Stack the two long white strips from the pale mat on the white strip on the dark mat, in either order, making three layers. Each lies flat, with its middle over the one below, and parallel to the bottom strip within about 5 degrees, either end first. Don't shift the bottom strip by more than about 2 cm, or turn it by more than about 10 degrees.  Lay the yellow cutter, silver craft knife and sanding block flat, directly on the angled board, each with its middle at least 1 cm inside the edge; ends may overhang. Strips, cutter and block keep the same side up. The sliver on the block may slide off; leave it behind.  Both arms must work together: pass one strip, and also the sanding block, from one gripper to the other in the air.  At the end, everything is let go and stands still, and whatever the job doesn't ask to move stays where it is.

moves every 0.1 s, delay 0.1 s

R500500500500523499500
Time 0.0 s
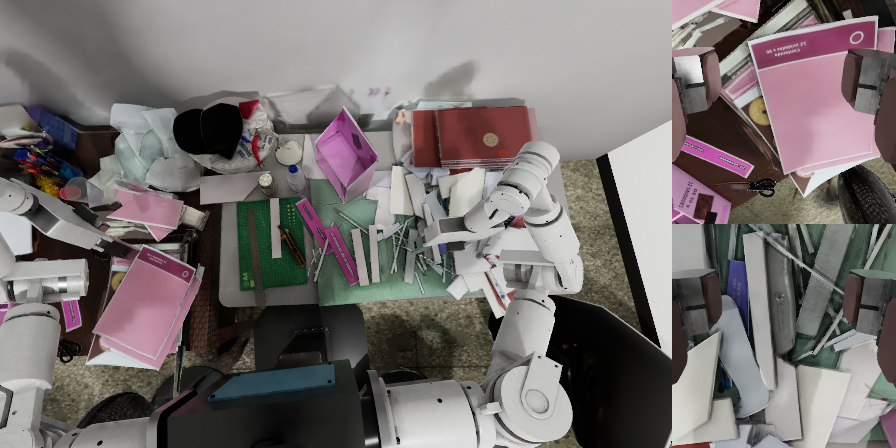C578 R588754290500600497400500493101e642696265 L363727289501600492579494438102e340685260

R497500499500547499500 L503500501
R496500499500552499500 L503500502
R496500498500551499500e482518505
R496501498500551499500e479520505
R493501498500551499500
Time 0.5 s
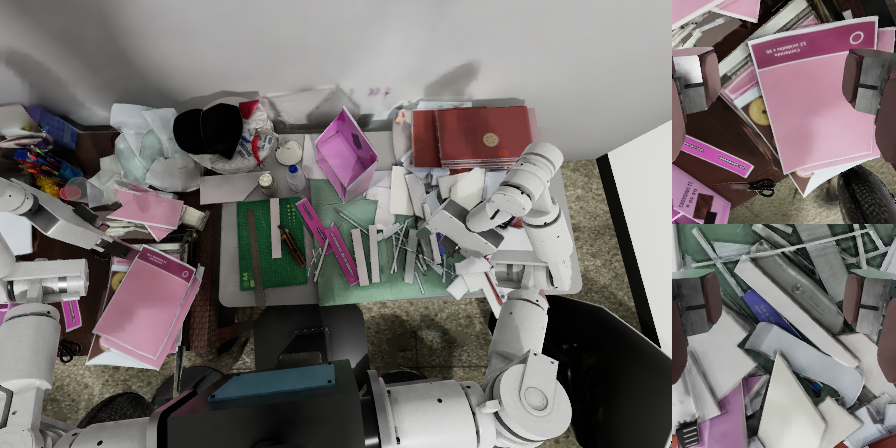C578 R589754290501600498431502572101e639700266 L363727289501600492579495439102e340685260

R495500499500551499500
R495500499500551499500
R496501498500551499500
R495501499500551499500
R495500499500552499500
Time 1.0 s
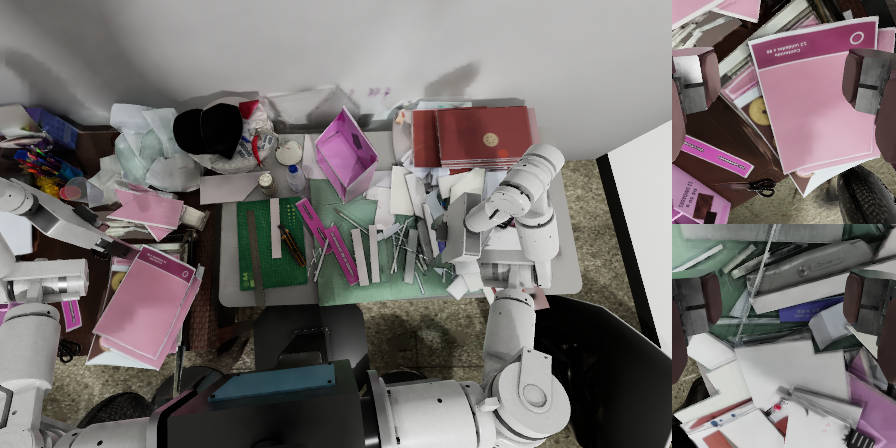C578 R589754290501600498526502597101e632706267 L363727289501600492579495439102e340685260

R495500498500552499500
R495500498500552499500e493505501
R495500499500551499500e496503501
R498500500500527499500
R496501499500503501500
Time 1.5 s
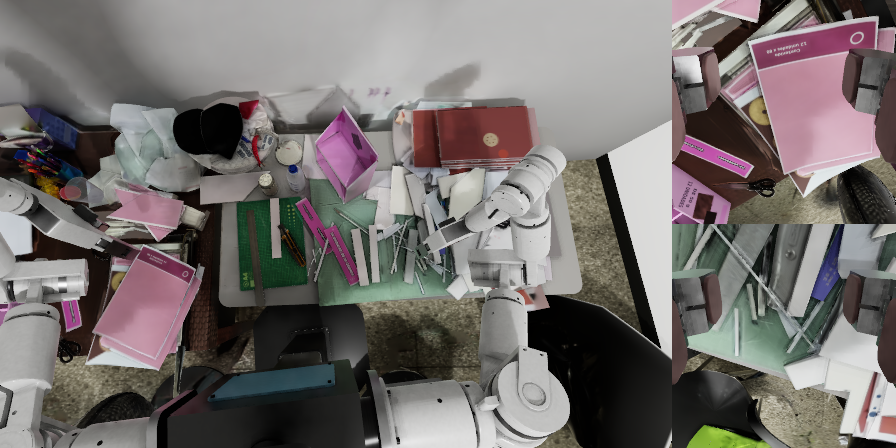C578 R588754289502600497594499535101e628709268 L363727289501600492579495439102e340685260

R497501499
R497500499
R497500499
R497500499
R498500500
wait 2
R496501501500501500500e497500501
R487504504501503499500e493500504
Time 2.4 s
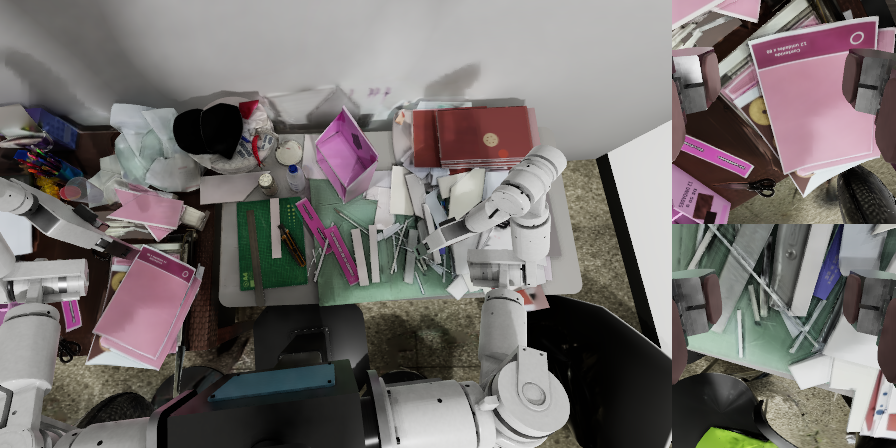C578 R588754289501600497594500533101e627710268 L363727289501600492579495439102e340685260

R475507507502505499500e488500507
R465510509502507500500e483499509
R457512509502509500500e479499510
R451514508503510500500e476498512
R449515505503510500500e475498511
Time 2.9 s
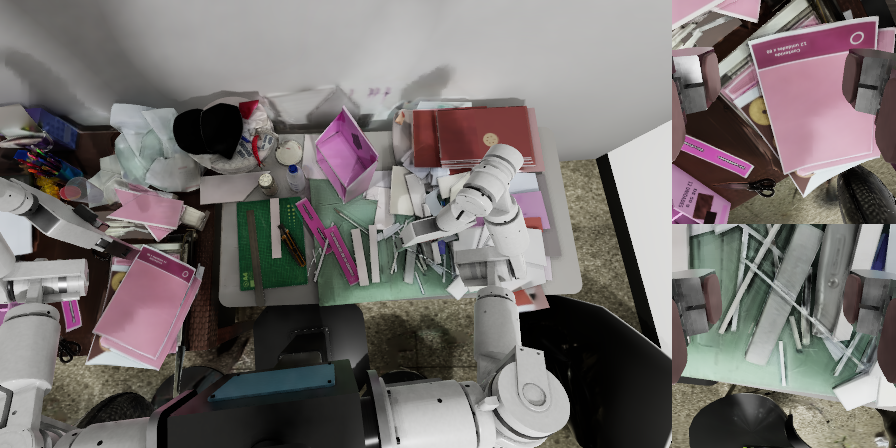C578 R571760293501600500598499519101e619709272 L363727289501600492579495439102e340685260

R450515502502509500500e474497511
R454513500502508500500e476497509
R461512498502507501500e480498507
R471509497502505501500e485499504
R482506497501503500500e490499503
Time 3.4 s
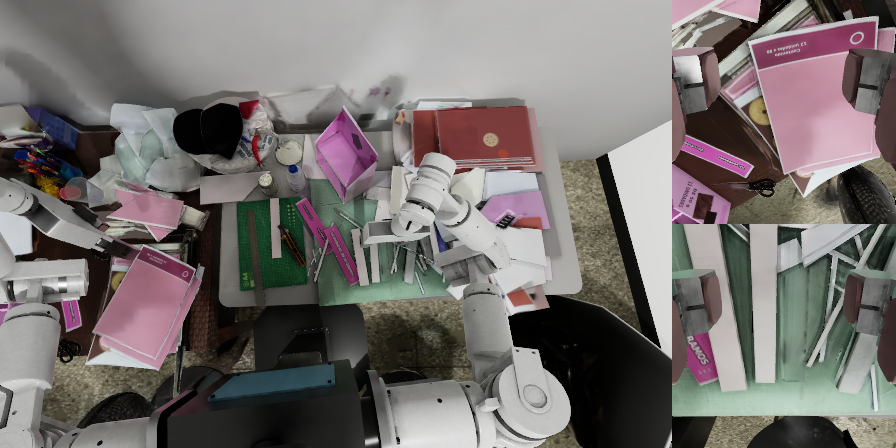C578 R547767294501600504600499502101e608708277 L363727289501600492579495439102e340685260

R492502499e495499502
hold
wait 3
L502501500e501501500
L507504502499497500500e504502502
L515509504499494501500e509504503
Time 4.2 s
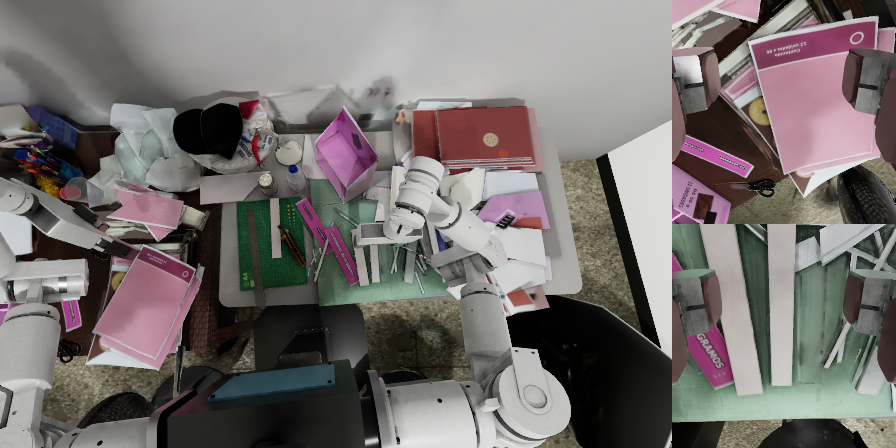C578 R544768294501600505600499501101e605708277 L364727290501600492580494440102e342685260

L523514505498492501500e513507505
L530518506498490501500e517509506
L536521507498487502500e521510507
L541524507498486502500e525511507
L546527507498485502500e528513507
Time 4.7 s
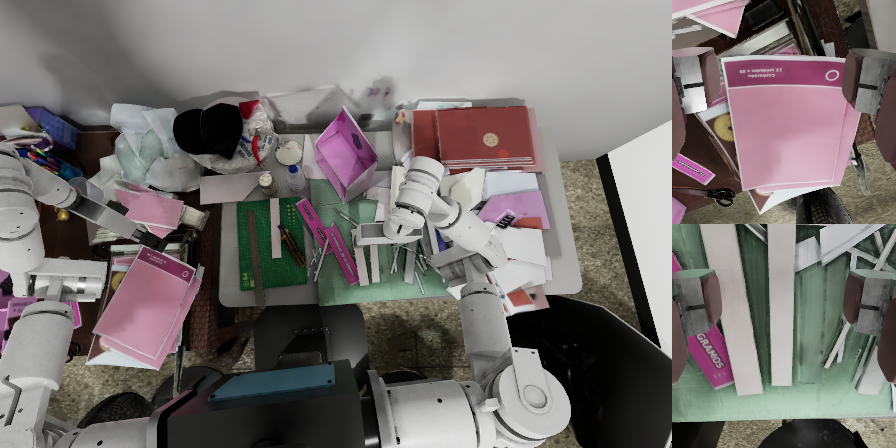C578 R544768294501600505600499501101e605708277 L380737294500599489591495459102e351689263

L551530506498484503500e531513507
L555531504499483504500e533513506
L558532502500482504500e536514504
L560531501501482503500e537514503
L562530500502482503500e538512502
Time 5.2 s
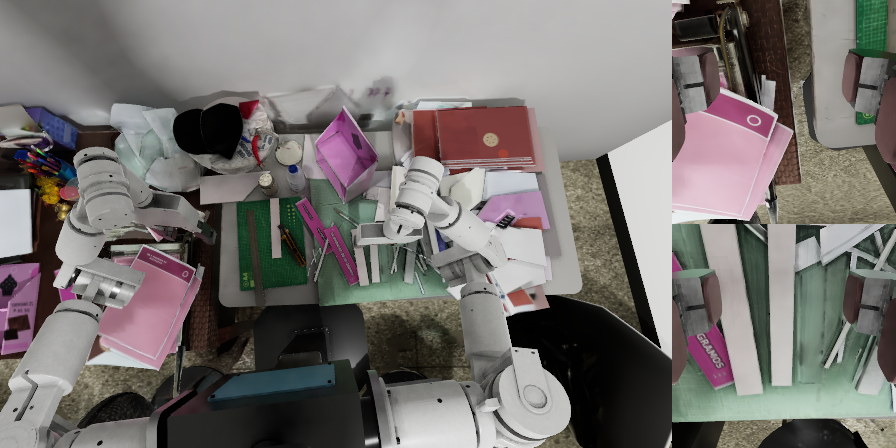C578 R544768294501600505600499501101e605708277 L406752296498599488599501490102e366695266

L563530498502483503500e539511500
L563528496503484502500e539510499
L562525495504484501500e538510497
L561522494504484501500e537508496
L557518493505485500500e534506495
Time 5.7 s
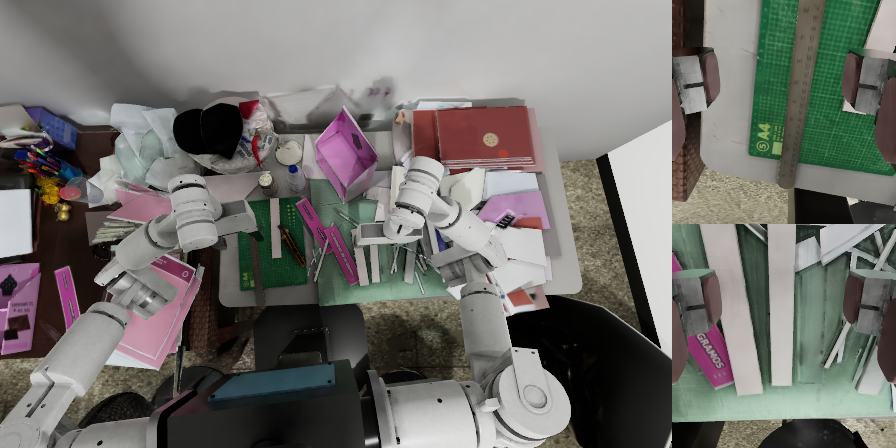C578 R544768294501600505600499501101e605708277 L442767295497600495596504527102e387701265

L554514493505487499500e531505494
L551512492505489499500e529504494
L544509492504490498500e525503494
L539507493503492498500e521503494
L531505495503493498500e518501495
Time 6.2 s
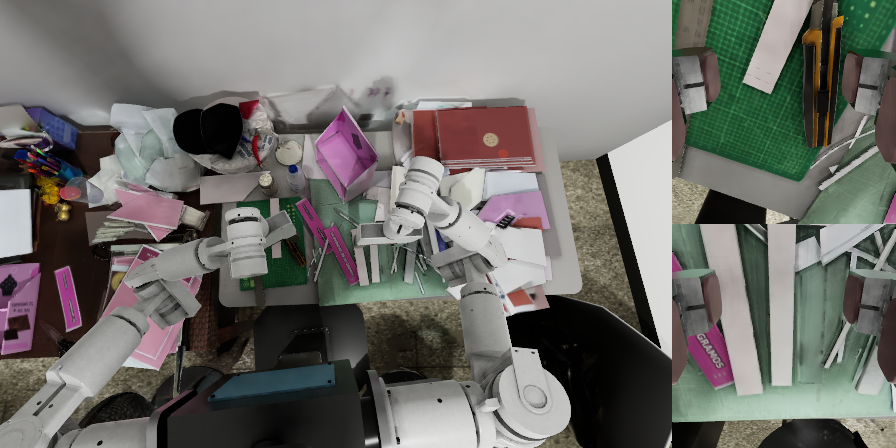C578 R544768294501600505600499501101e605708277 L468773291500600503588498547102e401704262

L522502496503495498500e511501497
L513501497e507500498
L505501498e504499499
L501500499
hold
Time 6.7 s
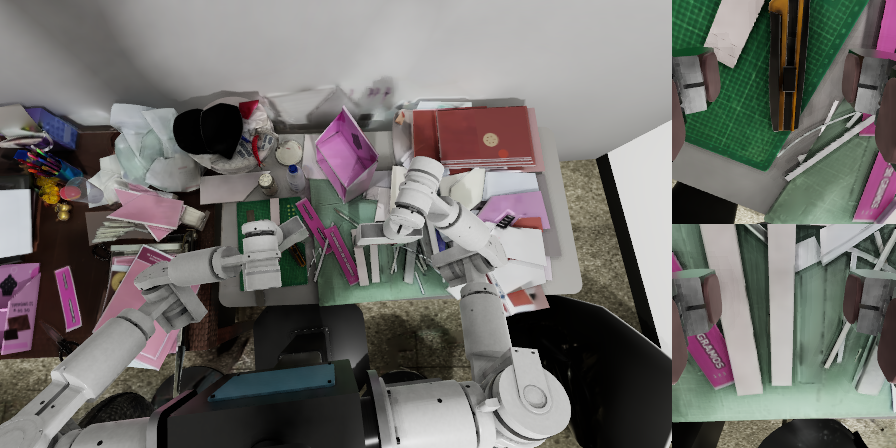C578 R544768294501600505600499501101e605708277 L474774290502600506586495551102e405704261

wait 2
L502501500500500500460
L503503499500500500460
L502504498
L502503498
L502502499
L502502499500501500500
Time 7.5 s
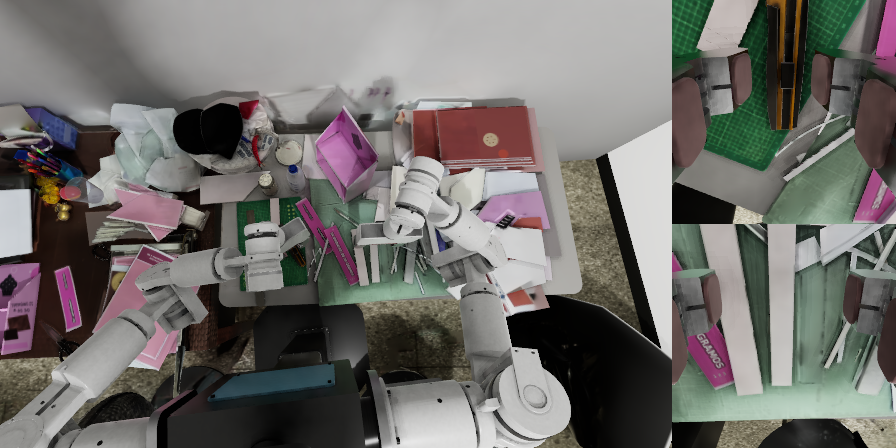C578 R544768294501600505600499501101e605708277 L475775289502600506586495551059e406705261

L501502500
L501502500e505505496
L501503499e505505495
L502503498499501500505
L501502500
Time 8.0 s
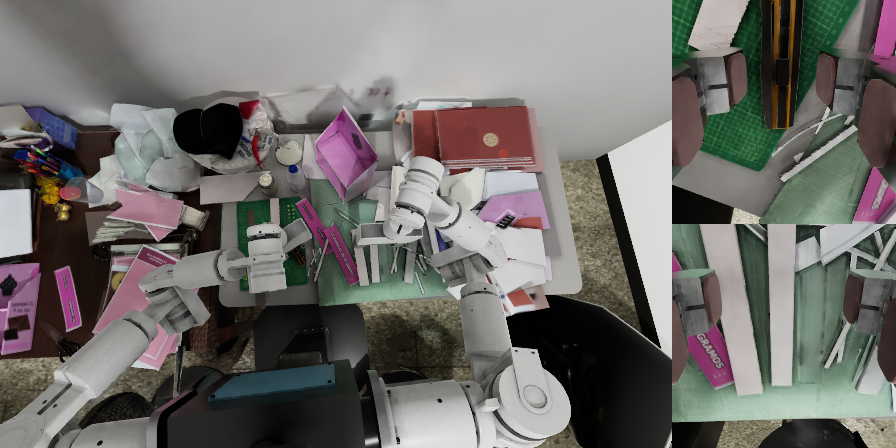C578 R544768294501600505600499501101e605708277 L476777289502600506586495550064e407706259

L501502500
L501502499
L501502499500500500507
L500502500
L501502500
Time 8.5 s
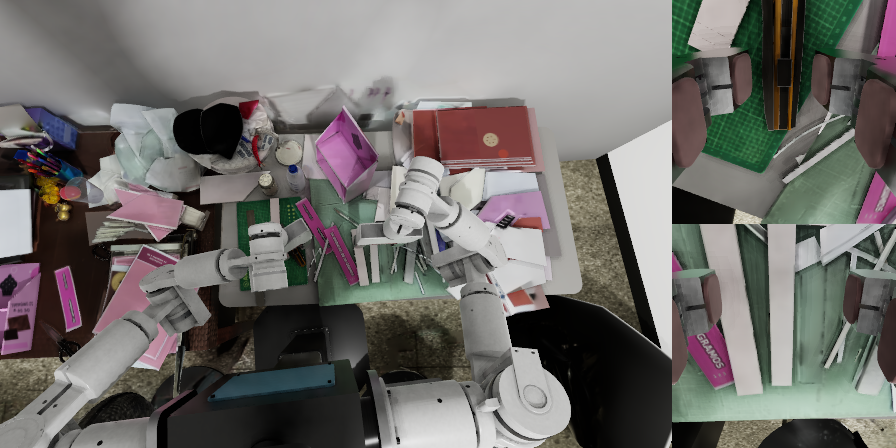C578 R544768294501600505600499501101e605708277 L476778289502600505587496550053e407706259

L501502499500500500508e503505496
L500502499e503506496
hold
hold
L500500500500501500508
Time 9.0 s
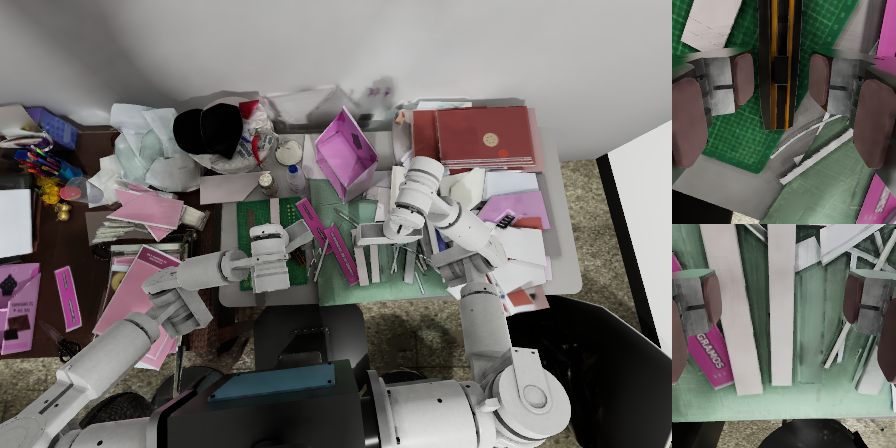C578 R544768294501600505600499501101e605708277 L477779289502600505587495550058e408707258

hold
hold
L500500500500500500508
hold
hold
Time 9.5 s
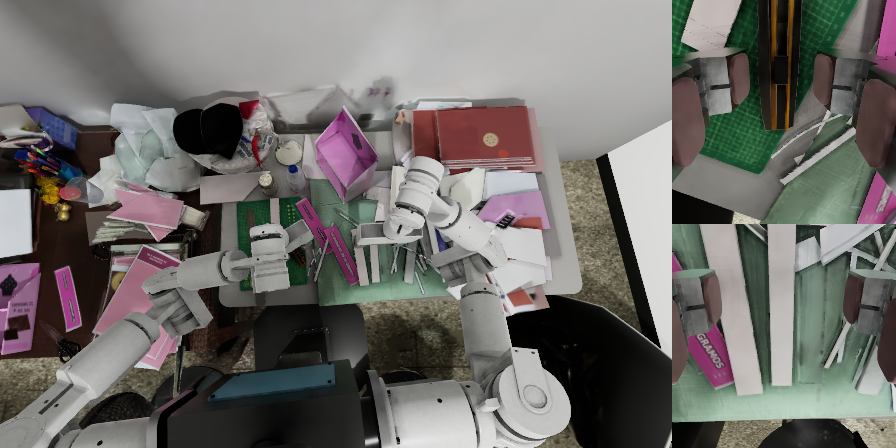C578 R544768294501600505600499501101e605708277 L477779289502600505587495549058e408707258

hold
L500500500500500500508
L500502500500500500494
L500503500500500500494
L500503500500501500506
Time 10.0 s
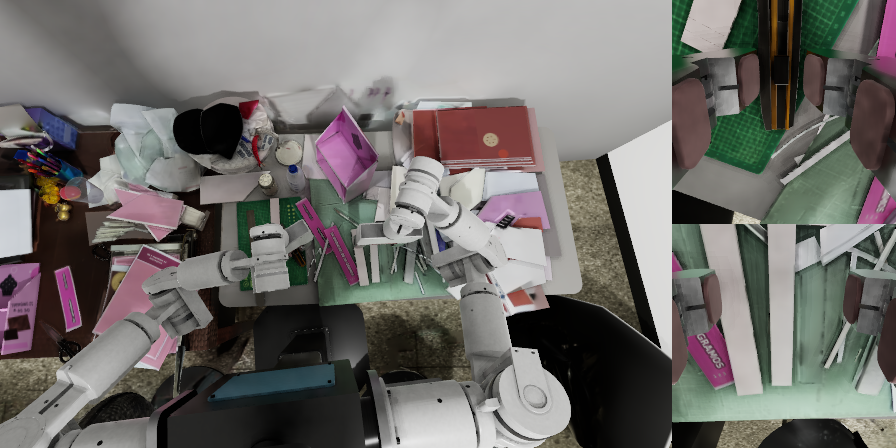C578 R544768294501600505600499501101e605708277 L477779289502600505587495549049e408707258

L500503500
L499503500
L500502500
L500502500500500500508
hold
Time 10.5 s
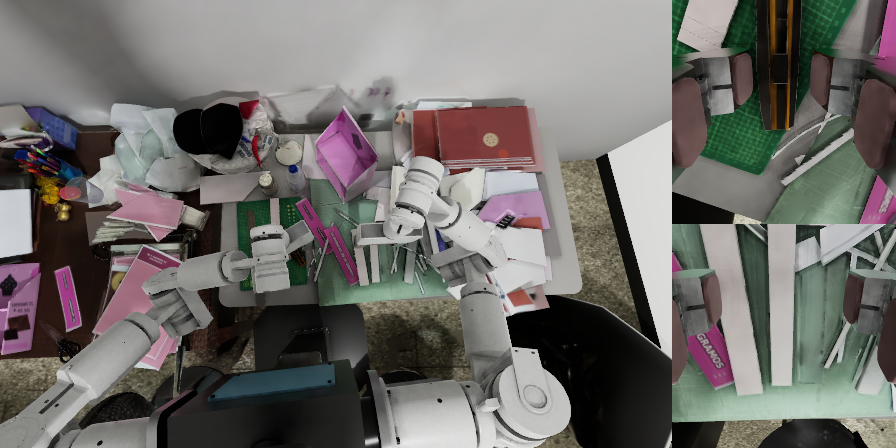C578 R544768294501600505600499501101e605708277 L478780288503600505587495549055e408708258

L500502500
L500502500500500500505e503505496
L500502500500500500506e504505495
L501503499
L500503500
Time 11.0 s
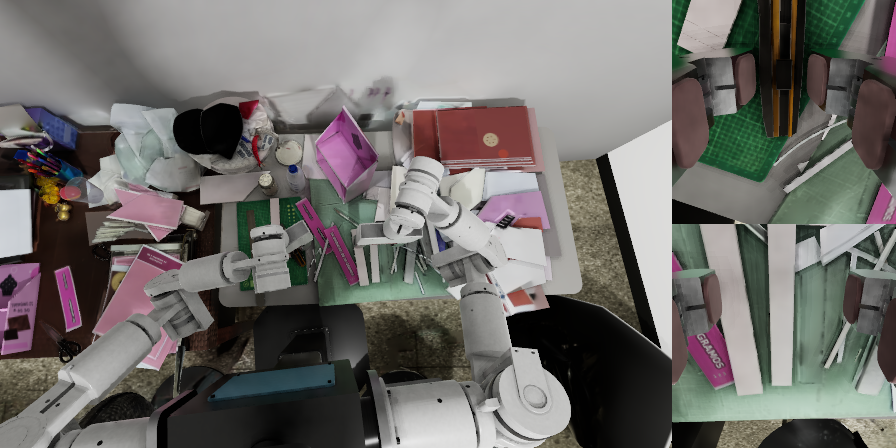C578 R544768294501600505600499501101e605708277 L477781289502600505587496549049e408710257

L500502500500500500508
L500502500
L500502500500500500481
L500502500500500500484
L500502500500500500508
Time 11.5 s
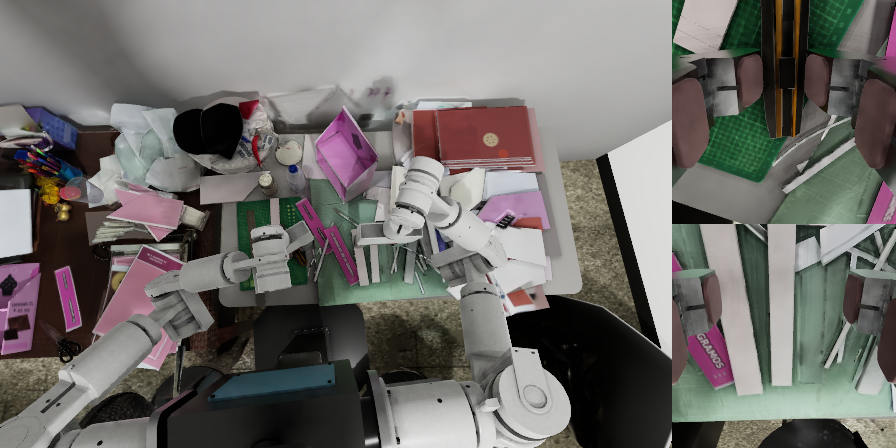C578 R544768294501600505600499501101e605708277 L477782289503600505587495549036e408710256

hold
L500500500500500500509
hold
hold
L500500500500500500505
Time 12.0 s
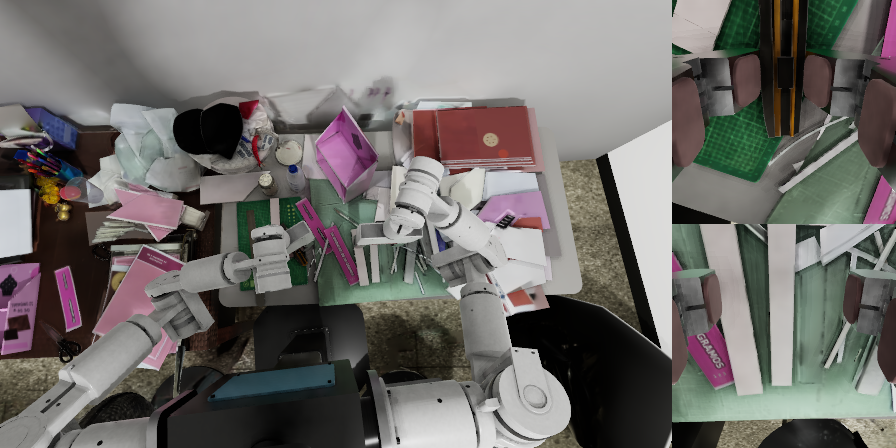C578 R544768294501600505600499501101e605708277 L478782289503600505587494549033e408710257

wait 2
L500491500e499493505
L500474500e498479514
L500471501e498475515
L500484503e499486508
L499496502
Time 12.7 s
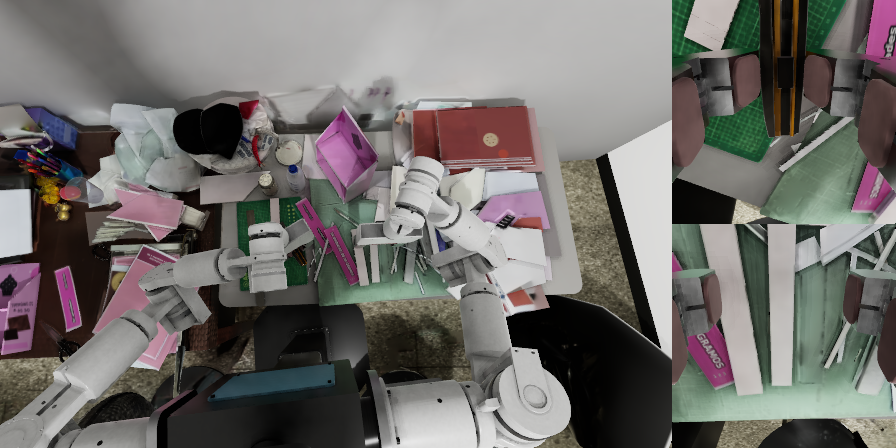C578 R544768294501600505600499501101e605708277 L478774288503600505587495548034e408704260

hold
hold
hold
L497501502e498500501
L487502509500503500500e488500503
L474504519500507500500e476500506
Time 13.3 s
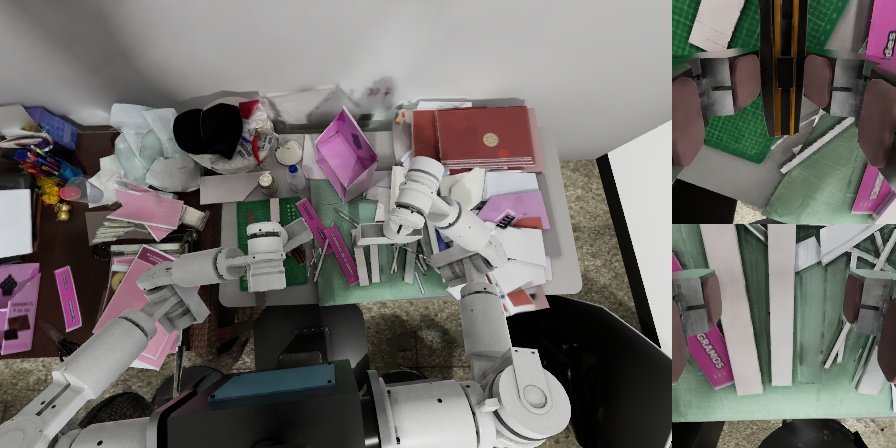C578 R544768294501600505600499501101e605708277 L476775289503600505588495547034e405703261

L461505529501509501500e465499508
L452503534502511501500e457497509
L445499538502512500500e450495508
L441496540503512500500e447493506
L441492540504511500500e449491503
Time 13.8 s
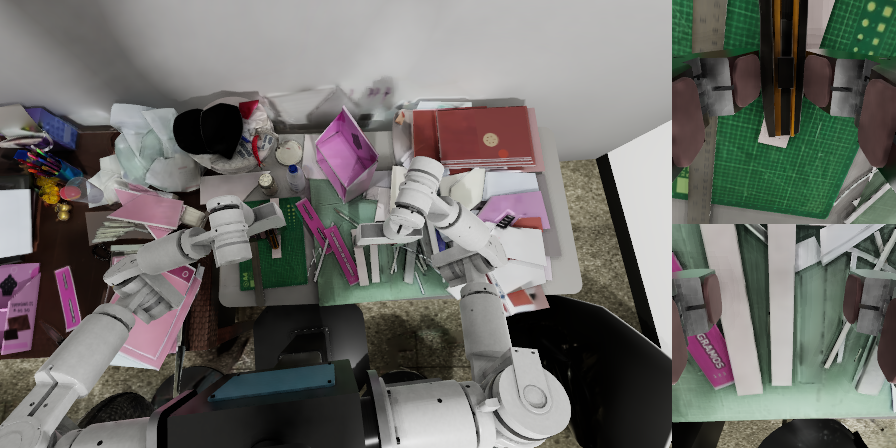C578 R544768294501600505600499501101e605708277 L454776305503600507596495528034e386702265

L446489535504510500500e454490501
L451488530504509500500e459489499
L462490522503507500500e469491498
L477493513502503500500e483494499
L491497506e493497500
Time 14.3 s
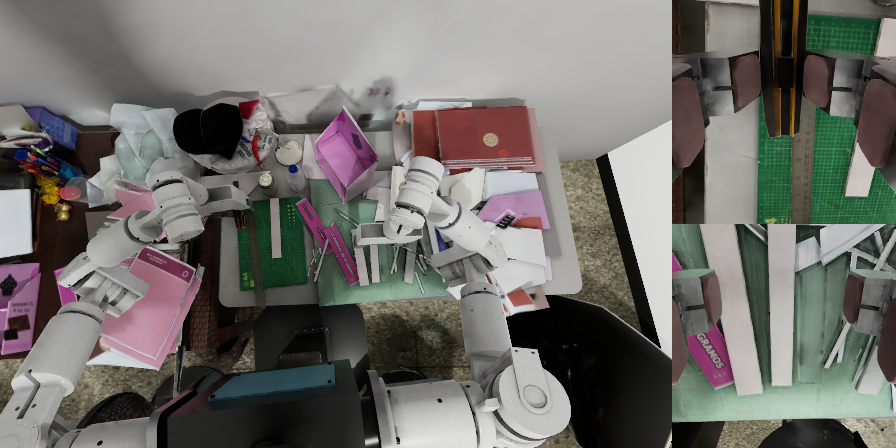C578 R544768294501600505600499501101e605708277 L429771321505599512599494511034e365698265

L498499501
hold
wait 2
L500502503501503501500e499500500
L499507511503509501500e496501499
L498513519506516502500e490502497
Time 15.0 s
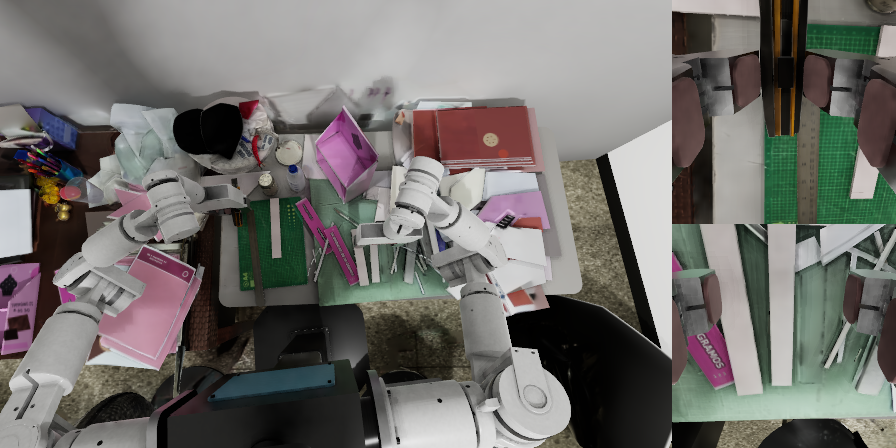C578 R544768294501600505600499501101e605708277 L429771323506599514600493506034e363697265

L496516523508520504500e487502496
L495518522508521504500e487503495
L496515517506517504500e489503496
L496510510504511503500e493501497
L498504504501505501500e497501499
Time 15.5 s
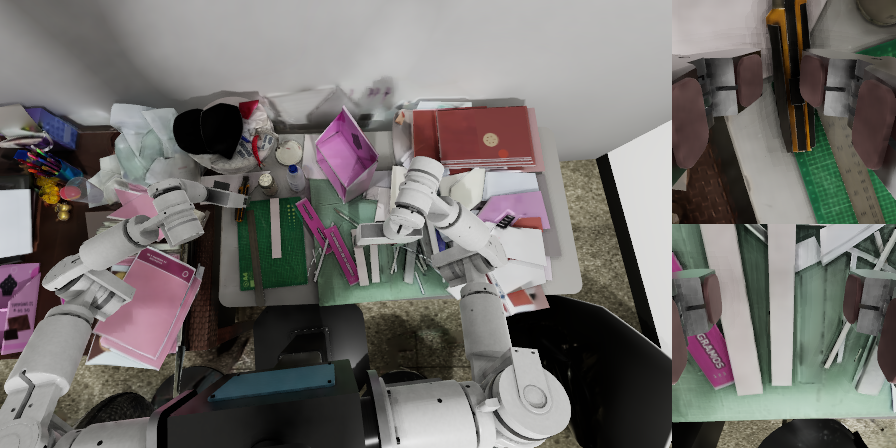C578 R544768294501600505600499501101e605708277 L428778334507597524596500472034e358698263

L498502501
hold
hold
hold
L500499499500500500523
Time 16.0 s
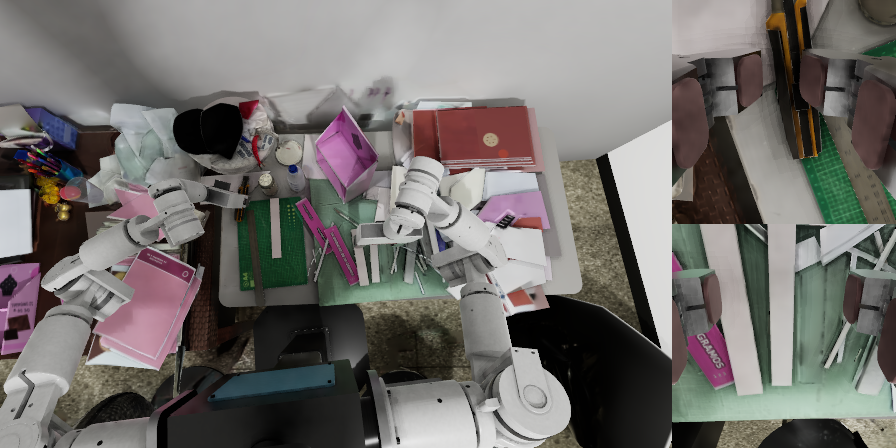C578 R544768294501600505600499501101e605708277 L427779335507597525595501470034e357698263

L500499499500500500523
L500498500500500500508e512517495
L500498500e516522494
L504495496
L501488496
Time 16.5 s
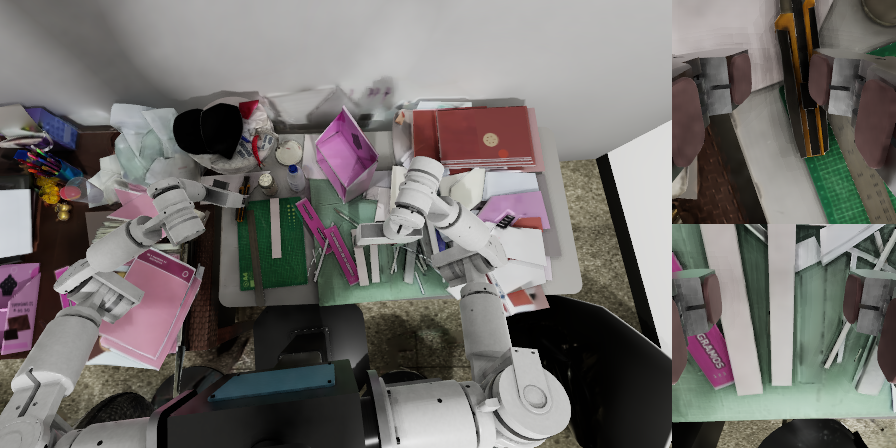C578 R544768294501600505600499501101e605708277 L426778335506597524595501470051e361703261

L500486497501500500507e509506499
L499486497e512508498
L502487495
L501492498
L500492498500500500540
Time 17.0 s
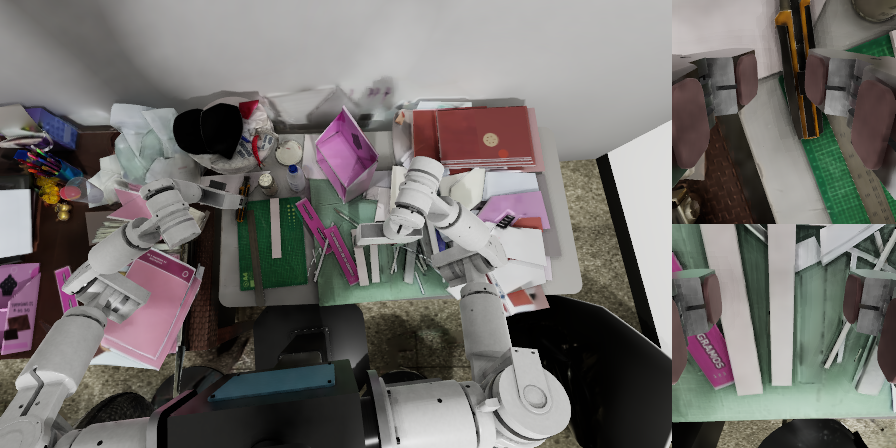C578 R544768294501600505600499501101e605708277 L426772333506597525595502470052e364705261

L500489497500500500540e509502501
L500492499500499500527e510505499
L502498500500500499511
hold
hold
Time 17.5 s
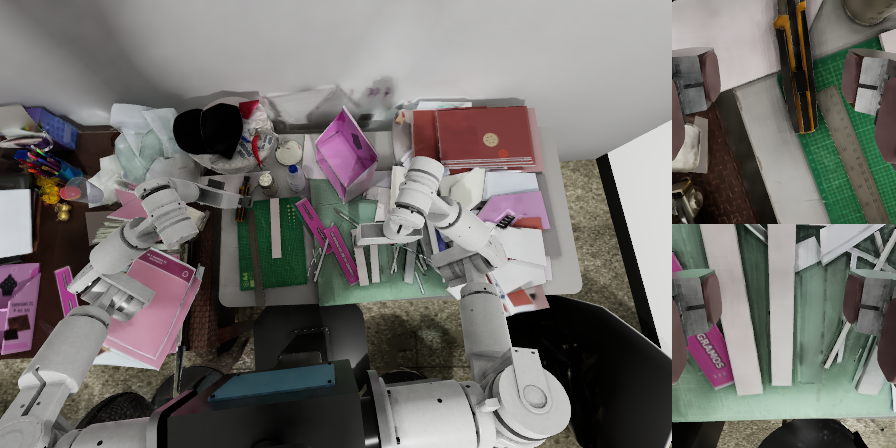C578 R544768294501600505600499501101e605708277 L426768332506597525595501470102e365705262

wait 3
L500498499500501500500e498496502
L498493496500505501500e488488504
L495487492500511502500e476477506
L490482486499515502500e465467506
L484481477498516502500e458459503
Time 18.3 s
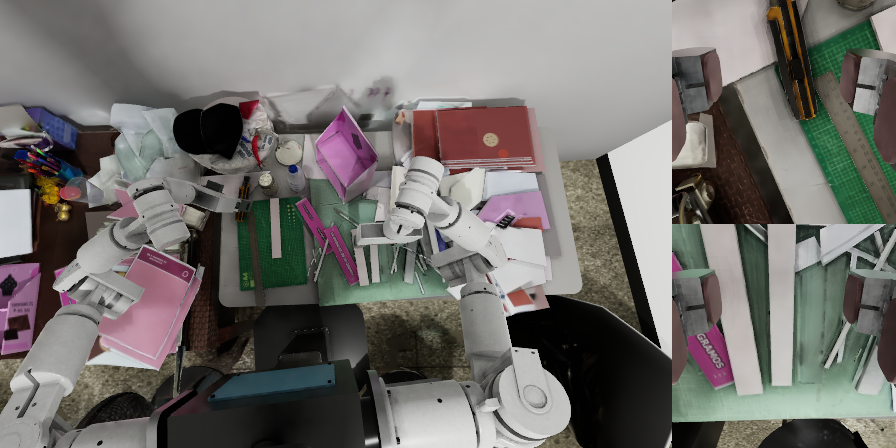C578 R544768294501600505600499501101e605708277 L426765328508597523591502459102e359698263

L479482467497517503500e454454499
L474485458495517504500e454450495
L471487453493514503500e456450490
L471488451493511502500e460454486
L474489453493509502500e466460485
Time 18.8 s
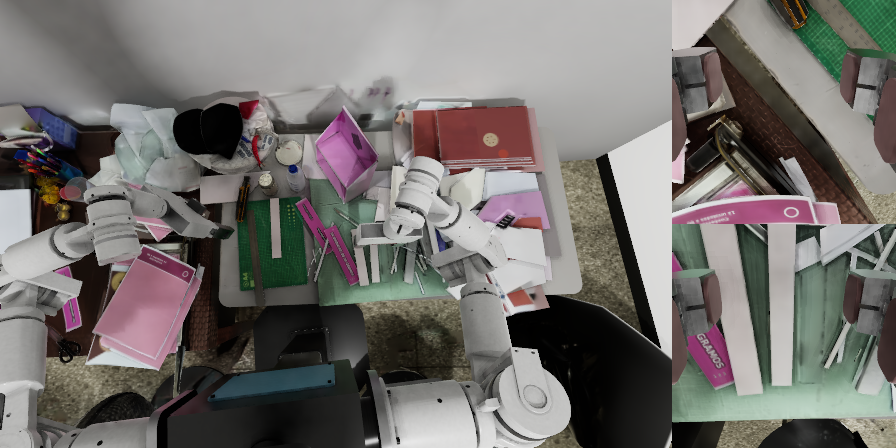C578 R544768294501600505600499501101e605708277 L415757307510599510575499434102e337675261

L479492462494507501500e475469487
L487495478497503500500e484482490
L493497493e494498496
Le499506499
Le499507499
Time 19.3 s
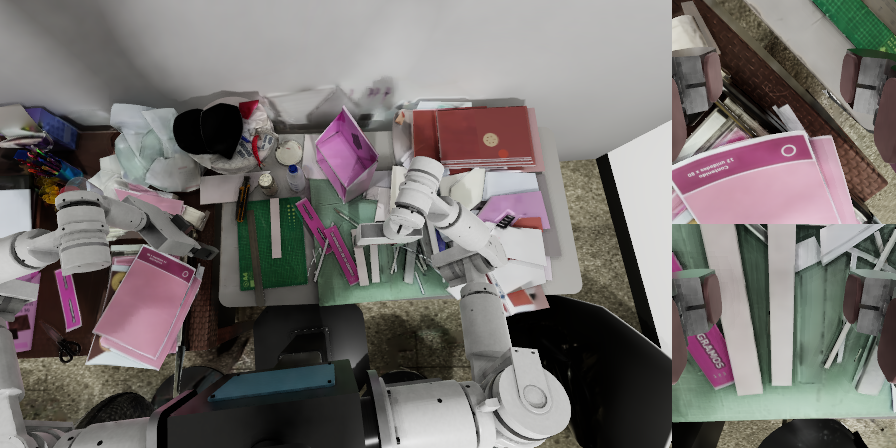C578 R544768294501600505600499501101e605708277 L408754294509600501570495428102e328663257

Le499507499
Le499507499
L503502508501498500500e505503503
L512508528502491500500e517513512
L523516548503482500500e535525521
L532524559504476500500e549534525
L537529559503473500500e558538524
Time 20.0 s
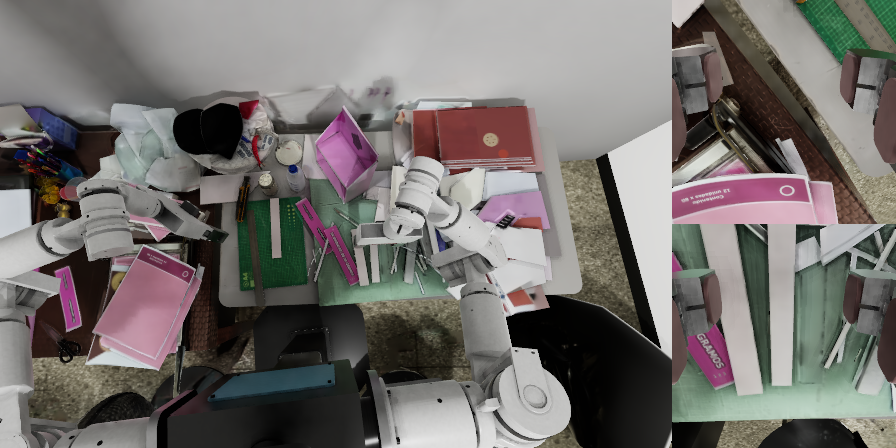C578 R544768294501600505600499501101e605708277 L414759309508599507582498443102e337669262

L538532551502473501500e563538520
L533530538502475501500e558533512
L528527523501480500500e547527506
L517517511500488500500e530516503
L508507503500496500500e514506501
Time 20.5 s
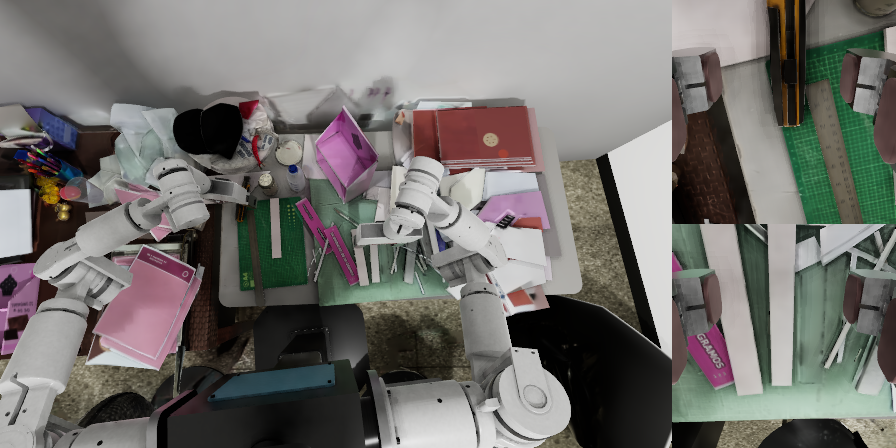C578 R544768294501600505600499501101e605708277 L429773330502599514599501483102e363685269

L502501500
hold
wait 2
L500504501500499500460
L500507502500499500460
L499507502499500500496e511518496
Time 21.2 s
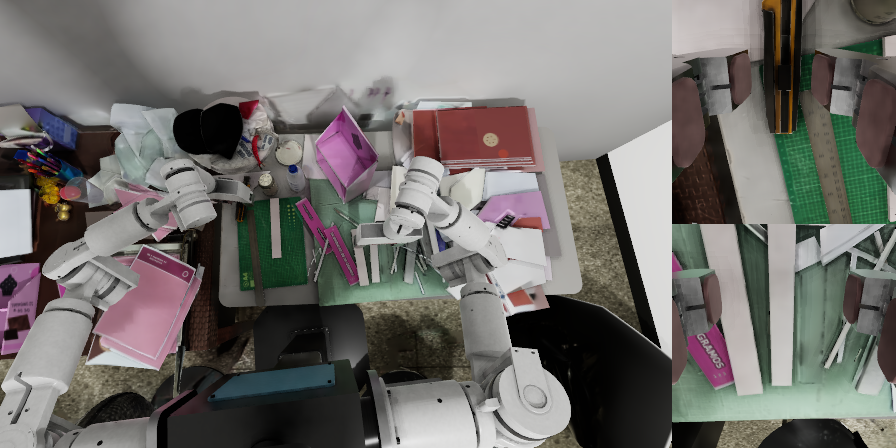C578 R544768294501600505600499501101e605708277 L430775331501599514599501486056e366688269

L500506501e514523494
L503508498
L502507499
L500505501500500500505e511517494
L500505500500500500505e514520493
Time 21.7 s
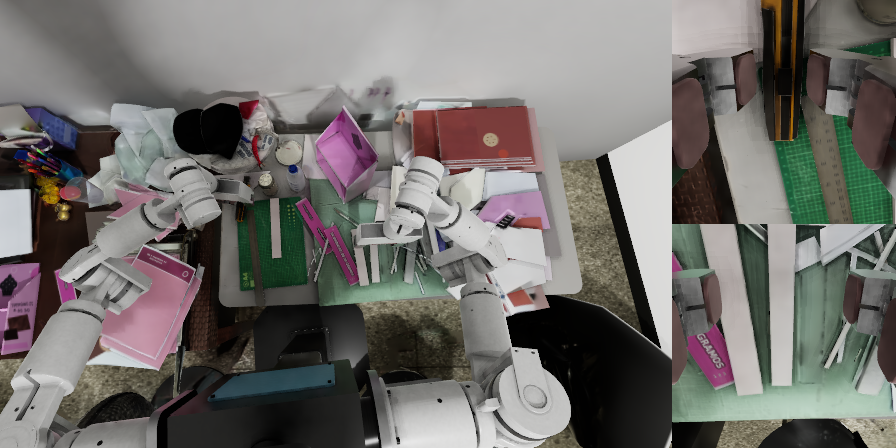C578 R544768294501600505600499501101e605708277 L430778332501599514599501486053e370694267

L503506498
L502504499
L500503500500500500507e509510496
L500503500e510512495
L502504499
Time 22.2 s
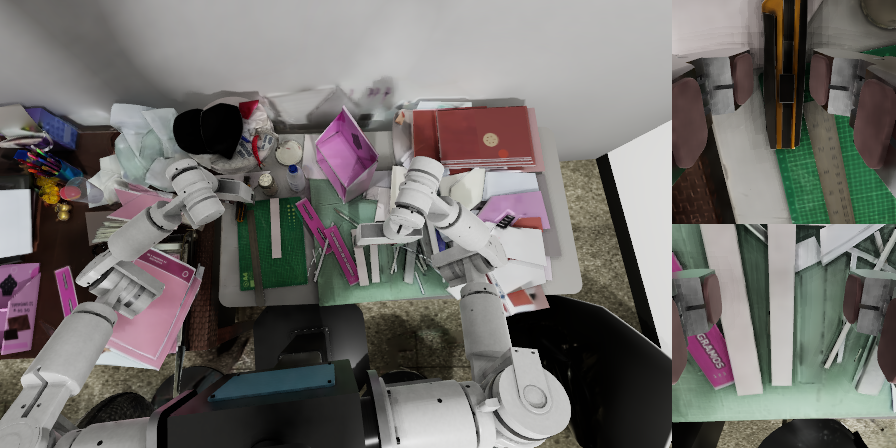C578 R544768294501600505600499501101e605708277 L430780332501599514599501486051e374701265

L501503500
L500502500500500500508
L500502500e506507497
L500502500e507507497
L502503499500500500508
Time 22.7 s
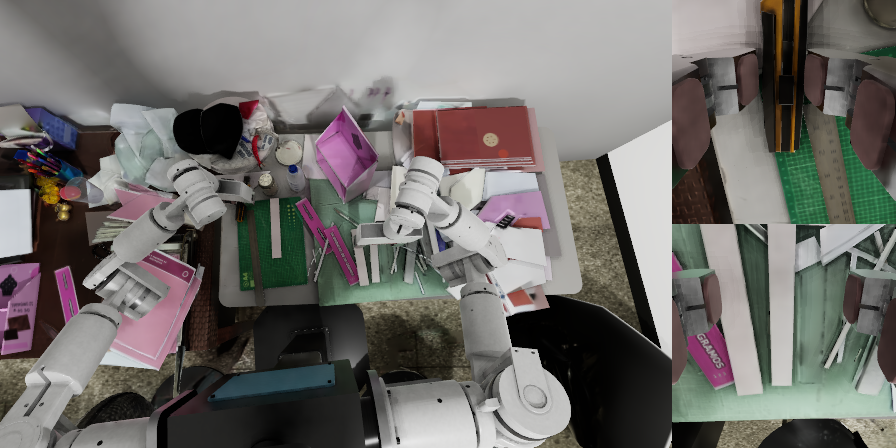C578 R544768294501600505600499501101e605708277 L430781333501599514599501486051e376703264

L501503500
L500502500
L500502500
L500502500500500500488
L500502500500500500481
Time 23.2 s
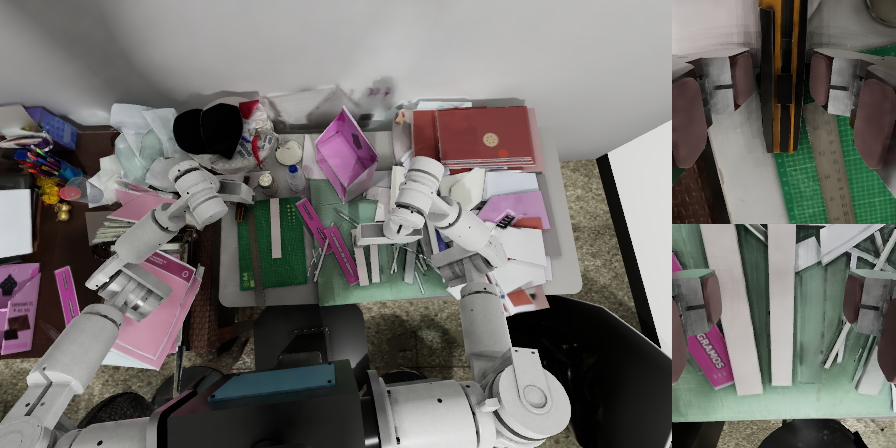C578 R544768294501600505600499501101e605708277 L430782332501599514599501486046e377705263

L500502500500500500509e504505498
Le504504498
hold
L500500499500500500506
hold
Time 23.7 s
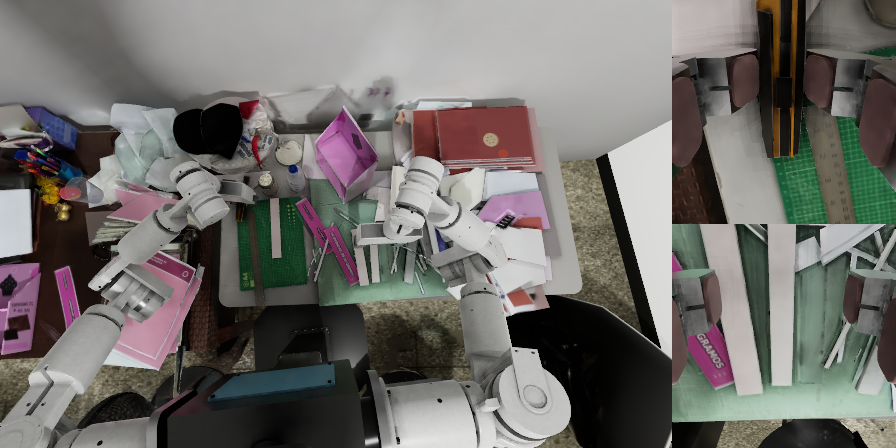C578 R544768294501600505600499501101e605708277 L430783333501599514599501486034e378706263

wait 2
L500495500e501497502
L500487500e502493504
L500485500e502493504
L501491501500500500505e501496502
L500498501
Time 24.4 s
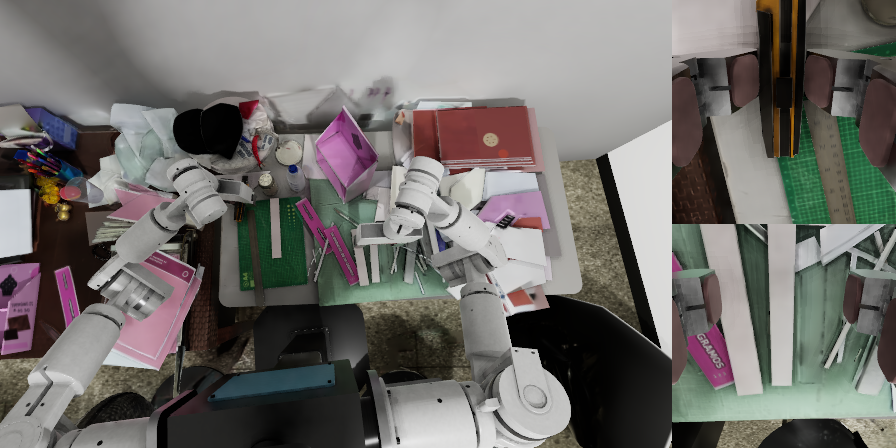C578 R544768294501600505600499501101e605708277 L430779332501599514599501485034e377704263

hold
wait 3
L497502506504504499500e489506496
L492504517510513498500e469517487
L488505516511515499500e465518485
L493504506505507499500e480510491
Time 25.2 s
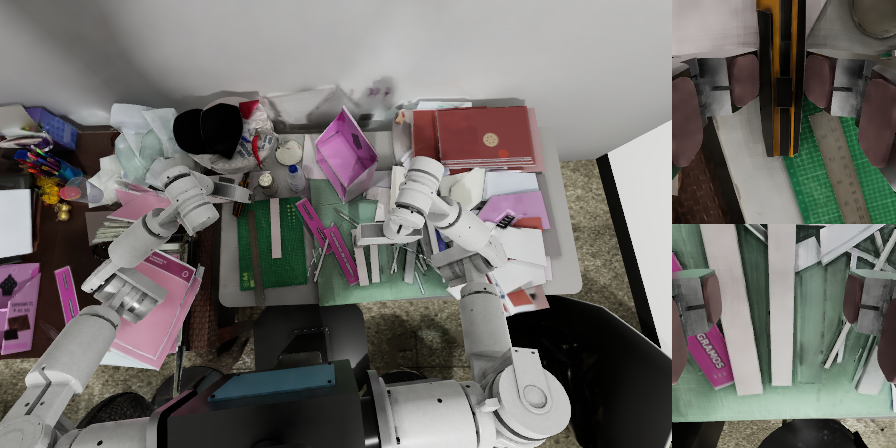C578 R544768294501600505600499501101e605708277 L429779337505597522597501474034e372707262

L498502500
hold
hold
hold
L500499500500500500524
L500499500500500500524
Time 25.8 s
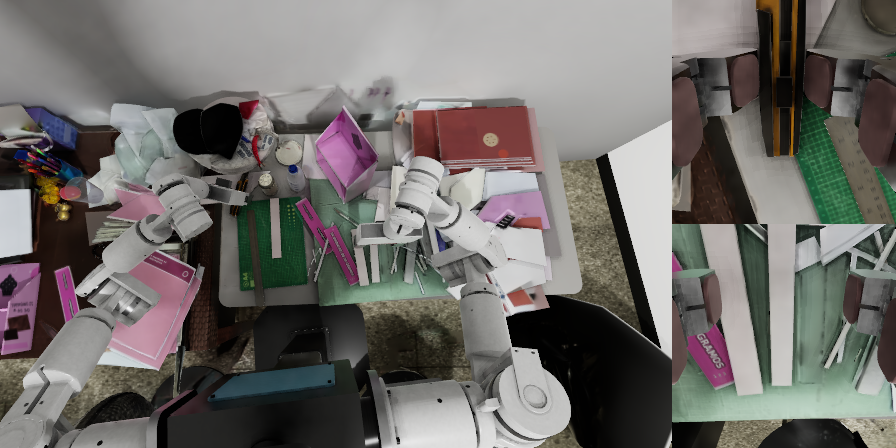C578 R544768294501600505600499501101e605708277 L428780337506597524596501470042e368709260

L500498500500500500505
L500497499e506505498
L499492498e507505498
L501488497
L500487497501500500508
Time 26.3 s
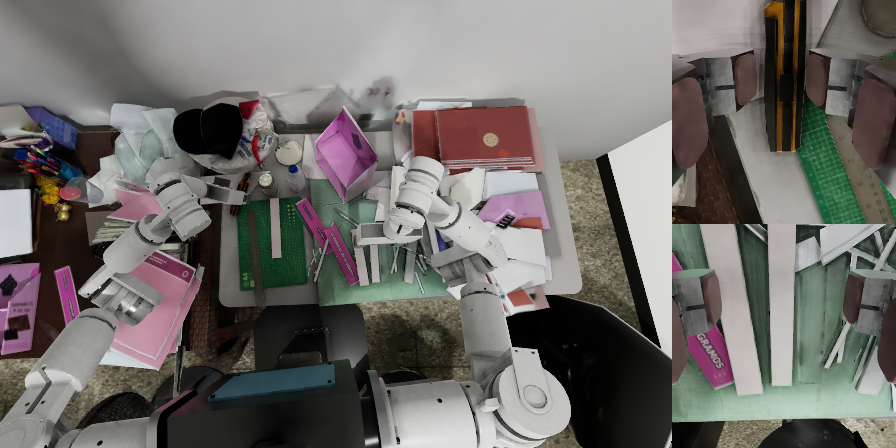C578 R544768294501600505600499501101e605708277 L427778337506597524596501471052e369710259

L500486497
L499486496
L500492498500500500505
L500492499500500500540
L500488497500500500540
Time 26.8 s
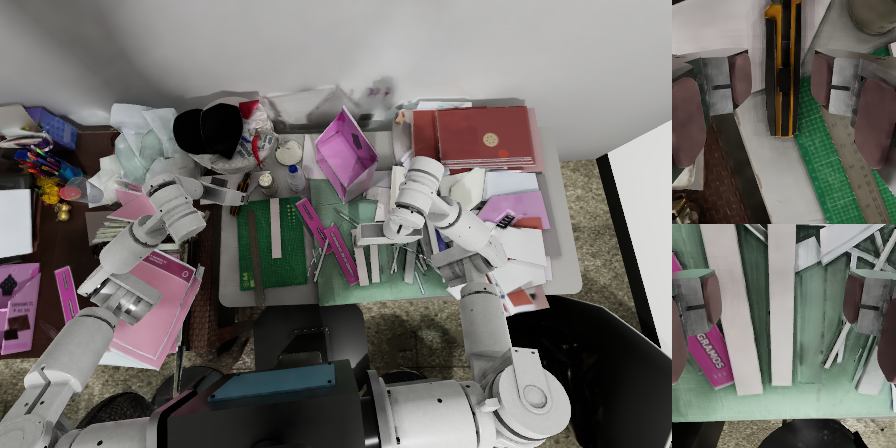C578 R544768294501600505600499501101e605708277 L427772335506597525595502470078e369708260

L500492499500500500525
L500497500500500500509
hold
hold
hold
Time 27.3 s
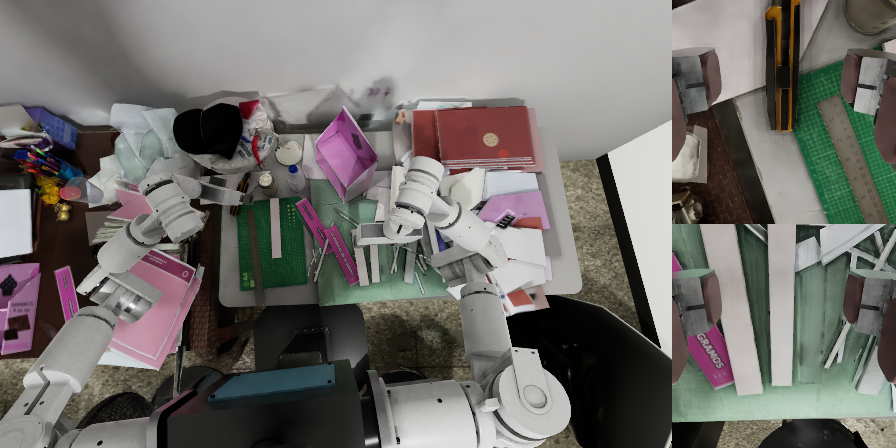C578 R544768294501600505600499501101e605708277 L427770335506597525595502470101e370707261

hold
hold
hold
hold
hold
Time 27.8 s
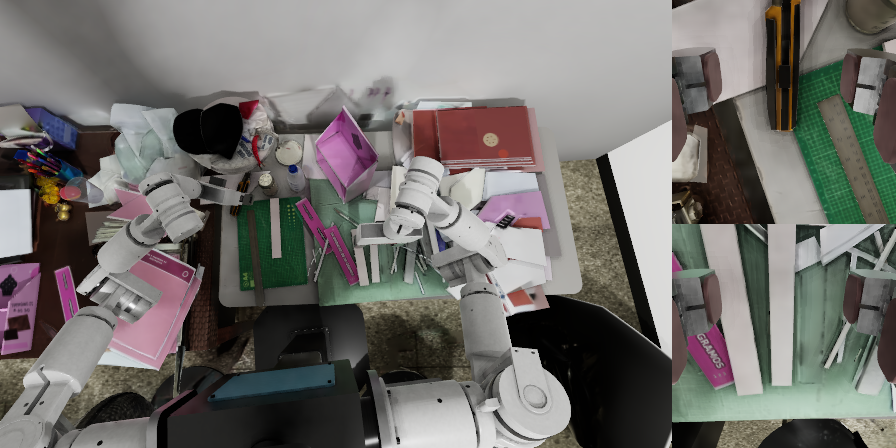C578 R544768294501600505600499501101e605708277 L427770335506597525595502470101e370707261

hold
hold
L500498500500501500500e497497501
L499492498500505500500e488490504
L497486495501510501500e476481506
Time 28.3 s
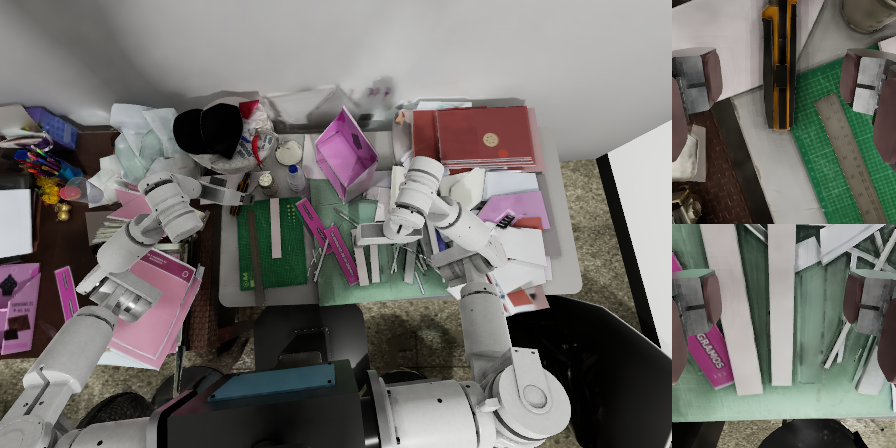C578 R544768294501600505600499501101e605708277 L427769334507597524595501468101e368705261

L493481491501513502500e466471507
L488480482500515502500e459464505
L482480473498516503500e453457502
L477484463496516504500e453452498
L474486456495515503500e454453493
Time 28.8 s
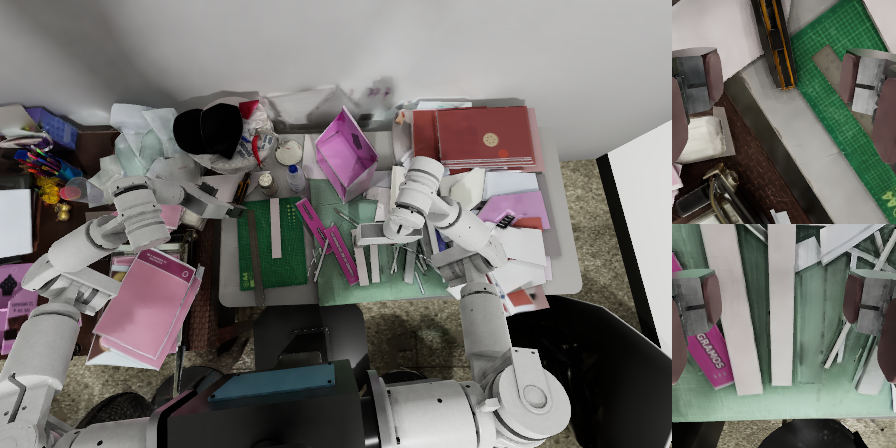C578 R544768294501600505600499501101e605708277 L423760323510598519583502444101e350689263

L471489450493513503500e455453488
L471491449493510502500e462457486
L474492453493507502500e468464485
L479494462494505501500e478472488
L487496479497503501500e486484491
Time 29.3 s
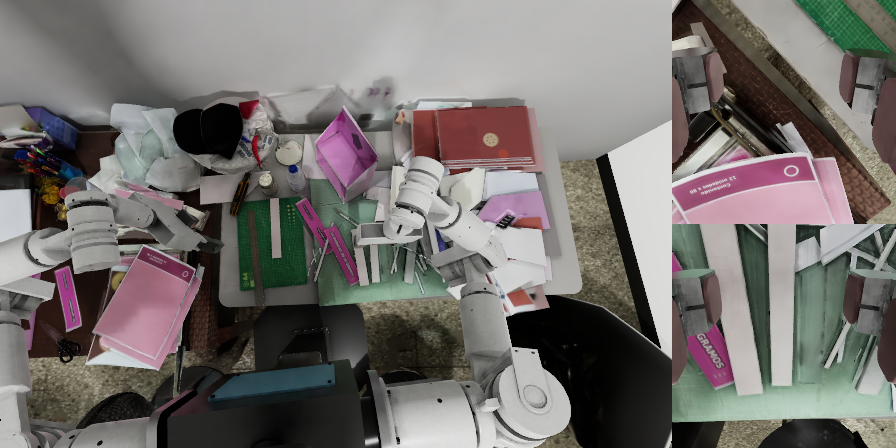C578 R544768294501600505600499501101e605708277 L410755297510599504570496429101e330667258

L494499492e496501497
Le498506499
Le498506498
Le498506498
Le498506498
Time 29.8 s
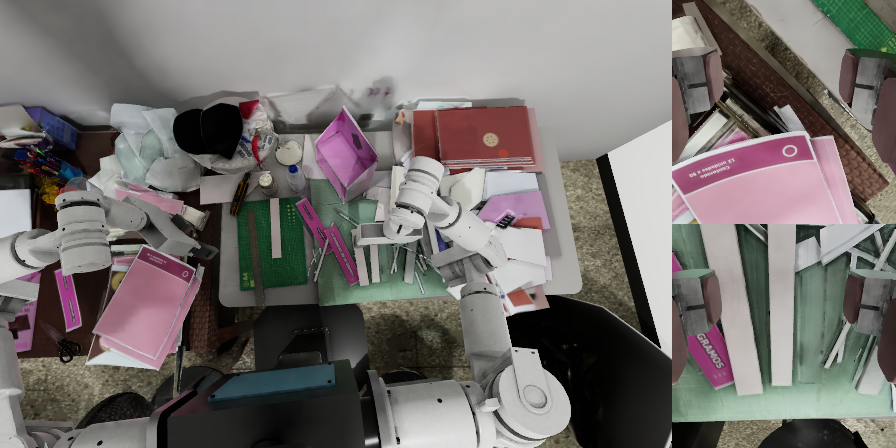C578 R544768294501600505600499501101e605708277 L408754294509600502569495428102e327662257

Le498506498
Le498506498
Le498506498
Le498506498
Le498506498
Le498506498
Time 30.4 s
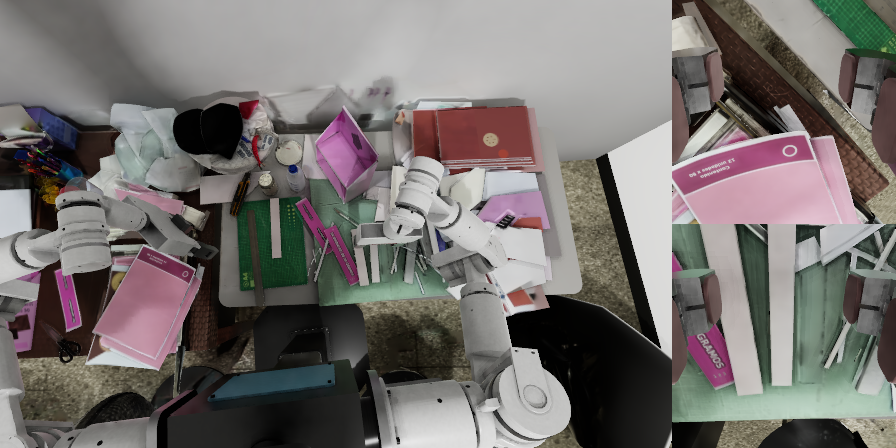C578 R544768294501600505600499501101e605708277 L408754294509600502569495428101e327662257

Le498506498
Le498506498
Le498506498
Le498506498
Le498506498
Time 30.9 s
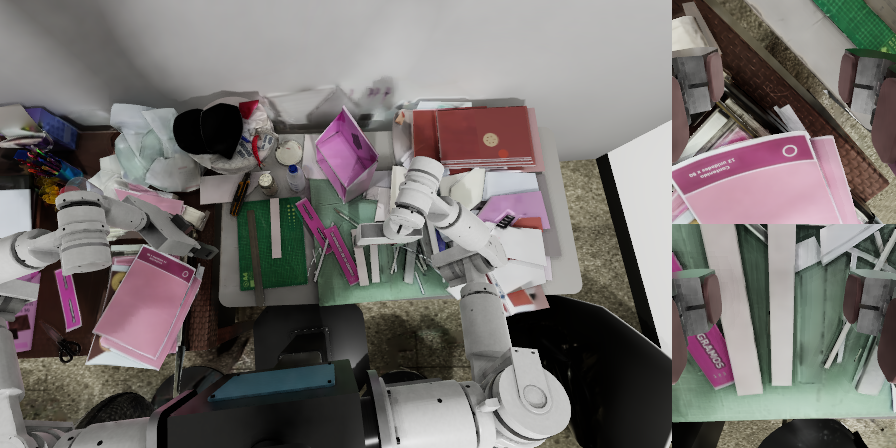C578 R544768294501600505600499501101e605708277 L408754294509600502569495428101e327662257

Le498506498
Le498506498
Le498506498
Le498506498
Le498506498
Le498506498
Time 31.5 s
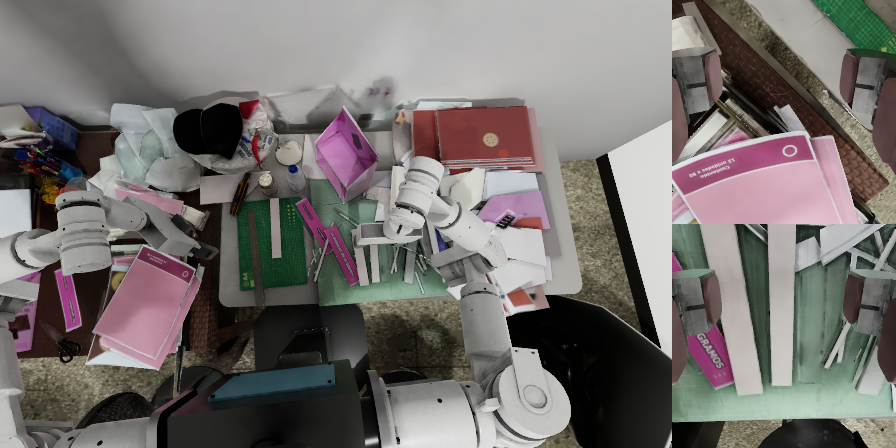C578 R544768294501600505600499501101e605708277 L408754294509600502569495428101e327662257

Le498506498
Le498506498
Le498506498
Le498506498
Le498506498
Le498506498
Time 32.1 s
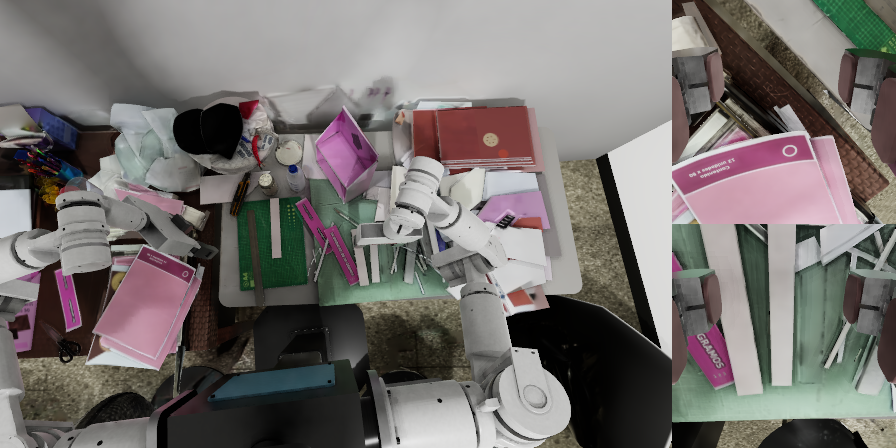C578 R544768294501600505600499501101e605708277 L408754294509600502569495428101e327662257

Le498506498
Le498506498
Le498506498
Le498506498
Le498506498
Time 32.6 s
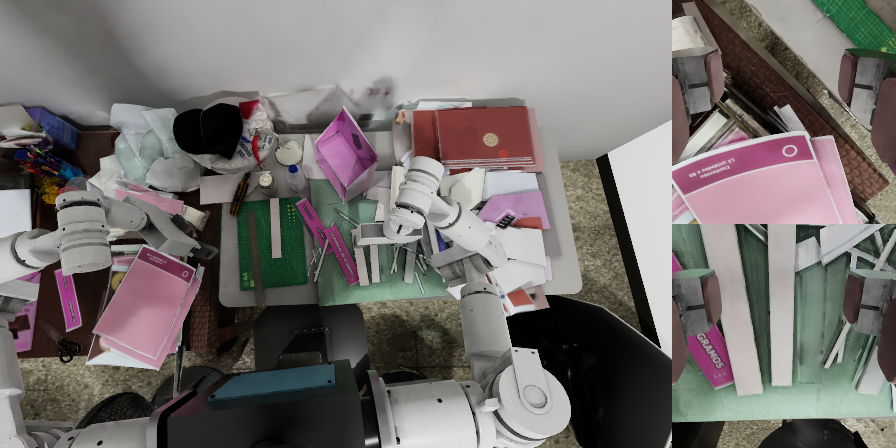C578 R544768294501600505600499501101e605708277 L408754294509600502569495428102e327662257

Le498506498
Le498506498
Le498506498
Le498506498
Le498506498
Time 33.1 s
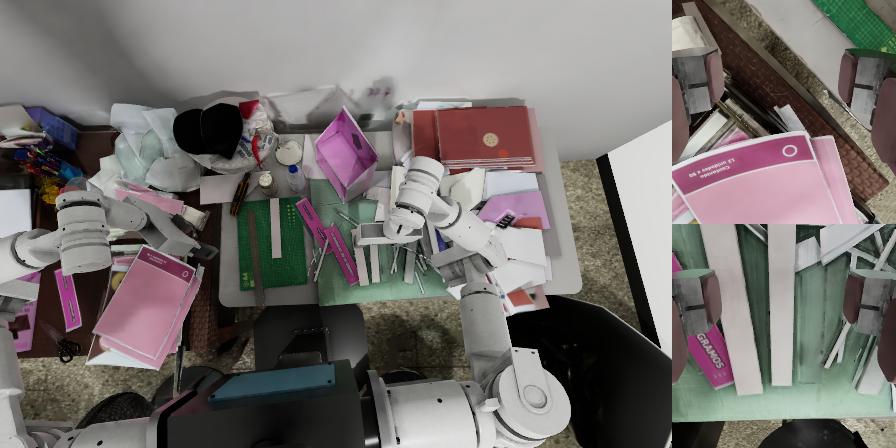C578 R544768294501600505600499501101e605708277 L408754294509600502569495428101e327662257

Le498506498
Le498506498
R501504499500500500460 L500500500500500500500
R501508499500500500460
R501510499500500500483
R501509499500500500480e497512493
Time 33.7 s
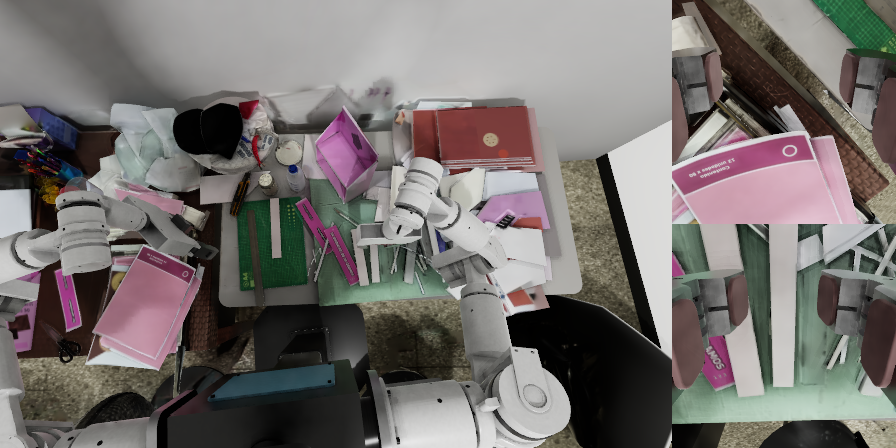C578 R544769293501600505600499501053e606709276 L408754294509600502569495428102e327662257

R501507499e495512493
R498506498
R500506498
R500506499
R500505499
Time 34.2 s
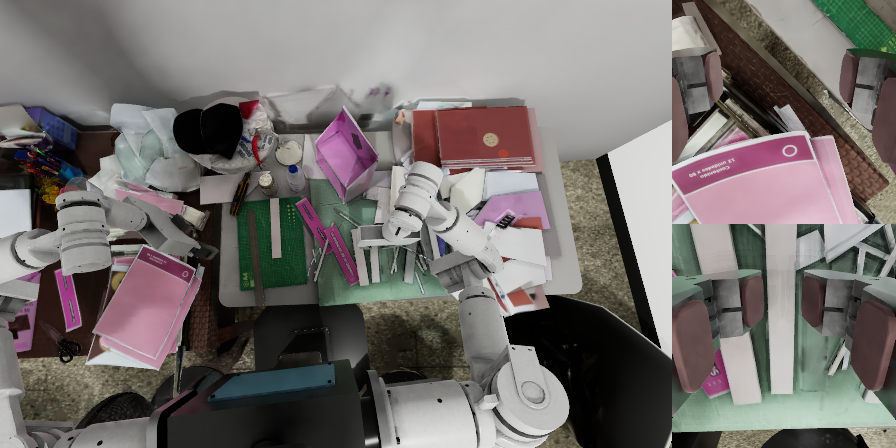C578 R544773293501600505600499500039e605713274 L408754294509600502569495428102e327662257

R501504500e496507495
R501504500e496508495
R499504498
R500504499
R500503500
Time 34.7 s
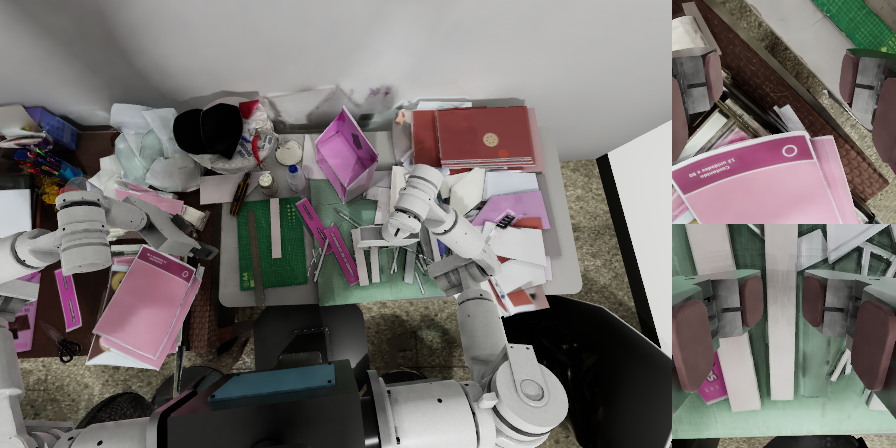C578 R544775293501600505600499500041e605716272 L408754294509600502569495428102e327662257

R500503500
R500503500
R500502500
R500502499
R500503499e496506496
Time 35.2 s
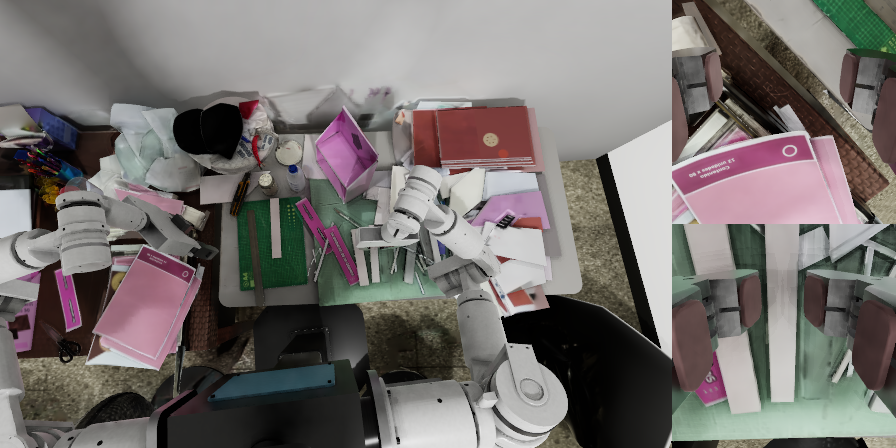C578 R544776293501600505600499501042e605716271 L408754294509600502569495428102e327662257

R500503500e496506496
R499502499
R500502500
R500503500
R501503500
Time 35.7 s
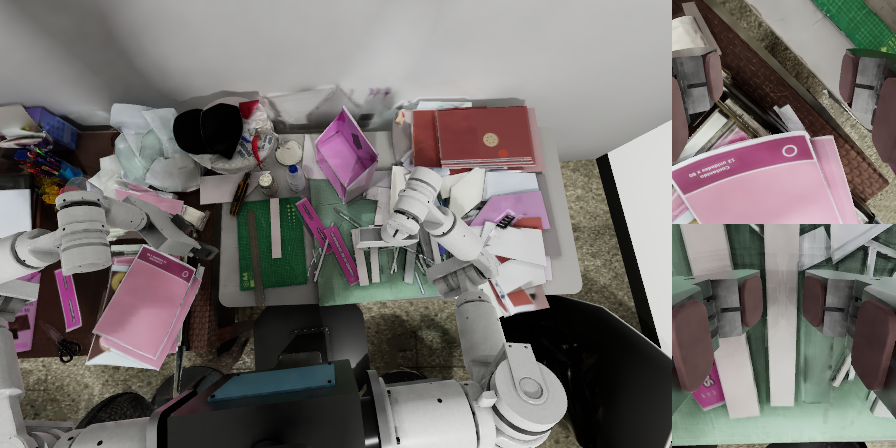C578 R544778293501600505600499500040e604718270 L408754294509600502569495428102e327662257

hold
hold
hold
hold
hold
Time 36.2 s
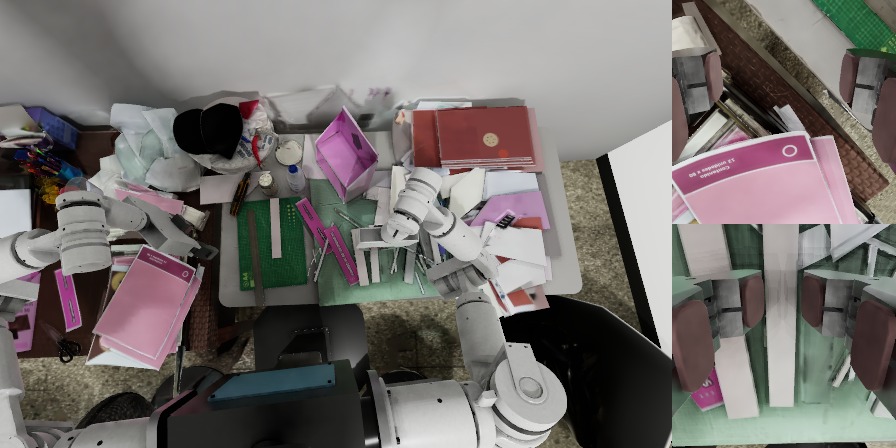C578 R544778293501600505600499501041e604718270 L408754294509600502569495428102e327662257

hold
hold
hold
hold
hold
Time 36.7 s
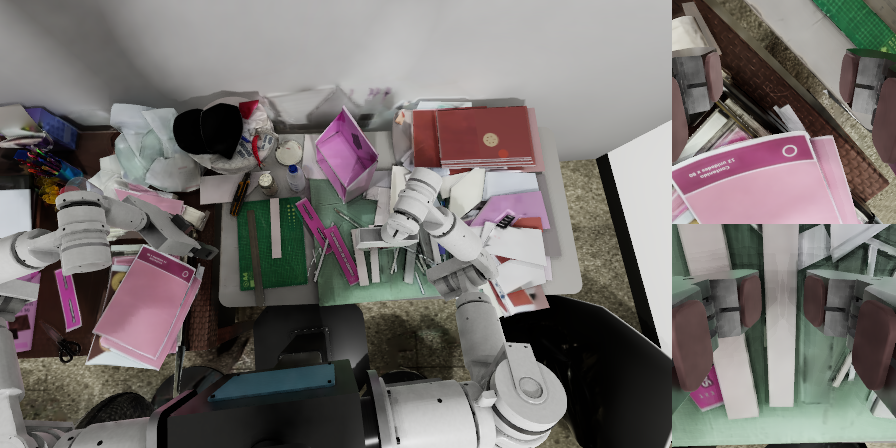C578 R544778293501600505600499501042e604718270 L408754294509600502569495428102e327662257

hold
hold
hold
hold
hold
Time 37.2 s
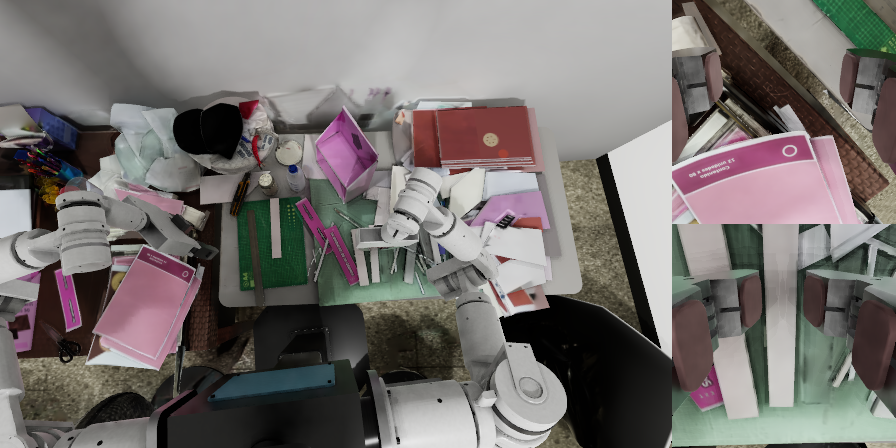C578 R544778293501600505600499501040e604718270 L408754294509600502569495428102e327662257

hold
hold
hold
hold
hold
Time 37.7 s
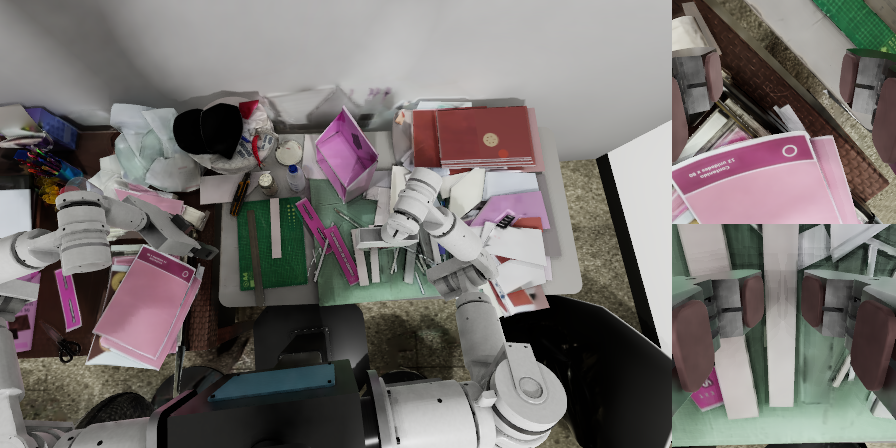C578 R544778293501600505600499501040e604718270 L408754294509600502569495428102e327662257

hold
hold
hold
hold
hold
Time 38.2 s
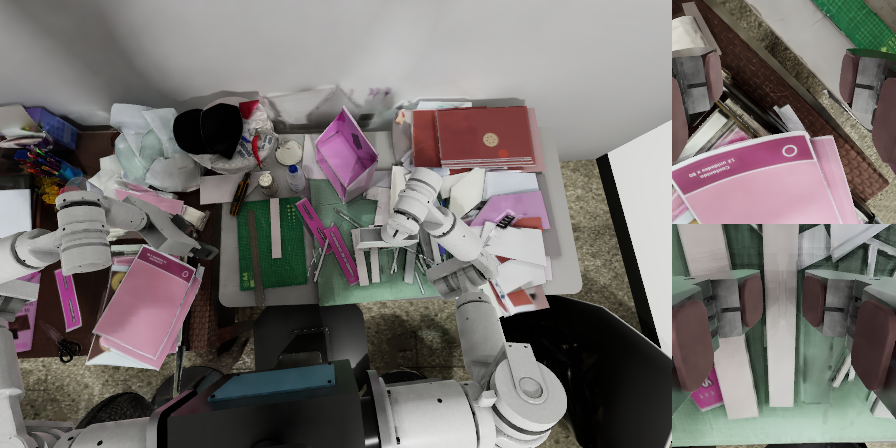C578 R544778293501600505600499501041e604718270 L408754294509600502569495428102e327662257

hold
hold
hold
hold
hold
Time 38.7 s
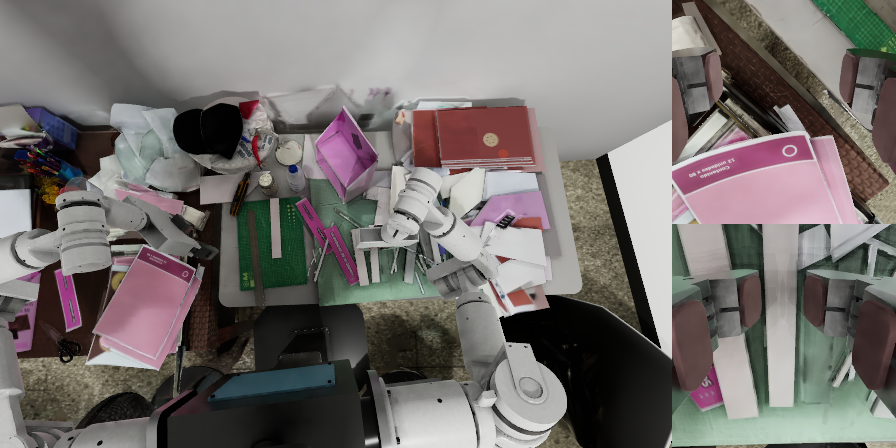C578 R544778293501600505600499501042e604718270 L408754294509600502569495428102e327662257

hold
hold
hold
hold
hold
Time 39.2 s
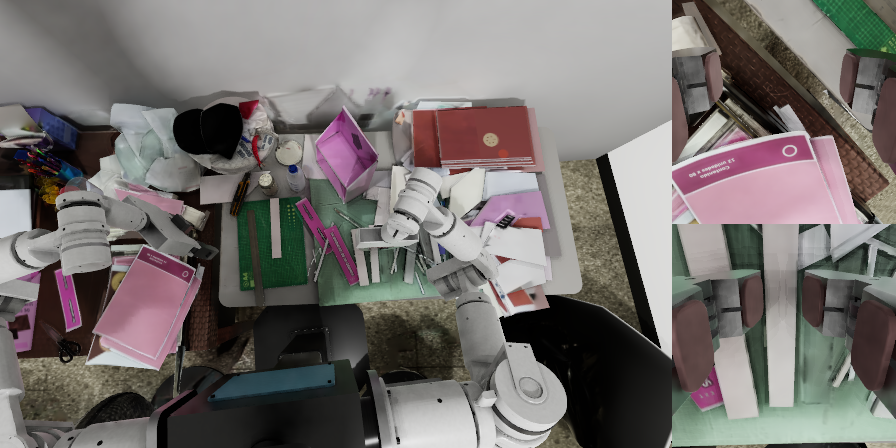C578 R544778293501600505600499501040e604718270 L408754294509600502569495428102e327662257

hold
hold
hold
hold
hold
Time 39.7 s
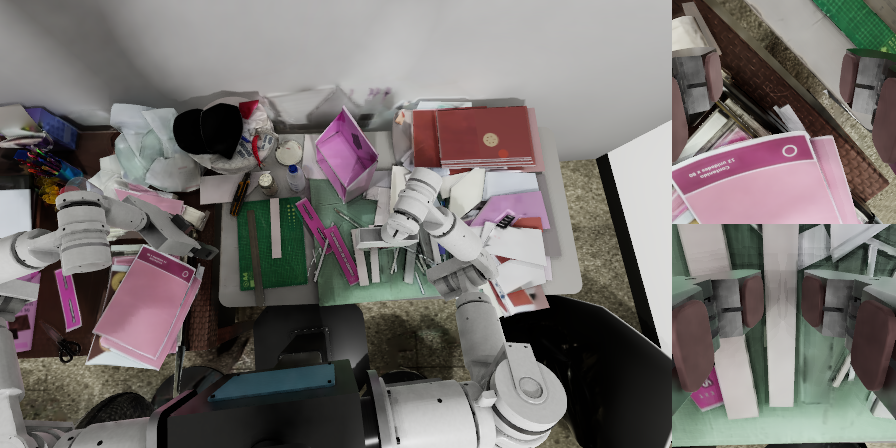C578 R544778293501600505600499501041e604718270 L408754294509600502569495428102e327662257

hold
hold
hold
hold
hold
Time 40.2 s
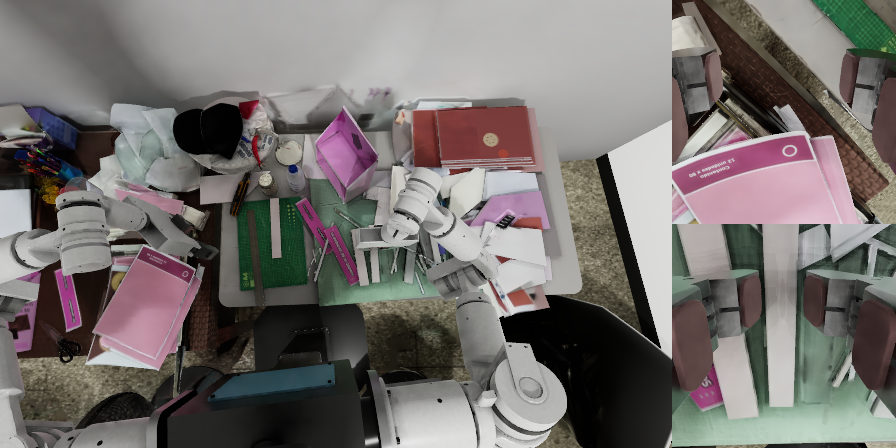C578 R544778293501600505600499501042e604718270 L408754294509600502569495428101e327662257

hold
hold
hold
hold
hold
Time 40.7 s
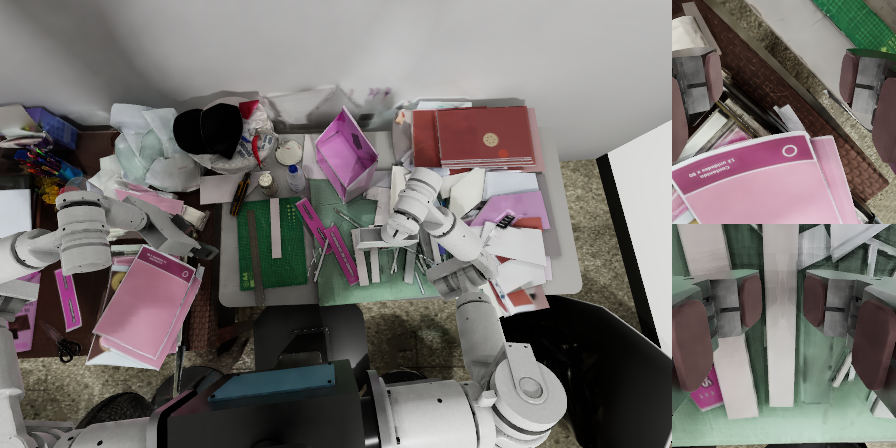C578 R544778293501600505600499501040e604718270 L408754294509600502569495428101e327662257

hold
hold
hold
hold
hold
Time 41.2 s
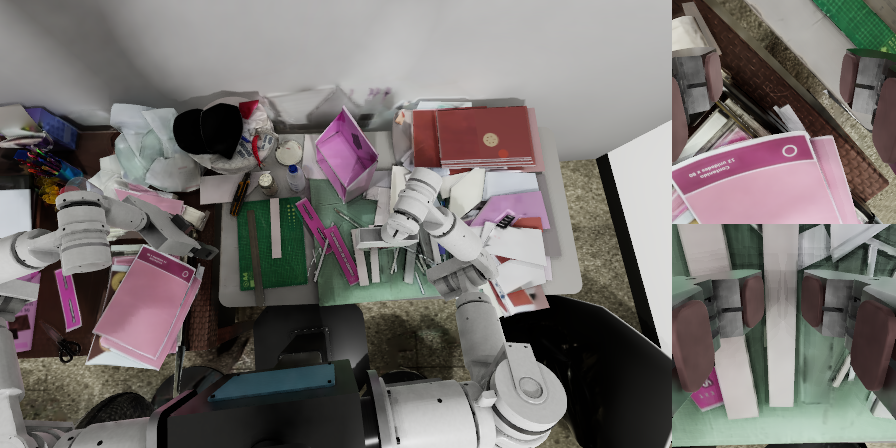C578 R544778293501600505600499501040e604718270 L408754294509600502569495428101e327662257

hold
hold
hold
hold
hold
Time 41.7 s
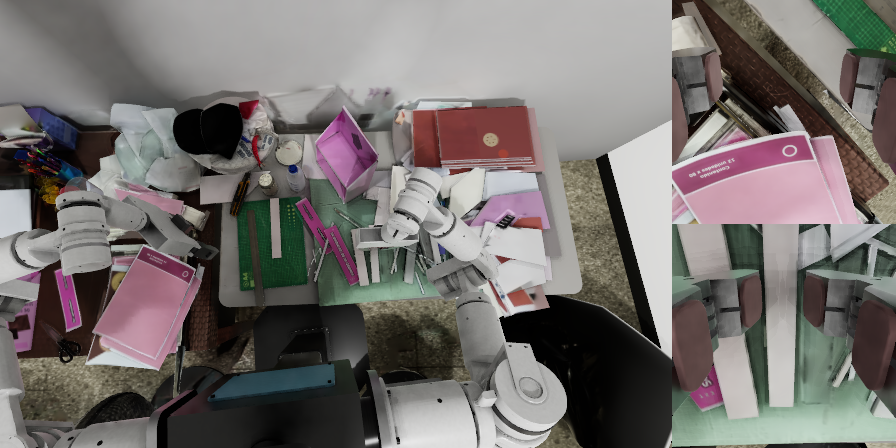C578 R544778293501600505600499501042e604718270 L408754294509600502569495428101e327662257

hold
R500502500
R500503500
R501504500
R501503500
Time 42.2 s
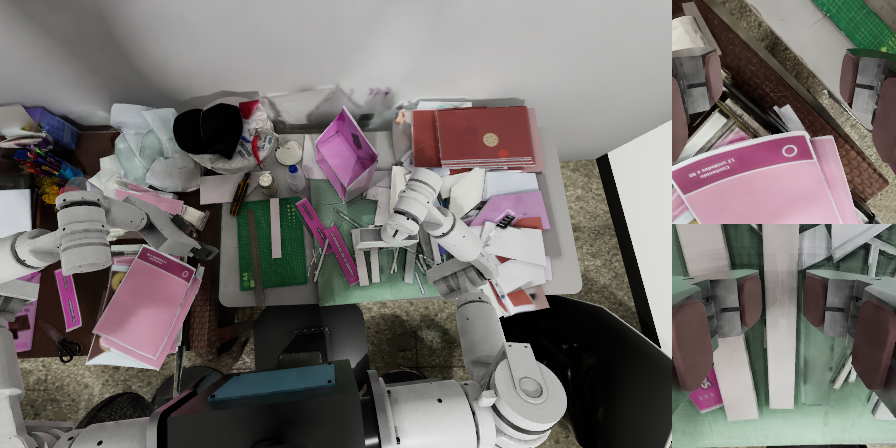C578 R544779293501600505600499501040e605719270 L408754294509600502569495428101e327662257

R501503500
R500502500
R500502499
R500503500
R500503500
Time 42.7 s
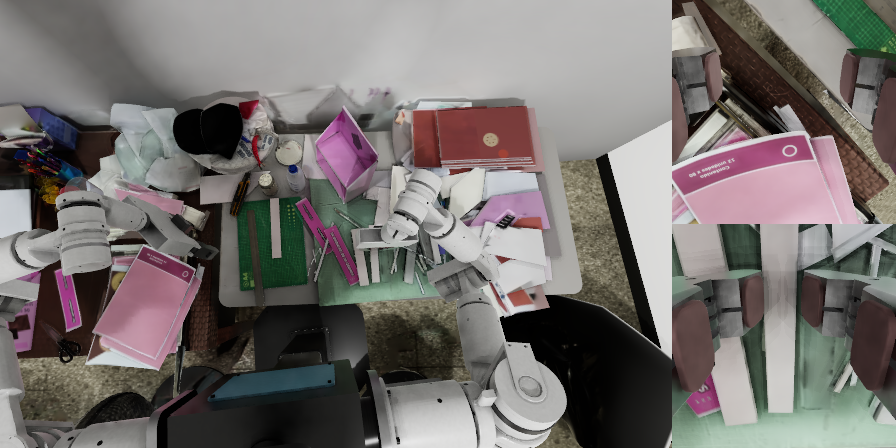C578 R544781293501600505600499501040e605719269 L408754294509600502569495428101e327662257

R500502500
R501502500
R501502500
R500503500
R500502500
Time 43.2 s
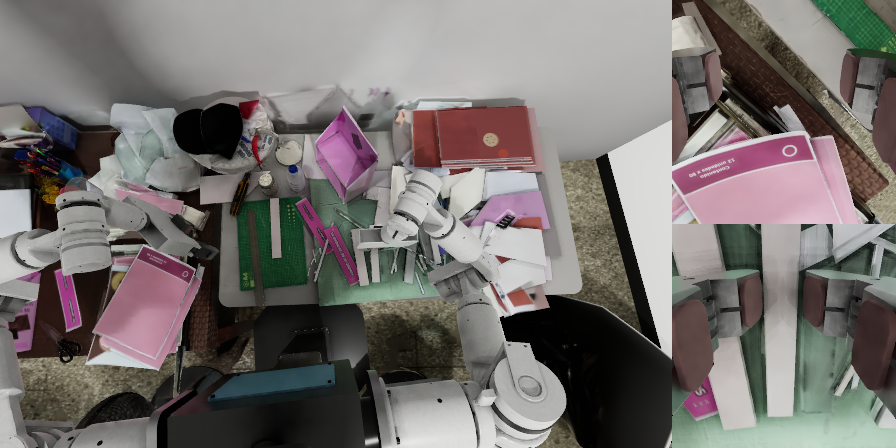C578 R544782293501600505600499501041e606720268 L408754294509600502569495428101e327662257

R500502499500500500482
R500502500500500500484
R500502500
R500502500
hold
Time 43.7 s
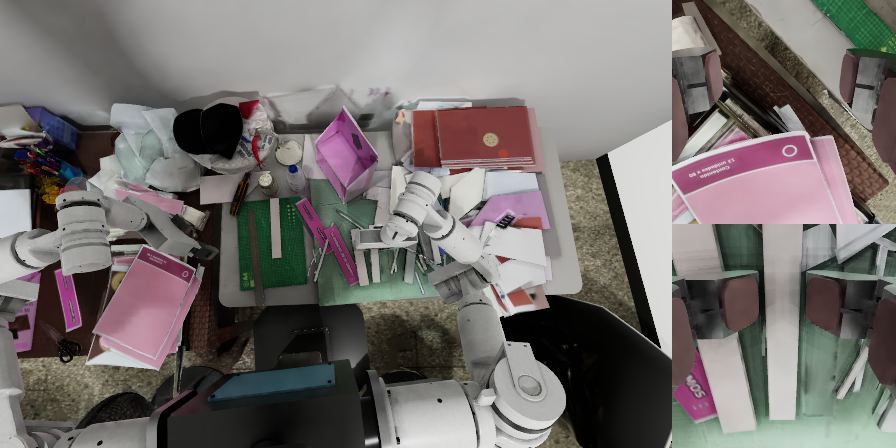C578 R544782293500600505600500501023e606720268 L408754294509600502569495428101e327662257

hold
hold
hold
hold
hold
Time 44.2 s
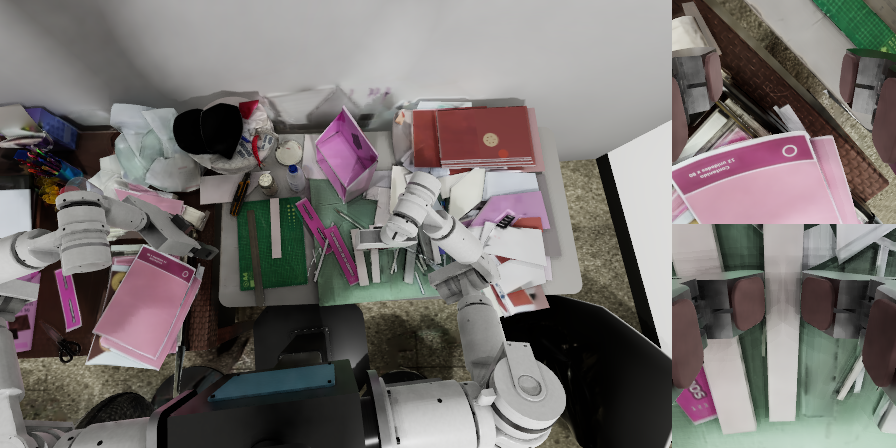C578 R544783293500600505600500501022e606720268 L408754294509600502569495428101e327662257

hold
hold
hold
hold
R500491500e497496505
R499474500e491489513
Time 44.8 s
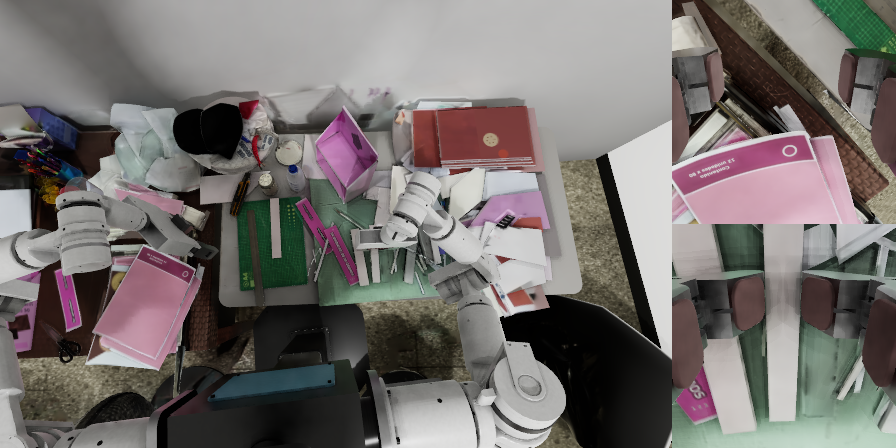C578 R544782293500600505600499501022e606720268 L408754294509600502569495428101e327662257

R500471501e490487514
R498484502e495493508
R499496501
hold
hold
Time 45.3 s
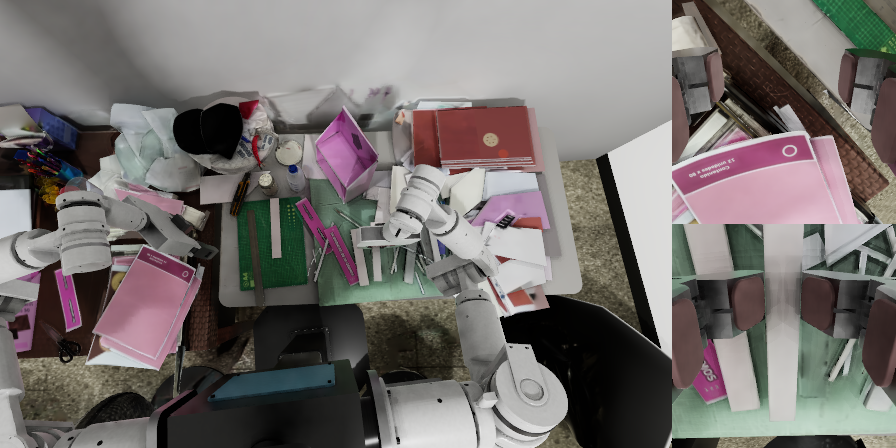C578 R544774294500600506600500501022e604717272 L408754294509600502569495428101e327662257

hold
hold
hold
hold
hold
hold
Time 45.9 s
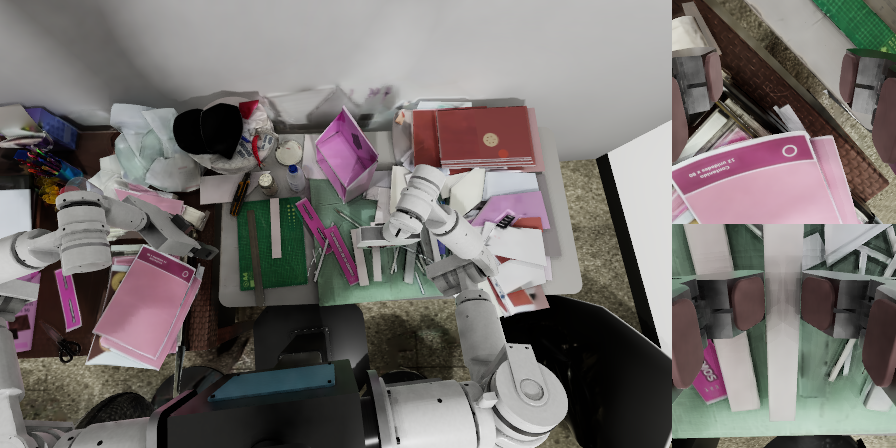C578 R544774294500600506600500501022e604717272 L408754294509600502569495428102e327662257

hold
hold
hold
hold
hold
hold
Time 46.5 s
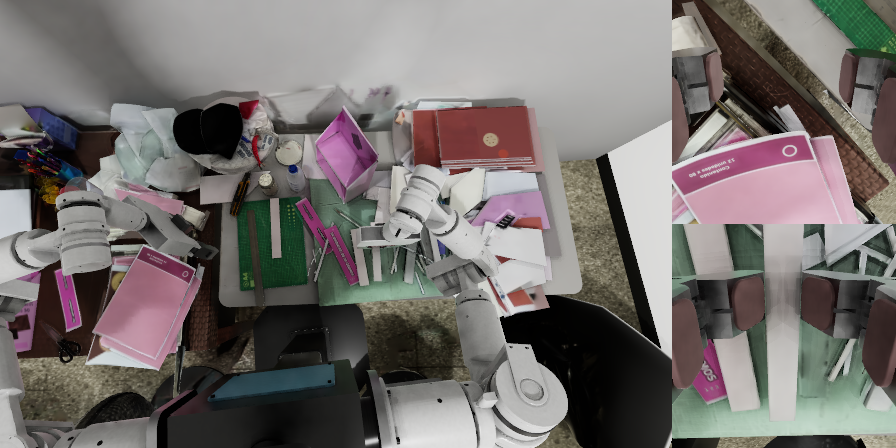C578 R544774294500600506600500501022e604717272 L408754294509600502569495428102e327662257

hold
hold
hold
hold
hold
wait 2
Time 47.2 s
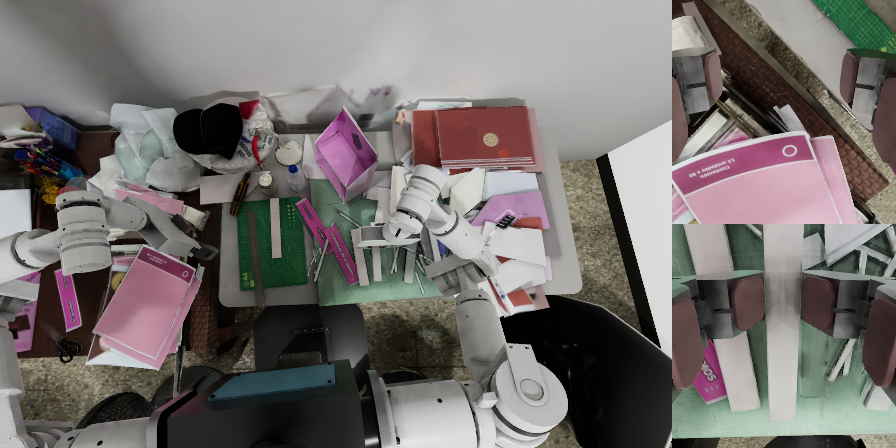C578 R544774294500600506600500501022e604717272 L408754294509600502569495428101e327662257

hold
hold
hold
hold
hold
hold
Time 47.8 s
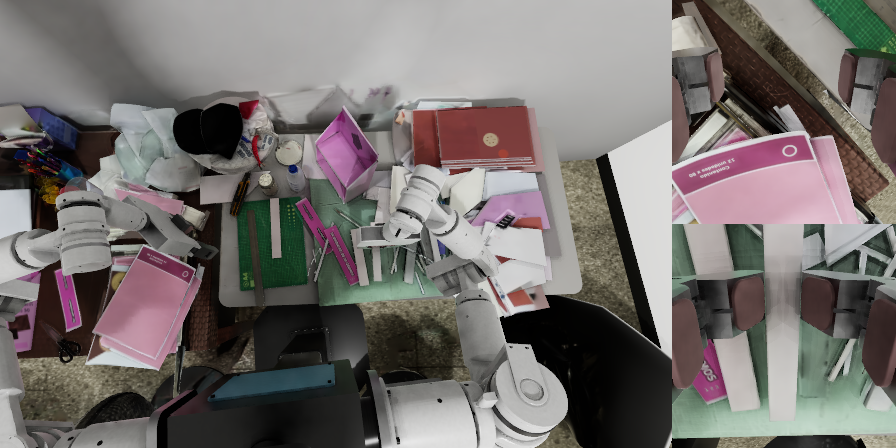C578 R544774294500600506600500501022e604717272 L408754294509600502569495428101e327662257

hold
hold
hold
hold
hold
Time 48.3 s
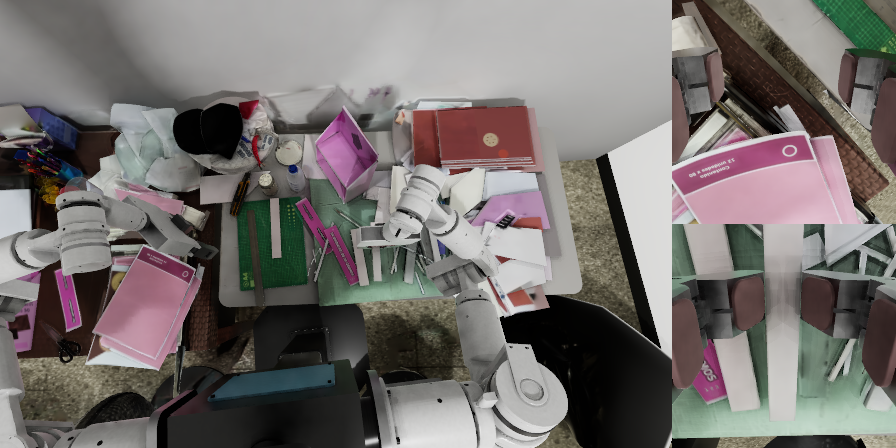C578 R544774294500600506600500501022e604717272 L408754294509600502569495428101e327662257

hold
hold
hold
hold
hold
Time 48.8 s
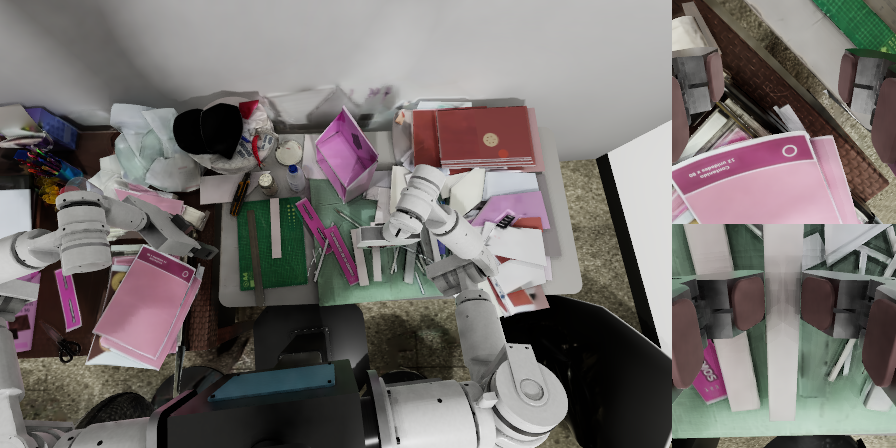C578 R544774294500600506600500501022e604717272 L408754294509600502569495428101e327662257

hold
hold
hold
hold
hold
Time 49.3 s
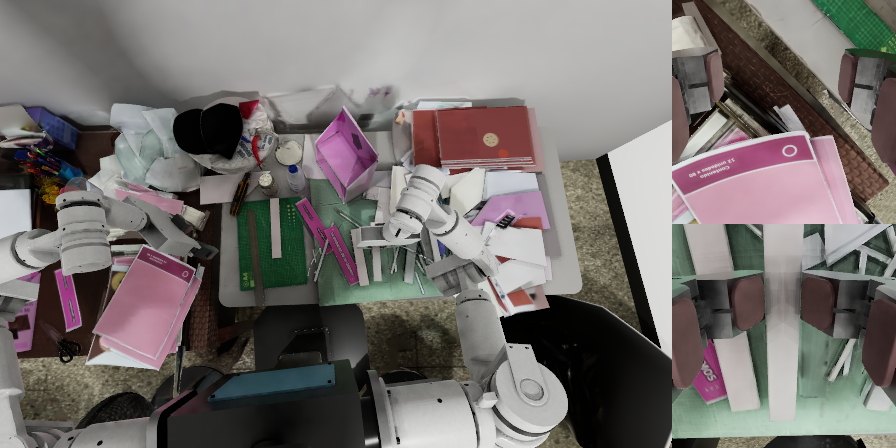C578 R544774294500600506600500501022e603716272 L408754294509600502569495428101e327662257

hold
hold
R494499503e497499502
R479498511499500503500e488497505
R459496521499501506500e477496508
R442495528499501507500e465493510
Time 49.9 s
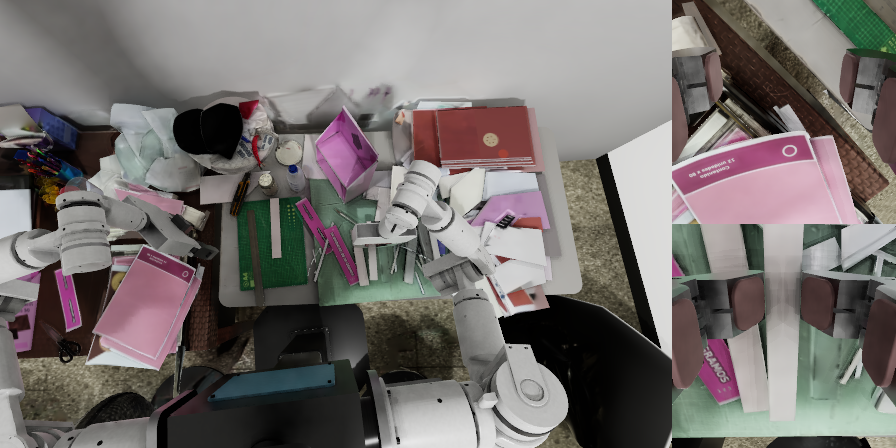C578 R538774296498600504600502500022e599716273 L408754294509600502569495428101e327662257

R430493531498500508500e457489512
R425493531498500508500e453486511
R422495529498500507500e449483509
R426497522498498506500e449481506
R430499516498497505500e450481503
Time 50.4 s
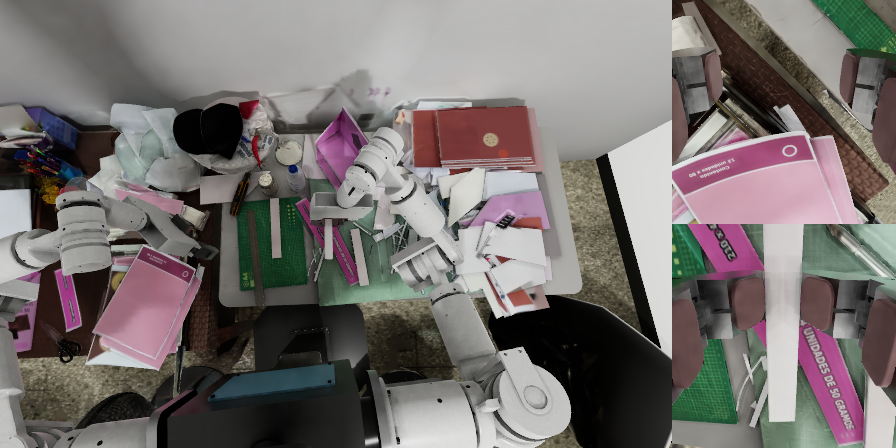C578 R501772313484599501599516500022e577709278 L408754294509600502569495428101e327662257

R438501510498498503500e455481500
R450503505499498501500e462482498
R464504501500497501500e472487497
R478503499e483493498
R492501499e492496499
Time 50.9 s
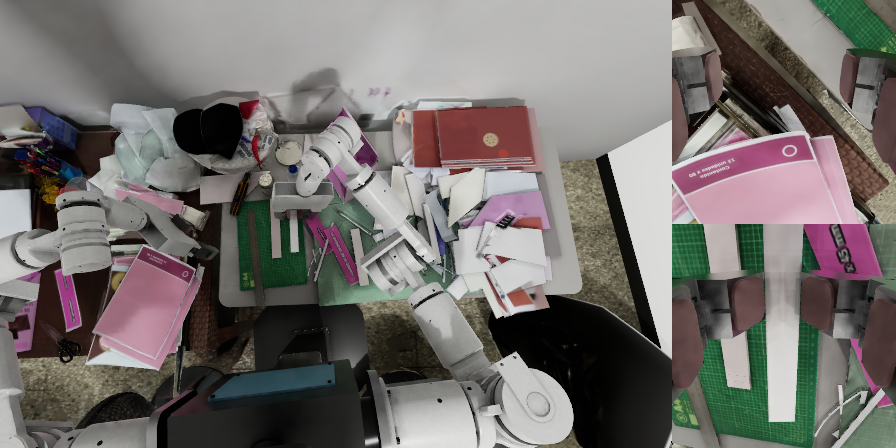C578 R474773317480598499598520503023e558701278 L408754294509600502569495428101e327662257

hold
hold
hold
hold
hold
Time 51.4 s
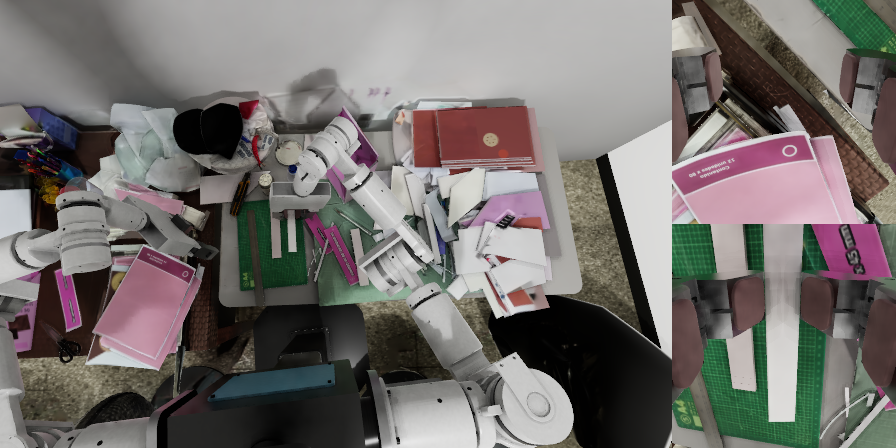C578 R474773317480598499598520504023e557701278 L408754294509600502569495428101e327662257

hold
hold
hold
hold
hold
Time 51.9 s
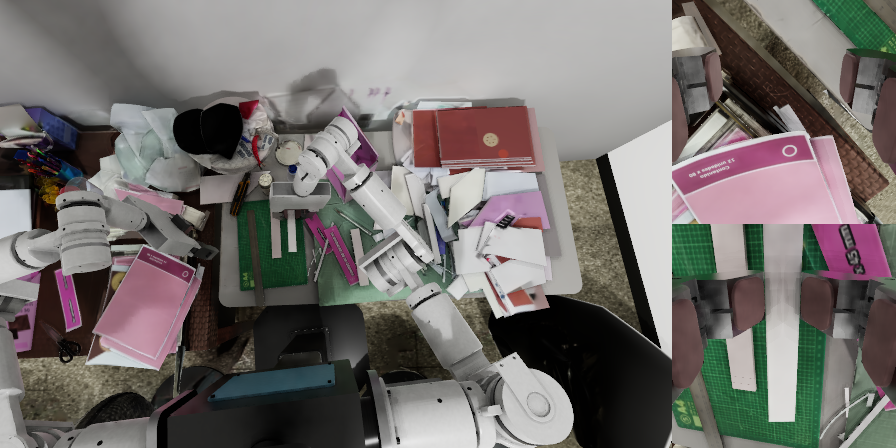C578 R474773317480598499598520504023e557701278 L408754294509600502569495428101e327662257

hold
hold
hold
hold
hold
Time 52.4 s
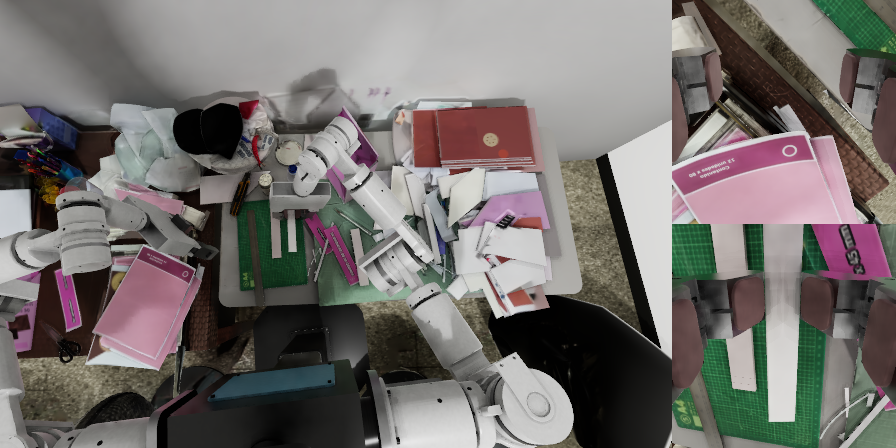C578 R474773317480598499598520504023e557701278 L408754294509600502569495428101e327662257

hold
hold
hold
hold
hold
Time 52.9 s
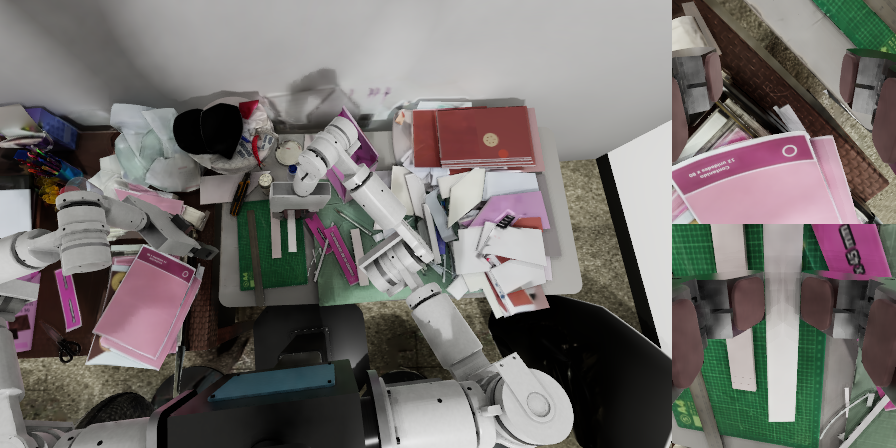C578 R474773317480598499598520504023e557701278 L408754294509600502569495428101e327662257

hold
hold
hold
hold
hold
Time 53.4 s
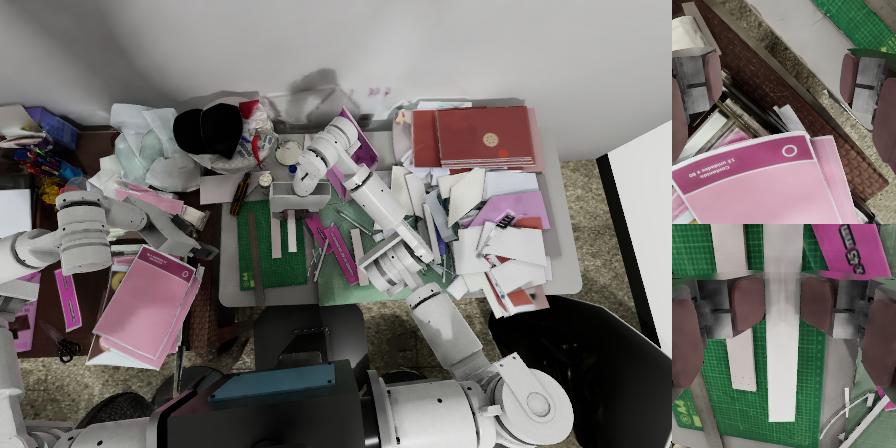C578 R474773317480598499598520504023e557701278 L408754294509600502569495428101e327662257

hold
hold
hold
hold
hold
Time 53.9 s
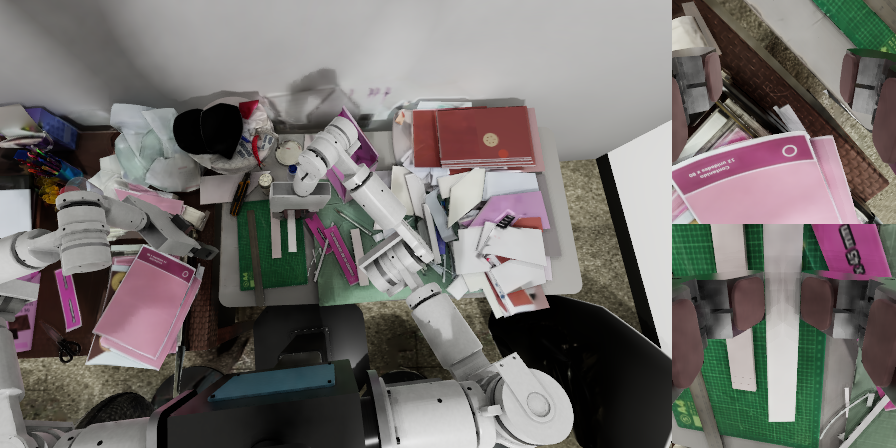C578 R474773317480598499598520504023e557701278 L408754294509600502569495428101e327662257

hold
hold
hold
hold
hold
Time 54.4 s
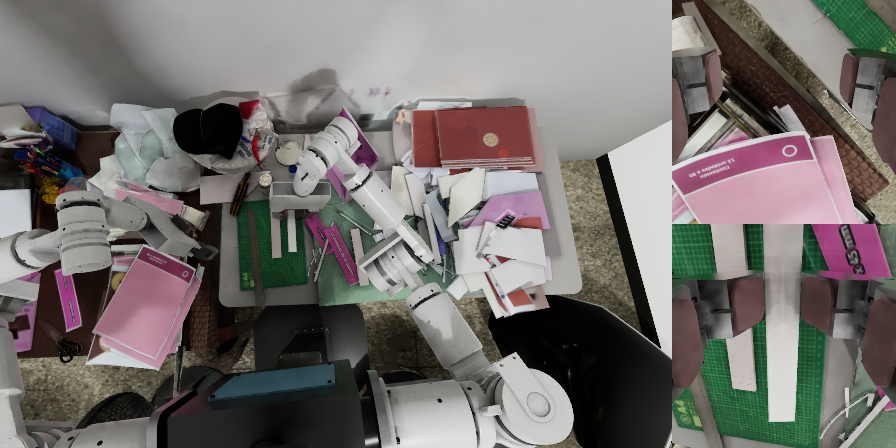C578 R474773317480598499598520504023e557701278 L408754294509600502569495428101e327662257

hold
hold
hold
hold
hold
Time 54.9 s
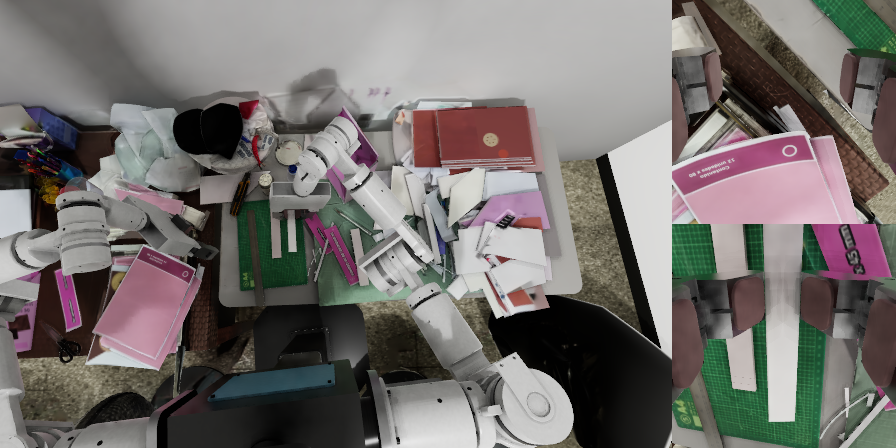C578 R474773317480598499598520504023e557701278 L408754294509600502569495428101e327662257

hold
hold
hold
hold
hold
hold
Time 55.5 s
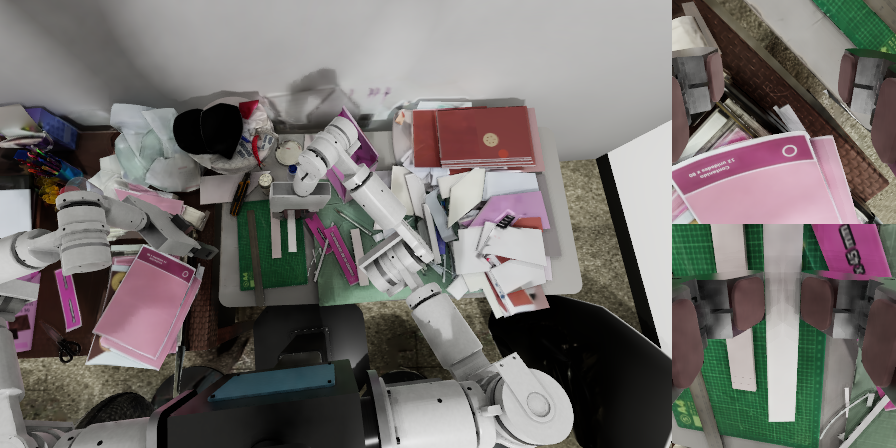C578 R474773317480598499598520504023e557701278 L408754294509600502569495428101e327662257

hold
hold
hold
hold
hold
hold
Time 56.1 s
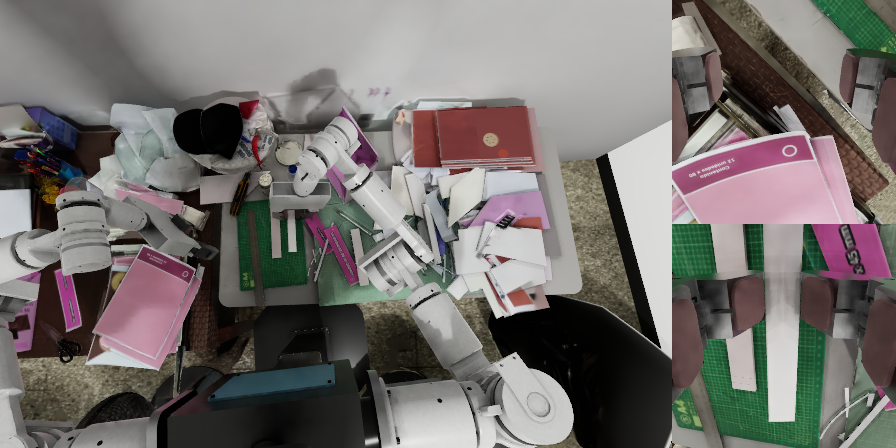C578 R474773317480598499598520504023e557701278 L408754294509600502569495428102e327662257

hold
hold
hold
hold
hold
hold
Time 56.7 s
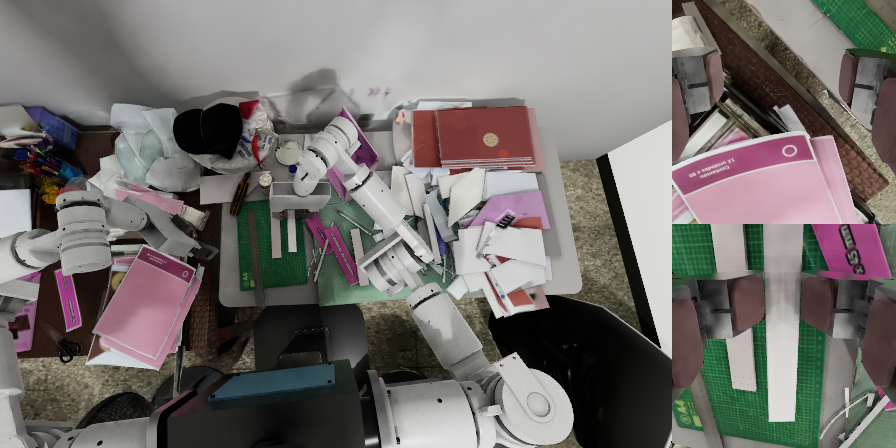C578 R474773317480598499598520504023e557701278 L408754294509600502569495428102e327662257

hold
hold
hold
hold
hold
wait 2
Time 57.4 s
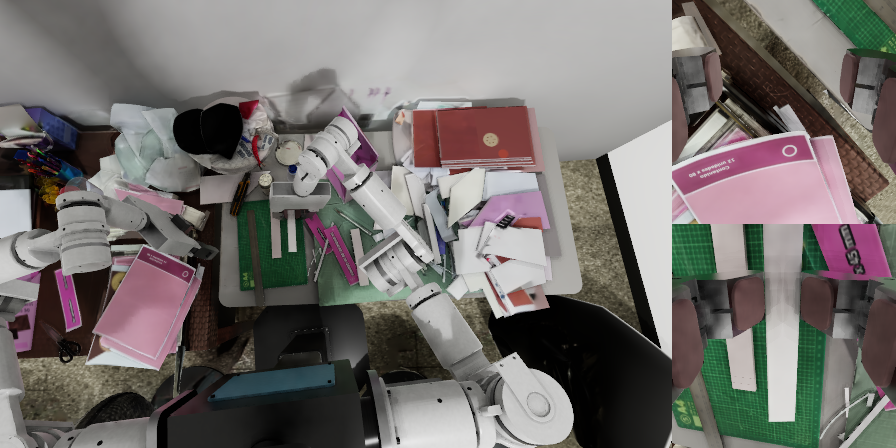C578 R474773317480598499598520504023e557701278 L408754294509600502569495428101e327662257

hold
hold
hold
hold
hold
hold
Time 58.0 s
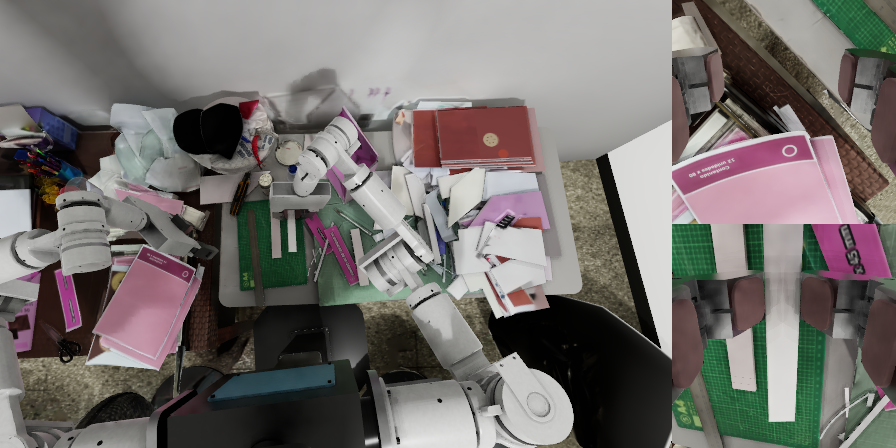C578 R474773317480598499598520504023e557701278 L408754294509600502569495428101e327662257

hold
hold
hold
R489504498e495493501
R468514495499499500500e488484502
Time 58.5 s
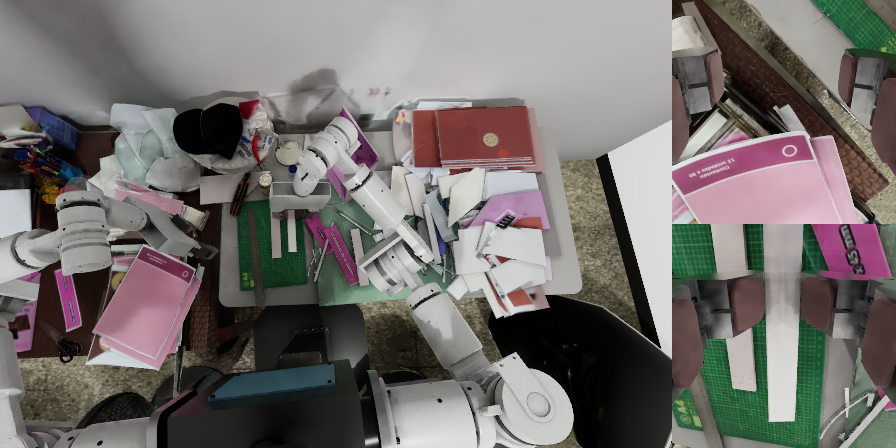C578 R473774317479598499598521504023e556700278 L408754294509600502569495428101e327662257

R458522495499499501500e483479502
R469519500500501501500e487484501
R490509502e494493500
R499501501
hold
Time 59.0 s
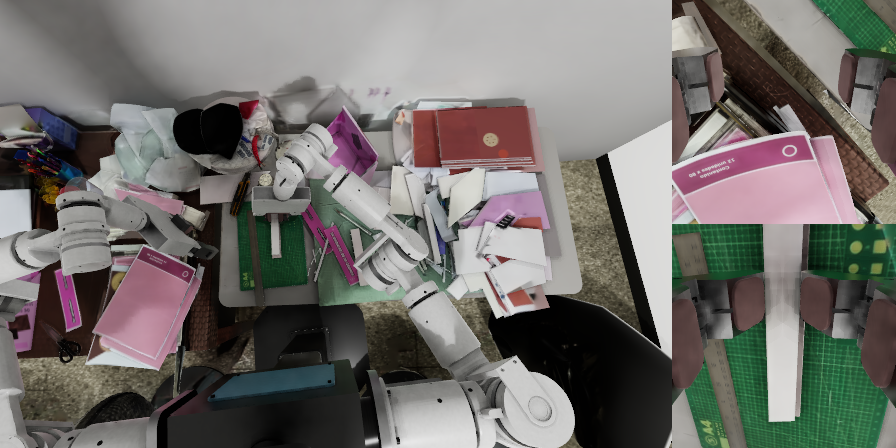C578 R459781316478597498597522504023e552694279 L408754294509600502569495428101e327662257

hold
hold
hold
hold
hold
hold
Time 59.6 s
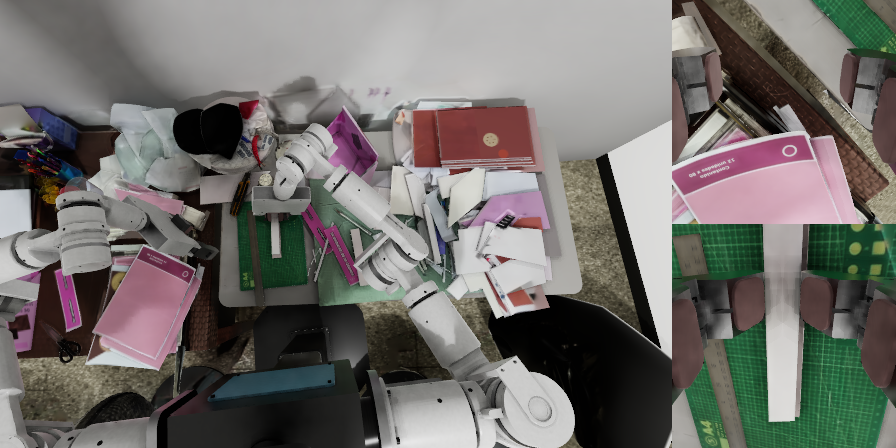C578 R459781317478597498597522504023e551694279 L408754294509600502569495428101e327662257

hold
hold
hold
hold
hold
hold
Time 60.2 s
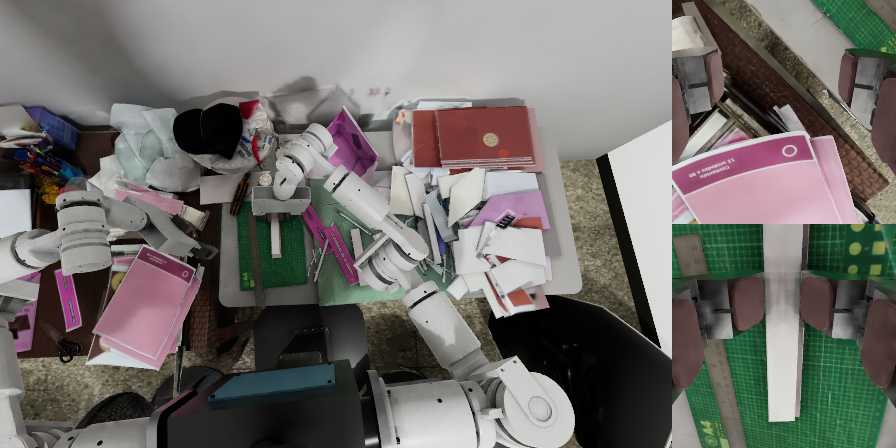C578 R459781317478597498597522504023e551694279 L408754294509600502569495428101e327662257

hold
hold
hold
hold
hold
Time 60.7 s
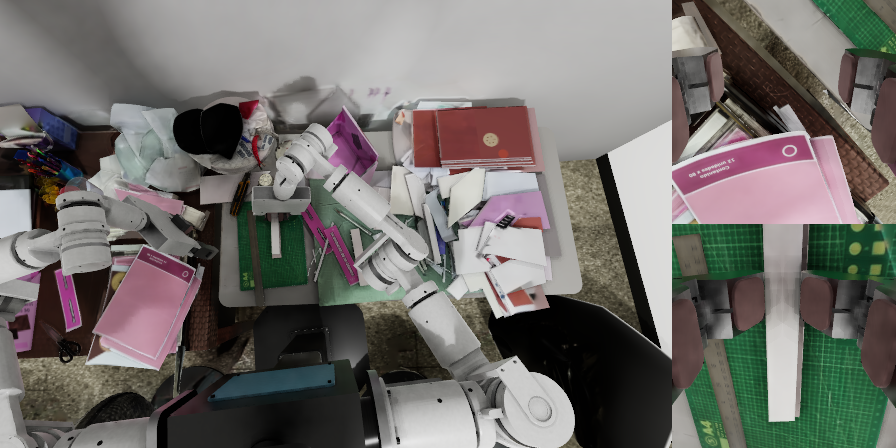C578 R459781317478597498597522504023e551694279 L408754294509600502569495428101e327662257

hold
hold
hold
hold
hold
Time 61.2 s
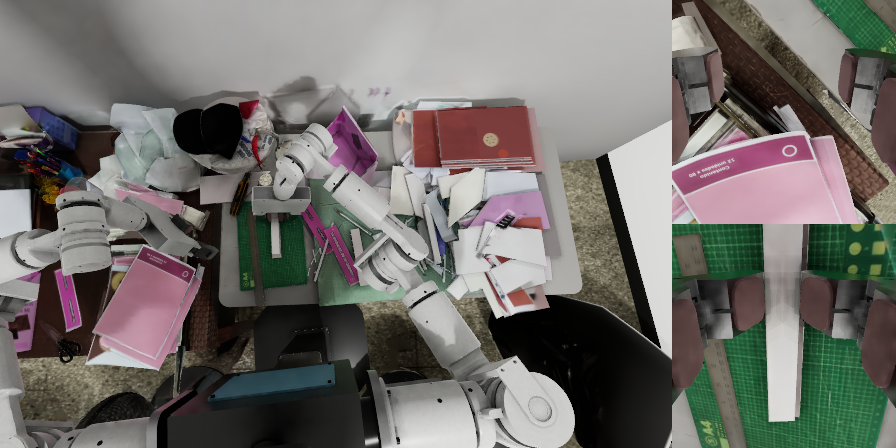C578 R459781317478597498597522504023e551694279 L408754294509600502569495428101e327662257

hold
hold
hold
hold
hold
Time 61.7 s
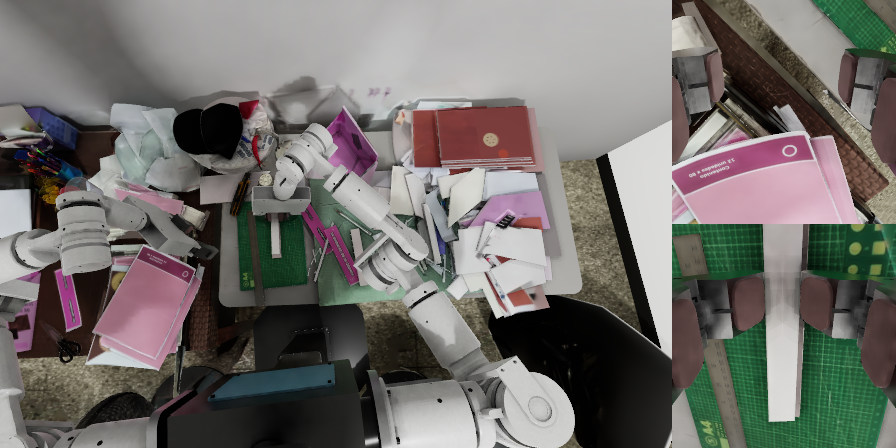C578 R459781317478597498597522504023e551694279 L408754294509600502569495428101e327662257

hold
hold
hold
hold
hold
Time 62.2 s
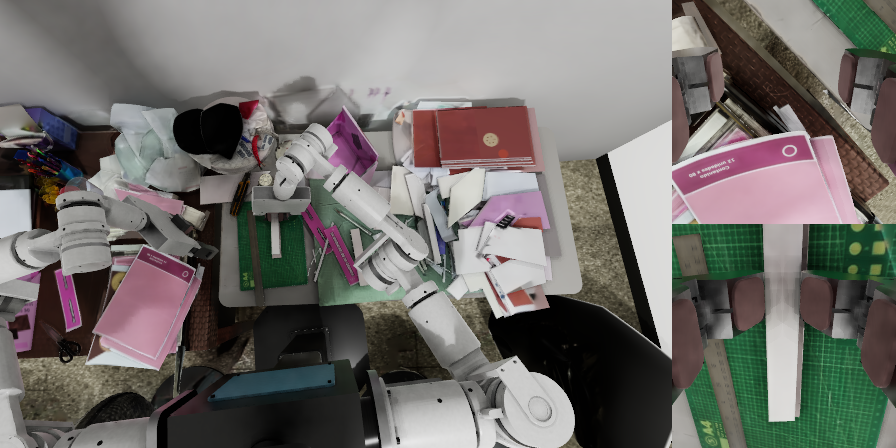C578 R459781317478597498597522504023e551694279 L408754294509600502569495428101e327662257

hold
hold
hold
hold
hold
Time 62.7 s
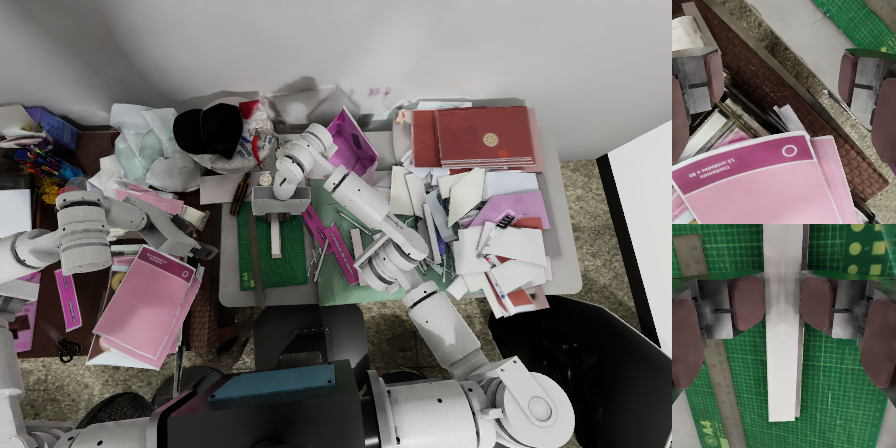C578 R459781317478597498597522504023e551694279 L408754294509600502569495428101e327662257

R500500500500500500525 L500500500500500500492
R500499500500500500525 L500500500500500500491
R500499500500500500507
R500498500 L500500500500500500505
R501496499 L500500500500500500510
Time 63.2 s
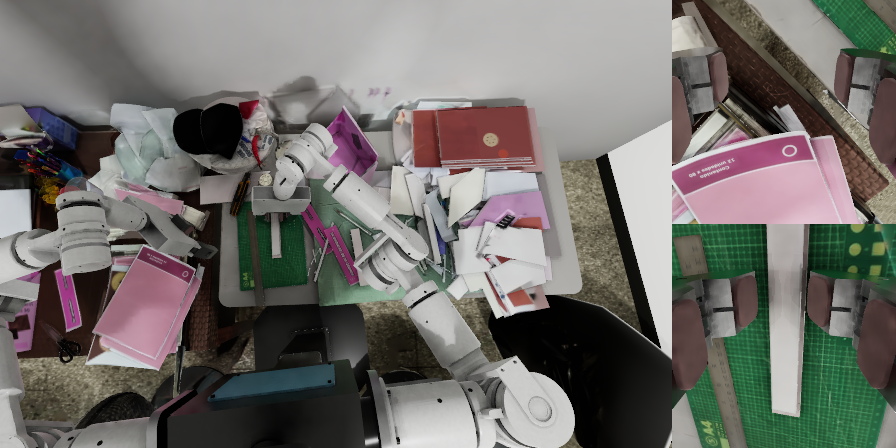C578 R459780317478597498597522504044e551694279 L408754294509600502569495428091e327662257

R501494500 L500500500500500500513
R502495501
R501495500
R501496500
R501496500
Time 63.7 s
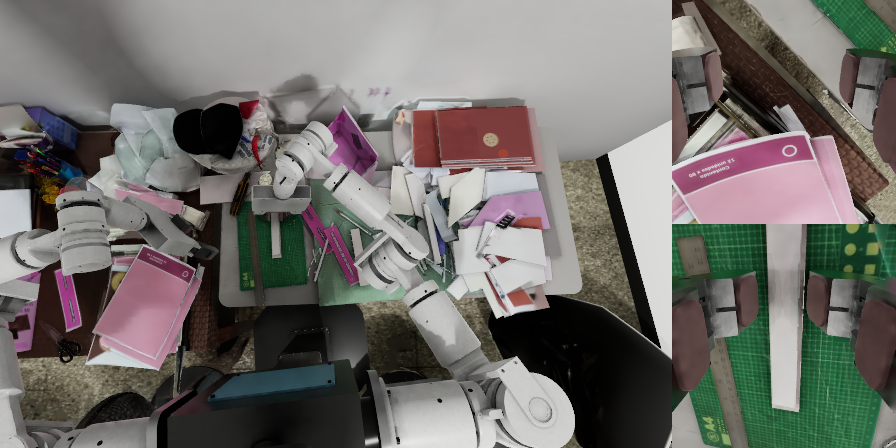C578 R460778317478598498598522504047e552693279 L408754294509600502569495428102e327662257

R501496500
R501496500
R501497500
R500497500
Re502494503
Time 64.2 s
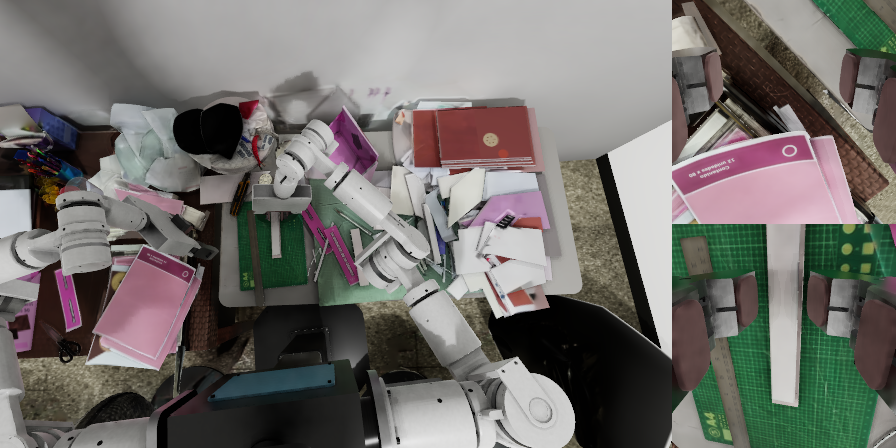C578 R460777317478598498598522503046e552692280 L408754294509600502569495428102e327662257

R500498501500500500540e502494503
R503498503501500499540
R501497501500500500529
R501498500500500500517
R501498500500500500507
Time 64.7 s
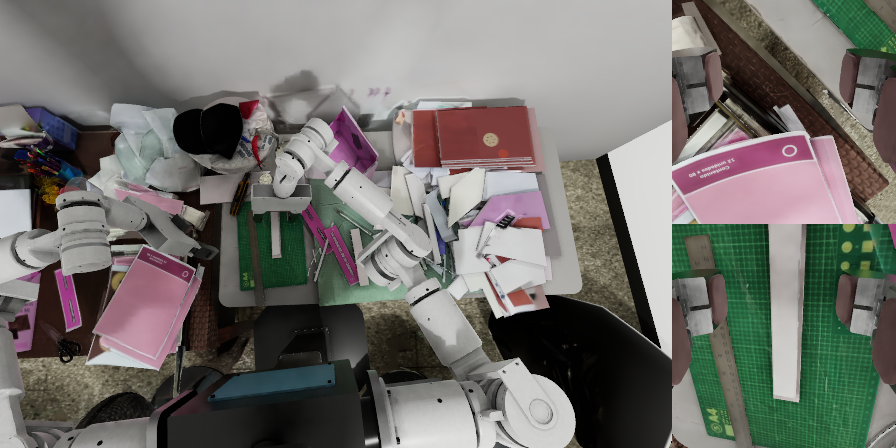C578 R460775316478598498597522503097e553691281 L408754294509600502569495428102e327662257

R501498500
R501497500
R500497500
R500497500
hold
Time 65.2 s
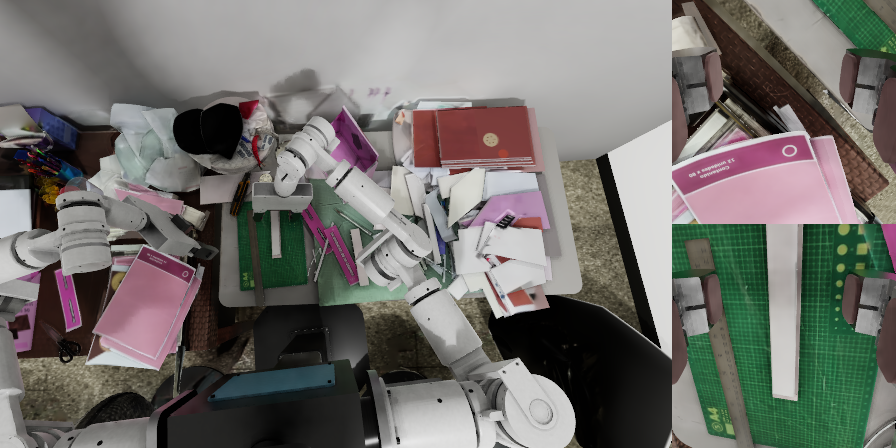C578 R461774317478598498597522503101e553691281 L408754294509600502569495428102e327662257

hold
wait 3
R504500499e503502501
R516498497499499499500e512506503
R533497494e525511505
R548497491498499499500e537517506
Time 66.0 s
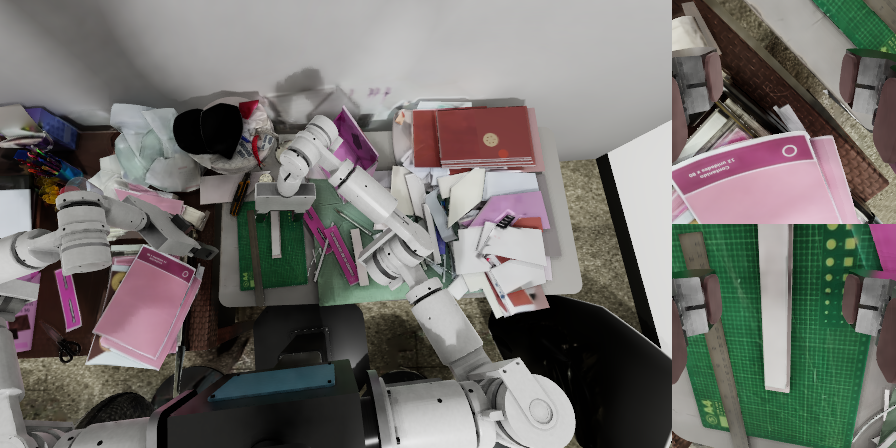C578 R465773316479598498598521504101e557692281 L408754294509600502569495428102e327662257

R564499488498498497500e545520505
R574500484499498495500e551521502
R579502479499498495500e553520499
R584503477500498494500e555520495
R582505476500498493500e550517493
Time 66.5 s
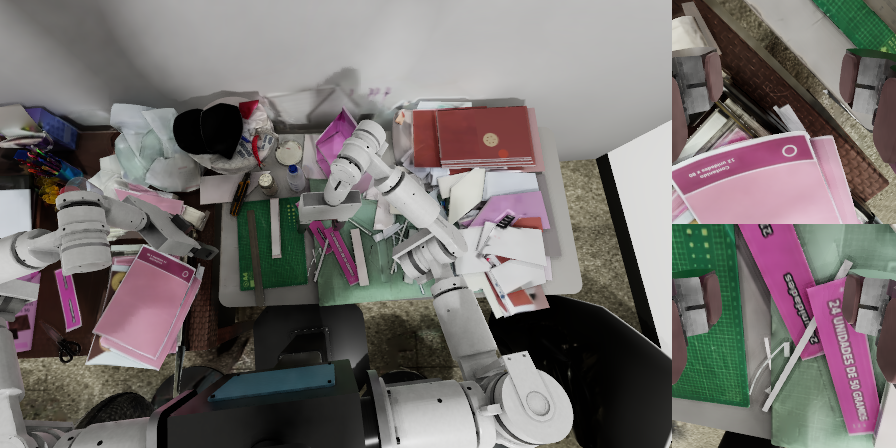C578 R502772306486599494599514508101e580702282 L408754294509600502569495428102e327662257

R571504477500498493500e542512492
R556503481500499494500e533509493
R534502489500499496500e520505495
R513501496e507502498
R503500499
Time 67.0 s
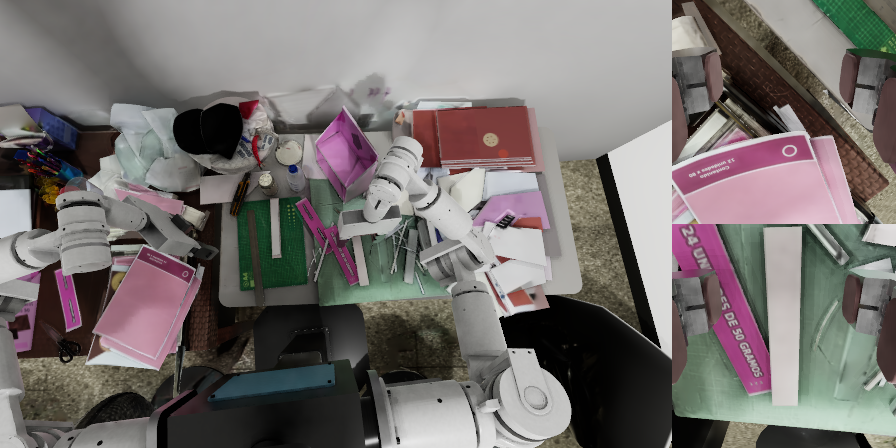C578 R530773297496600494599504511101e597708279 L408754294509600502569495428102e327662257

hold
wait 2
R499504499500500500460
R499507498500500500460
R500507497500499500494
R500506497500499500489
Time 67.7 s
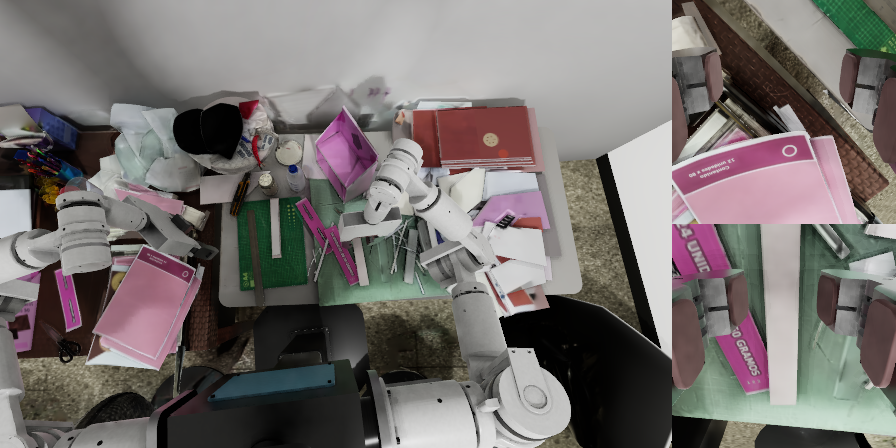C578 R530775295497600493599504511056e598709278 L408754294509600502569495428102e327662257

R500506498e495512493
R500506499500500500505e494512493
R498505497
R500504499
R500504499
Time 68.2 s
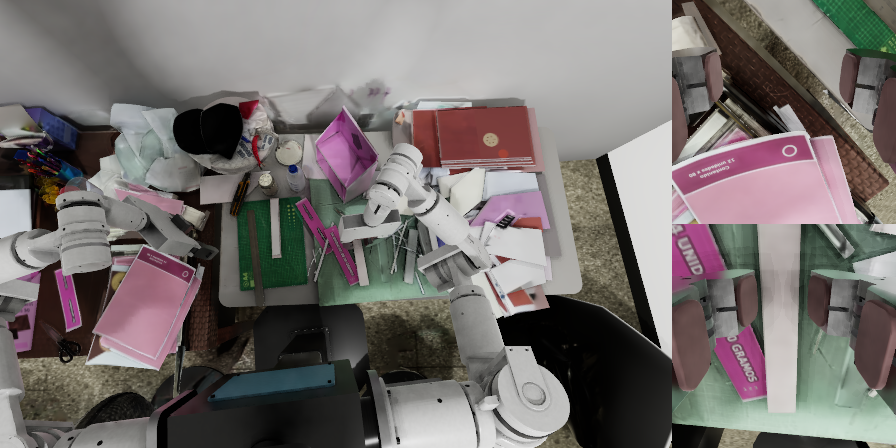C578 R531778295497600494599504511050e597713276 L408754294509600502569495428102e327662257

R500504499
R500503499e496508495
R499503500e494508495
R498503499
R499502499
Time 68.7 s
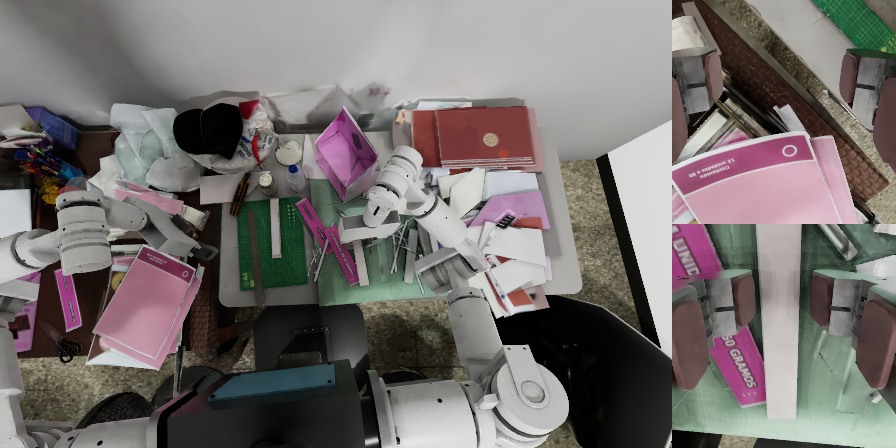C578 R530780295497600494599504511052e596715274 L408754294509600502569495428102e327662257

R500502499
R500502500
R500502500
R500502500
R500502500e496506496
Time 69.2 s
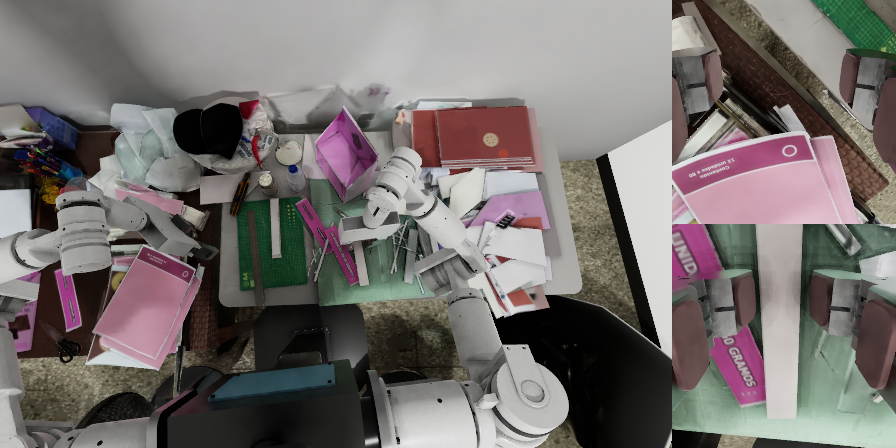C578 R530781294497600493599504512050e596716274 L408754294509600502569495428102e327662257

R500502500e496507495
R499502499500500501474
R500503499500499500472
R500503500
R500501500500500500511
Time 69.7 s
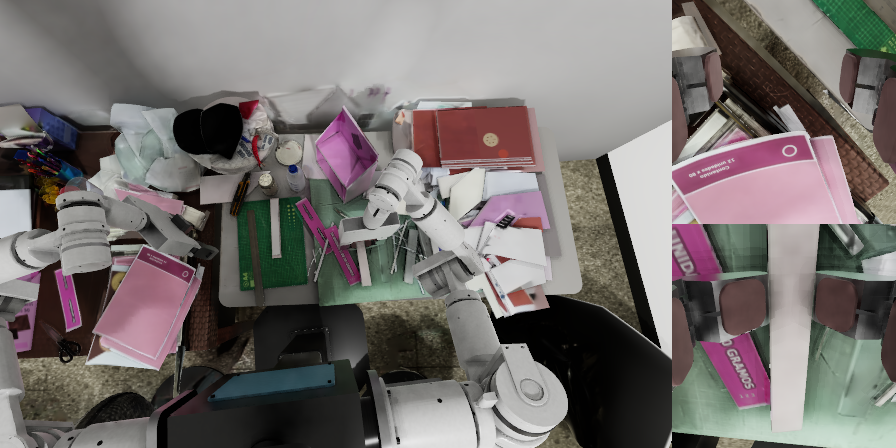C578 R530782294497600494599504512020e595718272 L408754294509600502569495428102e327662257

hold
hold
hold
hold
R500491501e498496504
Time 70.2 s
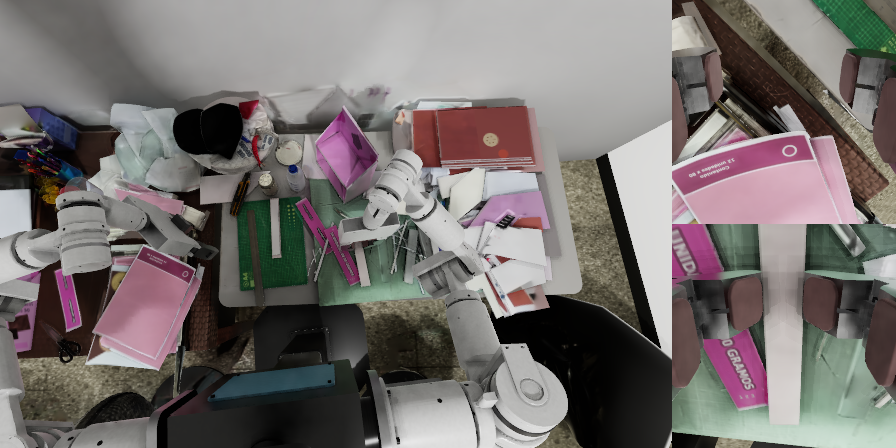C578 R530782294496600494599504513023e595717273 L408754294509600502569495428102e327662257

R499474501e494488510
R499470501e493486512
R499484501e496493506
R500496501
hold
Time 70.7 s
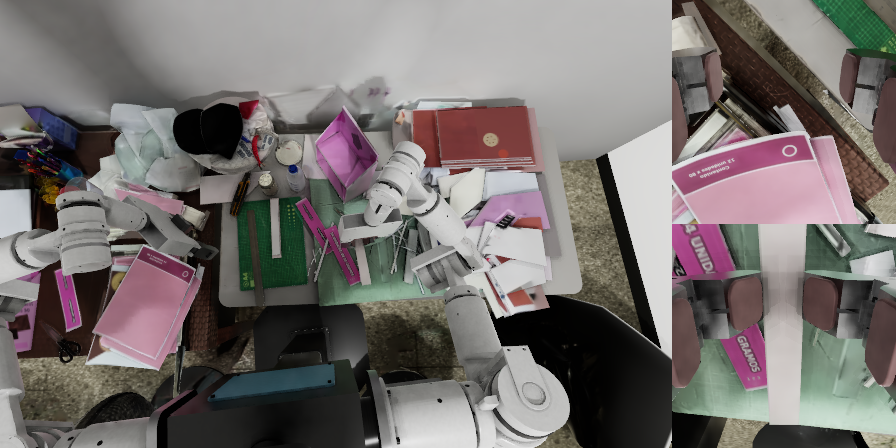C578 R530773295496600494599504512023e593713276 L408754294509600502569495428102e327662257

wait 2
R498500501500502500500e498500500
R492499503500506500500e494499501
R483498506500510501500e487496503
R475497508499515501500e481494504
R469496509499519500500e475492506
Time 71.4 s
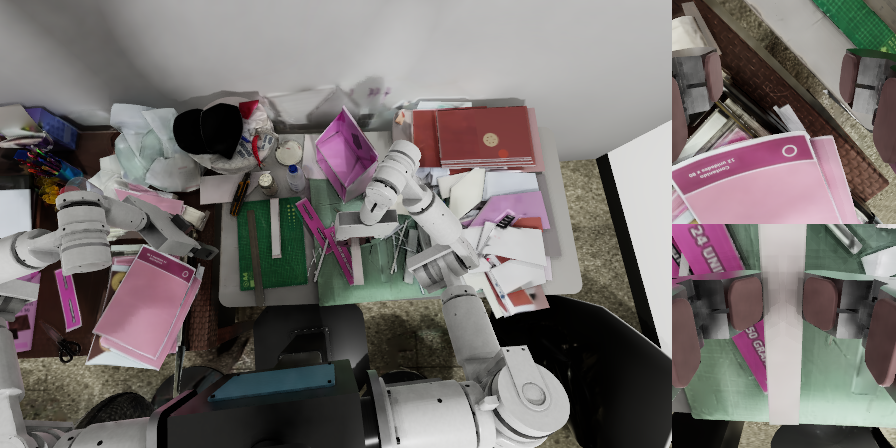C578 R526773296495600494600505500023e589713276 L408754294509600502569495428102e327662257

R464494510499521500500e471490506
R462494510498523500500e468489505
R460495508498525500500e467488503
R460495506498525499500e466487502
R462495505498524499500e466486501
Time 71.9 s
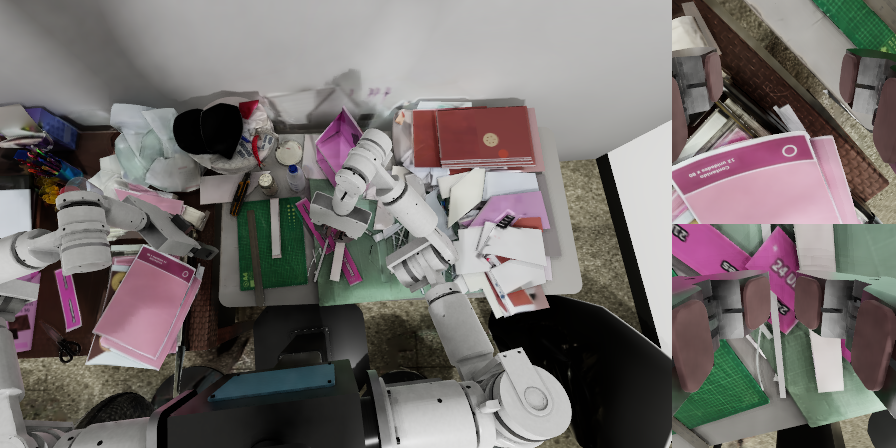C578 R507771301493600494590503457023e574708279 L408754294509600502569495428102e327662257

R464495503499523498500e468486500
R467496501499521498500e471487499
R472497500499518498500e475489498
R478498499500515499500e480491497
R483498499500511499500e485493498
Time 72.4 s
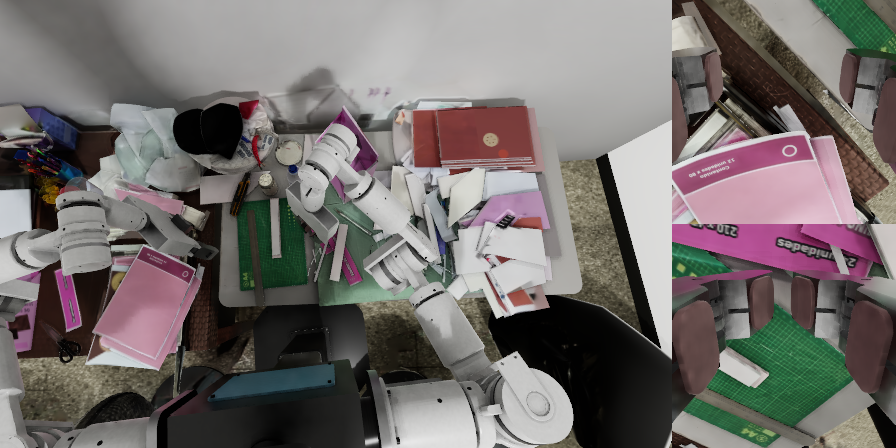C578 R490769303494600494566499424023e559701279 L408754294509600502569495428102e327662257

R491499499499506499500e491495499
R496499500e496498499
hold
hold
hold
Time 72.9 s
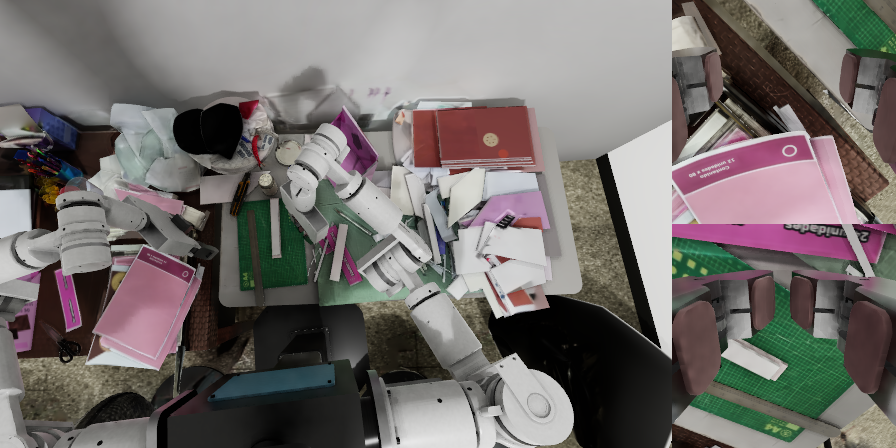C578 R486769303495600494559498419022e555699278 L408754294509600502569495428102e327662257

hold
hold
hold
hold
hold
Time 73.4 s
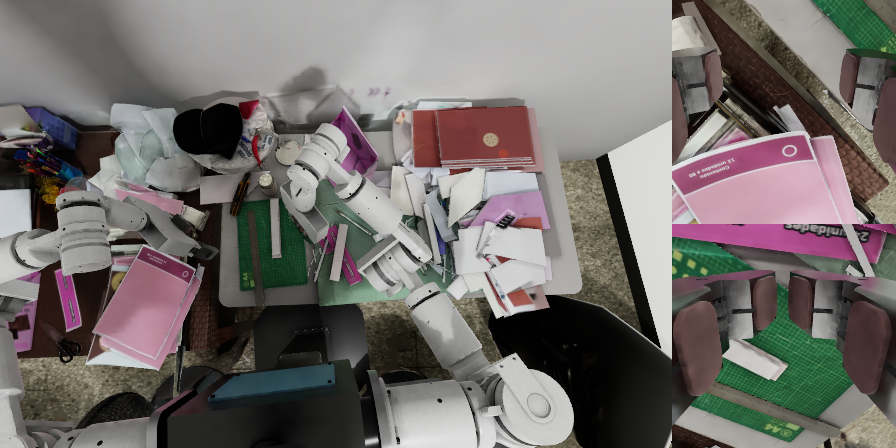C578 R486769303495600494559498419021e555699278 L408754294509600502569495428102e327662257

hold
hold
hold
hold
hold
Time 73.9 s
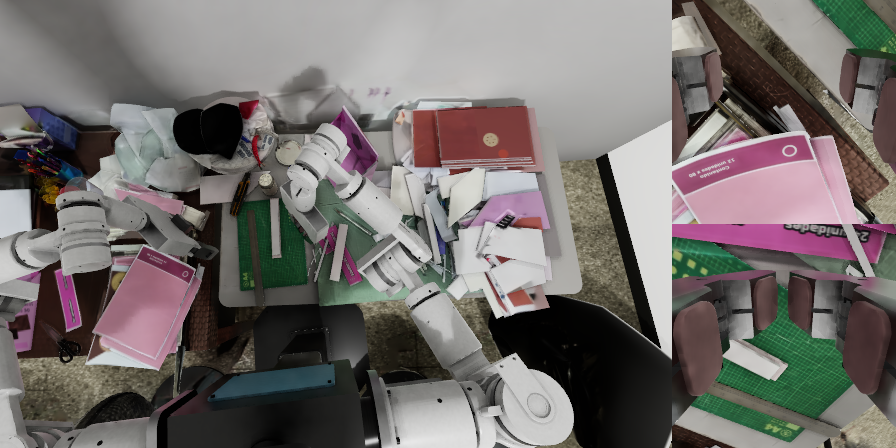C578 R486769303495600494559498419023e555699278 L408754294509600502569495428102e327662257

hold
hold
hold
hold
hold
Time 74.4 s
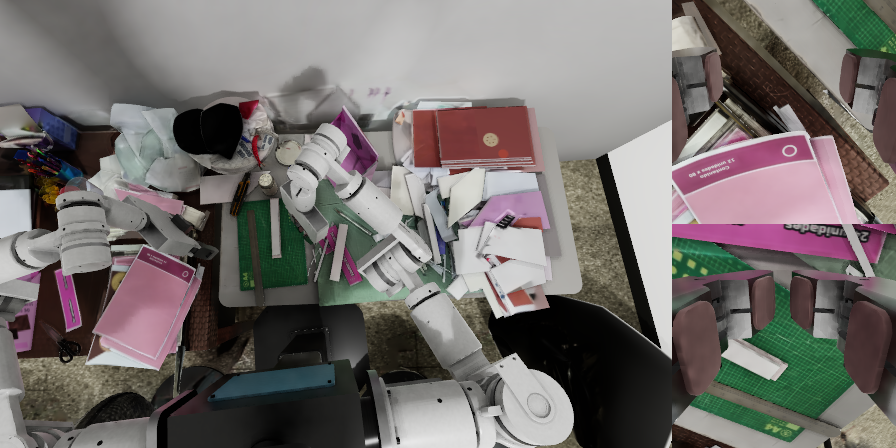C578 R486769303495600494559498419023e555699278 L408754294509600502569495428102e327662257

hold
hold
hold
hold
hold
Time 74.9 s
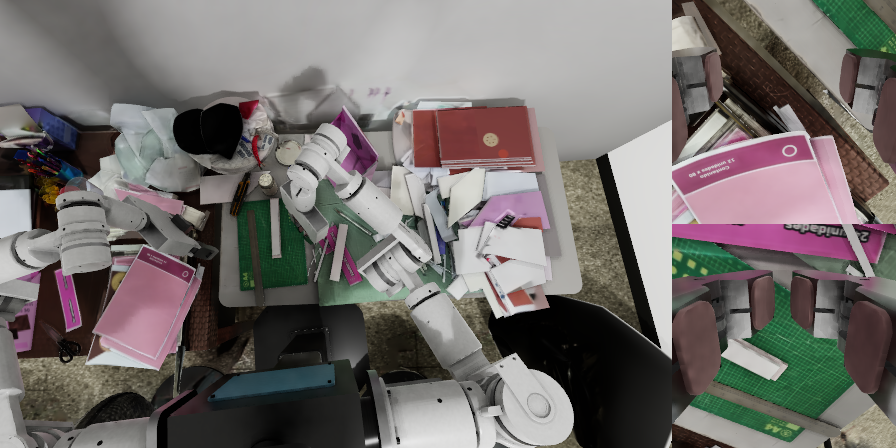C578 R486769303495600494559498419023e555699278 L408754294509600502569495428102e327662257

hold
hold
hold
hold
hold
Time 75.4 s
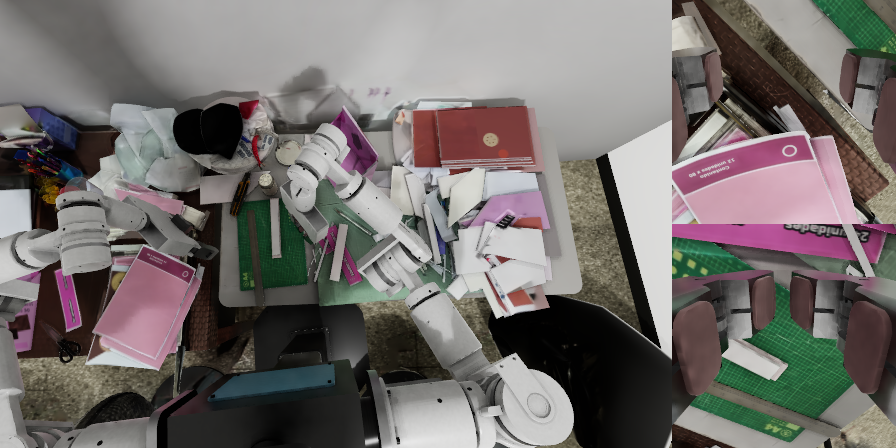C578 R486769303495600494559498419021e555699278 L408754294509600502569495428102e327662257

hold
hold
hold
hold
hold
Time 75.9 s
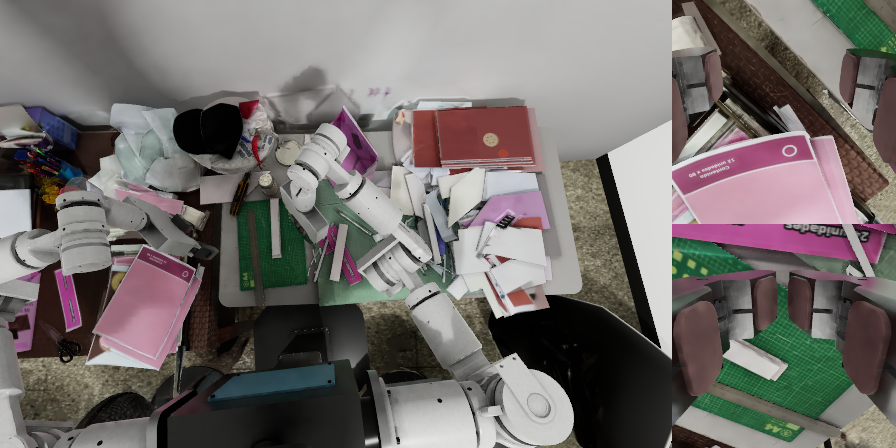C578 R486769303495600494559498419021e555699278 L408754294509600502569495428102e327662257

hold
hold
hold
hold
hold
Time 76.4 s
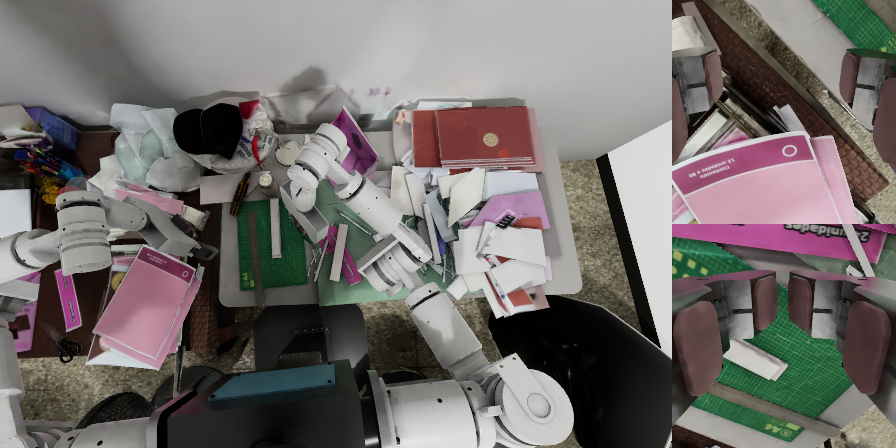C578 R486769303495600494559498419023e555699278 L408754294509600502569495428102e327662257

hold
hold
hold
hold
hold
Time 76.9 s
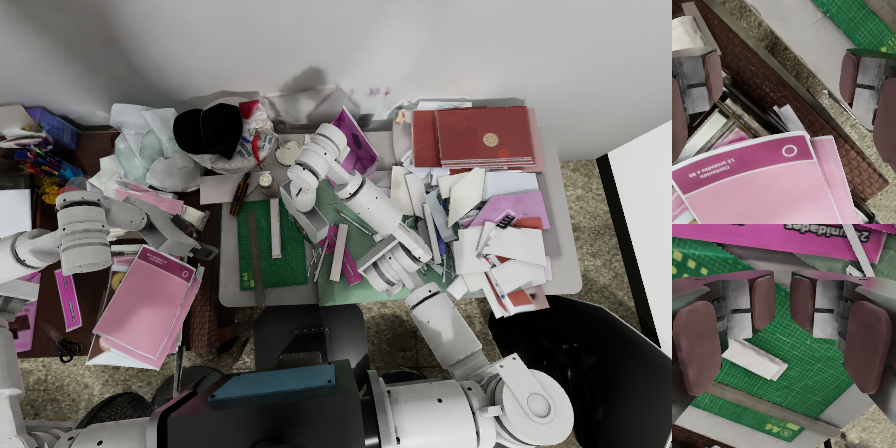C578 R486769303495600494559498419023e555699278 L408754294509600502569495428102e327662257

hold
hold
hold
hold
hold
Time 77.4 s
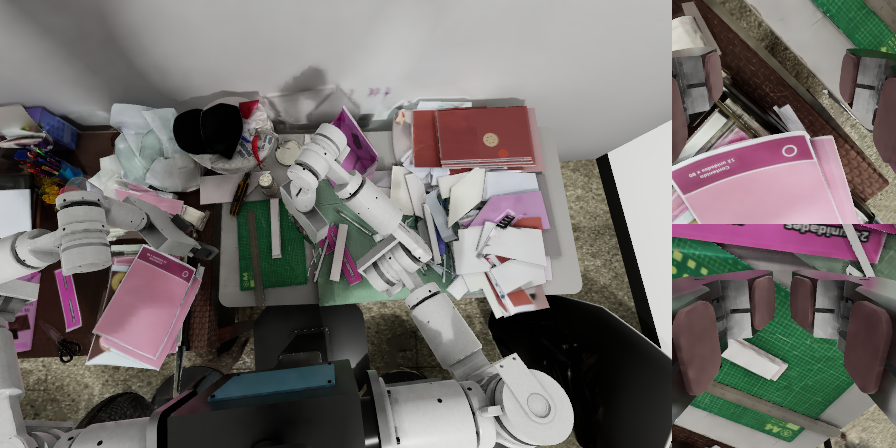C578 R486769303495600494559498419023e555699278 L408754294509600502569495428102e327662257

hold
hold
hold
hold
hold
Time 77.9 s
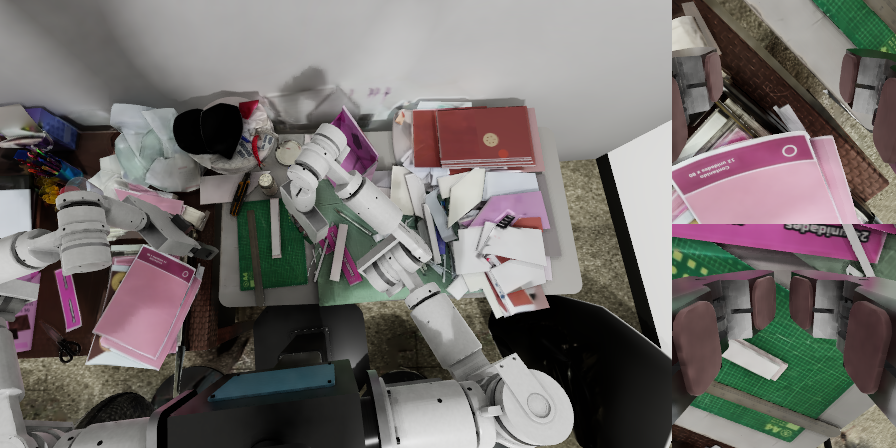C578 R486769303495600494559498419022e555699278 L408754294509600502569495428102e327662257

hold
hold
hold
hold
hold
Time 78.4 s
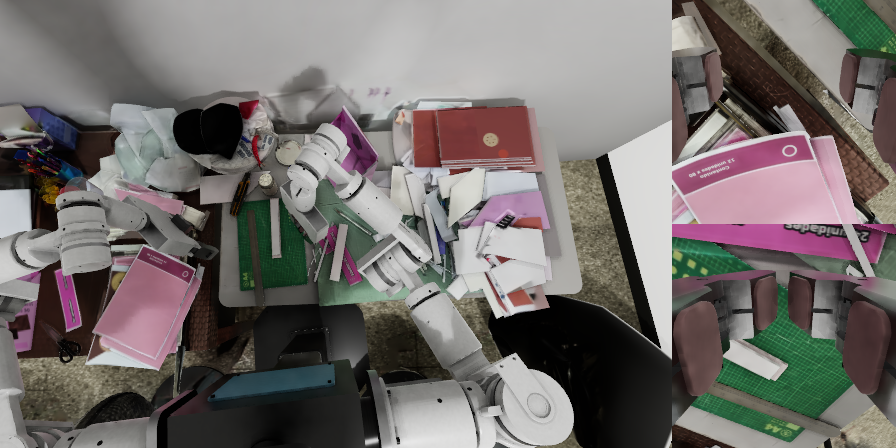C578 R486769303495600494559498419022e555699278 L408754294509600502569495428102e327662257

hold
hold
hold
hold
hold
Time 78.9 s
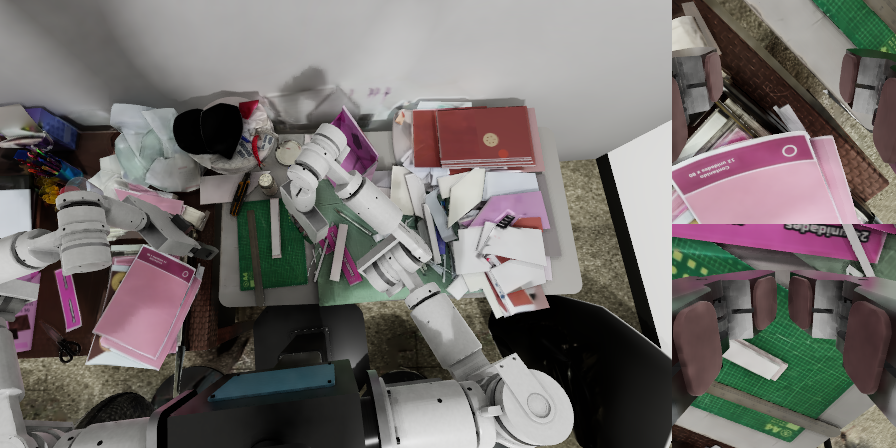C578 R486769303495600494559498419023e555699278 L408754294509600502569495428102e327662257

hold
hold
hold
hold
hold
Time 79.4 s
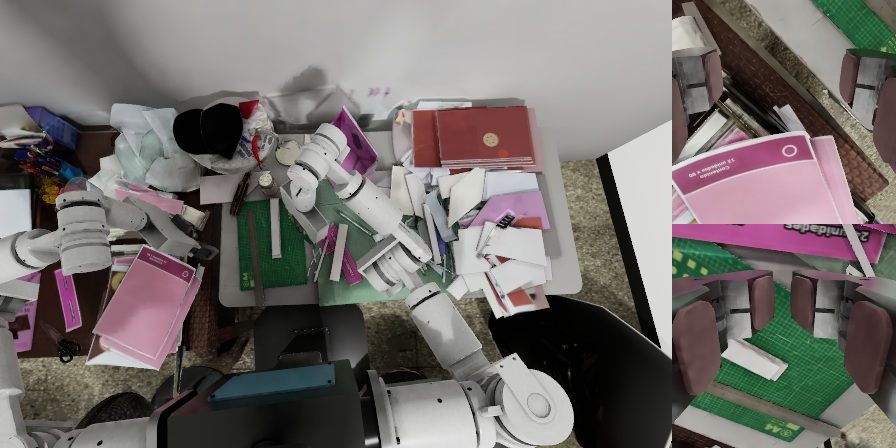C578 R486769303495600494559498419023e555699278 L408754294509600502569495428102e327662257

hold
hold
hold
R500499500501500500540
R500497500500500500540
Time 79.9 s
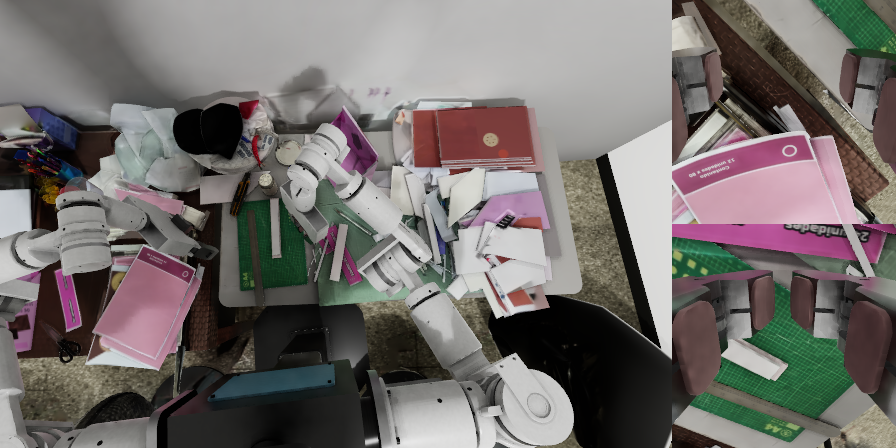C578 R486769303495600494559498419036e555699278 L408754294509600502569495428102e327662257

R500498500500500500540
R500499500500500500538
R500500500500500500520
hold
hold
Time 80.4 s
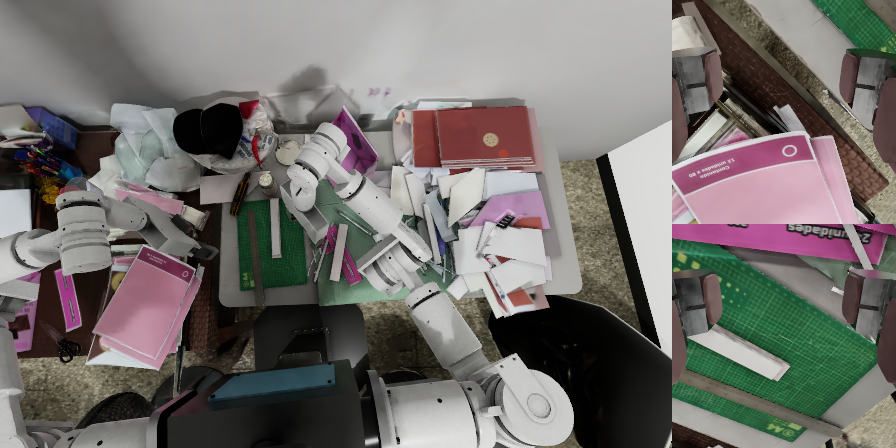C578 R486768304495600495559499419101e556699279 L408754294509600502569495428102e327662257

hold
R503499500501498500500e503502501
R511497501502492500500e510503502
R521495502503484500500e518504505
R531495502504478500500e525506506
R539495500505474499500e530507506
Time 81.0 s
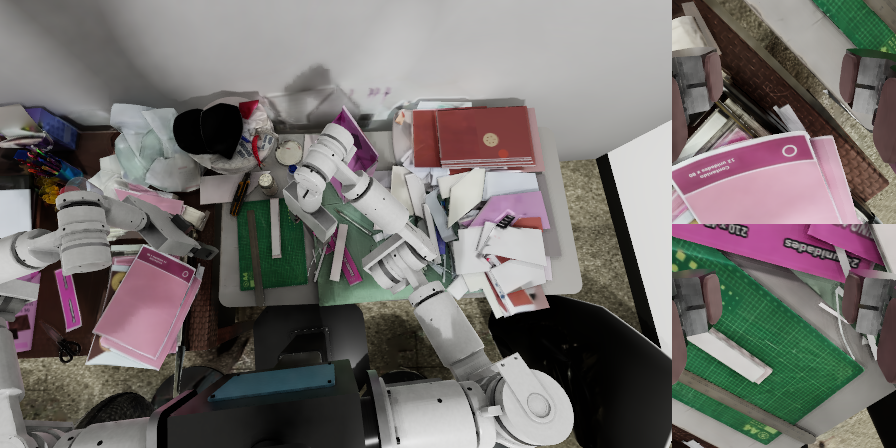C578 R492766304495600497572502431101e560700280 L408754294509600502569495428102e327662257

R541497497504473497500e531506505
R543498495504473496500e531505504
R540499494504476497500e529505503
R531500495502482497500e523504501
R520501497501489498500e513502501
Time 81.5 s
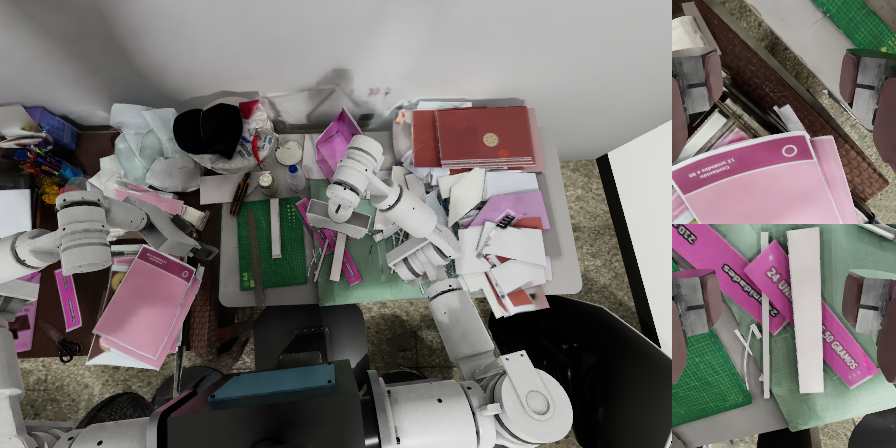C578 R512765301500600503596501473101e575703282 L408754294509600502569495428102e327662257

R507500499501496499500e505501500
hold
hold
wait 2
R501506499499500500460
R501512498499500500460
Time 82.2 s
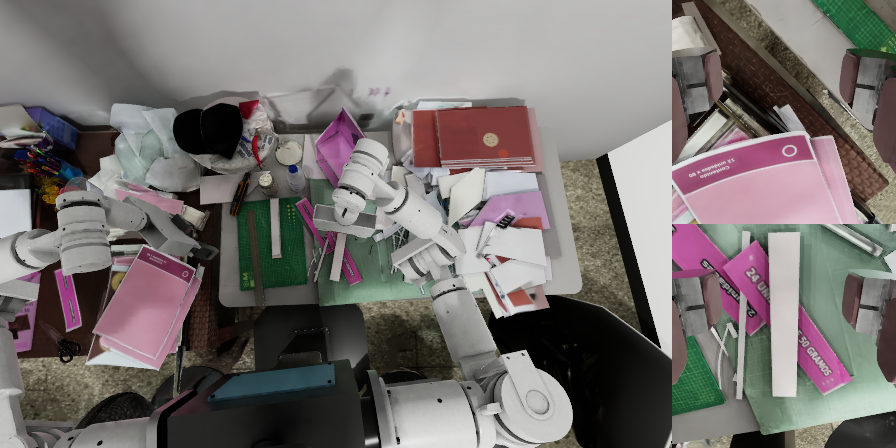C578 R516765300501600503598499479055e578704281 L408754294509600502569495428102e327662257

R500515498499500500494
R500513497499499500490
R501512498e497513492
R500511499e496514491
R498509498
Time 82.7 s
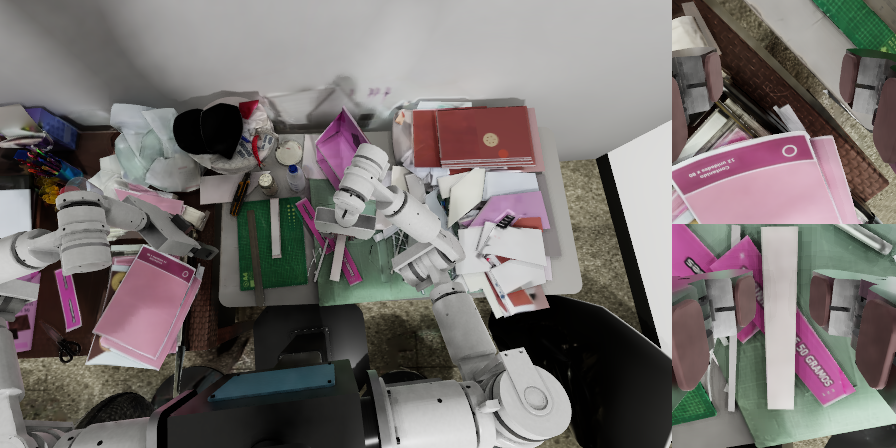C578 R517772300502600502598499479051e579708279 L408754294509600502569495428102e327662257

R500509499
R500508499499500500500
R500507499
R500506500
R501506500e498508494
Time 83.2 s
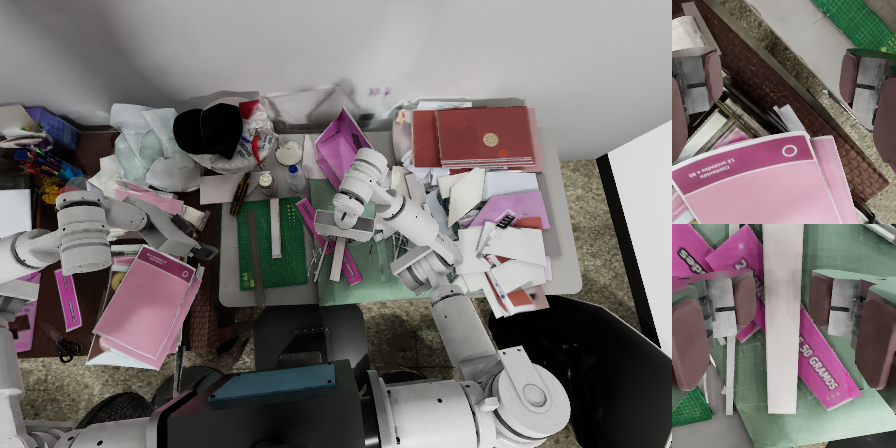C578 R516776298501600501598499480049e579711277 L408754294509600502569495428102e327662257

R500505500e497508494
R498505498
R500505499
R500504499
R500503500
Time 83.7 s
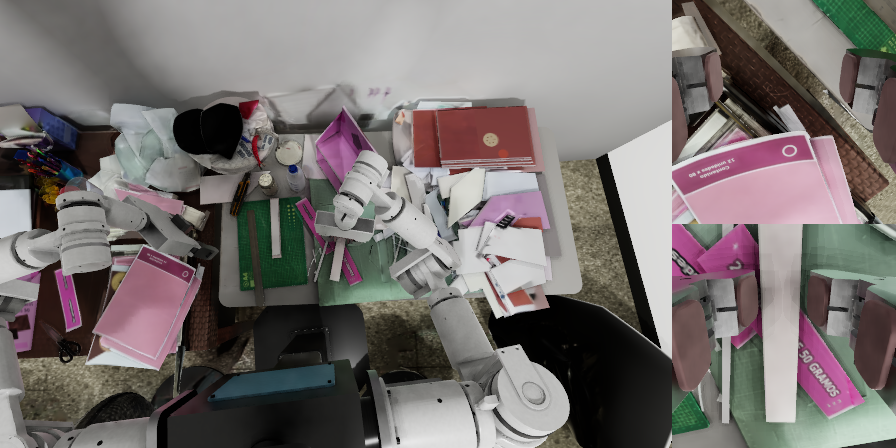C578 R516778298501600501598499480049e578714275 L408754294509600502569495428102e327662257

R500503500
R500503500
R500503500
R500502500
R500502500
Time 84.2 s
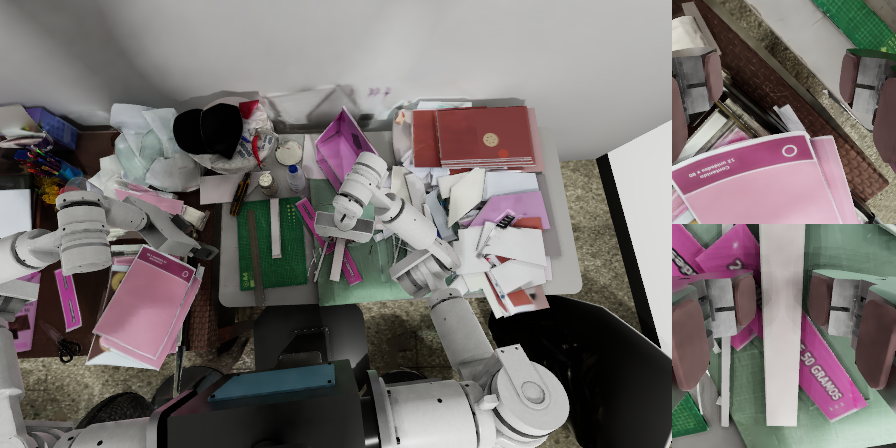C578 R516780298501600501598499480051e578715274 L408754294509600502569495428102e327662257

R500503500
R501503500e498505496
R501502500e498505496
R499502499499500501473
R499502500499500500474
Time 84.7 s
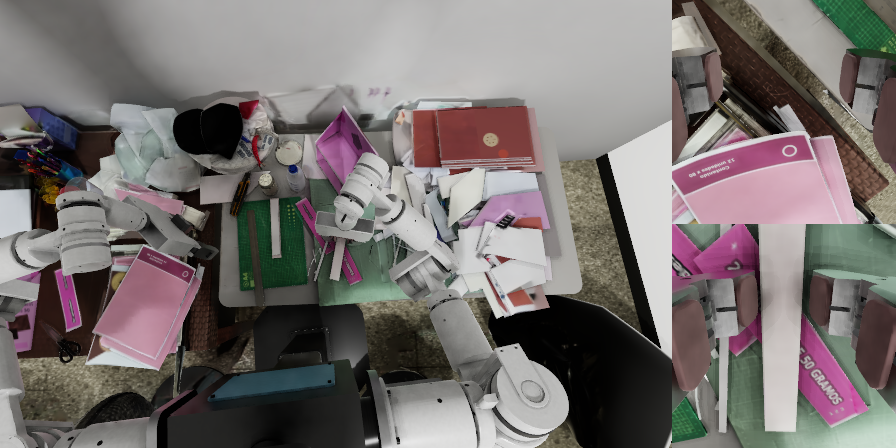C578 R516781299501600501598500480042e578716274 L408754294509600502569495428102e327662257

R500503500
R501503500500500500511
hold
hold
hold
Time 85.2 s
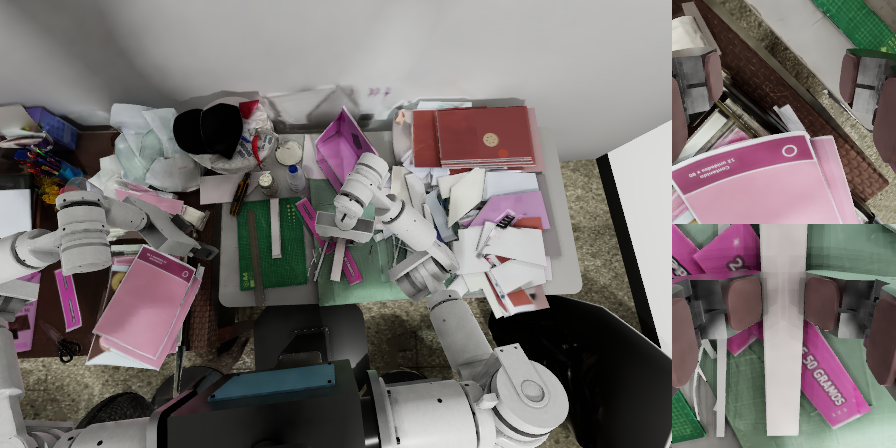C578 R516782298501600501598499480023e578716273 L408754294509600502569495428102e327662257

hold
hold
R500492500e498497502
R499478500e495490507
R499476500e494488508
R499487501e498494504
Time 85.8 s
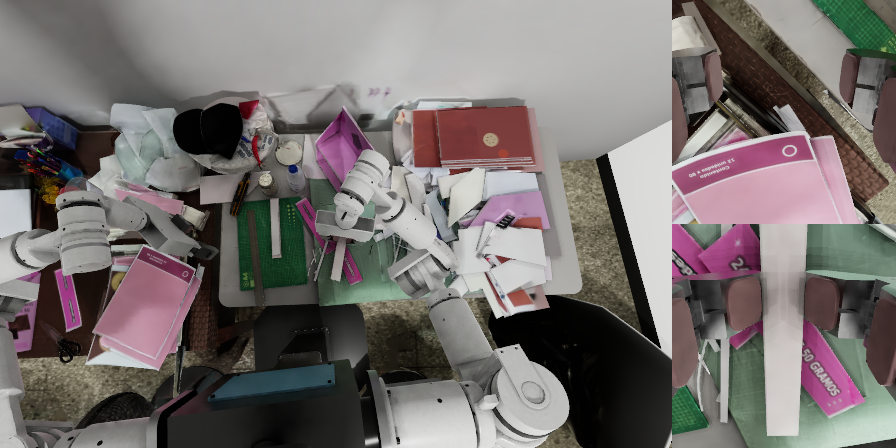C578 R516777299501600501598499480023e577715275 L408754294509600502569495428102e327662257

R500497501
hold
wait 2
R497499501500502500500e498499500
R490498502500506500500e493496502
R480496504500512501500e486491503
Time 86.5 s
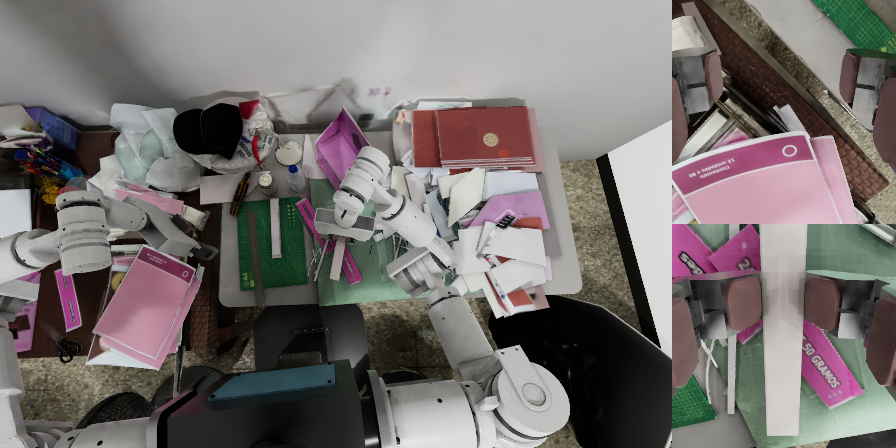C578 R516775299501600500597499477023e575712276 L408754294509600502569495428102e327662257

R472494505500517501500e480487505
R467493505500520500500e475483505
R465492506499522500500e472481505
R465492505499522500500e472481503
R467492503500522500500e473480502
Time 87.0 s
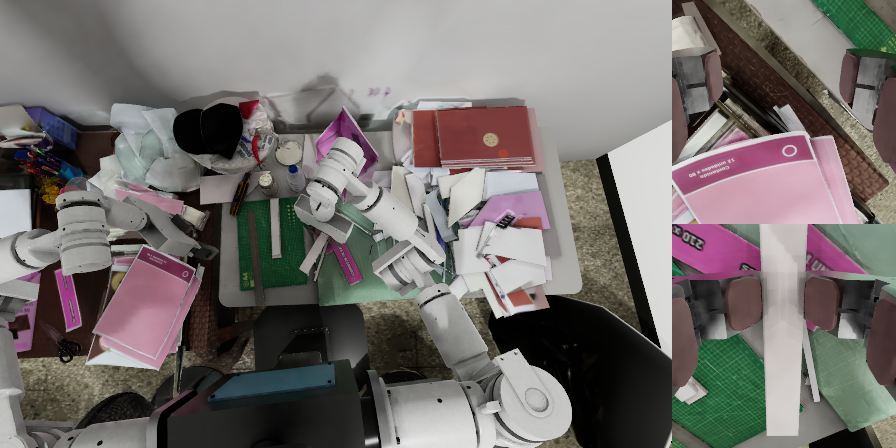C578 R500772301500600499583499444023e565705278 L408754294509600502569495428102e327662257

R469492502501521500500e475481501
R475494502501517499500e478483500
R481496502500513499500e482486499
R489497501500508499500e489492499
R496499500e496497500
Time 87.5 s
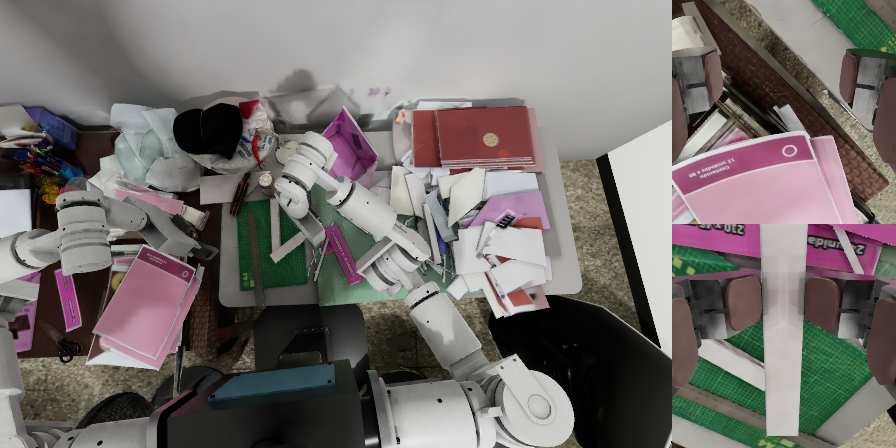C578 R487769303501600499560499420023e554697279 L408754294509600502569495428102e327662257

hold
hold
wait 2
L504501502e504502503
L514505506501502501500e515510510
L528508510501504501500e530519519
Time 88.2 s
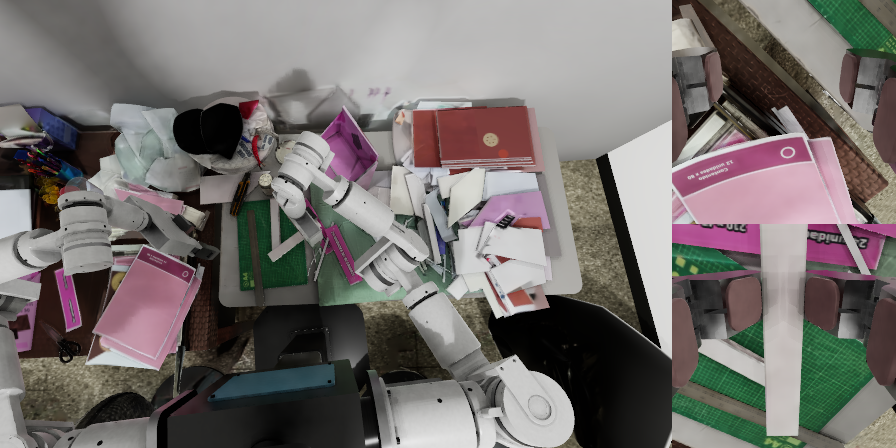C578 R486769303501600500559499419023e552696279 L409755295509600502568495427102e330664258

L543511511501505501500e544527524
L555512511502505501500e556532525
L567512507503505501500e567535523
L574509502502505500500e574536517
L577505496502505499500e577534510
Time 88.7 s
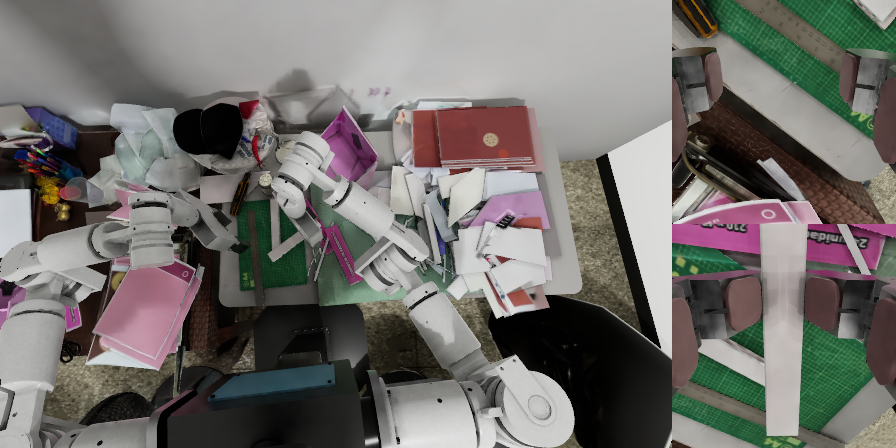C578 R486769303501600500559499419023e552696279 L439760301506600506562501421102e360679269

L572501490501503498500e573529503
L567498488501502498500e567523497
L558495485e560517494
L543494486500501498500e543511493
L527496490e525508494
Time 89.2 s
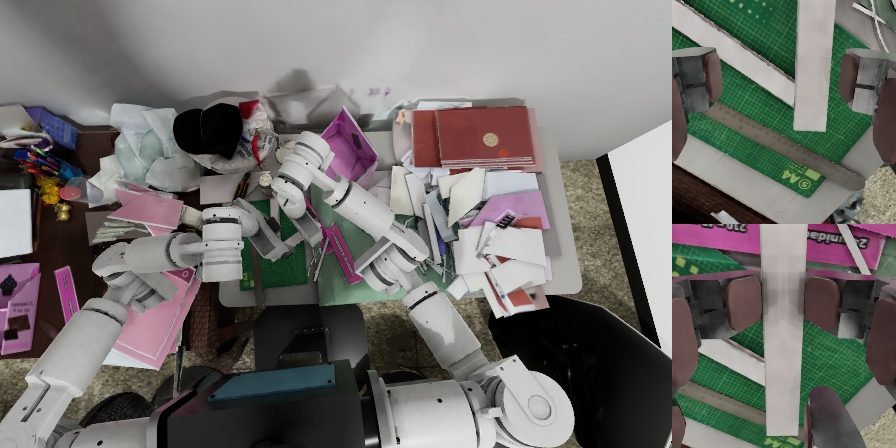C578 R486769303501600500559499419023e552696279 L469759296509599508558501419102e390690270

L510499495e510503498
L502500499
hold
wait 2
L501512501e503513495
L502533501e508535484
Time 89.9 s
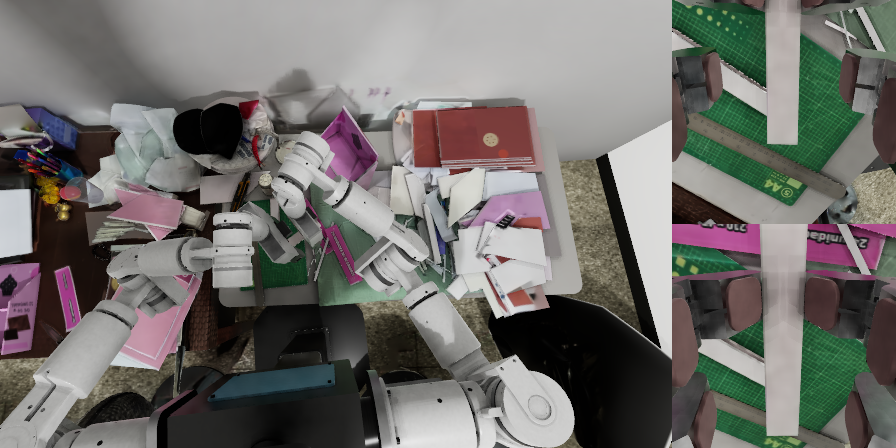C578 R486769303501600500559499419023e552696279 L474759294510599508558501419102e396693268

L502537498e508538481
L501521495e504521489
L500505498
hold
hold
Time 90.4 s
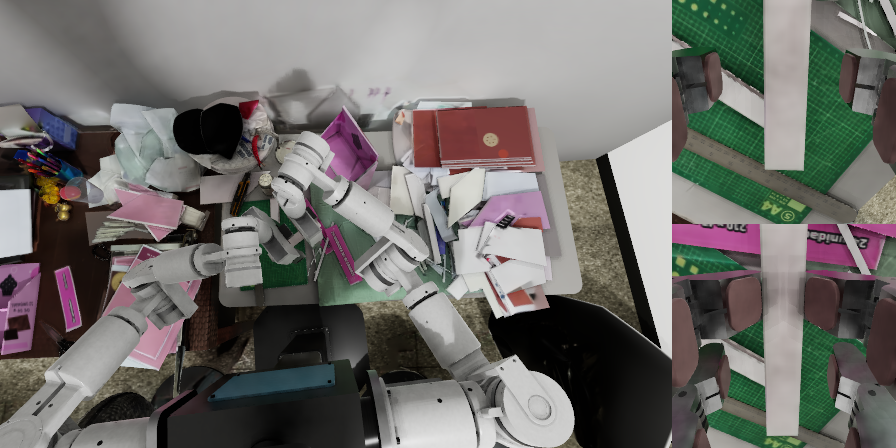C578 R486769303501600500559499419023e552696279 L473770294509599507559501419102e398704263

hold
L500500499e501500500
L501500498e502501499
L502501498e503501499
Le502500499
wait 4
L500500500500501500460
L501499499500501500460
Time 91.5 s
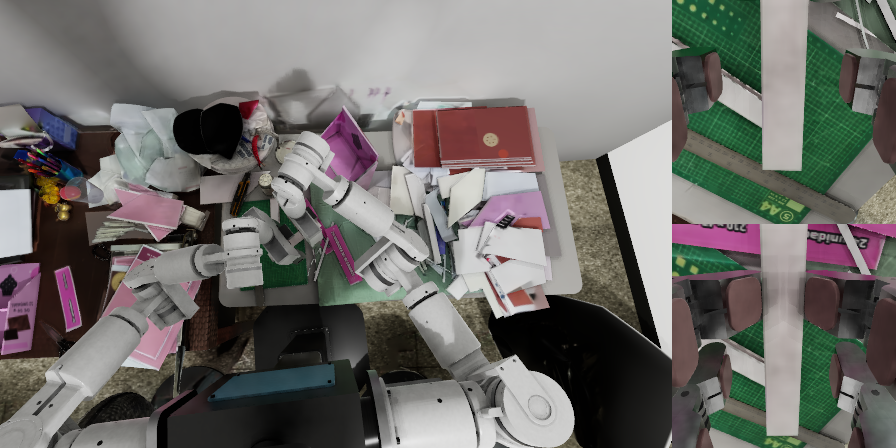C578 R486769303501600500559499419023e552696279 L474770294509599508559501419079e399704262

L501500499500500500479
L500500500500500500484
L500500500500500500508
hold
L500500500500500500510
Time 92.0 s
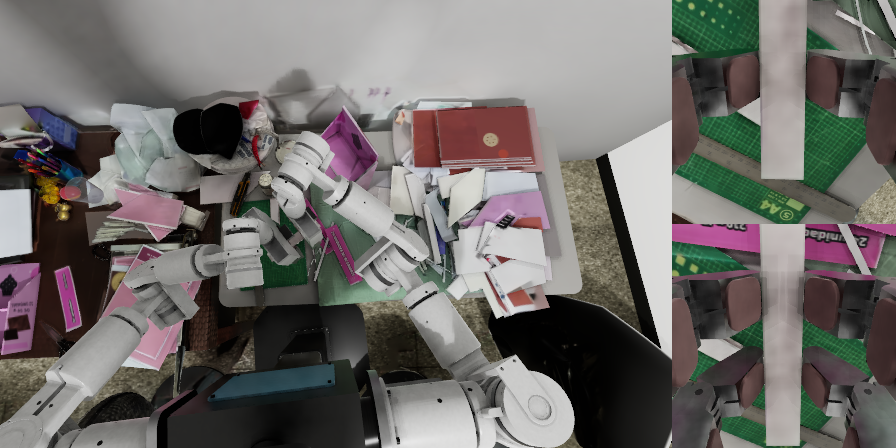C578 R486769303501600500559499419023e552696279 L474770294509599507558501419030e399704262

L500500500500500500505
hold
L500500500500500500507
hold
L500500500500500500506
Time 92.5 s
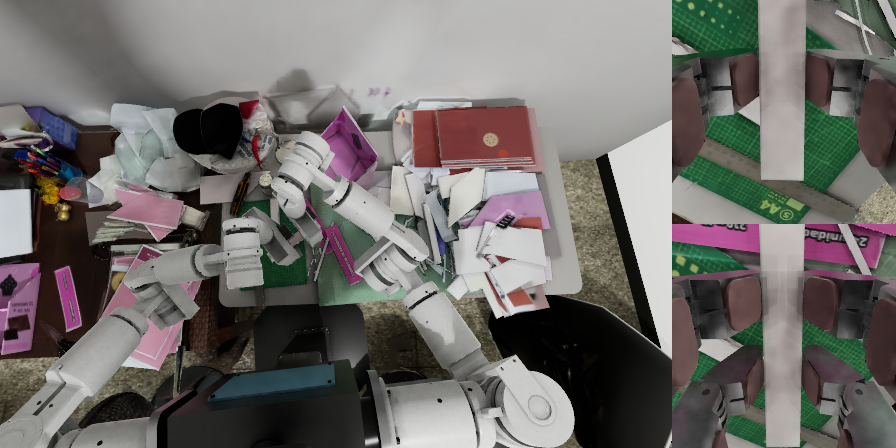C578 R486769303501600500559499419023e552696279 L474770294509599507558501419035e399704262

L500500500500500500505
R500499500500500500540
R500499500500500500540
R500498500500500500540
R500498500500500500539
R500492500500500501521
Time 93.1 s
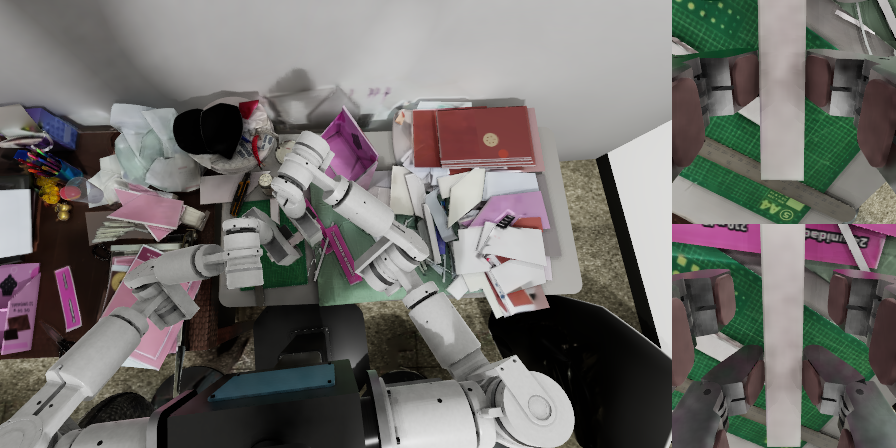C578 R486768303501600500559499419097e552695279 L474770294509599507558501419036e399704262

R500487500
R500485500
R499487500
R500494501
hold
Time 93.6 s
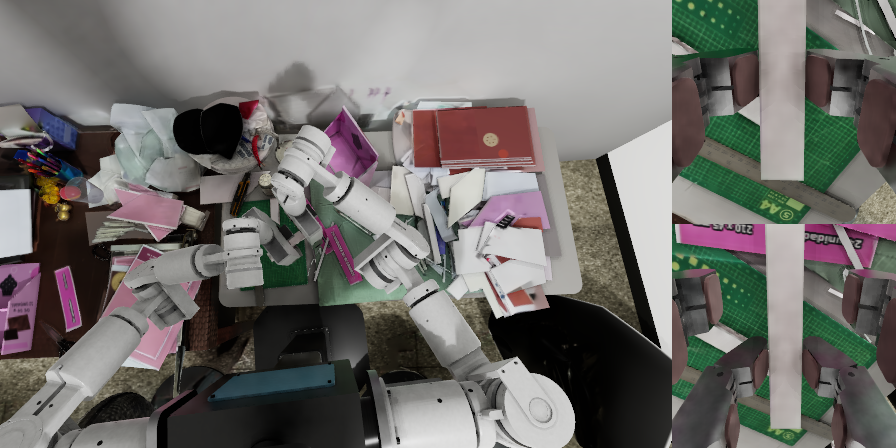C578 R486763304500600500559500419101e552693280 L474770294509599507558501419036e399704262

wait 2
R500500500500499500500e499499500
R501500501500497500500e500499500
R503501502500495500500e502500501
R506501503500492500500e505501502
R508502505500489500500e507501503
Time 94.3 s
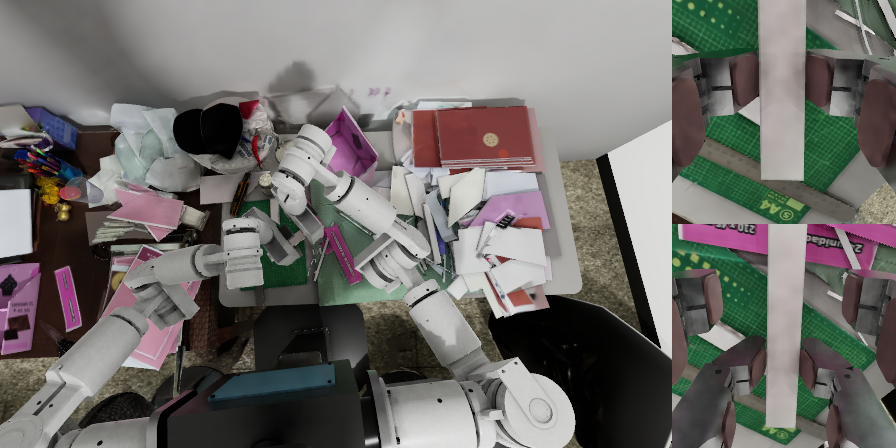C578 R486763304500600500563500423101e553693280 L474770294509599507558501419036e399704262

R508503506500487500500e508502503
R510503506500486500500e510502503
R512503507500484500500e512503504
R514504508500482500500e514504504
R515505508500480500500e515504504
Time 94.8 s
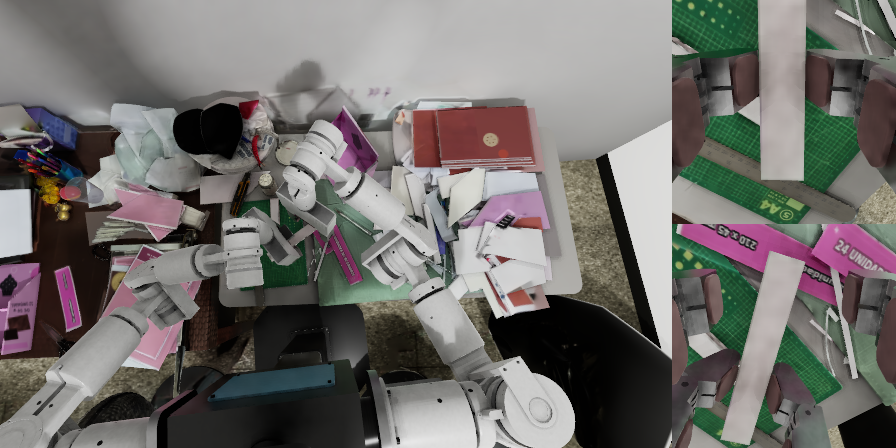C578 R492764307501600500582499443101e558694282 L474770294509599507558501419036e399704262

R516505508500479500500e516505504
R516505508500479500500e517505503
R517505508500478500500e518505503
R519505508501477500500e519505503
R519505507501477500500e520505503
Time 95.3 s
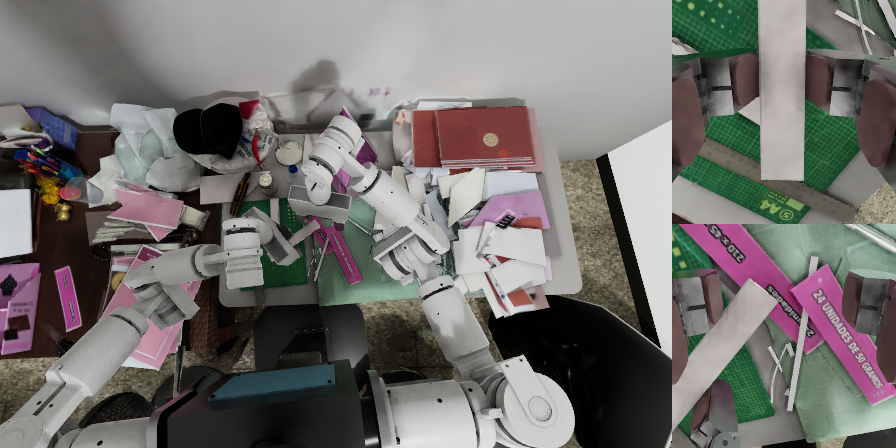C578 R501767311501600500598499482101e566696283 L474770294509599507558501419036e399704262

R519506507500477500500e519505502
R519506506500477500500e519504502
R519505505500477500500e519504501
R520506505500477500500e518504501
R518506505500478500500e517503501
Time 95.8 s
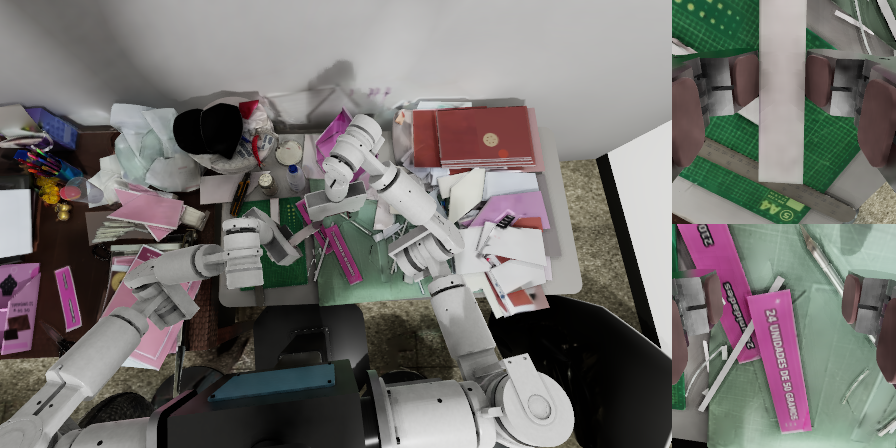C578 R511769313500600500596500527101e576698284 L474770294509599507558501419036e399704262

R518505504500480499500e516502500
R517505503500480499500e515502500
R516505503500481500500e515503500
R515504503500483500500e515503499
R514504502500485500500e513502499
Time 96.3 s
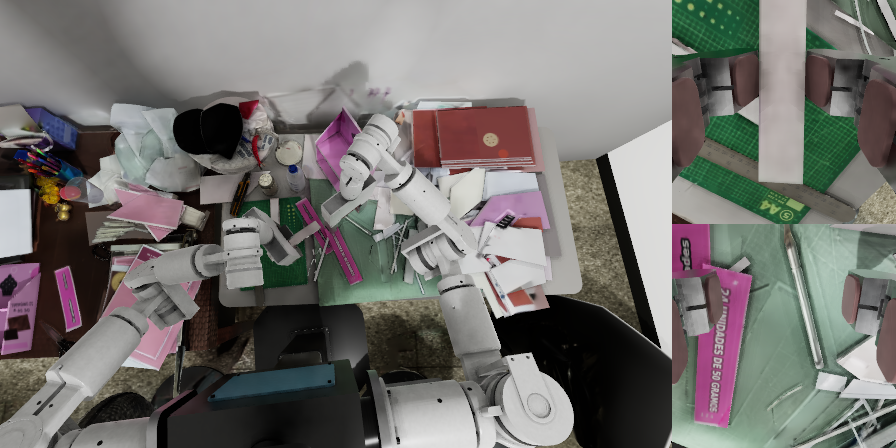C578 R520772315501600500579499561101e584699284 L474770294509599507558501419036e399704262

R512503501500486500500e511502499
R510503501500489499500e508501499
R508502501500491499500e507501500
R506502500500493500500e506501499
R503501500500497500500e504501499
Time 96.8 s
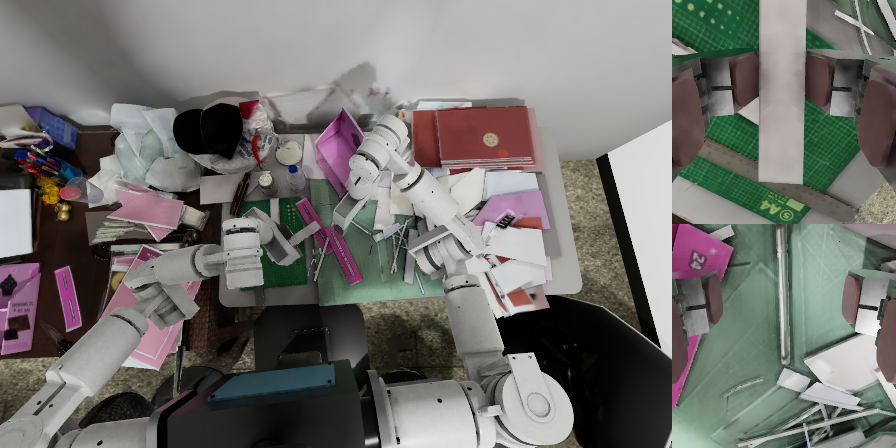C578 R525773316501600500563499577101e588700284 L474770294509599507558501419036e399704262

Re502500500
hold
hold
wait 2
L500500501500498500500e501501499
L500502504501493500500e502505497
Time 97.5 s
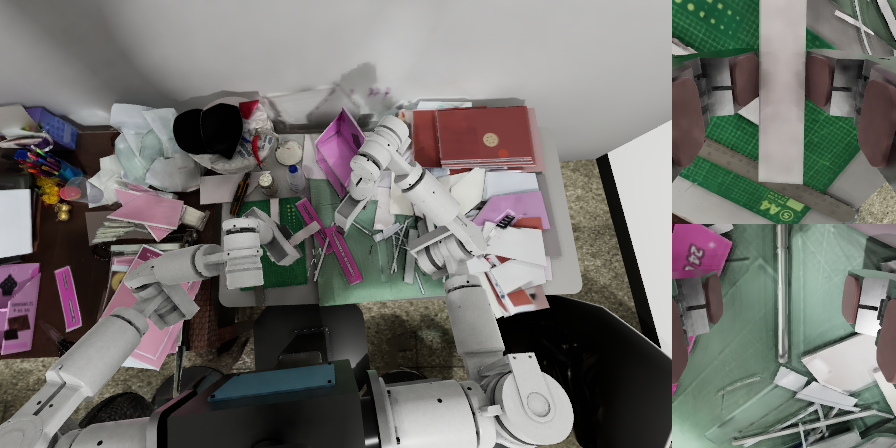C578 R526774315501600500562499578101e589700284 L474770294509599508559501419035e399705262

L499505509503487499500e504509494
L499507512504481499500e505514490
L499507512504476498500e508516488
L499506513505473496500e509519486
L498505513506472496500e509520484
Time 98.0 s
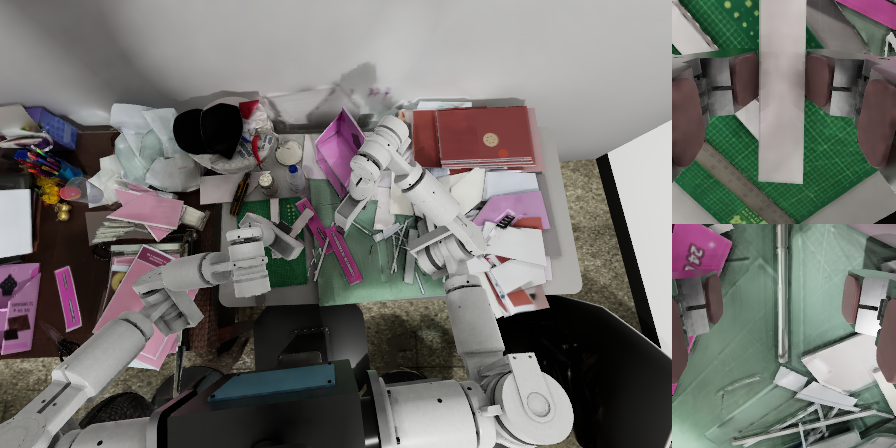C578 R526774315501600500562499578101e589700284 L473773300508598517583503444035e402710258

L498504512506471495500e511519484
L498502510505473494500e509517484
L496500509504475494500e508515485
L497500506504478494500e508513487
L498500504503484496500e505510490
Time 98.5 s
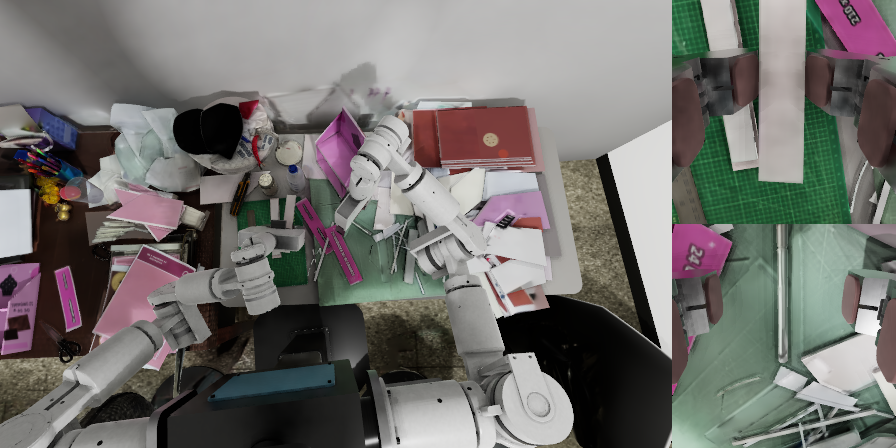C578 R526774315501600500562499578101e589700284 L471774306505595531600497492035e406719250

L499501501502491497500e504506494
L500500500501496499500e501503497
hold
hold
hold
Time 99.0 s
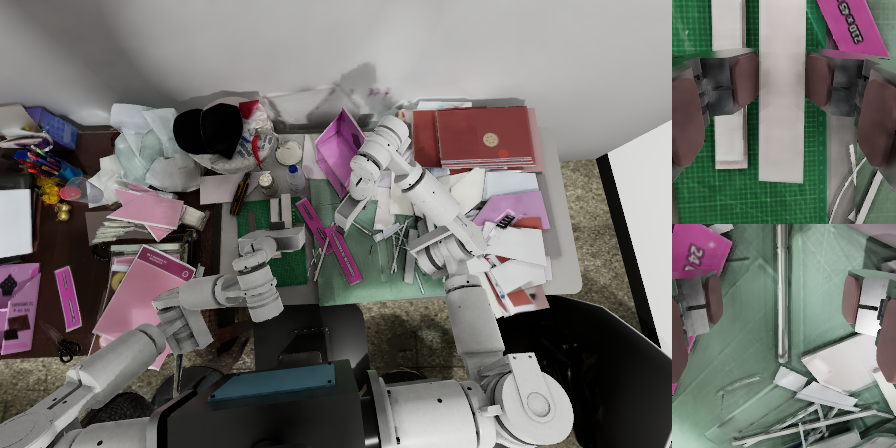C578 R526774315501600500562499578101e589700284 L471774306505594534600494503035e407722248

hold
L487504499499500502500e496502499
L465512497497500506500e490506497
L463512496496499506500e491507497
L480507497498499503500e495504498
L496502499
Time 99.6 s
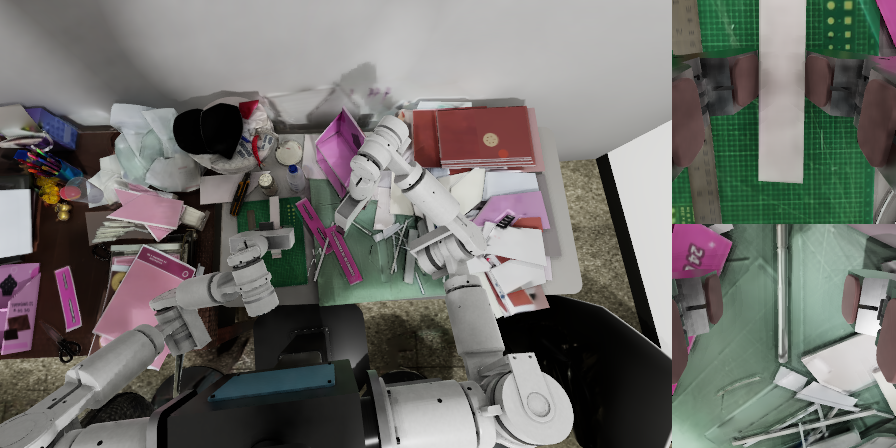C578 R526774315501600500562499578101e589700284 L460777305498595530600501504035e405723247

hold
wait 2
L500504500e500502498
L500512500e500507493
L500514500e500508492
L500508499e500504495
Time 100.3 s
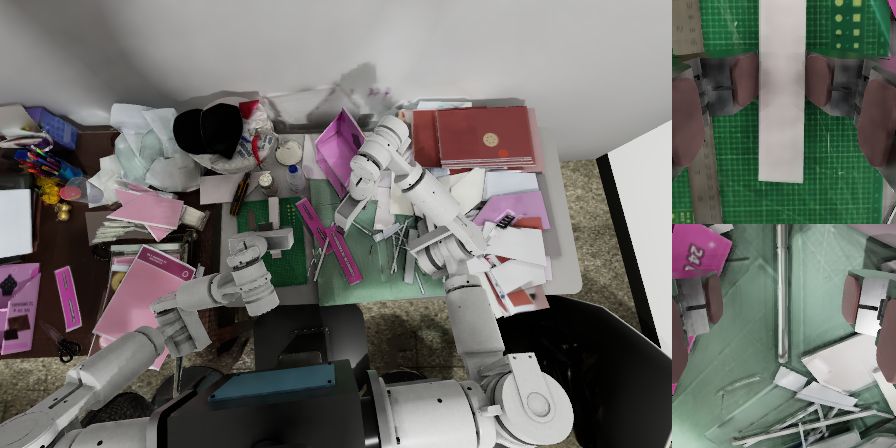C578 R526774315501600500562499578101e589700284 L460780305498595530600501504035e405725245

hold
hold
hold
hold
L500499500500500500522
L500499499500500500522
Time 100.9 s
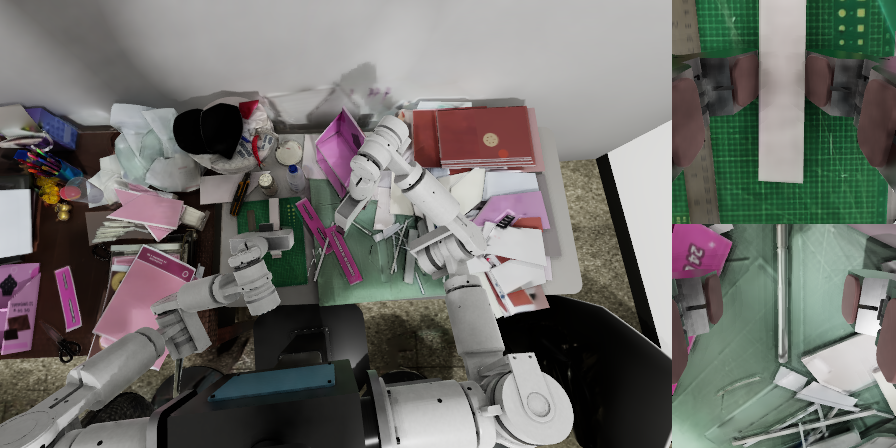C578 R526774315501600500562499578101e589700284 L460781305498595530600501504043e405726244

L500499499500500500505
L500498500500500500505
L500492500
L500487499
L501485499500500500508
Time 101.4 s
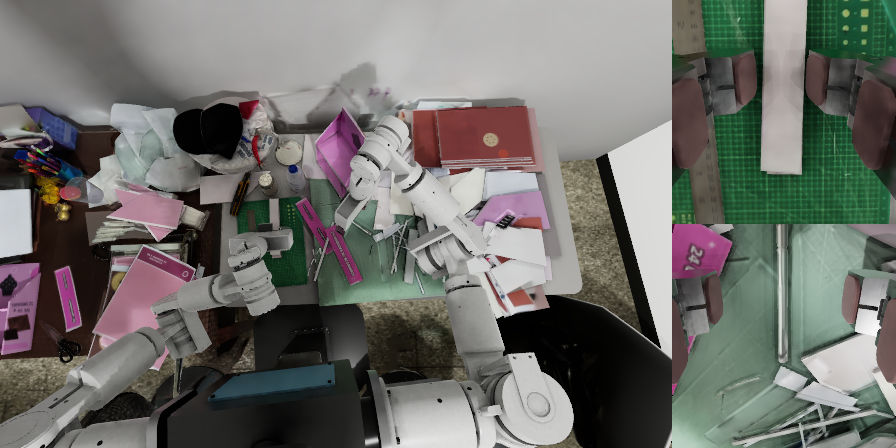C578 R526774315501600500562499578101e589700284 L459779305497595530600502504052e405725245

L501485499
L501485499
L501486499
L501490499500500500509
L501490499500500500540
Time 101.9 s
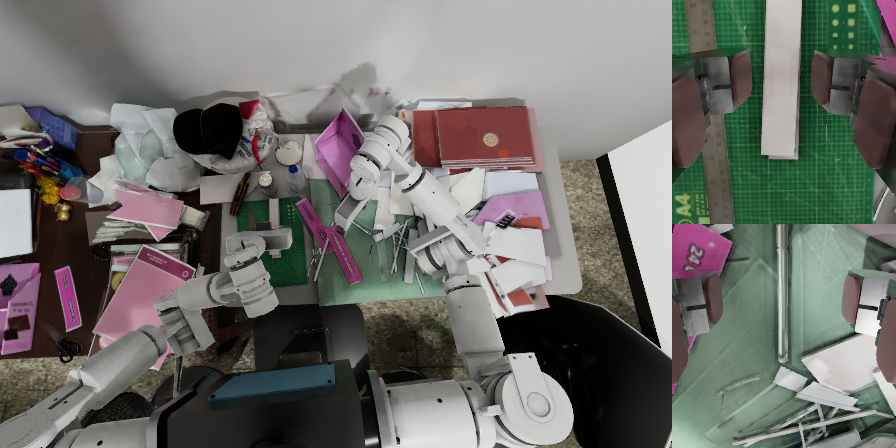C578 R526774315501600500562499578101e589700284 L459772304497595530600502504056e408722247

L500487499500500500540
L500488499500500499520e499492508
L501494500500500499508e496495506
L501497501
hold
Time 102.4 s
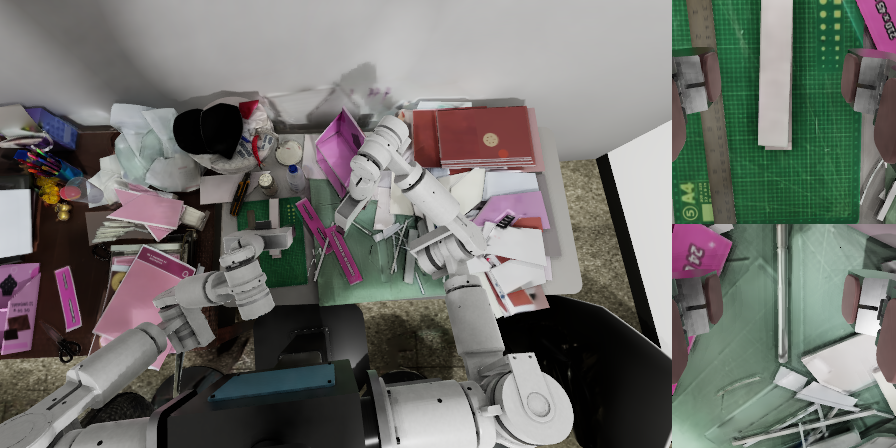C578 R526774315501600500562499578101e589700284 L461767304499595530600500503102e409719249

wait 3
L498501500500502501500e498499501
L493504503499506503500e489498506
L485507506499511504500e477495511
L476509509498516506500e465493516
L467510510496520508500e455487520
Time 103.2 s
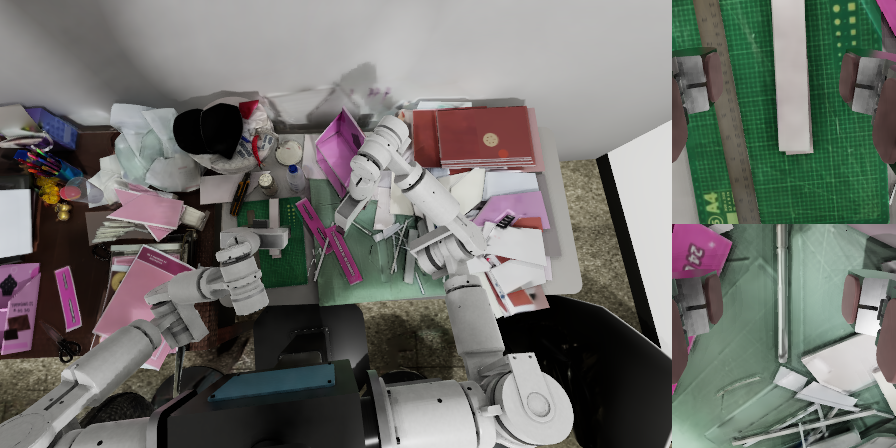C578 R526774315501600500562499578101e589700284 L456770305497596528599506491102e401717252

L459509510495523508500e447481521
L451506508494524508500e439476520
L444502505494524508500e436469518
L439496502493524507500e430461514
L439490496492523505500e432456508
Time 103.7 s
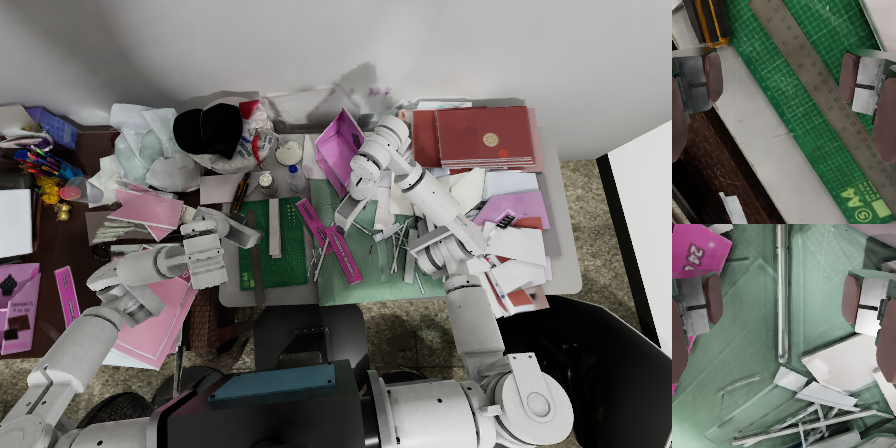C578 R526774315501600500562499578101e589700284 L432773308495598519583515447102e372705262

L438484492491522503500e431451502
L443479487492519501500e436449495
L449474484493517499500e440449488
L455471481493515497500e445450483
L465472481495512496500e454457480
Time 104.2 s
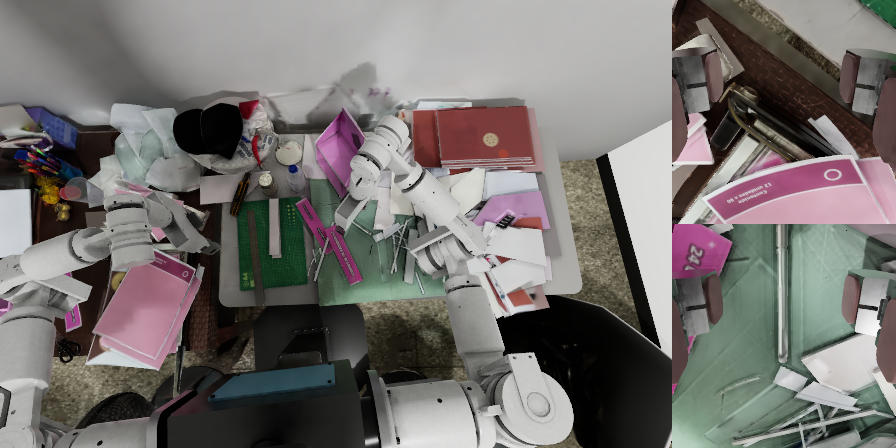C578 R526774315501600500562499578101e589700284 L404764300498600504555504417102e339680261

L473473481496510495500e461462479
L481477483497508496500e470469480
L487481488499506497500e479477484
L493489493500503498500e487488489
L496496498e495497495
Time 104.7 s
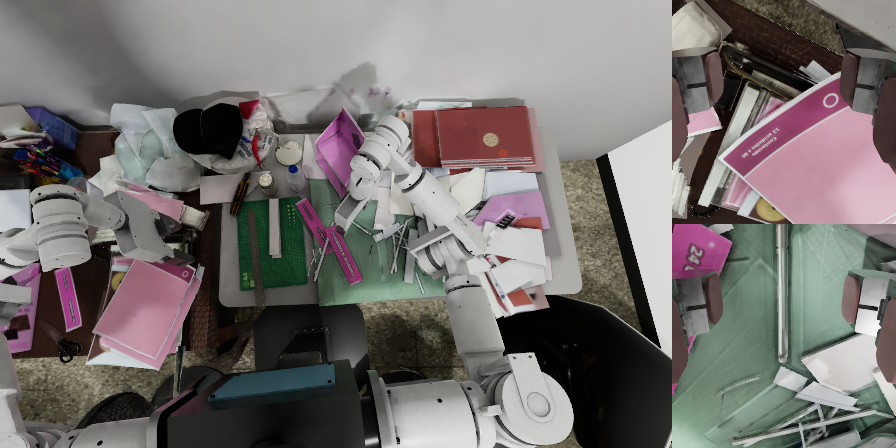C578 R526774315501600500562499578101e589700284 L394752291506600497541495409102e322663252

L498499500e500505500
Le501508501
Le501508501
Le501508501
Le501508501
R502504499500500500460
R504507498500500500460
R504509497500500500471
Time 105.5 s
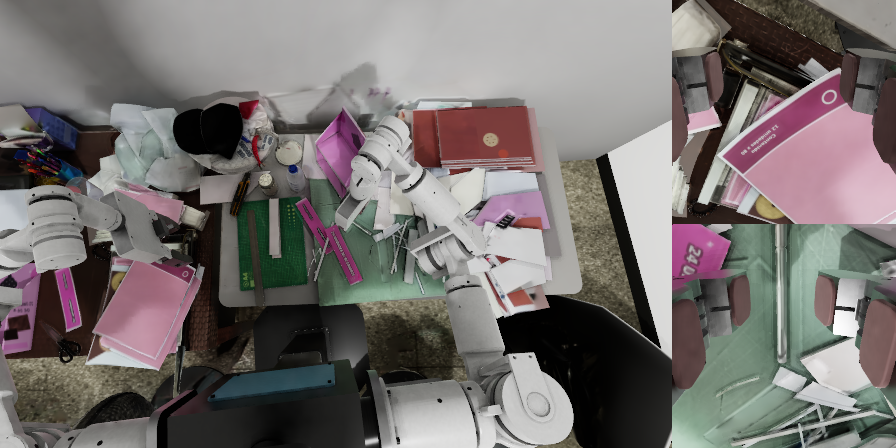C578 R526774315501600500562499578058e589701284 L394752291506600497541495409102e320661251

R503508498500500500475e498514493
R502504499e494513493
R499504497
R500506498
R501506499
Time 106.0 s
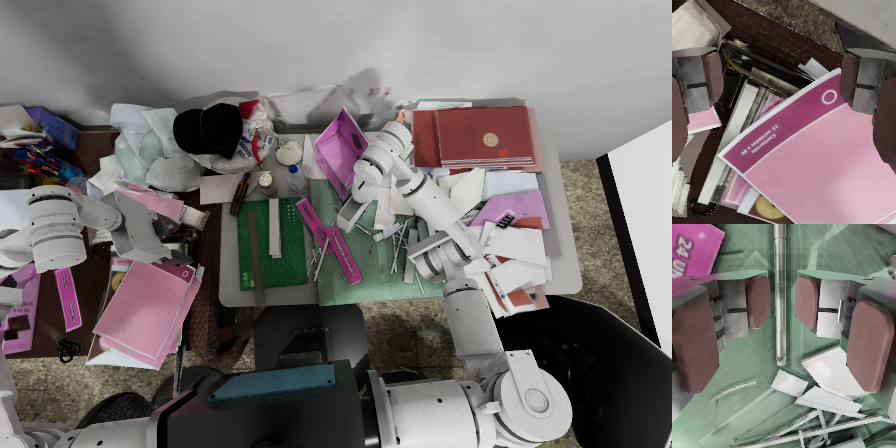C578 R527778314501600500562499578027e589705281 L394752291506600497541495409102e320661251

R501505499500500500505
R501505499e496511494
R501505500e494512493
R499504498499500501505
R500503498
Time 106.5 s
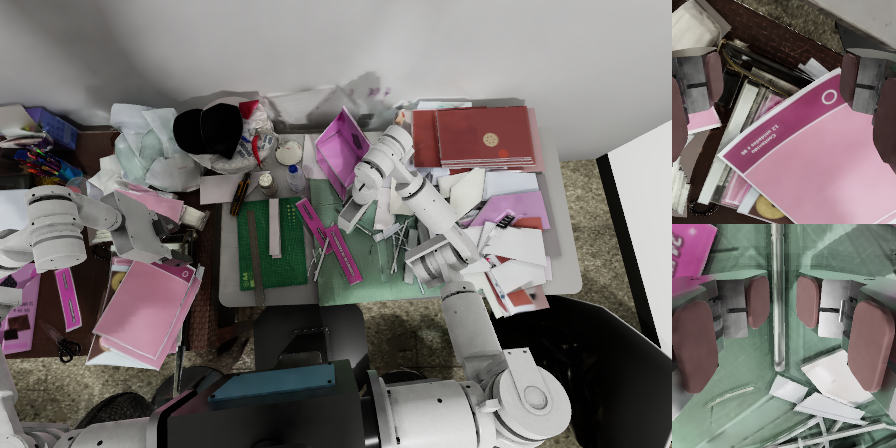C578 R528781314501600500562499578031e588709279 L394752291506600497541495409102e320661251

R501503499
R501503500
R501503500e496507495
R501503499e495508495
R498502498
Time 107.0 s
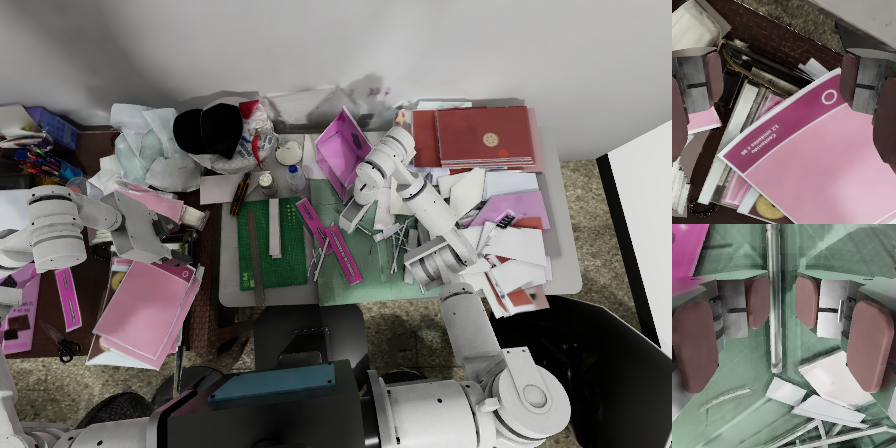C578 R529782315501600500562499578027e588711278 L394752291506600497541495409102e320661251

R499502500500500500506
R500502500
R500503499
R500502499
R501502500500500500483e495507495
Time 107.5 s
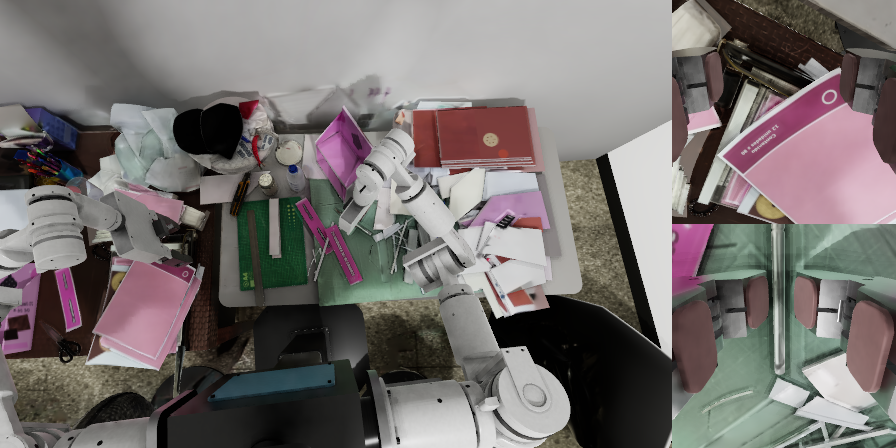C578 R528783314501600501562499578030e587712277 L394752291506600497541495409102e320661251

R500503500500500500485e494507495
R498502498
R500502500
hold
R500500500
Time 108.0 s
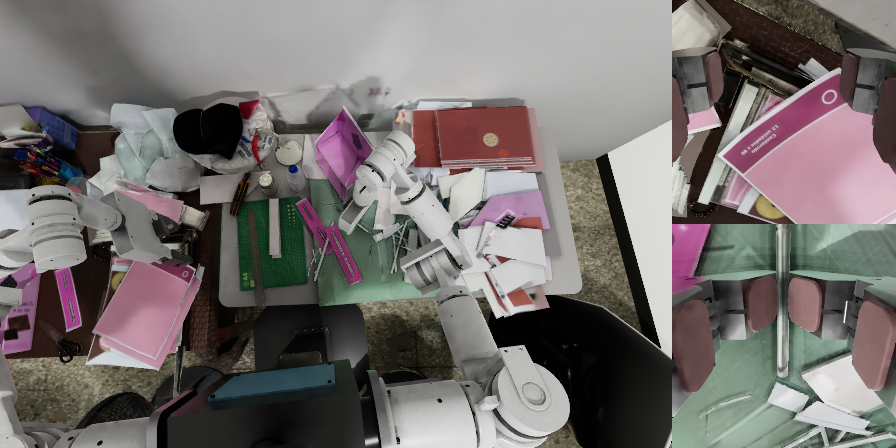C578 R528784315500600501562499578015e586714276 L394752291506600497541495409102e320661251

R500500500500500500500
hold
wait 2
R500500500500500500511
R500500500500500500511
hold
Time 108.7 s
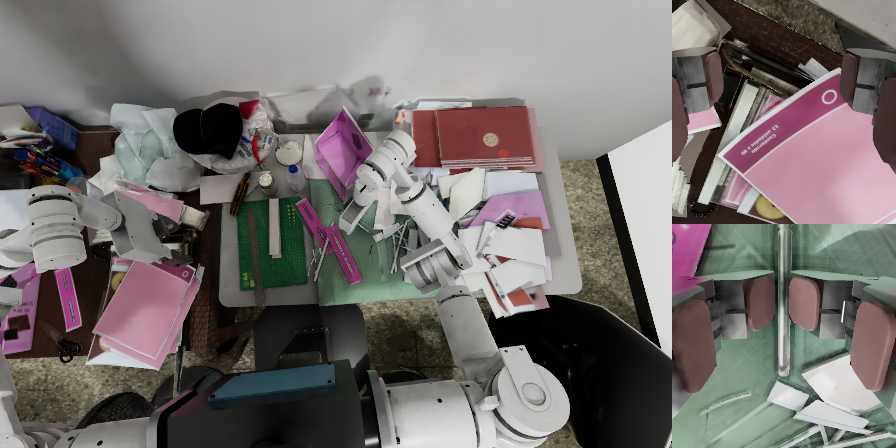C578 R528783314500600501562499579020e586714276 L394752291506600497541495409102e320661251

hold
hold
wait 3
R500501500500500500490
R500502500500500500490
hold
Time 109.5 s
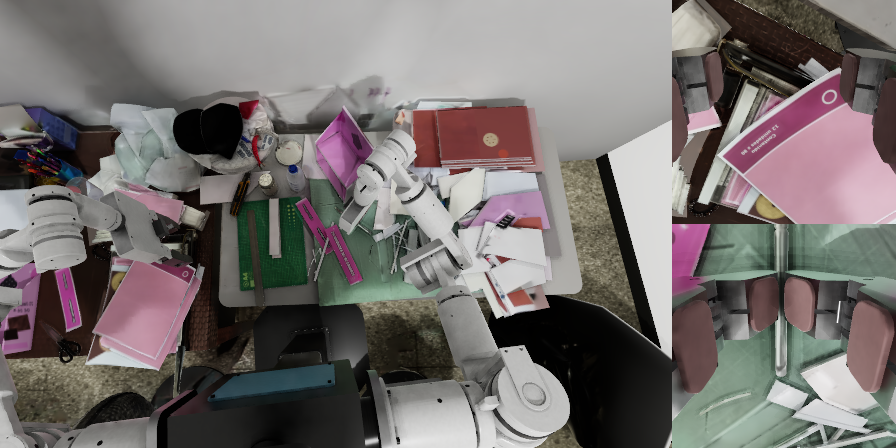C578 R529783314500600501562499579014e586713276 L394752291506600497541495409102e320661251

hold
R500500500500500500505
hold
hold
hold
R500499500500500500515
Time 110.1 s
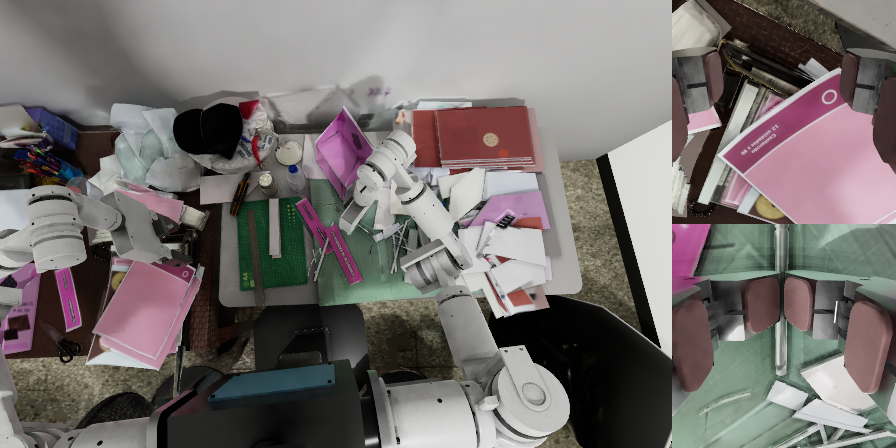C578 R529783314500600501562499579013e586714276 L394752291506600497541495409102e320661251

R500498500500500500515
R500499500500500500505
hold
R500501501500500500492
R500501501500500500492
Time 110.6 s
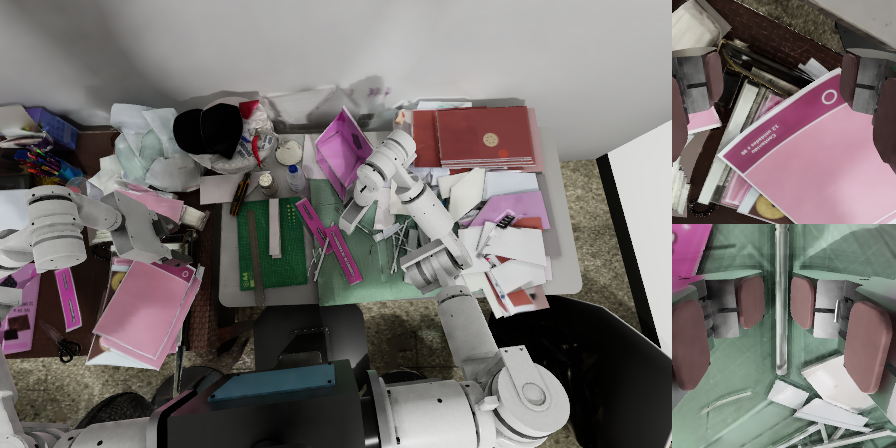C578 R528783314500600501562499579022e586713276 L394752291506600497541495409102e320661251

R500501500
R500502500
hold
hold
hold
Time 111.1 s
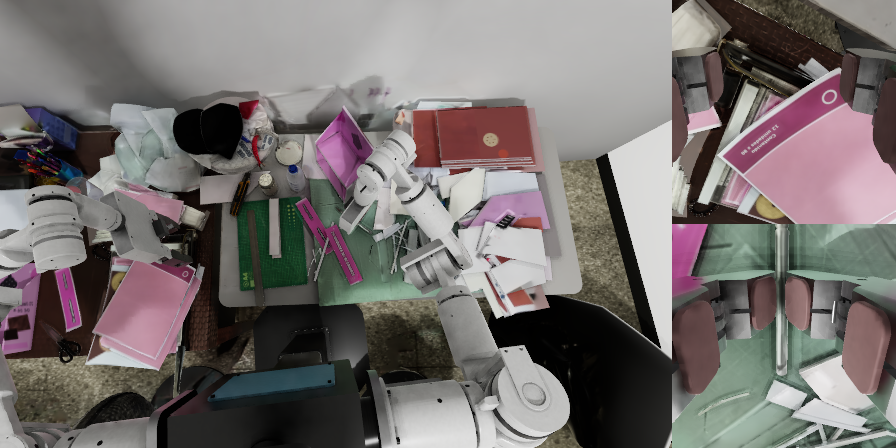C578 R529783315501600501562499578019e586714276 L394752291506600497541495409102e320661251

hold
hold
R500501500500500500494
R500502500500500500494
hold
R500501500
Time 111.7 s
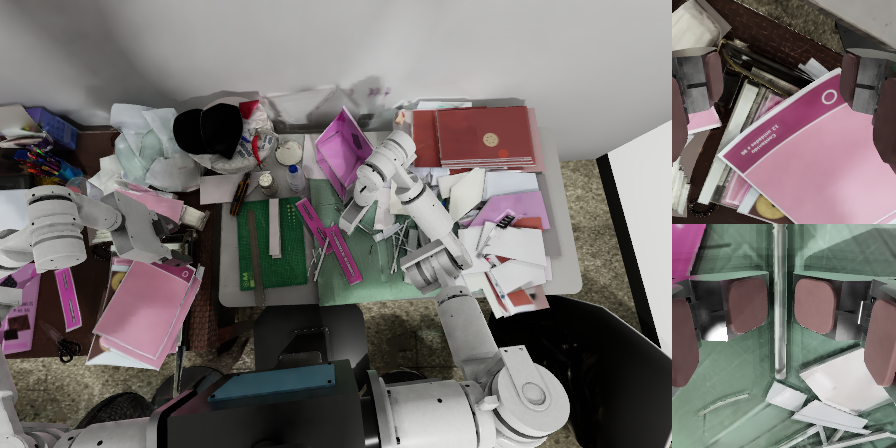C578 R529784315501600501562499578011e586714276 L394752291506600497541495409102e320661251

R500501500500500500505
hold
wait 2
R500496500
R500492500
R499494500
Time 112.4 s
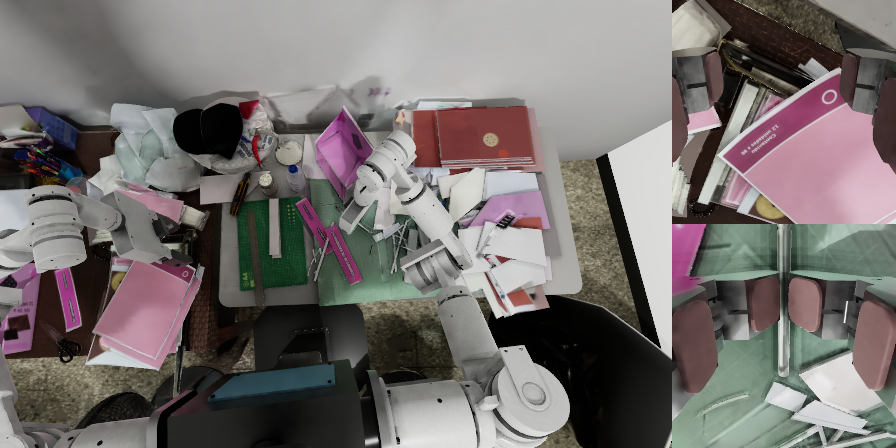C578 R529783315501600501562499578014e586714276 L394752291506600497541495409102e320661251

R499498500
hold
hold
R500488492e499498501
R501465477e497494504
R502461476e496492505
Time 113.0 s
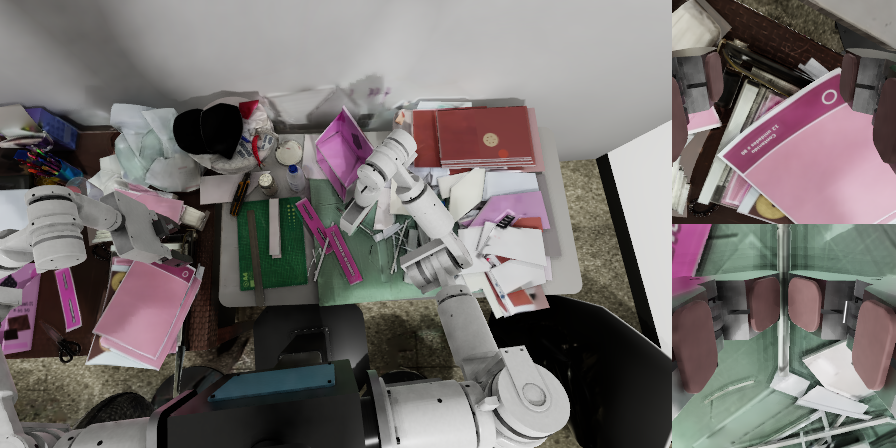C578 R530776310501600500563499578014e586712277 L394752291506600497541495409102e320661251

R501480489e498496503
R500497499
hold
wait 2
R495500501501501501500e499500500
R480499503502502502500e494498501
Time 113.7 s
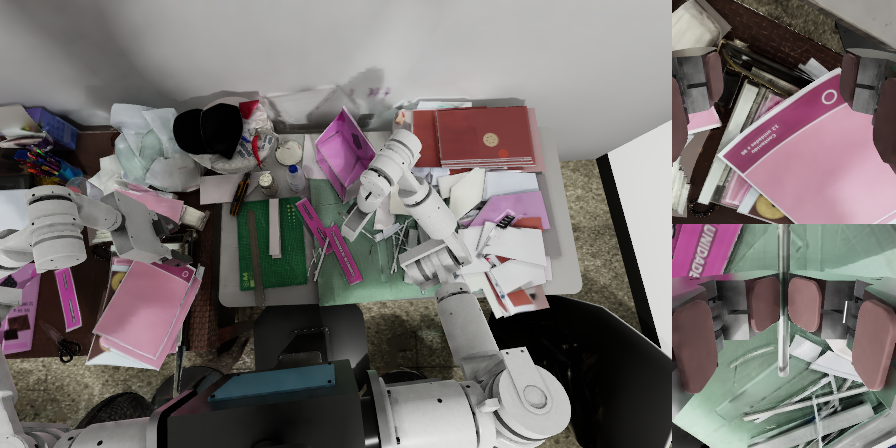C578 R530770307501600501562499578014e584710278 L394752291506600497541495409102e320661251

R461498507503505505500e486495502
R444497508504508507500e481493503
R430495507504509509500e476490503
R417492505504510511500e472488503
R410489501503512513500e469486502
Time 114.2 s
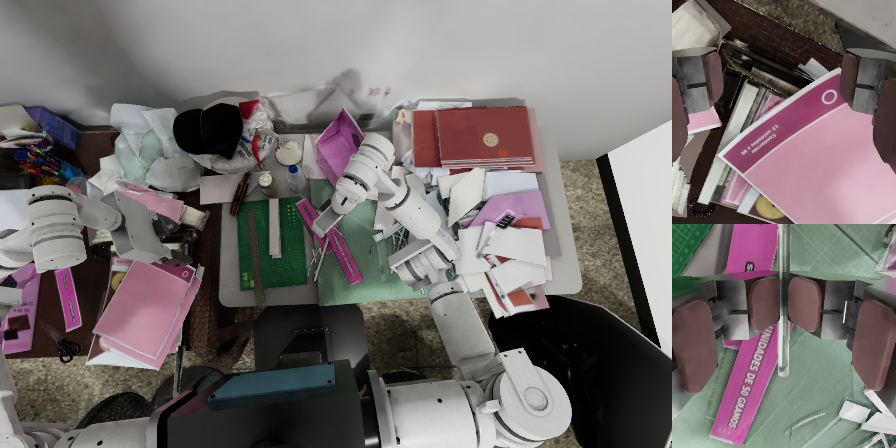C578 R502769311488599509573503568014e576707279 L394752291506600497541495409102e320661251

R406486496502513514500e468485500
R404484490501512514500e466484499
R407482486500512514500e467484498
R411481482498512514500e468484496
R420481480497510513500e472485495
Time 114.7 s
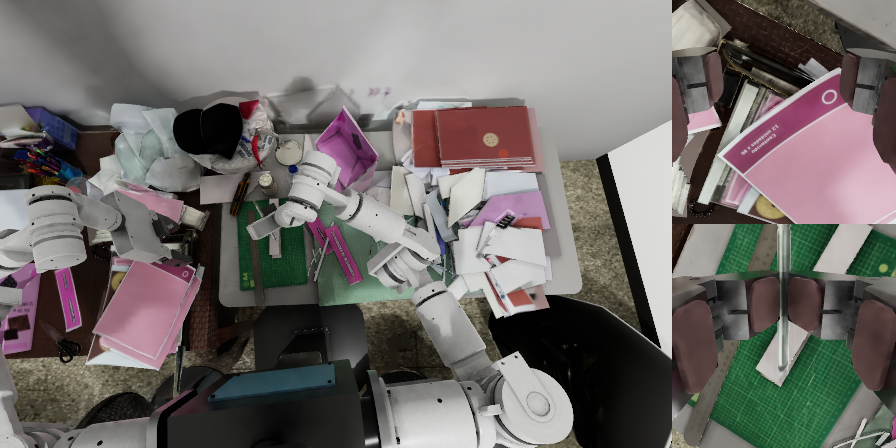C578 R451761308465592516584523548014e559699279 L394752291506600497541495409102e320661251

R433483480497508512500e477487495
R446486482497507510500e481490495
R460489485498505507500e484492496
R478493491499503504500e490495497
R491497496e495497499
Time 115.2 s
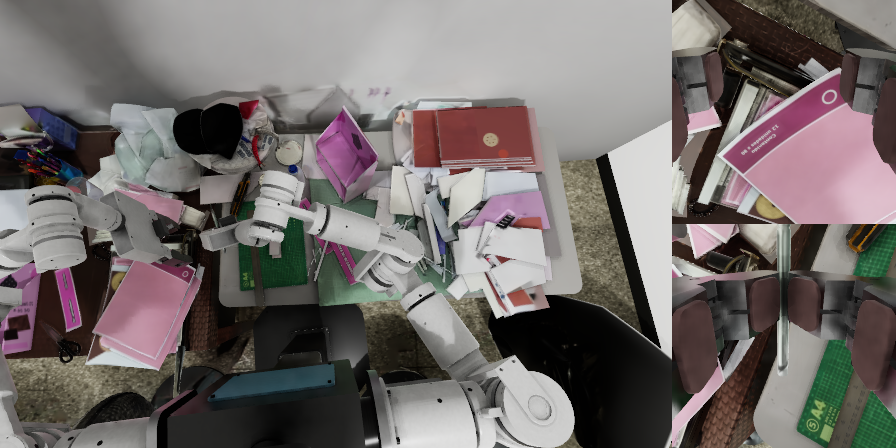C578 R421753299451585518584541535014e549694277 L394752291506600497541495409102e320661251

hold
hold
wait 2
R498504504499502500500e499499500
R492515516496509502500e499499500
R486527532494517504500e499500499
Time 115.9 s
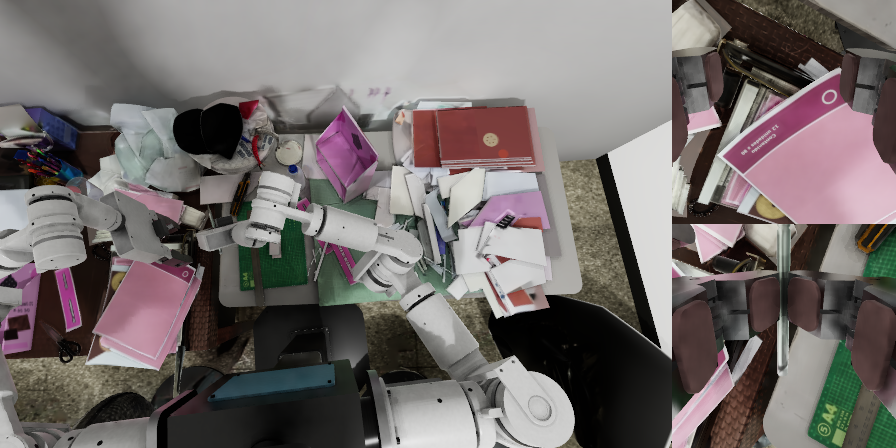C578 R417755301450585518585544528014e548693277 L394752291506600497541495409102e320661251

R486537546493522505500e498501499
R490542558492525507500e499501499
R497541563493526508500e500502499
R503536562496524507500e499501498
R506528553498519506500e498501498
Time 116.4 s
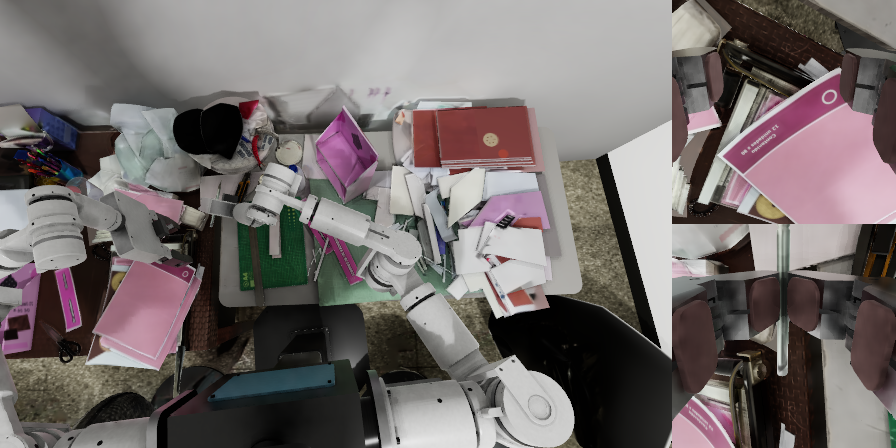C578 R412774332449580531580557483014e547693277 L394752291506600497541495409102e320661251

R505516534499511504500e499500499
R503507513499504501500e498499499
R502502502
hold
hold
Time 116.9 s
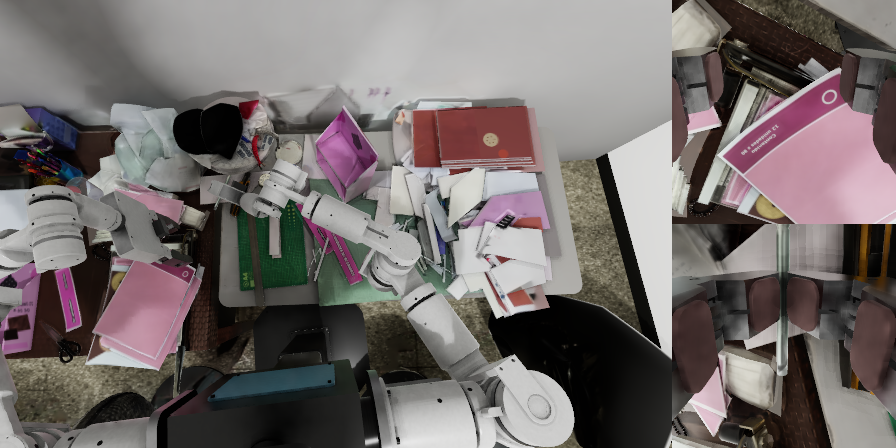C578 R414778340450579535576559474014e547694276 L394752291506600497541495409102e320661251

hold
R500499500500500500520
R500499500500500500520
R500499499500500500508
R500498499
R501493496
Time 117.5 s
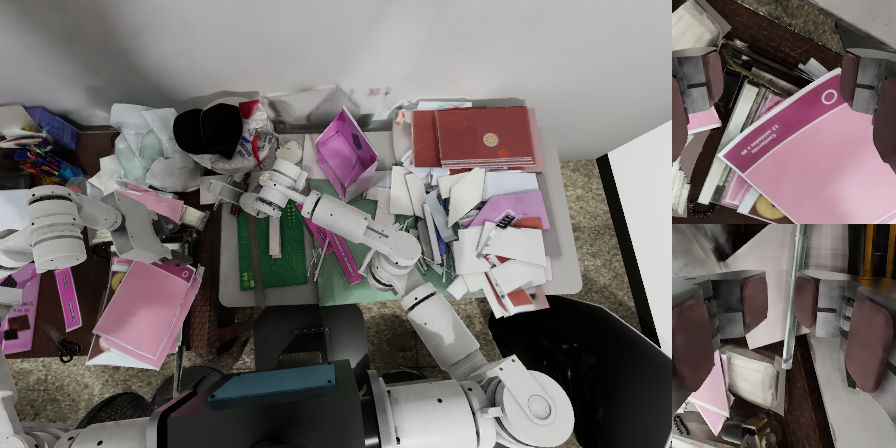C578 R414778340450579535576560474034e547694277 L394752291506600497541495409102e320661251

R502489494
R502487494e503503500
R502487494e502504499
R501487492
R502487493
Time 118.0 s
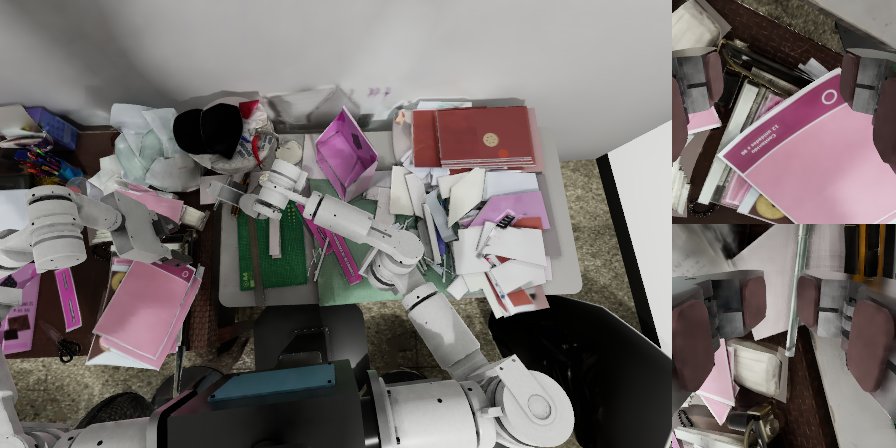C578 R415773337450579535576559474033e549694277 L394752291506600497541495409102e320661251

R502487493
R501490495
R501490495500500500540e499504498
R502488494500500500540e499505498
R501486493500500500540
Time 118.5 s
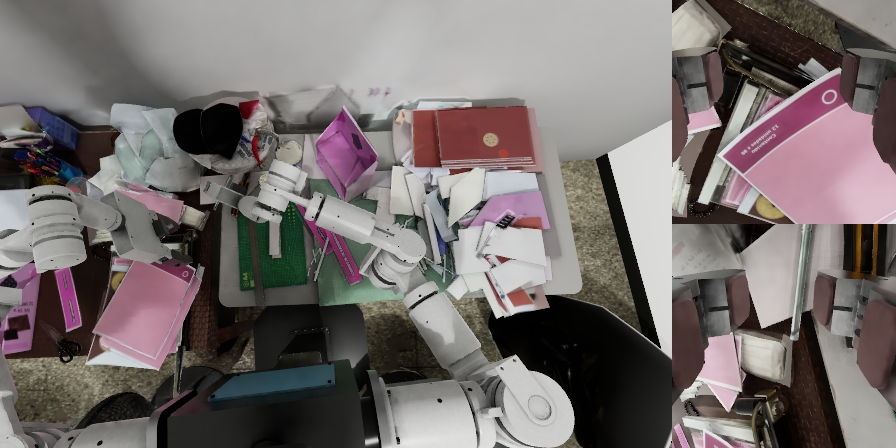C578 R417767335451579536576559474066e550693278 L394752291506600497541495409102e320661251

R501487493500500500529
R502488493500500500511
R502488494
R501493497e500505498
R500497500e499506497
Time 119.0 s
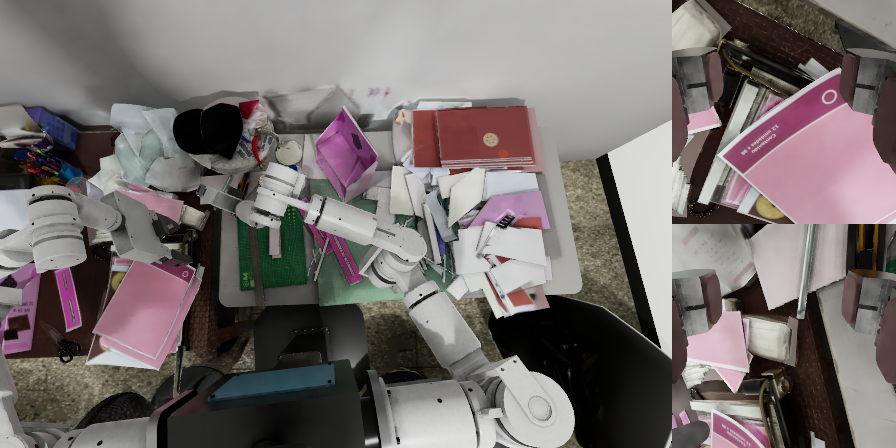C578 R417761330451579535576559474101e550693278 L394752291506600497541495409102e320661251

R499500498
hold
hold
hold
hold
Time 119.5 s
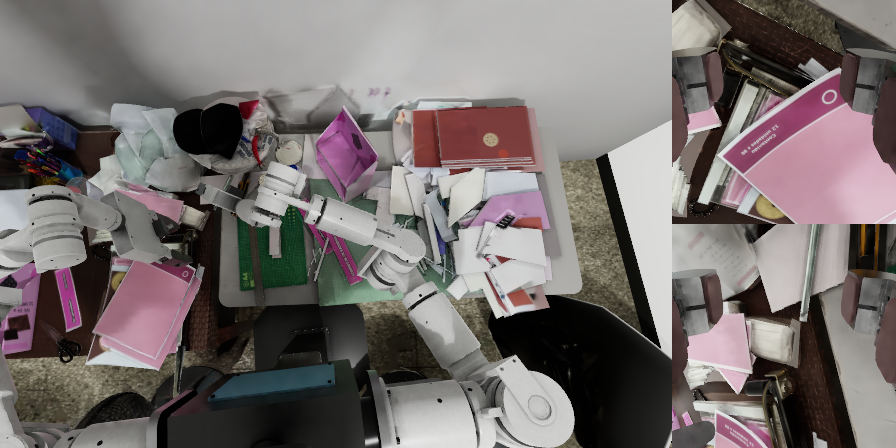C578 R417760331450579535576559474101e552695278 L394752291506600497541495409102e320661251

R507502499e505503501
R526507497496500498500e517507505
R552513493493500495500e532510509
R577516488491500494500e549514512
R598516480489498492500e563518510
R618515473488496490500e573518506
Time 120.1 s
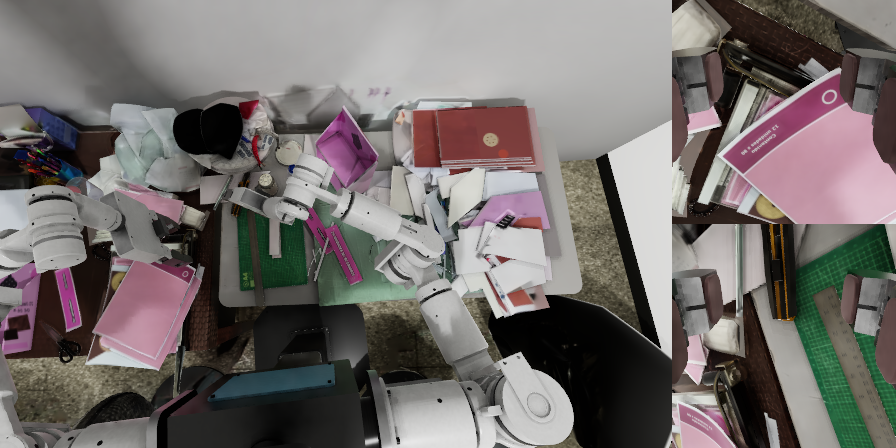C578 R443766324457587525581550469101e566699281 L394752291506600497541495409102e320661251

R630511463489495490500e581517500
R642508454490494488500e586515492
R647505446491492487500e584511484
R646502441493491486500e582507477
R640499441495491485500e574501473
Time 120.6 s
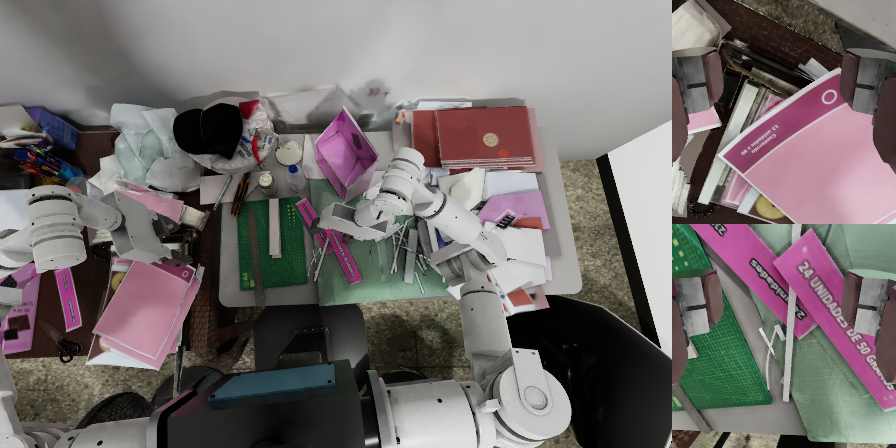C578 R514770298476597503593524473101e607706277 L394752291506600497541495409102e320661251

R627496443496491485500e565497472
R607495451496493487500e552495473
R580495462497495490500e538496478
R547496477499497494500e522497486
R517498492e508498495
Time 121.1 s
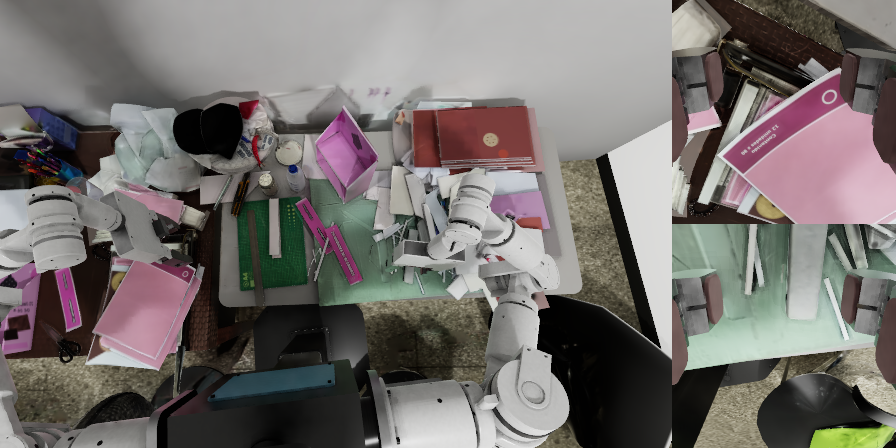C578 R569768272499600493599500486101e635705265 L394752291506600497541495409102e320661251

R503500499
hold
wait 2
R501506501500500500460
R501511501501501500460
R501511500501501499496
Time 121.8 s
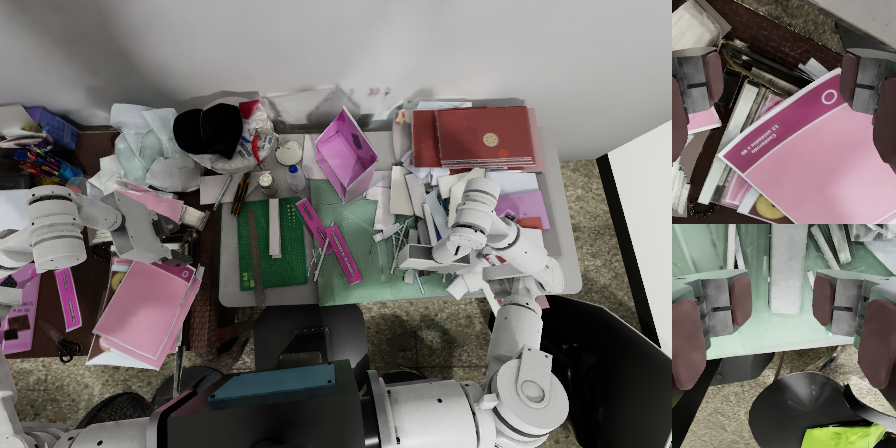C578 R572769271500600493599499486058e637706263 L394752291506600497541495409102e320661251

R501511500500500500493e496512494
R500507500e495512495
R499506499
R499507500
R500507500500501499500
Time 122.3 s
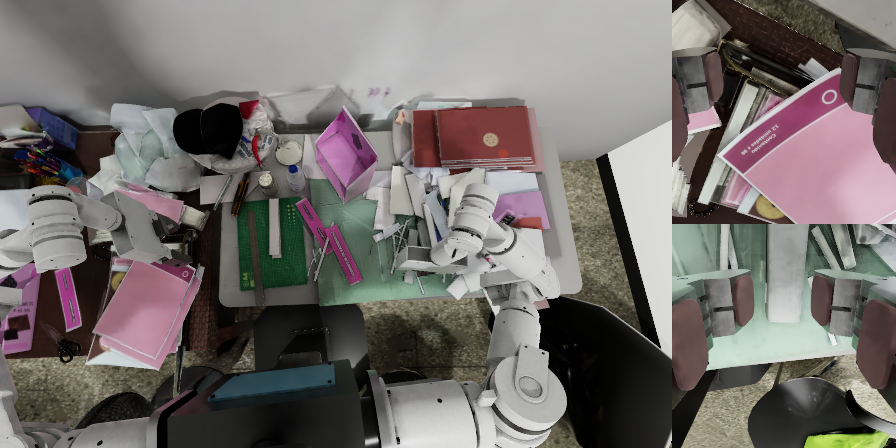C578 R572774271500600494599499486053e637710260 L394752291506600497541495409102e320661251

R500507500
R500506500
R500506499
R500505500
R501505500
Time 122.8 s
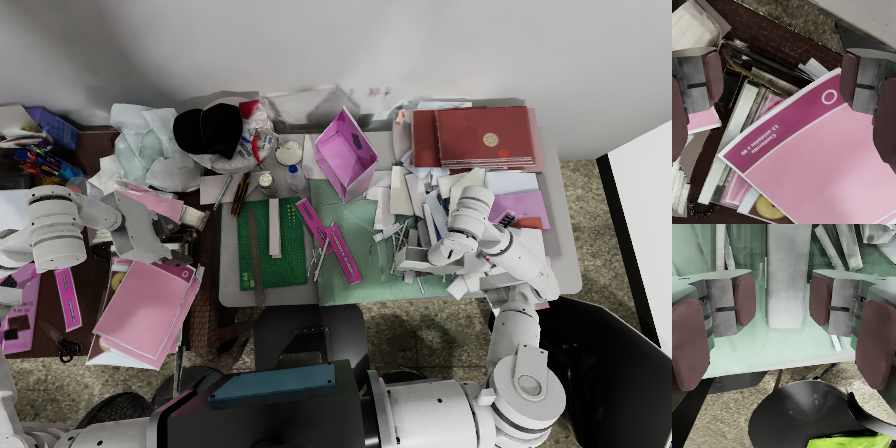C578 R572777271500600494599499486050e637711258 L394752291506600497541495409102e320661251

R500504500e499507494
R500504500e498508495
R499503500
R500503500
R500503500501500500500
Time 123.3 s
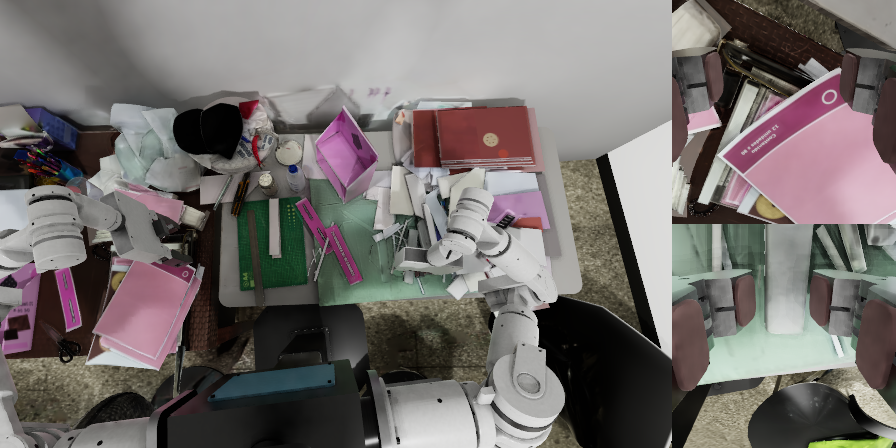C578 R572779271500600494599499486053e637713257 L394752291506600497541495409102e320661251

R500503500
R500503500
hold
R501501500
R500502500
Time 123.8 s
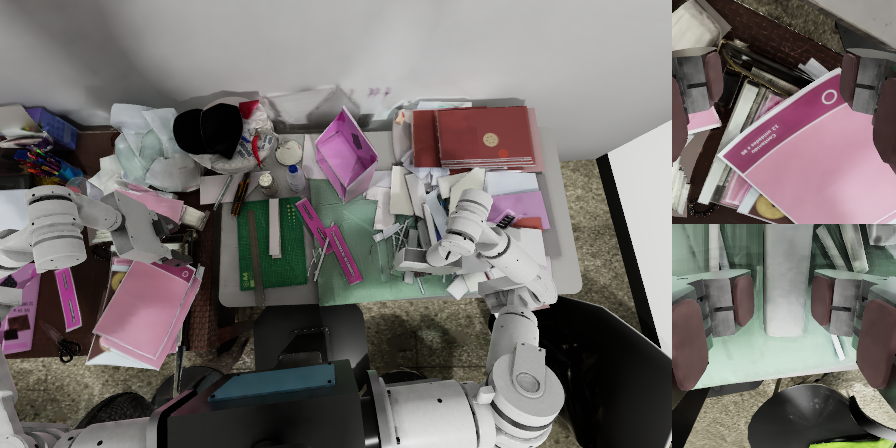C578 R572780271501600494599499485052e637714256 L394752291506600497541495409102e320661251

R500503500e497506496
R500502500e497507496
R499502500500500501470
R496502500500500501469
R499502500
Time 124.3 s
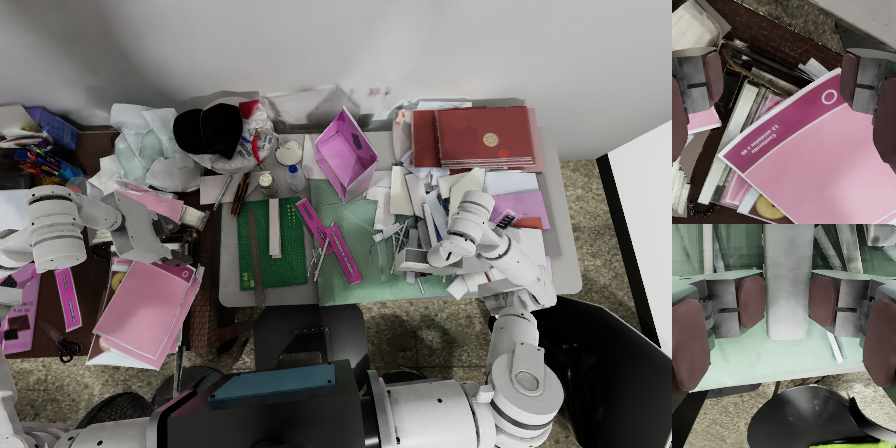C578 R573781271500600495599499485026e637715254 L394752291506600497541495409102e320661251

R500501500500500500508
hold
hold
hold
hold
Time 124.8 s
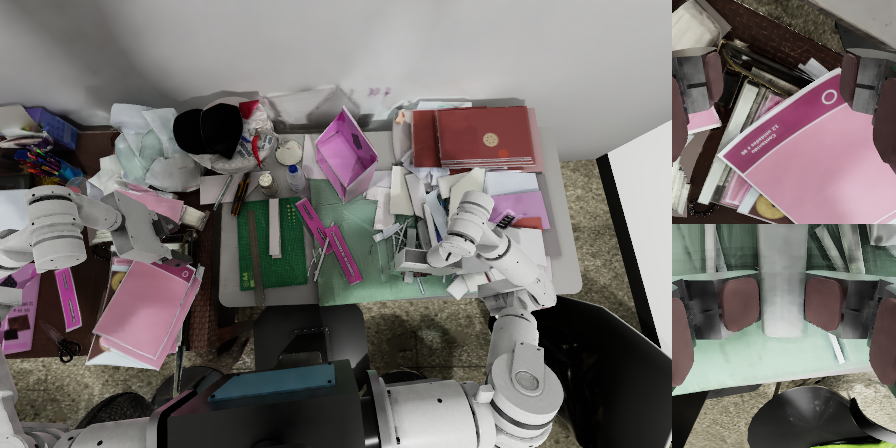C578 R572782271500600495599499485021e637715254 L394752291506600497541495409102e320661251

hold
hold
R494487501e494494512
R486463502e484480532
R486457504e482476535
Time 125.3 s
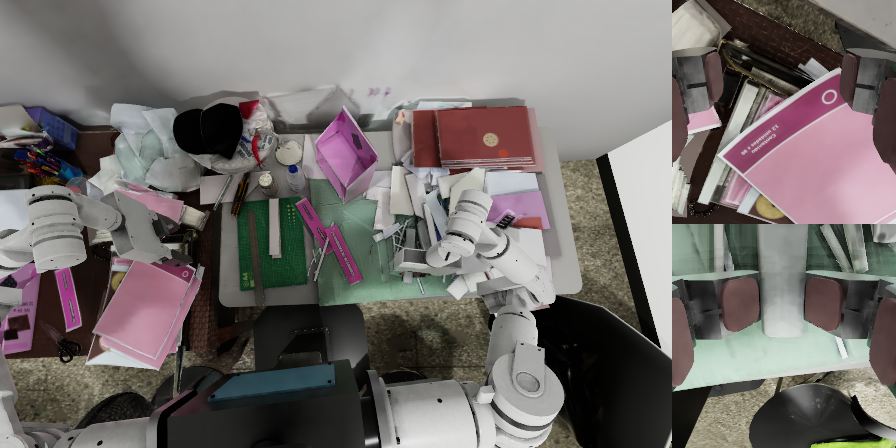C578 R570778271500600494599499485021e636714257 L394752291506600497541495409102e320661251

R494478504e491487517
R499495503
hold
hold
hold
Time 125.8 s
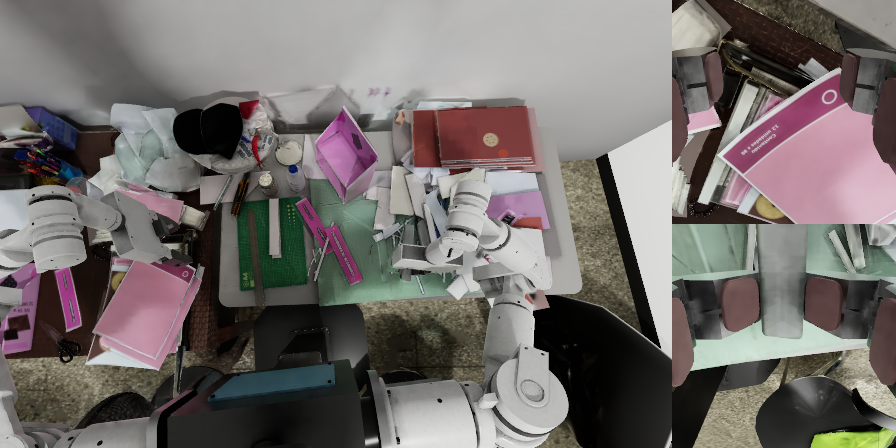C578 R568769272500600495599500485021e631708265 L394752291506600497541495409102e320661251

R498500501e498500501
R491501503500496501500e493501504
R481501506500491502500e487501508
R473501509500488503500e480501511
R466501512500485503500e475501513
R459501513501481503500e469500516
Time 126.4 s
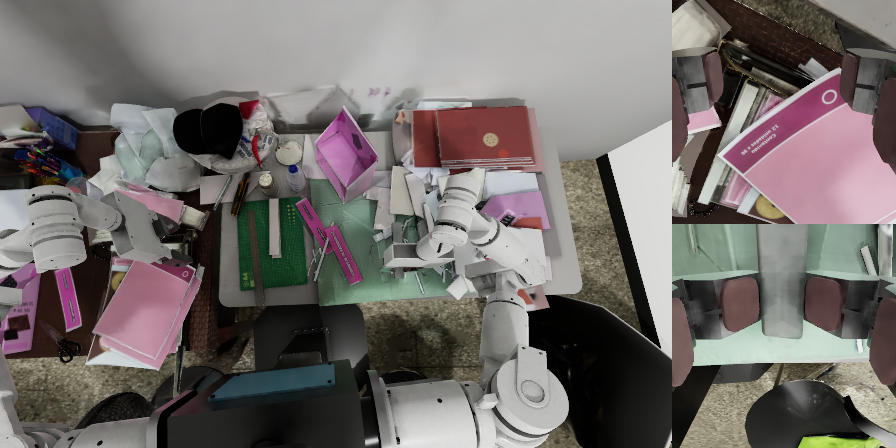C578 R560770274498600494600502500021e625709268 L394752291506600497541495409102e320661251

R452500514501478504500e465500516
R448500513501477504500e461499516
R447500512502476504500e459498515
R444499511503473504500e456496514
R444498508503473503500e454494513
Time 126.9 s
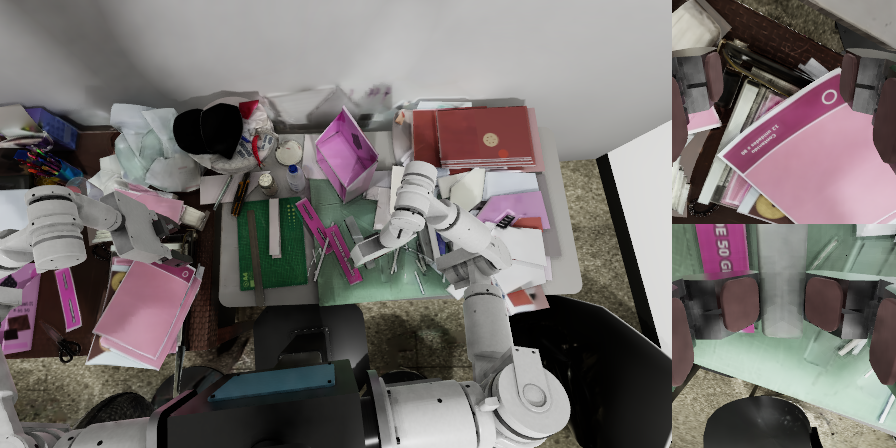C578 R534770282493600495590508543021e606708276 L394752291506600497541495409102e320661251

R443498507503473502500e452492511
R444498505504473502500e453491509
R447498503505474501500e455490506
R451498502504476500500e457489503
R455498501504477500500e460490501
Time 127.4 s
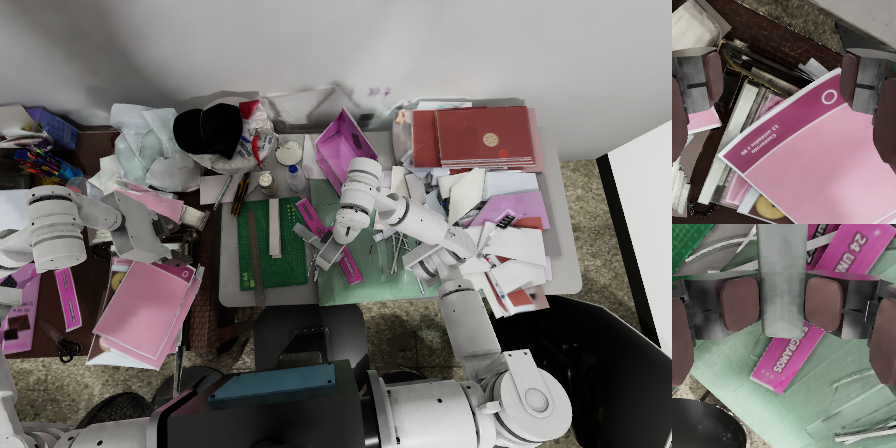C578 R506770286492600498557506582021e583704281 L394752291506600497541495409102e320661251

R460498499504479500500e466491499
R466498498504482500500e471492499
R474498499503486500500e478493498
R482499499502490500500e484495498
R490499499502495500500e490497499
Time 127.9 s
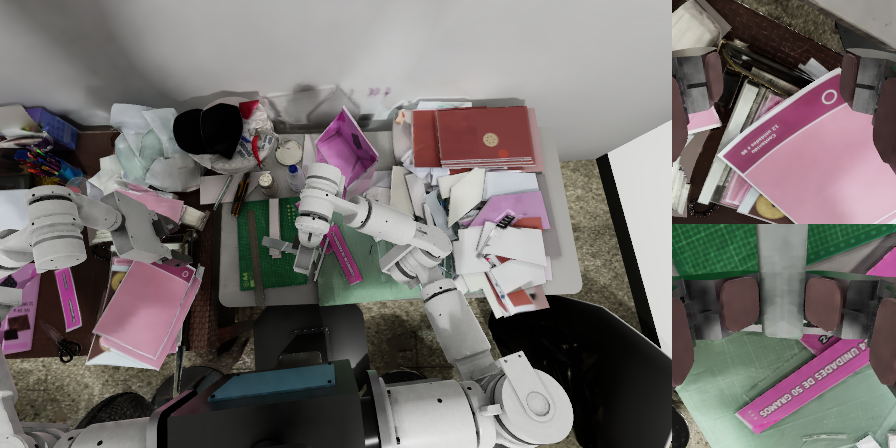C578 R488769286492600502527501596021e567700281 L394752291506600497541495409102e320661251

R496500499e495498499
hold
hold
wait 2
L507501502500503499500e504503504
L528504507500509498500e518510515
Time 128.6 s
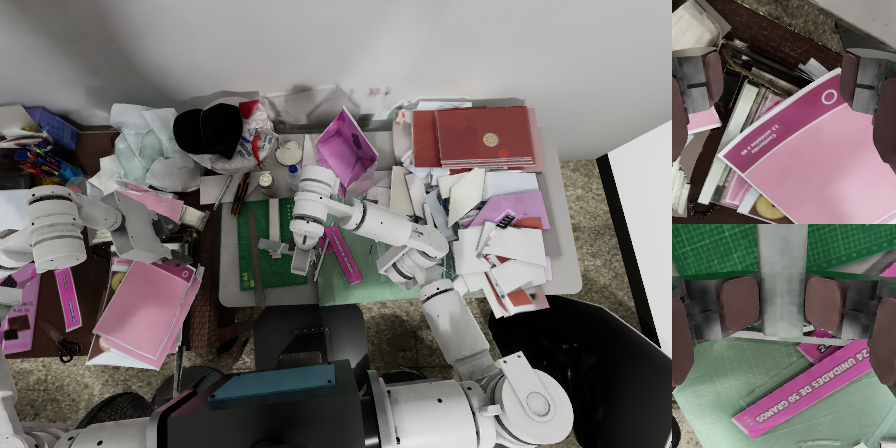C578 R487769286492600503524500597021e565700281 L394752291506600497540495408102e322661252

L555507512501516496500e536518528
L580508512502522495500e553524535
L595507506502525494500e565527536
L607505498502527492500e574529532
L607501491502526492500e575526524
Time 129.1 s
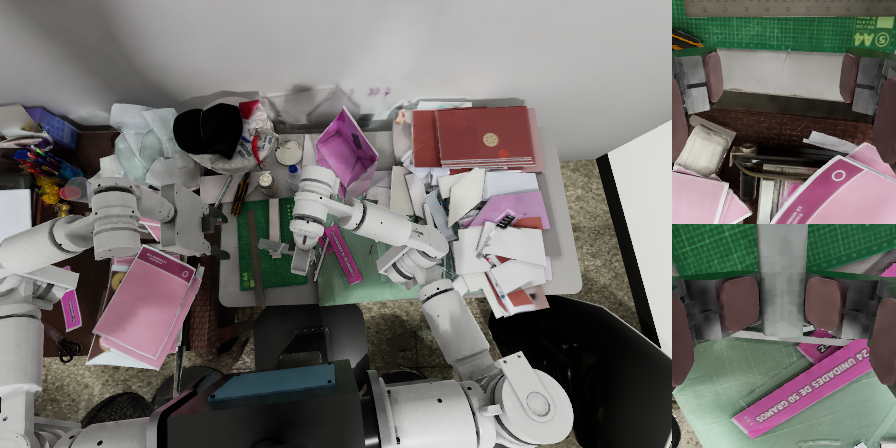C578 R487769286492600503524500597021e565700281 L430755296514599497504497400102e344671265

L593498486502522493500e568520516
L577496483502518494500e556515509
L547496487501511496500e534509504
L518498494500504498500e513503501
L503500499
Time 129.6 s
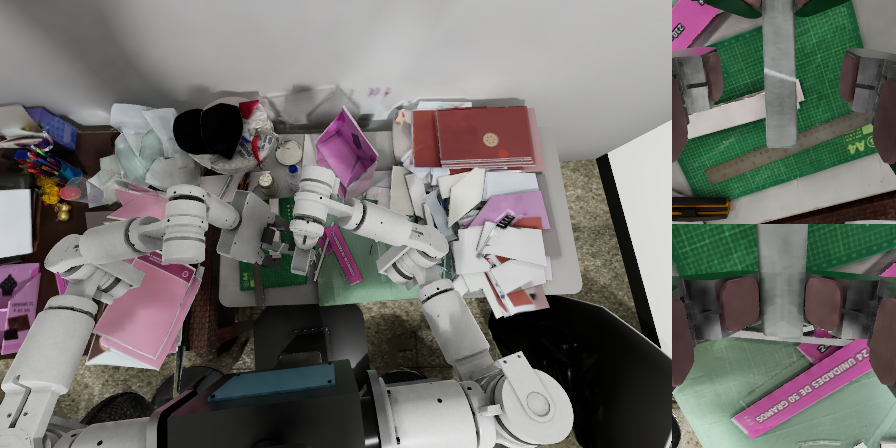C578 R487769286492600503524499597021e565700281 L469754290523597494472501404102e373681272

hold
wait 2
L501514501500499500500e503514497
L503540502500497500500e507541489
L503545498499496500500e507547486
L502524495e504525492
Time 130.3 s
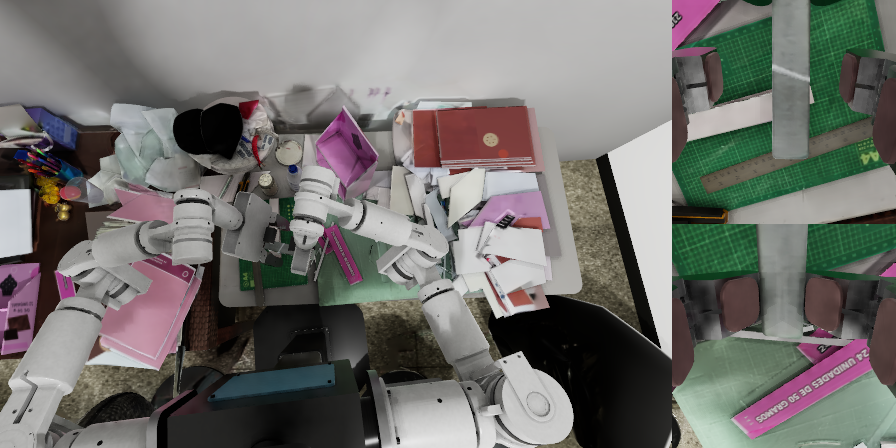C578 R487769286492600503524499597021e565700281 L469764292523597495476501403102e373688270

L502506497
hold
hold
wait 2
L500500500500500500460
L500500500500500500460
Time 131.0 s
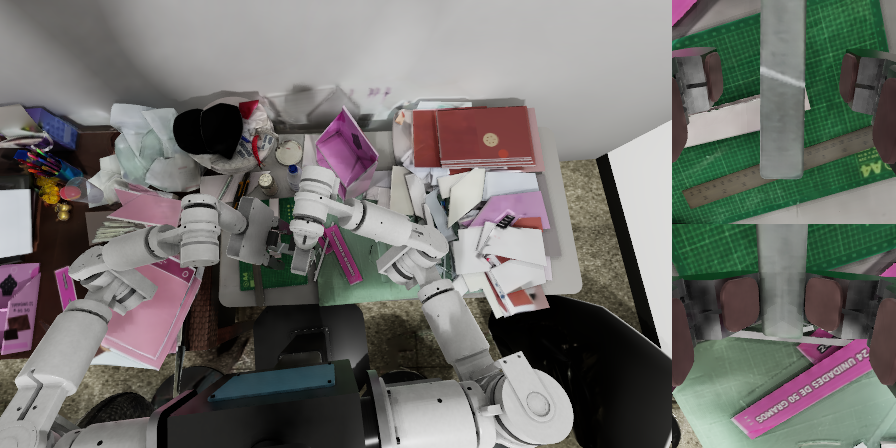C578 R487769286492600503524499597021e565700281 L469768290523597495476500403080e374694268

L500500500500500500477
L500500500500500500486
L500500500500500500509
hold
L500500500500500500511
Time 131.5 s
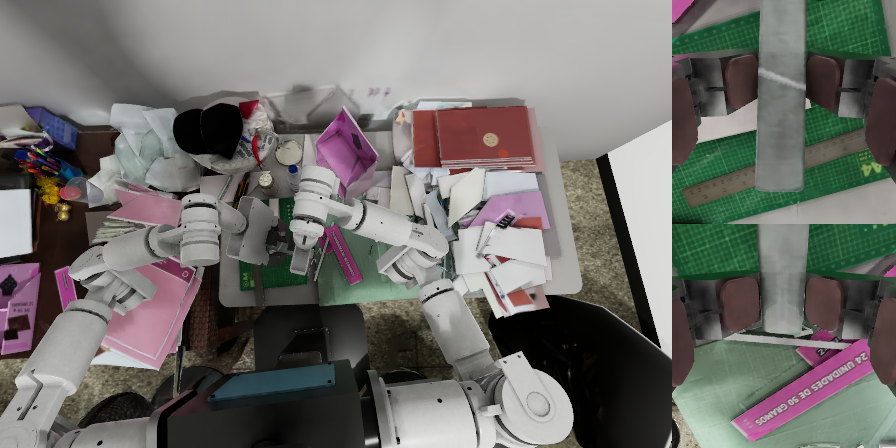C578 R486769286491600503524499597021e565699281 L469768291523597495477500403033e374694268

hold
hold
hold
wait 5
R500499500500500500540
R500499500500500500540
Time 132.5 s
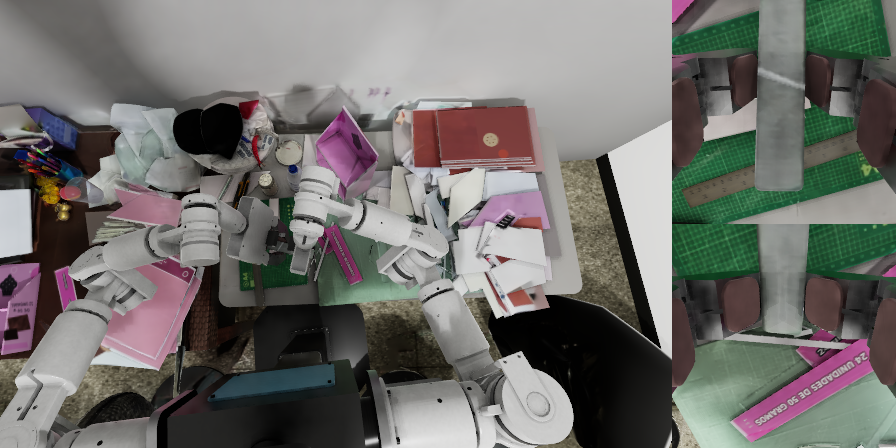C578 R486769286491600503524499597035e565700281 L469768291523597495477500403036e374694268

R500498500500500500540
R500498500500500500540e494505496
R500493500500500500523e492503496
R500487498499500500506
R501485500
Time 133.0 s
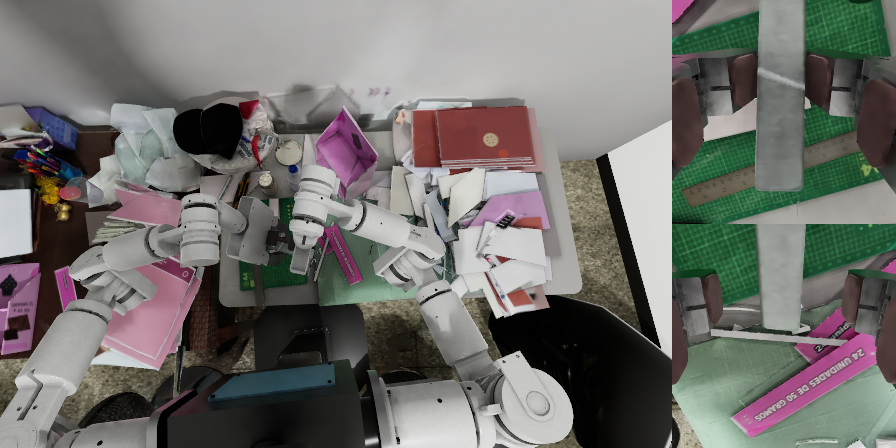C578 R486767286492600503524499597101e563700280 L469768291523597495477500403036e374694268

R500487500
R500494500
Re496503497
Re497504497
R498500499
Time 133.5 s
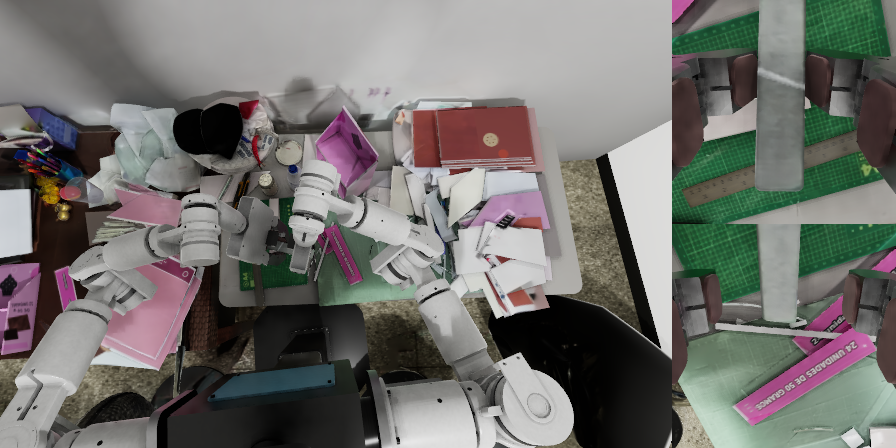C578 R486763287492600503524499597101e562698281 L469768291523597495477500403036e374694268

R499500500
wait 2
R510498500500503499500e504501501
R535493499498511498500e517505503
R561487499497519497500e530508504
R576486500498523495500e536509504
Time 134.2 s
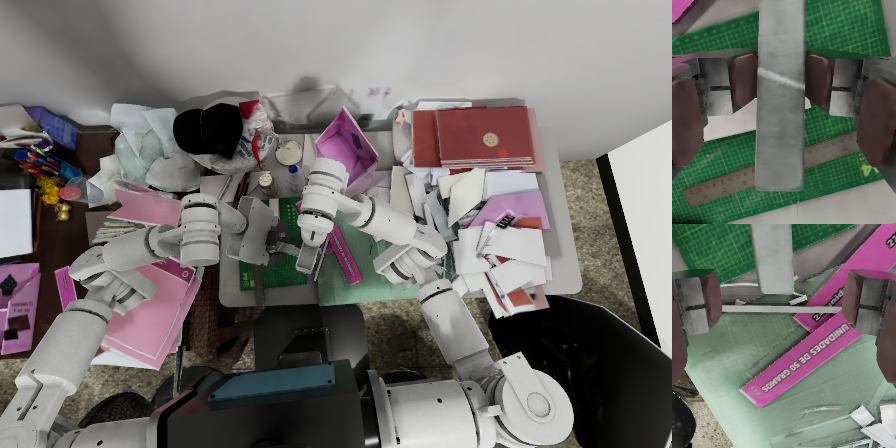C578 R497761286494600502536500593101e566700281 L469768291523597495477500403036e374694268

R572488500499522495500e534508503
R546492501499514497500e523505501
R519497501500505499500e510502500
R503499500
hold
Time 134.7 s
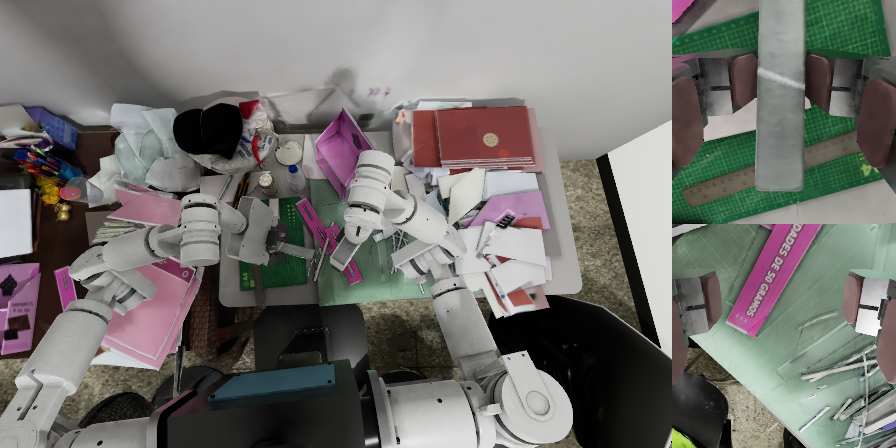C578 R522756285501600501559499581101e578703282 L469768291523597495477500403036e373694268

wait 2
L489502511500496499500e490503498
L461506539498484497500e466508491
L421510569498471495500e440512482
L383513584499463496500e424512471
L362510580500461497500e424507465
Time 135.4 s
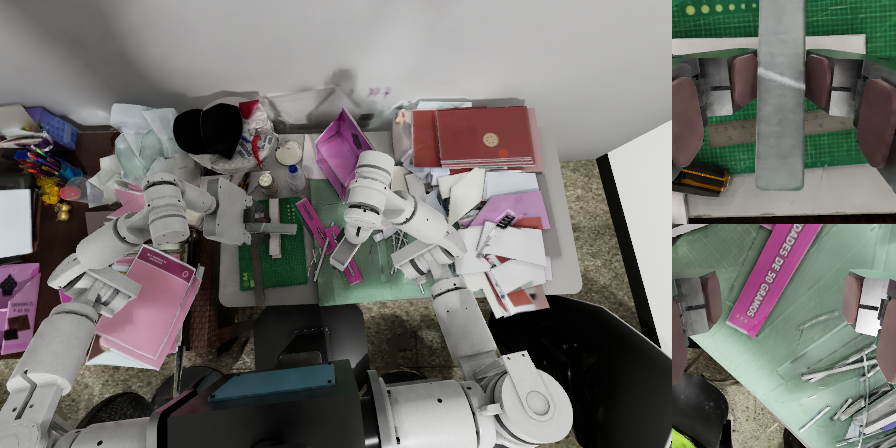C578 R522756285501600501559499581101e578703282 L447770311529596501505499400036e358697263

L371505561501467498500e438502466
L408502536502479500500e460500475
L461501511501492501500e484499490
L493500501
hold
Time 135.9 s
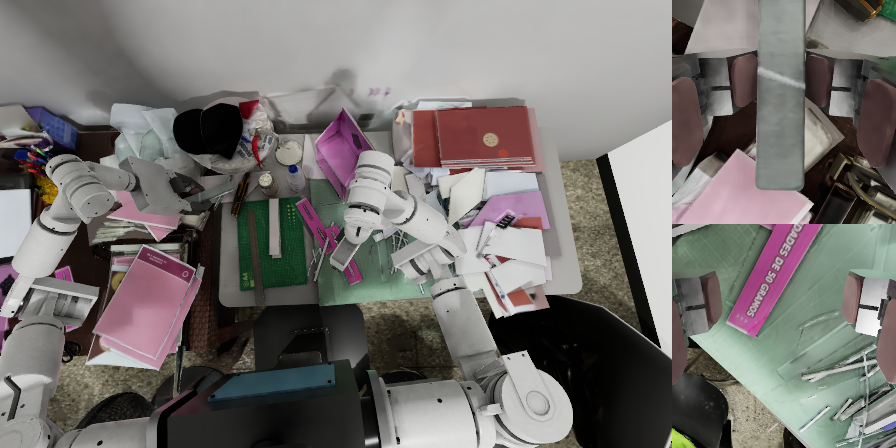C578 R522756285501600501559499581101e578703282 L401772333527595514544501410036e334699251

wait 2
L499501501500499500500e501501500
L498505502500494501500e502505498
L497510503500489501500e503511496
L496512503500485501500e504515493
L496514504501482501500e505519491
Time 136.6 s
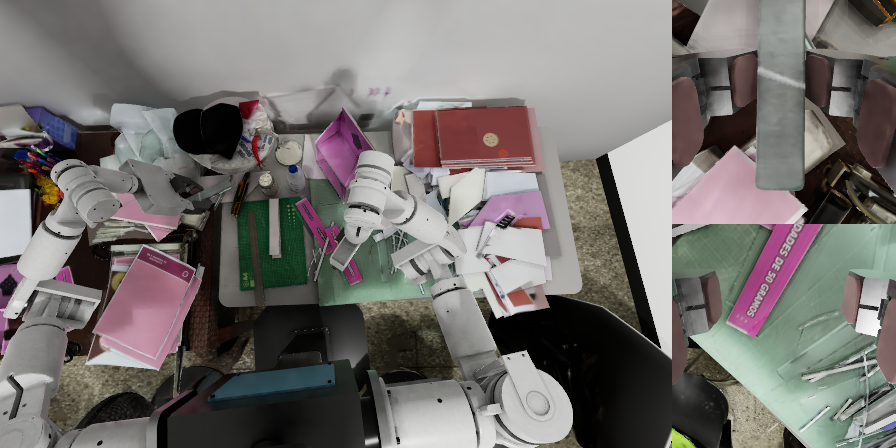C578 R522756285501600501559499581101e578703282 L399774335524595518556501417036e335702250

L496513505502480500500e505521489
L498512504502479499500e505521488
L498509504503479498500e505520488
L499506504503481497500e505519488
L500504502503484497500e505516490
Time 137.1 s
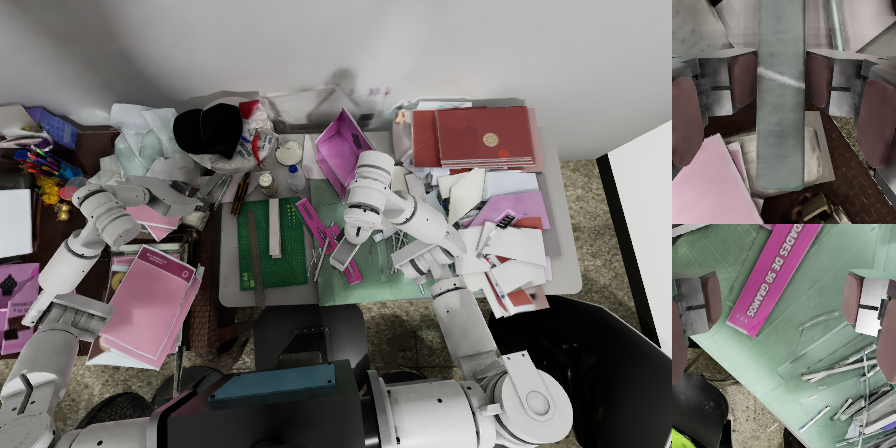C578 R522756285501600501559499581101e578703282 L397780337516594530584503445036e337712244

L501502502502487497500e504512492
L501502500501493498500e502506496
Le501503498
hold
hold
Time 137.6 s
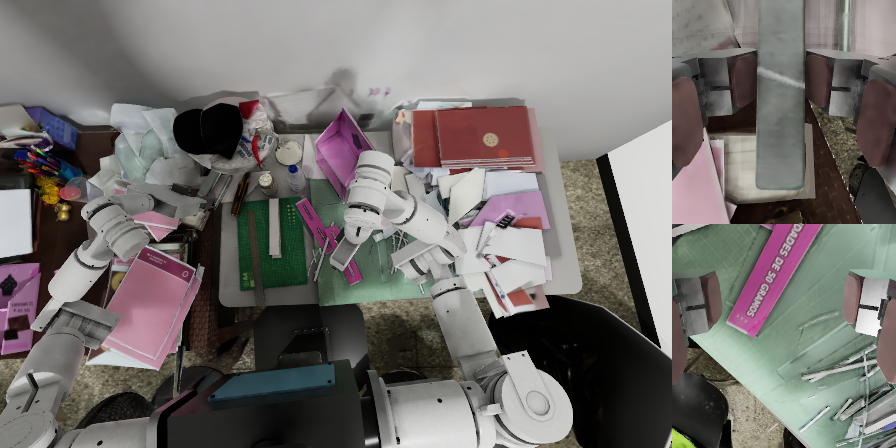C578 R522756285501600501559499581101e578703282 L397781338514592535591502459036e339717241

hold
hold
L500499500500500500519
L500499500500500500519
L501498501
L501498500500500500506
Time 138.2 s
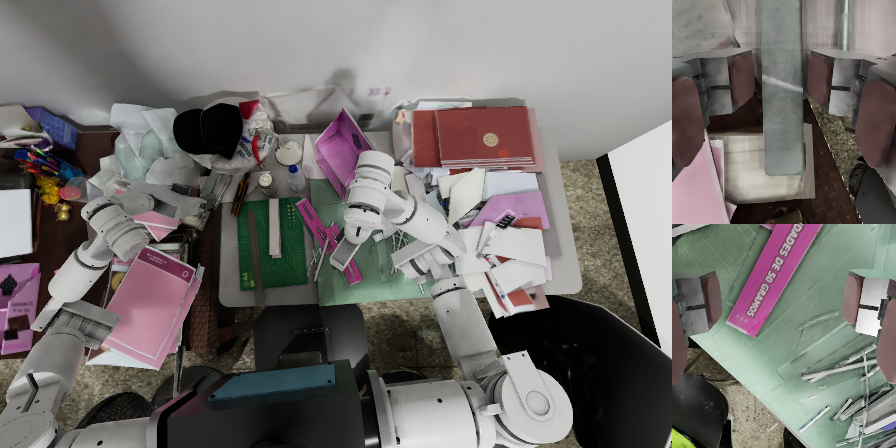C578 R522756285501600501559499581101e578703282 L398781338514592535591501459051e339716241

L500492500
L500487501
L501485502500500500507
L501485501
L501489501
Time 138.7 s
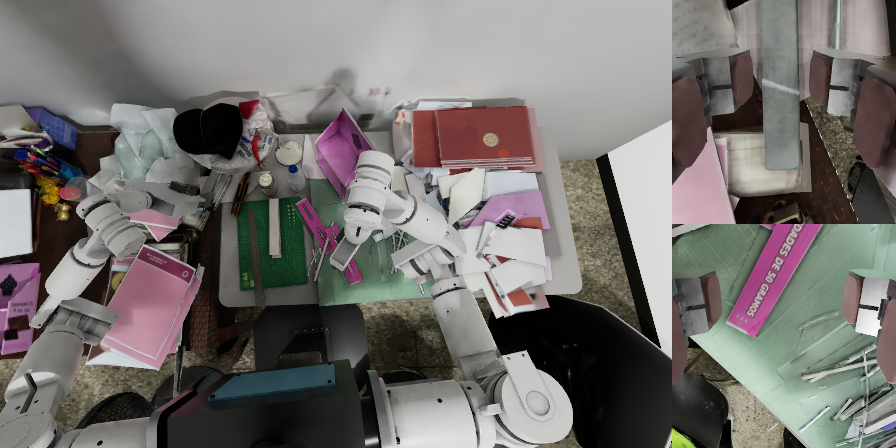C578 R522756285501600501559499581101e578703282 L398776338514593535591502459052e339714243

L500489501500500500540
L500487501500500500540
L501489501501500500525
L501495501500500500515
L500499500500500500507
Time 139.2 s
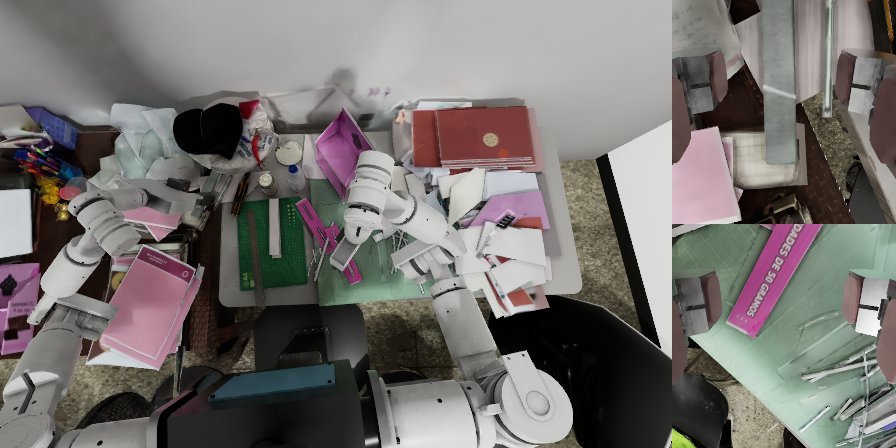C578 R522756285501600501559499581101e578703282 L399771338515592535591502459099e339712245

hold
hold
hold
hold
L503497499500501500500e499496502
L513491494499505500500e496486508
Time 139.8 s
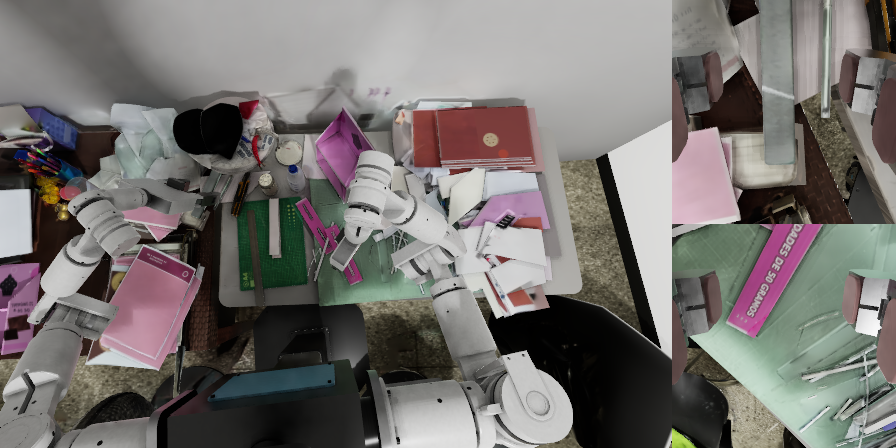C578 R522756285501600501559499581101e578703282 L399770338515592535591501458102e339710246

L523483486498510501500e492473514
L528477477497513502500e488461519
L526476467495514503500e486452519
L519478457493514504500e485446517
L509480451492513505500e485443513
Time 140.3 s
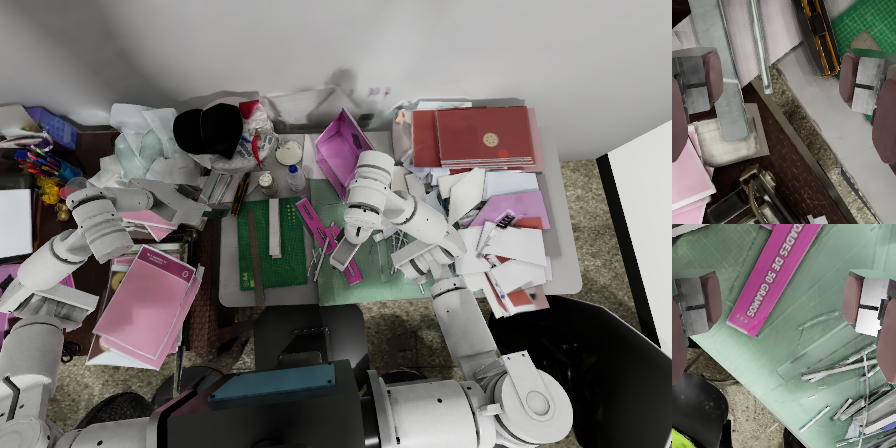C578 R522756285501600501559499581101e578703282 L413760322519596522579499438102e334691254

L498485446491511506500e486442509
L490488447490508507500e488447505
L483490453491505507500e494462502
L487492463493504505500e495475499
L488494479497502503500e498492499
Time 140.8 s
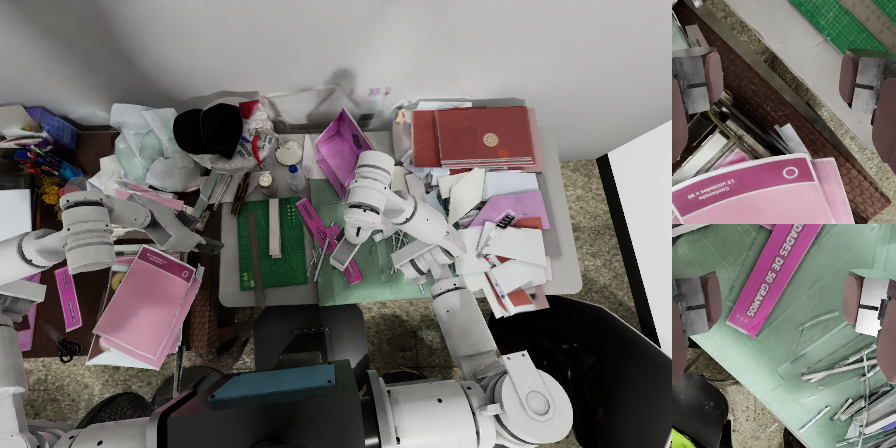C578 R522756285501600501559499581101e578703282 L410755297511599504570495428102e328665257

L497498493e499504499
Le499507499
Le500507499
Le499507499
Le499507499
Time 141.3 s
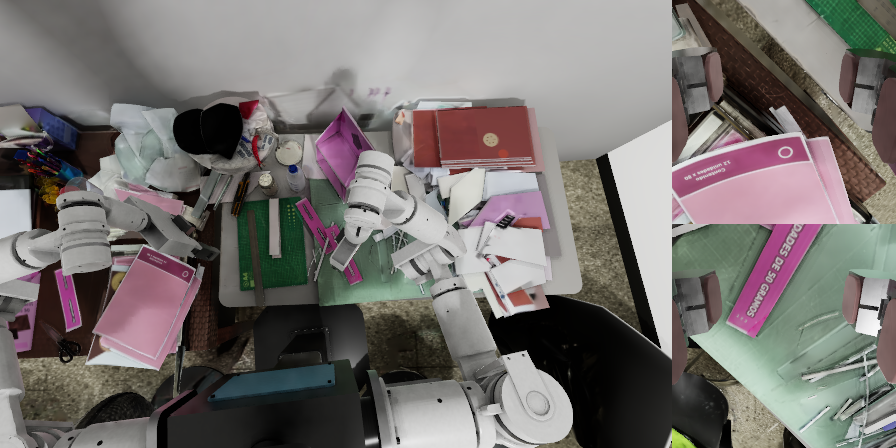C578 R522756285501600501559499581101e578703282 L409754293510600501569494428102e327662257

Le499507499
Le500507499
Le499507499
Le499507499
Le499507499
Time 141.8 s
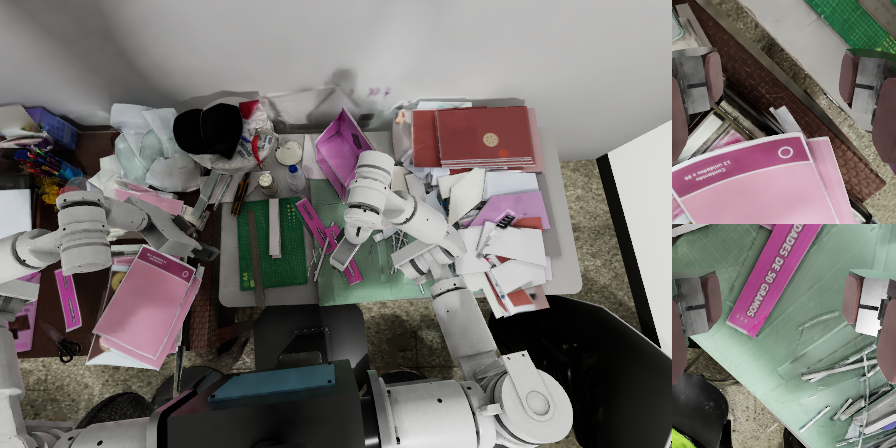C578 R522756285501600501559499581101e578703282 L409754294510600501569494428102e327662257

Le499507499
Le499507499
Le499507499
Le499507499
Le499507499
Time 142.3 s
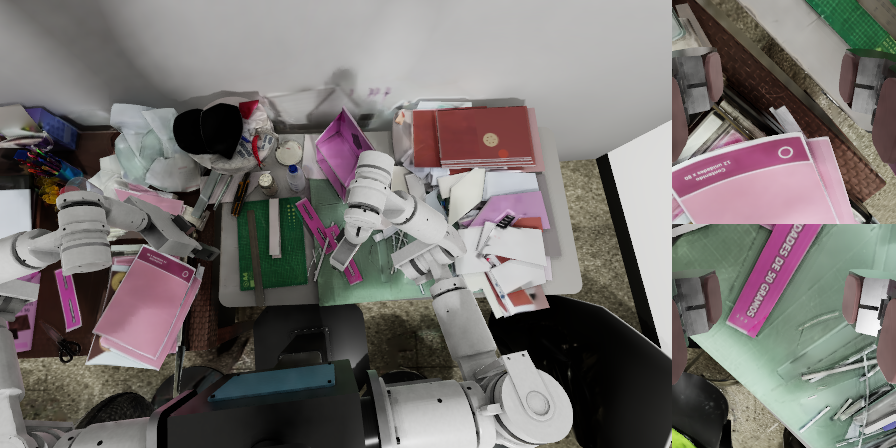C578 R522756285501600501559499581101e578703282 L409754294510600501569494428102e327662257

done
